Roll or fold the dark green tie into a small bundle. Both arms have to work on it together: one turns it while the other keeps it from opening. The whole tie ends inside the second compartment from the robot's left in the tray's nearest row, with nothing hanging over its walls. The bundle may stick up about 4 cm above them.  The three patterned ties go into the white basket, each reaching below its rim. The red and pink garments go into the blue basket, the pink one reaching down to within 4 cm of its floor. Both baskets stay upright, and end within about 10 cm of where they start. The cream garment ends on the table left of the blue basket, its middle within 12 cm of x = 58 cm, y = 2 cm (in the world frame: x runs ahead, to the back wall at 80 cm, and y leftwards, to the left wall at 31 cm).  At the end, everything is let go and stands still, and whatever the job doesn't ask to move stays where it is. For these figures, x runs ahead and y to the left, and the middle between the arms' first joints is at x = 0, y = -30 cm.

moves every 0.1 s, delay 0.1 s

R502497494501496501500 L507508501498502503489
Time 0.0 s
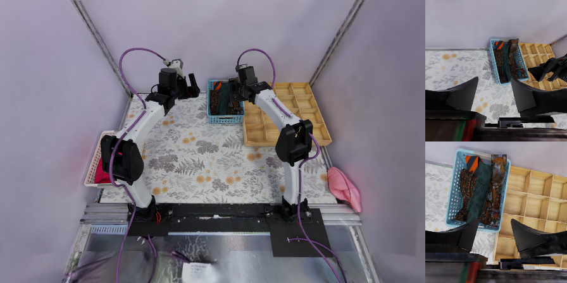C559 R532667422492565576599494516083 L472647413530540586594471481083

R504494488502493502500 L514517502495504506489
R506487480505487504500 L523527503492506511472
R509466478510484508500 L531531504491509514480
R509449485515485510500 L530523502493509513486
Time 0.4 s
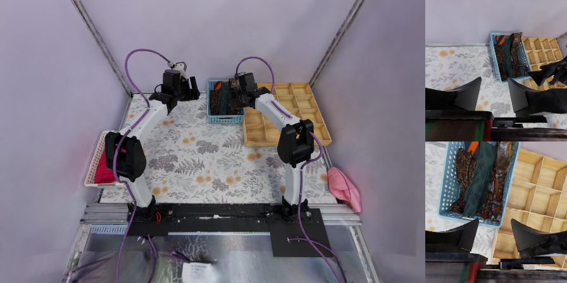C559 R533676415487571569597495524083 L475654414530548583595474480061

R507441488518483511500 L529521502493509514480
R504447486517481511500 L526522502493508515480
R502461485514482509500 L523518504494507514486
R504465482512481509500 L526525501492508515480
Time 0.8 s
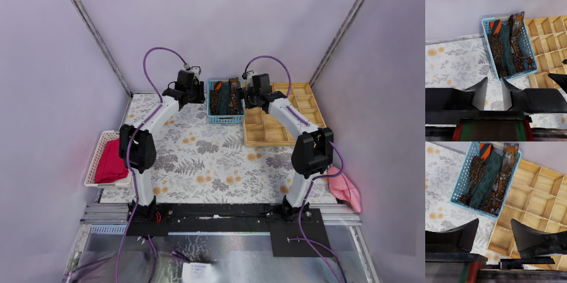C559 R537666408471563572593501536083 L484663415531559575595484473034

R504464480513480509500 L526528500491509516481
R503465481513481508500 L523524500492508514486
R504461476514479509500 L522528498491509515484
R504458472515476510500 L520532496490509516485
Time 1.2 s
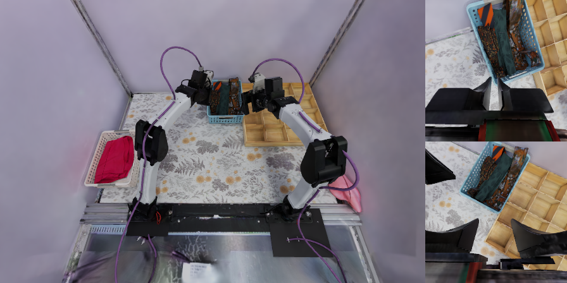C559 R540661400454556569585506552083 L494674417529570565594493466009

R503465478513481508500 L514521497493506512492
R504464475513479509500 L508526494493504510500
R502464471514477509500 L501530491492502508500
R505466463513473510500 L499530494493501506500
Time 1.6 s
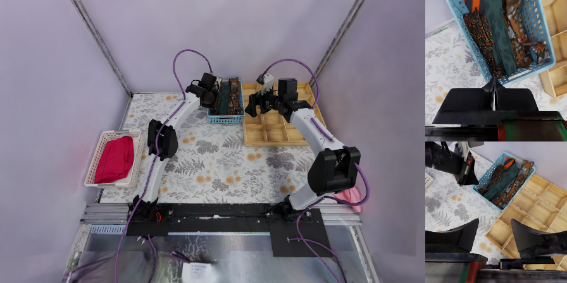C559 R542655394441548564576508564083 L497683416526577558592499461000

R507463459514472510500 L500534497493501505500
R506462456514470511500 L495525490492501506500
R504466451512469511500 L491513483490501506500
R504471449511469511500 L487501477490501506500
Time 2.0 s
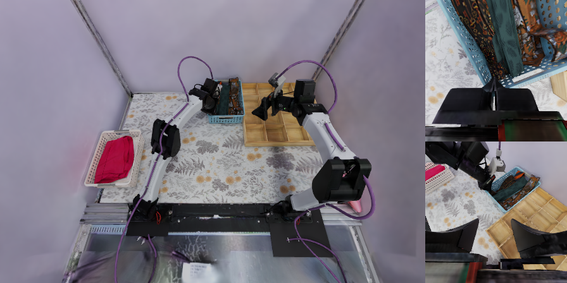C559 R547647385424535555560507580083 L497692415522583552592500461000

R504472447510469511500 L483501470487501507500
R502473453509472510500 L480503466485502508500
R501470459509476509500 L477502462483502509500
R498479471506482508500 L474501457481502510500
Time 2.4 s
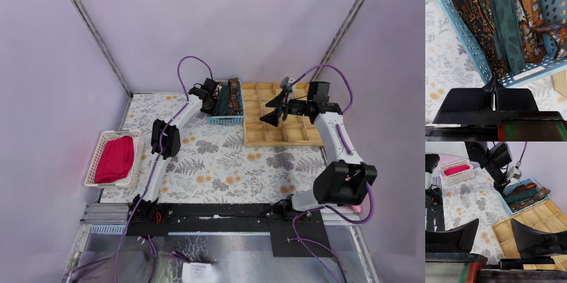C559 R551641374411526537539503592083 L495692412520585548592500461000

R497491479501488507500 L474501454481502510500
R497496484499493506500 L481492465488499508500
R497493489499496505500 L487485476495497506500
R498489493501498505500 L496475489504493505514
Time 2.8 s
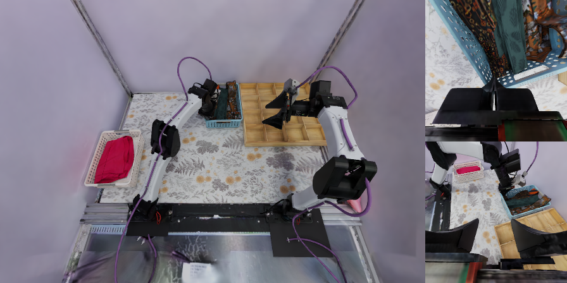C559 R551639369407522528529501596083 L491693405515591539592502461000

R499489494501498505500 L502466500512490504505
R499490496501499504500 L511465507517489504523
R500492496501499503500 L520465512521489503516
R499493498 L527468517523489501538
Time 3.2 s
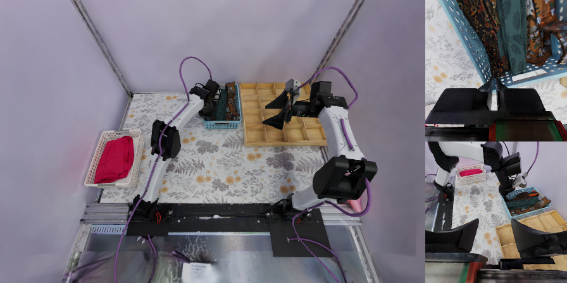C559 R550638368405519526527502596083 L492691405507590544594509467015

R499495498 L528471519523489500523
R500497499 L519475516519490499516
L516478517517490499523
L514482517516491499522
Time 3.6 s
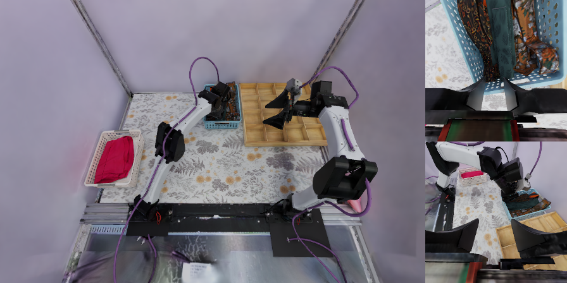C559 R550637368405518526527502596083 L500687408502580559596516476051

L513485516515492499516
L515488515513493499500
L515491512511494499516
L513493511510494500516
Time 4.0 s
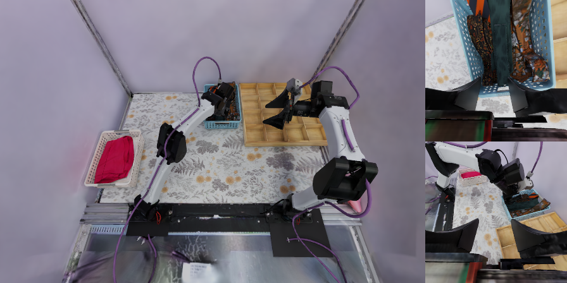C559 R550636368405518526527502596083 L503685411499574567597518483071

L511493510510495500512
L511489510510495500500
L513487510510495499500
L510488509509496499500
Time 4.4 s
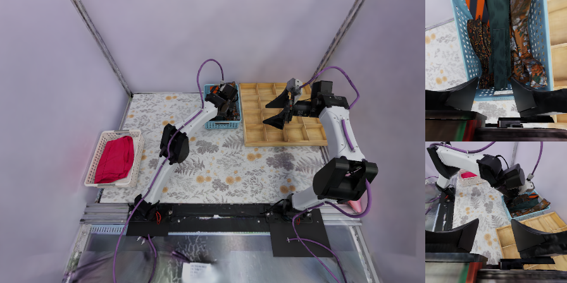C559 R550636368405518526527502596083 L506685413496571571597520486083

L507491506507497499500
L504492504505497500500
L502493503504497500500
L502493502503497500500
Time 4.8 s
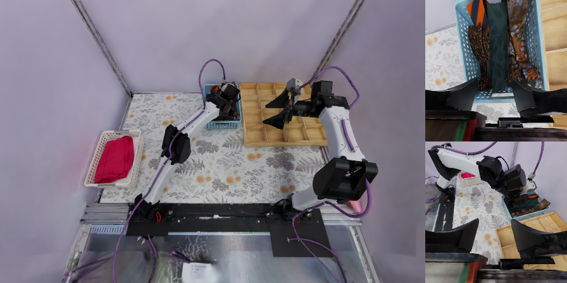C559 R550636368405518526527502596083 L507685414495568573597520488083

L503493502503498500500
L503494501503499500500
L501497499
hold
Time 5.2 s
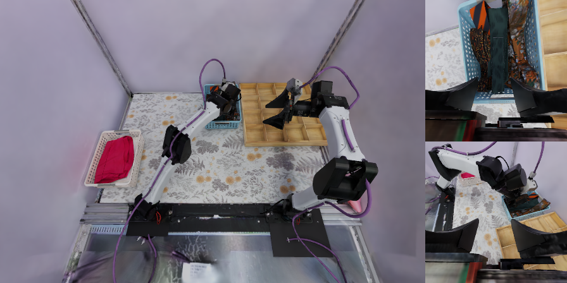C559 R550636368405518526527502596083 L508684414494567574597520490083

hold
hold
hold
L499497501
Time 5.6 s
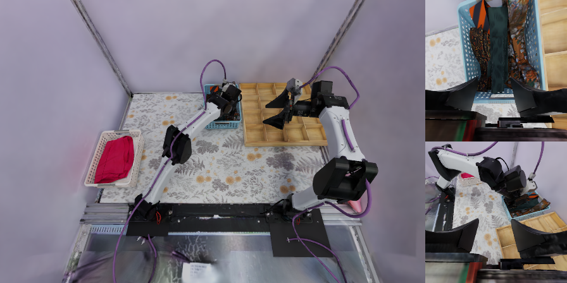C559 R550636368405518526527502596083 L508685414494567574597521490083

L500495501
L500493501
L500494501
L500494500
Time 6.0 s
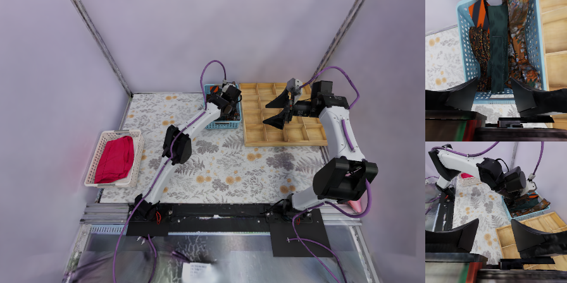C559 R550636368405518526527502596083 L508685414494567574597521490083

L500494500
L499502501498500498500
L499510502496499496500
L498517503494499495500
L501524502492500494500
L499531503490500494500
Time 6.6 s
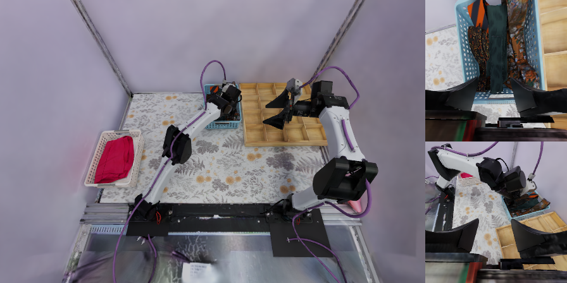C559 R550637368405518526527502596083 L508685414495567574598518490083

L497537504489500494500
L497544504488500495500
L497547502487500496500
L499541500489501497500
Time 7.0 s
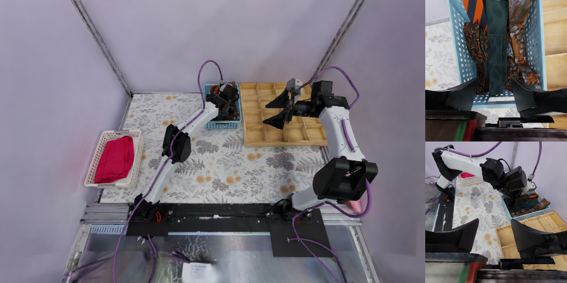C559 R550637368405518526527502596083 L507689416498571571599512490083

L499533499491501498493
L498524497493501498493
L497522498494501499487
L496523498495501500491
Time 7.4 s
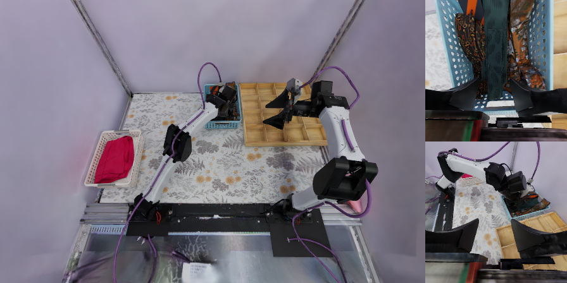C559 R550637368405518526527502596083 L508695416500574567599509490074

L496519499495500500494
L497516500496500499500
L497514501496500499500
L496517501495500499500
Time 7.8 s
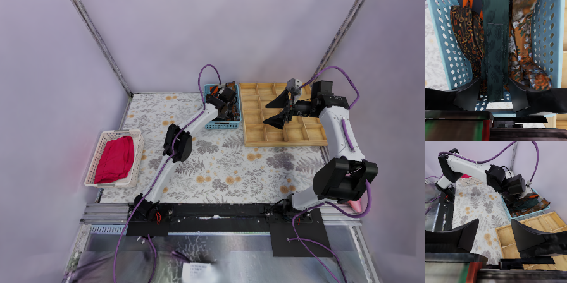C559 R550637368405518526527502596083 L507697415499575566599510490068

L496518501495500499500
L496521501494500499500
L496524500494500499500
L497525500494500500500
L497525499494500500460
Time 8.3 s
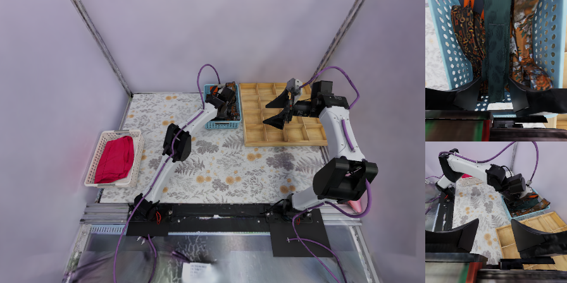C559 R550637368405518526527502596083 L506697416500576566599509490068

L498525499494501500460
L498524499494501500460
L497523499494501500462
L497523499494500500462
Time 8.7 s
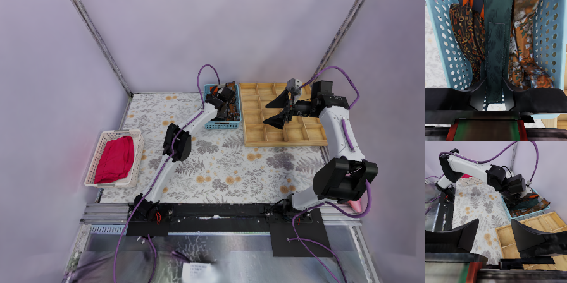C559 R550637368405518526527502596083 L506697416500576565599509490039

L497523499495500501462
L497522498495500501490
L497519496495500501490
L497519496495500502490
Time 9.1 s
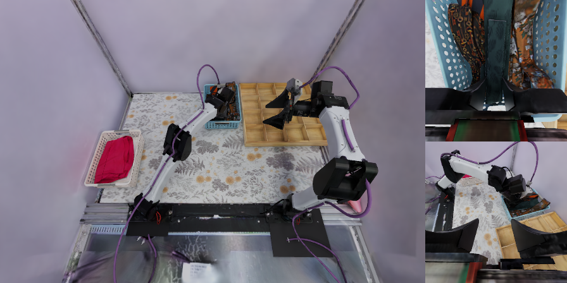C559 R550637368405518526527502596083 L506698417501576565599508490039

L497518496495500502490
L496517495495500502490
L495517494495500503490
L495517494495500503490
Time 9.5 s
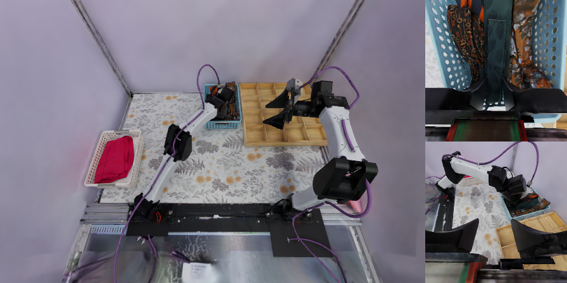C559 R550637368405518526527502596083 L507698417501576565599507490039

L495517494495500503490
L496508494497500502515
L497499494499500502515
L493497494498500502538
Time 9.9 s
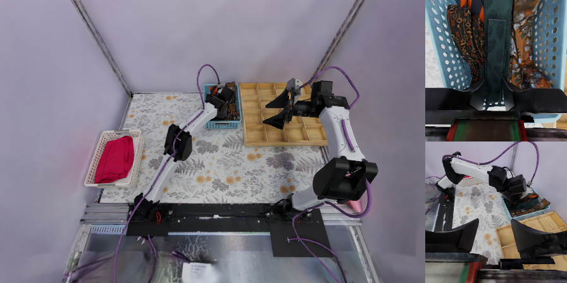C559 R550637368405518526527502596083 L508698417503576565599506489051

L487496494497500503526
L487496494497499504518
L486496494497499504500
L486500494497499504500
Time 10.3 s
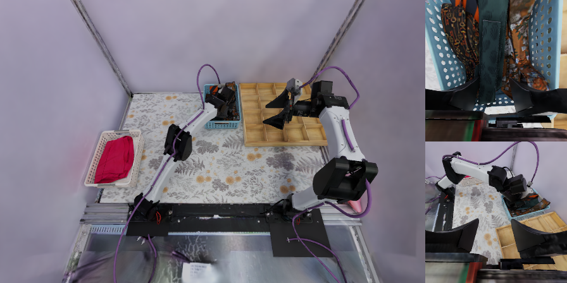C559 R550637368405518526527502596083 L508698417504576565599505488076

L486504494497499504500
L486507494496499504500
L486506494497499504500
L486509494496499504500
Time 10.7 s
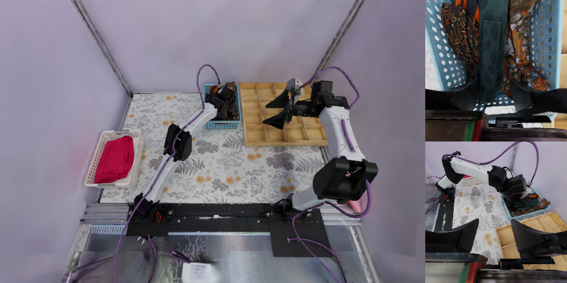C559 R550637368405518526527502596083 L508699417504576565599505488076

L486512494496499504500
L486515494495499505500
L486516494495499505500
L486516494495499505500
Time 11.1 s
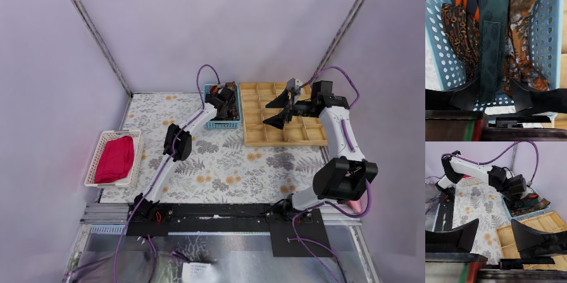C559 R550637368405518526527502596083 L508699417504576565599505488076

L486516494495499505500
L486516494495499505500
L486516494495499505500
L486516494495499505500
L486516494495499505500
L486516494495499505500
L486516494495499505500
L489507495496499503500
L492498496498499502500
L492490496499500501500
L493482497500500500505
L490482496499501501507
L486482496498501503506
L482482496498501504500
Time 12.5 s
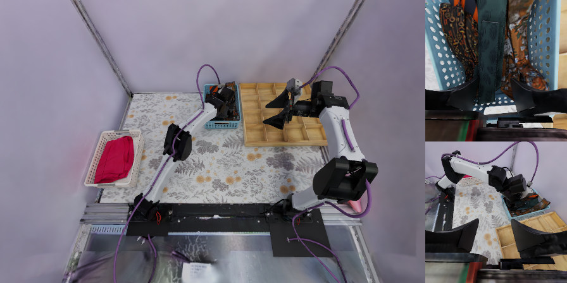C559 R550637368405518526527502596083 L508698417505576564599504488081

L480481496498502505500
L487478499501502503500
L494476498502503502500
L495476498503502502500
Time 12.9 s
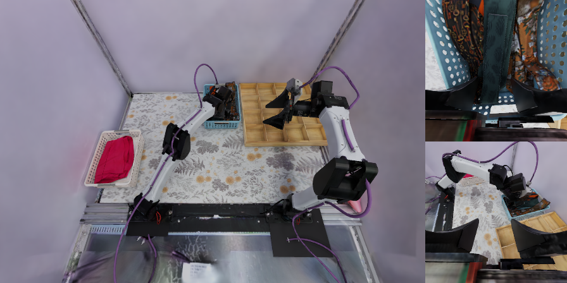C559 R550637368405518526527502596083 L504700416503579561599506487082

L495476499503501502500
L495476499503501501500
L495475499503501501500
L495476499503501501500
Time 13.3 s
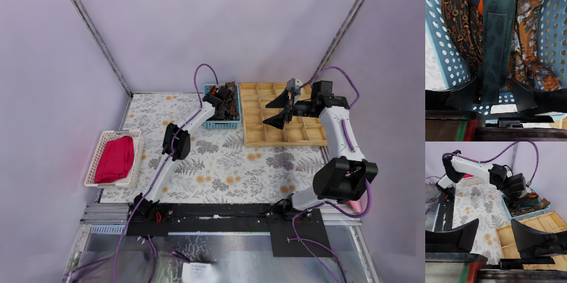C559 R550637368405518526527502596083 L504700416503580560599507486082

L496477500503500501500
L498481502504500500500
L501486503504500499500
L503492504503500499500
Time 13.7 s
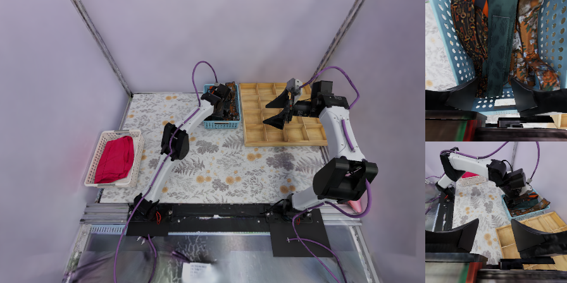C559 R550637368405518526527502596083 L502695415502580561598509485082

L503497504
L504501504
L503501504
L504502504
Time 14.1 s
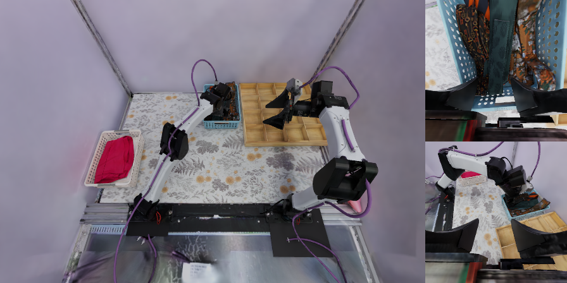C559 R550637368405518526527502596083 L502693415502579561599509485082

L504503503
L503505502
L502507500
L501510499
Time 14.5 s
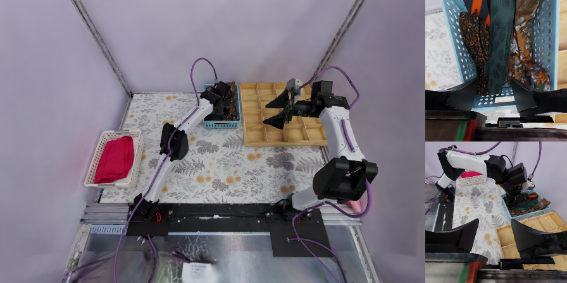C559 R550637368405518526527502596083 L503691416503577564599508486082

L500511499
L499510499
L499509499
L500505499
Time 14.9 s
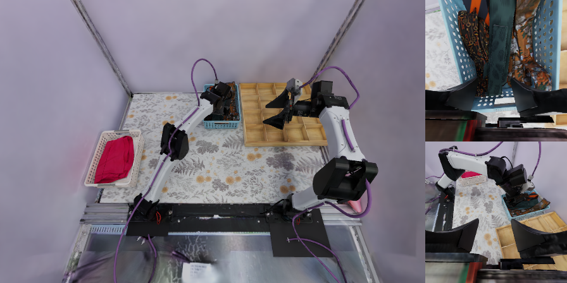C559 R550637368405518526527502596083 L503693416503578563599508486082

hold
hold
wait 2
L499504500499503501493
L497510501498506501493
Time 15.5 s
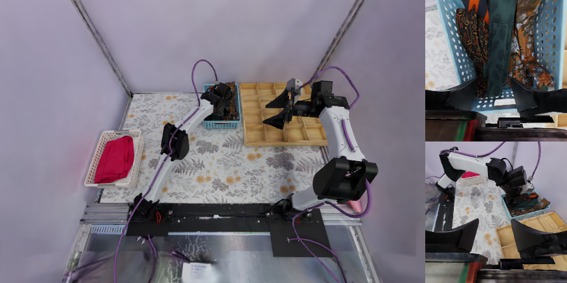C559 R550637368405518526527502596083 L503693416503578563599508486082

L497515501498506501494
L497519500497505501500
L496518500496504500500
L498511501497503499500
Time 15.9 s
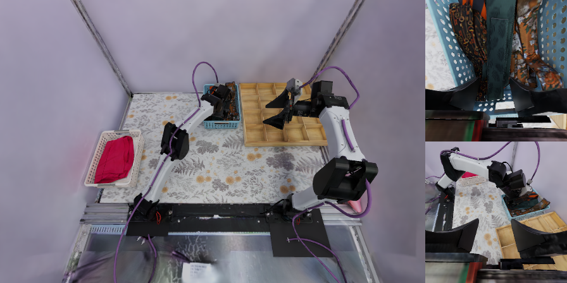C559 R550637368405518526527502596083 L502697416503579561598510482076

L499512501498502499500
L499515500497502499500
L499517500497502499500
L498519499496502500500
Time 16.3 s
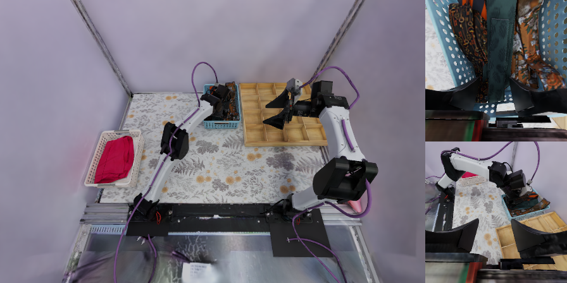C559 R550637368405518526527502596083 L502698417504579561598509481076

L497519498496502500500
L497517498496502500500
L497513498497501500500
L498510498497501500500
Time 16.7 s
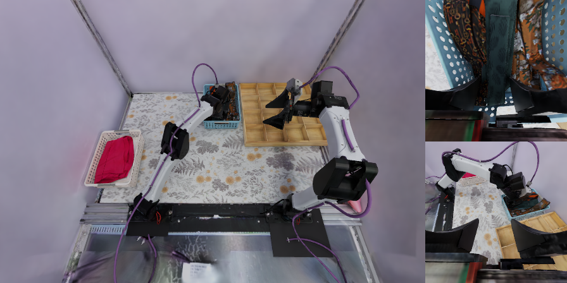C559 R550637368405518526527502596083 L502700417504580560598510481076

L498510498497501500500
L498510498497501500500
L498509498
L498509498
L498509498
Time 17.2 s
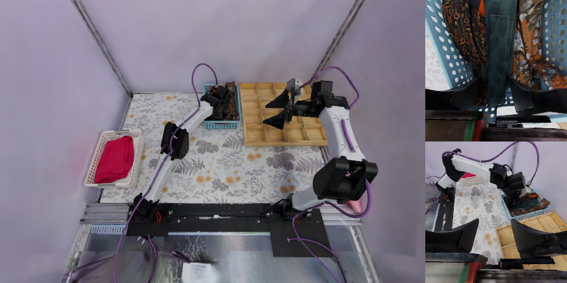C559 R550637368405518526527502596083 L502700417505580560598509481076

L498508498
L498508498
L498508497
L498507497
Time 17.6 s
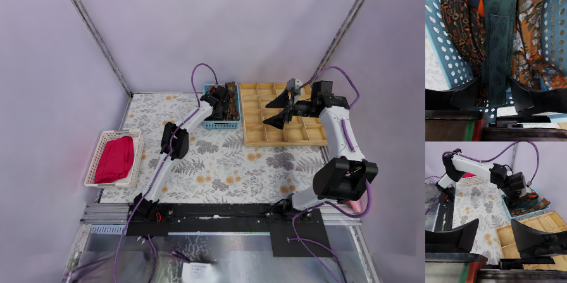C559 R550637368405518526527502596083 L502701417506580560598508480076

L497507497
L497506497
L497506497
L497506497
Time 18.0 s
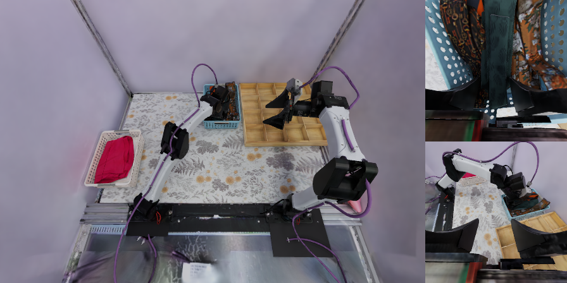C559 R550637368405518526527502596083 L502701417506580560598508480076

L497506497
L497505497498500501460
L497505497498500501460
L496506495498500502460
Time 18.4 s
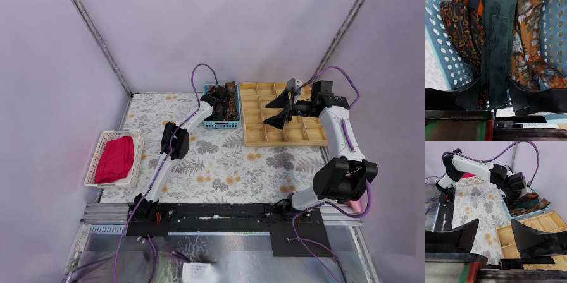C559 R550637368405518526527502596083 L502701418506579560598508480061

L497506494497500502460
L497505494497500502460
L496505494497500502460
L496505494497500502490
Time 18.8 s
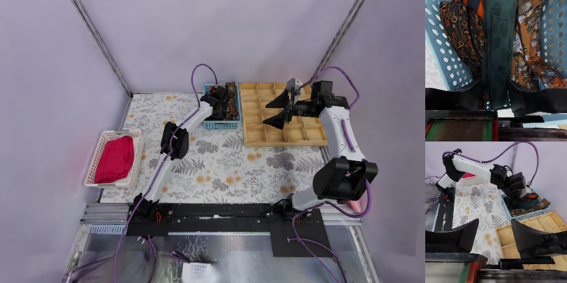C559 R550637368405518526527502596083 L502701418507579561598507480061

L496505494497500502490
L496504494497500502490
L496505494497500502490
L496504494497500502490
L496505494497500502490
L496505494497500502490
L496505494497500502490
L499498497501500501490
L503492501504499501490
L507487501506499499490
L512481501507499498490
L515475501508499497490
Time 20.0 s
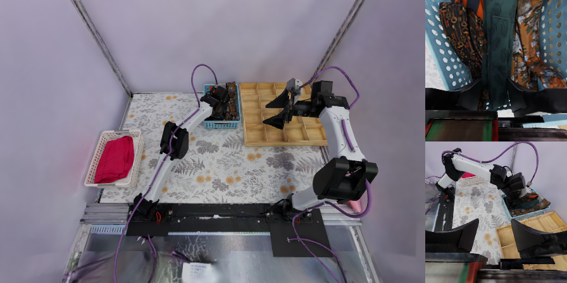C559 R550637368405518526527502596083 L503701418507579561598507480061

L516468501509499495490
L516456500510499493490
L517445500511499490490
L516433498511499488490
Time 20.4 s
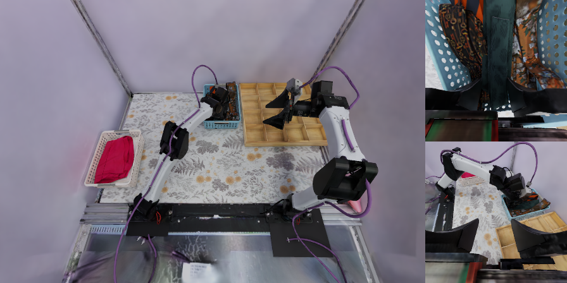C559 R550637368405518526527502596083 L504701418508577563598506481061

L516422497511499486490
L517423498512500486490
L517424501512500487490
L517429503513500488490
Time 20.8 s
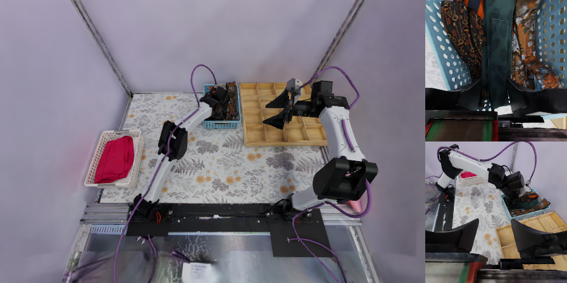C559 R550637368405518526527502596083 L503699417509578562598503482061

L516420500512500487490
L516422500512500487490
L516423500512500488490
L516424502513500488490
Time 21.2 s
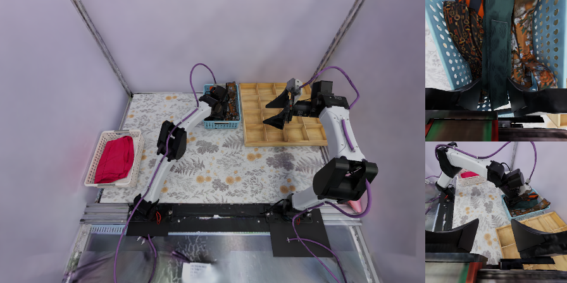C559 R550637368405518526527502596083 L504696415510578562598501482061

L516428503513500489490
L515418499512500487490
L515418499512500487490
L514421500513500488490
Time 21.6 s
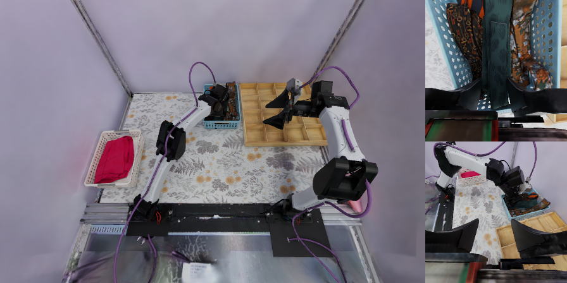C559 R550637368405518526527502596083 L504694415511578562598500482061

L514429502513500489490
L512427497511500489490
L511422491510500488490
L511425492510501489490
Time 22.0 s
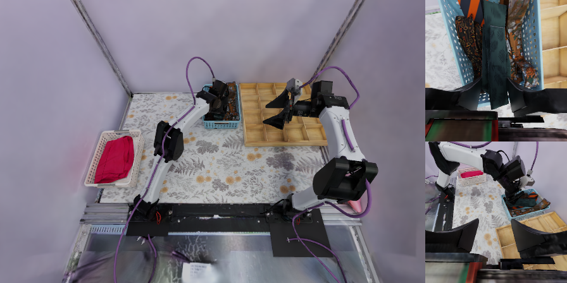C559 R550637368405518526527502596083 L504687414514576563599496483061

L511427494511501489490
L512431497512501490490
L511427493512500489490
L510419488512500488490
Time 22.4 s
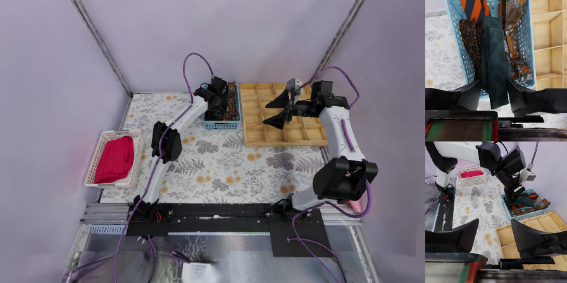C559 R550637368405518526527502596083 L504680413515575564598494483061

L510422489512500489490
L511427491512501489490
L510431491512501490490
L507430485512500490490
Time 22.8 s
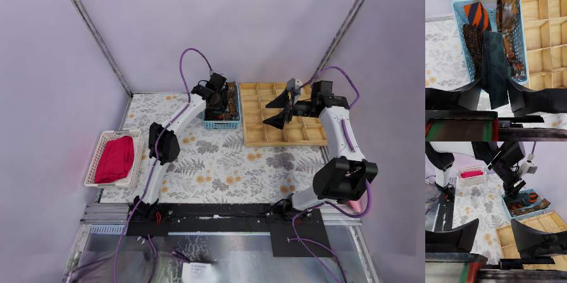C559 R550637368405518526527502596083 L504672411518573566598491484061

L503423478513500491490
L503427479513500491490
L502421478515500491490
L499425475516499491490
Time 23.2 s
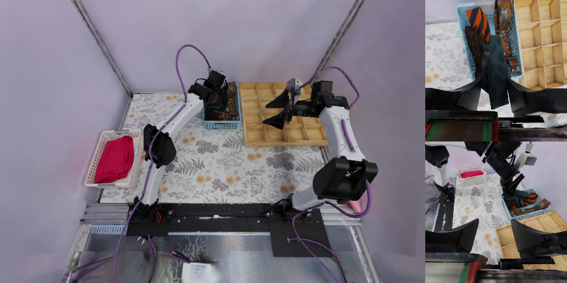C559 R550637368405518526527502596083 L504664406520570568598489483061

L495431470516498492490
L494430466517497492490
L498432476518497491490
R493497503500500501500 L499436475518499490490
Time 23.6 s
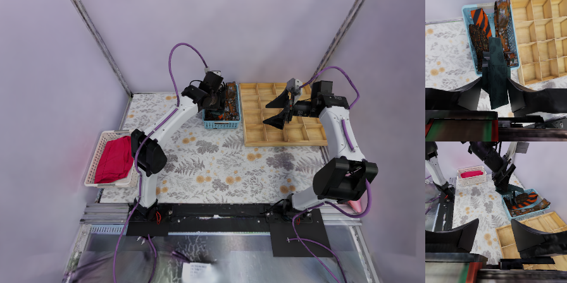C559 R550637368405518526527502596083 L501654395520567571598489482061

R485494507500500503500 L497446470517501490490
R482492508501500503500 L495457468514502491490
R471485511503500505500 L497460464514503490490
R464478514505500506500 L500459464515504489490
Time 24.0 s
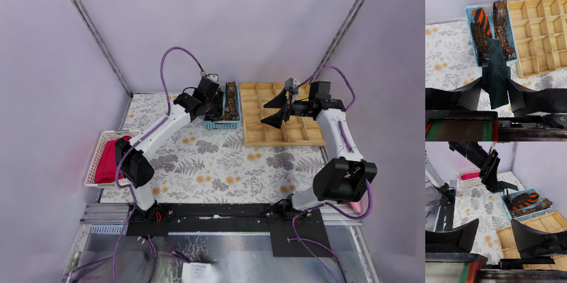C559 R547637370405516526527505596083 L498651384523564573597489479061

R464477516505501506500 L501463467515504489490
R464473519505502506500 L501466467514504489490
R468473521505503506500 L502467471514503489490
R470477519505503506500 L502469474513503490490
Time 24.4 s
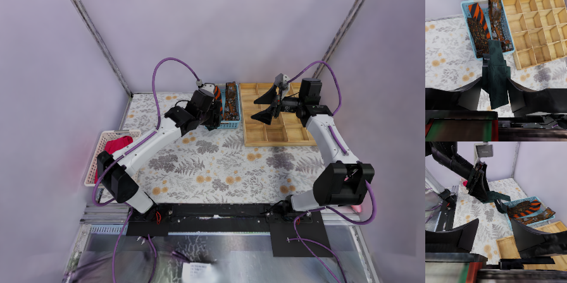C559 R537633373404511525525504597083 L496651373528561574596487474061

R474483517503503506500 L503468479513502490490
R480490516502503505500 L503467484512501490490
R484494514501503504500 L503468488512501490490
R487495512501503503500 L502470490511500490490
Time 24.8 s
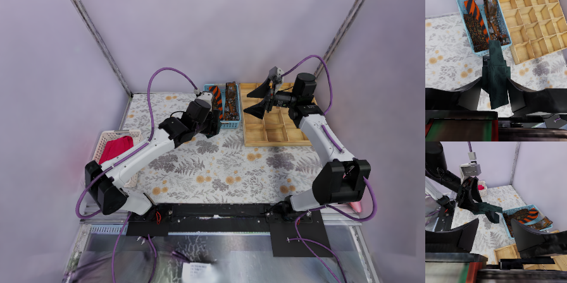C559 R530628376403505525525502597083 L496652365532559574594486470061

R488496509501503503500 L503470492511500490490
R488497508501503502500 L503470493510500491490
R489497508501502502500 L504469493510500491490
R489498508 L504469493510500491490
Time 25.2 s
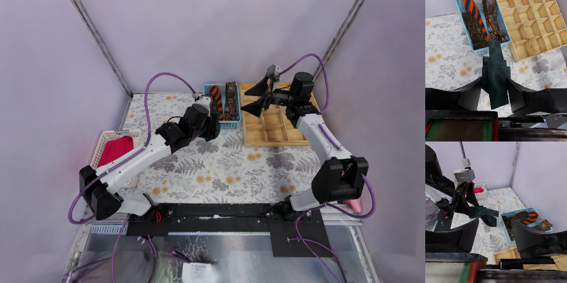C559 R528627377403503525525502597083 L495653361534557574594486468061

R489499509 L504470493510500491490
R491498508501502502500 L504470496509499491490
R493495506502502502500 L504469499509498491490
R495494505502502502500 L504469502509498491490
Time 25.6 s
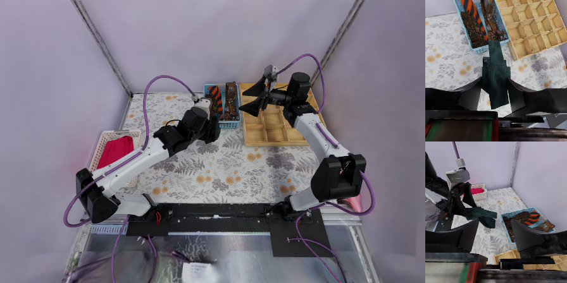C559 R526628378403503525525504597083 L495653359535557574593486467061

R495495505502502501500 L504470502509498491490
R495497504 L504470502509499491490
R495498504 L504470502509499491490
R496498504 L504472502508499492490
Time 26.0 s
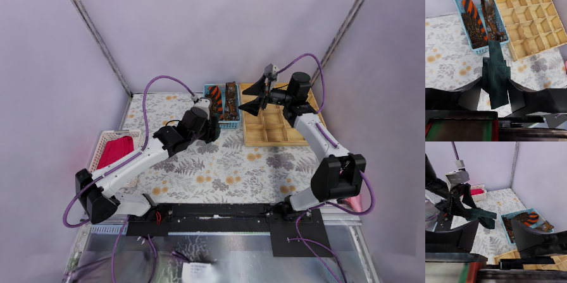C559 R526627378403502526526503597083 L495650359536554576593484467061

R497499503 L504479502506499494490
R499500503 L503490502503499497490
L502498502
hold
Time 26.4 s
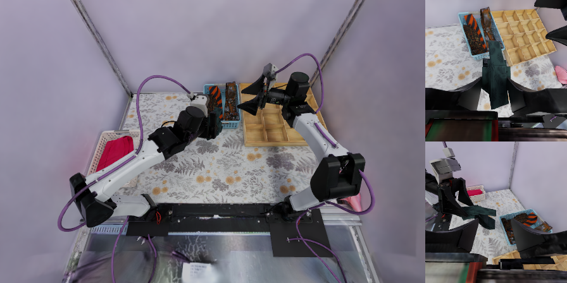C559 R525627379404501527527502596083 L495645360538547580592481467061

L501502500
L501502500
L501502500
L501502500
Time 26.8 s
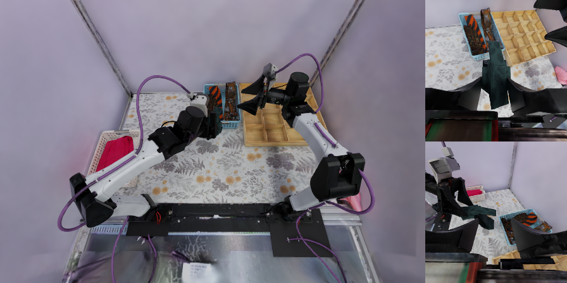C559 R525627380404501527527502596083 L495645360538547580592481467061

L501502500
hold
hold
hold
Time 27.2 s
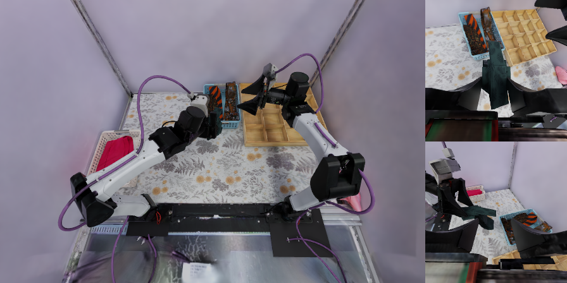C559 R525627380404501527527502596083 L496645360538547580593481467061

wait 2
R486501505
R472502511
R473502511
R471501515
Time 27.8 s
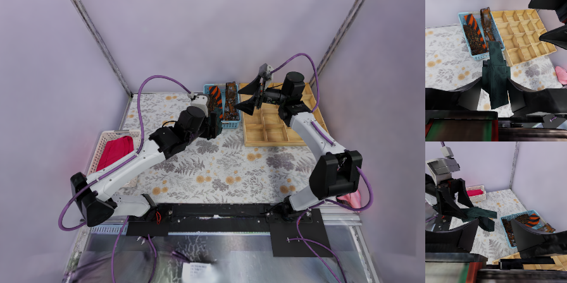C559 R518629380403502524524504597083 L496645360538547580592481467061

R472499519502504501500
R465496523503504501500
R470497518503503501500
R477510515502503501500
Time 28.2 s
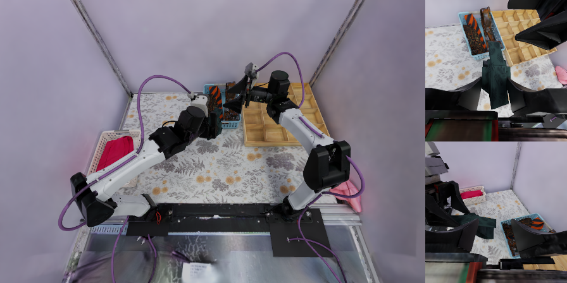C559 R507631385403503524524504597083 L496645360538547579593481467061

R486521513502504501500
R491519511503504501500
R495532507502503501500
R498539503
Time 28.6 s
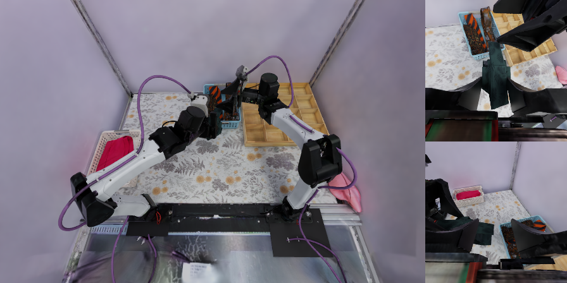C559 R504636387403503525525503597083 L496645360538547579593481467061

R501535502
R500534498
R498531494503502501500
R500530487502501501500
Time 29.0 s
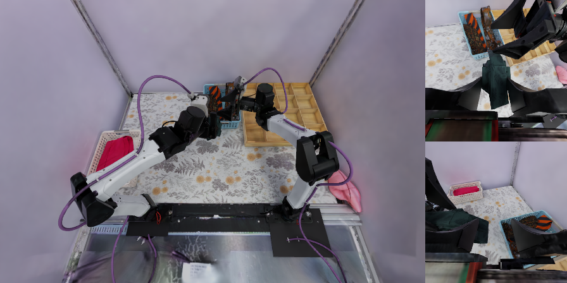C559 R503649386404503526527503596083 L495646360538548579593481467061

R502528483
R518516484503501501500 L501498501
R532505487504501502500 L501498501
R537494489505501502500 L501498501
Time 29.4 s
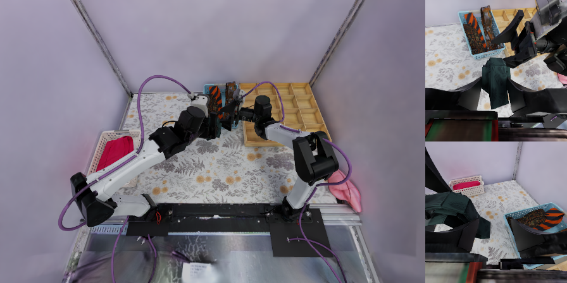C559 R504660381404505526526506596083 L495646360538548579593481467061

R536486481507501503500
R528485472507500502500
R519490465506498502500
R514491472505498502500
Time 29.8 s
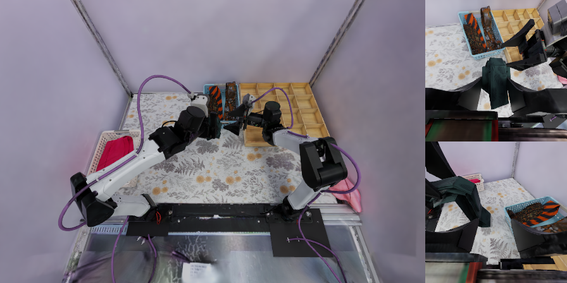C559 R513660376404504528528505596083 L496645360538548579593481467061

R510493478504499501500
R507495482503500501500
R505496482
R504495484503501501500
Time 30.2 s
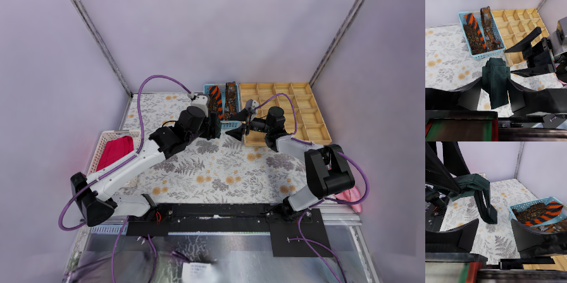C559 R515660370404503526527504596083 L496645360538548579593481467061

R503495486
R502495488
R501496487
R500496487
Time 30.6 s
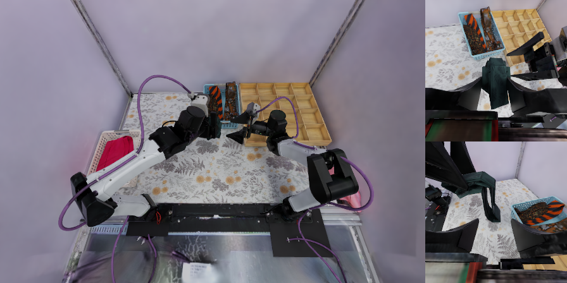C559 R515660366404503526526503596083 L496645360538547579593481467061

R501496489
R502495493
R502495496
R502496497
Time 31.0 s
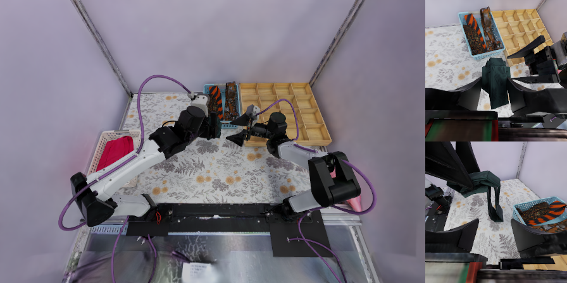C559 R515660364403503526526503596083 L496645360538547579593481467061

R502496497
R502496497
R502496497
R501496499
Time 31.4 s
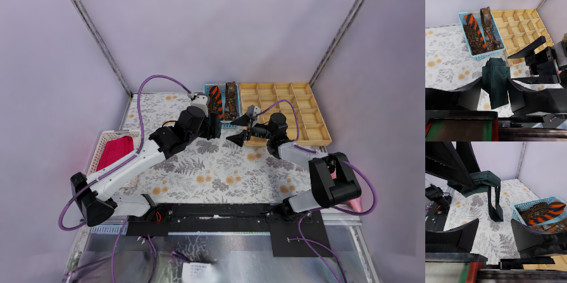C559 R515660363404502527527502596083 L496645360538547579593481467061

R501498500
hold
hold
hold
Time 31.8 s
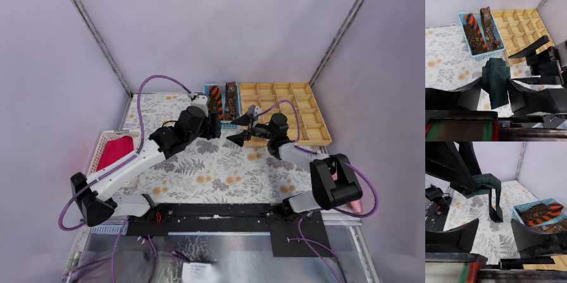C559 R515659363404501527527501596083 L496645360538547579593481467061

R489494502
R479487504
R470486507
R470486511
R475494514
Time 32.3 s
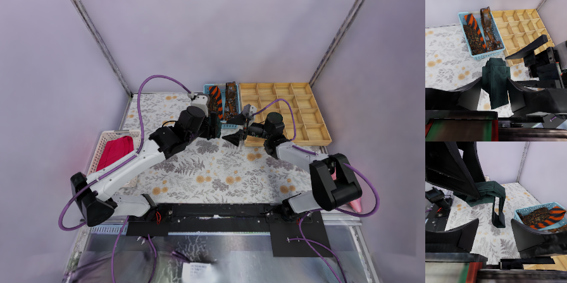C559 R509655362403500525525499597083 L496645360538547579593481467061

R483503514496502499500
R486506513496502498500
R487503511497502499500
R487501510
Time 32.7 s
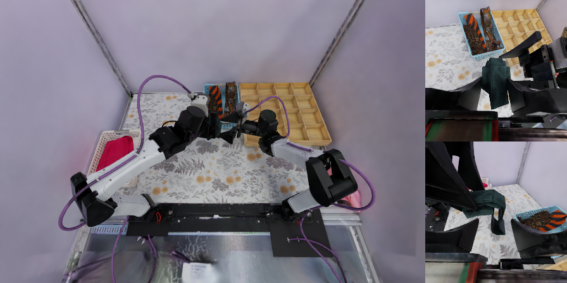C559 R504655364404501526526500596083 L496645360538547579593481467061

R487501509
R488501510
R488500510
R487499509
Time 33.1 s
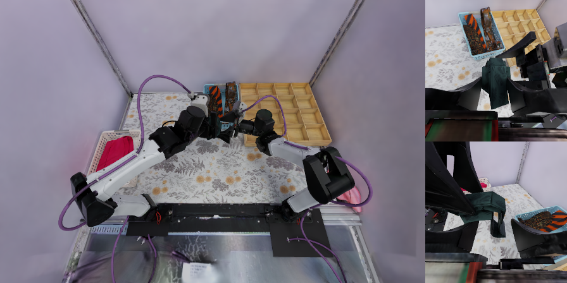C559 R501656365404501527527501596083 L496645360538547580593481467061

R489497507500500500460
R491496506500500500460
R493495506501500500460
R496496507500500500460
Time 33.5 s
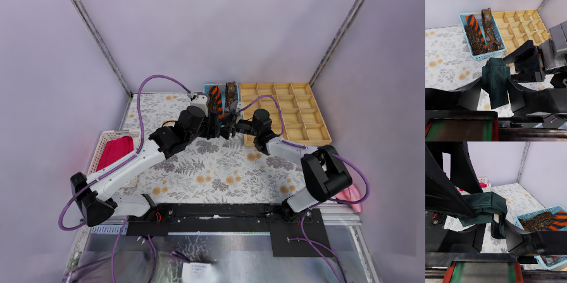C559 R499656366404502527527502596043 L495645360537547580593481468061

R496496507500500500460
R496497505500499500476
R496497503501498500488 L500502499
R497497502501499500488 L501502498
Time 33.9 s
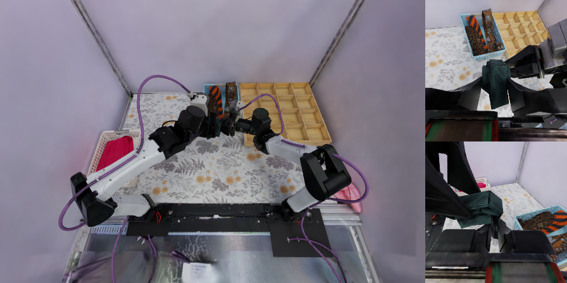C559 R499656367404502528528502596013 L495644361536546581593481469061

R498497501501499500488 L502502497
R499497501 L502502497
R500497501 L502502497
R500497501 L502503497
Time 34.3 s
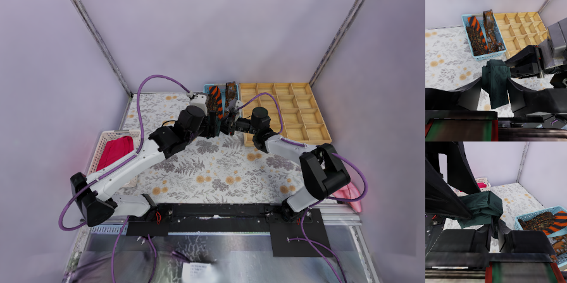C559 R498656367404503527527503596013 L495644361536546581593481469061

R500498500 L503503497
R500498501 L502503497
R500498501 L502503497
R500498501 L502502497
R500498500 L502502497
R500498500 L502502497
R500498501 L502502497
R500498500 L502502497
R500498500 L502502497
R500498500 L502502497
R500498500 L502502497
R500498500 L502502497
R500498500491500503490 L502499501
R500498500481500506490 L503496504
R500498500464500511490 L504492511
R500498501450501515490 L506489517
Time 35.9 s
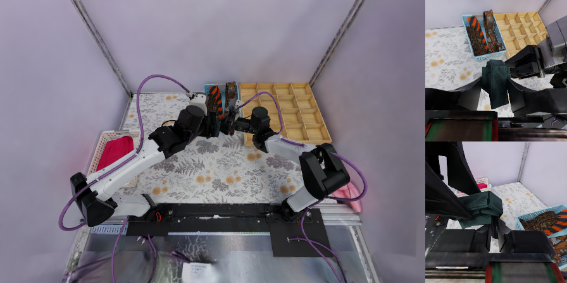C559 R498655367404503527527509596013 L494644361536546581593482470061

R501499500439501517490 L509490522
R502500499436500517490 L510492523
R501500498447500514490 L508494518
R500500498451500513490 L507497517
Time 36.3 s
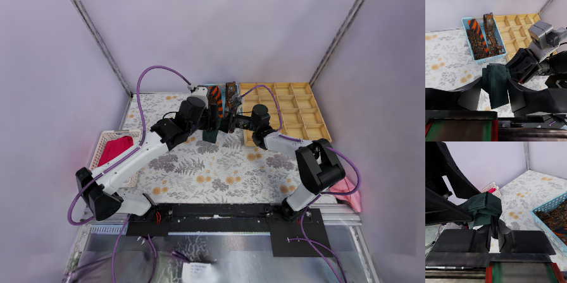C559 R498655368403501526523553582013 L496642367536548580593481469061

R501500498456500511490 L506498515
R501501499458501510490 L506500515
R502501500461500509490 L506501515
R502502500468500507490 L505501512
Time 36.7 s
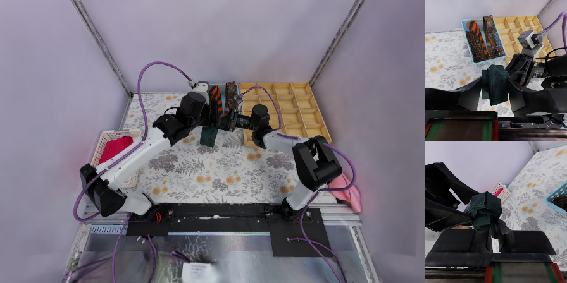C559 R498654367403500526516579559013 L497641370537548580593479470061

R502502500469500506490 L505502512
R502503500469500506490 L505503512501502503490
R502504500467500506490 L505505513501502503490
R501505501473500505490 L504506510501502503490
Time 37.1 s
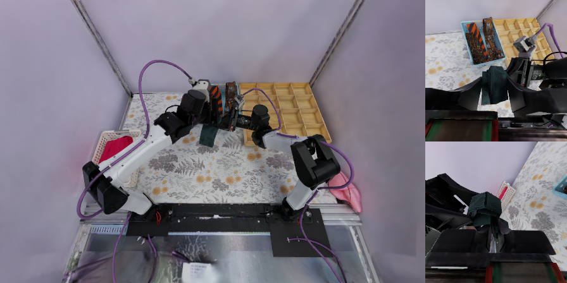C559 R498653368403500526511590542013 L497641373537547580593478470061

R501505500478500503490 L503505507501502503490
R501505500483500501490 L502504505501502504490
R502505500486501500490 L502504504501502504490
R502506500487501500490 L502504503501502504490
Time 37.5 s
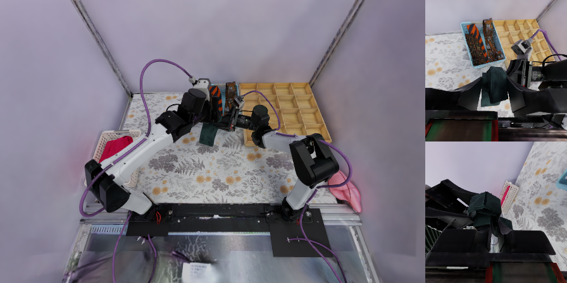C559 R498653368404499526508595532013 L498641374537547580593478470061

R502506501488501500490 L502505503501502504490
R502506500489500500490 L502505503501502504490
R502507499491500499490 L501505502500502504490
R501507499493500499490 L501505502500502504490
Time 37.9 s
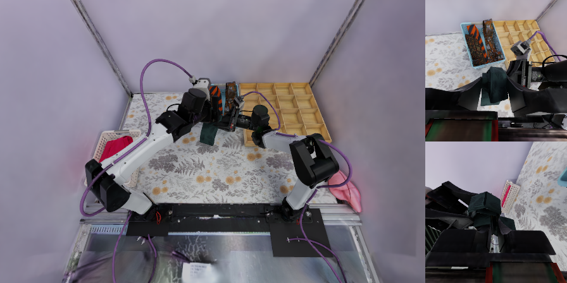C559 R498652368404499526507596527013 L498641375537546580593478470061

R500507499495500499490 L501505501500502504490
R500505499497500499490 L501503500501502504490
R500504498 L500502499501502504490
R501504499 L500502499501502503490
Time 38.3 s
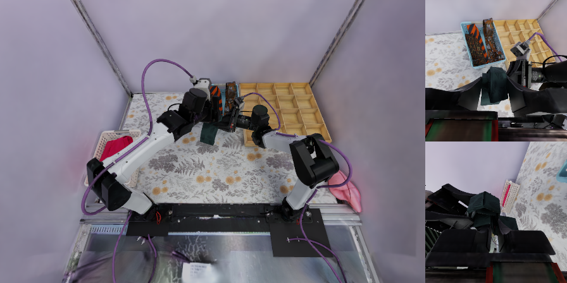C559 R498653368404501527507597522013 L498642375537547580593478470061

R501504499 L500501499501502503490
R501504499 L500501499501502503490
R500504498 L500501499501502503490
R500504498 L500501499501502503490
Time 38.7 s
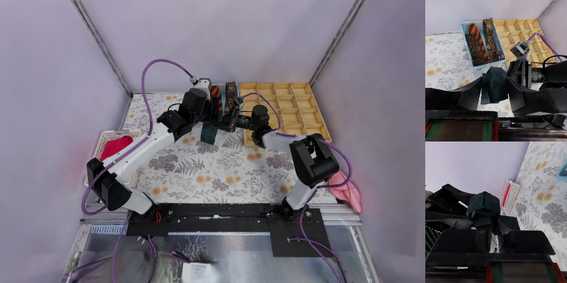C559 R498653368404501527507597521013 L498642375537547580593478470061

R500504498 L500501499501502503490
R501504499 L500500499501502503490
R501504499 L500499499501502503490
R501504499 L500498499501502503518
R500504498 L500497499501502503518
R500504498 L500484496501502503517
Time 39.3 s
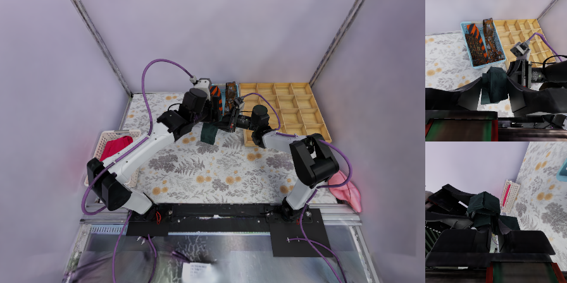C559 R498654368404502527507598519013 L499642375539548579592479468069

R500501499504500499490 L495469499502496501500
R505511502506500499490 L494465496506497502493
R509524506505501499490 L495464492512500504493
R512529505499503491490 L496472487518504506486
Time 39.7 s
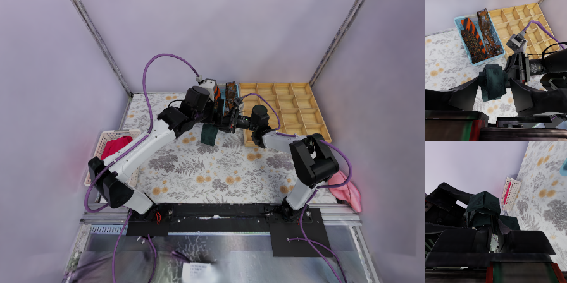C559 R498653367403501524506598520013 L500642372540554574591488460074

R514533505492505484490 L496476482521506508490
R518534504486508477490 L496476478524508507484
R522531506482511473490 L499473477526510507487
R525531509480513470490 L500471476526513507480
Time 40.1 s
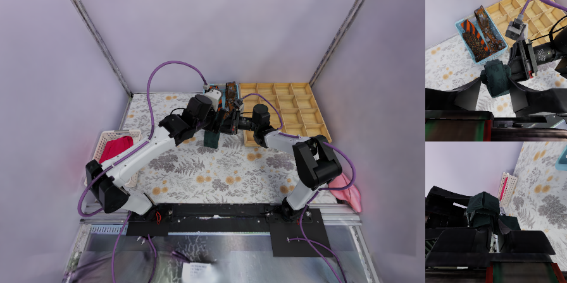C559 R500655364403509520514597521013 L499646367540552575588503452067

R529537511476515468490 L500475471526516511481
R533547511472517466490 L500484466525519517472
R537557510467519463490 L501496461524522524472
R540563510465522461490 L501504458523524528463
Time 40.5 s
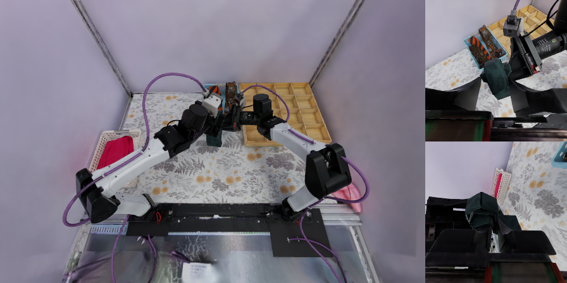C559 R502651363406527520531594517013 L500643362545539580582516446060

R540557507471519461490 L500499467523519521478
R535542505479515463490 L500493476522515514484
R532528496482508468488 L489493489523507512491
R529521492484504471488 L484495497523502512485
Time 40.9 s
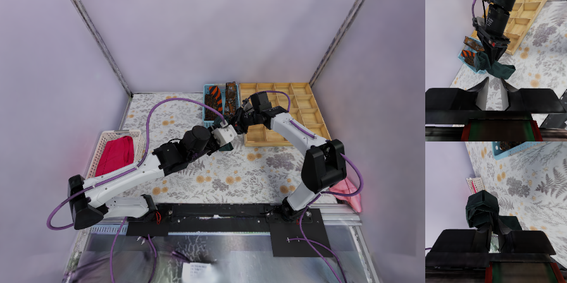C559 R512665367428566522563575480013 L505648345563540567547548426022

R528521490483503471488 L485496498523501511491
R526521488483507475490 L487496500523501511488
R524519487484511479490 L488496503523500511493
R522517486485516483490 L493497505524499510488
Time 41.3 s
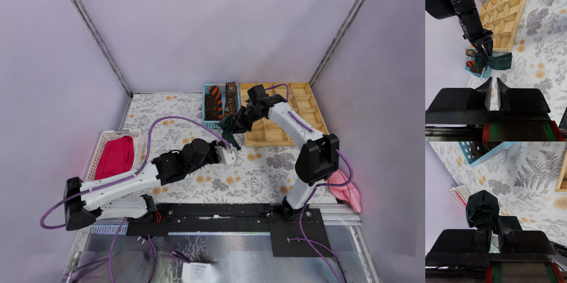C559 R518668367445582517575557467013 L507652338569540561527564428009

R518512489486521486490 L498499505525499509494
R514508493488522489490 L507502509524497507500
R512506494490522490490 L515505514524495505500
R510504494492518492490 L515504520521492502500
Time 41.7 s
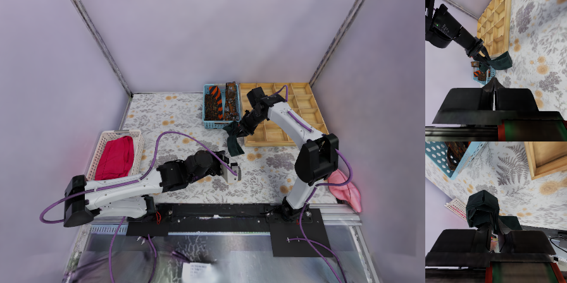C559 R523673365460591514574541446013 L513656332575538555505579439000

R509503494493517493490 L517504524520491501500
R509503494493517493490 L518500526520491499500
R509502493493517493490 L521496526520491498500
R509503492492517493490 L523497525520491498500
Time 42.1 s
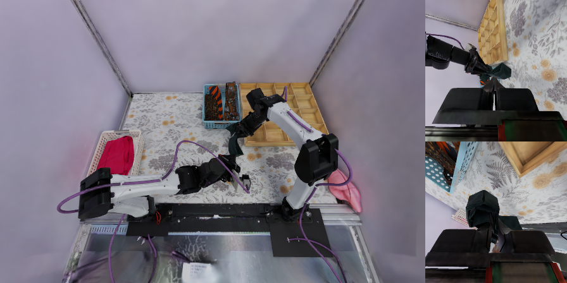C559 R526675366469594514565532431013 L524664331577537552491587452000

R509503492492517493490 L524495525520492498500
R509502493493517493490 L525489526520492496500
R510503493493517492490 L528485527520492495500
R510503494492517492490 L530484526520493494500
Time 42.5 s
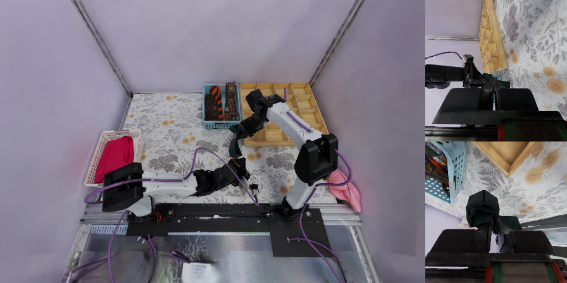C559 R528676365477597512554523419013 L535673331579536549479592467000

R509503494492517492490 L528484526519493494500
R510504495492518492490 L521490529516492494500
R510507494491518491490 L513492532513490493500
R510508493491517491490 L508491534510489492500
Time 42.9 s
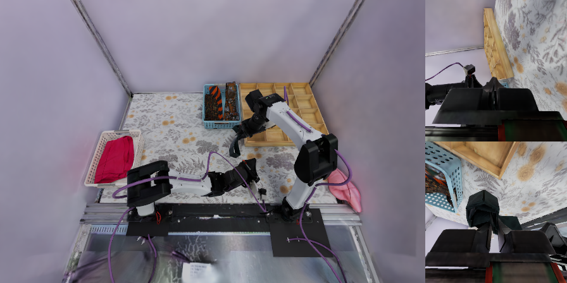C559 R530676365484598510540515410013 L547678332582532547473595483000

R509507493491515492490 L501490536507488491500
R508506493492513493490 L496487536505486490500
R508505493493510493490 L491485537503485490500
R507505493494508494490 L489485539502484490500
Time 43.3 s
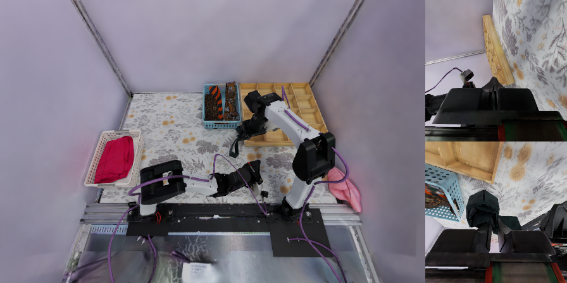C559 R533678364491599505526507404013 L552683333584530545471595490000

R506505493494507494490 L488486538502484490500
R506505493495506495490 L487487537502484490500
R505505494495505495490 L487488536501484491500
R506505493494507494490 L486485534501484491500
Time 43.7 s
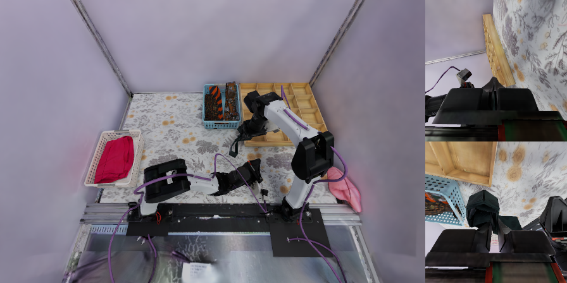C559 R533678365494600504519505402013 L553685335584529545472596490000

R508506493493509493490 L485483533501484491500
R507505493494507494490 L486481532501484491500
R506504492495504495490 L485481532501483492500
R504503492496501496490 L485482532501483492500
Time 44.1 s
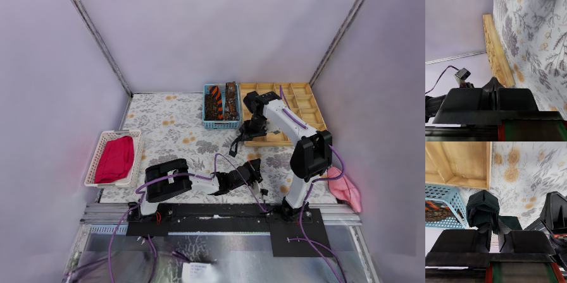C559 R534679365497600501512501401013 L553685335585529545473596491000

R503503493496500496490 L485483532501483492500
R503502493497499497490 L485485530501484493500
R503502494497499497490 L486489524500486494500
R502502495498499498490 L488493516500488497500
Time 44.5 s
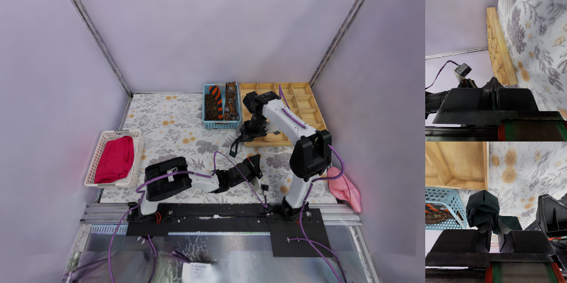C559 R535679364498600499510499401013 L552682340584525549478597489000

R502501497 L491496509500491498500
L493498506501494499500
L495499503501496500500
L497499501
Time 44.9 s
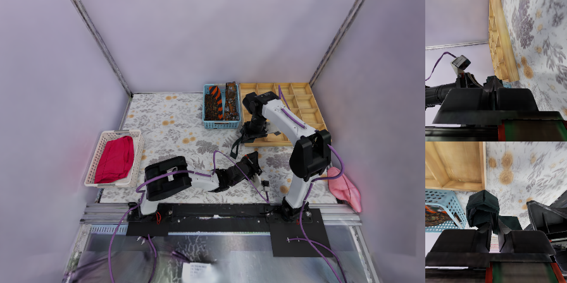C559 R536680363500600497511497401013 L550681344580522556482598488000

hold
hold
L500501498
L500501498
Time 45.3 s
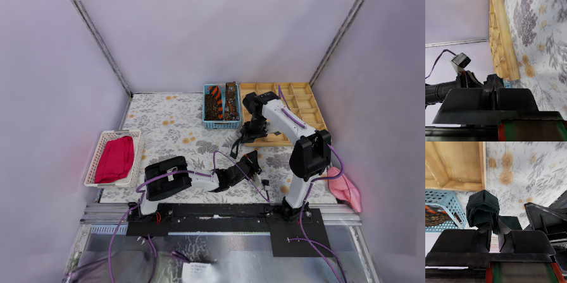C559 R535680363500600498511498401013 L549680344579522557482598488000

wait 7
R499500500500487500490 L498501504
R499500500500475500490 L496501509
R500501500500457500490 L494501515
R502501497499447500490 L493501519
R503501495499449499490 L493501518
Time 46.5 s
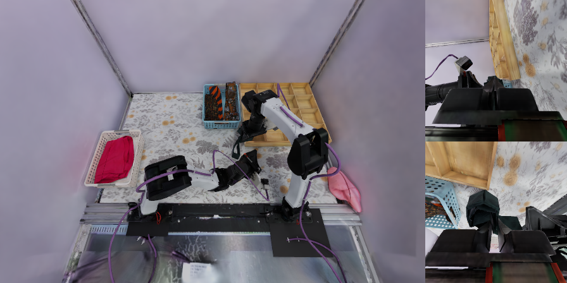C559 R534680364500600499539499408013 L548681347579522558481597488000

R504500494498447499490 L495501514
R505500492498448499490 L497501510
R504500492498447499490 L497501509
R504500491498460499490 L498500507
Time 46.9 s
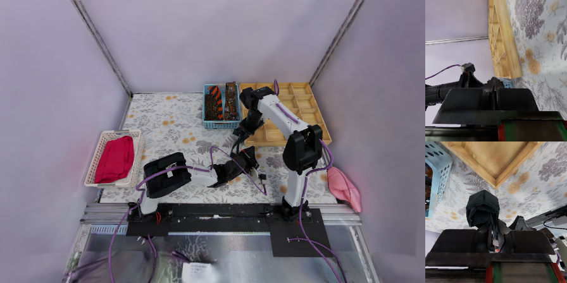C559 R534680365500600500573500432013 L547681350579523558481597488000

R503499491498451499490 L498500506
R503499493498441499490 L499500503
R503499495499428499490
R503500495499422499490
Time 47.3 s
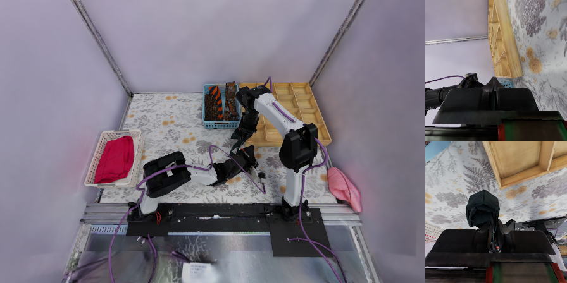C559 R534680364500600499596500473013 L547681351579523557481597488000

R505500494498419498490 L500500502
R506499496499417498490 L500500502
R506499497499416498490
R507499498499416498490 L501500500
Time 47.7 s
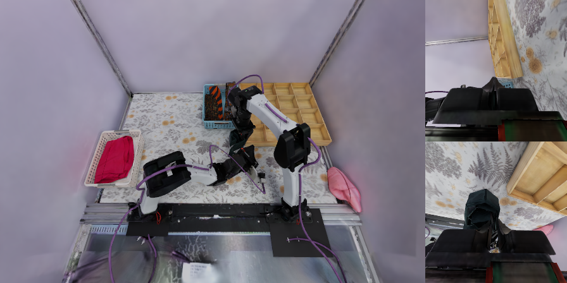C559 R533680362500600499584500554013 L547681352579523557481597488000

R507499498499416498490 L501500498
R508499498499416498490 L502500498
R507497498499416499490 L502500497
R506492498500415501490 L503500497
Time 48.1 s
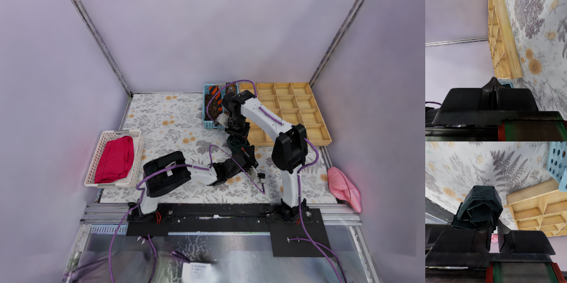C559 R534682361502600497531502595013 L547681351580523555481597488000

R505489499501425502490 L503499496
R504490499501435502490 L503500496
R504491497501457501490 L502500497
R503494496500474500490
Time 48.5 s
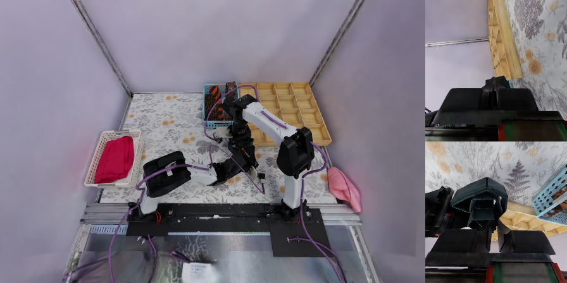C559 R535681362501600499464502593013 L547681351580523555481597488000

R503495495500486500490
R503496494500493500490
R503496493500496501490 L502500498
R503496492 L502500498
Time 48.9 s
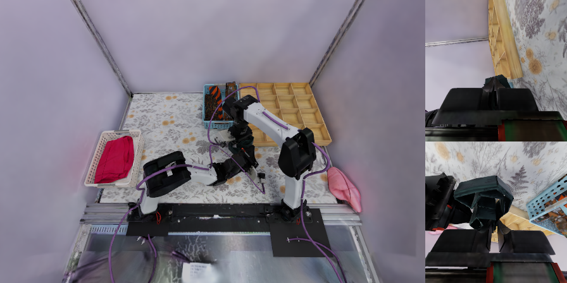C559 R535681363502600499449502586012 L547681351580523556481597488000

R502495493 L502500499
R501495496
R501497497 L500500503
R501500497 L500501502
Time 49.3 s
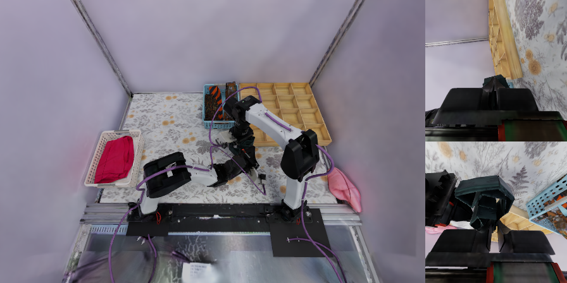C559 R536680362501600500448500585012 L548681350580522556481597488000

R501501498 L500501502
R501502498 L500501501
R501501498
R501501498
R501501498
R501501498
R500501498
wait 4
L500501489
L500501477
L487503470502500498500
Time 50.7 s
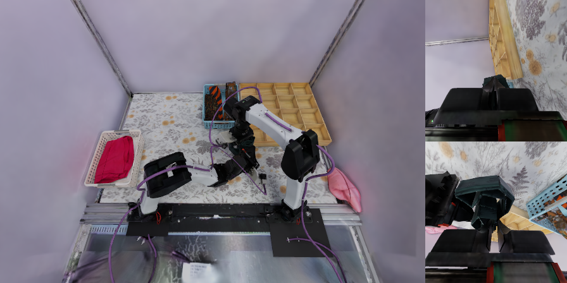C559 R536680361501600500448501585012 L548680350579522557481598488000

R499501502 L474505466503501496500
R497501505 L465504470503501495500
R497501505 L463490474505500491500
R497501505 L466476474507500486500
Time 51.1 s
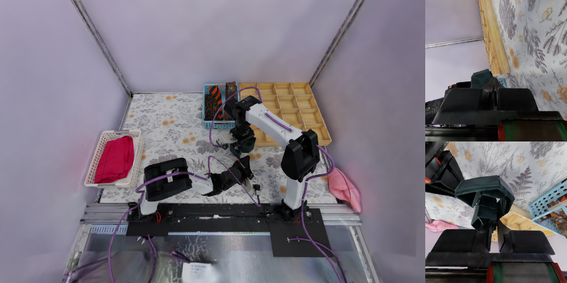C559 R537679360502600498448503585012 L540689341578526557476596488000

R497501505 L467473472507501484500
R498501504 L477476479506502487500
R498501503 L479477490505502489500
R499501502 L479477498505501490500
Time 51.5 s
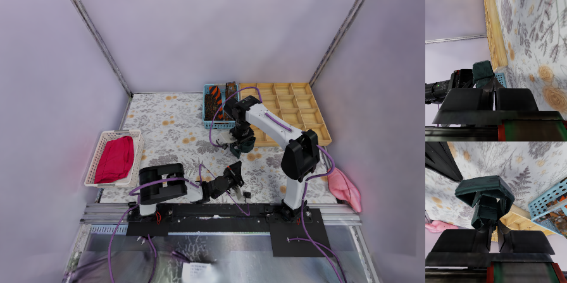C559 R537680361502600499448502585012 L531688334579519558483598491000

L476480499505501491500
L481482498505502493500
L485483503504502494500
L489482507504502494500
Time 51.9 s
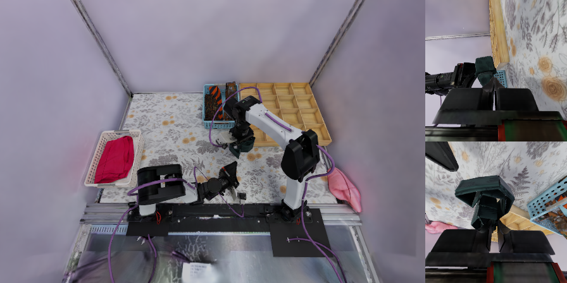C559 R536680361501600499448501585012 L526687334580514559488599493000

L490483507503502495500
L491485505503503496500
L493487502502505497500
L493488502502505497500
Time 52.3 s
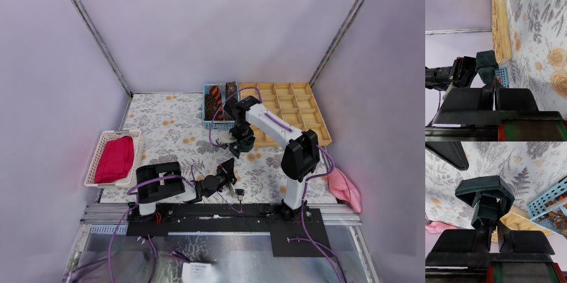C559 R536680361501600499448501585012 L523686337578512561490599494000

L493489502502505498500
L495489500503505498500
L497489497503505498500
L499489495503505498500
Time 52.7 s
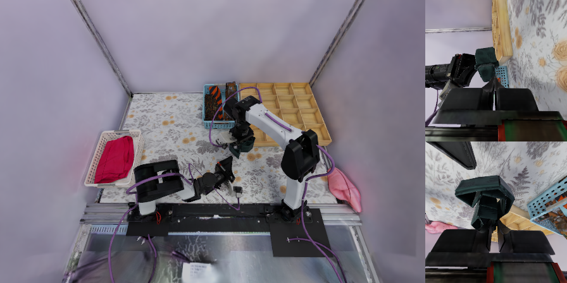C559 R536680361501600499448501585012 L521686340578512561490599493000

L499489494503505498500
L498490495502504498500
L498490495502504498500
L498490496502504498500
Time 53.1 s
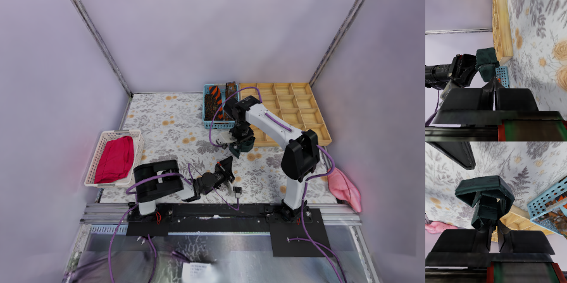C559 R536680361501600499448501585012 L521685339579511560491599494000

L500492497502503498500
L500496499
hold
L500503500
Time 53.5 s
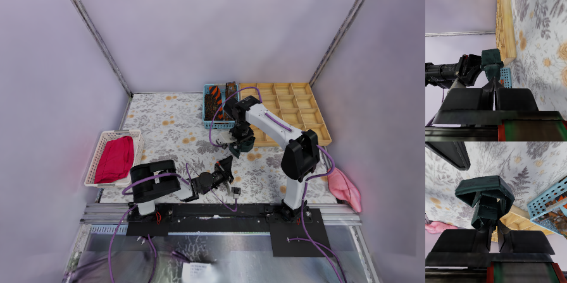C559 R536680361501600499448501585012 L521682338581508558493600496000

L499503501
L499503501
L499503500
L499503500
L500503500
L500502500
L500502500
L500502500
L500502500
L500502500
L500502500
L500502500
L500502500
L501502500
R500500500500503500490 L503500504
R500500500500506500490 L505498508
R500500500500512500490 L509498514
R500500501500516500490 L512497519
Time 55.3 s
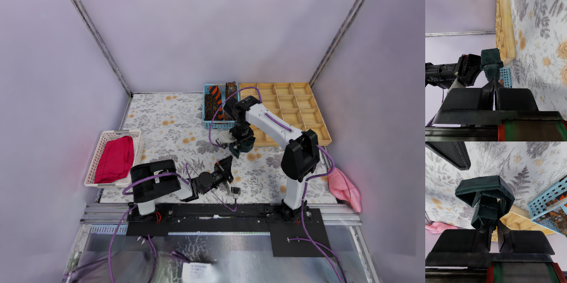C559 R536680361501600499451501587012 L521682340581508558493600496000

R499500502500520500490 L516498517
R498499503500523500490 L517499513
R497497503501525500490 L518500507
R498496502501525500490 L518499503
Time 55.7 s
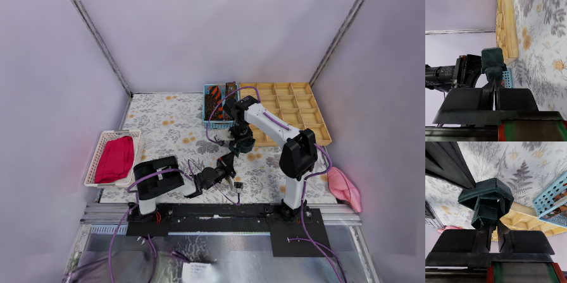C559 R536681361502600499468502595012 L525682344580508559493600496000

R499496501500520500490 L515499502
R499496501500517500490 L514499501
R500495502500516500490 L514498500
R500496502500516501490 L514499500
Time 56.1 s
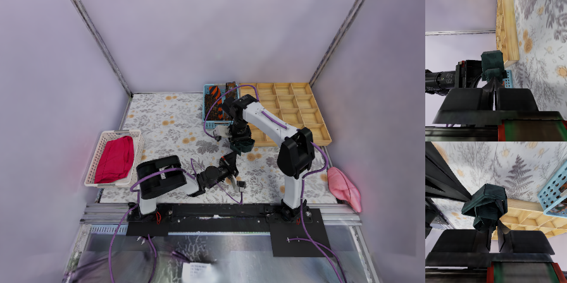C559 R535681360502600499483502599012 L527682345580508559493600496000

R500495502501515501490 L514498501
R499496502501514501490 L515498500
R497496503501510502490 L513498499
R495496502501507502490 L512498499
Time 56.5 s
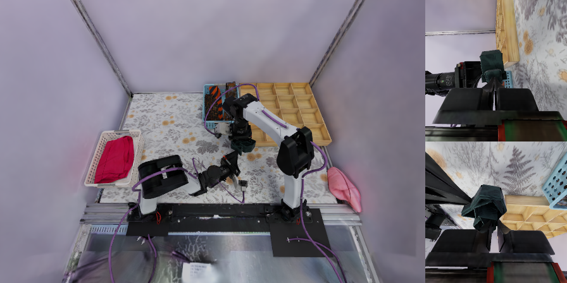C559 R537681360504600499496501600012 L528683346580508560493600496000

R494496502500505503490 L510498498
R493496502500503503490 L510497497
R493496502500503503490 L510497497
R493496501500502503490 L510497497
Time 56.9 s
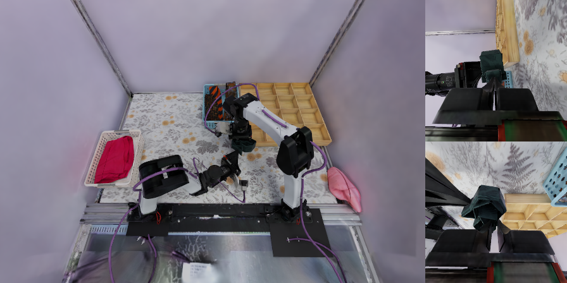C559 R537681361504600499499501600012 L529683346580508560493600496000

R494497501500502503490 L509498497
R494498500500501503490 L507499497
R493499499499500503490 L505500497
R492500499499500503490 L504501497
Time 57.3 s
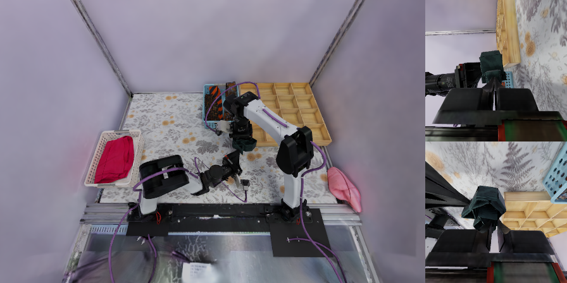C559 R538680361505600499501501600012 L530682346579508560493600496000

R492500498499500503490 L504500497
R493501498499500503490 L504500497
R494501497499500503490 L503499497
R494501497499499503490 L503499498
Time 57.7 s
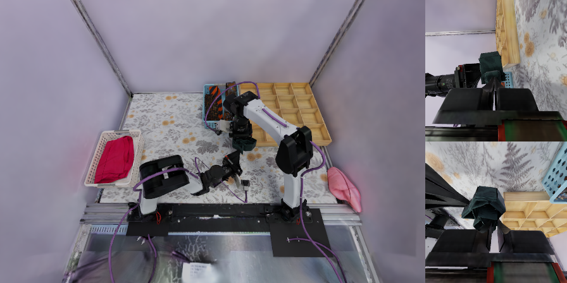C559 R538679362505600499502501600012 L530682346580509560492600496000

R494501497499499503490 L502499498
R494501497499499503490 L494498490
R494501498499499503490 L485496481
R494501498 L481494480495501497500
R496500499 L476489484490499492500
R516499512503503498490 L475481496484495486500
R532498524504508496490 L475481502480493484500
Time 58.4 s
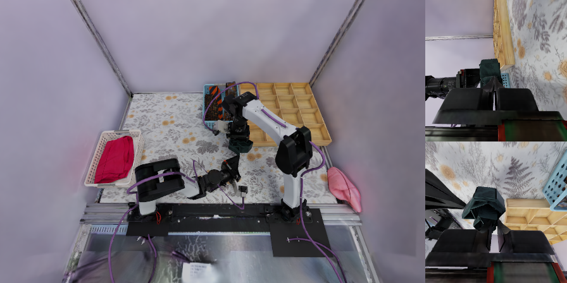C559 R533680359497600495501505600012 L529682339582511556493599492000

R545498532504512496490 L476488504478493486500
R555498537504515496490 L476495505479493488500
R557500537503516495490 L475500506480493490500
R557504530502514495490 L476503505480494491500
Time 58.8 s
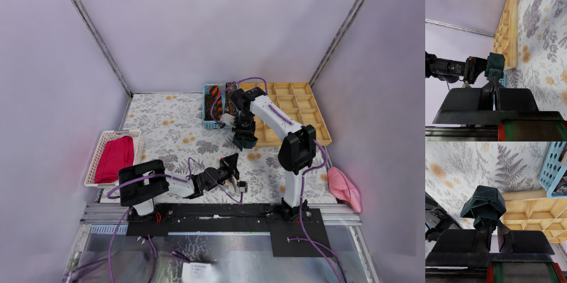C559 R543679367494600498516503599012 L527675338583508556509596473000

R556506525501513495490 L475502507480493491500
R558507521501513496490 L474500508481493491500
R559508520501514496490 L474499509481493491500
R560509519501514496490 L474500508481493491500
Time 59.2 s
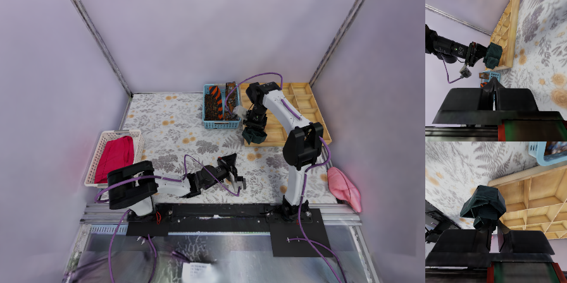C559 R554680373492600500529503596012 L525673338583510556516590460000

R560511518500513495490 L475502508481493491500
R560512517499513495490 L475502507481493491500
R559511517499512496490 L476502507482493491500
R556509517500511496490 L476502507483493492500
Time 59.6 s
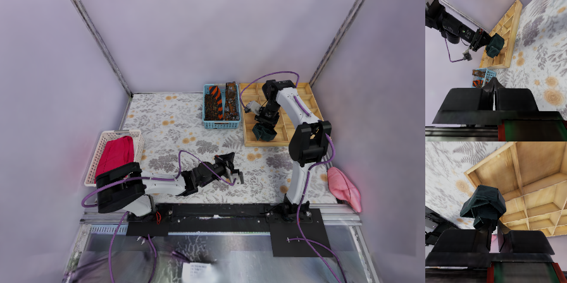C559 R568682378490600500544504590012 L522671338582511556525581446000

R546505513501508496490 L478503506486493493500
R541503510501507495490 L479503507486493493500
R536503508500505495490 L479503507486494493500
R534503508500505495490 L479502508486494493500
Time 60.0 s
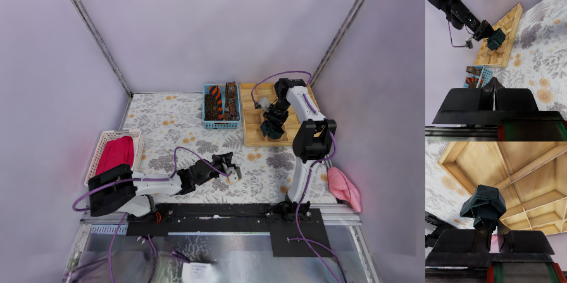C559 R577684382489599502553504584012 L520670338582513556531571437000

R534504506499505495490 L479500507488494493500
R531504503499504494490 L482500506490494495500
R526503501499502494490 L482500506489494494500
R522502499498501494490 L481500507487493493500
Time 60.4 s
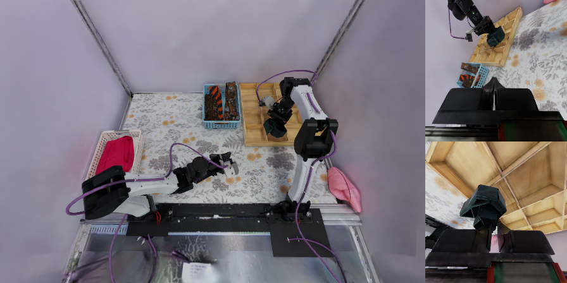C559 R582684384488599504557504582012 L518669338582515555536562431000

R520502499499500494490 L480496508486493491500
R520502499498500494490 L482495508488493492500
R520502498498500494490 L483495507489494492500
R520502498498500494490 L484495507489494492500
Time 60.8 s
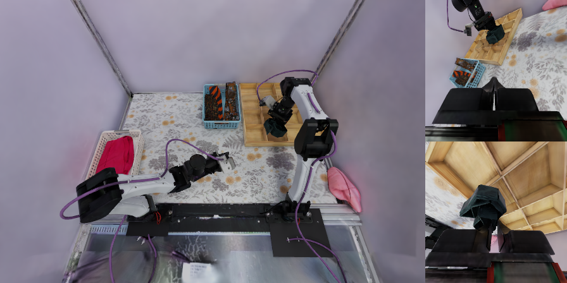C559 R582684385488599504558504582012 L516668338582516555541552425000

R519502497498500494490 L485496508491494494500
R515501497498500495490 L487495508494494495500
R509500498499499496490 L489495507497495496500
R503500499 L490495508499495497500
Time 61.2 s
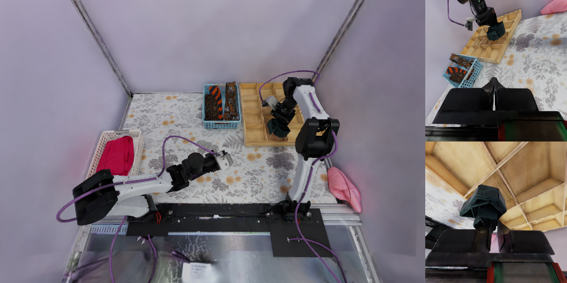C559 R586685385492600503559502581012 L514669338582518555543544421000

L490493509500495497500
L490493509500495497500
R498500499 L491493508500495497500
R498500500 L493496505500496498500
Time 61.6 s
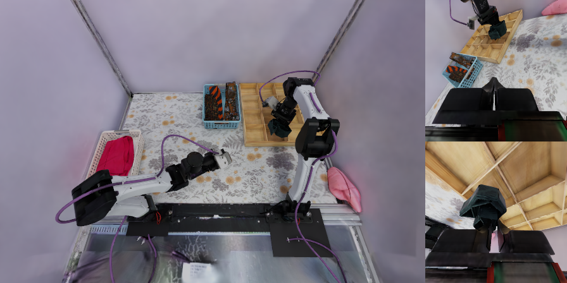C559 R587685385494600503558501581012 L513667340581517556545543422000

R498500500 L496500503
R498500500 L497503502
R498500500 L497504502
L497504502
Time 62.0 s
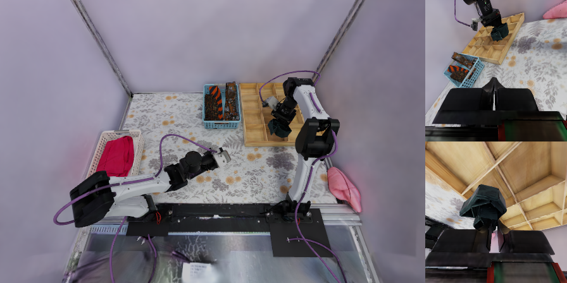C559 R587685384494600503558501581012 L513666340581516557547542422000

L498504501
L499504500
L499504499
L499504499
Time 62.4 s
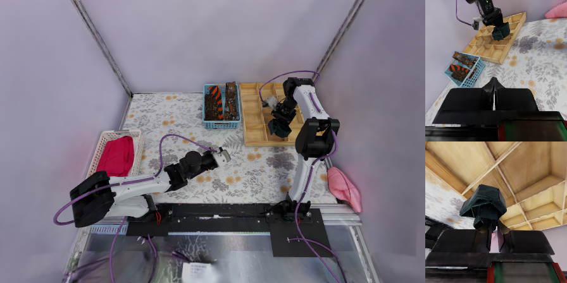C559 R587685384494600503558501581012 L512666340580516558548542423000

L500504499
L500502499
hold
hold
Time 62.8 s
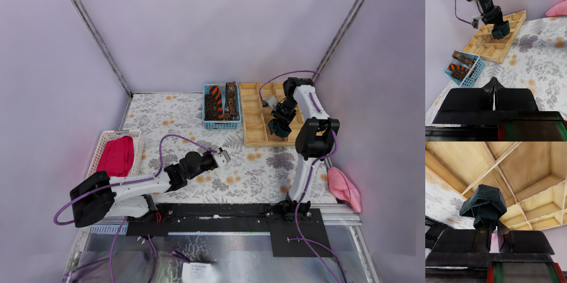C559 R587685384494600503558501581012 L512667340580517558548542423000

R499503500
R500506500
R500509500
R501512500
R501513501
R501513502
R501514503
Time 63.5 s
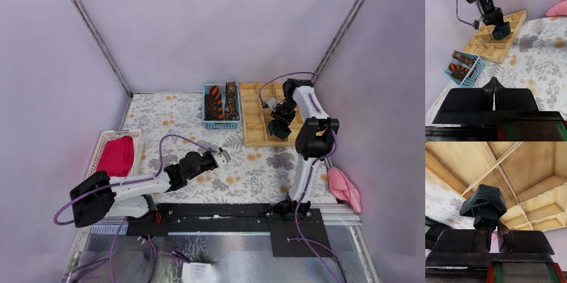C559 R587687384493600502558502581012 L512667340580517558548542423000

R502515503
R502515503
R502515503
R503515503
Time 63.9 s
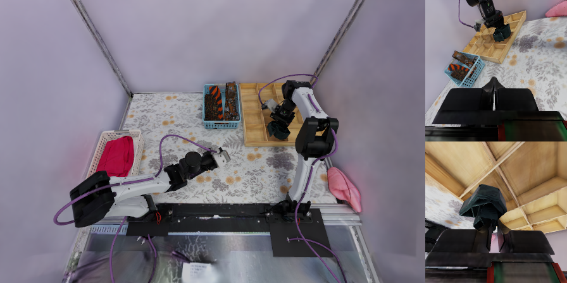C559 R587689384493600502558502581012 L512667340580517558548542423000

R503515503
R503516502
R503517501
R503517501
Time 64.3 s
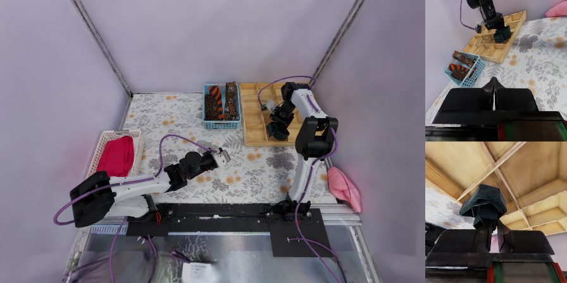C559 R587692384493600502558502582012 L512667340580517558548542423000

R503517502
R503517502
R503517502
R503517502
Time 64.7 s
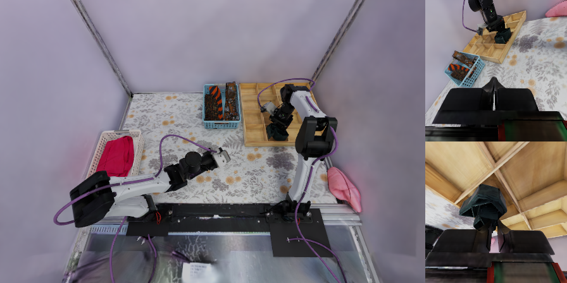C559 R587695384493600502558502582012 L512667340580517558548542423000

R503517502
R503517501
R503517501
R503513501
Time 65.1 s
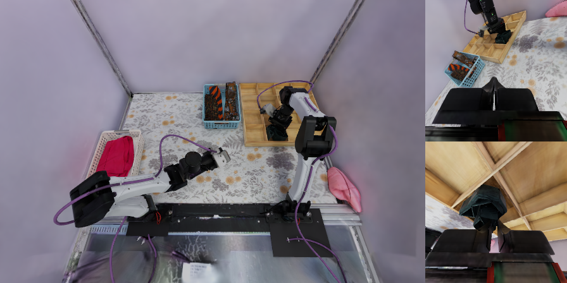C559 R587698384493600502558502582012 L512667340580517558548542423000

R503510501
R503508501
R503508501
R503508501
R503508501
R500500500
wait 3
R500500500500500500514 L487499505497496500500
R500500500500500500509 L473498509494493500500
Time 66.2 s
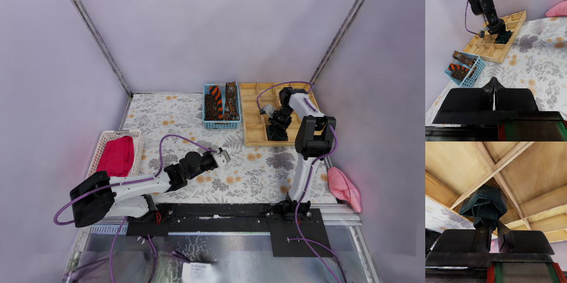C559 R587699384493600502558502582012 L512667340580517558548542423000

R501493500501500500508 L460497513491489500500
R501486499502500500500 L452496514488487500500
R502479498503500500500 L452499513486487501500
R502478498503500500500 L464507508486490502500
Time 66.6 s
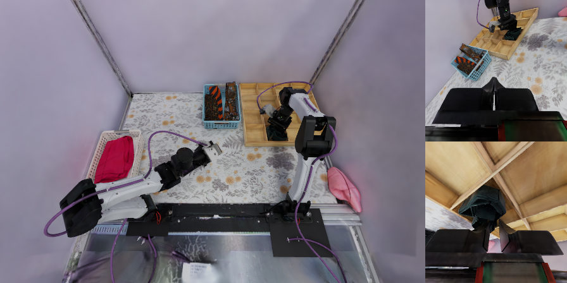C559 R587699385493600503558502582021 L499663346571518568559537428000

R502471498505500500500 L465510507485491503500
R503464498506500500500 L465506506485491502500
R503458499508500499500 L458500509485490501500
R503461498507500499500 L468492507488492499500
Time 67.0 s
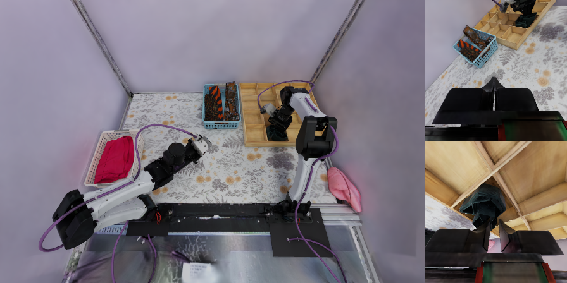C559 R587696385493600504558501582021 L488667349563528572565532431000

R502465498508502500500 L469490505488492498500
R501468498508504501500 L468494504487492499500
R501470497509506502500 L460496506486490499500
R500474496508506502500 L469495504488493499500
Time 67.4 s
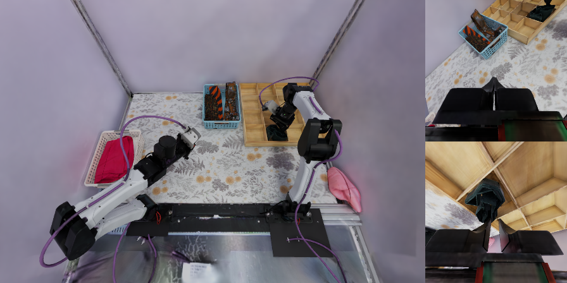C559 R588690384492599509558497581021 L476666353554535576573525437000

R499478496509510503500 L470495501488493498500
R498480497511513505500 L469496499487493498500
R497481497512515506500 L461495501486491498500
R498480500511513505500 L470494499490493498500
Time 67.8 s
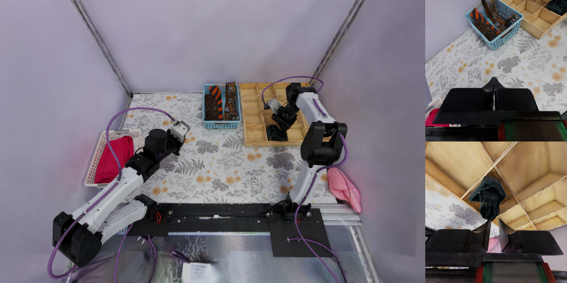C559 R587688381490598515565495576021 L462666356543545578581518445000

R497478503513514505500 L472495496489494498514
R497480503514515505500 L470498495488494498508
R496482499514516506500 L462497496487491498507
R498481502512513505500 L470495498490493498500
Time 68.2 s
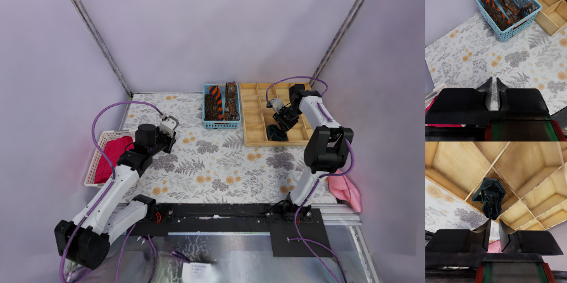C559 R586686380488597522572493569021 L453666357536551578587513452009

R498479505514514505500 L473500494489495499511
R498480506514515505500 L472502493488495499511
R497482501514516506500 L463502493487492499508
R498481503513514505500 L471499495490494499500
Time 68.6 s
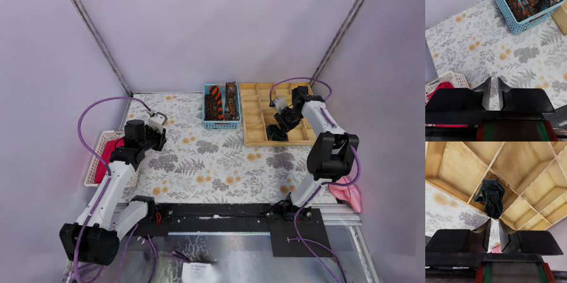C559 R585684379487594531580491560021 L441667358527559576592508461017

R498479505514514506500 L473501492490495499512
R498479506515515506500 L472503491489495498512
R498481504515516507500 L464503490488493498509
R498481505513514505500 L471501492491494499500
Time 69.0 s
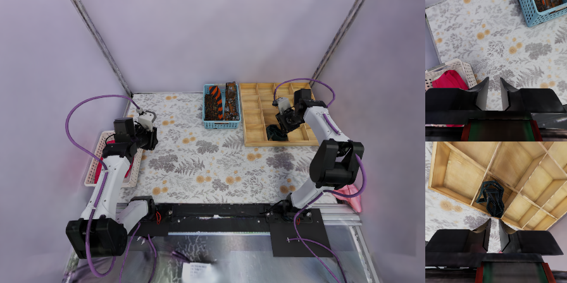C559 R584682377487590541587490548021 L427670357517567572596505473029

R498479507514514505500 L474501490491495498511
R498479507515515506500 L474502490490495498511
R498481504515516506500 L466502490489493498509
R499480505513514505500 L471501492491494498500
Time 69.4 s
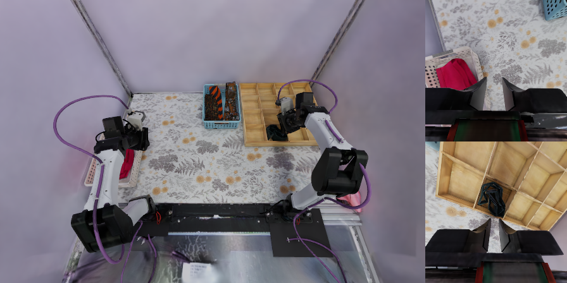C559 R583681376488587548592491539021 L417672356510573568598503482039

R500478507515514505500 L473503490490494498512
R500479507515515504500 L474502490490495498511
R500482504514515504500 L471501491490493498508
R500480506514514504500 L473501492491494498500
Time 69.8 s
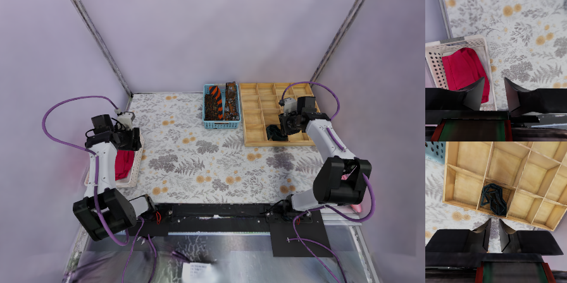C559 R583679374489582556596493528021 L406674354504579561600502491051

R501480509512511502500 L485499492494497498500
R501482509512511502500 L488498492495497499507
R501482508511511502500 L489497493495497499507
R500483505511511502500 L487497494495497499505
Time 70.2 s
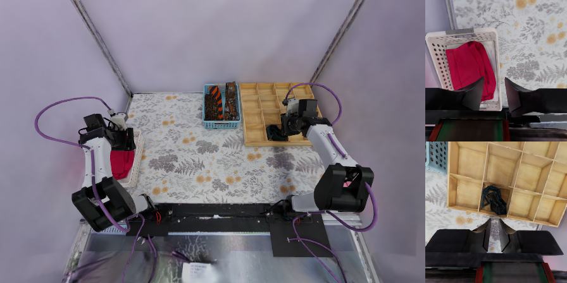C559 R583678374492578562598496519021 L400676353501582557600501497055

R499481506512510502500 L487497495495497499500
R499481507511509502500 L489497494495497499500
R498482507511509502500 L491496494496497499500
R499483507510508501500 L491496494496497500500
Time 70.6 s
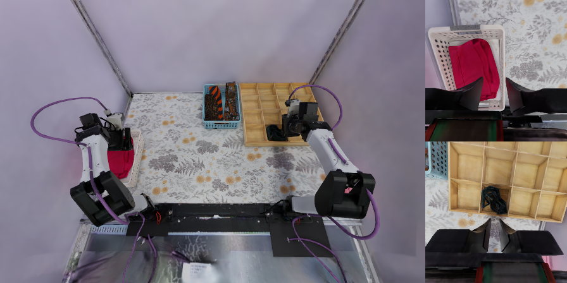C559 R583676373495575566599498510021 L395677353500584554600500500057

R498483506511510502500 L494496494497498500500
R498481505513512503500 L497495494497499499500
R498481506512510502500 L499494495
R499481507511508501500 L500494495
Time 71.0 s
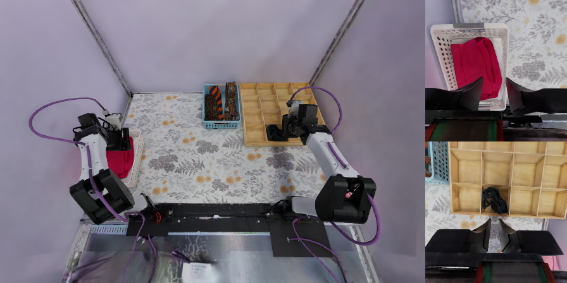C559 R582676372498572569600500504021 L394677352498585553600501502057

R500482510509505500500 L501494496
R501485509507504500500 L501495496
R500487508507503499500 L501495497
R500487508506503499500 L501498497
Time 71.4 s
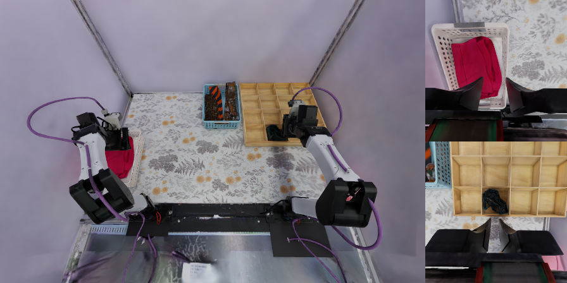C559 R582675373499570571600500501021 L394676352499585552600501502057

R500488507506503499500 L501500498
R500490504504502499500 L501501499
R501493503503501500500
R501496501
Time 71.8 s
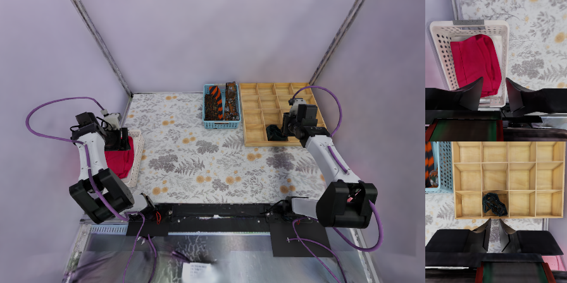C559 R582672374501567574600500499021 L394676351499586551600500502057

hold
hold
hold
L497507510498500501500
L495515519495499501500
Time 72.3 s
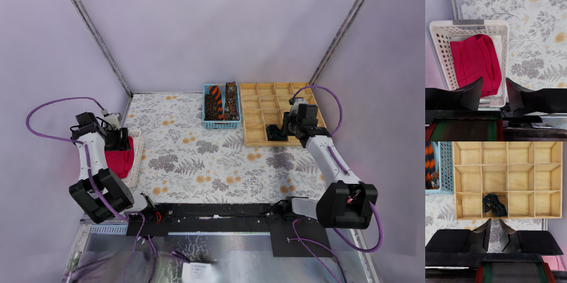C559 R582672375501566575600500499021 L394676351499586551600500502057

L492524527491499501500
L491529530490498501500
L494520523493498502500
L495517515497497503500
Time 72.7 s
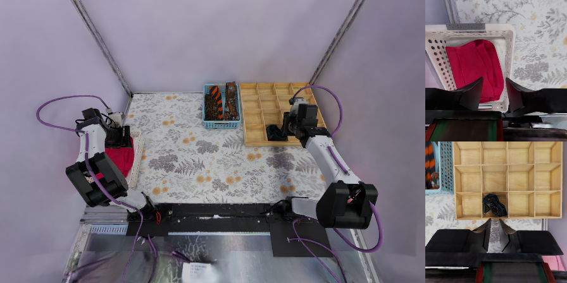C559 R582672375501566575600500499021 L391685358501591540600498502057

L497515509500498503500
L498511507501498503500
L501518504
L504523499
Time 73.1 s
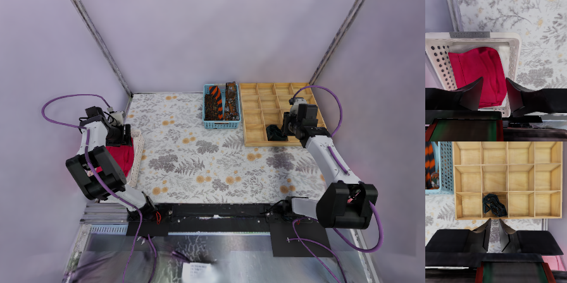C559 R582672375501566575600500499021 L389686361498591542600501503057

L505525497
L505520498
L504517499
L504516500
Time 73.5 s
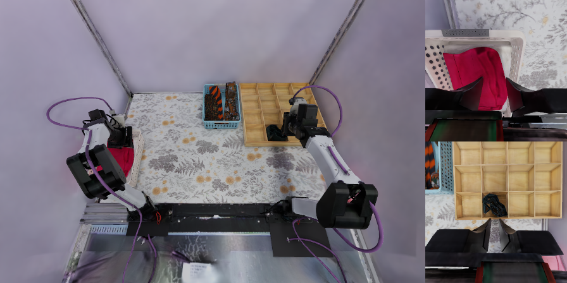C559 R582672375501566575600500499021 L389691361498591541600501503057

L504518498
L504519498
L505519497
L505518497
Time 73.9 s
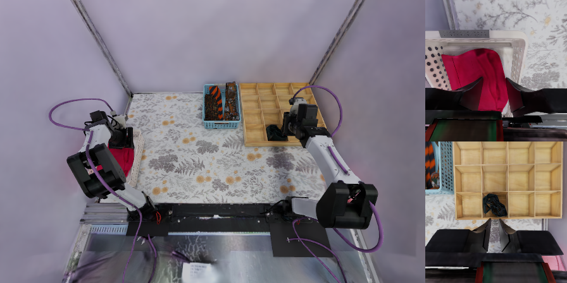C559 R582672375501566575600500499021 L389693361498591542600501503057

L505516497
L505515496
L506515495497499499460
L506515495497499499460
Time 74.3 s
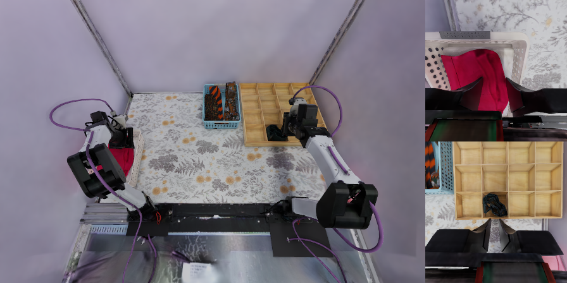C559 R582672374501567575600500499021 L389693362497590543600502504048

L507515494497500499460
L507517490495499498476
L505515489494499498484
L504514489494499498487
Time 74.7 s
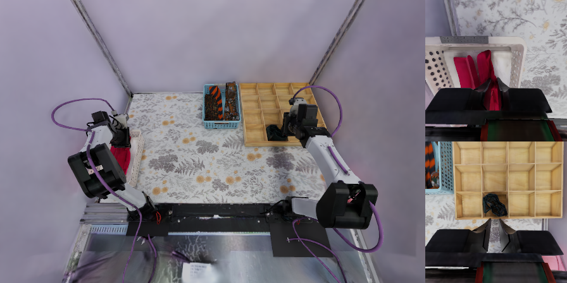C559 R582672374501567575600500499021 L390694363497589545600502503013

L504513489494499499488
L503512489495499499488
L504511489495500499490
L504511490495500498490
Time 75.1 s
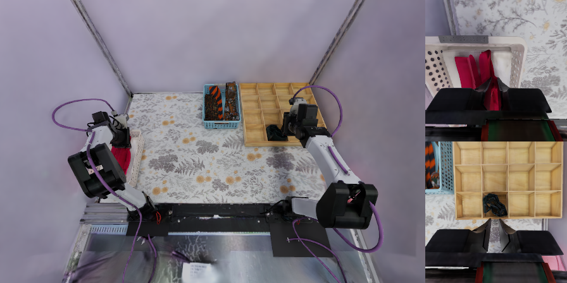C559 R582672375501567575600500499021 L390694363497589545600502504013

L504511489495500498490
L504511489495500498490
L504511489494500499490
L503511489494500499490
L503511489494500499490
L504510489495500499490
L503499492495500498490
L502488495496500498490
L501475496497500499490
L499463498
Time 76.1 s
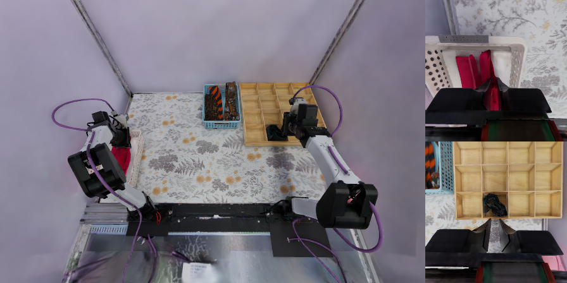C559 R582672375501567575600500499021 L390693363497590544600501504013

L495448497501500500490
L492436497503500501490
L490426494505501501490
L489419489507501501491
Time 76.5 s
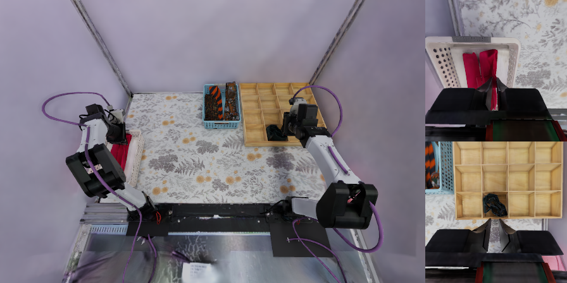C559 R582672375501567575600500499021 L389683363498591541600500505010

L493414488508502501491
L500414487509503500491
L509412491513504499491
L515413494516505499491
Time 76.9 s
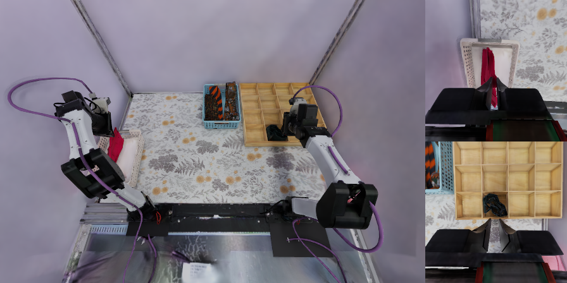C559 R582672375501567575600500499021 L383659361495588547600502507009

L519415497518504499491
L521415499519504499491
L521423500518504499491
L519433500516503498491
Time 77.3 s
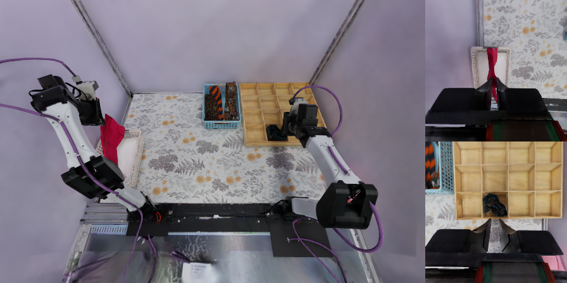C559 R582672375501567575600500499021 L386636362494580560600504504009

L514459500510502497491
L510477499506501496491
L508487498504501497492
L507486498505501498492
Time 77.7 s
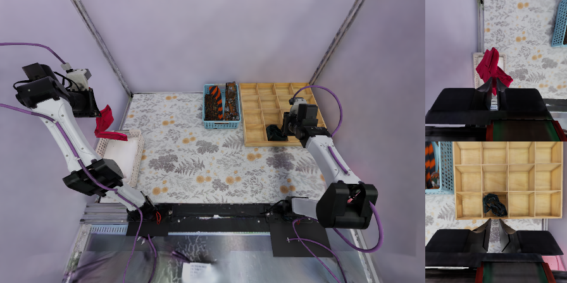C559 R582672375501567575600500499021 L388629362496578563600502504009

L506483499507501499492
L505481501508501500492
L504482501508501501492
L504483501507502502492
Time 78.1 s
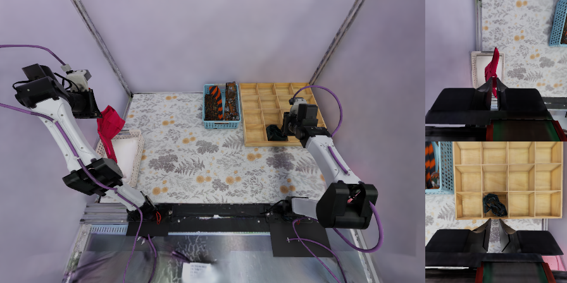C559 R582672375501567575600500499021 L389629362498578563600499504009

L503488500505501502492
L501490500504501502492
L500494500502500502492
L498497501
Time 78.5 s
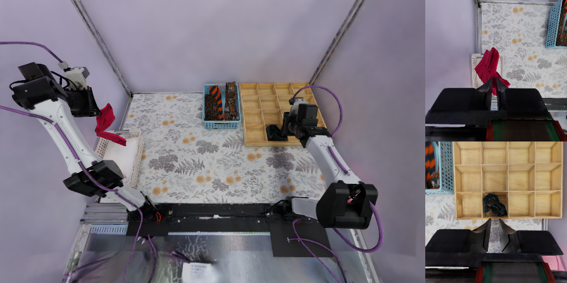C559 R582672375501567575600500499021 L390626362499575567600499503009

L498500501
L498501501
L498502501
L498502501
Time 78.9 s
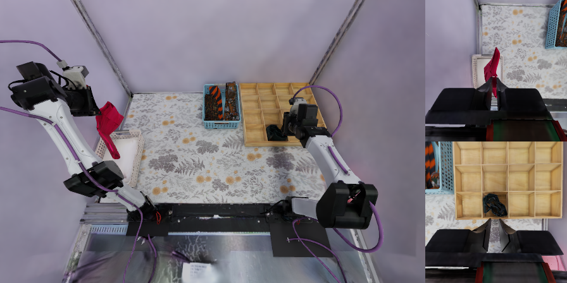C559 R582672375501567575600500499021 L390625362498574567600500503009

L498502501
L498502501
L498502501
L498503501
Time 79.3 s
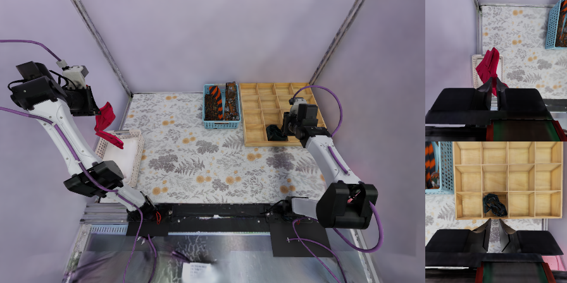C559 R582672375501567575600500499021 L390625362498574567600500503009

L498503501
L498503501
L498503501
L499503500
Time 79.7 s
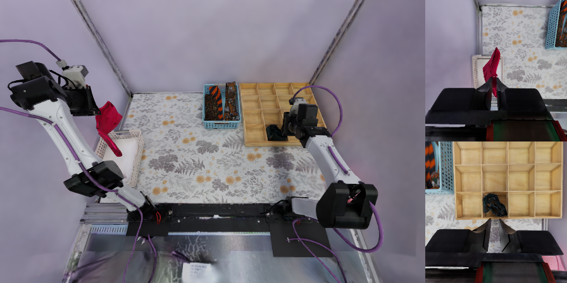C559 R582672375501567575600500499021 L390625362498574567600500503009

L499502500
hold
hold
hold
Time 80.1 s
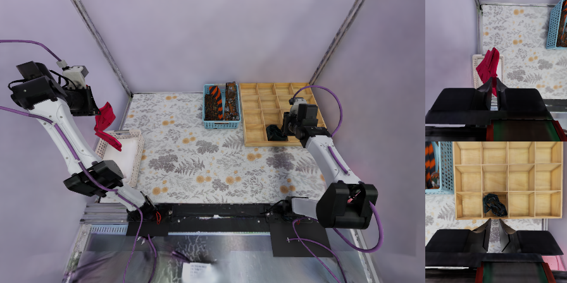C559 R582672375501567575600500499021 L389625362498574567600500503009

hold
hold
hold
hold
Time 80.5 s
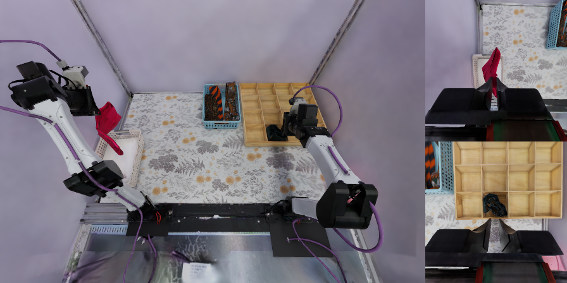C559 R582672375501567575600500499021 L389625362497574567600500503009

hold
hold
hold
hold
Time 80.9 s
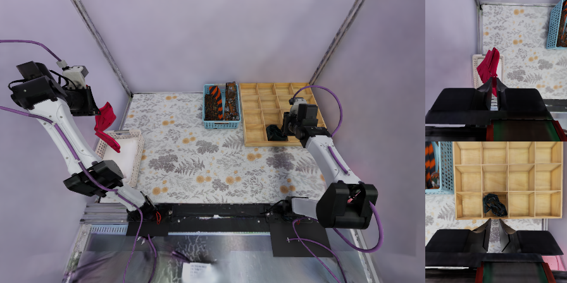C559 R582672375501567575600500499021 L389625362497574567600500503009

hold
hold
hold
hold
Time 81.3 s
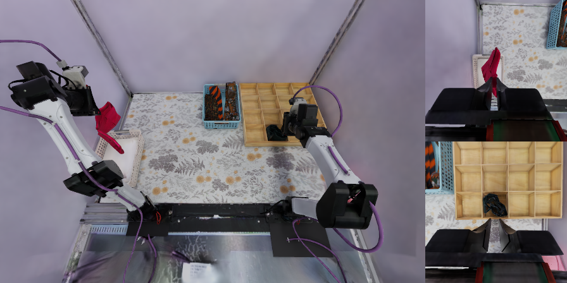C559 R582672375501567575600500499021 L389625362497574567600500503009

hold
hold
hold
hold
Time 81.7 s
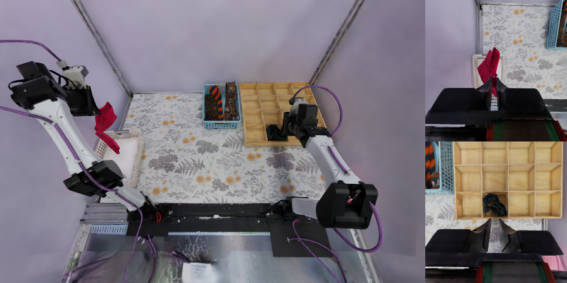C559 R582672375501567575600500499021 L389625362497574567600500503009

hold
hold
hold
hold
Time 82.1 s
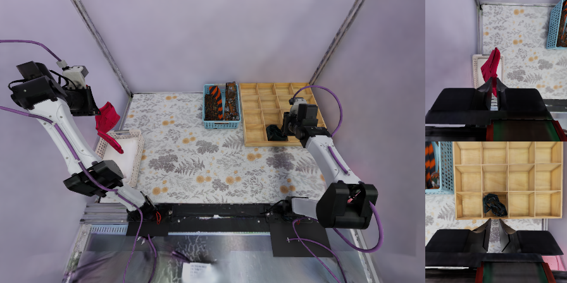C559 R582672375501567575600500499021 L389625362497574567600500503009

hold
hold
hold
hold
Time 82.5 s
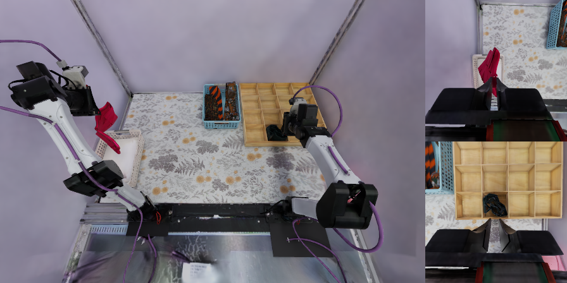C559 R582672375501567575600500499021 L389625362497574567600500503009

hold
hold
hold
hold
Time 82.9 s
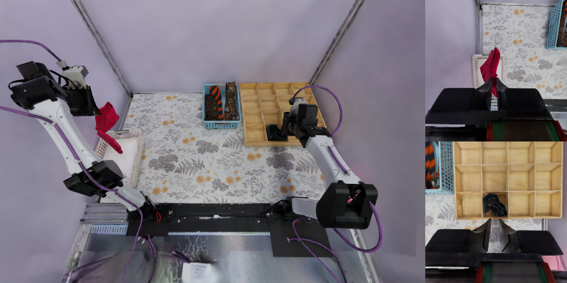C559 R582672375501567575600500499021 L389625362497574567600500503009

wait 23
L513501499
L527502498
L539503496500498500492
L547496494501497502492
L546490493504495503492
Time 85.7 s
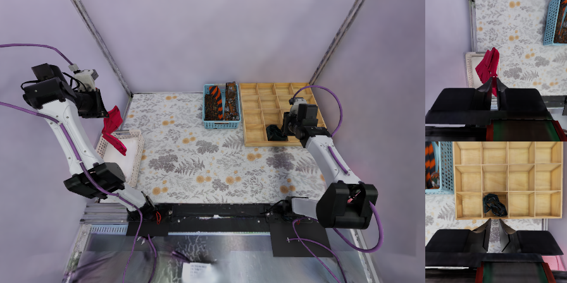C559 R582672375501567575600500499021 L397630362501578563600497501009

L529489495504494503492
L526494496503493502492
L527497498502492502492
L535500497501493502492
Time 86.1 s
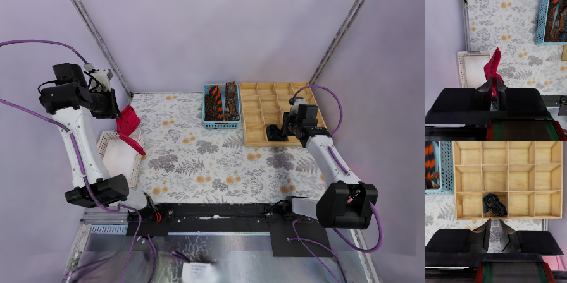C559 R582672375501567575600500499021 L411628360500578563600499502009

L528497497502494502492
L526494496504492502492
L527494496504491502492
L535497496503492502492
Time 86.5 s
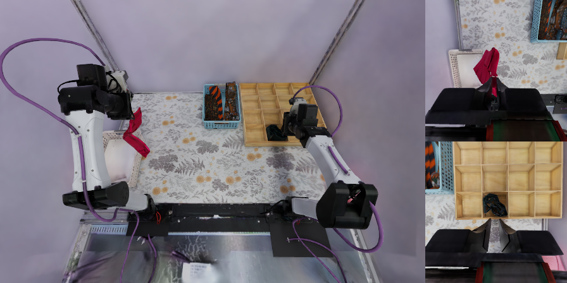C559 R582672375501567575600500499021 L422629359500579562600499502009

L527496498503493502492
L524497497503491502492
L524498497503490502492
L532500496502491502492
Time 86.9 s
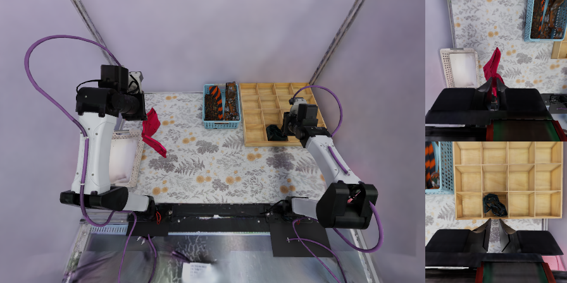C559 R582672375501567575600500499021 L435629358499579562600499502009

L525501497502492502492
L519511498500491502492
L517520500498490502492
L524528499497492502492
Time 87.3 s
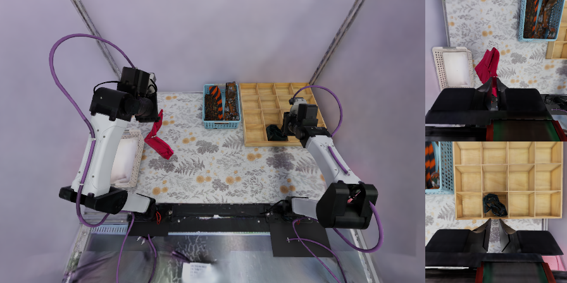C559 R582672375501567575600500499021 L446632356498580561600500504009

L519520502499494502492
L511524506500494502492
L504529508501494502492
L504539507499495502492
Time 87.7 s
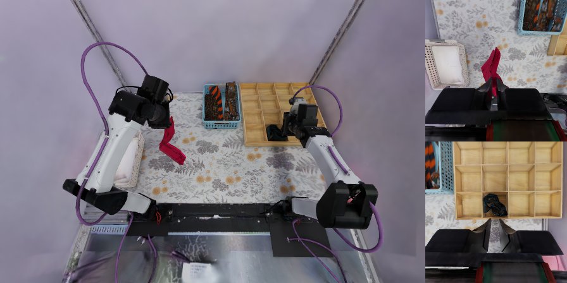C559 R582672375501567575600500499021 L453641355496584555600501506009

L504527504501497501492
L506521505503498500492
L509522506504498499492
L511531504502499499492
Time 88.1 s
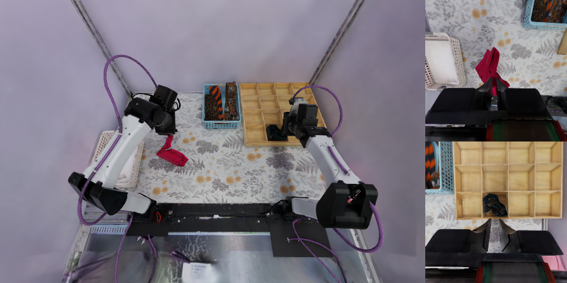C559 R582672375501567575600500499021 L454652355495586550600503506009

L508525503
L511524504502499499492
L516526505
L519532503501500500492
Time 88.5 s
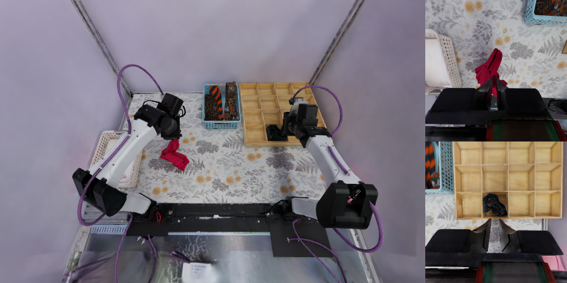C559 R582672375501567575600500499021 L457662356496587549600502505009

L521538501
L522540502499499501492
L521542503498498502492
L521544502497498502492
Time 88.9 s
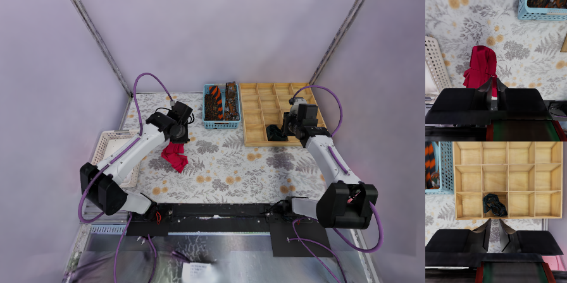C559 R582672375501567575600500499021 L465670356500587549600499502009

L520549499496498504492
L516549494494497505492
L519543496496497504492
L523535502500498502492
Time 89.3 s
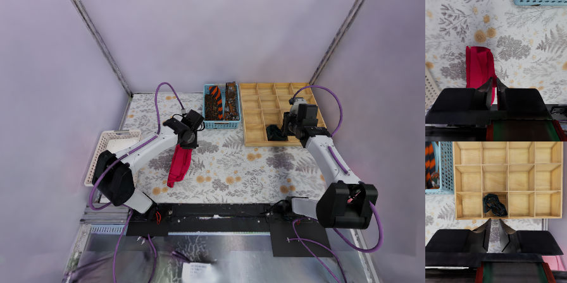C559 R582672375501567575600500499021 L473685355499590543600501501009

L518525504502498501492
L517524504502498502492
L515521503501497502492
L515520503501497502492
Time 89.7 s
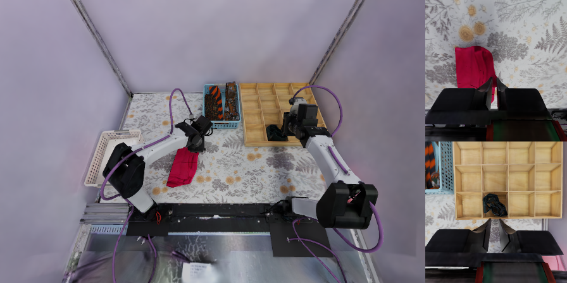C559 R582672375501567575600500499021 L480693355500591541600500500009

L512515503502498502492
L510510504503498502492
L509506506503498501492
L509506506503498502492
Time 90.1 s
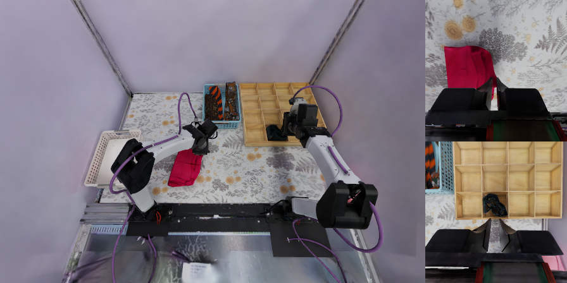C559 R582672375501567575600500499021 L484699354499592539600501500009

L508505505503498502492
L508503506504498501492
L508501506504499501492
L508502506504498501492
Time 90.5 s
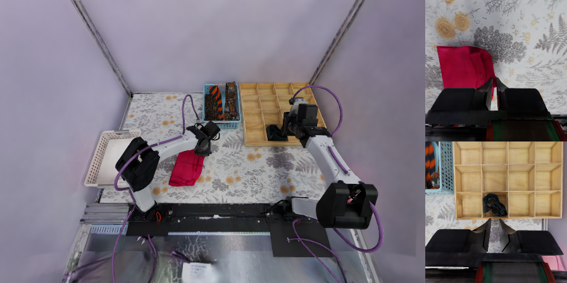C559 R582672375501567575600500499021 L486702354499593538600501500009

L507503506503499502492
L505501505503499502540
L503499505503498502540
L501497505504498502540
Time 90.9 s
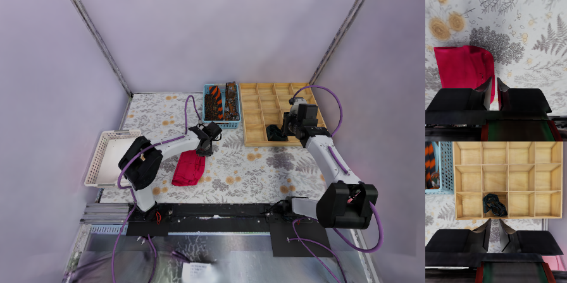C559 R582672375501567575600500499021 L488703355499593538600501500030

L499498503503498503514
L498499503503499503511
L498499503503499503505
L497499503502499503500
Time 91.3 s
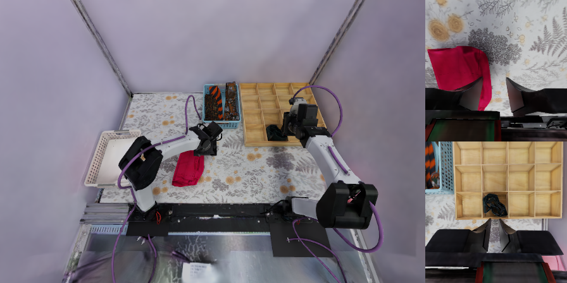C559 R582672375501567575600500499021 L489703355500592539600500500059

L497499502502499502500
L498499501
hold
hold
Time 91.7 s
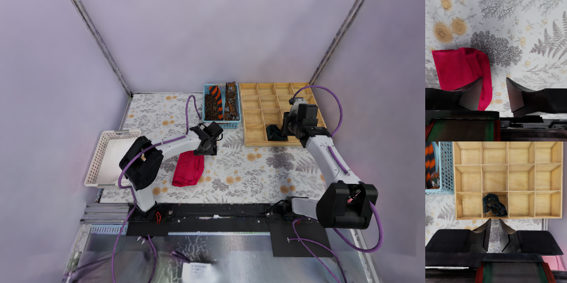C559 R582672375501567575600500499021 L488702356497591541600502501059

hold
hold
L499485499
L499471499
L495449499499500500500
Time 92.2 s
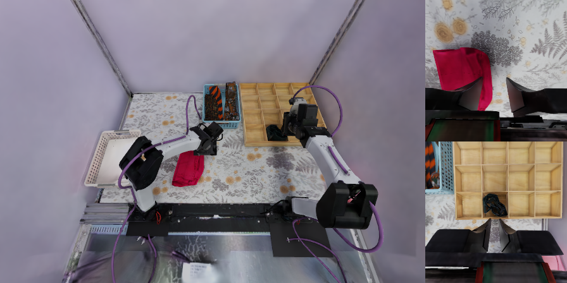C559 R582672375501567575600500499021 L488701356496591540600503501059

L491433499
L469433495498499499500
L449440491
L436458488496500501500
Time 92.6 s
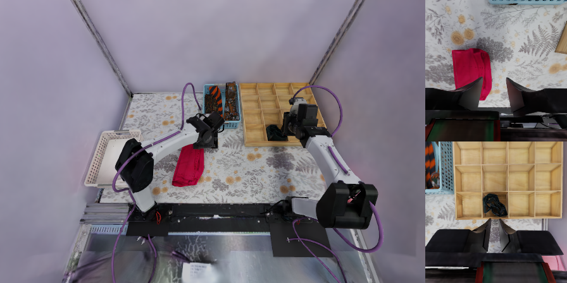C559 R582672375501567575600500499021 L488685357498590543600501502059

L438472487495501502500
L446484485494504502500
L464496485493505502500
L464498486493505501500
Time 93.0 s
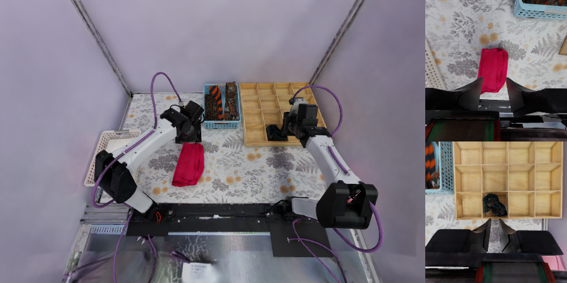C559 R582672375501567575600500499021 L470673357496590543600502506059

L463496487494505500500
L455492487495504499500
L465492489497503499500
L466493489497504498500
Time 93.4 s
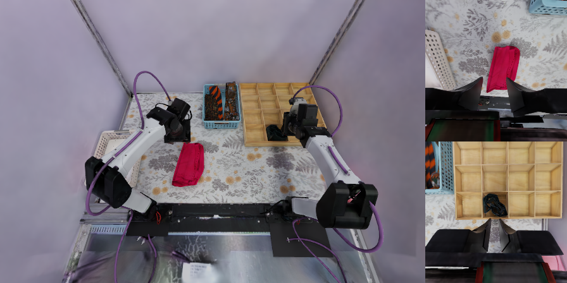C559 R582672375501567575600500499021 L456670356494591541600503507059

L466497488496505498500
L459499487495505498500
L466500489496504499500
L468500488497506498500
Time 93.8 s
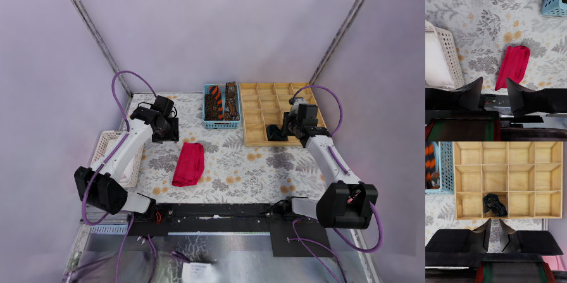C559 R582672375501567575600500499021 L446668355494592540600503508059

L468502489497507498500
L461503488496506497500
L469502490497505498500
L471504490498506497500
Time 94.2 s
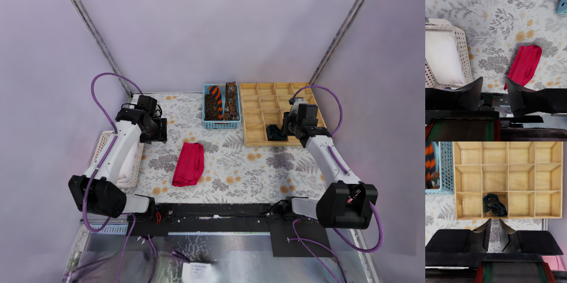C559 R582672375501567575600500499021 L434668354493592539600504508059

L471507489498507497500
L464508489498506496500
L471506492499505497500
L474506494499507497500
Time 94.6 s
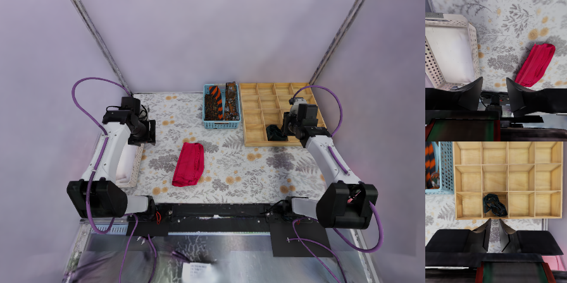C559 R582672375501567575600500499021 L422669352493593536599504509059

L473507494500508496500
L466509494500507496500
L472509494500505496500
L475510496500507496500
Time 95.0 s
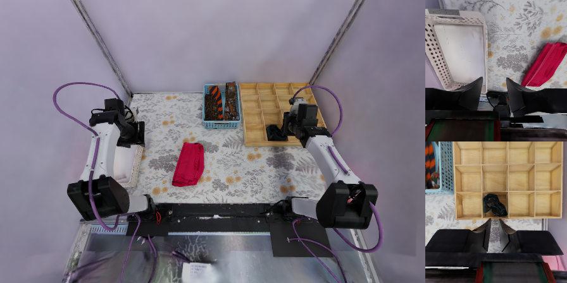C559 R582672375501567575600500499021 L411669350492593536599505509059

L477511499500508495500
L475512500500507495500
L474510500501505496500
L484506503502506496500
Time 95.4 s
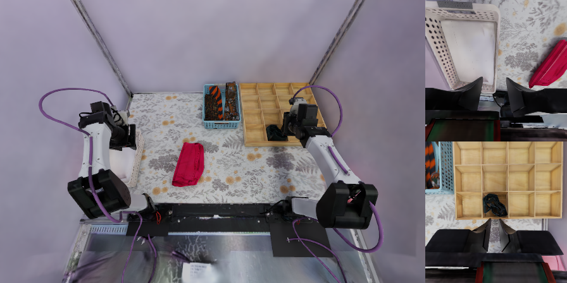C559 R582672375501567575600500499021 L402672347494594533600504508060

L489503505504506496500
L490502506504506496500
L490500507504505496500
L491499507505504497500
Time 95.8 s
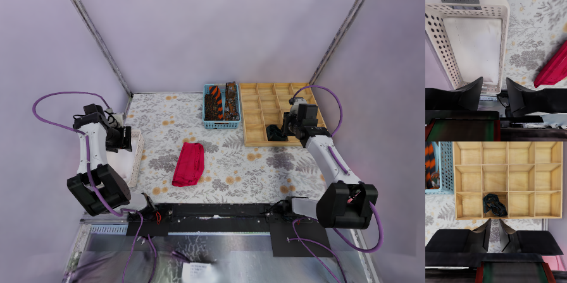C559 R582672375501567575600500499021 L397673346495595531600503507060

L492498507505504497500
L493498507505504497500
L493499507505504497500
L494499507505503497500
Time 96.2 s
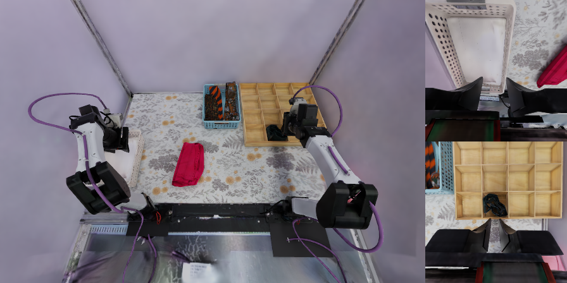C559 R582672375501567575600500499021 L393674346495595531600503506060

L497499507505503496500
L499498508505503496500
L500498508505503496500
L501497508505503497500
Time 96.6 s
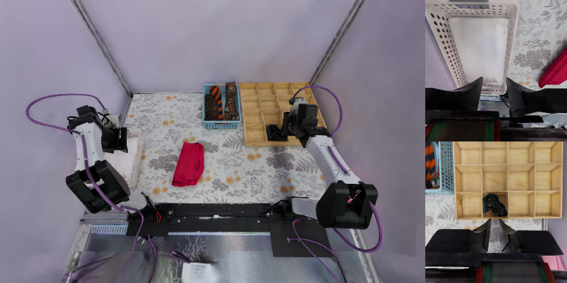C559 R582672375501567575600500499021 L392674346495595531600503506060

L501497508505503497500
L501497508505503497500
L501497507504502497500
L501498505503502498500
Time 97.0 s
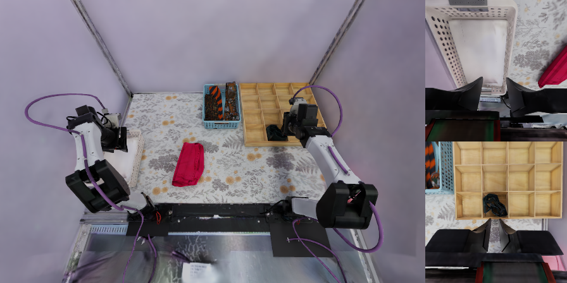C559 R582672375501567575600500499021 L392674347497594533600502504060

L502500503
hold
hold
hold
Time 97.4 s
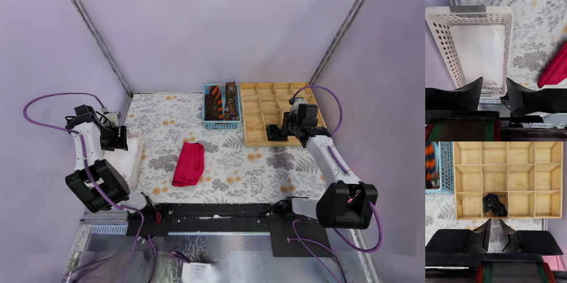C559 R582672375501567575600500499021 L392673348499593536600500503060

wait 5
L500510497495499500500
L500520495490499500500
L499534493483499500500
L499546489478498500500
L501536490482498501500
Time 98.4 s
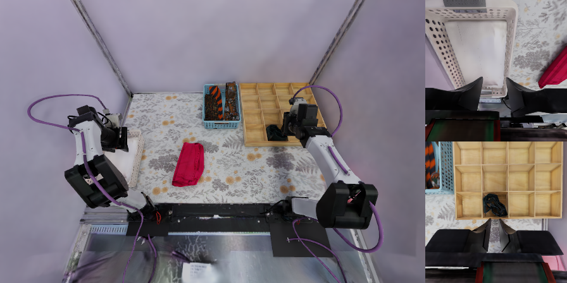C559 R582672375501567575600500499021 L392678348500596529600499503060

L501531489485498502500
L500525491489498503500
L501527492492498503500
L503532492493498502500
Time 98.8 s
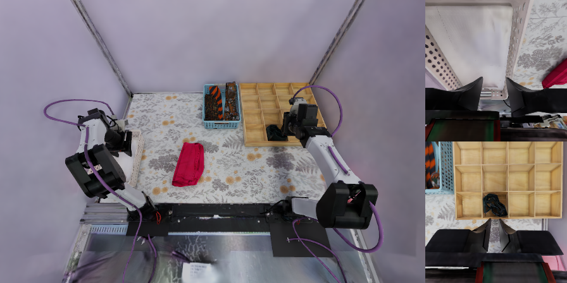C559 R582672375501567575600500499021 L392688347500599516600499503060

L503524493495498501500
L502520496497499502500
L502517498
L503519497498499502500
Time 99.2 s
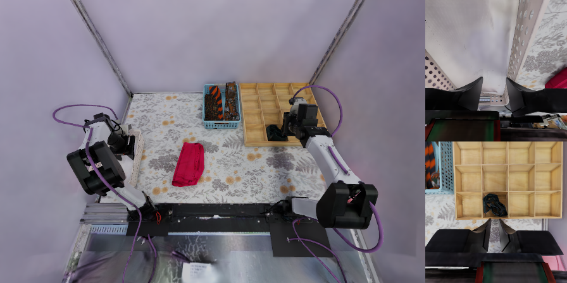C559 R582672375501567575600500499021 L393695346500599513600499504060

L504516495497499501500
L503514496497499501500
L503513495497499501500
L504514494497499501500
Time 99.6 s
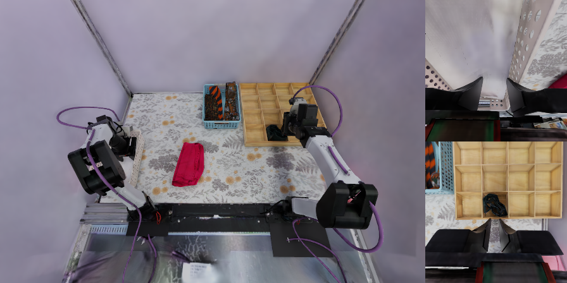C559 R582672375501567575600500499021 L393698346499599514600500504059

L505515494496499501500
L506516493496499500500
L507515493496500500500
L508514493496500499500
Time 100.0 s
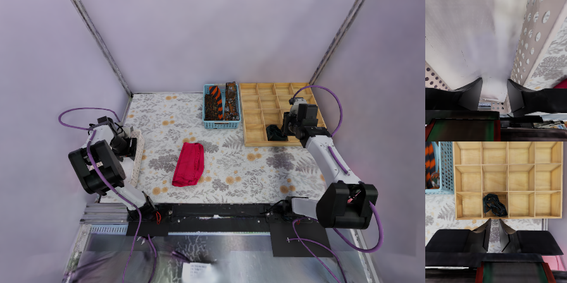C559 R582672375501567575600500499021 L392700346498599515600502504059

L508513493495500499500
L508512492495500499460
L508512492495500499460
L508512492495499498460
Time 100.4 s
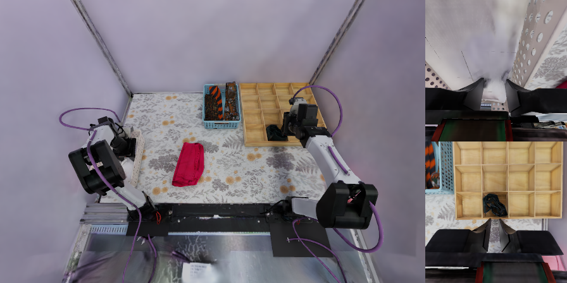C559 R582672375501567575600500499021 L392700346497599515600503504037

L510512491495499497476
L510513491495499497482
L510512491495500497485
L510512491495500497485
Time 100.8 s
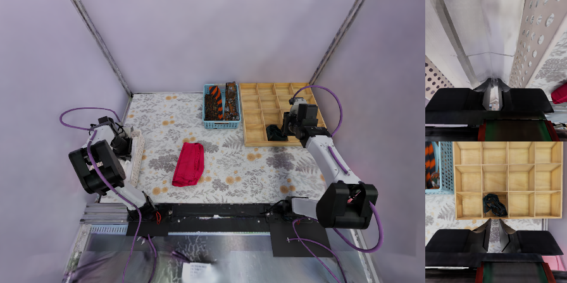C559 R582672375501567575600500499021 L391700347496599515600504504015

L510511491495500497485
L510511491495500497490
L510511491495500496490
L510511491495500496490
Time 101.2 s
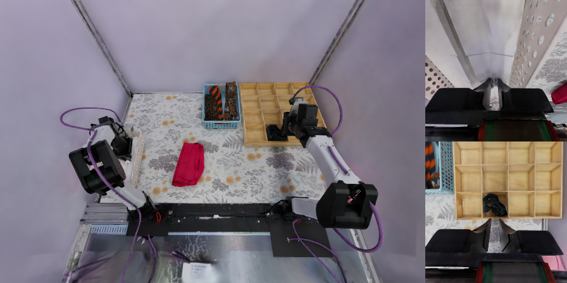C559 R582672375501567575600500499021 L391700347495599515600504504015

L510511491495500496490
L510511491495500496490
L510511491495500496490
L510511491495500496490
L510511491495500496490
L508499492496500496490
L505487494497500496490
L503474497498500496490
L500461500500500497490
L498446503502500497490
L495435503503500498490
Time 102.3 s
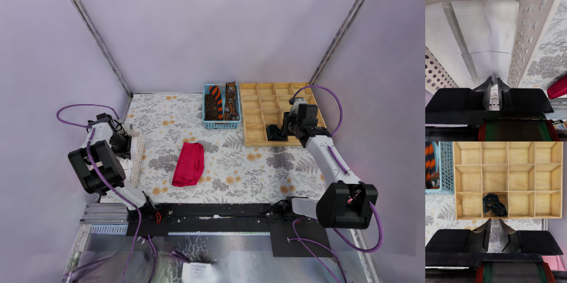C559 R582672375501567575600500499021 L392695348498599515600502504015

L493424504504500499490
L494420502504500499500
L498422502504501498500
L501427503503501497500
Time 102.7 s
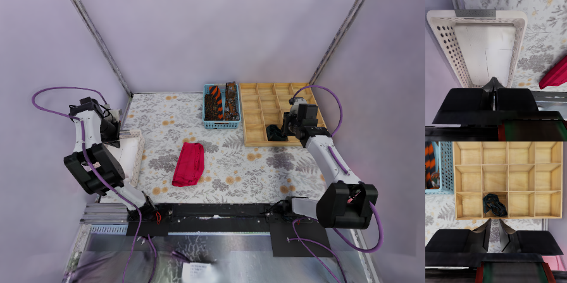C559 R582672375501567575600500499021 L388673354495597524600503505000

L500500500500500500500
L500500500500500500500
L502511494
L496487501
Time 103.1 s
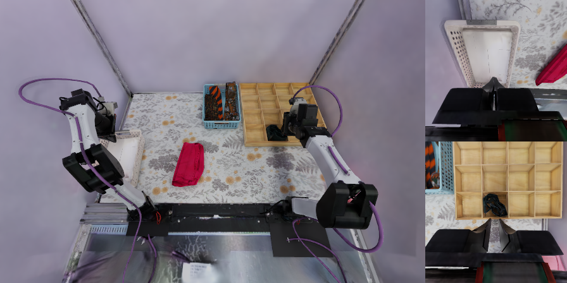C559 R582672375501567575600500499021 L388667355497597524600501505000

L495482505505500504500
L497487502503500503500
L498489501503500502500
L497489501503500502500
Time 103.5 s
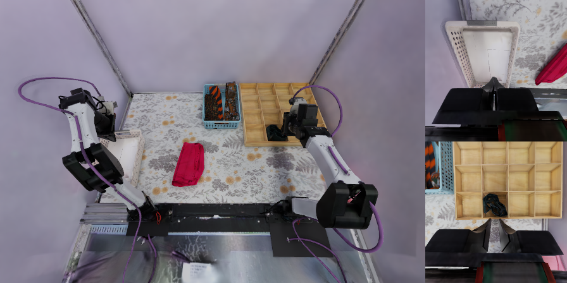C559 R582672375501567575600500499021 L387666356497597526600502505000

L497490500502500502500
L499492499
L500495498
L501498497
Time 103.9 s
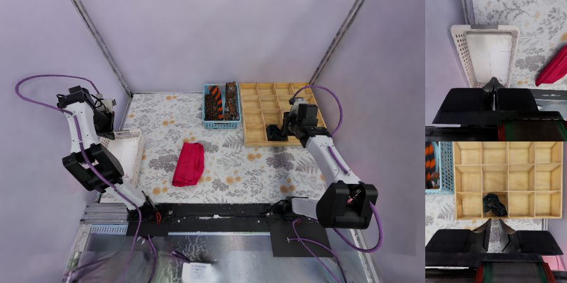C559 R582672375501567575600500499021 L387664357496596528600503505000

L501498497
L501498498
L500498498
hold
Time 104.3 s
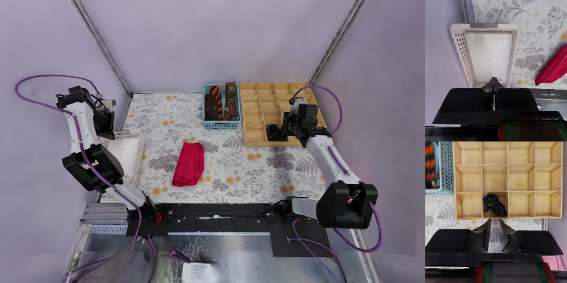C559 R582672375501567575600500499021 L387663357496596527600503505000

hold
hold
hold
L502515495498499500516
L506529490495499499516
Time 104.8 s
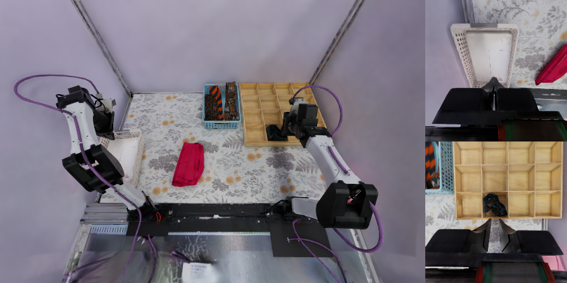C559 R582672375501567575600500499021 L387663356495596528600503504000

L506529490495499499515
L506534489494499499527
L506536493495499500525
L509544489494499499519
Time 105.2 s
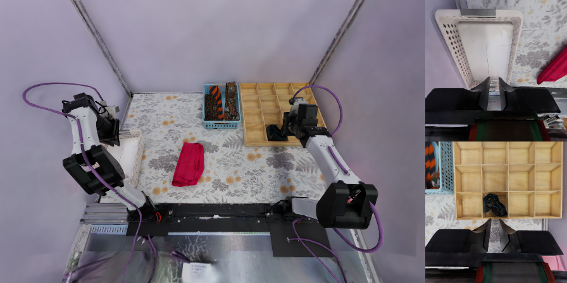C559 R582672375501567575600500499021 L389672351497598521600502505040

L509537492495499499500
L508537494496499499517
L507538495496499500517
L508535495496499500512
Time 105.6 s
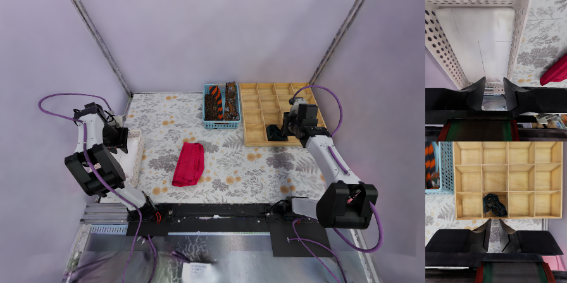C559 R582672375501567575600500499021 L391682347498599515600501504051

L507535496497499500500
L505532500
L504526501
L504526501
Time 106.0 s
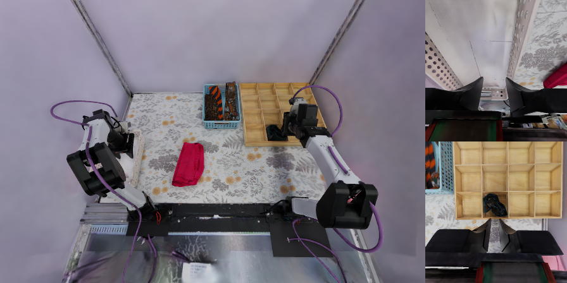C559 R582672375501567575600500499021 L393691345499599511600501504058

L504524503
L505526501
L505522500
L504520500
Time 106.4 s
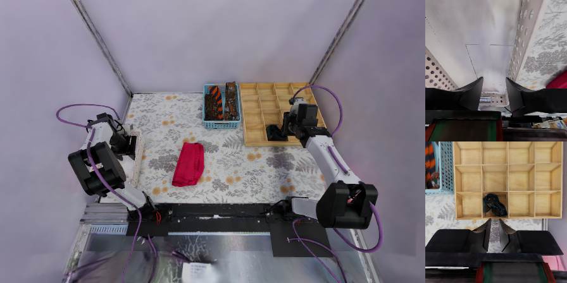C559 R582672375501567575600500499021 L393695346498599513600502504058

L504519500
L505521499498498499500
L506523497497498498500
L506523497497498498500
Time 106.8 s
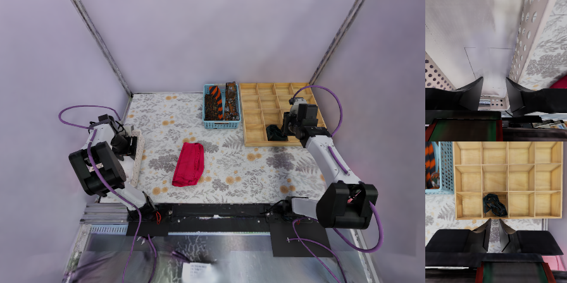C559 R582672375501567575600500499021 L393697346497599515600503504058

L507523497497499498500
L507522496496499497500
L508520495496499497500
L509518495496499497500
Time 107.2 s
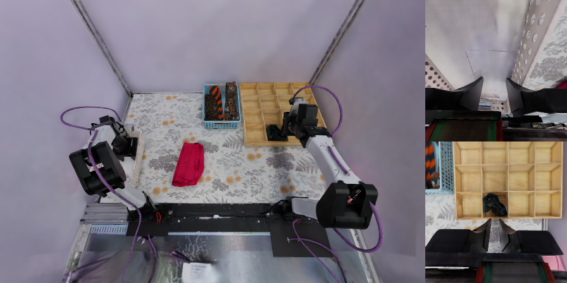C559 R582672375501567575600500499021 L393699347495599516600504504058

L509516495496499497460
L509515494496499496460
L510515494495499496460
L510515493495499495479
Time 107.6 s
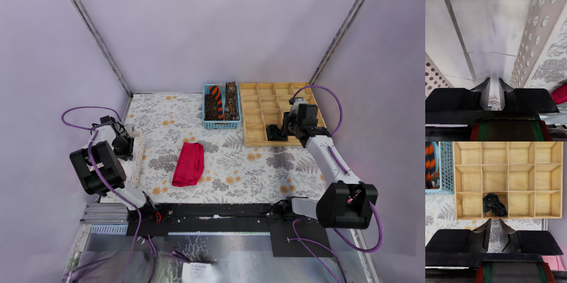C559 R582672375501567575600500499021 L393700347494599516600505504016

L509513493496499496484
L509511494496499496486
L509511493496499496487
L509511493496499495487
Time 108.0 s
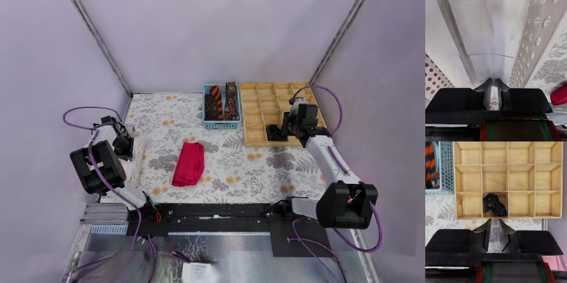C559 R582672375501567575600500499021 L393700347494599515600506505014

L509511493496500495490
L509511493496500495490
L508511493496500495490
L509511493496500495490
L509511493496500495490
L509511493496500495490
L509511493496500495490
L509511493496500495490
L505505495497500495490
L503498497496500495490
L500491499497500496490
L498485501498500498490
L497478501500500503490
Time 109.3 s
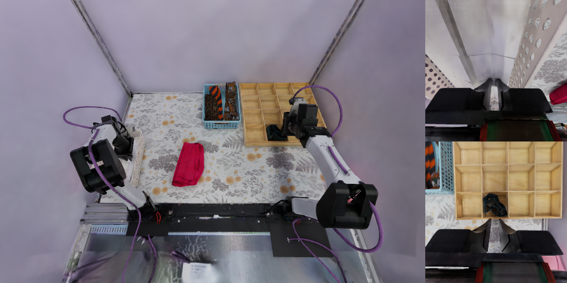C559 R582672375501567575600500499021 L393700347495599513600505505014

L496472502502500508490
L494467501503500512490
L493461502504500516490
L491458502505500517490
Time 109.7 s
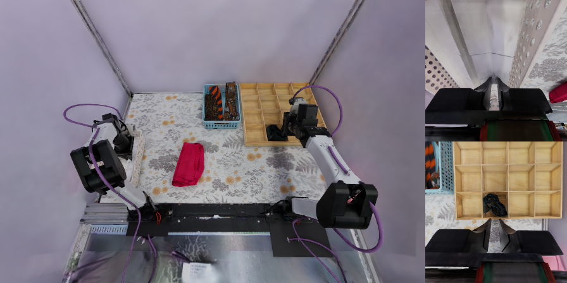C559 R582672375501567575600500499021 L393696348490599513599509504014

L489458502505500518490
L487466502505499515490
L487471503504498512490
L487476504504498509490
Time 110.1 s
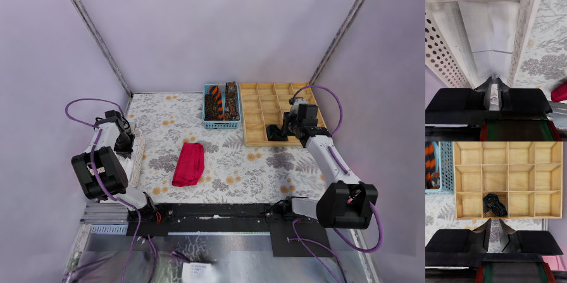C559 R582672375501567575600500499021 L394691347481597514598519503014

L489479504504498507490
L490480505504499507490
L490480505504499506490
L491481504504499506490
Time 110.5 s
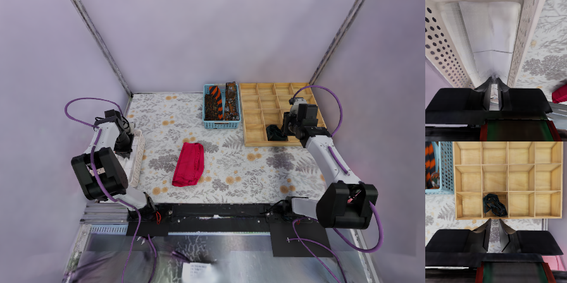C559 R582672375501567575600500499021 L392690347479597514598521504014

L494486503504500504490
L496492501502500502490
L498498500
L499502501
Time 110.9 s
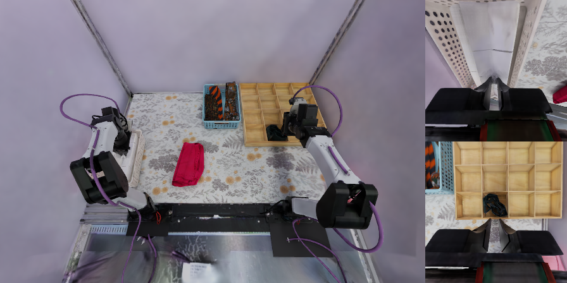C559 R582672375501567575600500499021 L391686348475595517597525505014

L499503501
L499503501
L499503501
L499503501
L499503501
L500503501
L500502501
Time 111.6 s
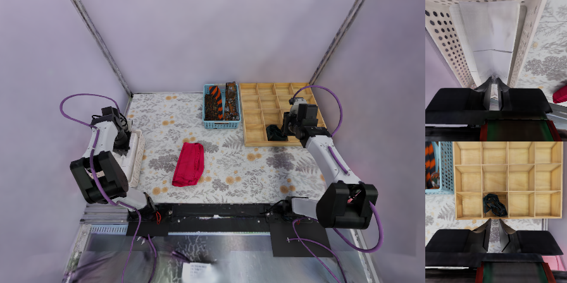C559 R582672375501567575600500499021 L391686348475595517597524505014

hold
hold
hold
L500491502
L499481503
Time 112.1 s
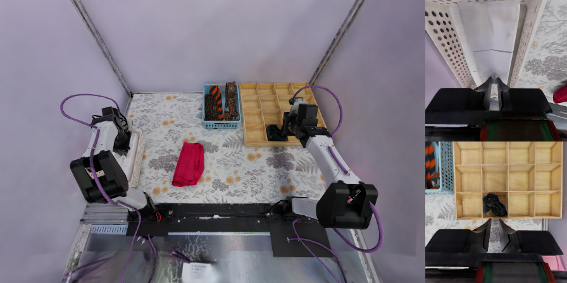C559 R582672375501567575600500499021 L391686348475595516597524504014

L499472504
L499468502
L500464499500500497490
L499460498500501495490
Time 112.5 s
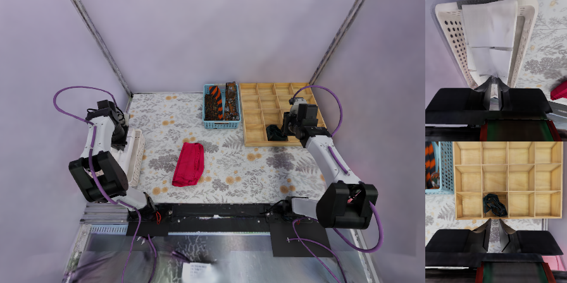C559 R582672375501567575600500499021 L390676351474595520597526504014

L499454502502501493490
L500450505503502492490
L506451512507503491490
L511453517510504490490
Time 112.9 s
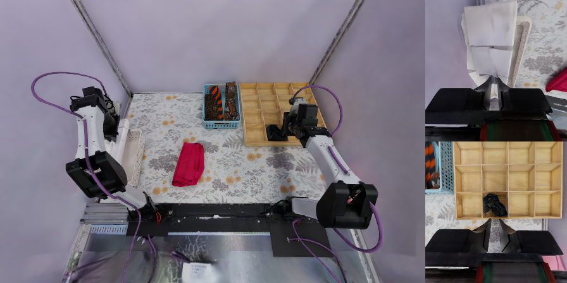C559 R582672375501567575600500499021 L387659356476594526597523506014

L516455524513505489490
L518455530516505489490
L518460532516505489490
L518464530516504490490
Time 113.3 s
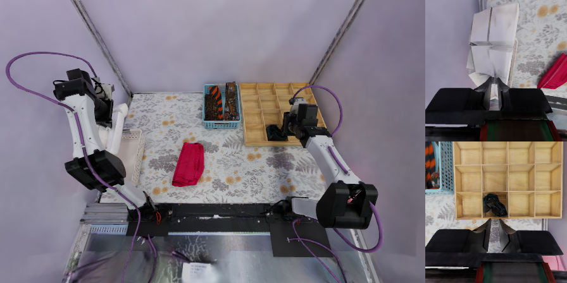C559 R582672375501567575600500499021 L389646364482590539598518504014

L516478519510503491490
L514489510506502492490
L511497503503501494490
L509500501502500495490
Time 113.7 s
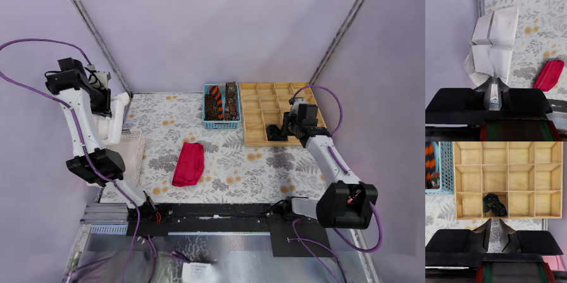C559 R582672375501567575600500499021 L391639370487587548599513503014

L508499502502500496490
L506499502502500496490
L505499502502500496490
L504499502502500497490
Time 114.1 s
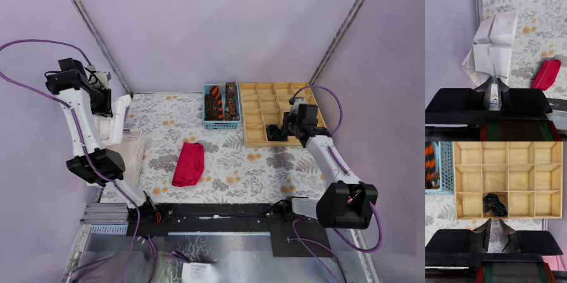C559 R582672375501567575600500499021 L392639370489587548599511503014

L503499501
L502499501
hold
hold
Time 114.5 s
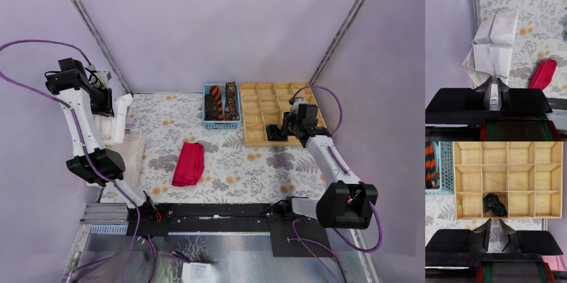C559 R582672375501567575600500499021 L393639370491587549600508503014

hold
hold
hold
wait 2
L499498500
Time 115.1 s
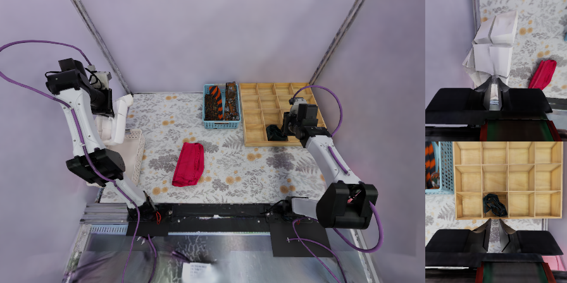C559 R582672375501567575600500499021 L393639370491587549600508503014

L499498500
L499498500
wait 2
L504499513503500500490
L508500526506500500490
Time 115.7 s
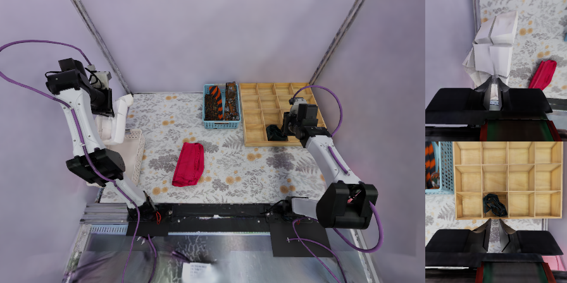C559 R582672375501567575600500499021 L393639370491587549600508503014

L511500540509499499490
L514502550510499498490
L514506555510498498490
L508507546508497498490
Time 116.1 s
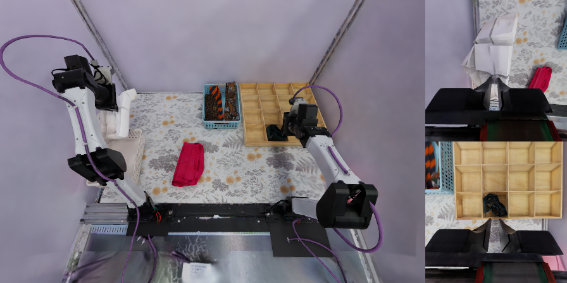C559 R582672375501567575600500499021 L396638378492582556600508504014

L506504546509497498490
L506501547510496499490
L509501554512497499490
L508501547510497500490
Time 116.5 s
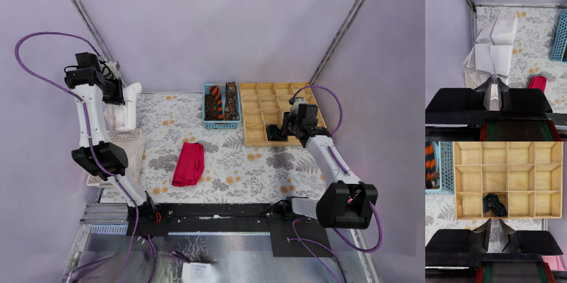C559 R582672375501567575600500499021 L400640391493578562600504506014

L508504548511497499490
L507505548512496499490
L508507554515496499490
L507510545511497500490
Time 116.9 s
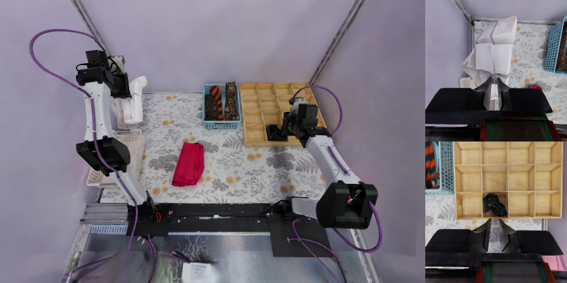C559 R582672375501567575600500499021 L403641400494573568600502507014

L507523543505499500490
L506531541499500500490
L507538541496500500490
L505529534497500500490
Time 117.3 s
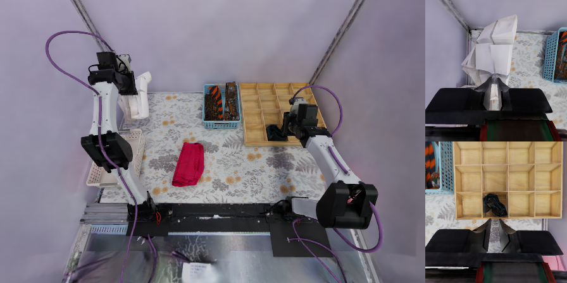C559 R582672375501567575600500499021 L406649412496572570600500506014

L506529526497500501490
L507527521497501501490
L507531523497501502490
L506528522497501502490
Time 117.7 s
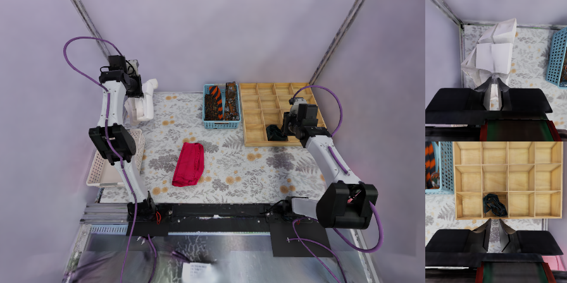C559 R582672375501567575600500499021 L408658416497575566600500505014

L509534521496502502490
L512535519495502502490
L515534519496502502490
L521536519495502502490
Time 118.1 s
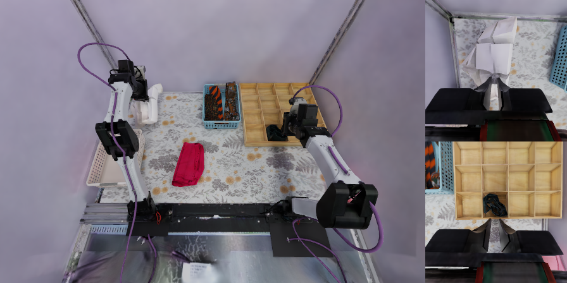C559 R582672375501567575600500499021 L412670420499580560600500502014

L525538517495502502490
L524534515495501502490
L526535512495500502490
L526537511494500501490
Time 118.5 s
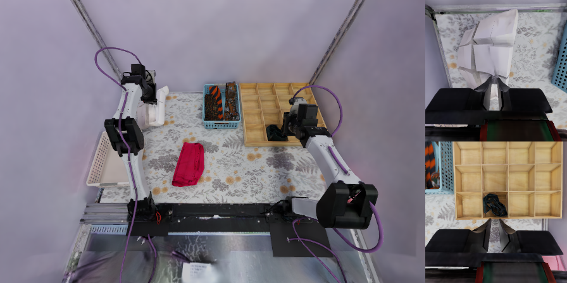C559 R582672375501567575600500499021 L419679422501583556600500498014

L523534509495499501490
L523534508495500501490
L522530506495500501490
L520529505495499501490
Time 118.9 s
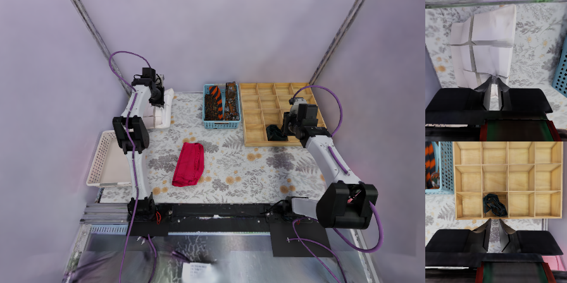C559 R582672375501567575600500499021 L426686424501585552600501496014

L517527503495499501490
L515526502495499501490
L513524501495499501490
L512522501495499500490
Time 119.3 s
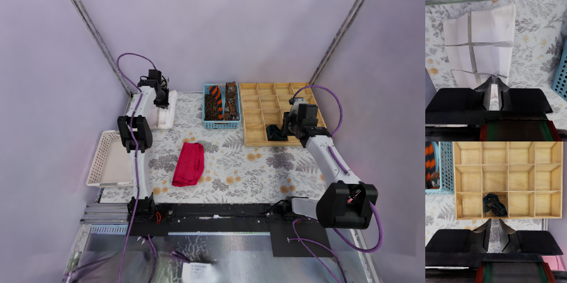C559 R582672375501567575600500499021 L430690425501586550600502495014

L511522501496499500490
L511522500495500500490
L512522499495500501490
L512524499495500501490
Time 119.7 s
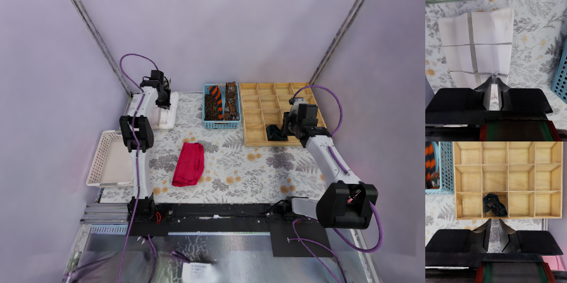C559 R582672375501567575600500499021 L432692425501587550600502495014

L512524498495500500490
L510522498495500500540
L508521498495499500540
L507522497495499500540
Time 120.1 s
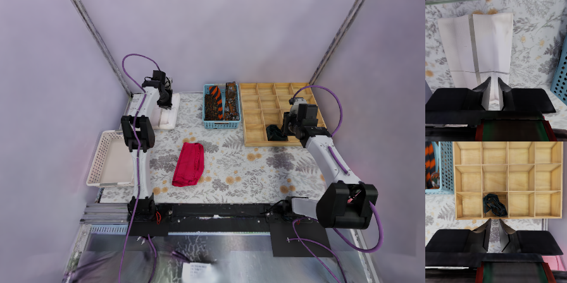C559 R582672375501567575600500499021 L434692426501587550600502494034

L505521497495499500510
L504521497495499500506
L503520496495499500500
L502514496496500501500
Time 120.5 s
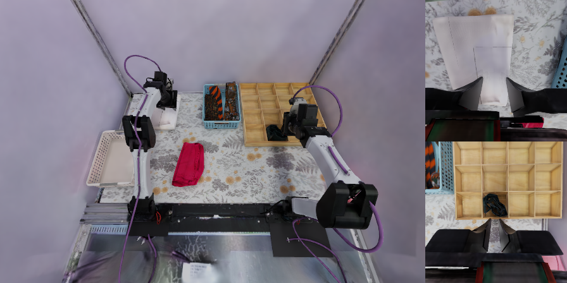C559 R582672375501567575600500499021 L435697426501588548600502495060

L500504497
L499497498
L499495498
L499496498
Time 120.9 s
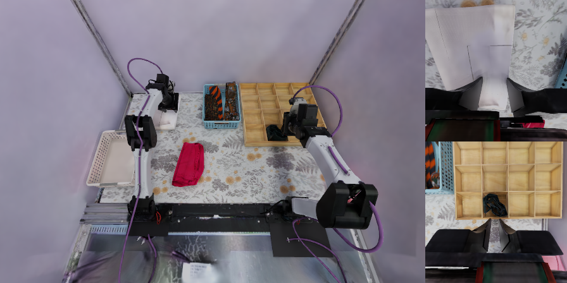C559 R582672375501567575600500499021 L436699425501589546600501494060

L499496499
L499497499
L499496500
L499498500
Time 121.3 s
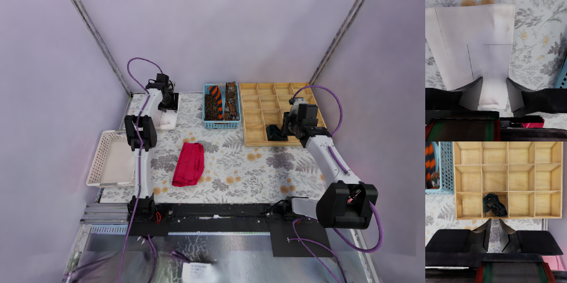C559 R582672375501567575600500499021 L436699425501589546600501494060

L499498500
L499498500
L499498500
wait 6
L502485496
L504472492502502500500
L510452485503504499500
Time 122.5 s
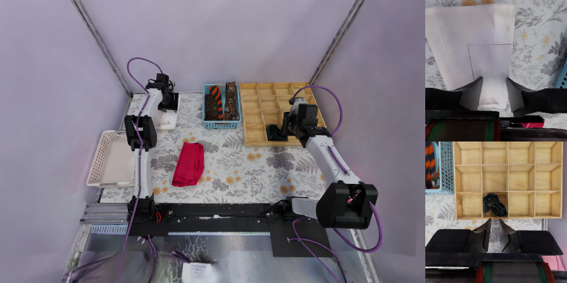C559 R582672375501567575600500499021 L435698425501589545600502495060

L516433480506506499500
L533431478507506499500
L548441477508505499500
L555469481505503498500
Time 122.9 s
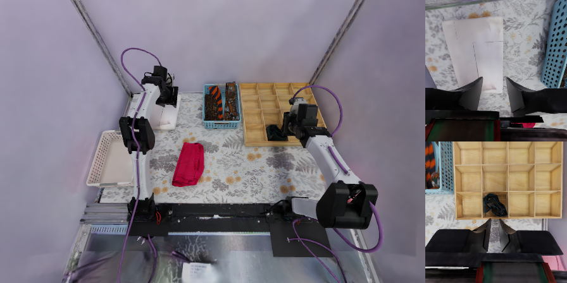C559 R582672375501567575600500499021 L440680421503585552600503490060

L555493484502501498500
L549506492502498498500
L528508498502496499500
L527502501504495498500
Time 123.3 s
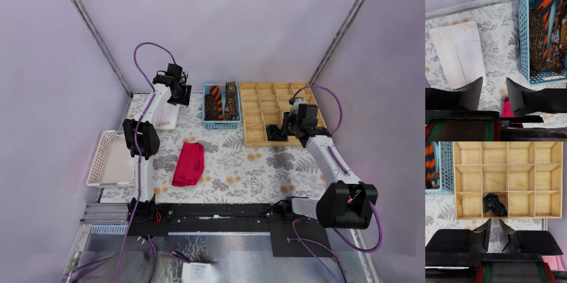C559 R582672375501567575600500499021 L458675415506584554599503484060

L531497503506495498500
L540495502508495497500
L534496501506496497500
L536497500506496497500
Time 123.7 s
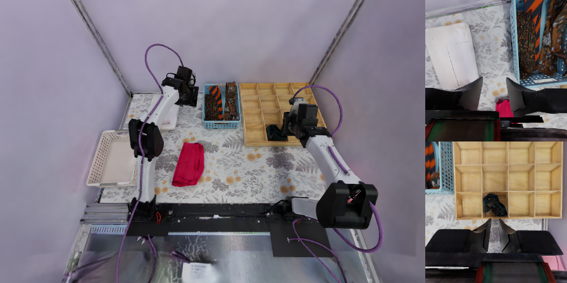C559 R582672375501567575600500499021 L470676414506582557599504485060

L535496502507495497500
L540496503508495498500
L531497504506496498500
L535498503506497498500
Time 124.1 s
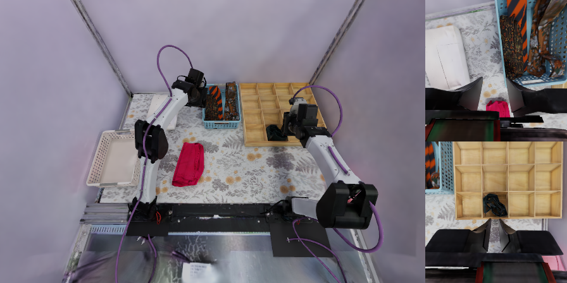C559 R582672375501567575600500499021 L480674412505579561599504486060

L533500506506496497500
L531504507505495498500
L531509507504495498500
L525512507502496499500
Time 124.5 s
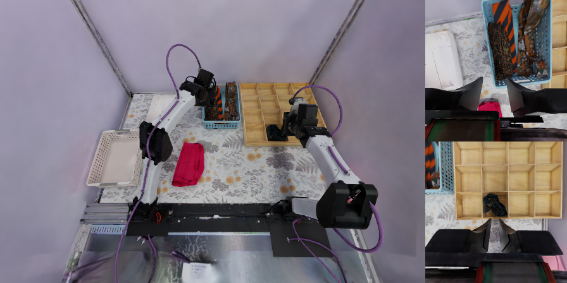C559 R582672375501567575600500499021 L488671412506575565599503487060

L519513506502496499500
L514511506501496499500
L512510505501496500500
L513510506501497500500
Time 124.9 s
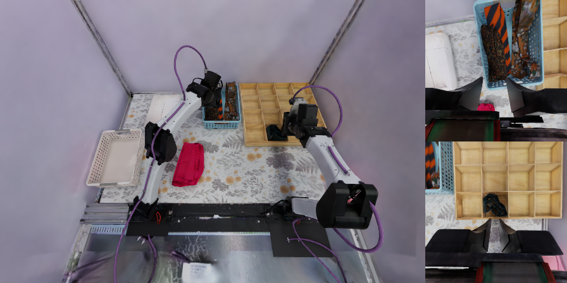C559 R582672375501567575600500499021 L494671412506573568599503488060

L513512504
L512515502
L511515502499497500500
L509515502499497500500
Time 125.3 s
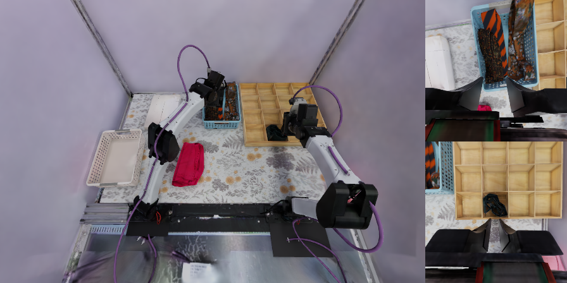C559 R582672375501567575600500499021 L498670413507572569599503488060

L506515502499497500500
L504514503499497500500
L503514504
L502514504
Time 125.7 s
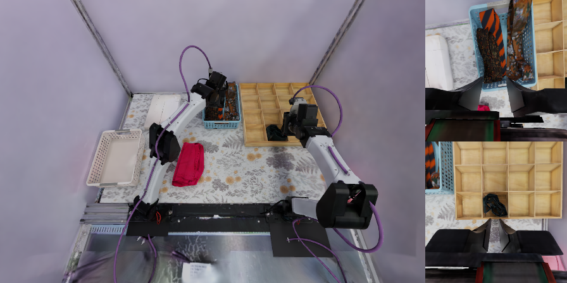C559 R582672375501567575600500499021 L499670412506572569599503488060

L503514504
L503513504
L503508503
L502502501
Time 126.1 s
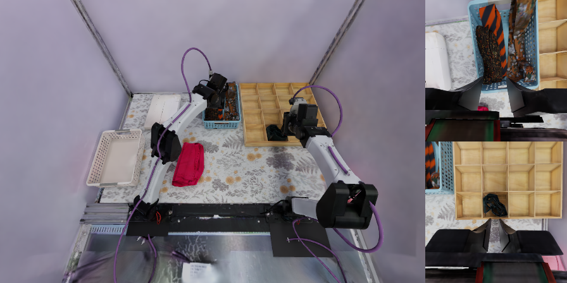C559 R582672375501567575600500499021 L499675413504573568599503490060

L501495501
L500494500
L500494501
L500494500
L500495500
L500495500
L500495500
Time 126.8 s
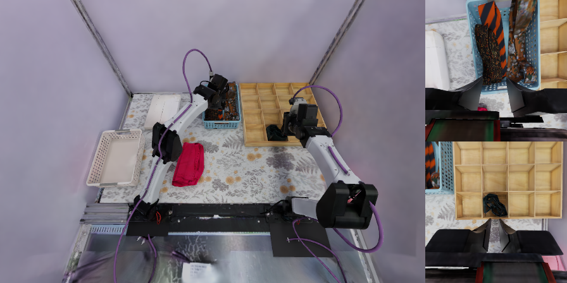C559 R582672375501567575600500499021 L500676413504573568600503491060

L500495500
L499496500
L499496499
L499496499
L499496499
L499497499
L499497499
L499498499
hold
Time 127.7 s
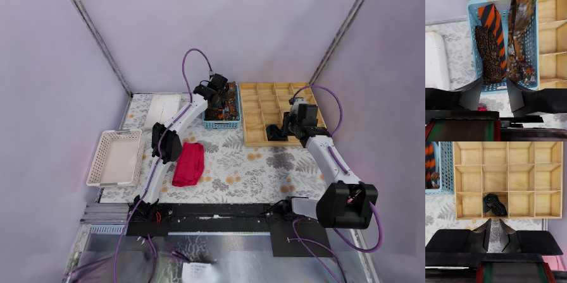C559 R582672375501566575600500499021 L500674413505572569600502491060

hold
L499504500
L500504500
L500503500
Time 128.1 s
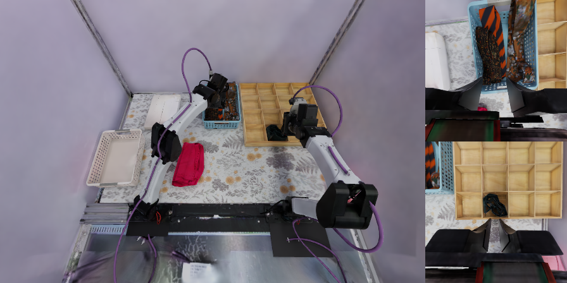C559 R582672375501566575600500499021 L500674413505572569600502491060

L500503500
L500515505498500501500
L500527509
L500541514497501501500
L500555518496501501500
L500562518494501502500
L500564516493501502500
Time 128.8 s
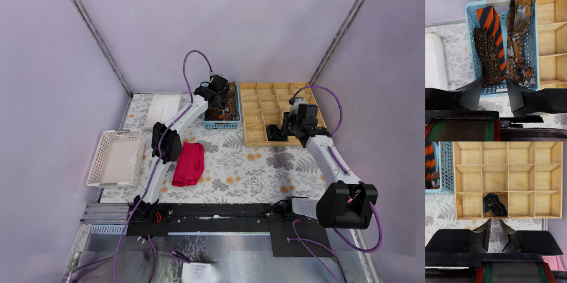C559 R582672375501566575600500499021 L501680416505572569599502490060

L497562514492501501500
L497553511493501500500
L498547509493501500500
L498537506494501500500
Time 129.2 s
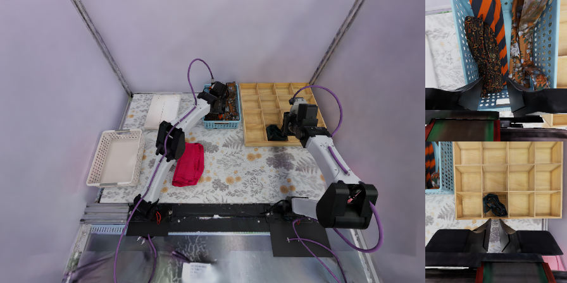C559 R582672375501566575600500499021 L501691418504575566599503490060

L499538504494502500500
L499535504494501500500
L498532504495501500500
L497531504495501500500
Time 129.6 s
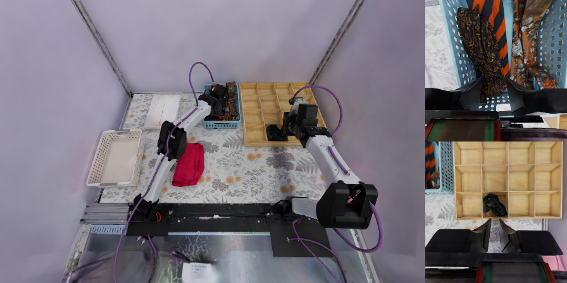C559 R582672375501566575600500499021 L501697418504577564599503490060

L497531504495501500500
L497529504495501500500
L497530504495501500500
L497532503494501500500
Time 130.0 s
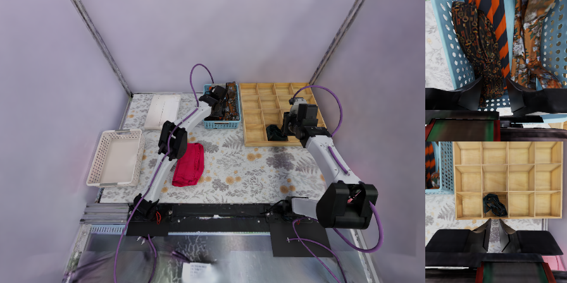C559 R582672375501566575600500499021 L501700418504578563599504489060

L497531503494501500500
L497531502494501500500
L496531501494501500500
L495530500494500500500
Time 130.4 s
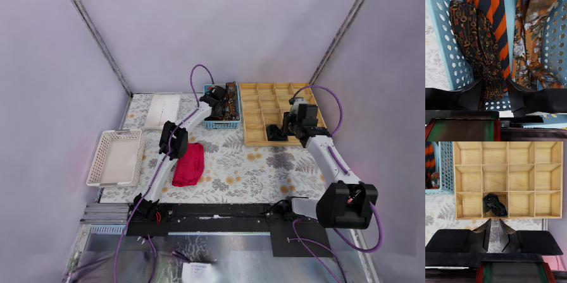C559 R582672375501566575600500499021 L501701419504578563599503490060

L495529499494500500460
L495530499494500501460
L496530498494501501460
L496530498494501501478
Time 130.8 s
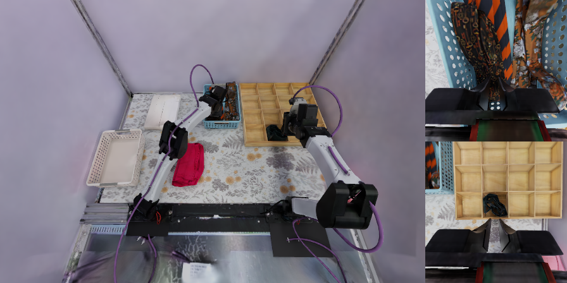C559 R582672375501566575600500499021 L501701419504578563599503489020

L497526498494501501483
L498518498496501500495
L498517497496500501495
L497517496496500501500
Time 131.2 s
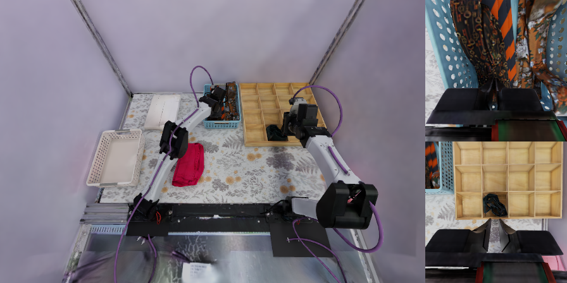C559 R582672375501566575600500499021 L501704420505578562599502490005

L497517496496500501496
L497517496496500502496
L497517495496500502496
L497517496496500502496
L497517496496500502496
L497517496496500502496
L497516495496500501496
L497516495496500501496
L497509497500500502496
L497502498505500502496
L497493500511500502496
L498484501515500502495
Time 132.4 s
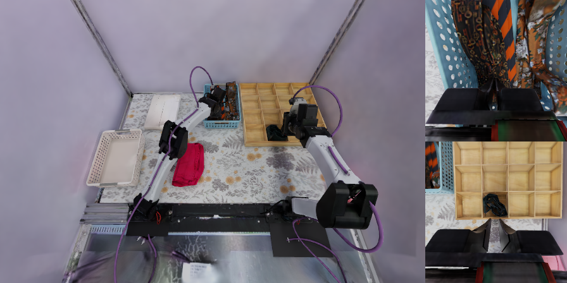C559 R582672375501566575600500499020 L501703420506576565599501489005

L497472507516500503495
L495461513515499504495
L494448517513499504495
L493434519512498504495
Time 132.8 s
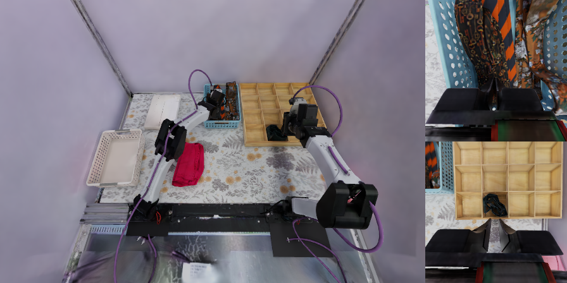C559 R582672375501566575600500499020 L500703421507572569599501488005

L492415514507498503495
L495423511507498501495
L490422502500497501495
L475439480492499502495
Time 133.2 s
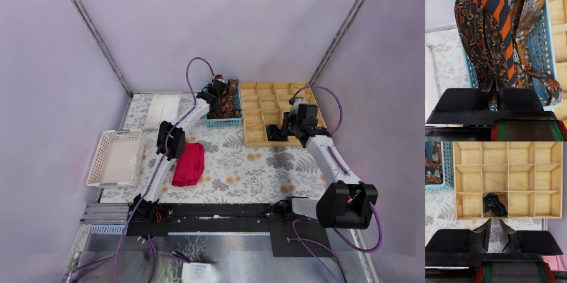C559 R582672375501566575600500499020 L502687424508569572599503487006

L464444462485502503495
L461461455484503504495
L469467460487503504495
L482458472495503501495
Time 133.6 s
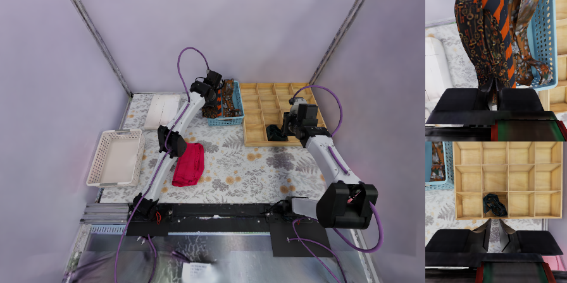C559 R582672375501566575600500499020 L494681419506579561599504486006

L492449480501503498495
L492447483503503498495
L493447486505502497495
L493446488506502497495
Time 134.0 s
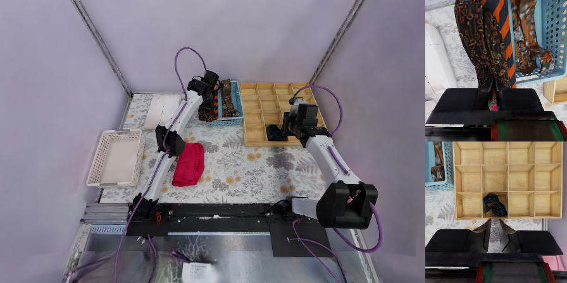C559 R582672375501566575600500499020 L491681413505584553599504484006

L492445490507502497495
L493446493508501497495
L495447495509501496495
L496448497510500496495
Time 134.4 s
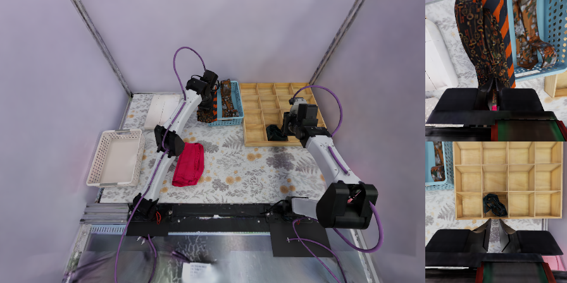C559 R582672375501566575600500499020 L490680411506586551598504482006

L497449498510500496495
L497449499510500496495
L497449499511500496495
L498451500510500496495
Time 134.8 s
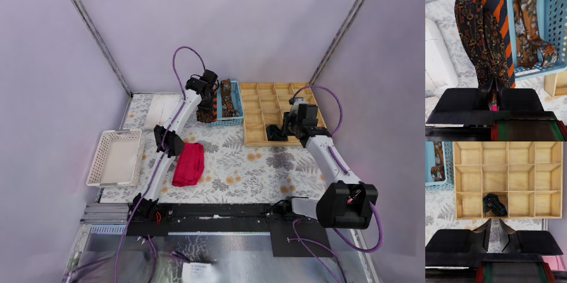C559 R582672375501566575600500499020 L489679410506586551598504482006

L498458500509500497495
L499473500506500498495
L499492501
L499507501
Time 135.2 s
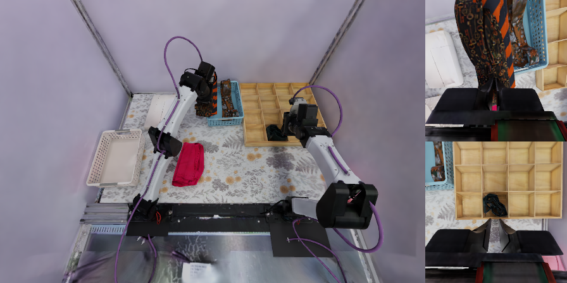C559 R582672375501566575600500499020 L489665410510580559598501482006

L499514502497500502495
L499514502497500502495
L499514502497499502495
L500514502497499502495
L500513502497499502495
L500513501
L500511501
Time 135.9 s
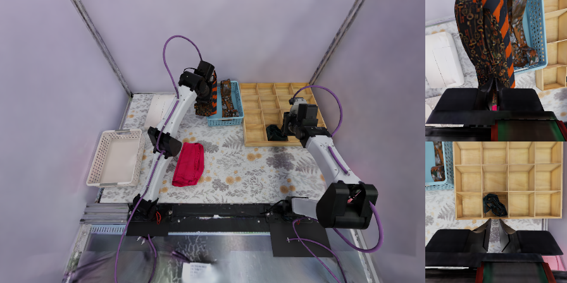C559 R582672375501566575600500499020 L489665410510580559598501482006

L500507500
L501502500
hold
hold
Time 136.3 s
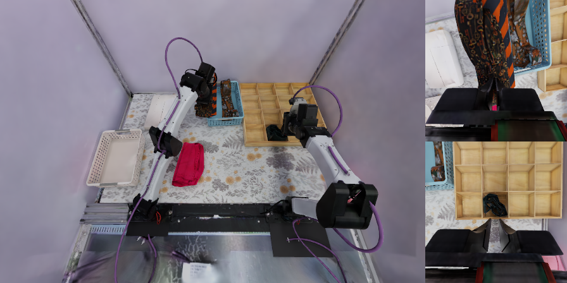C559 R582672375501566575600500499020 L489667411508581558598503482006

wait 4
L492497489
L482496477
L474490467
L473464468510500494495
L476445479517500491495
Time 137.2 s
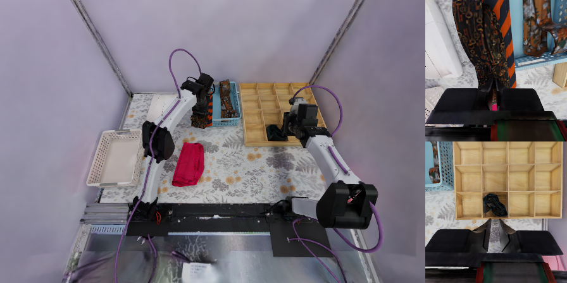C559 R582672375501566575600500499020 L481678399501589546598508482006

L487455494516501491495
L485471490511501493495
L482482487507502495495
L474488477504502496495
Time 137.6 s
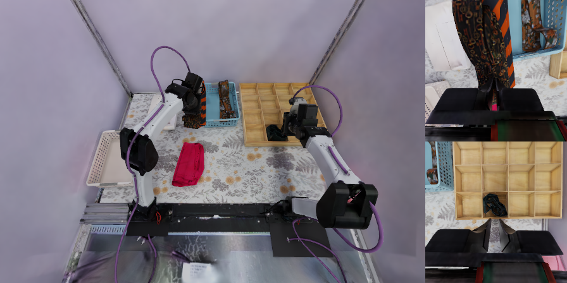C559 R582672375501566575600500499020 L474668393505583555599505485006

L479482481505502496495
L479475484507503495495
L479475485508503495495
L473481479506504496495
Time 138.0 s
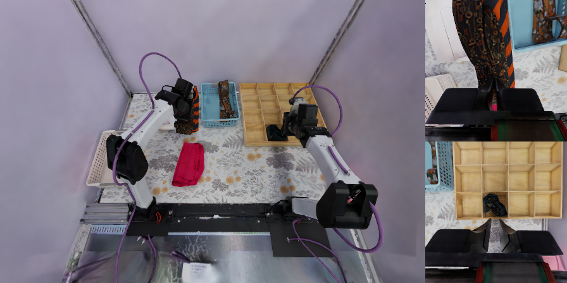C559 R582672375501566575600500499020 L465668386504584555599505487006

L478485483505503496495
L477484484505504496495
L477485485506504496495
L472488480505504497495
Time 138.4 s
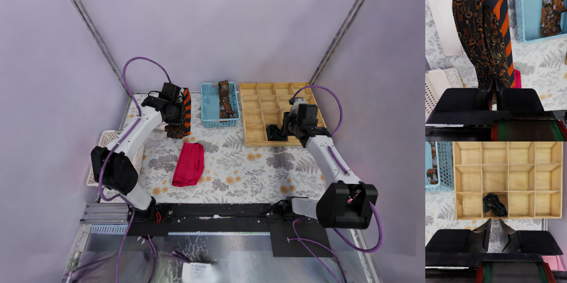C559 R582672375501566575600500499020 L455667379503583556599504488006

L478488484504504497495
L478486485505504497495
L478487484505505497495
L471492477503505497495
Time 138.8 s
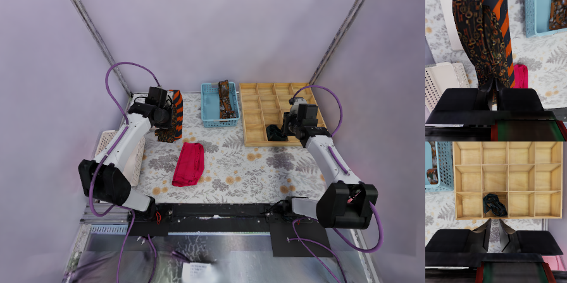C559 R582672375501566575600500499020 L446666373503582557599504489006

L478491482503505497495
L479490482503505497495
L479492480503506497495
L474497474501506497495
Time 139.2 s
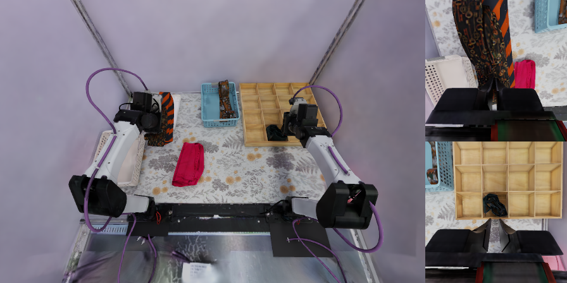C559 R582672375501566575600500499020 L436664367503581558599503490006

L478496479501505497495
L481494479502506497495
L484495481502508497495
L483497480501508497495
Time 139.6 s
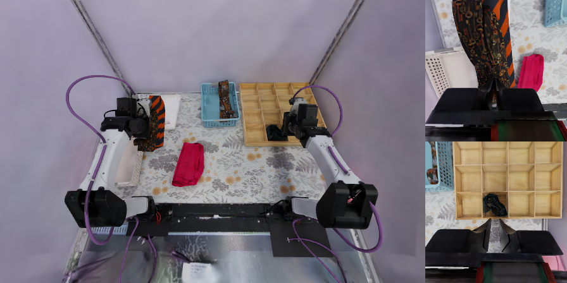C559 R582672375501566575600500499020 L425664360503581559600503492006

L483496481501506497495
L492496486501507497495
L498497488501508497495
L500497490501508497495
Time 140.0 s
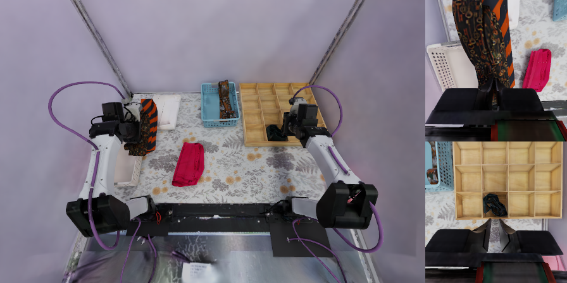C559 R582672375501566575600500499020 L417664356502581558600503493006

L500497491502507496495
L500496492502506496495
L501497493502506496495
L503496494502506496495
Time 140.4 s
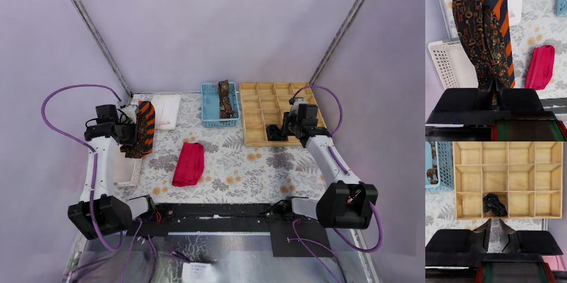C559 R582672375501566575600500499020 L414664353502581558600503492006

L503496494502506496495
L504496494502506496495
L506496496502506496495
L508496498502506496495
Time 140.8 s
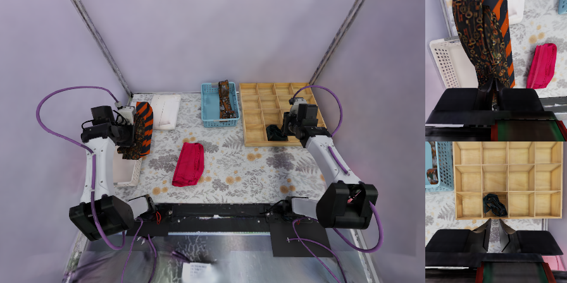C559 R582672375501566575600500499020 L412664352503581558600503491006

L510497499502505496495
L510497499502505496495
L509496500502505496495
L509496500502505496495
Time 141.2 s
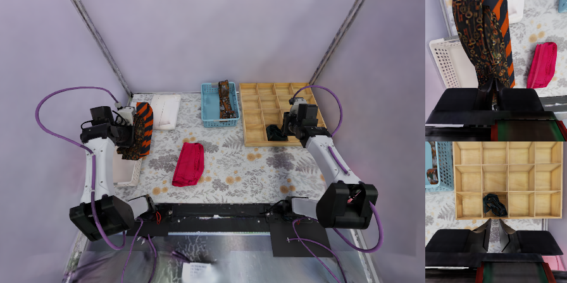C559 R582672375501566575600500499020 L412664351504582558599503490006

L508496500502504497495
L506496500502503498495
L503497500
L502498500
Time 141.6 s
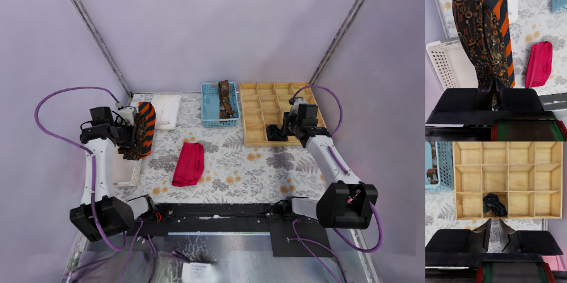C559 R582672375501566575600500499020 L414663351508580559599500486006

hold
hold
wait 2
R512498492498501498500 L487503495500497500495
R523497484496501496500 L475506490500496500495
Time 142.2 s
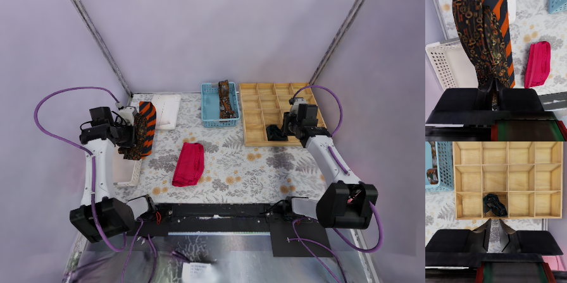C559 R582672375501567575600500499020 L414663351509580559599500486006

R535495476494501494500 L464508485500494500495
R540491471493501493500 L463511482499495501495
R539489469493499492500 L466511481500497500495
R526490476494498494500 L478509486
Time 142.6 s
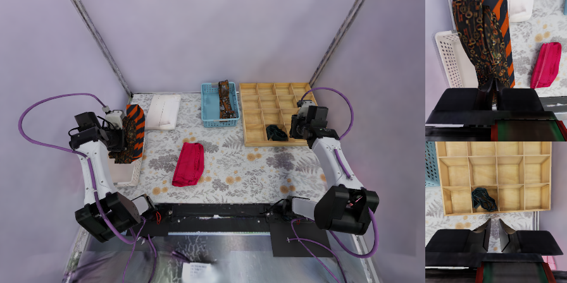C559 R592671369507570571600495495020 L402665347502580560600500496006

R525492475494497494500 L478510487500501499495
R526493473493497494500 L476510487500501499495
R533493469492498493500 L469513484499499498495
R526492476494498494500 L475513487
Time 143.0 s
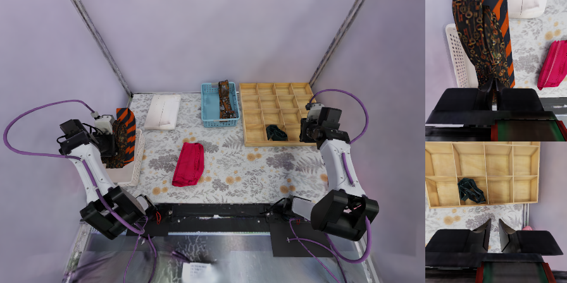C559 R602670362512574567599488495020 L393666342499579561600501500006

R523494474494497494500 L478515489499500498495
R522497471493497494500 L480515490500500498495
R528498464493498494500 L475517488501498498495
R521497471494498495500 L479516490
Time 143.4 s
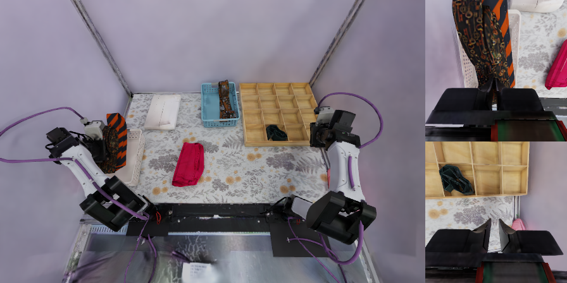C559 R612669353519577561598481494020 L383670336496580560600501506006

R518501469494497495517 L486520496
R516505467492496495517 L492523501501503499495
R520509461491497494513 L493528502502503499495
R515511466492498496500 L494524501
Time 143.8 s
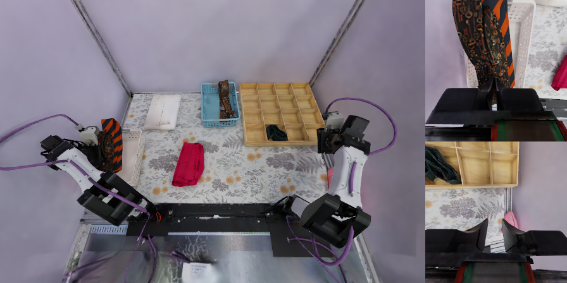C559 R619668346524578558597475494036 L379675334495581559600500507006

R510517465491497497516 L495524503
R508520463491497497516 L497524505
R511523457491498496512 L499528505
R507518465492498497500 L500524505
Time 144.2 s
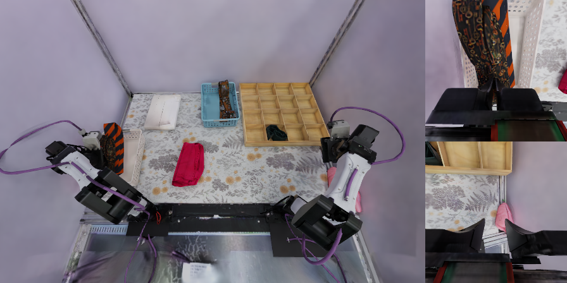C559 R625671335529580553595469495052 L378682333496581559600500507006

R507517467493497497516 L499524505
R506518469493496497516 L498523506
R507521466492497497511 L501528504
R505518470493497498500 L504530501499501497495
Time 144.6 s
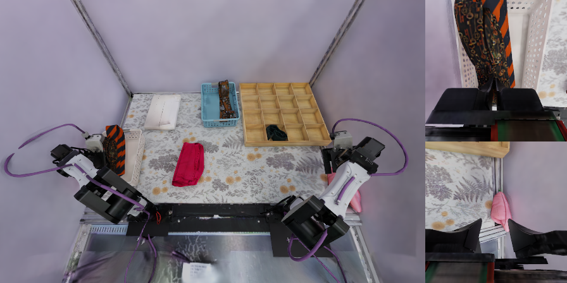C559 R629676325534581547593463496068 L377687334495579560600502507006

R502513481495496499500 L503521502
R501512484496496500510 L502517503
R500512486497497500510 L502518502
R500511487498498500507 L502519501
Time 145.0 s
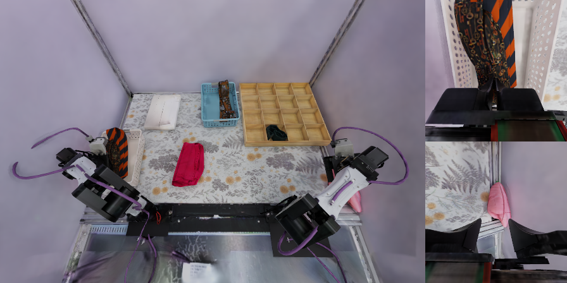C559 R632679317537582543592460499078 L377693334495580560600501506006

R499510489 L502517501
R500508492499498500500 L503515500
R500508492 L503515500
R500508492499498500500 L504515500
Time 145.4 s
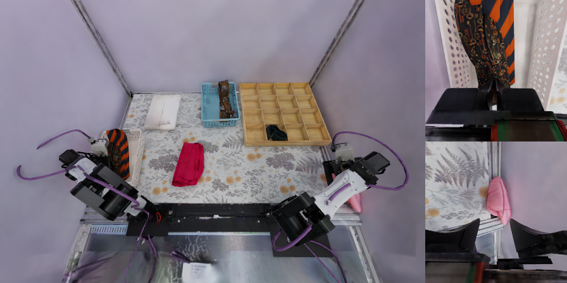C559 R632680314538582542591458499078 L377696334495579561600502506006

R500508493 L504516500
R499507496 L504513500499500497535
R498506498 L504511500499500497535
R497506500 L505509500499500497530
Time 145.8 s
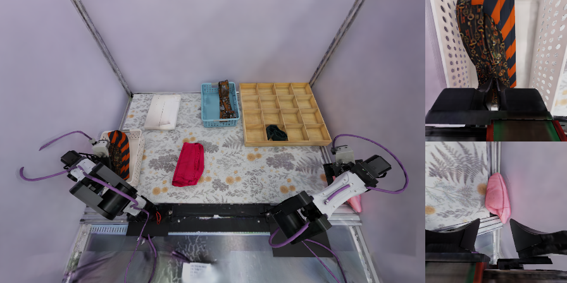C559 R633681312539582541590457500078 L376698334495579561600502506038

R497506500 L506508500499500497500
R497505500 L507509499499500496500
R497505500 L507509498498500496500
R497504500 L507508498498500496500
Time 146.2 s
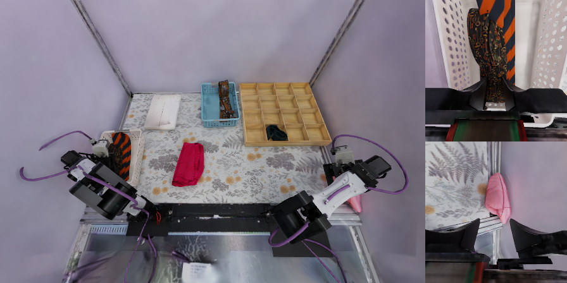C559 R633681312538583541590457501078 L376698334494579561600502506040

R498503501 L505505499499500497500
L504503499
L504502499
L503501500
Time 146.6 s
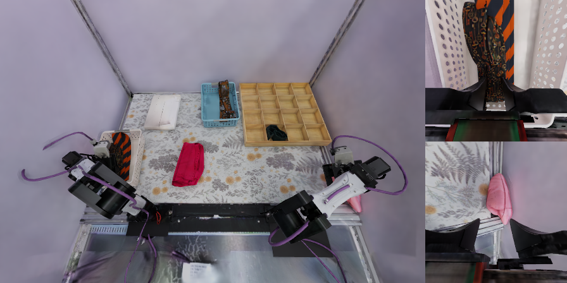C559 R632682312537583542591459501078 L377700334496580560600500506040

L502501500
hold
hold
R508511501499500500500 L501485500
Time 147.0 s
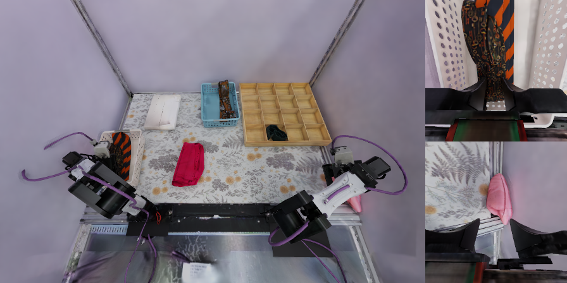C559 R632682312537583542591459501078 L377700334496580560600500506040

R517522502 L501470500
R517522502 L500469500
R519523503499500500505 L499457505
R520519505500499498505 L502452508501500503500
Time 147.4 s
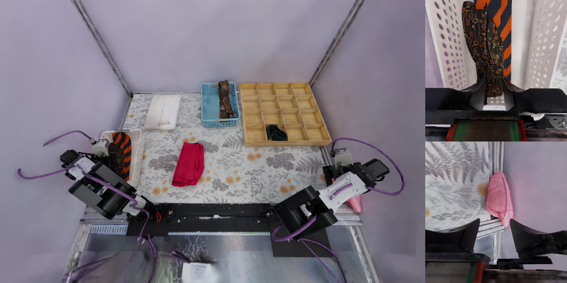C559 R635688312535584541592461501078 L378696334498581559600497507040

R522519506501499497500 L505446511
R518515505 L503455509
R515515505 L509460510
R513513505501500497500 L517467512
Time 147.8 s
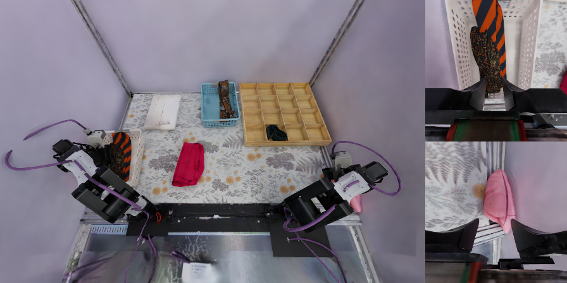C559 R640696313535585540592461502082 L380683338499579561600498505040

R512516505 L522465517499498501500
R510514503 L513467513500497503500
R510513503 L515474511500496503500
R510513503 L521483511500495502500
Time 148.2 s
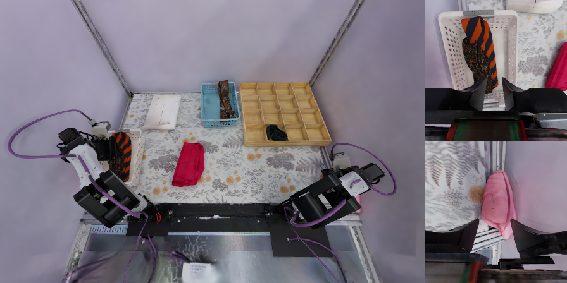C559 R642700314535584540592461502082 L388676344503579561600495502040

R510517503 L531487514500496501500
R507515502 L523488511501496502500
R503511501500500500460 L522492510501494502500
R500508499499500501460 L522494512501493502500
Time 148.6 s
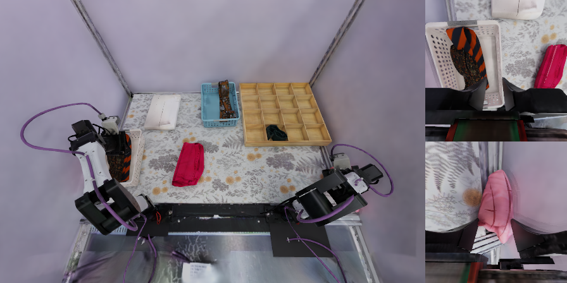C559 R644703315537583541591458502078 L399674348506580560600492500040

R499508499499500501460 L529495516502495502500
R503506498499501500460 L520493514503495503500
R502507496498501500460 L517492516504493503500
R500508495497501501469 L518492518504493503500
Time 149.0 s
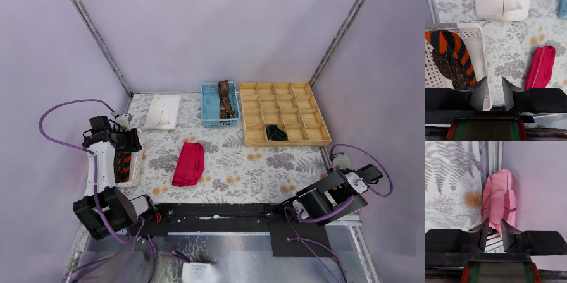C559 R645703316537582543591458502028 L411675351510581558599489499040

R499504495497501501476 L527492521505494503500
R498503495497501502477 L519492518505494503500
R497502495498501502477 L518492519505493503500
R497502496 L518491522505492503500
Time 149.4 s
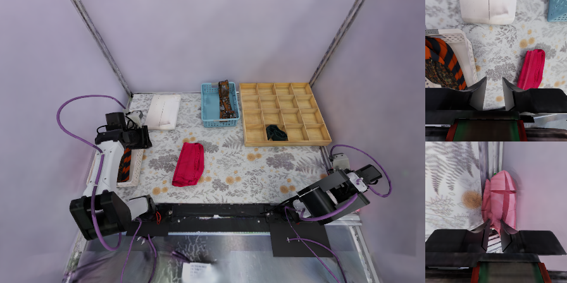C559 R645704316537582543591458502024 L422675355512581558599487498040

R497502497 L526491525506493502500
R497502498 L520491523506494502500
R497501498 L518489526507493502500
R497501498 L520487528508493502500
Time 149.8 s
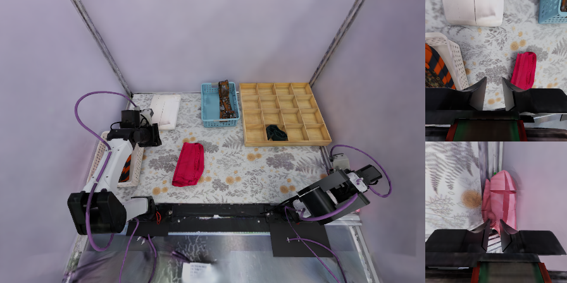C559 R645705315537583542591458502024 L433676358513581557599485498040

R497501499 L529486532508494501500
R497501499 L522483530509494501500
R497501500 L521479533511493501505
R498500500 L522478534511493501505
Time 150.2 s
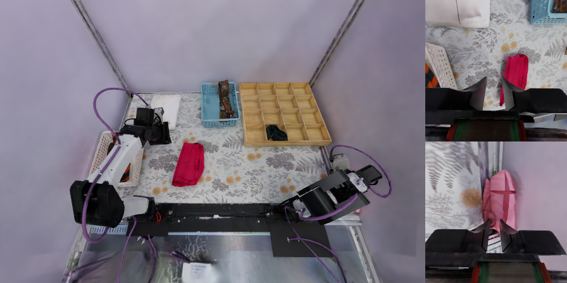C559 R645705315537583541591458502024 L443678361515582555599484498040

L531479536511494500500
L524480533511495500500
L524480533511494499500
L525479534511493499500
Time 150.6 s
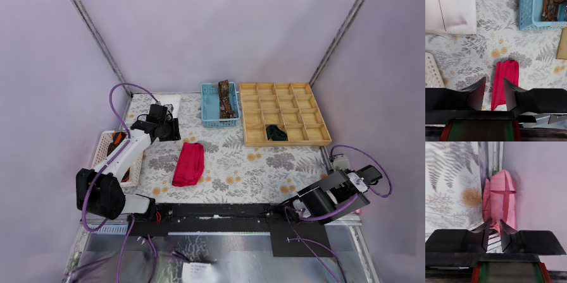C559 R645705315537583541591458502024 L454678366516581556598482498044

L533477537511494499500
L527479534511495499500
L527480533511494499500
L527480533511494499500
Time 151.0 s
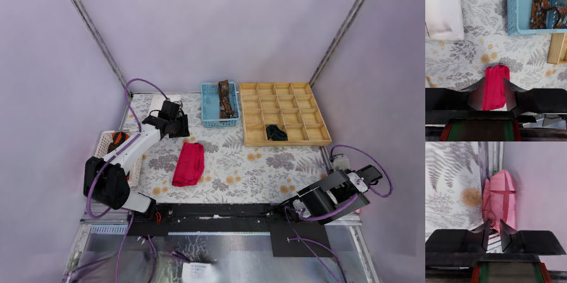C559 R645705315537583541591458502024 L465678371518581556598480497044

L535478536511495498500
L528478533511495498500
L528479533511495498500
L529479533511494498500
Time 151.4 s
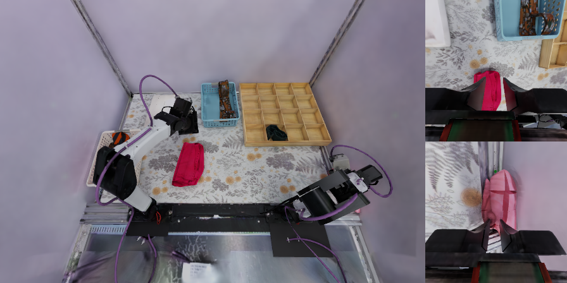C559 R645705315537583541591459502024 L475678376520580557598478497044

L536478537511495498500
L530479533511495498500
L529480532510495498500
L529480532510494497500
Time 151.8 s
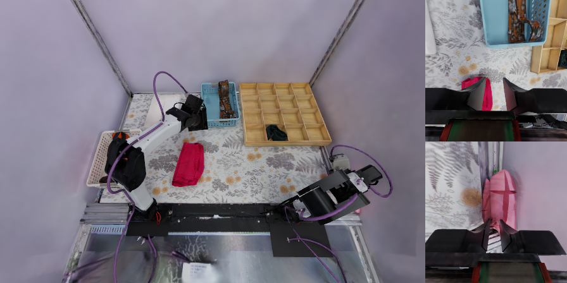C559 R645705315537583541591459502024 L486678380521579558597477496044

L536478535511495497500
L529481529510495498500
L529482528509495498505
L530481530509495498505
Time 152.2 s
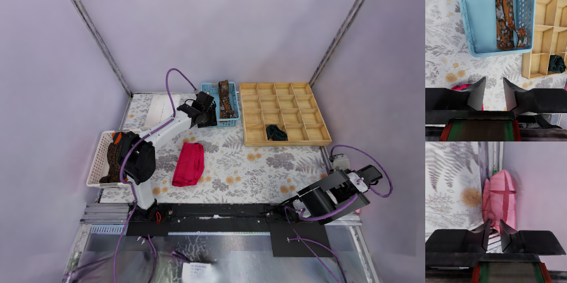C559 R645705315537583541591459502023 L497678386524577559596474496045

L535479534509495497500
L528482528509495498500
L525485524507495499500
L522485523507495499500
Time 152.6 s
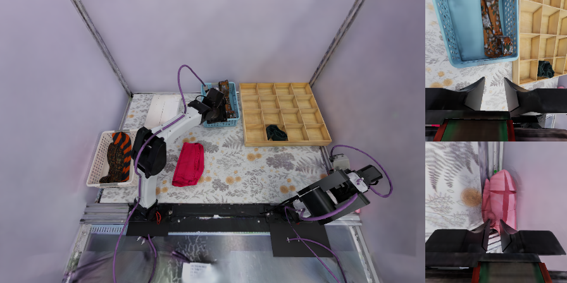C559 R645705315537583541591459502023 L508677391527575561595470495048

L523482526508495499500
L520484523508495499500
L515485519507495500500
L508485516506495500500
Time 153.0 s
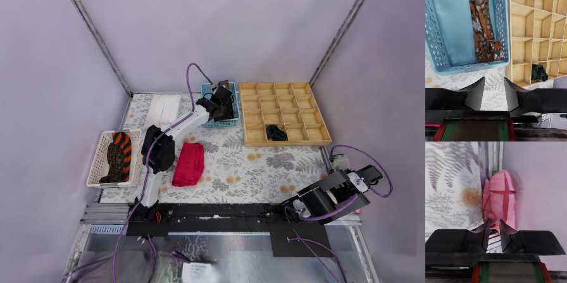C559 R645705315537583541591459502023 L517677395528573562595468494048

L505484517507495500500
L504484516507495501500
L504484516507495501500
L506484516507495501500
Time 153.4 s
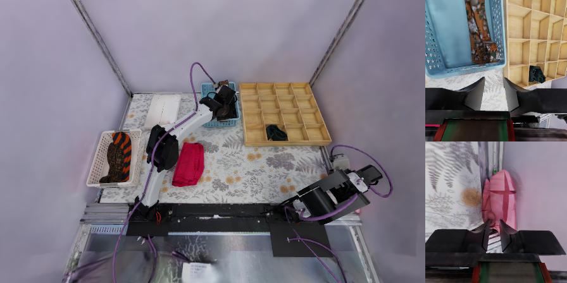C559 R645705315537583541591459502023 L520677397529573562594468495048

L505485515507496500500
L504485515507496500500
L502485515507496500500
L500484514507495501500
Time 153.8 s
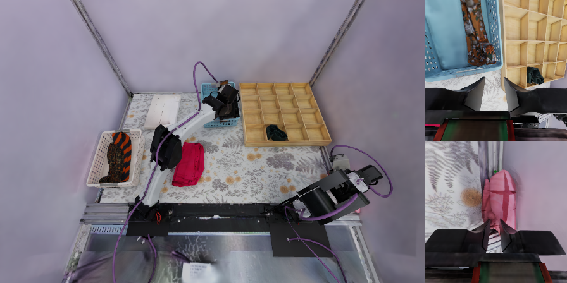C559 R645705315537583541591459502023 L523677398529573562594467494048

L499484512507495501500
L497484511507495501500
L497484511507496501500
L496484512507496501500
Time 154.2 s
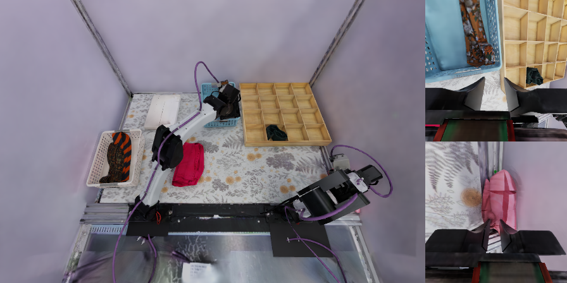C559 R645705315537583541591459502023 L524677398529573562594467495048

L496485512506496500500
L497490509505497500500
L497496505503498501500
L498499503
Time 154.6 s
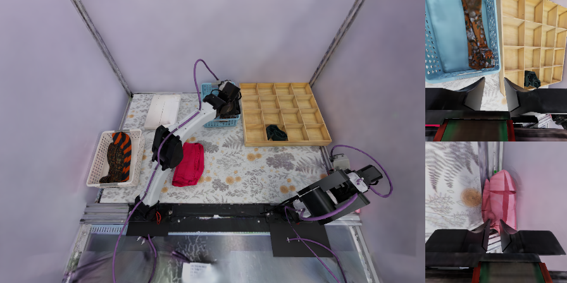C559 R645705315537583541591459502023 L523674401526570566595468496048

L499499502
hold
hold
hold
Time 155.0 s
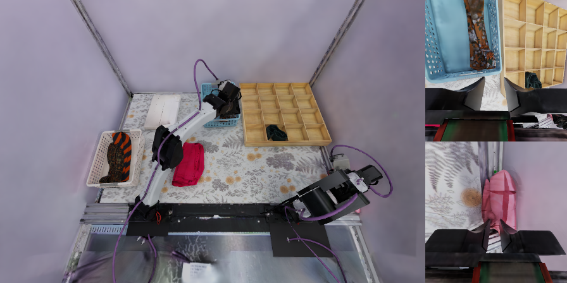C559 R645705315537583541591459502023 L523673401525570567595469497048

hold
hold
hold
hold
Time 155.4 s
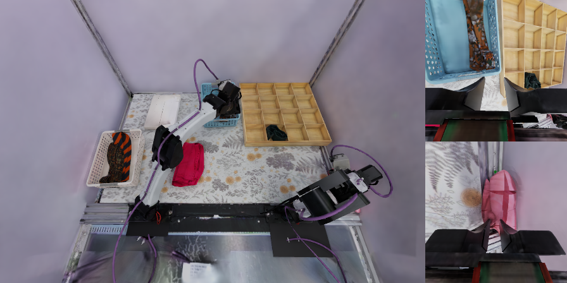C559 R645705315537583541591459502023 L523673402526569568595468497048

L498512507497501498500
L496522515495501496500
L496533523493502494500
L494544528491502494500
L494539526492501494500
L500527519495501494500
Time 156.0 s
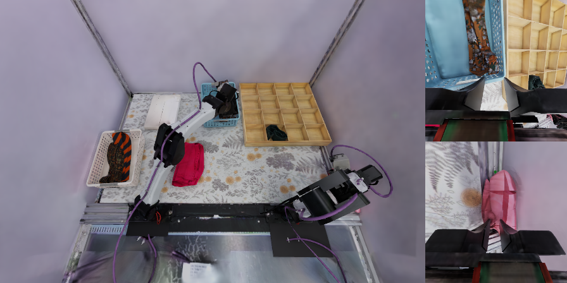C559 R645705315537583541591459502023 L521683407528572563594466498049

L507514512498502493500
L513506509501502493500
L515509506501502494500
L511509504500501496500
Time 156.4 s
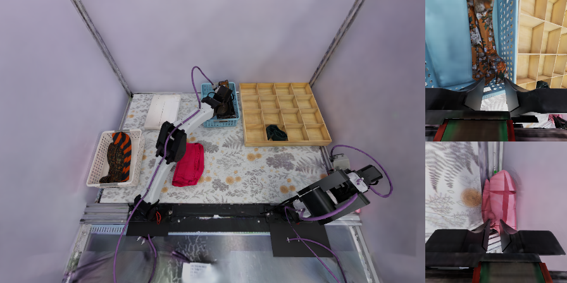C559 R645705315537583541591459502023 L520691411529573561593464500048

L510513502499501497500
L509515500498501497500
L510516499498501498500
L508517497498501498500
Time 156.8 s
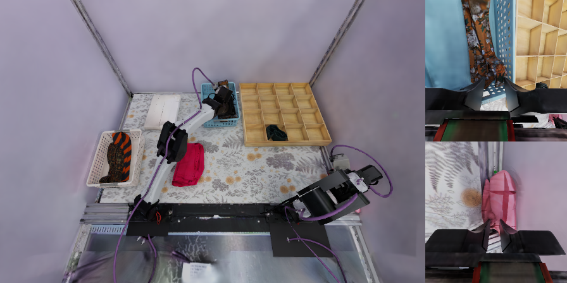C559 R645705315537583541591459502023 L521692413531572563592461498049

L509515496497500499488
L510514495496500500488
L508514494496500500491
L508514494495500501486
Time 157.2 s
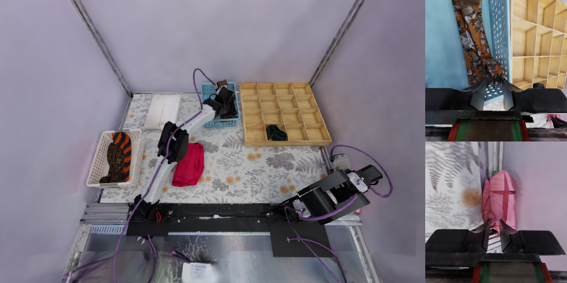C559 R645705315537583541591459502023 L524691413533569564591459497038

L507513493495500502487
L506513493495500502490
L503515492494499502474
L500515492494499502475
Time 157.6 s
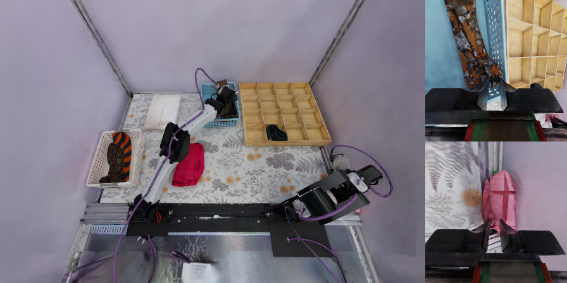C559 R645705315537583541591459502023 L526691414534569564591458496019

L500516491494499503482
L500514492495500502491
L500514493495500502491
L500514493496500502491
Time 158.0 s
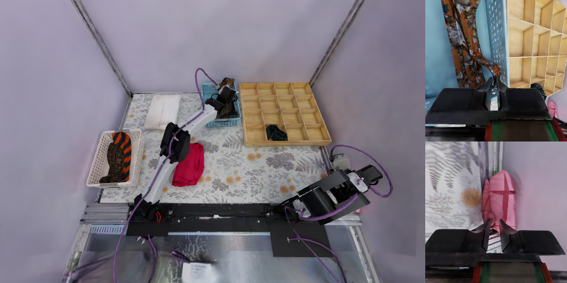C559 R645704315537583541591459502023 L527691414534569563591458497010

L499513493496500502491
L499512493496500502491
L498512494496500502491
L498511494496500502491
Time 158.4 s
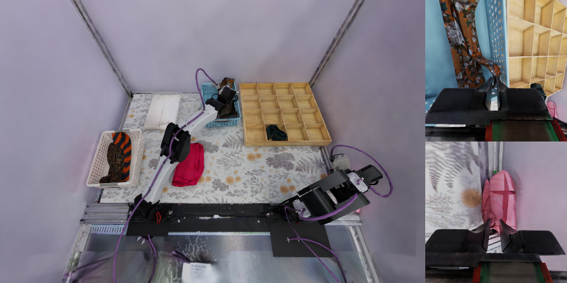C559 R645704315537583541591459502023 L527692413534570563591458497010

L498511494496500502491
L498511495497500503491
L498510495497500502491
L498509496498501502491
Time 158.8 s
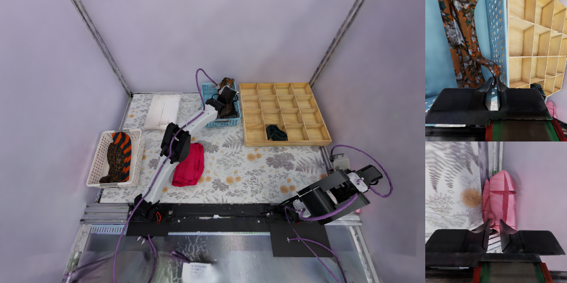C559 R645704315537583541591459502023 L527692413534570563591458498010

L498509496498501502491
L498509496498501502491
R495489500500500502490 L498503497502501502491
R490477500500500504490 L498497498507501502491
R484465502500500506490 L498488500514501503491
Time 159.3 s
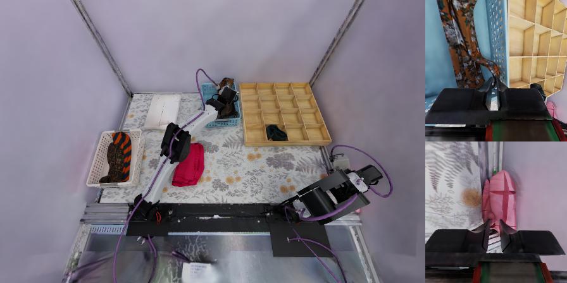C559 R645704315537583541591459502023 L527692413534570564591458498009

R479459503500501508490 L497476502520501503492
R475453514499501508490 L497464509519501503492
R476446525500501506490 L496452516517500502492
R474441535500501505490 L495440521513499501492
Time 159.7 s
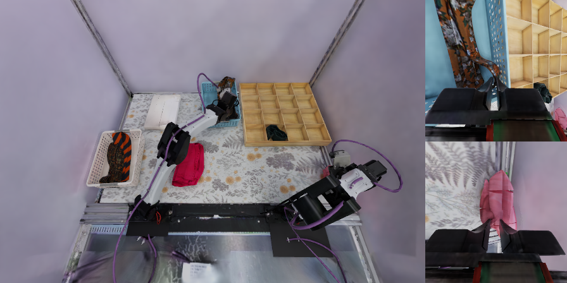C559 R632694317521589540597476504023 L527692411532565569593463493009

R475439538501503503490 L495426525513499498492
R489454526500505499490 L499425526514499495492
R503469513501506495490 L498430525515499493492
R502470515500507496490 L495420517510498493492
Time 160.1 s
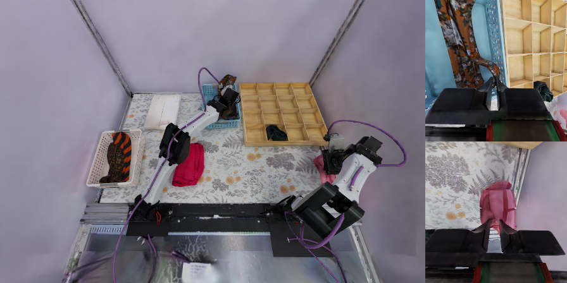C559 R621682326510591541599486507022 L527688411530567568594467492009

R509472515501505493490 L495427516509498493492
R515471518503504490490 L497426519511498491492
R508465527504503492490 L493418513507498491492
R510470523503503491490 L492429513507498492492
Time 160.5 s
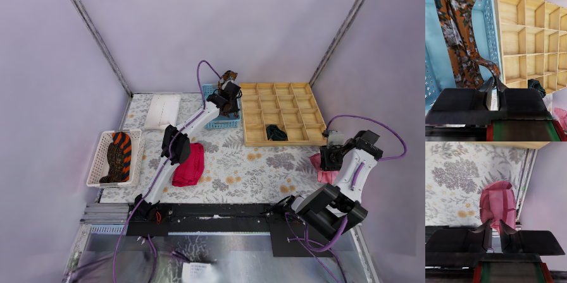C559 R616679327505593537600492504022 L527681411529569566594468492009

R514471523504502490490 L493430515509498490492
R511471524505503491490 L482442501504499493492
R505466527504503493490 L477444491499501494492
R500457536505503494490 L475431487499502491492
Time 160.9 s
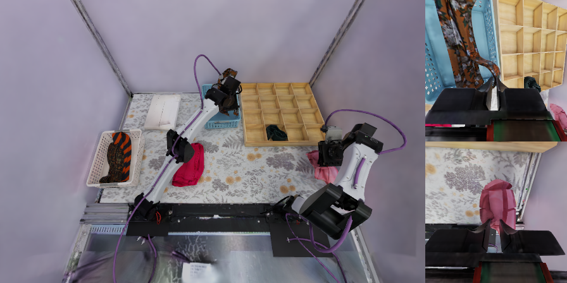C559 R612674330502594535600497504022 L525677409529573562595468493009

R505464532506502492490 L481424495505501489492
R512475522506504491490 L488418503510500488492
R518485513505504490490 L495417509515499487492
R521486513505503489490 L500422512516499487492
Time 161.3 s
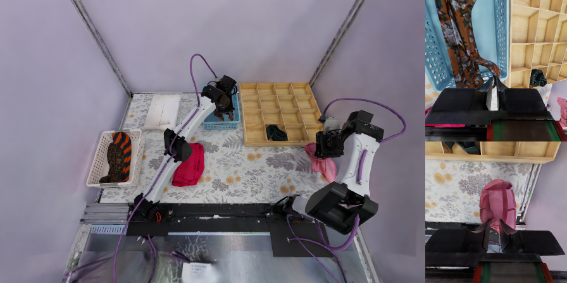C559 R607668335498594535600501503022 L519678404527581553596471496009

R522486515506502488490 L500425514516499487492
R523486517507501487490 L501428514516499488492
R521485518507501488490 L500433513515499489492
R509479525507500492490 L497443505510500491492
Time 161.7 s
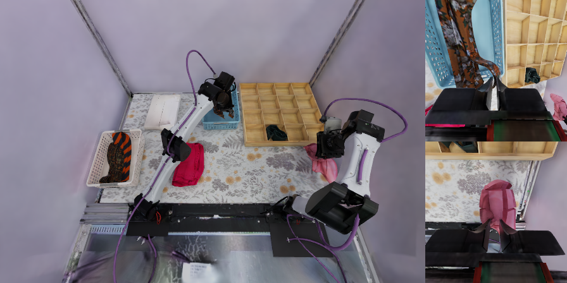C559 R609667335501594534600498501022 L519670404531577556594466495009

R497475529506500497490 L495459497505501494492
R489475529505500501490 L495477491500502497492
R487479522503501503490 L494489489497503499492
R490486514501502503490 L495495490496502500492
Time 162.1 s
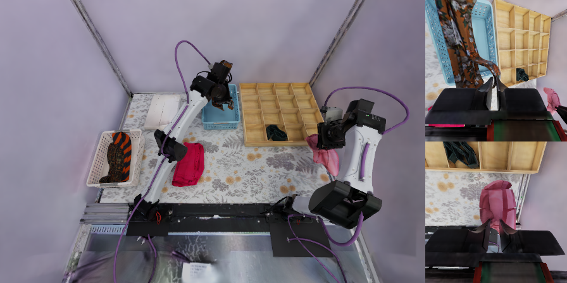C559 R608660343504592539600495503022 L517657404535571561592461493009

R490489511 L497496494498502500492
R491491510501501502490 L499495497
R493491510 L501493499
R495491510502501501490 L501493500
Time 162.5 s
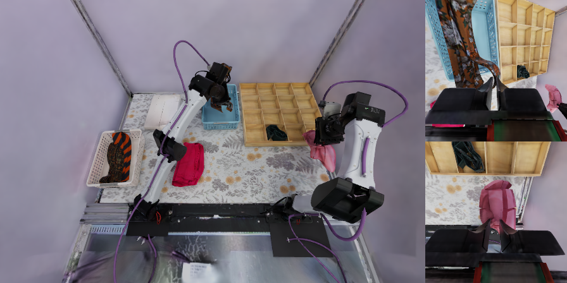C559 R604657345501593538600498502022 L516657402535574557592461493009

R496491510 L501492500
R496492510502500501490 L501493501
R496492510 L501494501
R497493510 L501496501
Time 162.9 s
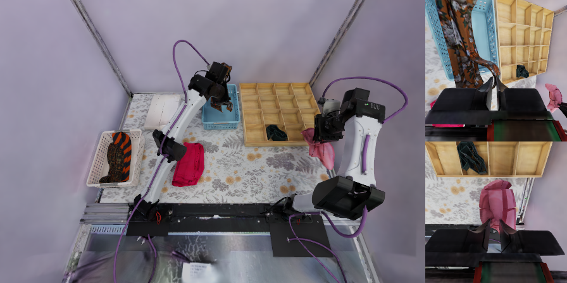C559 R603654347500593537600500501022 L516656402536573558592460493009

R498495508 L501499502
R499497506 L502500502
R500497506 L502500502
R501497506 L502500502
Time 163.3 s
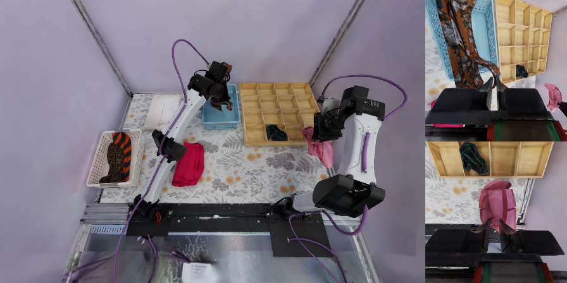C559 R602654348499593537600501501022 L516655402536573558591460493009

R501497506503500499490 L501500502
R502497506503500499490 L501501501
R502498506
R502498506
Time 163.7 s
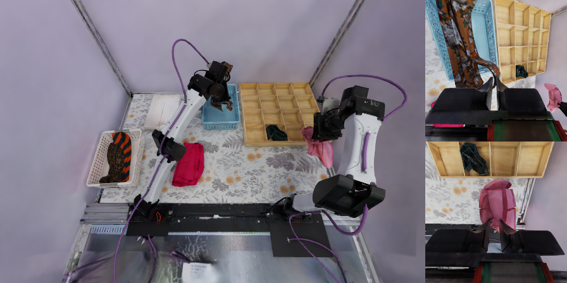C559 R602653348499593537600501501022 L516655402537572559591460492008

R502498505
R501499504
R501499502
hold
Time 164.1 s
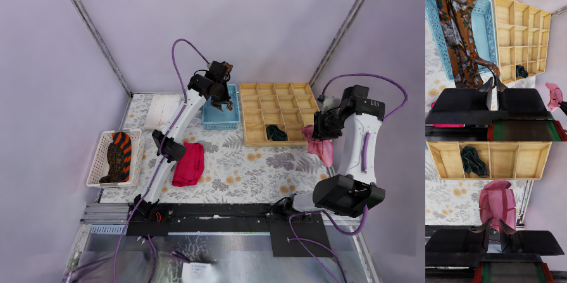C559 R602653349500592539600500501022 L516655402537572559591460492008

hold
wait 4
R490499507502499501490 L488500496498500502493
R490499507 L487501495500500501493
R481499515503499501490 L476501491
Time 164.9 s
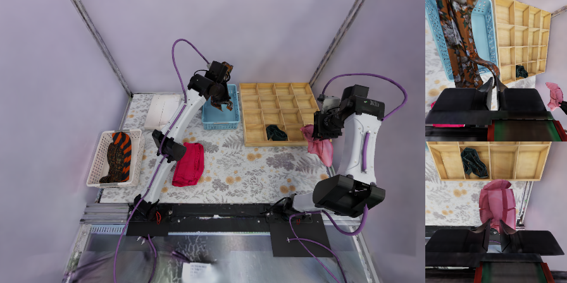C559 R600653350499592540600500502022 L515656402536573558592461492008

R475499521505500500490 L465496487501499500493
R468498528506501500490 L463477493507499495493
R466498531507502500490 L463475497509499495493
R477500525506504500490 L471487497505499497493
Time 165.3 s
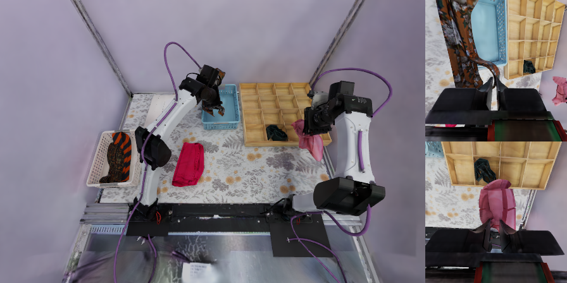C559 R592652356497590544600501506021 L504656396533576556593463495008

R479499526506504500490 L471497494
R478499528507505499490 L470505492
R471499532507503499490 L463510486498501501493
R476498529507503499490 L467506488
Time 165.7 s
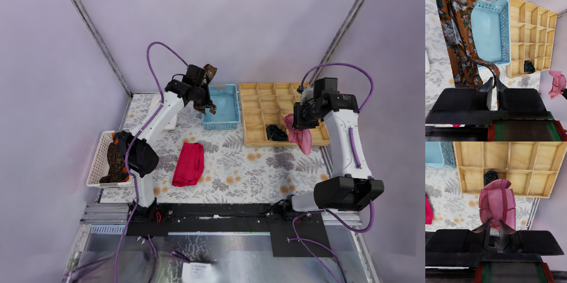C559 R583652363496588548600501506021 L494653394534573559592462495008

R477496530508504499490 L467499489501500500493
R478494531509505499490 L468498487
R472493535510504499490 L463503484500501501493
R476494531509503499490 L468505487
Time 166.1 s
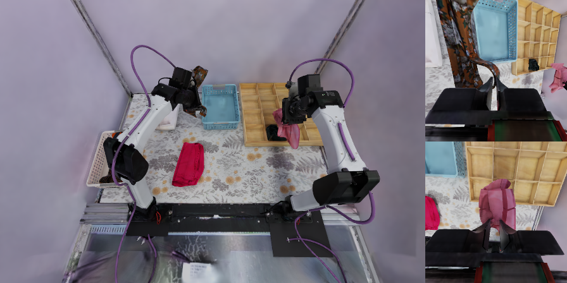C559 R571652371495585553600501507021 L481652389533573561592462496008

R477495531509504499490 L468505487
R477494532509504499490 L469508484498501501493
R472493536510504499490 L464512479497501501493
R476493531509503499490 L470510482497501501493
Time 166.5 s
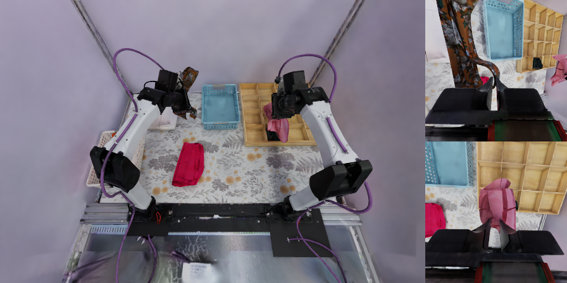C559 R563652378495582557600501508021 L472651386531572562593463496008

R477494531509504499490 L470509481
R477493532510504499490 L470510480498502501493
R472491536511504499490 L465516475496502501493
R476493531510503499490 L471515479496501501493
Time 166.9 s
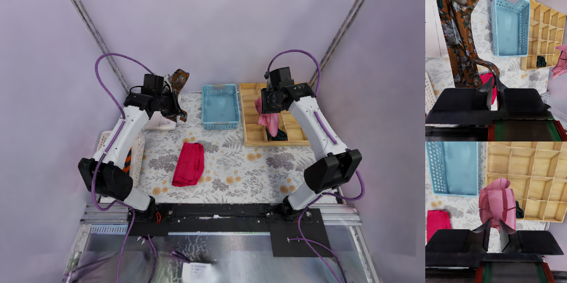C559 R552652387494578562600501508021 L459651380530572563593464497008

R476493532510503499490 L473513478496502501493
R477492532510504499490 L474515475496502500493
R472490537511504500490 L468520470494502500493
R476491532510503500490 L473519474494501500493
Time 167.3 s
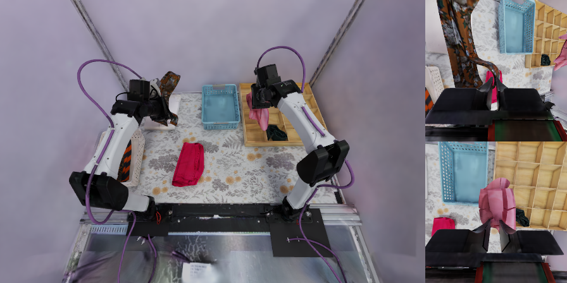C559 R543651395494574567600500509021 L449651374528571565593464498008

R476493531510503500490 L475518473494502500493
R476492531510503499490 L477519472494503500493
R471490536512504499490 L472523466493503500493
R475491531510503499490 L476521471493502499493
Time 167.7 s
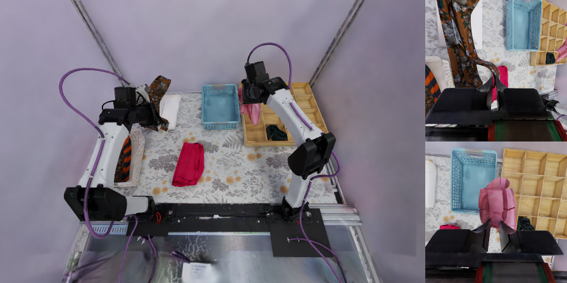C559 R535651401493570571600500510021 L441651369526570566594466499008

R476497531510503500490 L479521469493503499493
R479500532510504500490 L481521468493504498493
R477500538512504500490 L476525464492504498493
R479499533511504500490 L482523469492503498493
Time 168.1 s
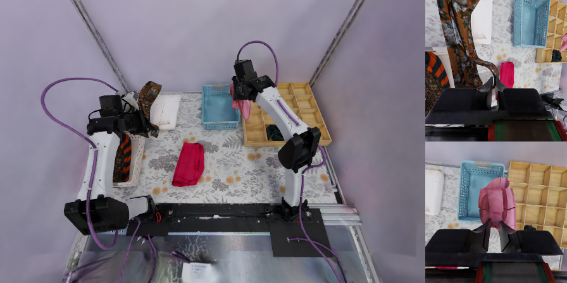C559 R526652409492566575599500511021 L431653361524571567595467501008

R481506533510503500490 L484522468493504497493
R485511533510503500490 L484522467493505497493
R486514538511504500490 L480524463493505496493
R489511534510504500490 L484522468493504496493
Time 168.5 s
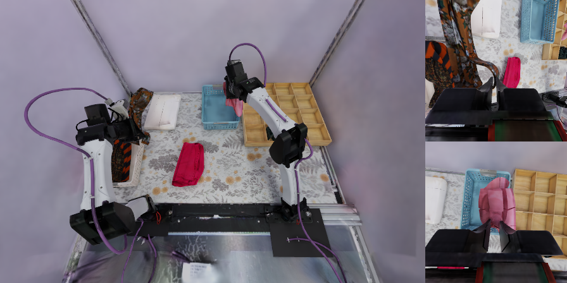C559 R519658417492562578599499511021 L422655353521571567595470503008

R490514530509503500490 L488522467494506495493
R491516527509503500490 L488522466494506494493
R492519527509503500490 L484522462494505493493
R494517523508503499490 L490520469494505493493
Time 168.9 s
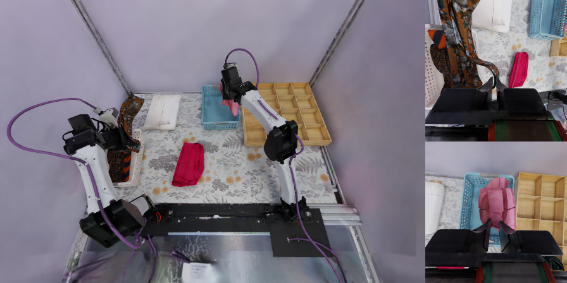C559 R515665425492559580600500510020 L412658345518573567596472505008

R497526517503502498490 L493519469495507492493
R499531511498502497490 L493520469496507491493
R500534509496502497490 L488521465496506490493
R501527508496502498490 L493519472496505490493
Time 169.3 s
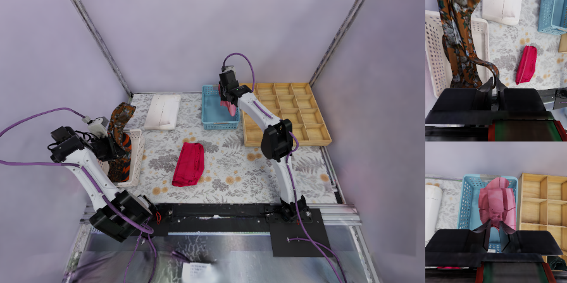C559 R513673429493559581600500509020 L403660336515574566597475506008

R502529504495502498490 L497522475497507489493
R503530501493502499490 L498524477499507489493
R504529500493501500490 L498525478500505488493
R503536500492501500490 L502536483500504485493
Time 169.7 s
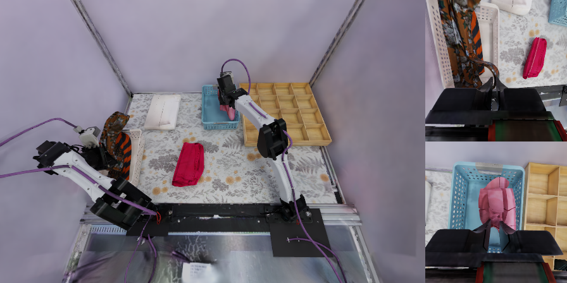C559 R512683430494564577600498509020 L395665327514576563597477506008

R504542498490501499490 L511543491501505483493
R504532499492502499490 L516535497502505483493
R506521499495502499532 L514533501503503485493
R509519496495502498532 L512528503504501486493
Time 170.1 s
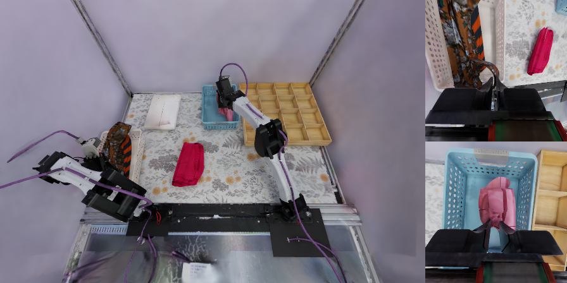C559 R510690430492567574600501510022 L393676323520576561596472503008

R510518495495502497528 L514531503503500485493
R510518495495502497500 L515527503502500485493
R511518495495502497500 L514523503502499486493
R510517496495502497500 L514519502502499487494
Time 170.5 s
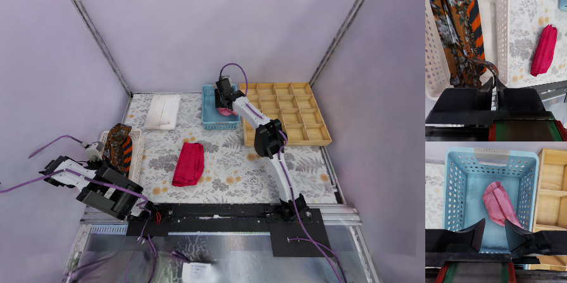C559 R510691430492568573600501510051 L393682323523575562595470502007

R509514497496502497500 L515518502502499486494
R508510499497502498500 L516517501501499485494
R507507499 L517517501501499485494
R504501500 L518516500501499485494
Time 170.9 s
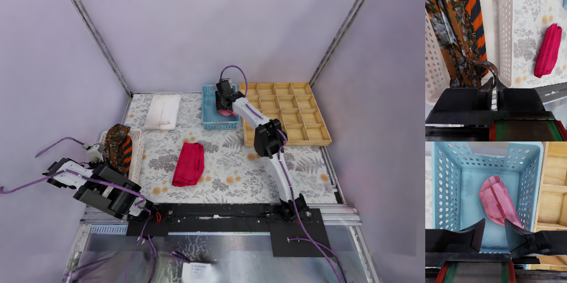C559 R513695428495571570600499509051 L392686324522575563595470502007

R501496501 L520516500501499485494
R500494502 L520514500500499485494
R499494502 L520511500500499485494
R499494502 L520509499500499485494
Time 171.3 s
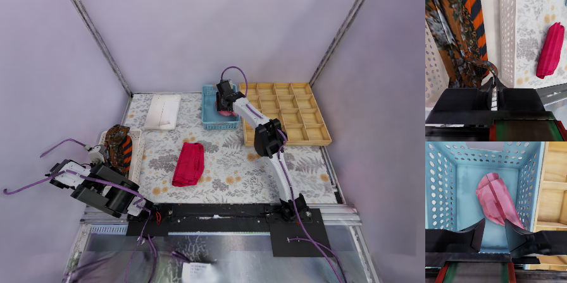C559 R513696428495572569600498508051 L392689324523574563595470501007

R499494503 L521507499500499485494
R498494502 L521507499500499485494
R498494502 L521507499500498485494
R498494502 L521507499500498485494
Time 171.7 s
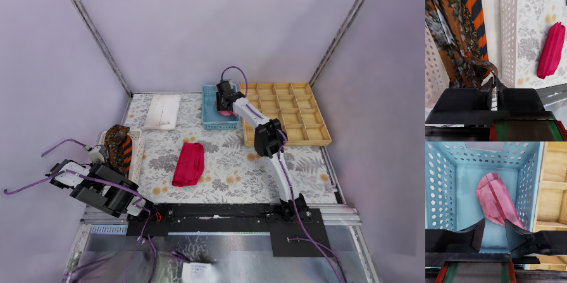C559 R513696428496572569600498508051 L391689324523574563595469501007

R498495502 L520505498500499486494
R498495502 L516502498500499489494
R498495502 L511499498499499493494
R498495502 L507499498499499496494
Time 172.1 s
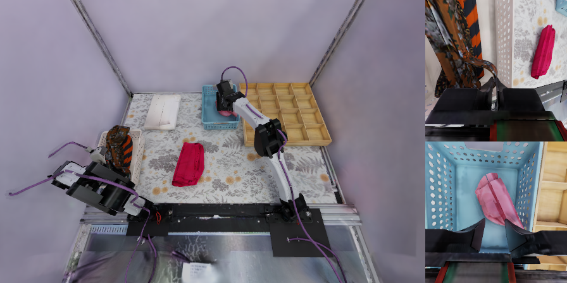C559 R514696428496572569600498508051 L395691324530571564592460502007

R498495502 L504499498
R498495502 L502500499
R498495502
R498496502
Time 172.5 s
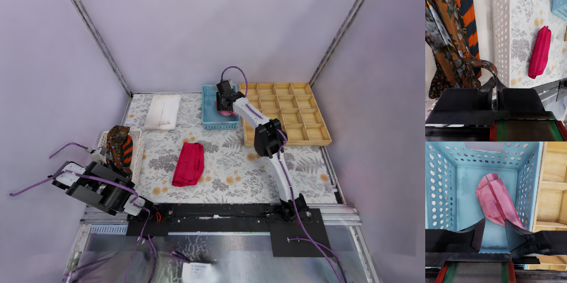C559 R513696428496572570600498508051 L396691324532570564591458502007

R499497501
hold
hold
hold
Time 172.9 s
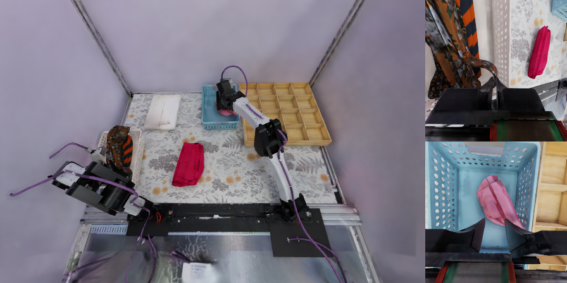C559 R513695429495571570600499508051 L397691324532570564590457502006

hold
R500487498502499500500 L501504499499500505494
R500472496504498500500 L503508499499500509494
R500458494507498500500 L502508499499500509529
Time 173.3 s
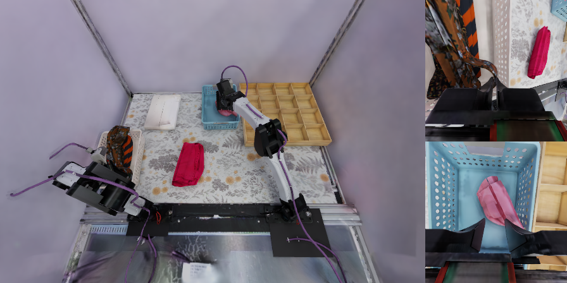C559 R513694429495571571600499508051 L397691324531570564590457503006

R499445491509497500500 L497505500499501508529
R499435491511497500500 L492504501499501506525
R499447494510497500500 L490503502500501506500
R493460482506496499500 L490503502500502506500
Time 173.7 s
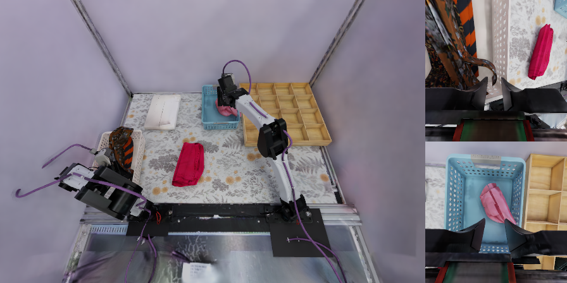C559 R514682428494565576600500508051 L400692323529571564591460504034

R488474470502495498500 L490503502500502506500
R484480460500495497500 L491503502500502505500
R480483454499495498500 L492495499500501507500
R481485453499495499500 L494486495500501508500
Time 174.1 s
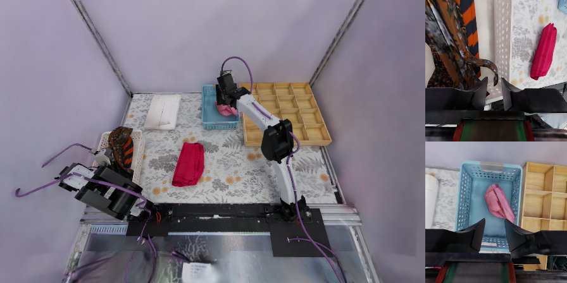C559 R512675421493563577599498511051 L398692323527572564592462504034

R482490452499496499500 L495479492500501509500
R488494466 L496479493501501508500
R488498466498499500500 L497475493501501508500
R487500464 L498474492500500508500
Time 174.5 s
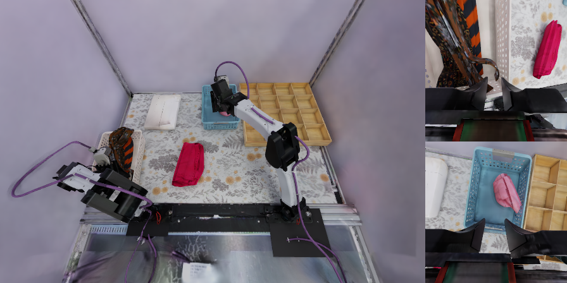C559 R506672409490564576599497516051 L397689322522574563595469502034

R487503456496499500500 L499469491500499509500
R489499463 L499474493500499507500
R487496463498499501505 L501472497499496507500
R490499460497500500505 L504471501498492507500
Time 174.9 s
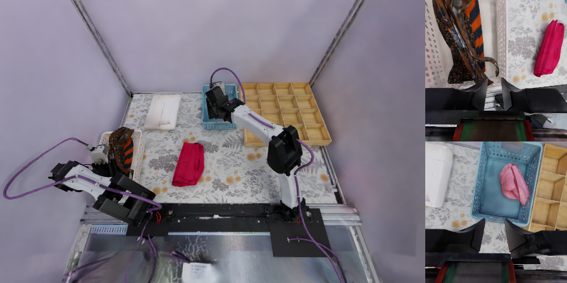C559 R500672398487566574598498519051 L397682321515576564598479502034

R490504453495500499500 L505466504498489508500
R492504461496500499500 L504470504499490507500
R492504459495499498500 L502470506499488507500
R494506458495500498500 L502471507498486506500
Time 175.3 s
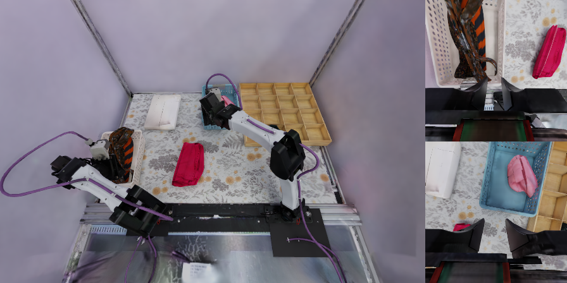C559 R495672387485567573598499521055 L399674322503577564599488509034

R493508451494499497500 L502465511498485509500
R496506459495500497500 L498470509499486508500
R495506457495499497500 L497467511501486508500
R496506458494500497500 L498467513501486507500
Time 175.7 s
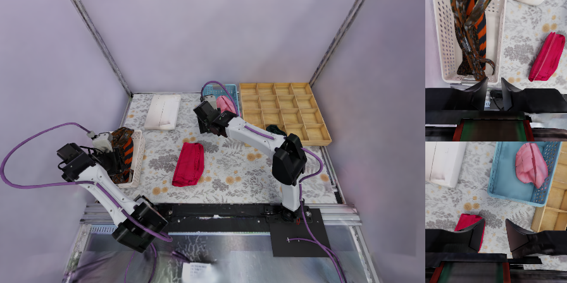C559 R491673377484569571597499523055 L402668324495579561599494516034

R496509451494500496500 L502462519501487508500
R499507460495500496500 L499468516501489507500
R498508457495500496500 L499468518502489505500
R499508458494500496500 L501469521502489503500
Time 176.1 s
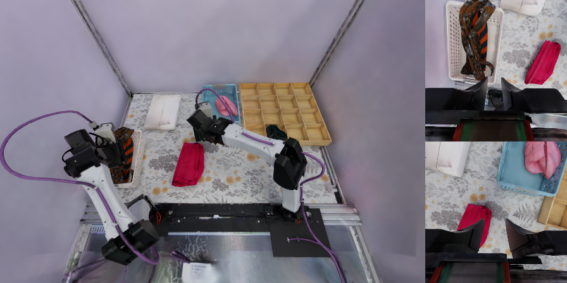C559 R487673366483571568597500525055 L405659329488579560598500520034

R498509453494500495500 L507464527502492502500
R502508461495500495500 L506470521502494502500
R501508459495500495505 L503475515502492501500
R503507463495501495505 L501480510501492501500
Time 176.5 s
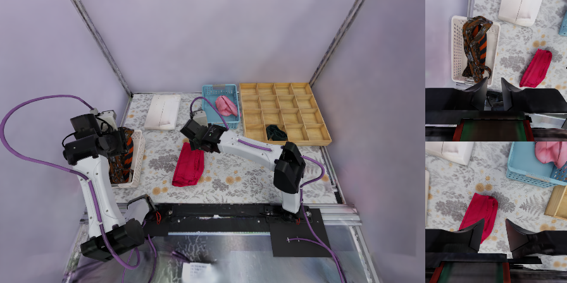C559 R482674356481573565596500527055 L408652337486579560598501522034

R504507464495501495500 L503480510501494501500
R504506466496501495500 L503478511503496502500
R504504471497501496500 L501482509503496502500
R506503477497501496500 L499487505502496502500
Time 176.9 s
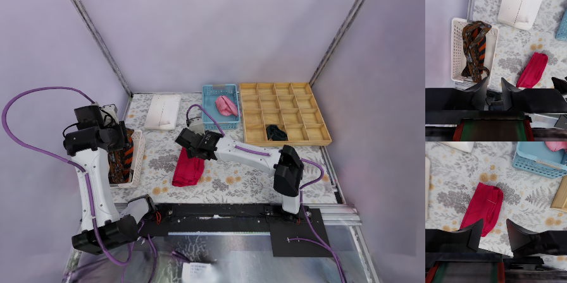C559 R480676346482576562596500528059 L410648340485580558597501525034

R507502481498501496500 L497489503502496502500
R508502484498501496500 L496490501503497502500
R507501485499501496500 L496490501503497502500
R506501485499501496500 L497489502503498502500
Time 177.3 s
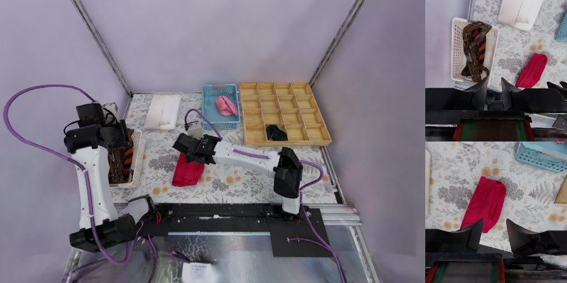C559 R479676342482577561596500528059 L411648340484580557597501526034

R506501485499501496500 L497489502503498502500
R506501485499501496500 L497490502503498501500
R506500489499501496500 L498494502
R507500492499501496500
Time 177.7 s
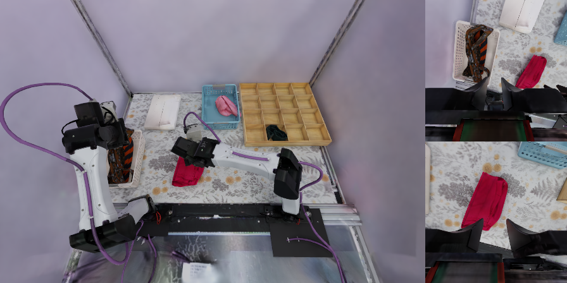C559 R478677339482577561596500528059 L410645341482579559596502528034

R508499495499501496500
R508501496499501496500
R508501496500500496500
R508502496500500496500
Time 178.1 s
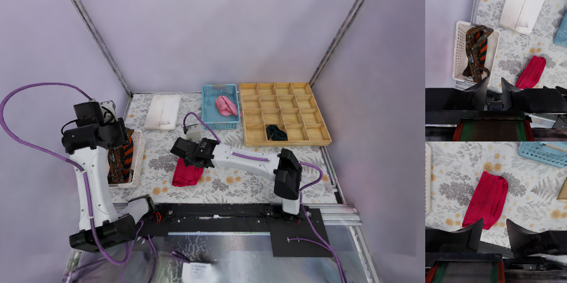C559 R478676339482577561596500528059 L410645341482579559596502528034

R507501496500500496500
R506501497500500497500
R504500498
hold
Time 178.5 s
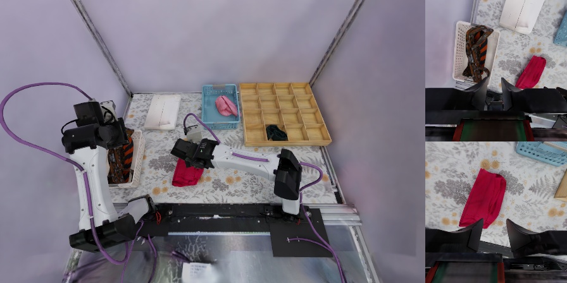C559 R480677338485578561596497528059 L410645341482579559596502528034

hold
hold
hold
R499507501500505501500
R499514503501510501500
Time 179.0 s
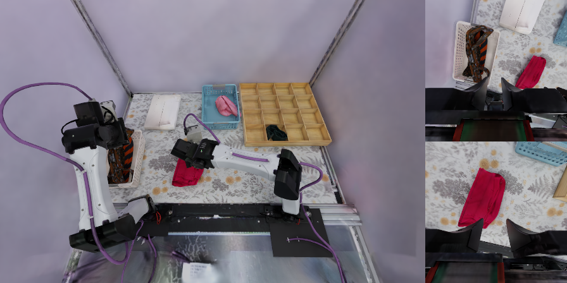C559 R480677338485578561596497527059 L410645341482579559596502528034

R499526505502518501500
R500539507502524500500
R500549508501527498500
R502551508501527498500
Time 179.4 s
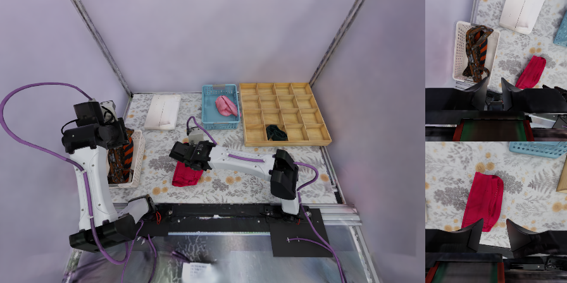C559 R480683339495576564600499509059 L410645341482579559596502528034

R503544506501521499500
R504538505502514499500
R504534503501508499500
R504535502501505498500
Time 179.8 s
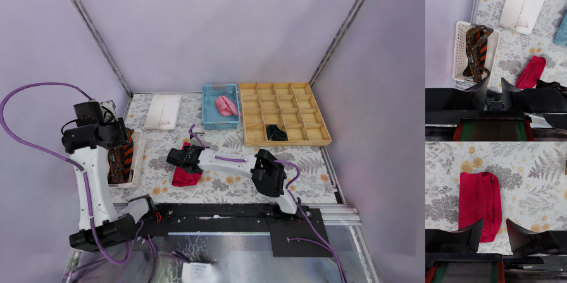C559 R479691341504576565600500493059 L410645341482579559596502528034

R504538501500503497500
R504534501500501496500
R503531500500501496500
R503528500500500496500
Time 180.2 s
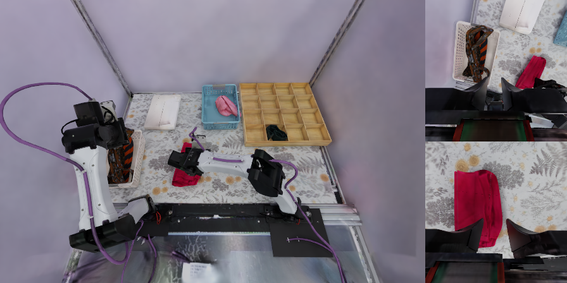C559 R480696341506575566600501491059 L410645341482579559596502528034

R503529500499500496500
R505530500499500496500
R505531500499500495500
R506531500499500495500
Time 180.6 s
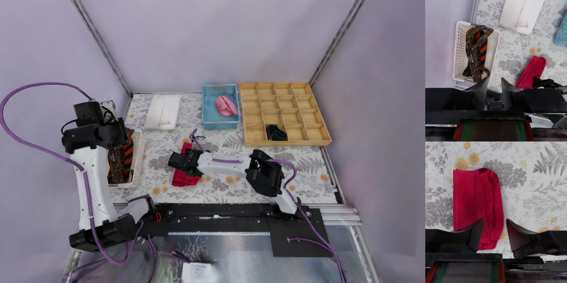C559 R479699341505575566600501491059 L410645341482579559596502528034

R505528500499500495500
R506525499499500495500
R506521499499500495500
R507520499499500495460
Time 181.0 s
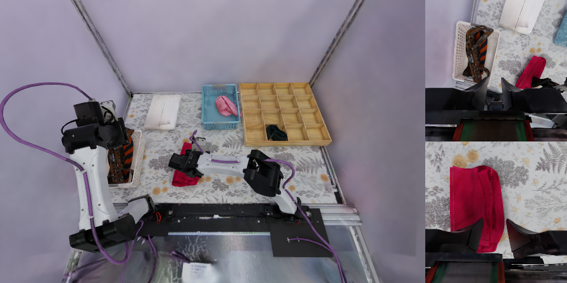C559 R479701341505575566600502490059 L410645341482579559596502528034

R507520499499500495460
R507520499499500495460
R506518499499500496478
R504513499499500497484
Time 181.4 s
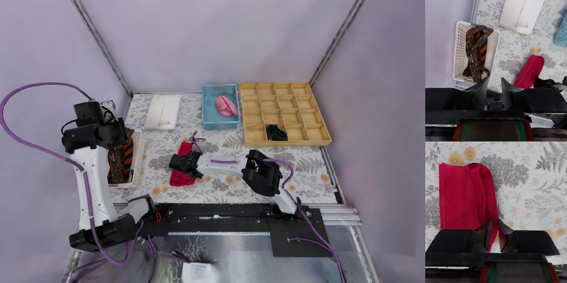C559 R480703341507575566600499490013 L410645341482579559596502528034

R502509499499500498492
R502508499498500498492
R502508499498500499492
R502507499
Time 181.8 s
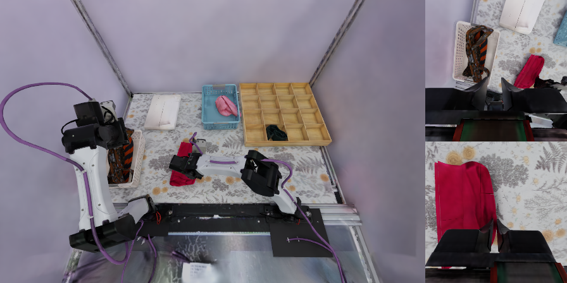C559 R480704341507574567600499490009 L410645341482579559596502528034

R502508499
R502507498
R502508498
R502508498
R502508499
R502508499
R502507498
R501497498499499499492
R500486499500498499492
R498476499500497499492
R497465499501496499492
R494445501503495499492
R491428503505493500492
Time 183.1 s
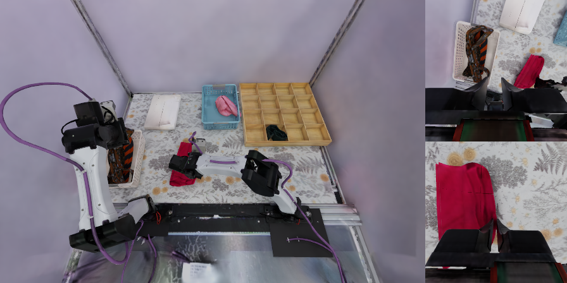C559 R480701341508574567600497491009 L410645341482579559596502528034

R491411507507492501492
R497426506506493500492
R501420508507493500492
R512415516508493499492
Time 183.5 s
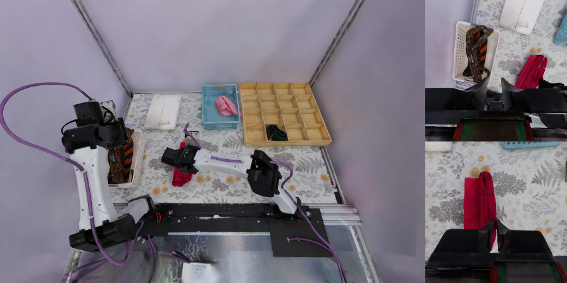C559 R475687343503572569600498498009 L410645341482579559596502528034

R512424515508494501492
R517417522509494502492
R519433520508496502492
R526425533509496503492
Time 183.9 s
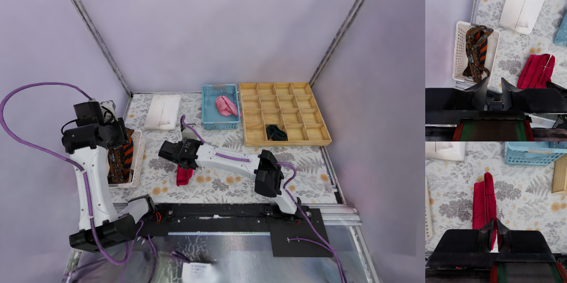C559 R475674345499570571600496505009 L410645341482579559596502528034

R523435527508498504492
R528425534509496505492
R521434526508497506492
R525425532509495506492
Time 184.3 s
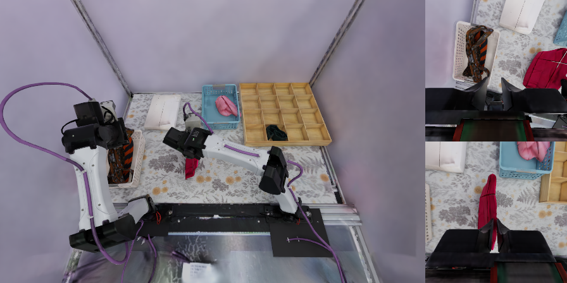C559 R480667352500568573600493507009 L410645341482579559596502528034

R518433524508495508492
R522424530509494508492
R517433521508494509492
R520423529509493510492
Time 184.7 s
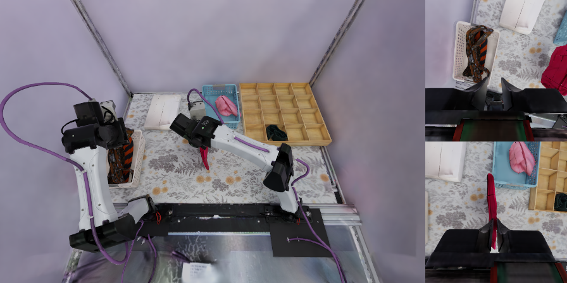C559 R487657361499566575599490510009 L410645341482579559596502528034

R515433520508494510492
R520422528510493511492
R517432520509494510492
R518430521509493510492
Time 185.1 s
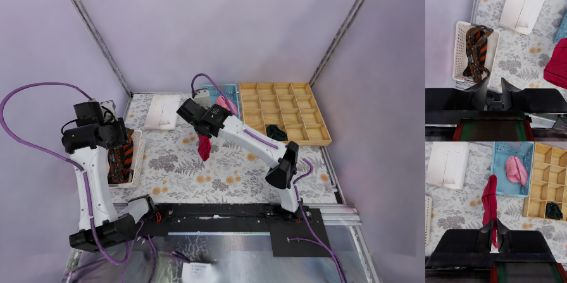C559 R490650368496564577599490513009 L410645341482579559596502528034

R520428521510493510492
R516436514509494510492
R513447508508495509492
R508458500506496508492
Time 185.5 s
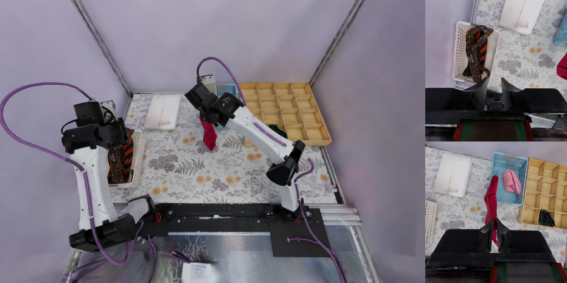C559 R494641375492561579598492516009 L410645341482579559596502528034

R504460497506496508492
R505460497506497509492
R505460497506498509492
R506461498506498509492
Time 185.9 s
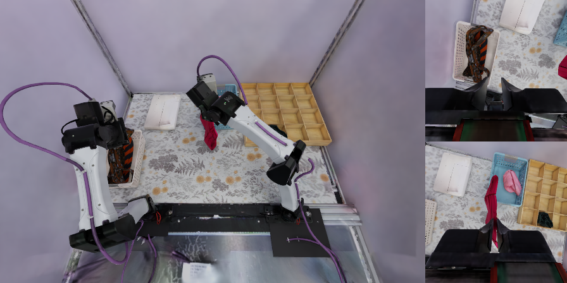C559 R494640375491562578598492518009 L410645341482579559596502528034

R506466499505499508492
R505478500504500505492
R501493502
R497507503
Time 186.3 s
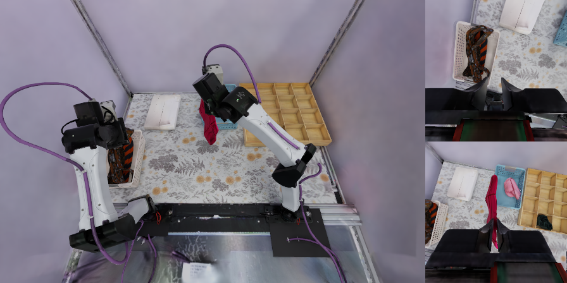C559 R496629374485556582598499519009 L410645341482579559596502528034

R495512504
R495512504
R495512503
R496512503
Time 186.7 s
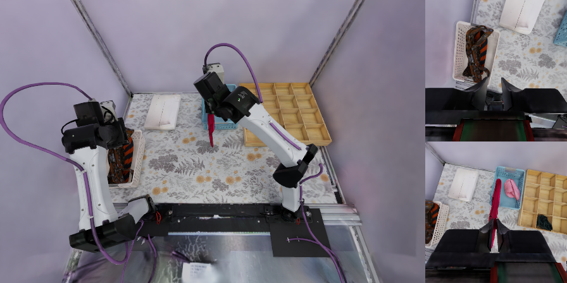C559 R496628374484555582598500519009 L410645341482579559596502528034

R496511503
R497510502
R499506501
hold
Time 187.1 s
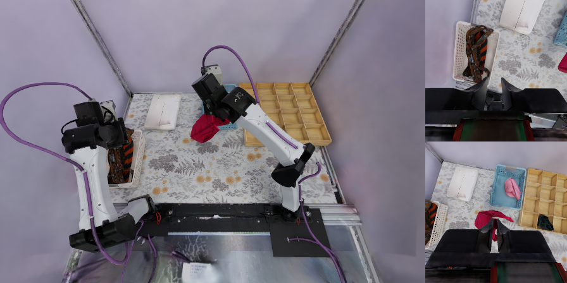C559 R495631375485557581598498519009 L410645341482579559596502528034

R501498499
R501497498
R501497499
R501497499
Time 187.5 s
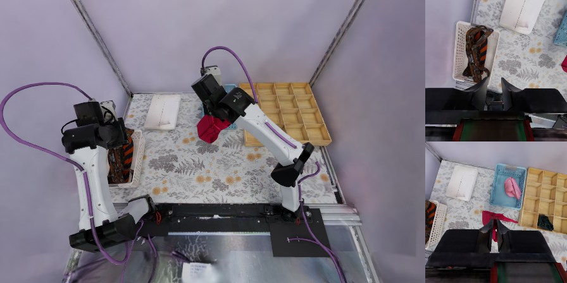C559 R495632375485557581598498519009 L410645341482579559596502528034

R501497499
R501497499
R501498499
R501498499
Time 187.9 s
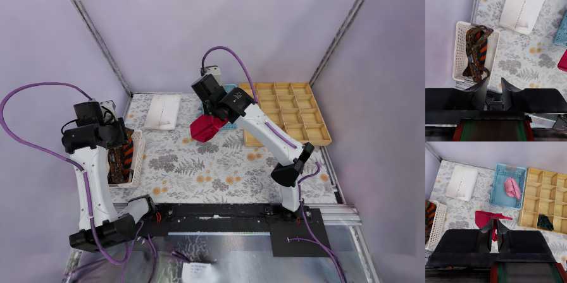C559 R495632375485557581598498519009 L410645341482579559596502528034

R501498499
R501498499
R501498499
R501498499
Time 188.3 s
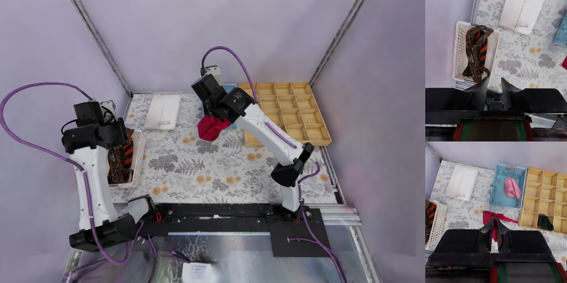C559 R495631375485557581598498519009 L410645341482579559596502528034

R501498499
R502498499
R501498499
R501498499
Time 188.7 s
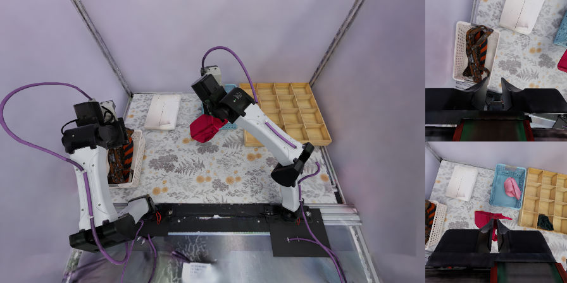C559 R495631375485557581598498519009 L410645341482579559596502528034

R501498499
R502498499
R501498499
R501498499
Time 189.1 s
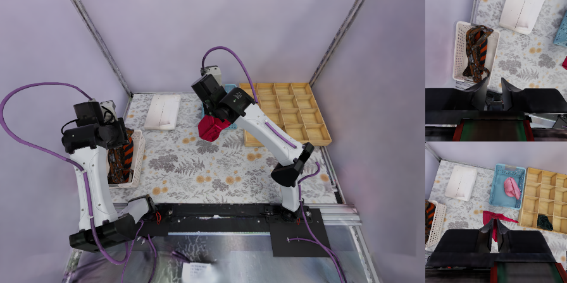C559 R496632375486557581598498519009 L410645341482579559596502528034

R501498499
R501498500
R501498499
R500498499
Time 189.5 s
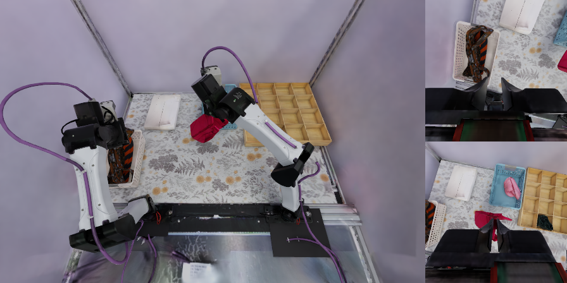C559 R496632375486557581598498519009 L410645341482579559596502528034

R500498499
R500498499
hold
hold
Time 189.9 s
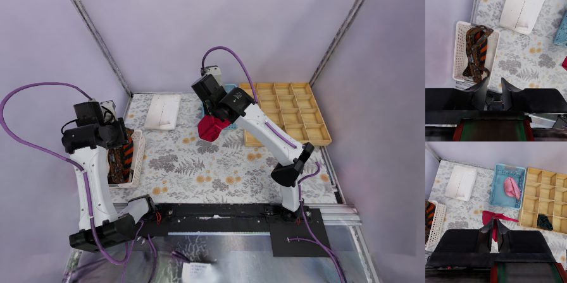C559 R496632375486557581598498519009 L410645341482579559596502528034

R500498500
hold
hold
hold
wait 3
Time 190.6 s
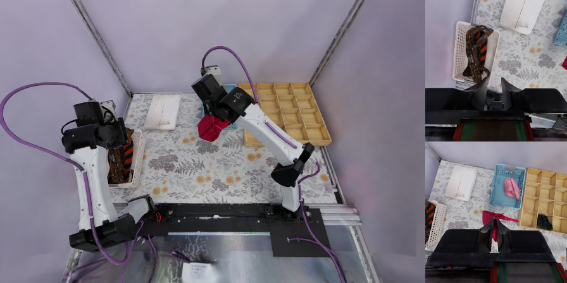C559 R496631375486557581598498519009 L410645341482579559596502528034

hold
hold
hold
hold
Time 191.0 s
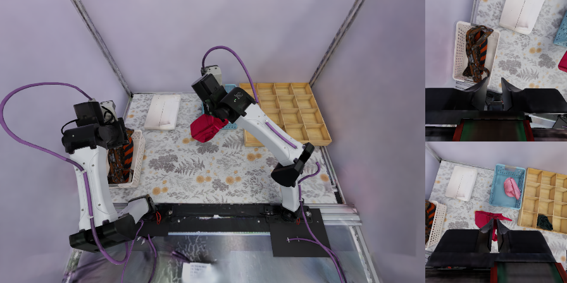C559 R496631375486556581598498519009 L410645341482579559596502528034

hold
hold
hold
hold
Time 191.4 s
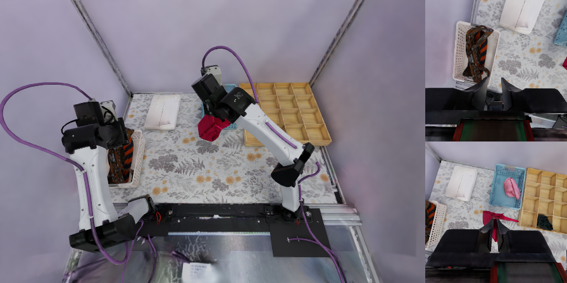C559 R496631375486556581598498519009 L410645341482579559596502528034

hold
hold
hold
hold
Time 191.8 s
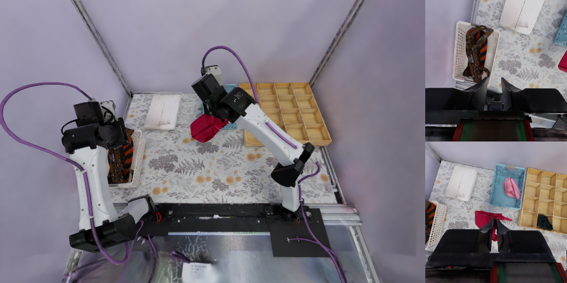C559 R496631375486556581598498519009 L410645341482579559596502528034

hold
hold
hold
hold
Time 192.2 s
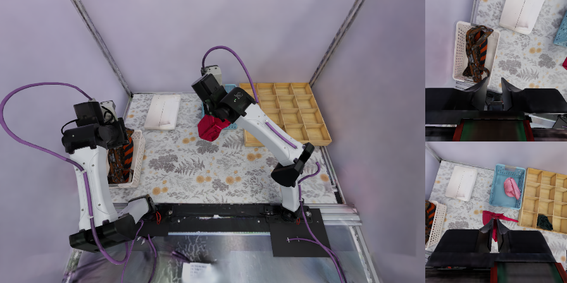C559 R496631375486556581598498519009 L410645341482579559596502528034

hold
hold
hold
hold
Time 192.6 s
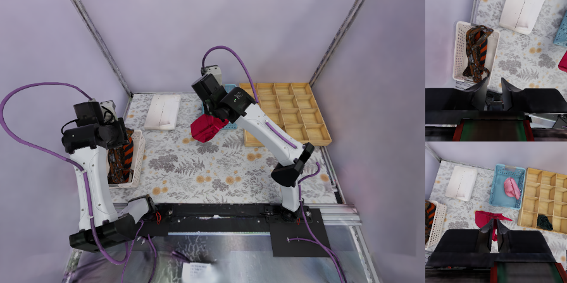C559 R496631375486556581598498519009 L410645341482579559596502528034

hold
hold
hold
hold
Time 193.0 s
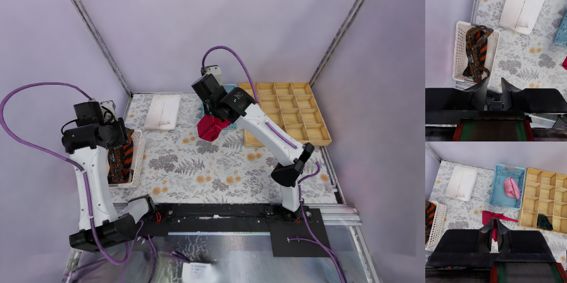C559 R496631375486556581598498519009 L410645341482579559596502528034

hold
hold
hold
hold
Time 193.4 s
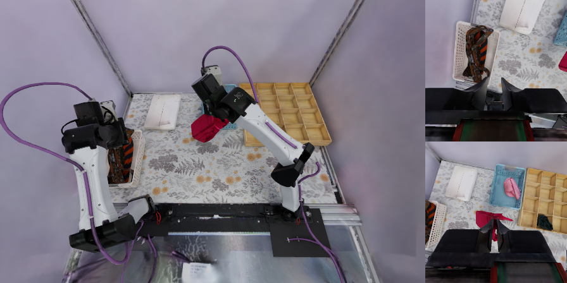C559 R496631375486556581598498519009 L410645341482579559596502528034

hold
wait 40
R503501513502500500492
R506502527504500500492
R508503540506500501492
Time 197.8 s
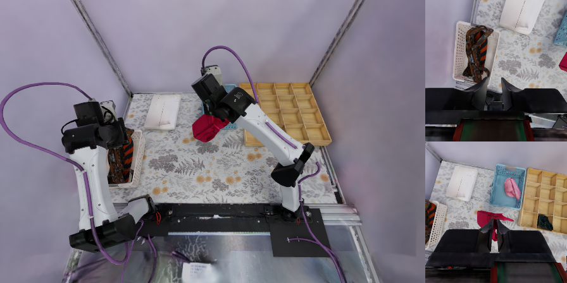C559 R495631375485556582598499519009 L410645341482579559596502528034

R512506550507501500492
R512508553508500500492
R506506540506499499492
R502509541506498499492
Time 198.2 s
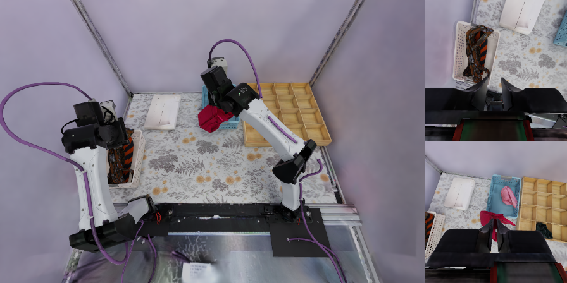C559 R500630388486550585599500516009 L410645341482579559596502528034

R501511543506498499492
R501515551507498499492
R501518545505499498492
R501519546505499498492
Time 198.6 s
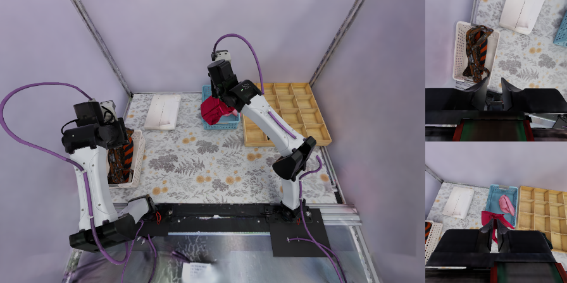C559 R502629398485543589599501516009 L410645341482579559596502528034

R501518547505498498492
R503515552507498499492
R504511545506499499492
R504513544506499500492
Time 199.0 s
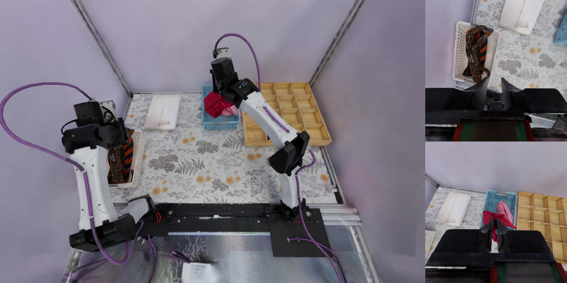C559 R504633410486540590599499516009 L410645341482579559596502528034

R501515543506498501492
R500519547506497501492
R500518538505498500492
R500528533502498499492
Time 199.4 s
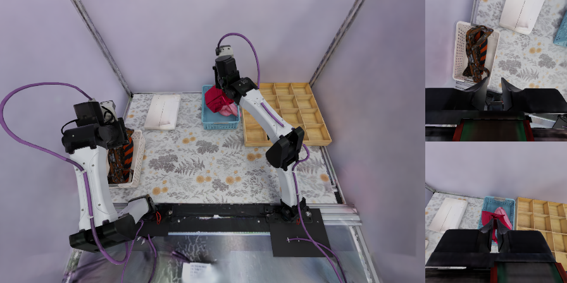C559 R506636421486536592599499516009 L410645341482579559596502528034

R499535527499498499492
R497542527498498499492
R499541524497499499492
R501549524496499498492
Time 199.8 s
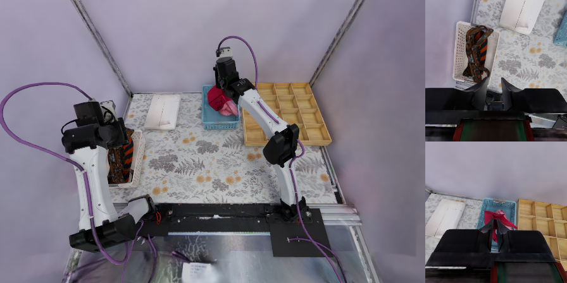C559 R506643427485536592599499516009 L410645341482579559596502528034

R501550523496499499492
R501552524496499499492
R501546520496499499492
R504555518493499498492
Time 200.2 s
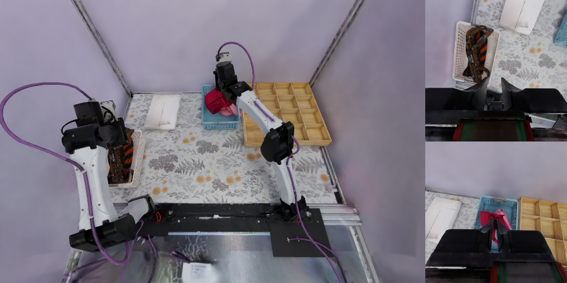C559 R506652431485539591599499516009 L410645341482579559596502528034

R505558515491499498492
R506559513489499497492
R507566511487499497492
R507570508485499496492
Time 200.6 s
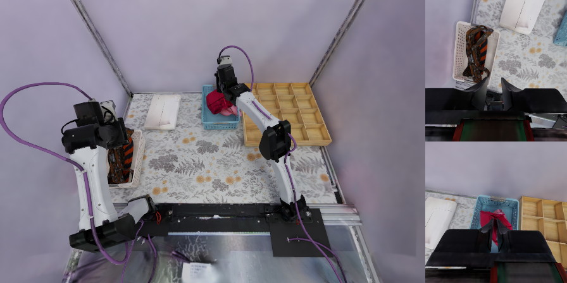C559 R507658436486540591599500515009 L410645341482579559596502528034

R507573503484498496492
R505567500484498496492
R506558499486498497492
R508548499488499497492
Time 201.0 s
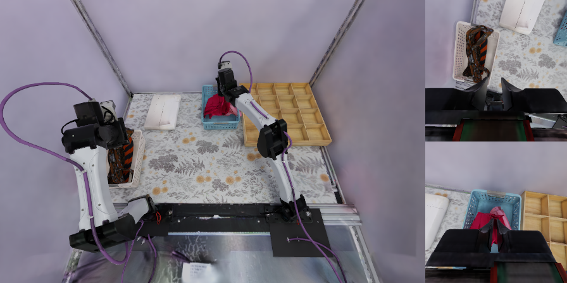C559 R509670438487547587599499516009 L410645341482579559596502528034

R507543499490499498492
R507542499490499498492
R506543499490499498492
R507545500490499498492
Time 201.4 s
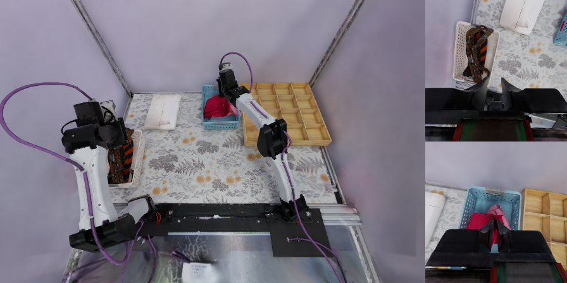C559 R510672438487549586599499516009 L410645341482579559596502528034

R508546500489499498492
R507544499490499498492
R506542498490499498540
R504539497491499498540
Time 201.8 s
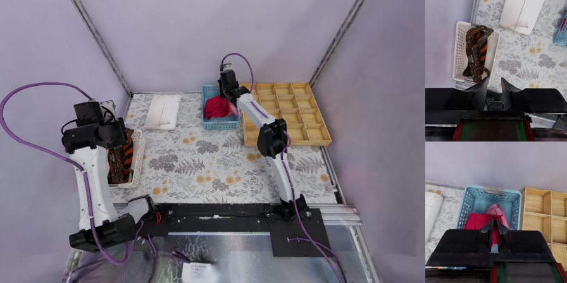C559 R511674439487550586599499516011 L410645341482579559596502528034

R503539496491499498540
R505538497491500497510
R505538497491500497506
R505536497492500497500
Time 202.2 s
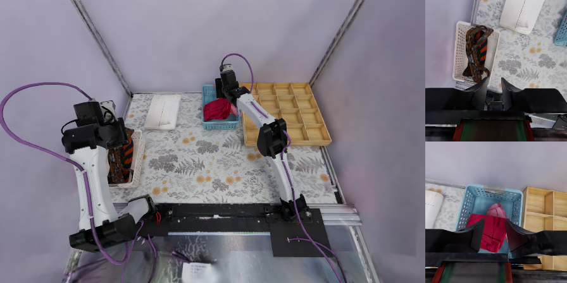C559 R511678439486553584599500517054 L410645341482579559596502528034

R505524497494500498500
R502511497496500499500
R500505496
R500505497
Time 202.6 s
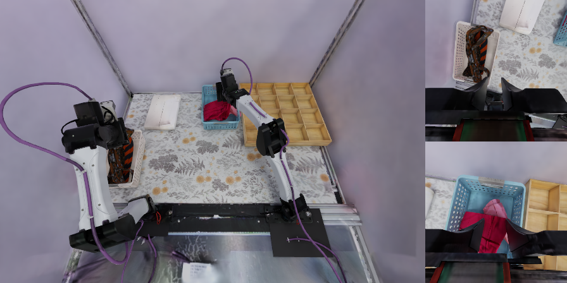C559 R512683439487556582599499516055 L410645341482579559596502528034

R500503498
R499502498
R499502499
R499502499
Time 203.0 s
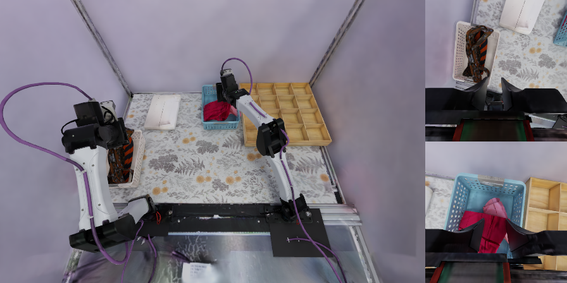C559 R513684438488557581599498516055 L410645341482579559596502528034

hold
hold
R499488495501499500500
R499476491503499501500
R502457481504499501500
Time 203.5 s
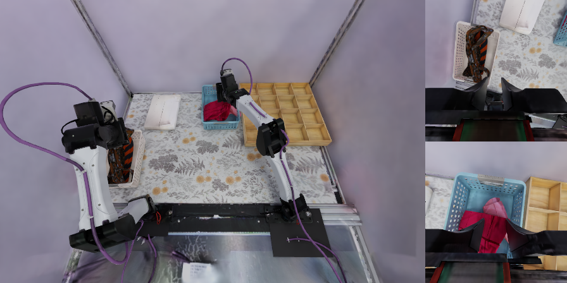C559 R513684438488557581599498516055 L410645341482579559596502528034

R504439472506499501500
R510431466506499501500
R516430465507500502500
R517434466507500502500
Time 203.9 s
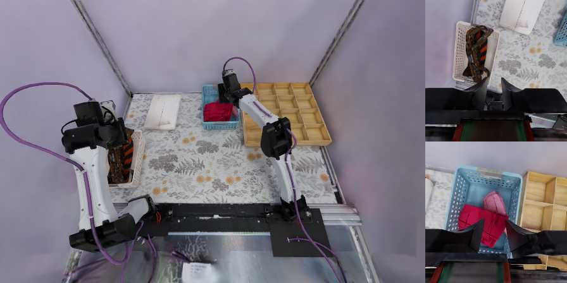C559 R517677429488560579598498517055 L410645341482579559596502528034

R519443465507500502500
R521450465506501502500
R522457464505500502500
R524456465505501503500
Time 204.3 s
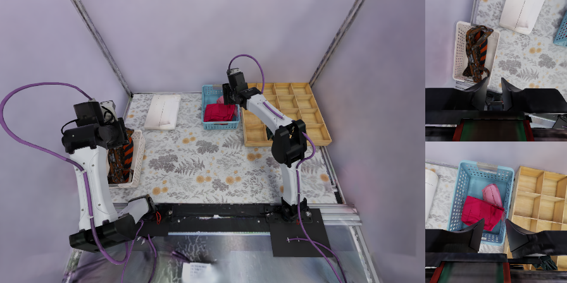C559 R521670419488562578598497517055 L410645341482579559596502528034

R526456466505501503500
R529457466505501502500
R531459466505501502500
R531462464505501501500
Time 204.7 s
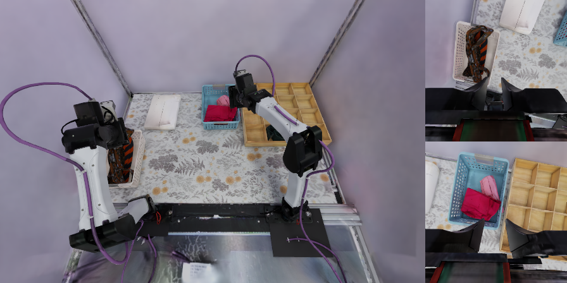C559 R529663406488564576598499517055 L410645341482579559596502528034

R530464464504501501500
R529466465504501501500
R526468468504500501500
R524473471503500500500
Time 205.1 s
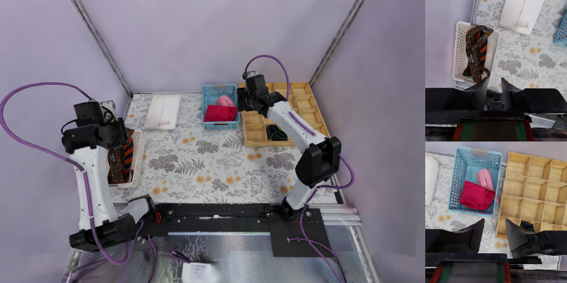C559 R536657397488565575599499516055 L410645341482579559596502528034

R521477476503500500500
R516480482504500499500
R515483484504500499500
R513483487504500499500
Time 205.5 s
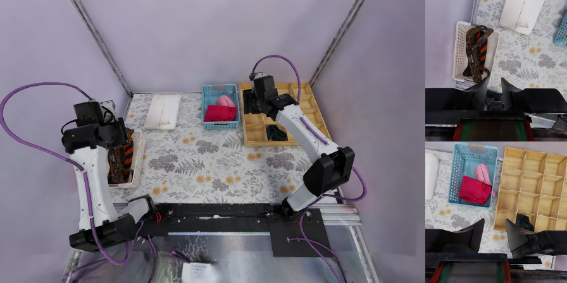C559 R541654390488566574599500516055 L410645341482579559596502528034

R513483488505500499500
R512482490506500500500
R511482490506500500500
R511481491506499500500
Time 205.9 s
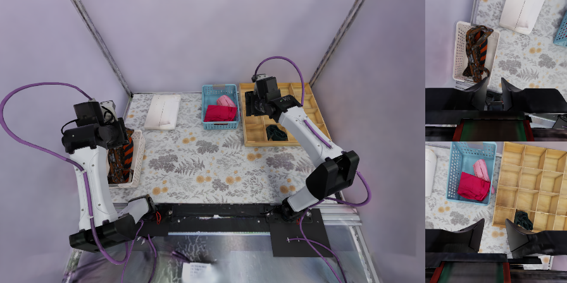C559 R543654387488567573599500515055 L410645341482579559596502528034

R511481492506499499500
R510483493506499499500
R508484495506499499500
R507486497506499499500
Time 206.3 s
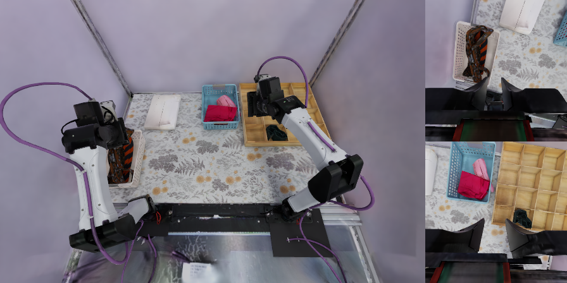C559 R544652385488567573599501515055 L410645341482579559596502528034

R506486499506499499500
R506486499506500499500
R506486499506500499500
R505486500506500499500
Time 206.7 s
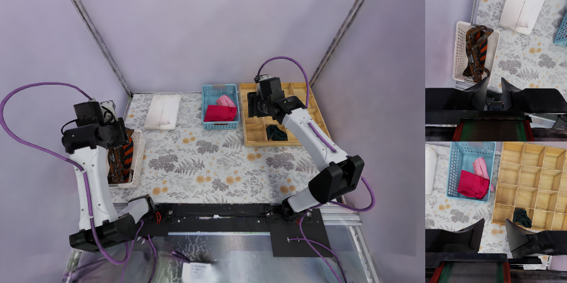C559 R545652384488568573599501516055 L410645341482579559596502528034

R504488502506500499500
R502492504504500499500
R501498505
R501500504
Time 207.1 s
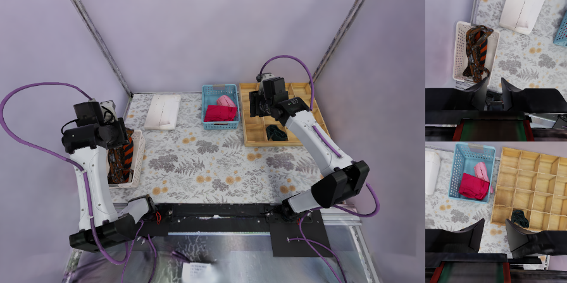C559 R546648384487564576599499517055 L410645341482579559596502528034

R501501503
R500502502
R500502502
R499503501
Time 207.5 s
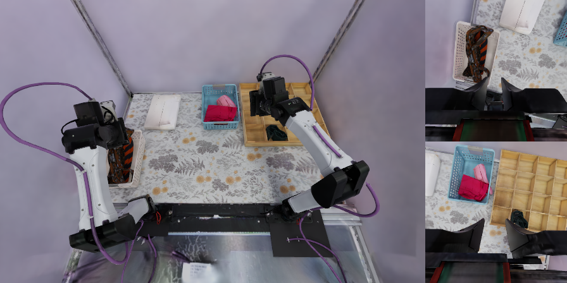C559 R546648384488563577599499516055 L410645341482579559596502528034

R499503501
R499503501
R499503501
R499502501
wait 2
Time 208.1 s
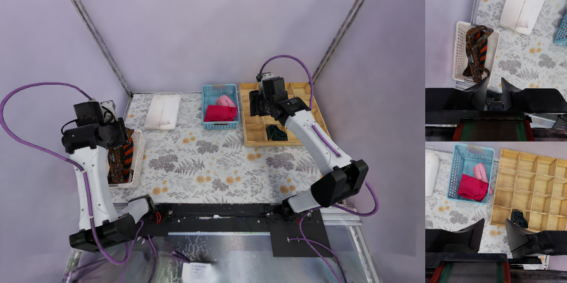C559 R546649385488564576599499516055 L410645341482579559596502528034

hold
hold
hold
hold
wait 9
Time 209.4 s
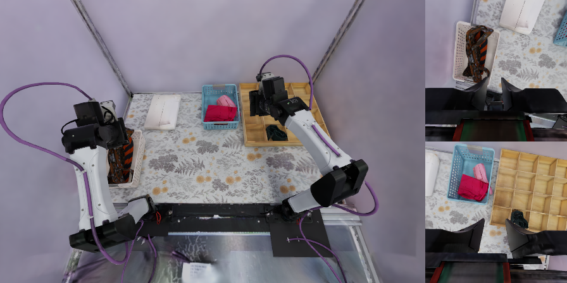C559 R546649385488564576599499516055 L410645341482579559596502528034

done
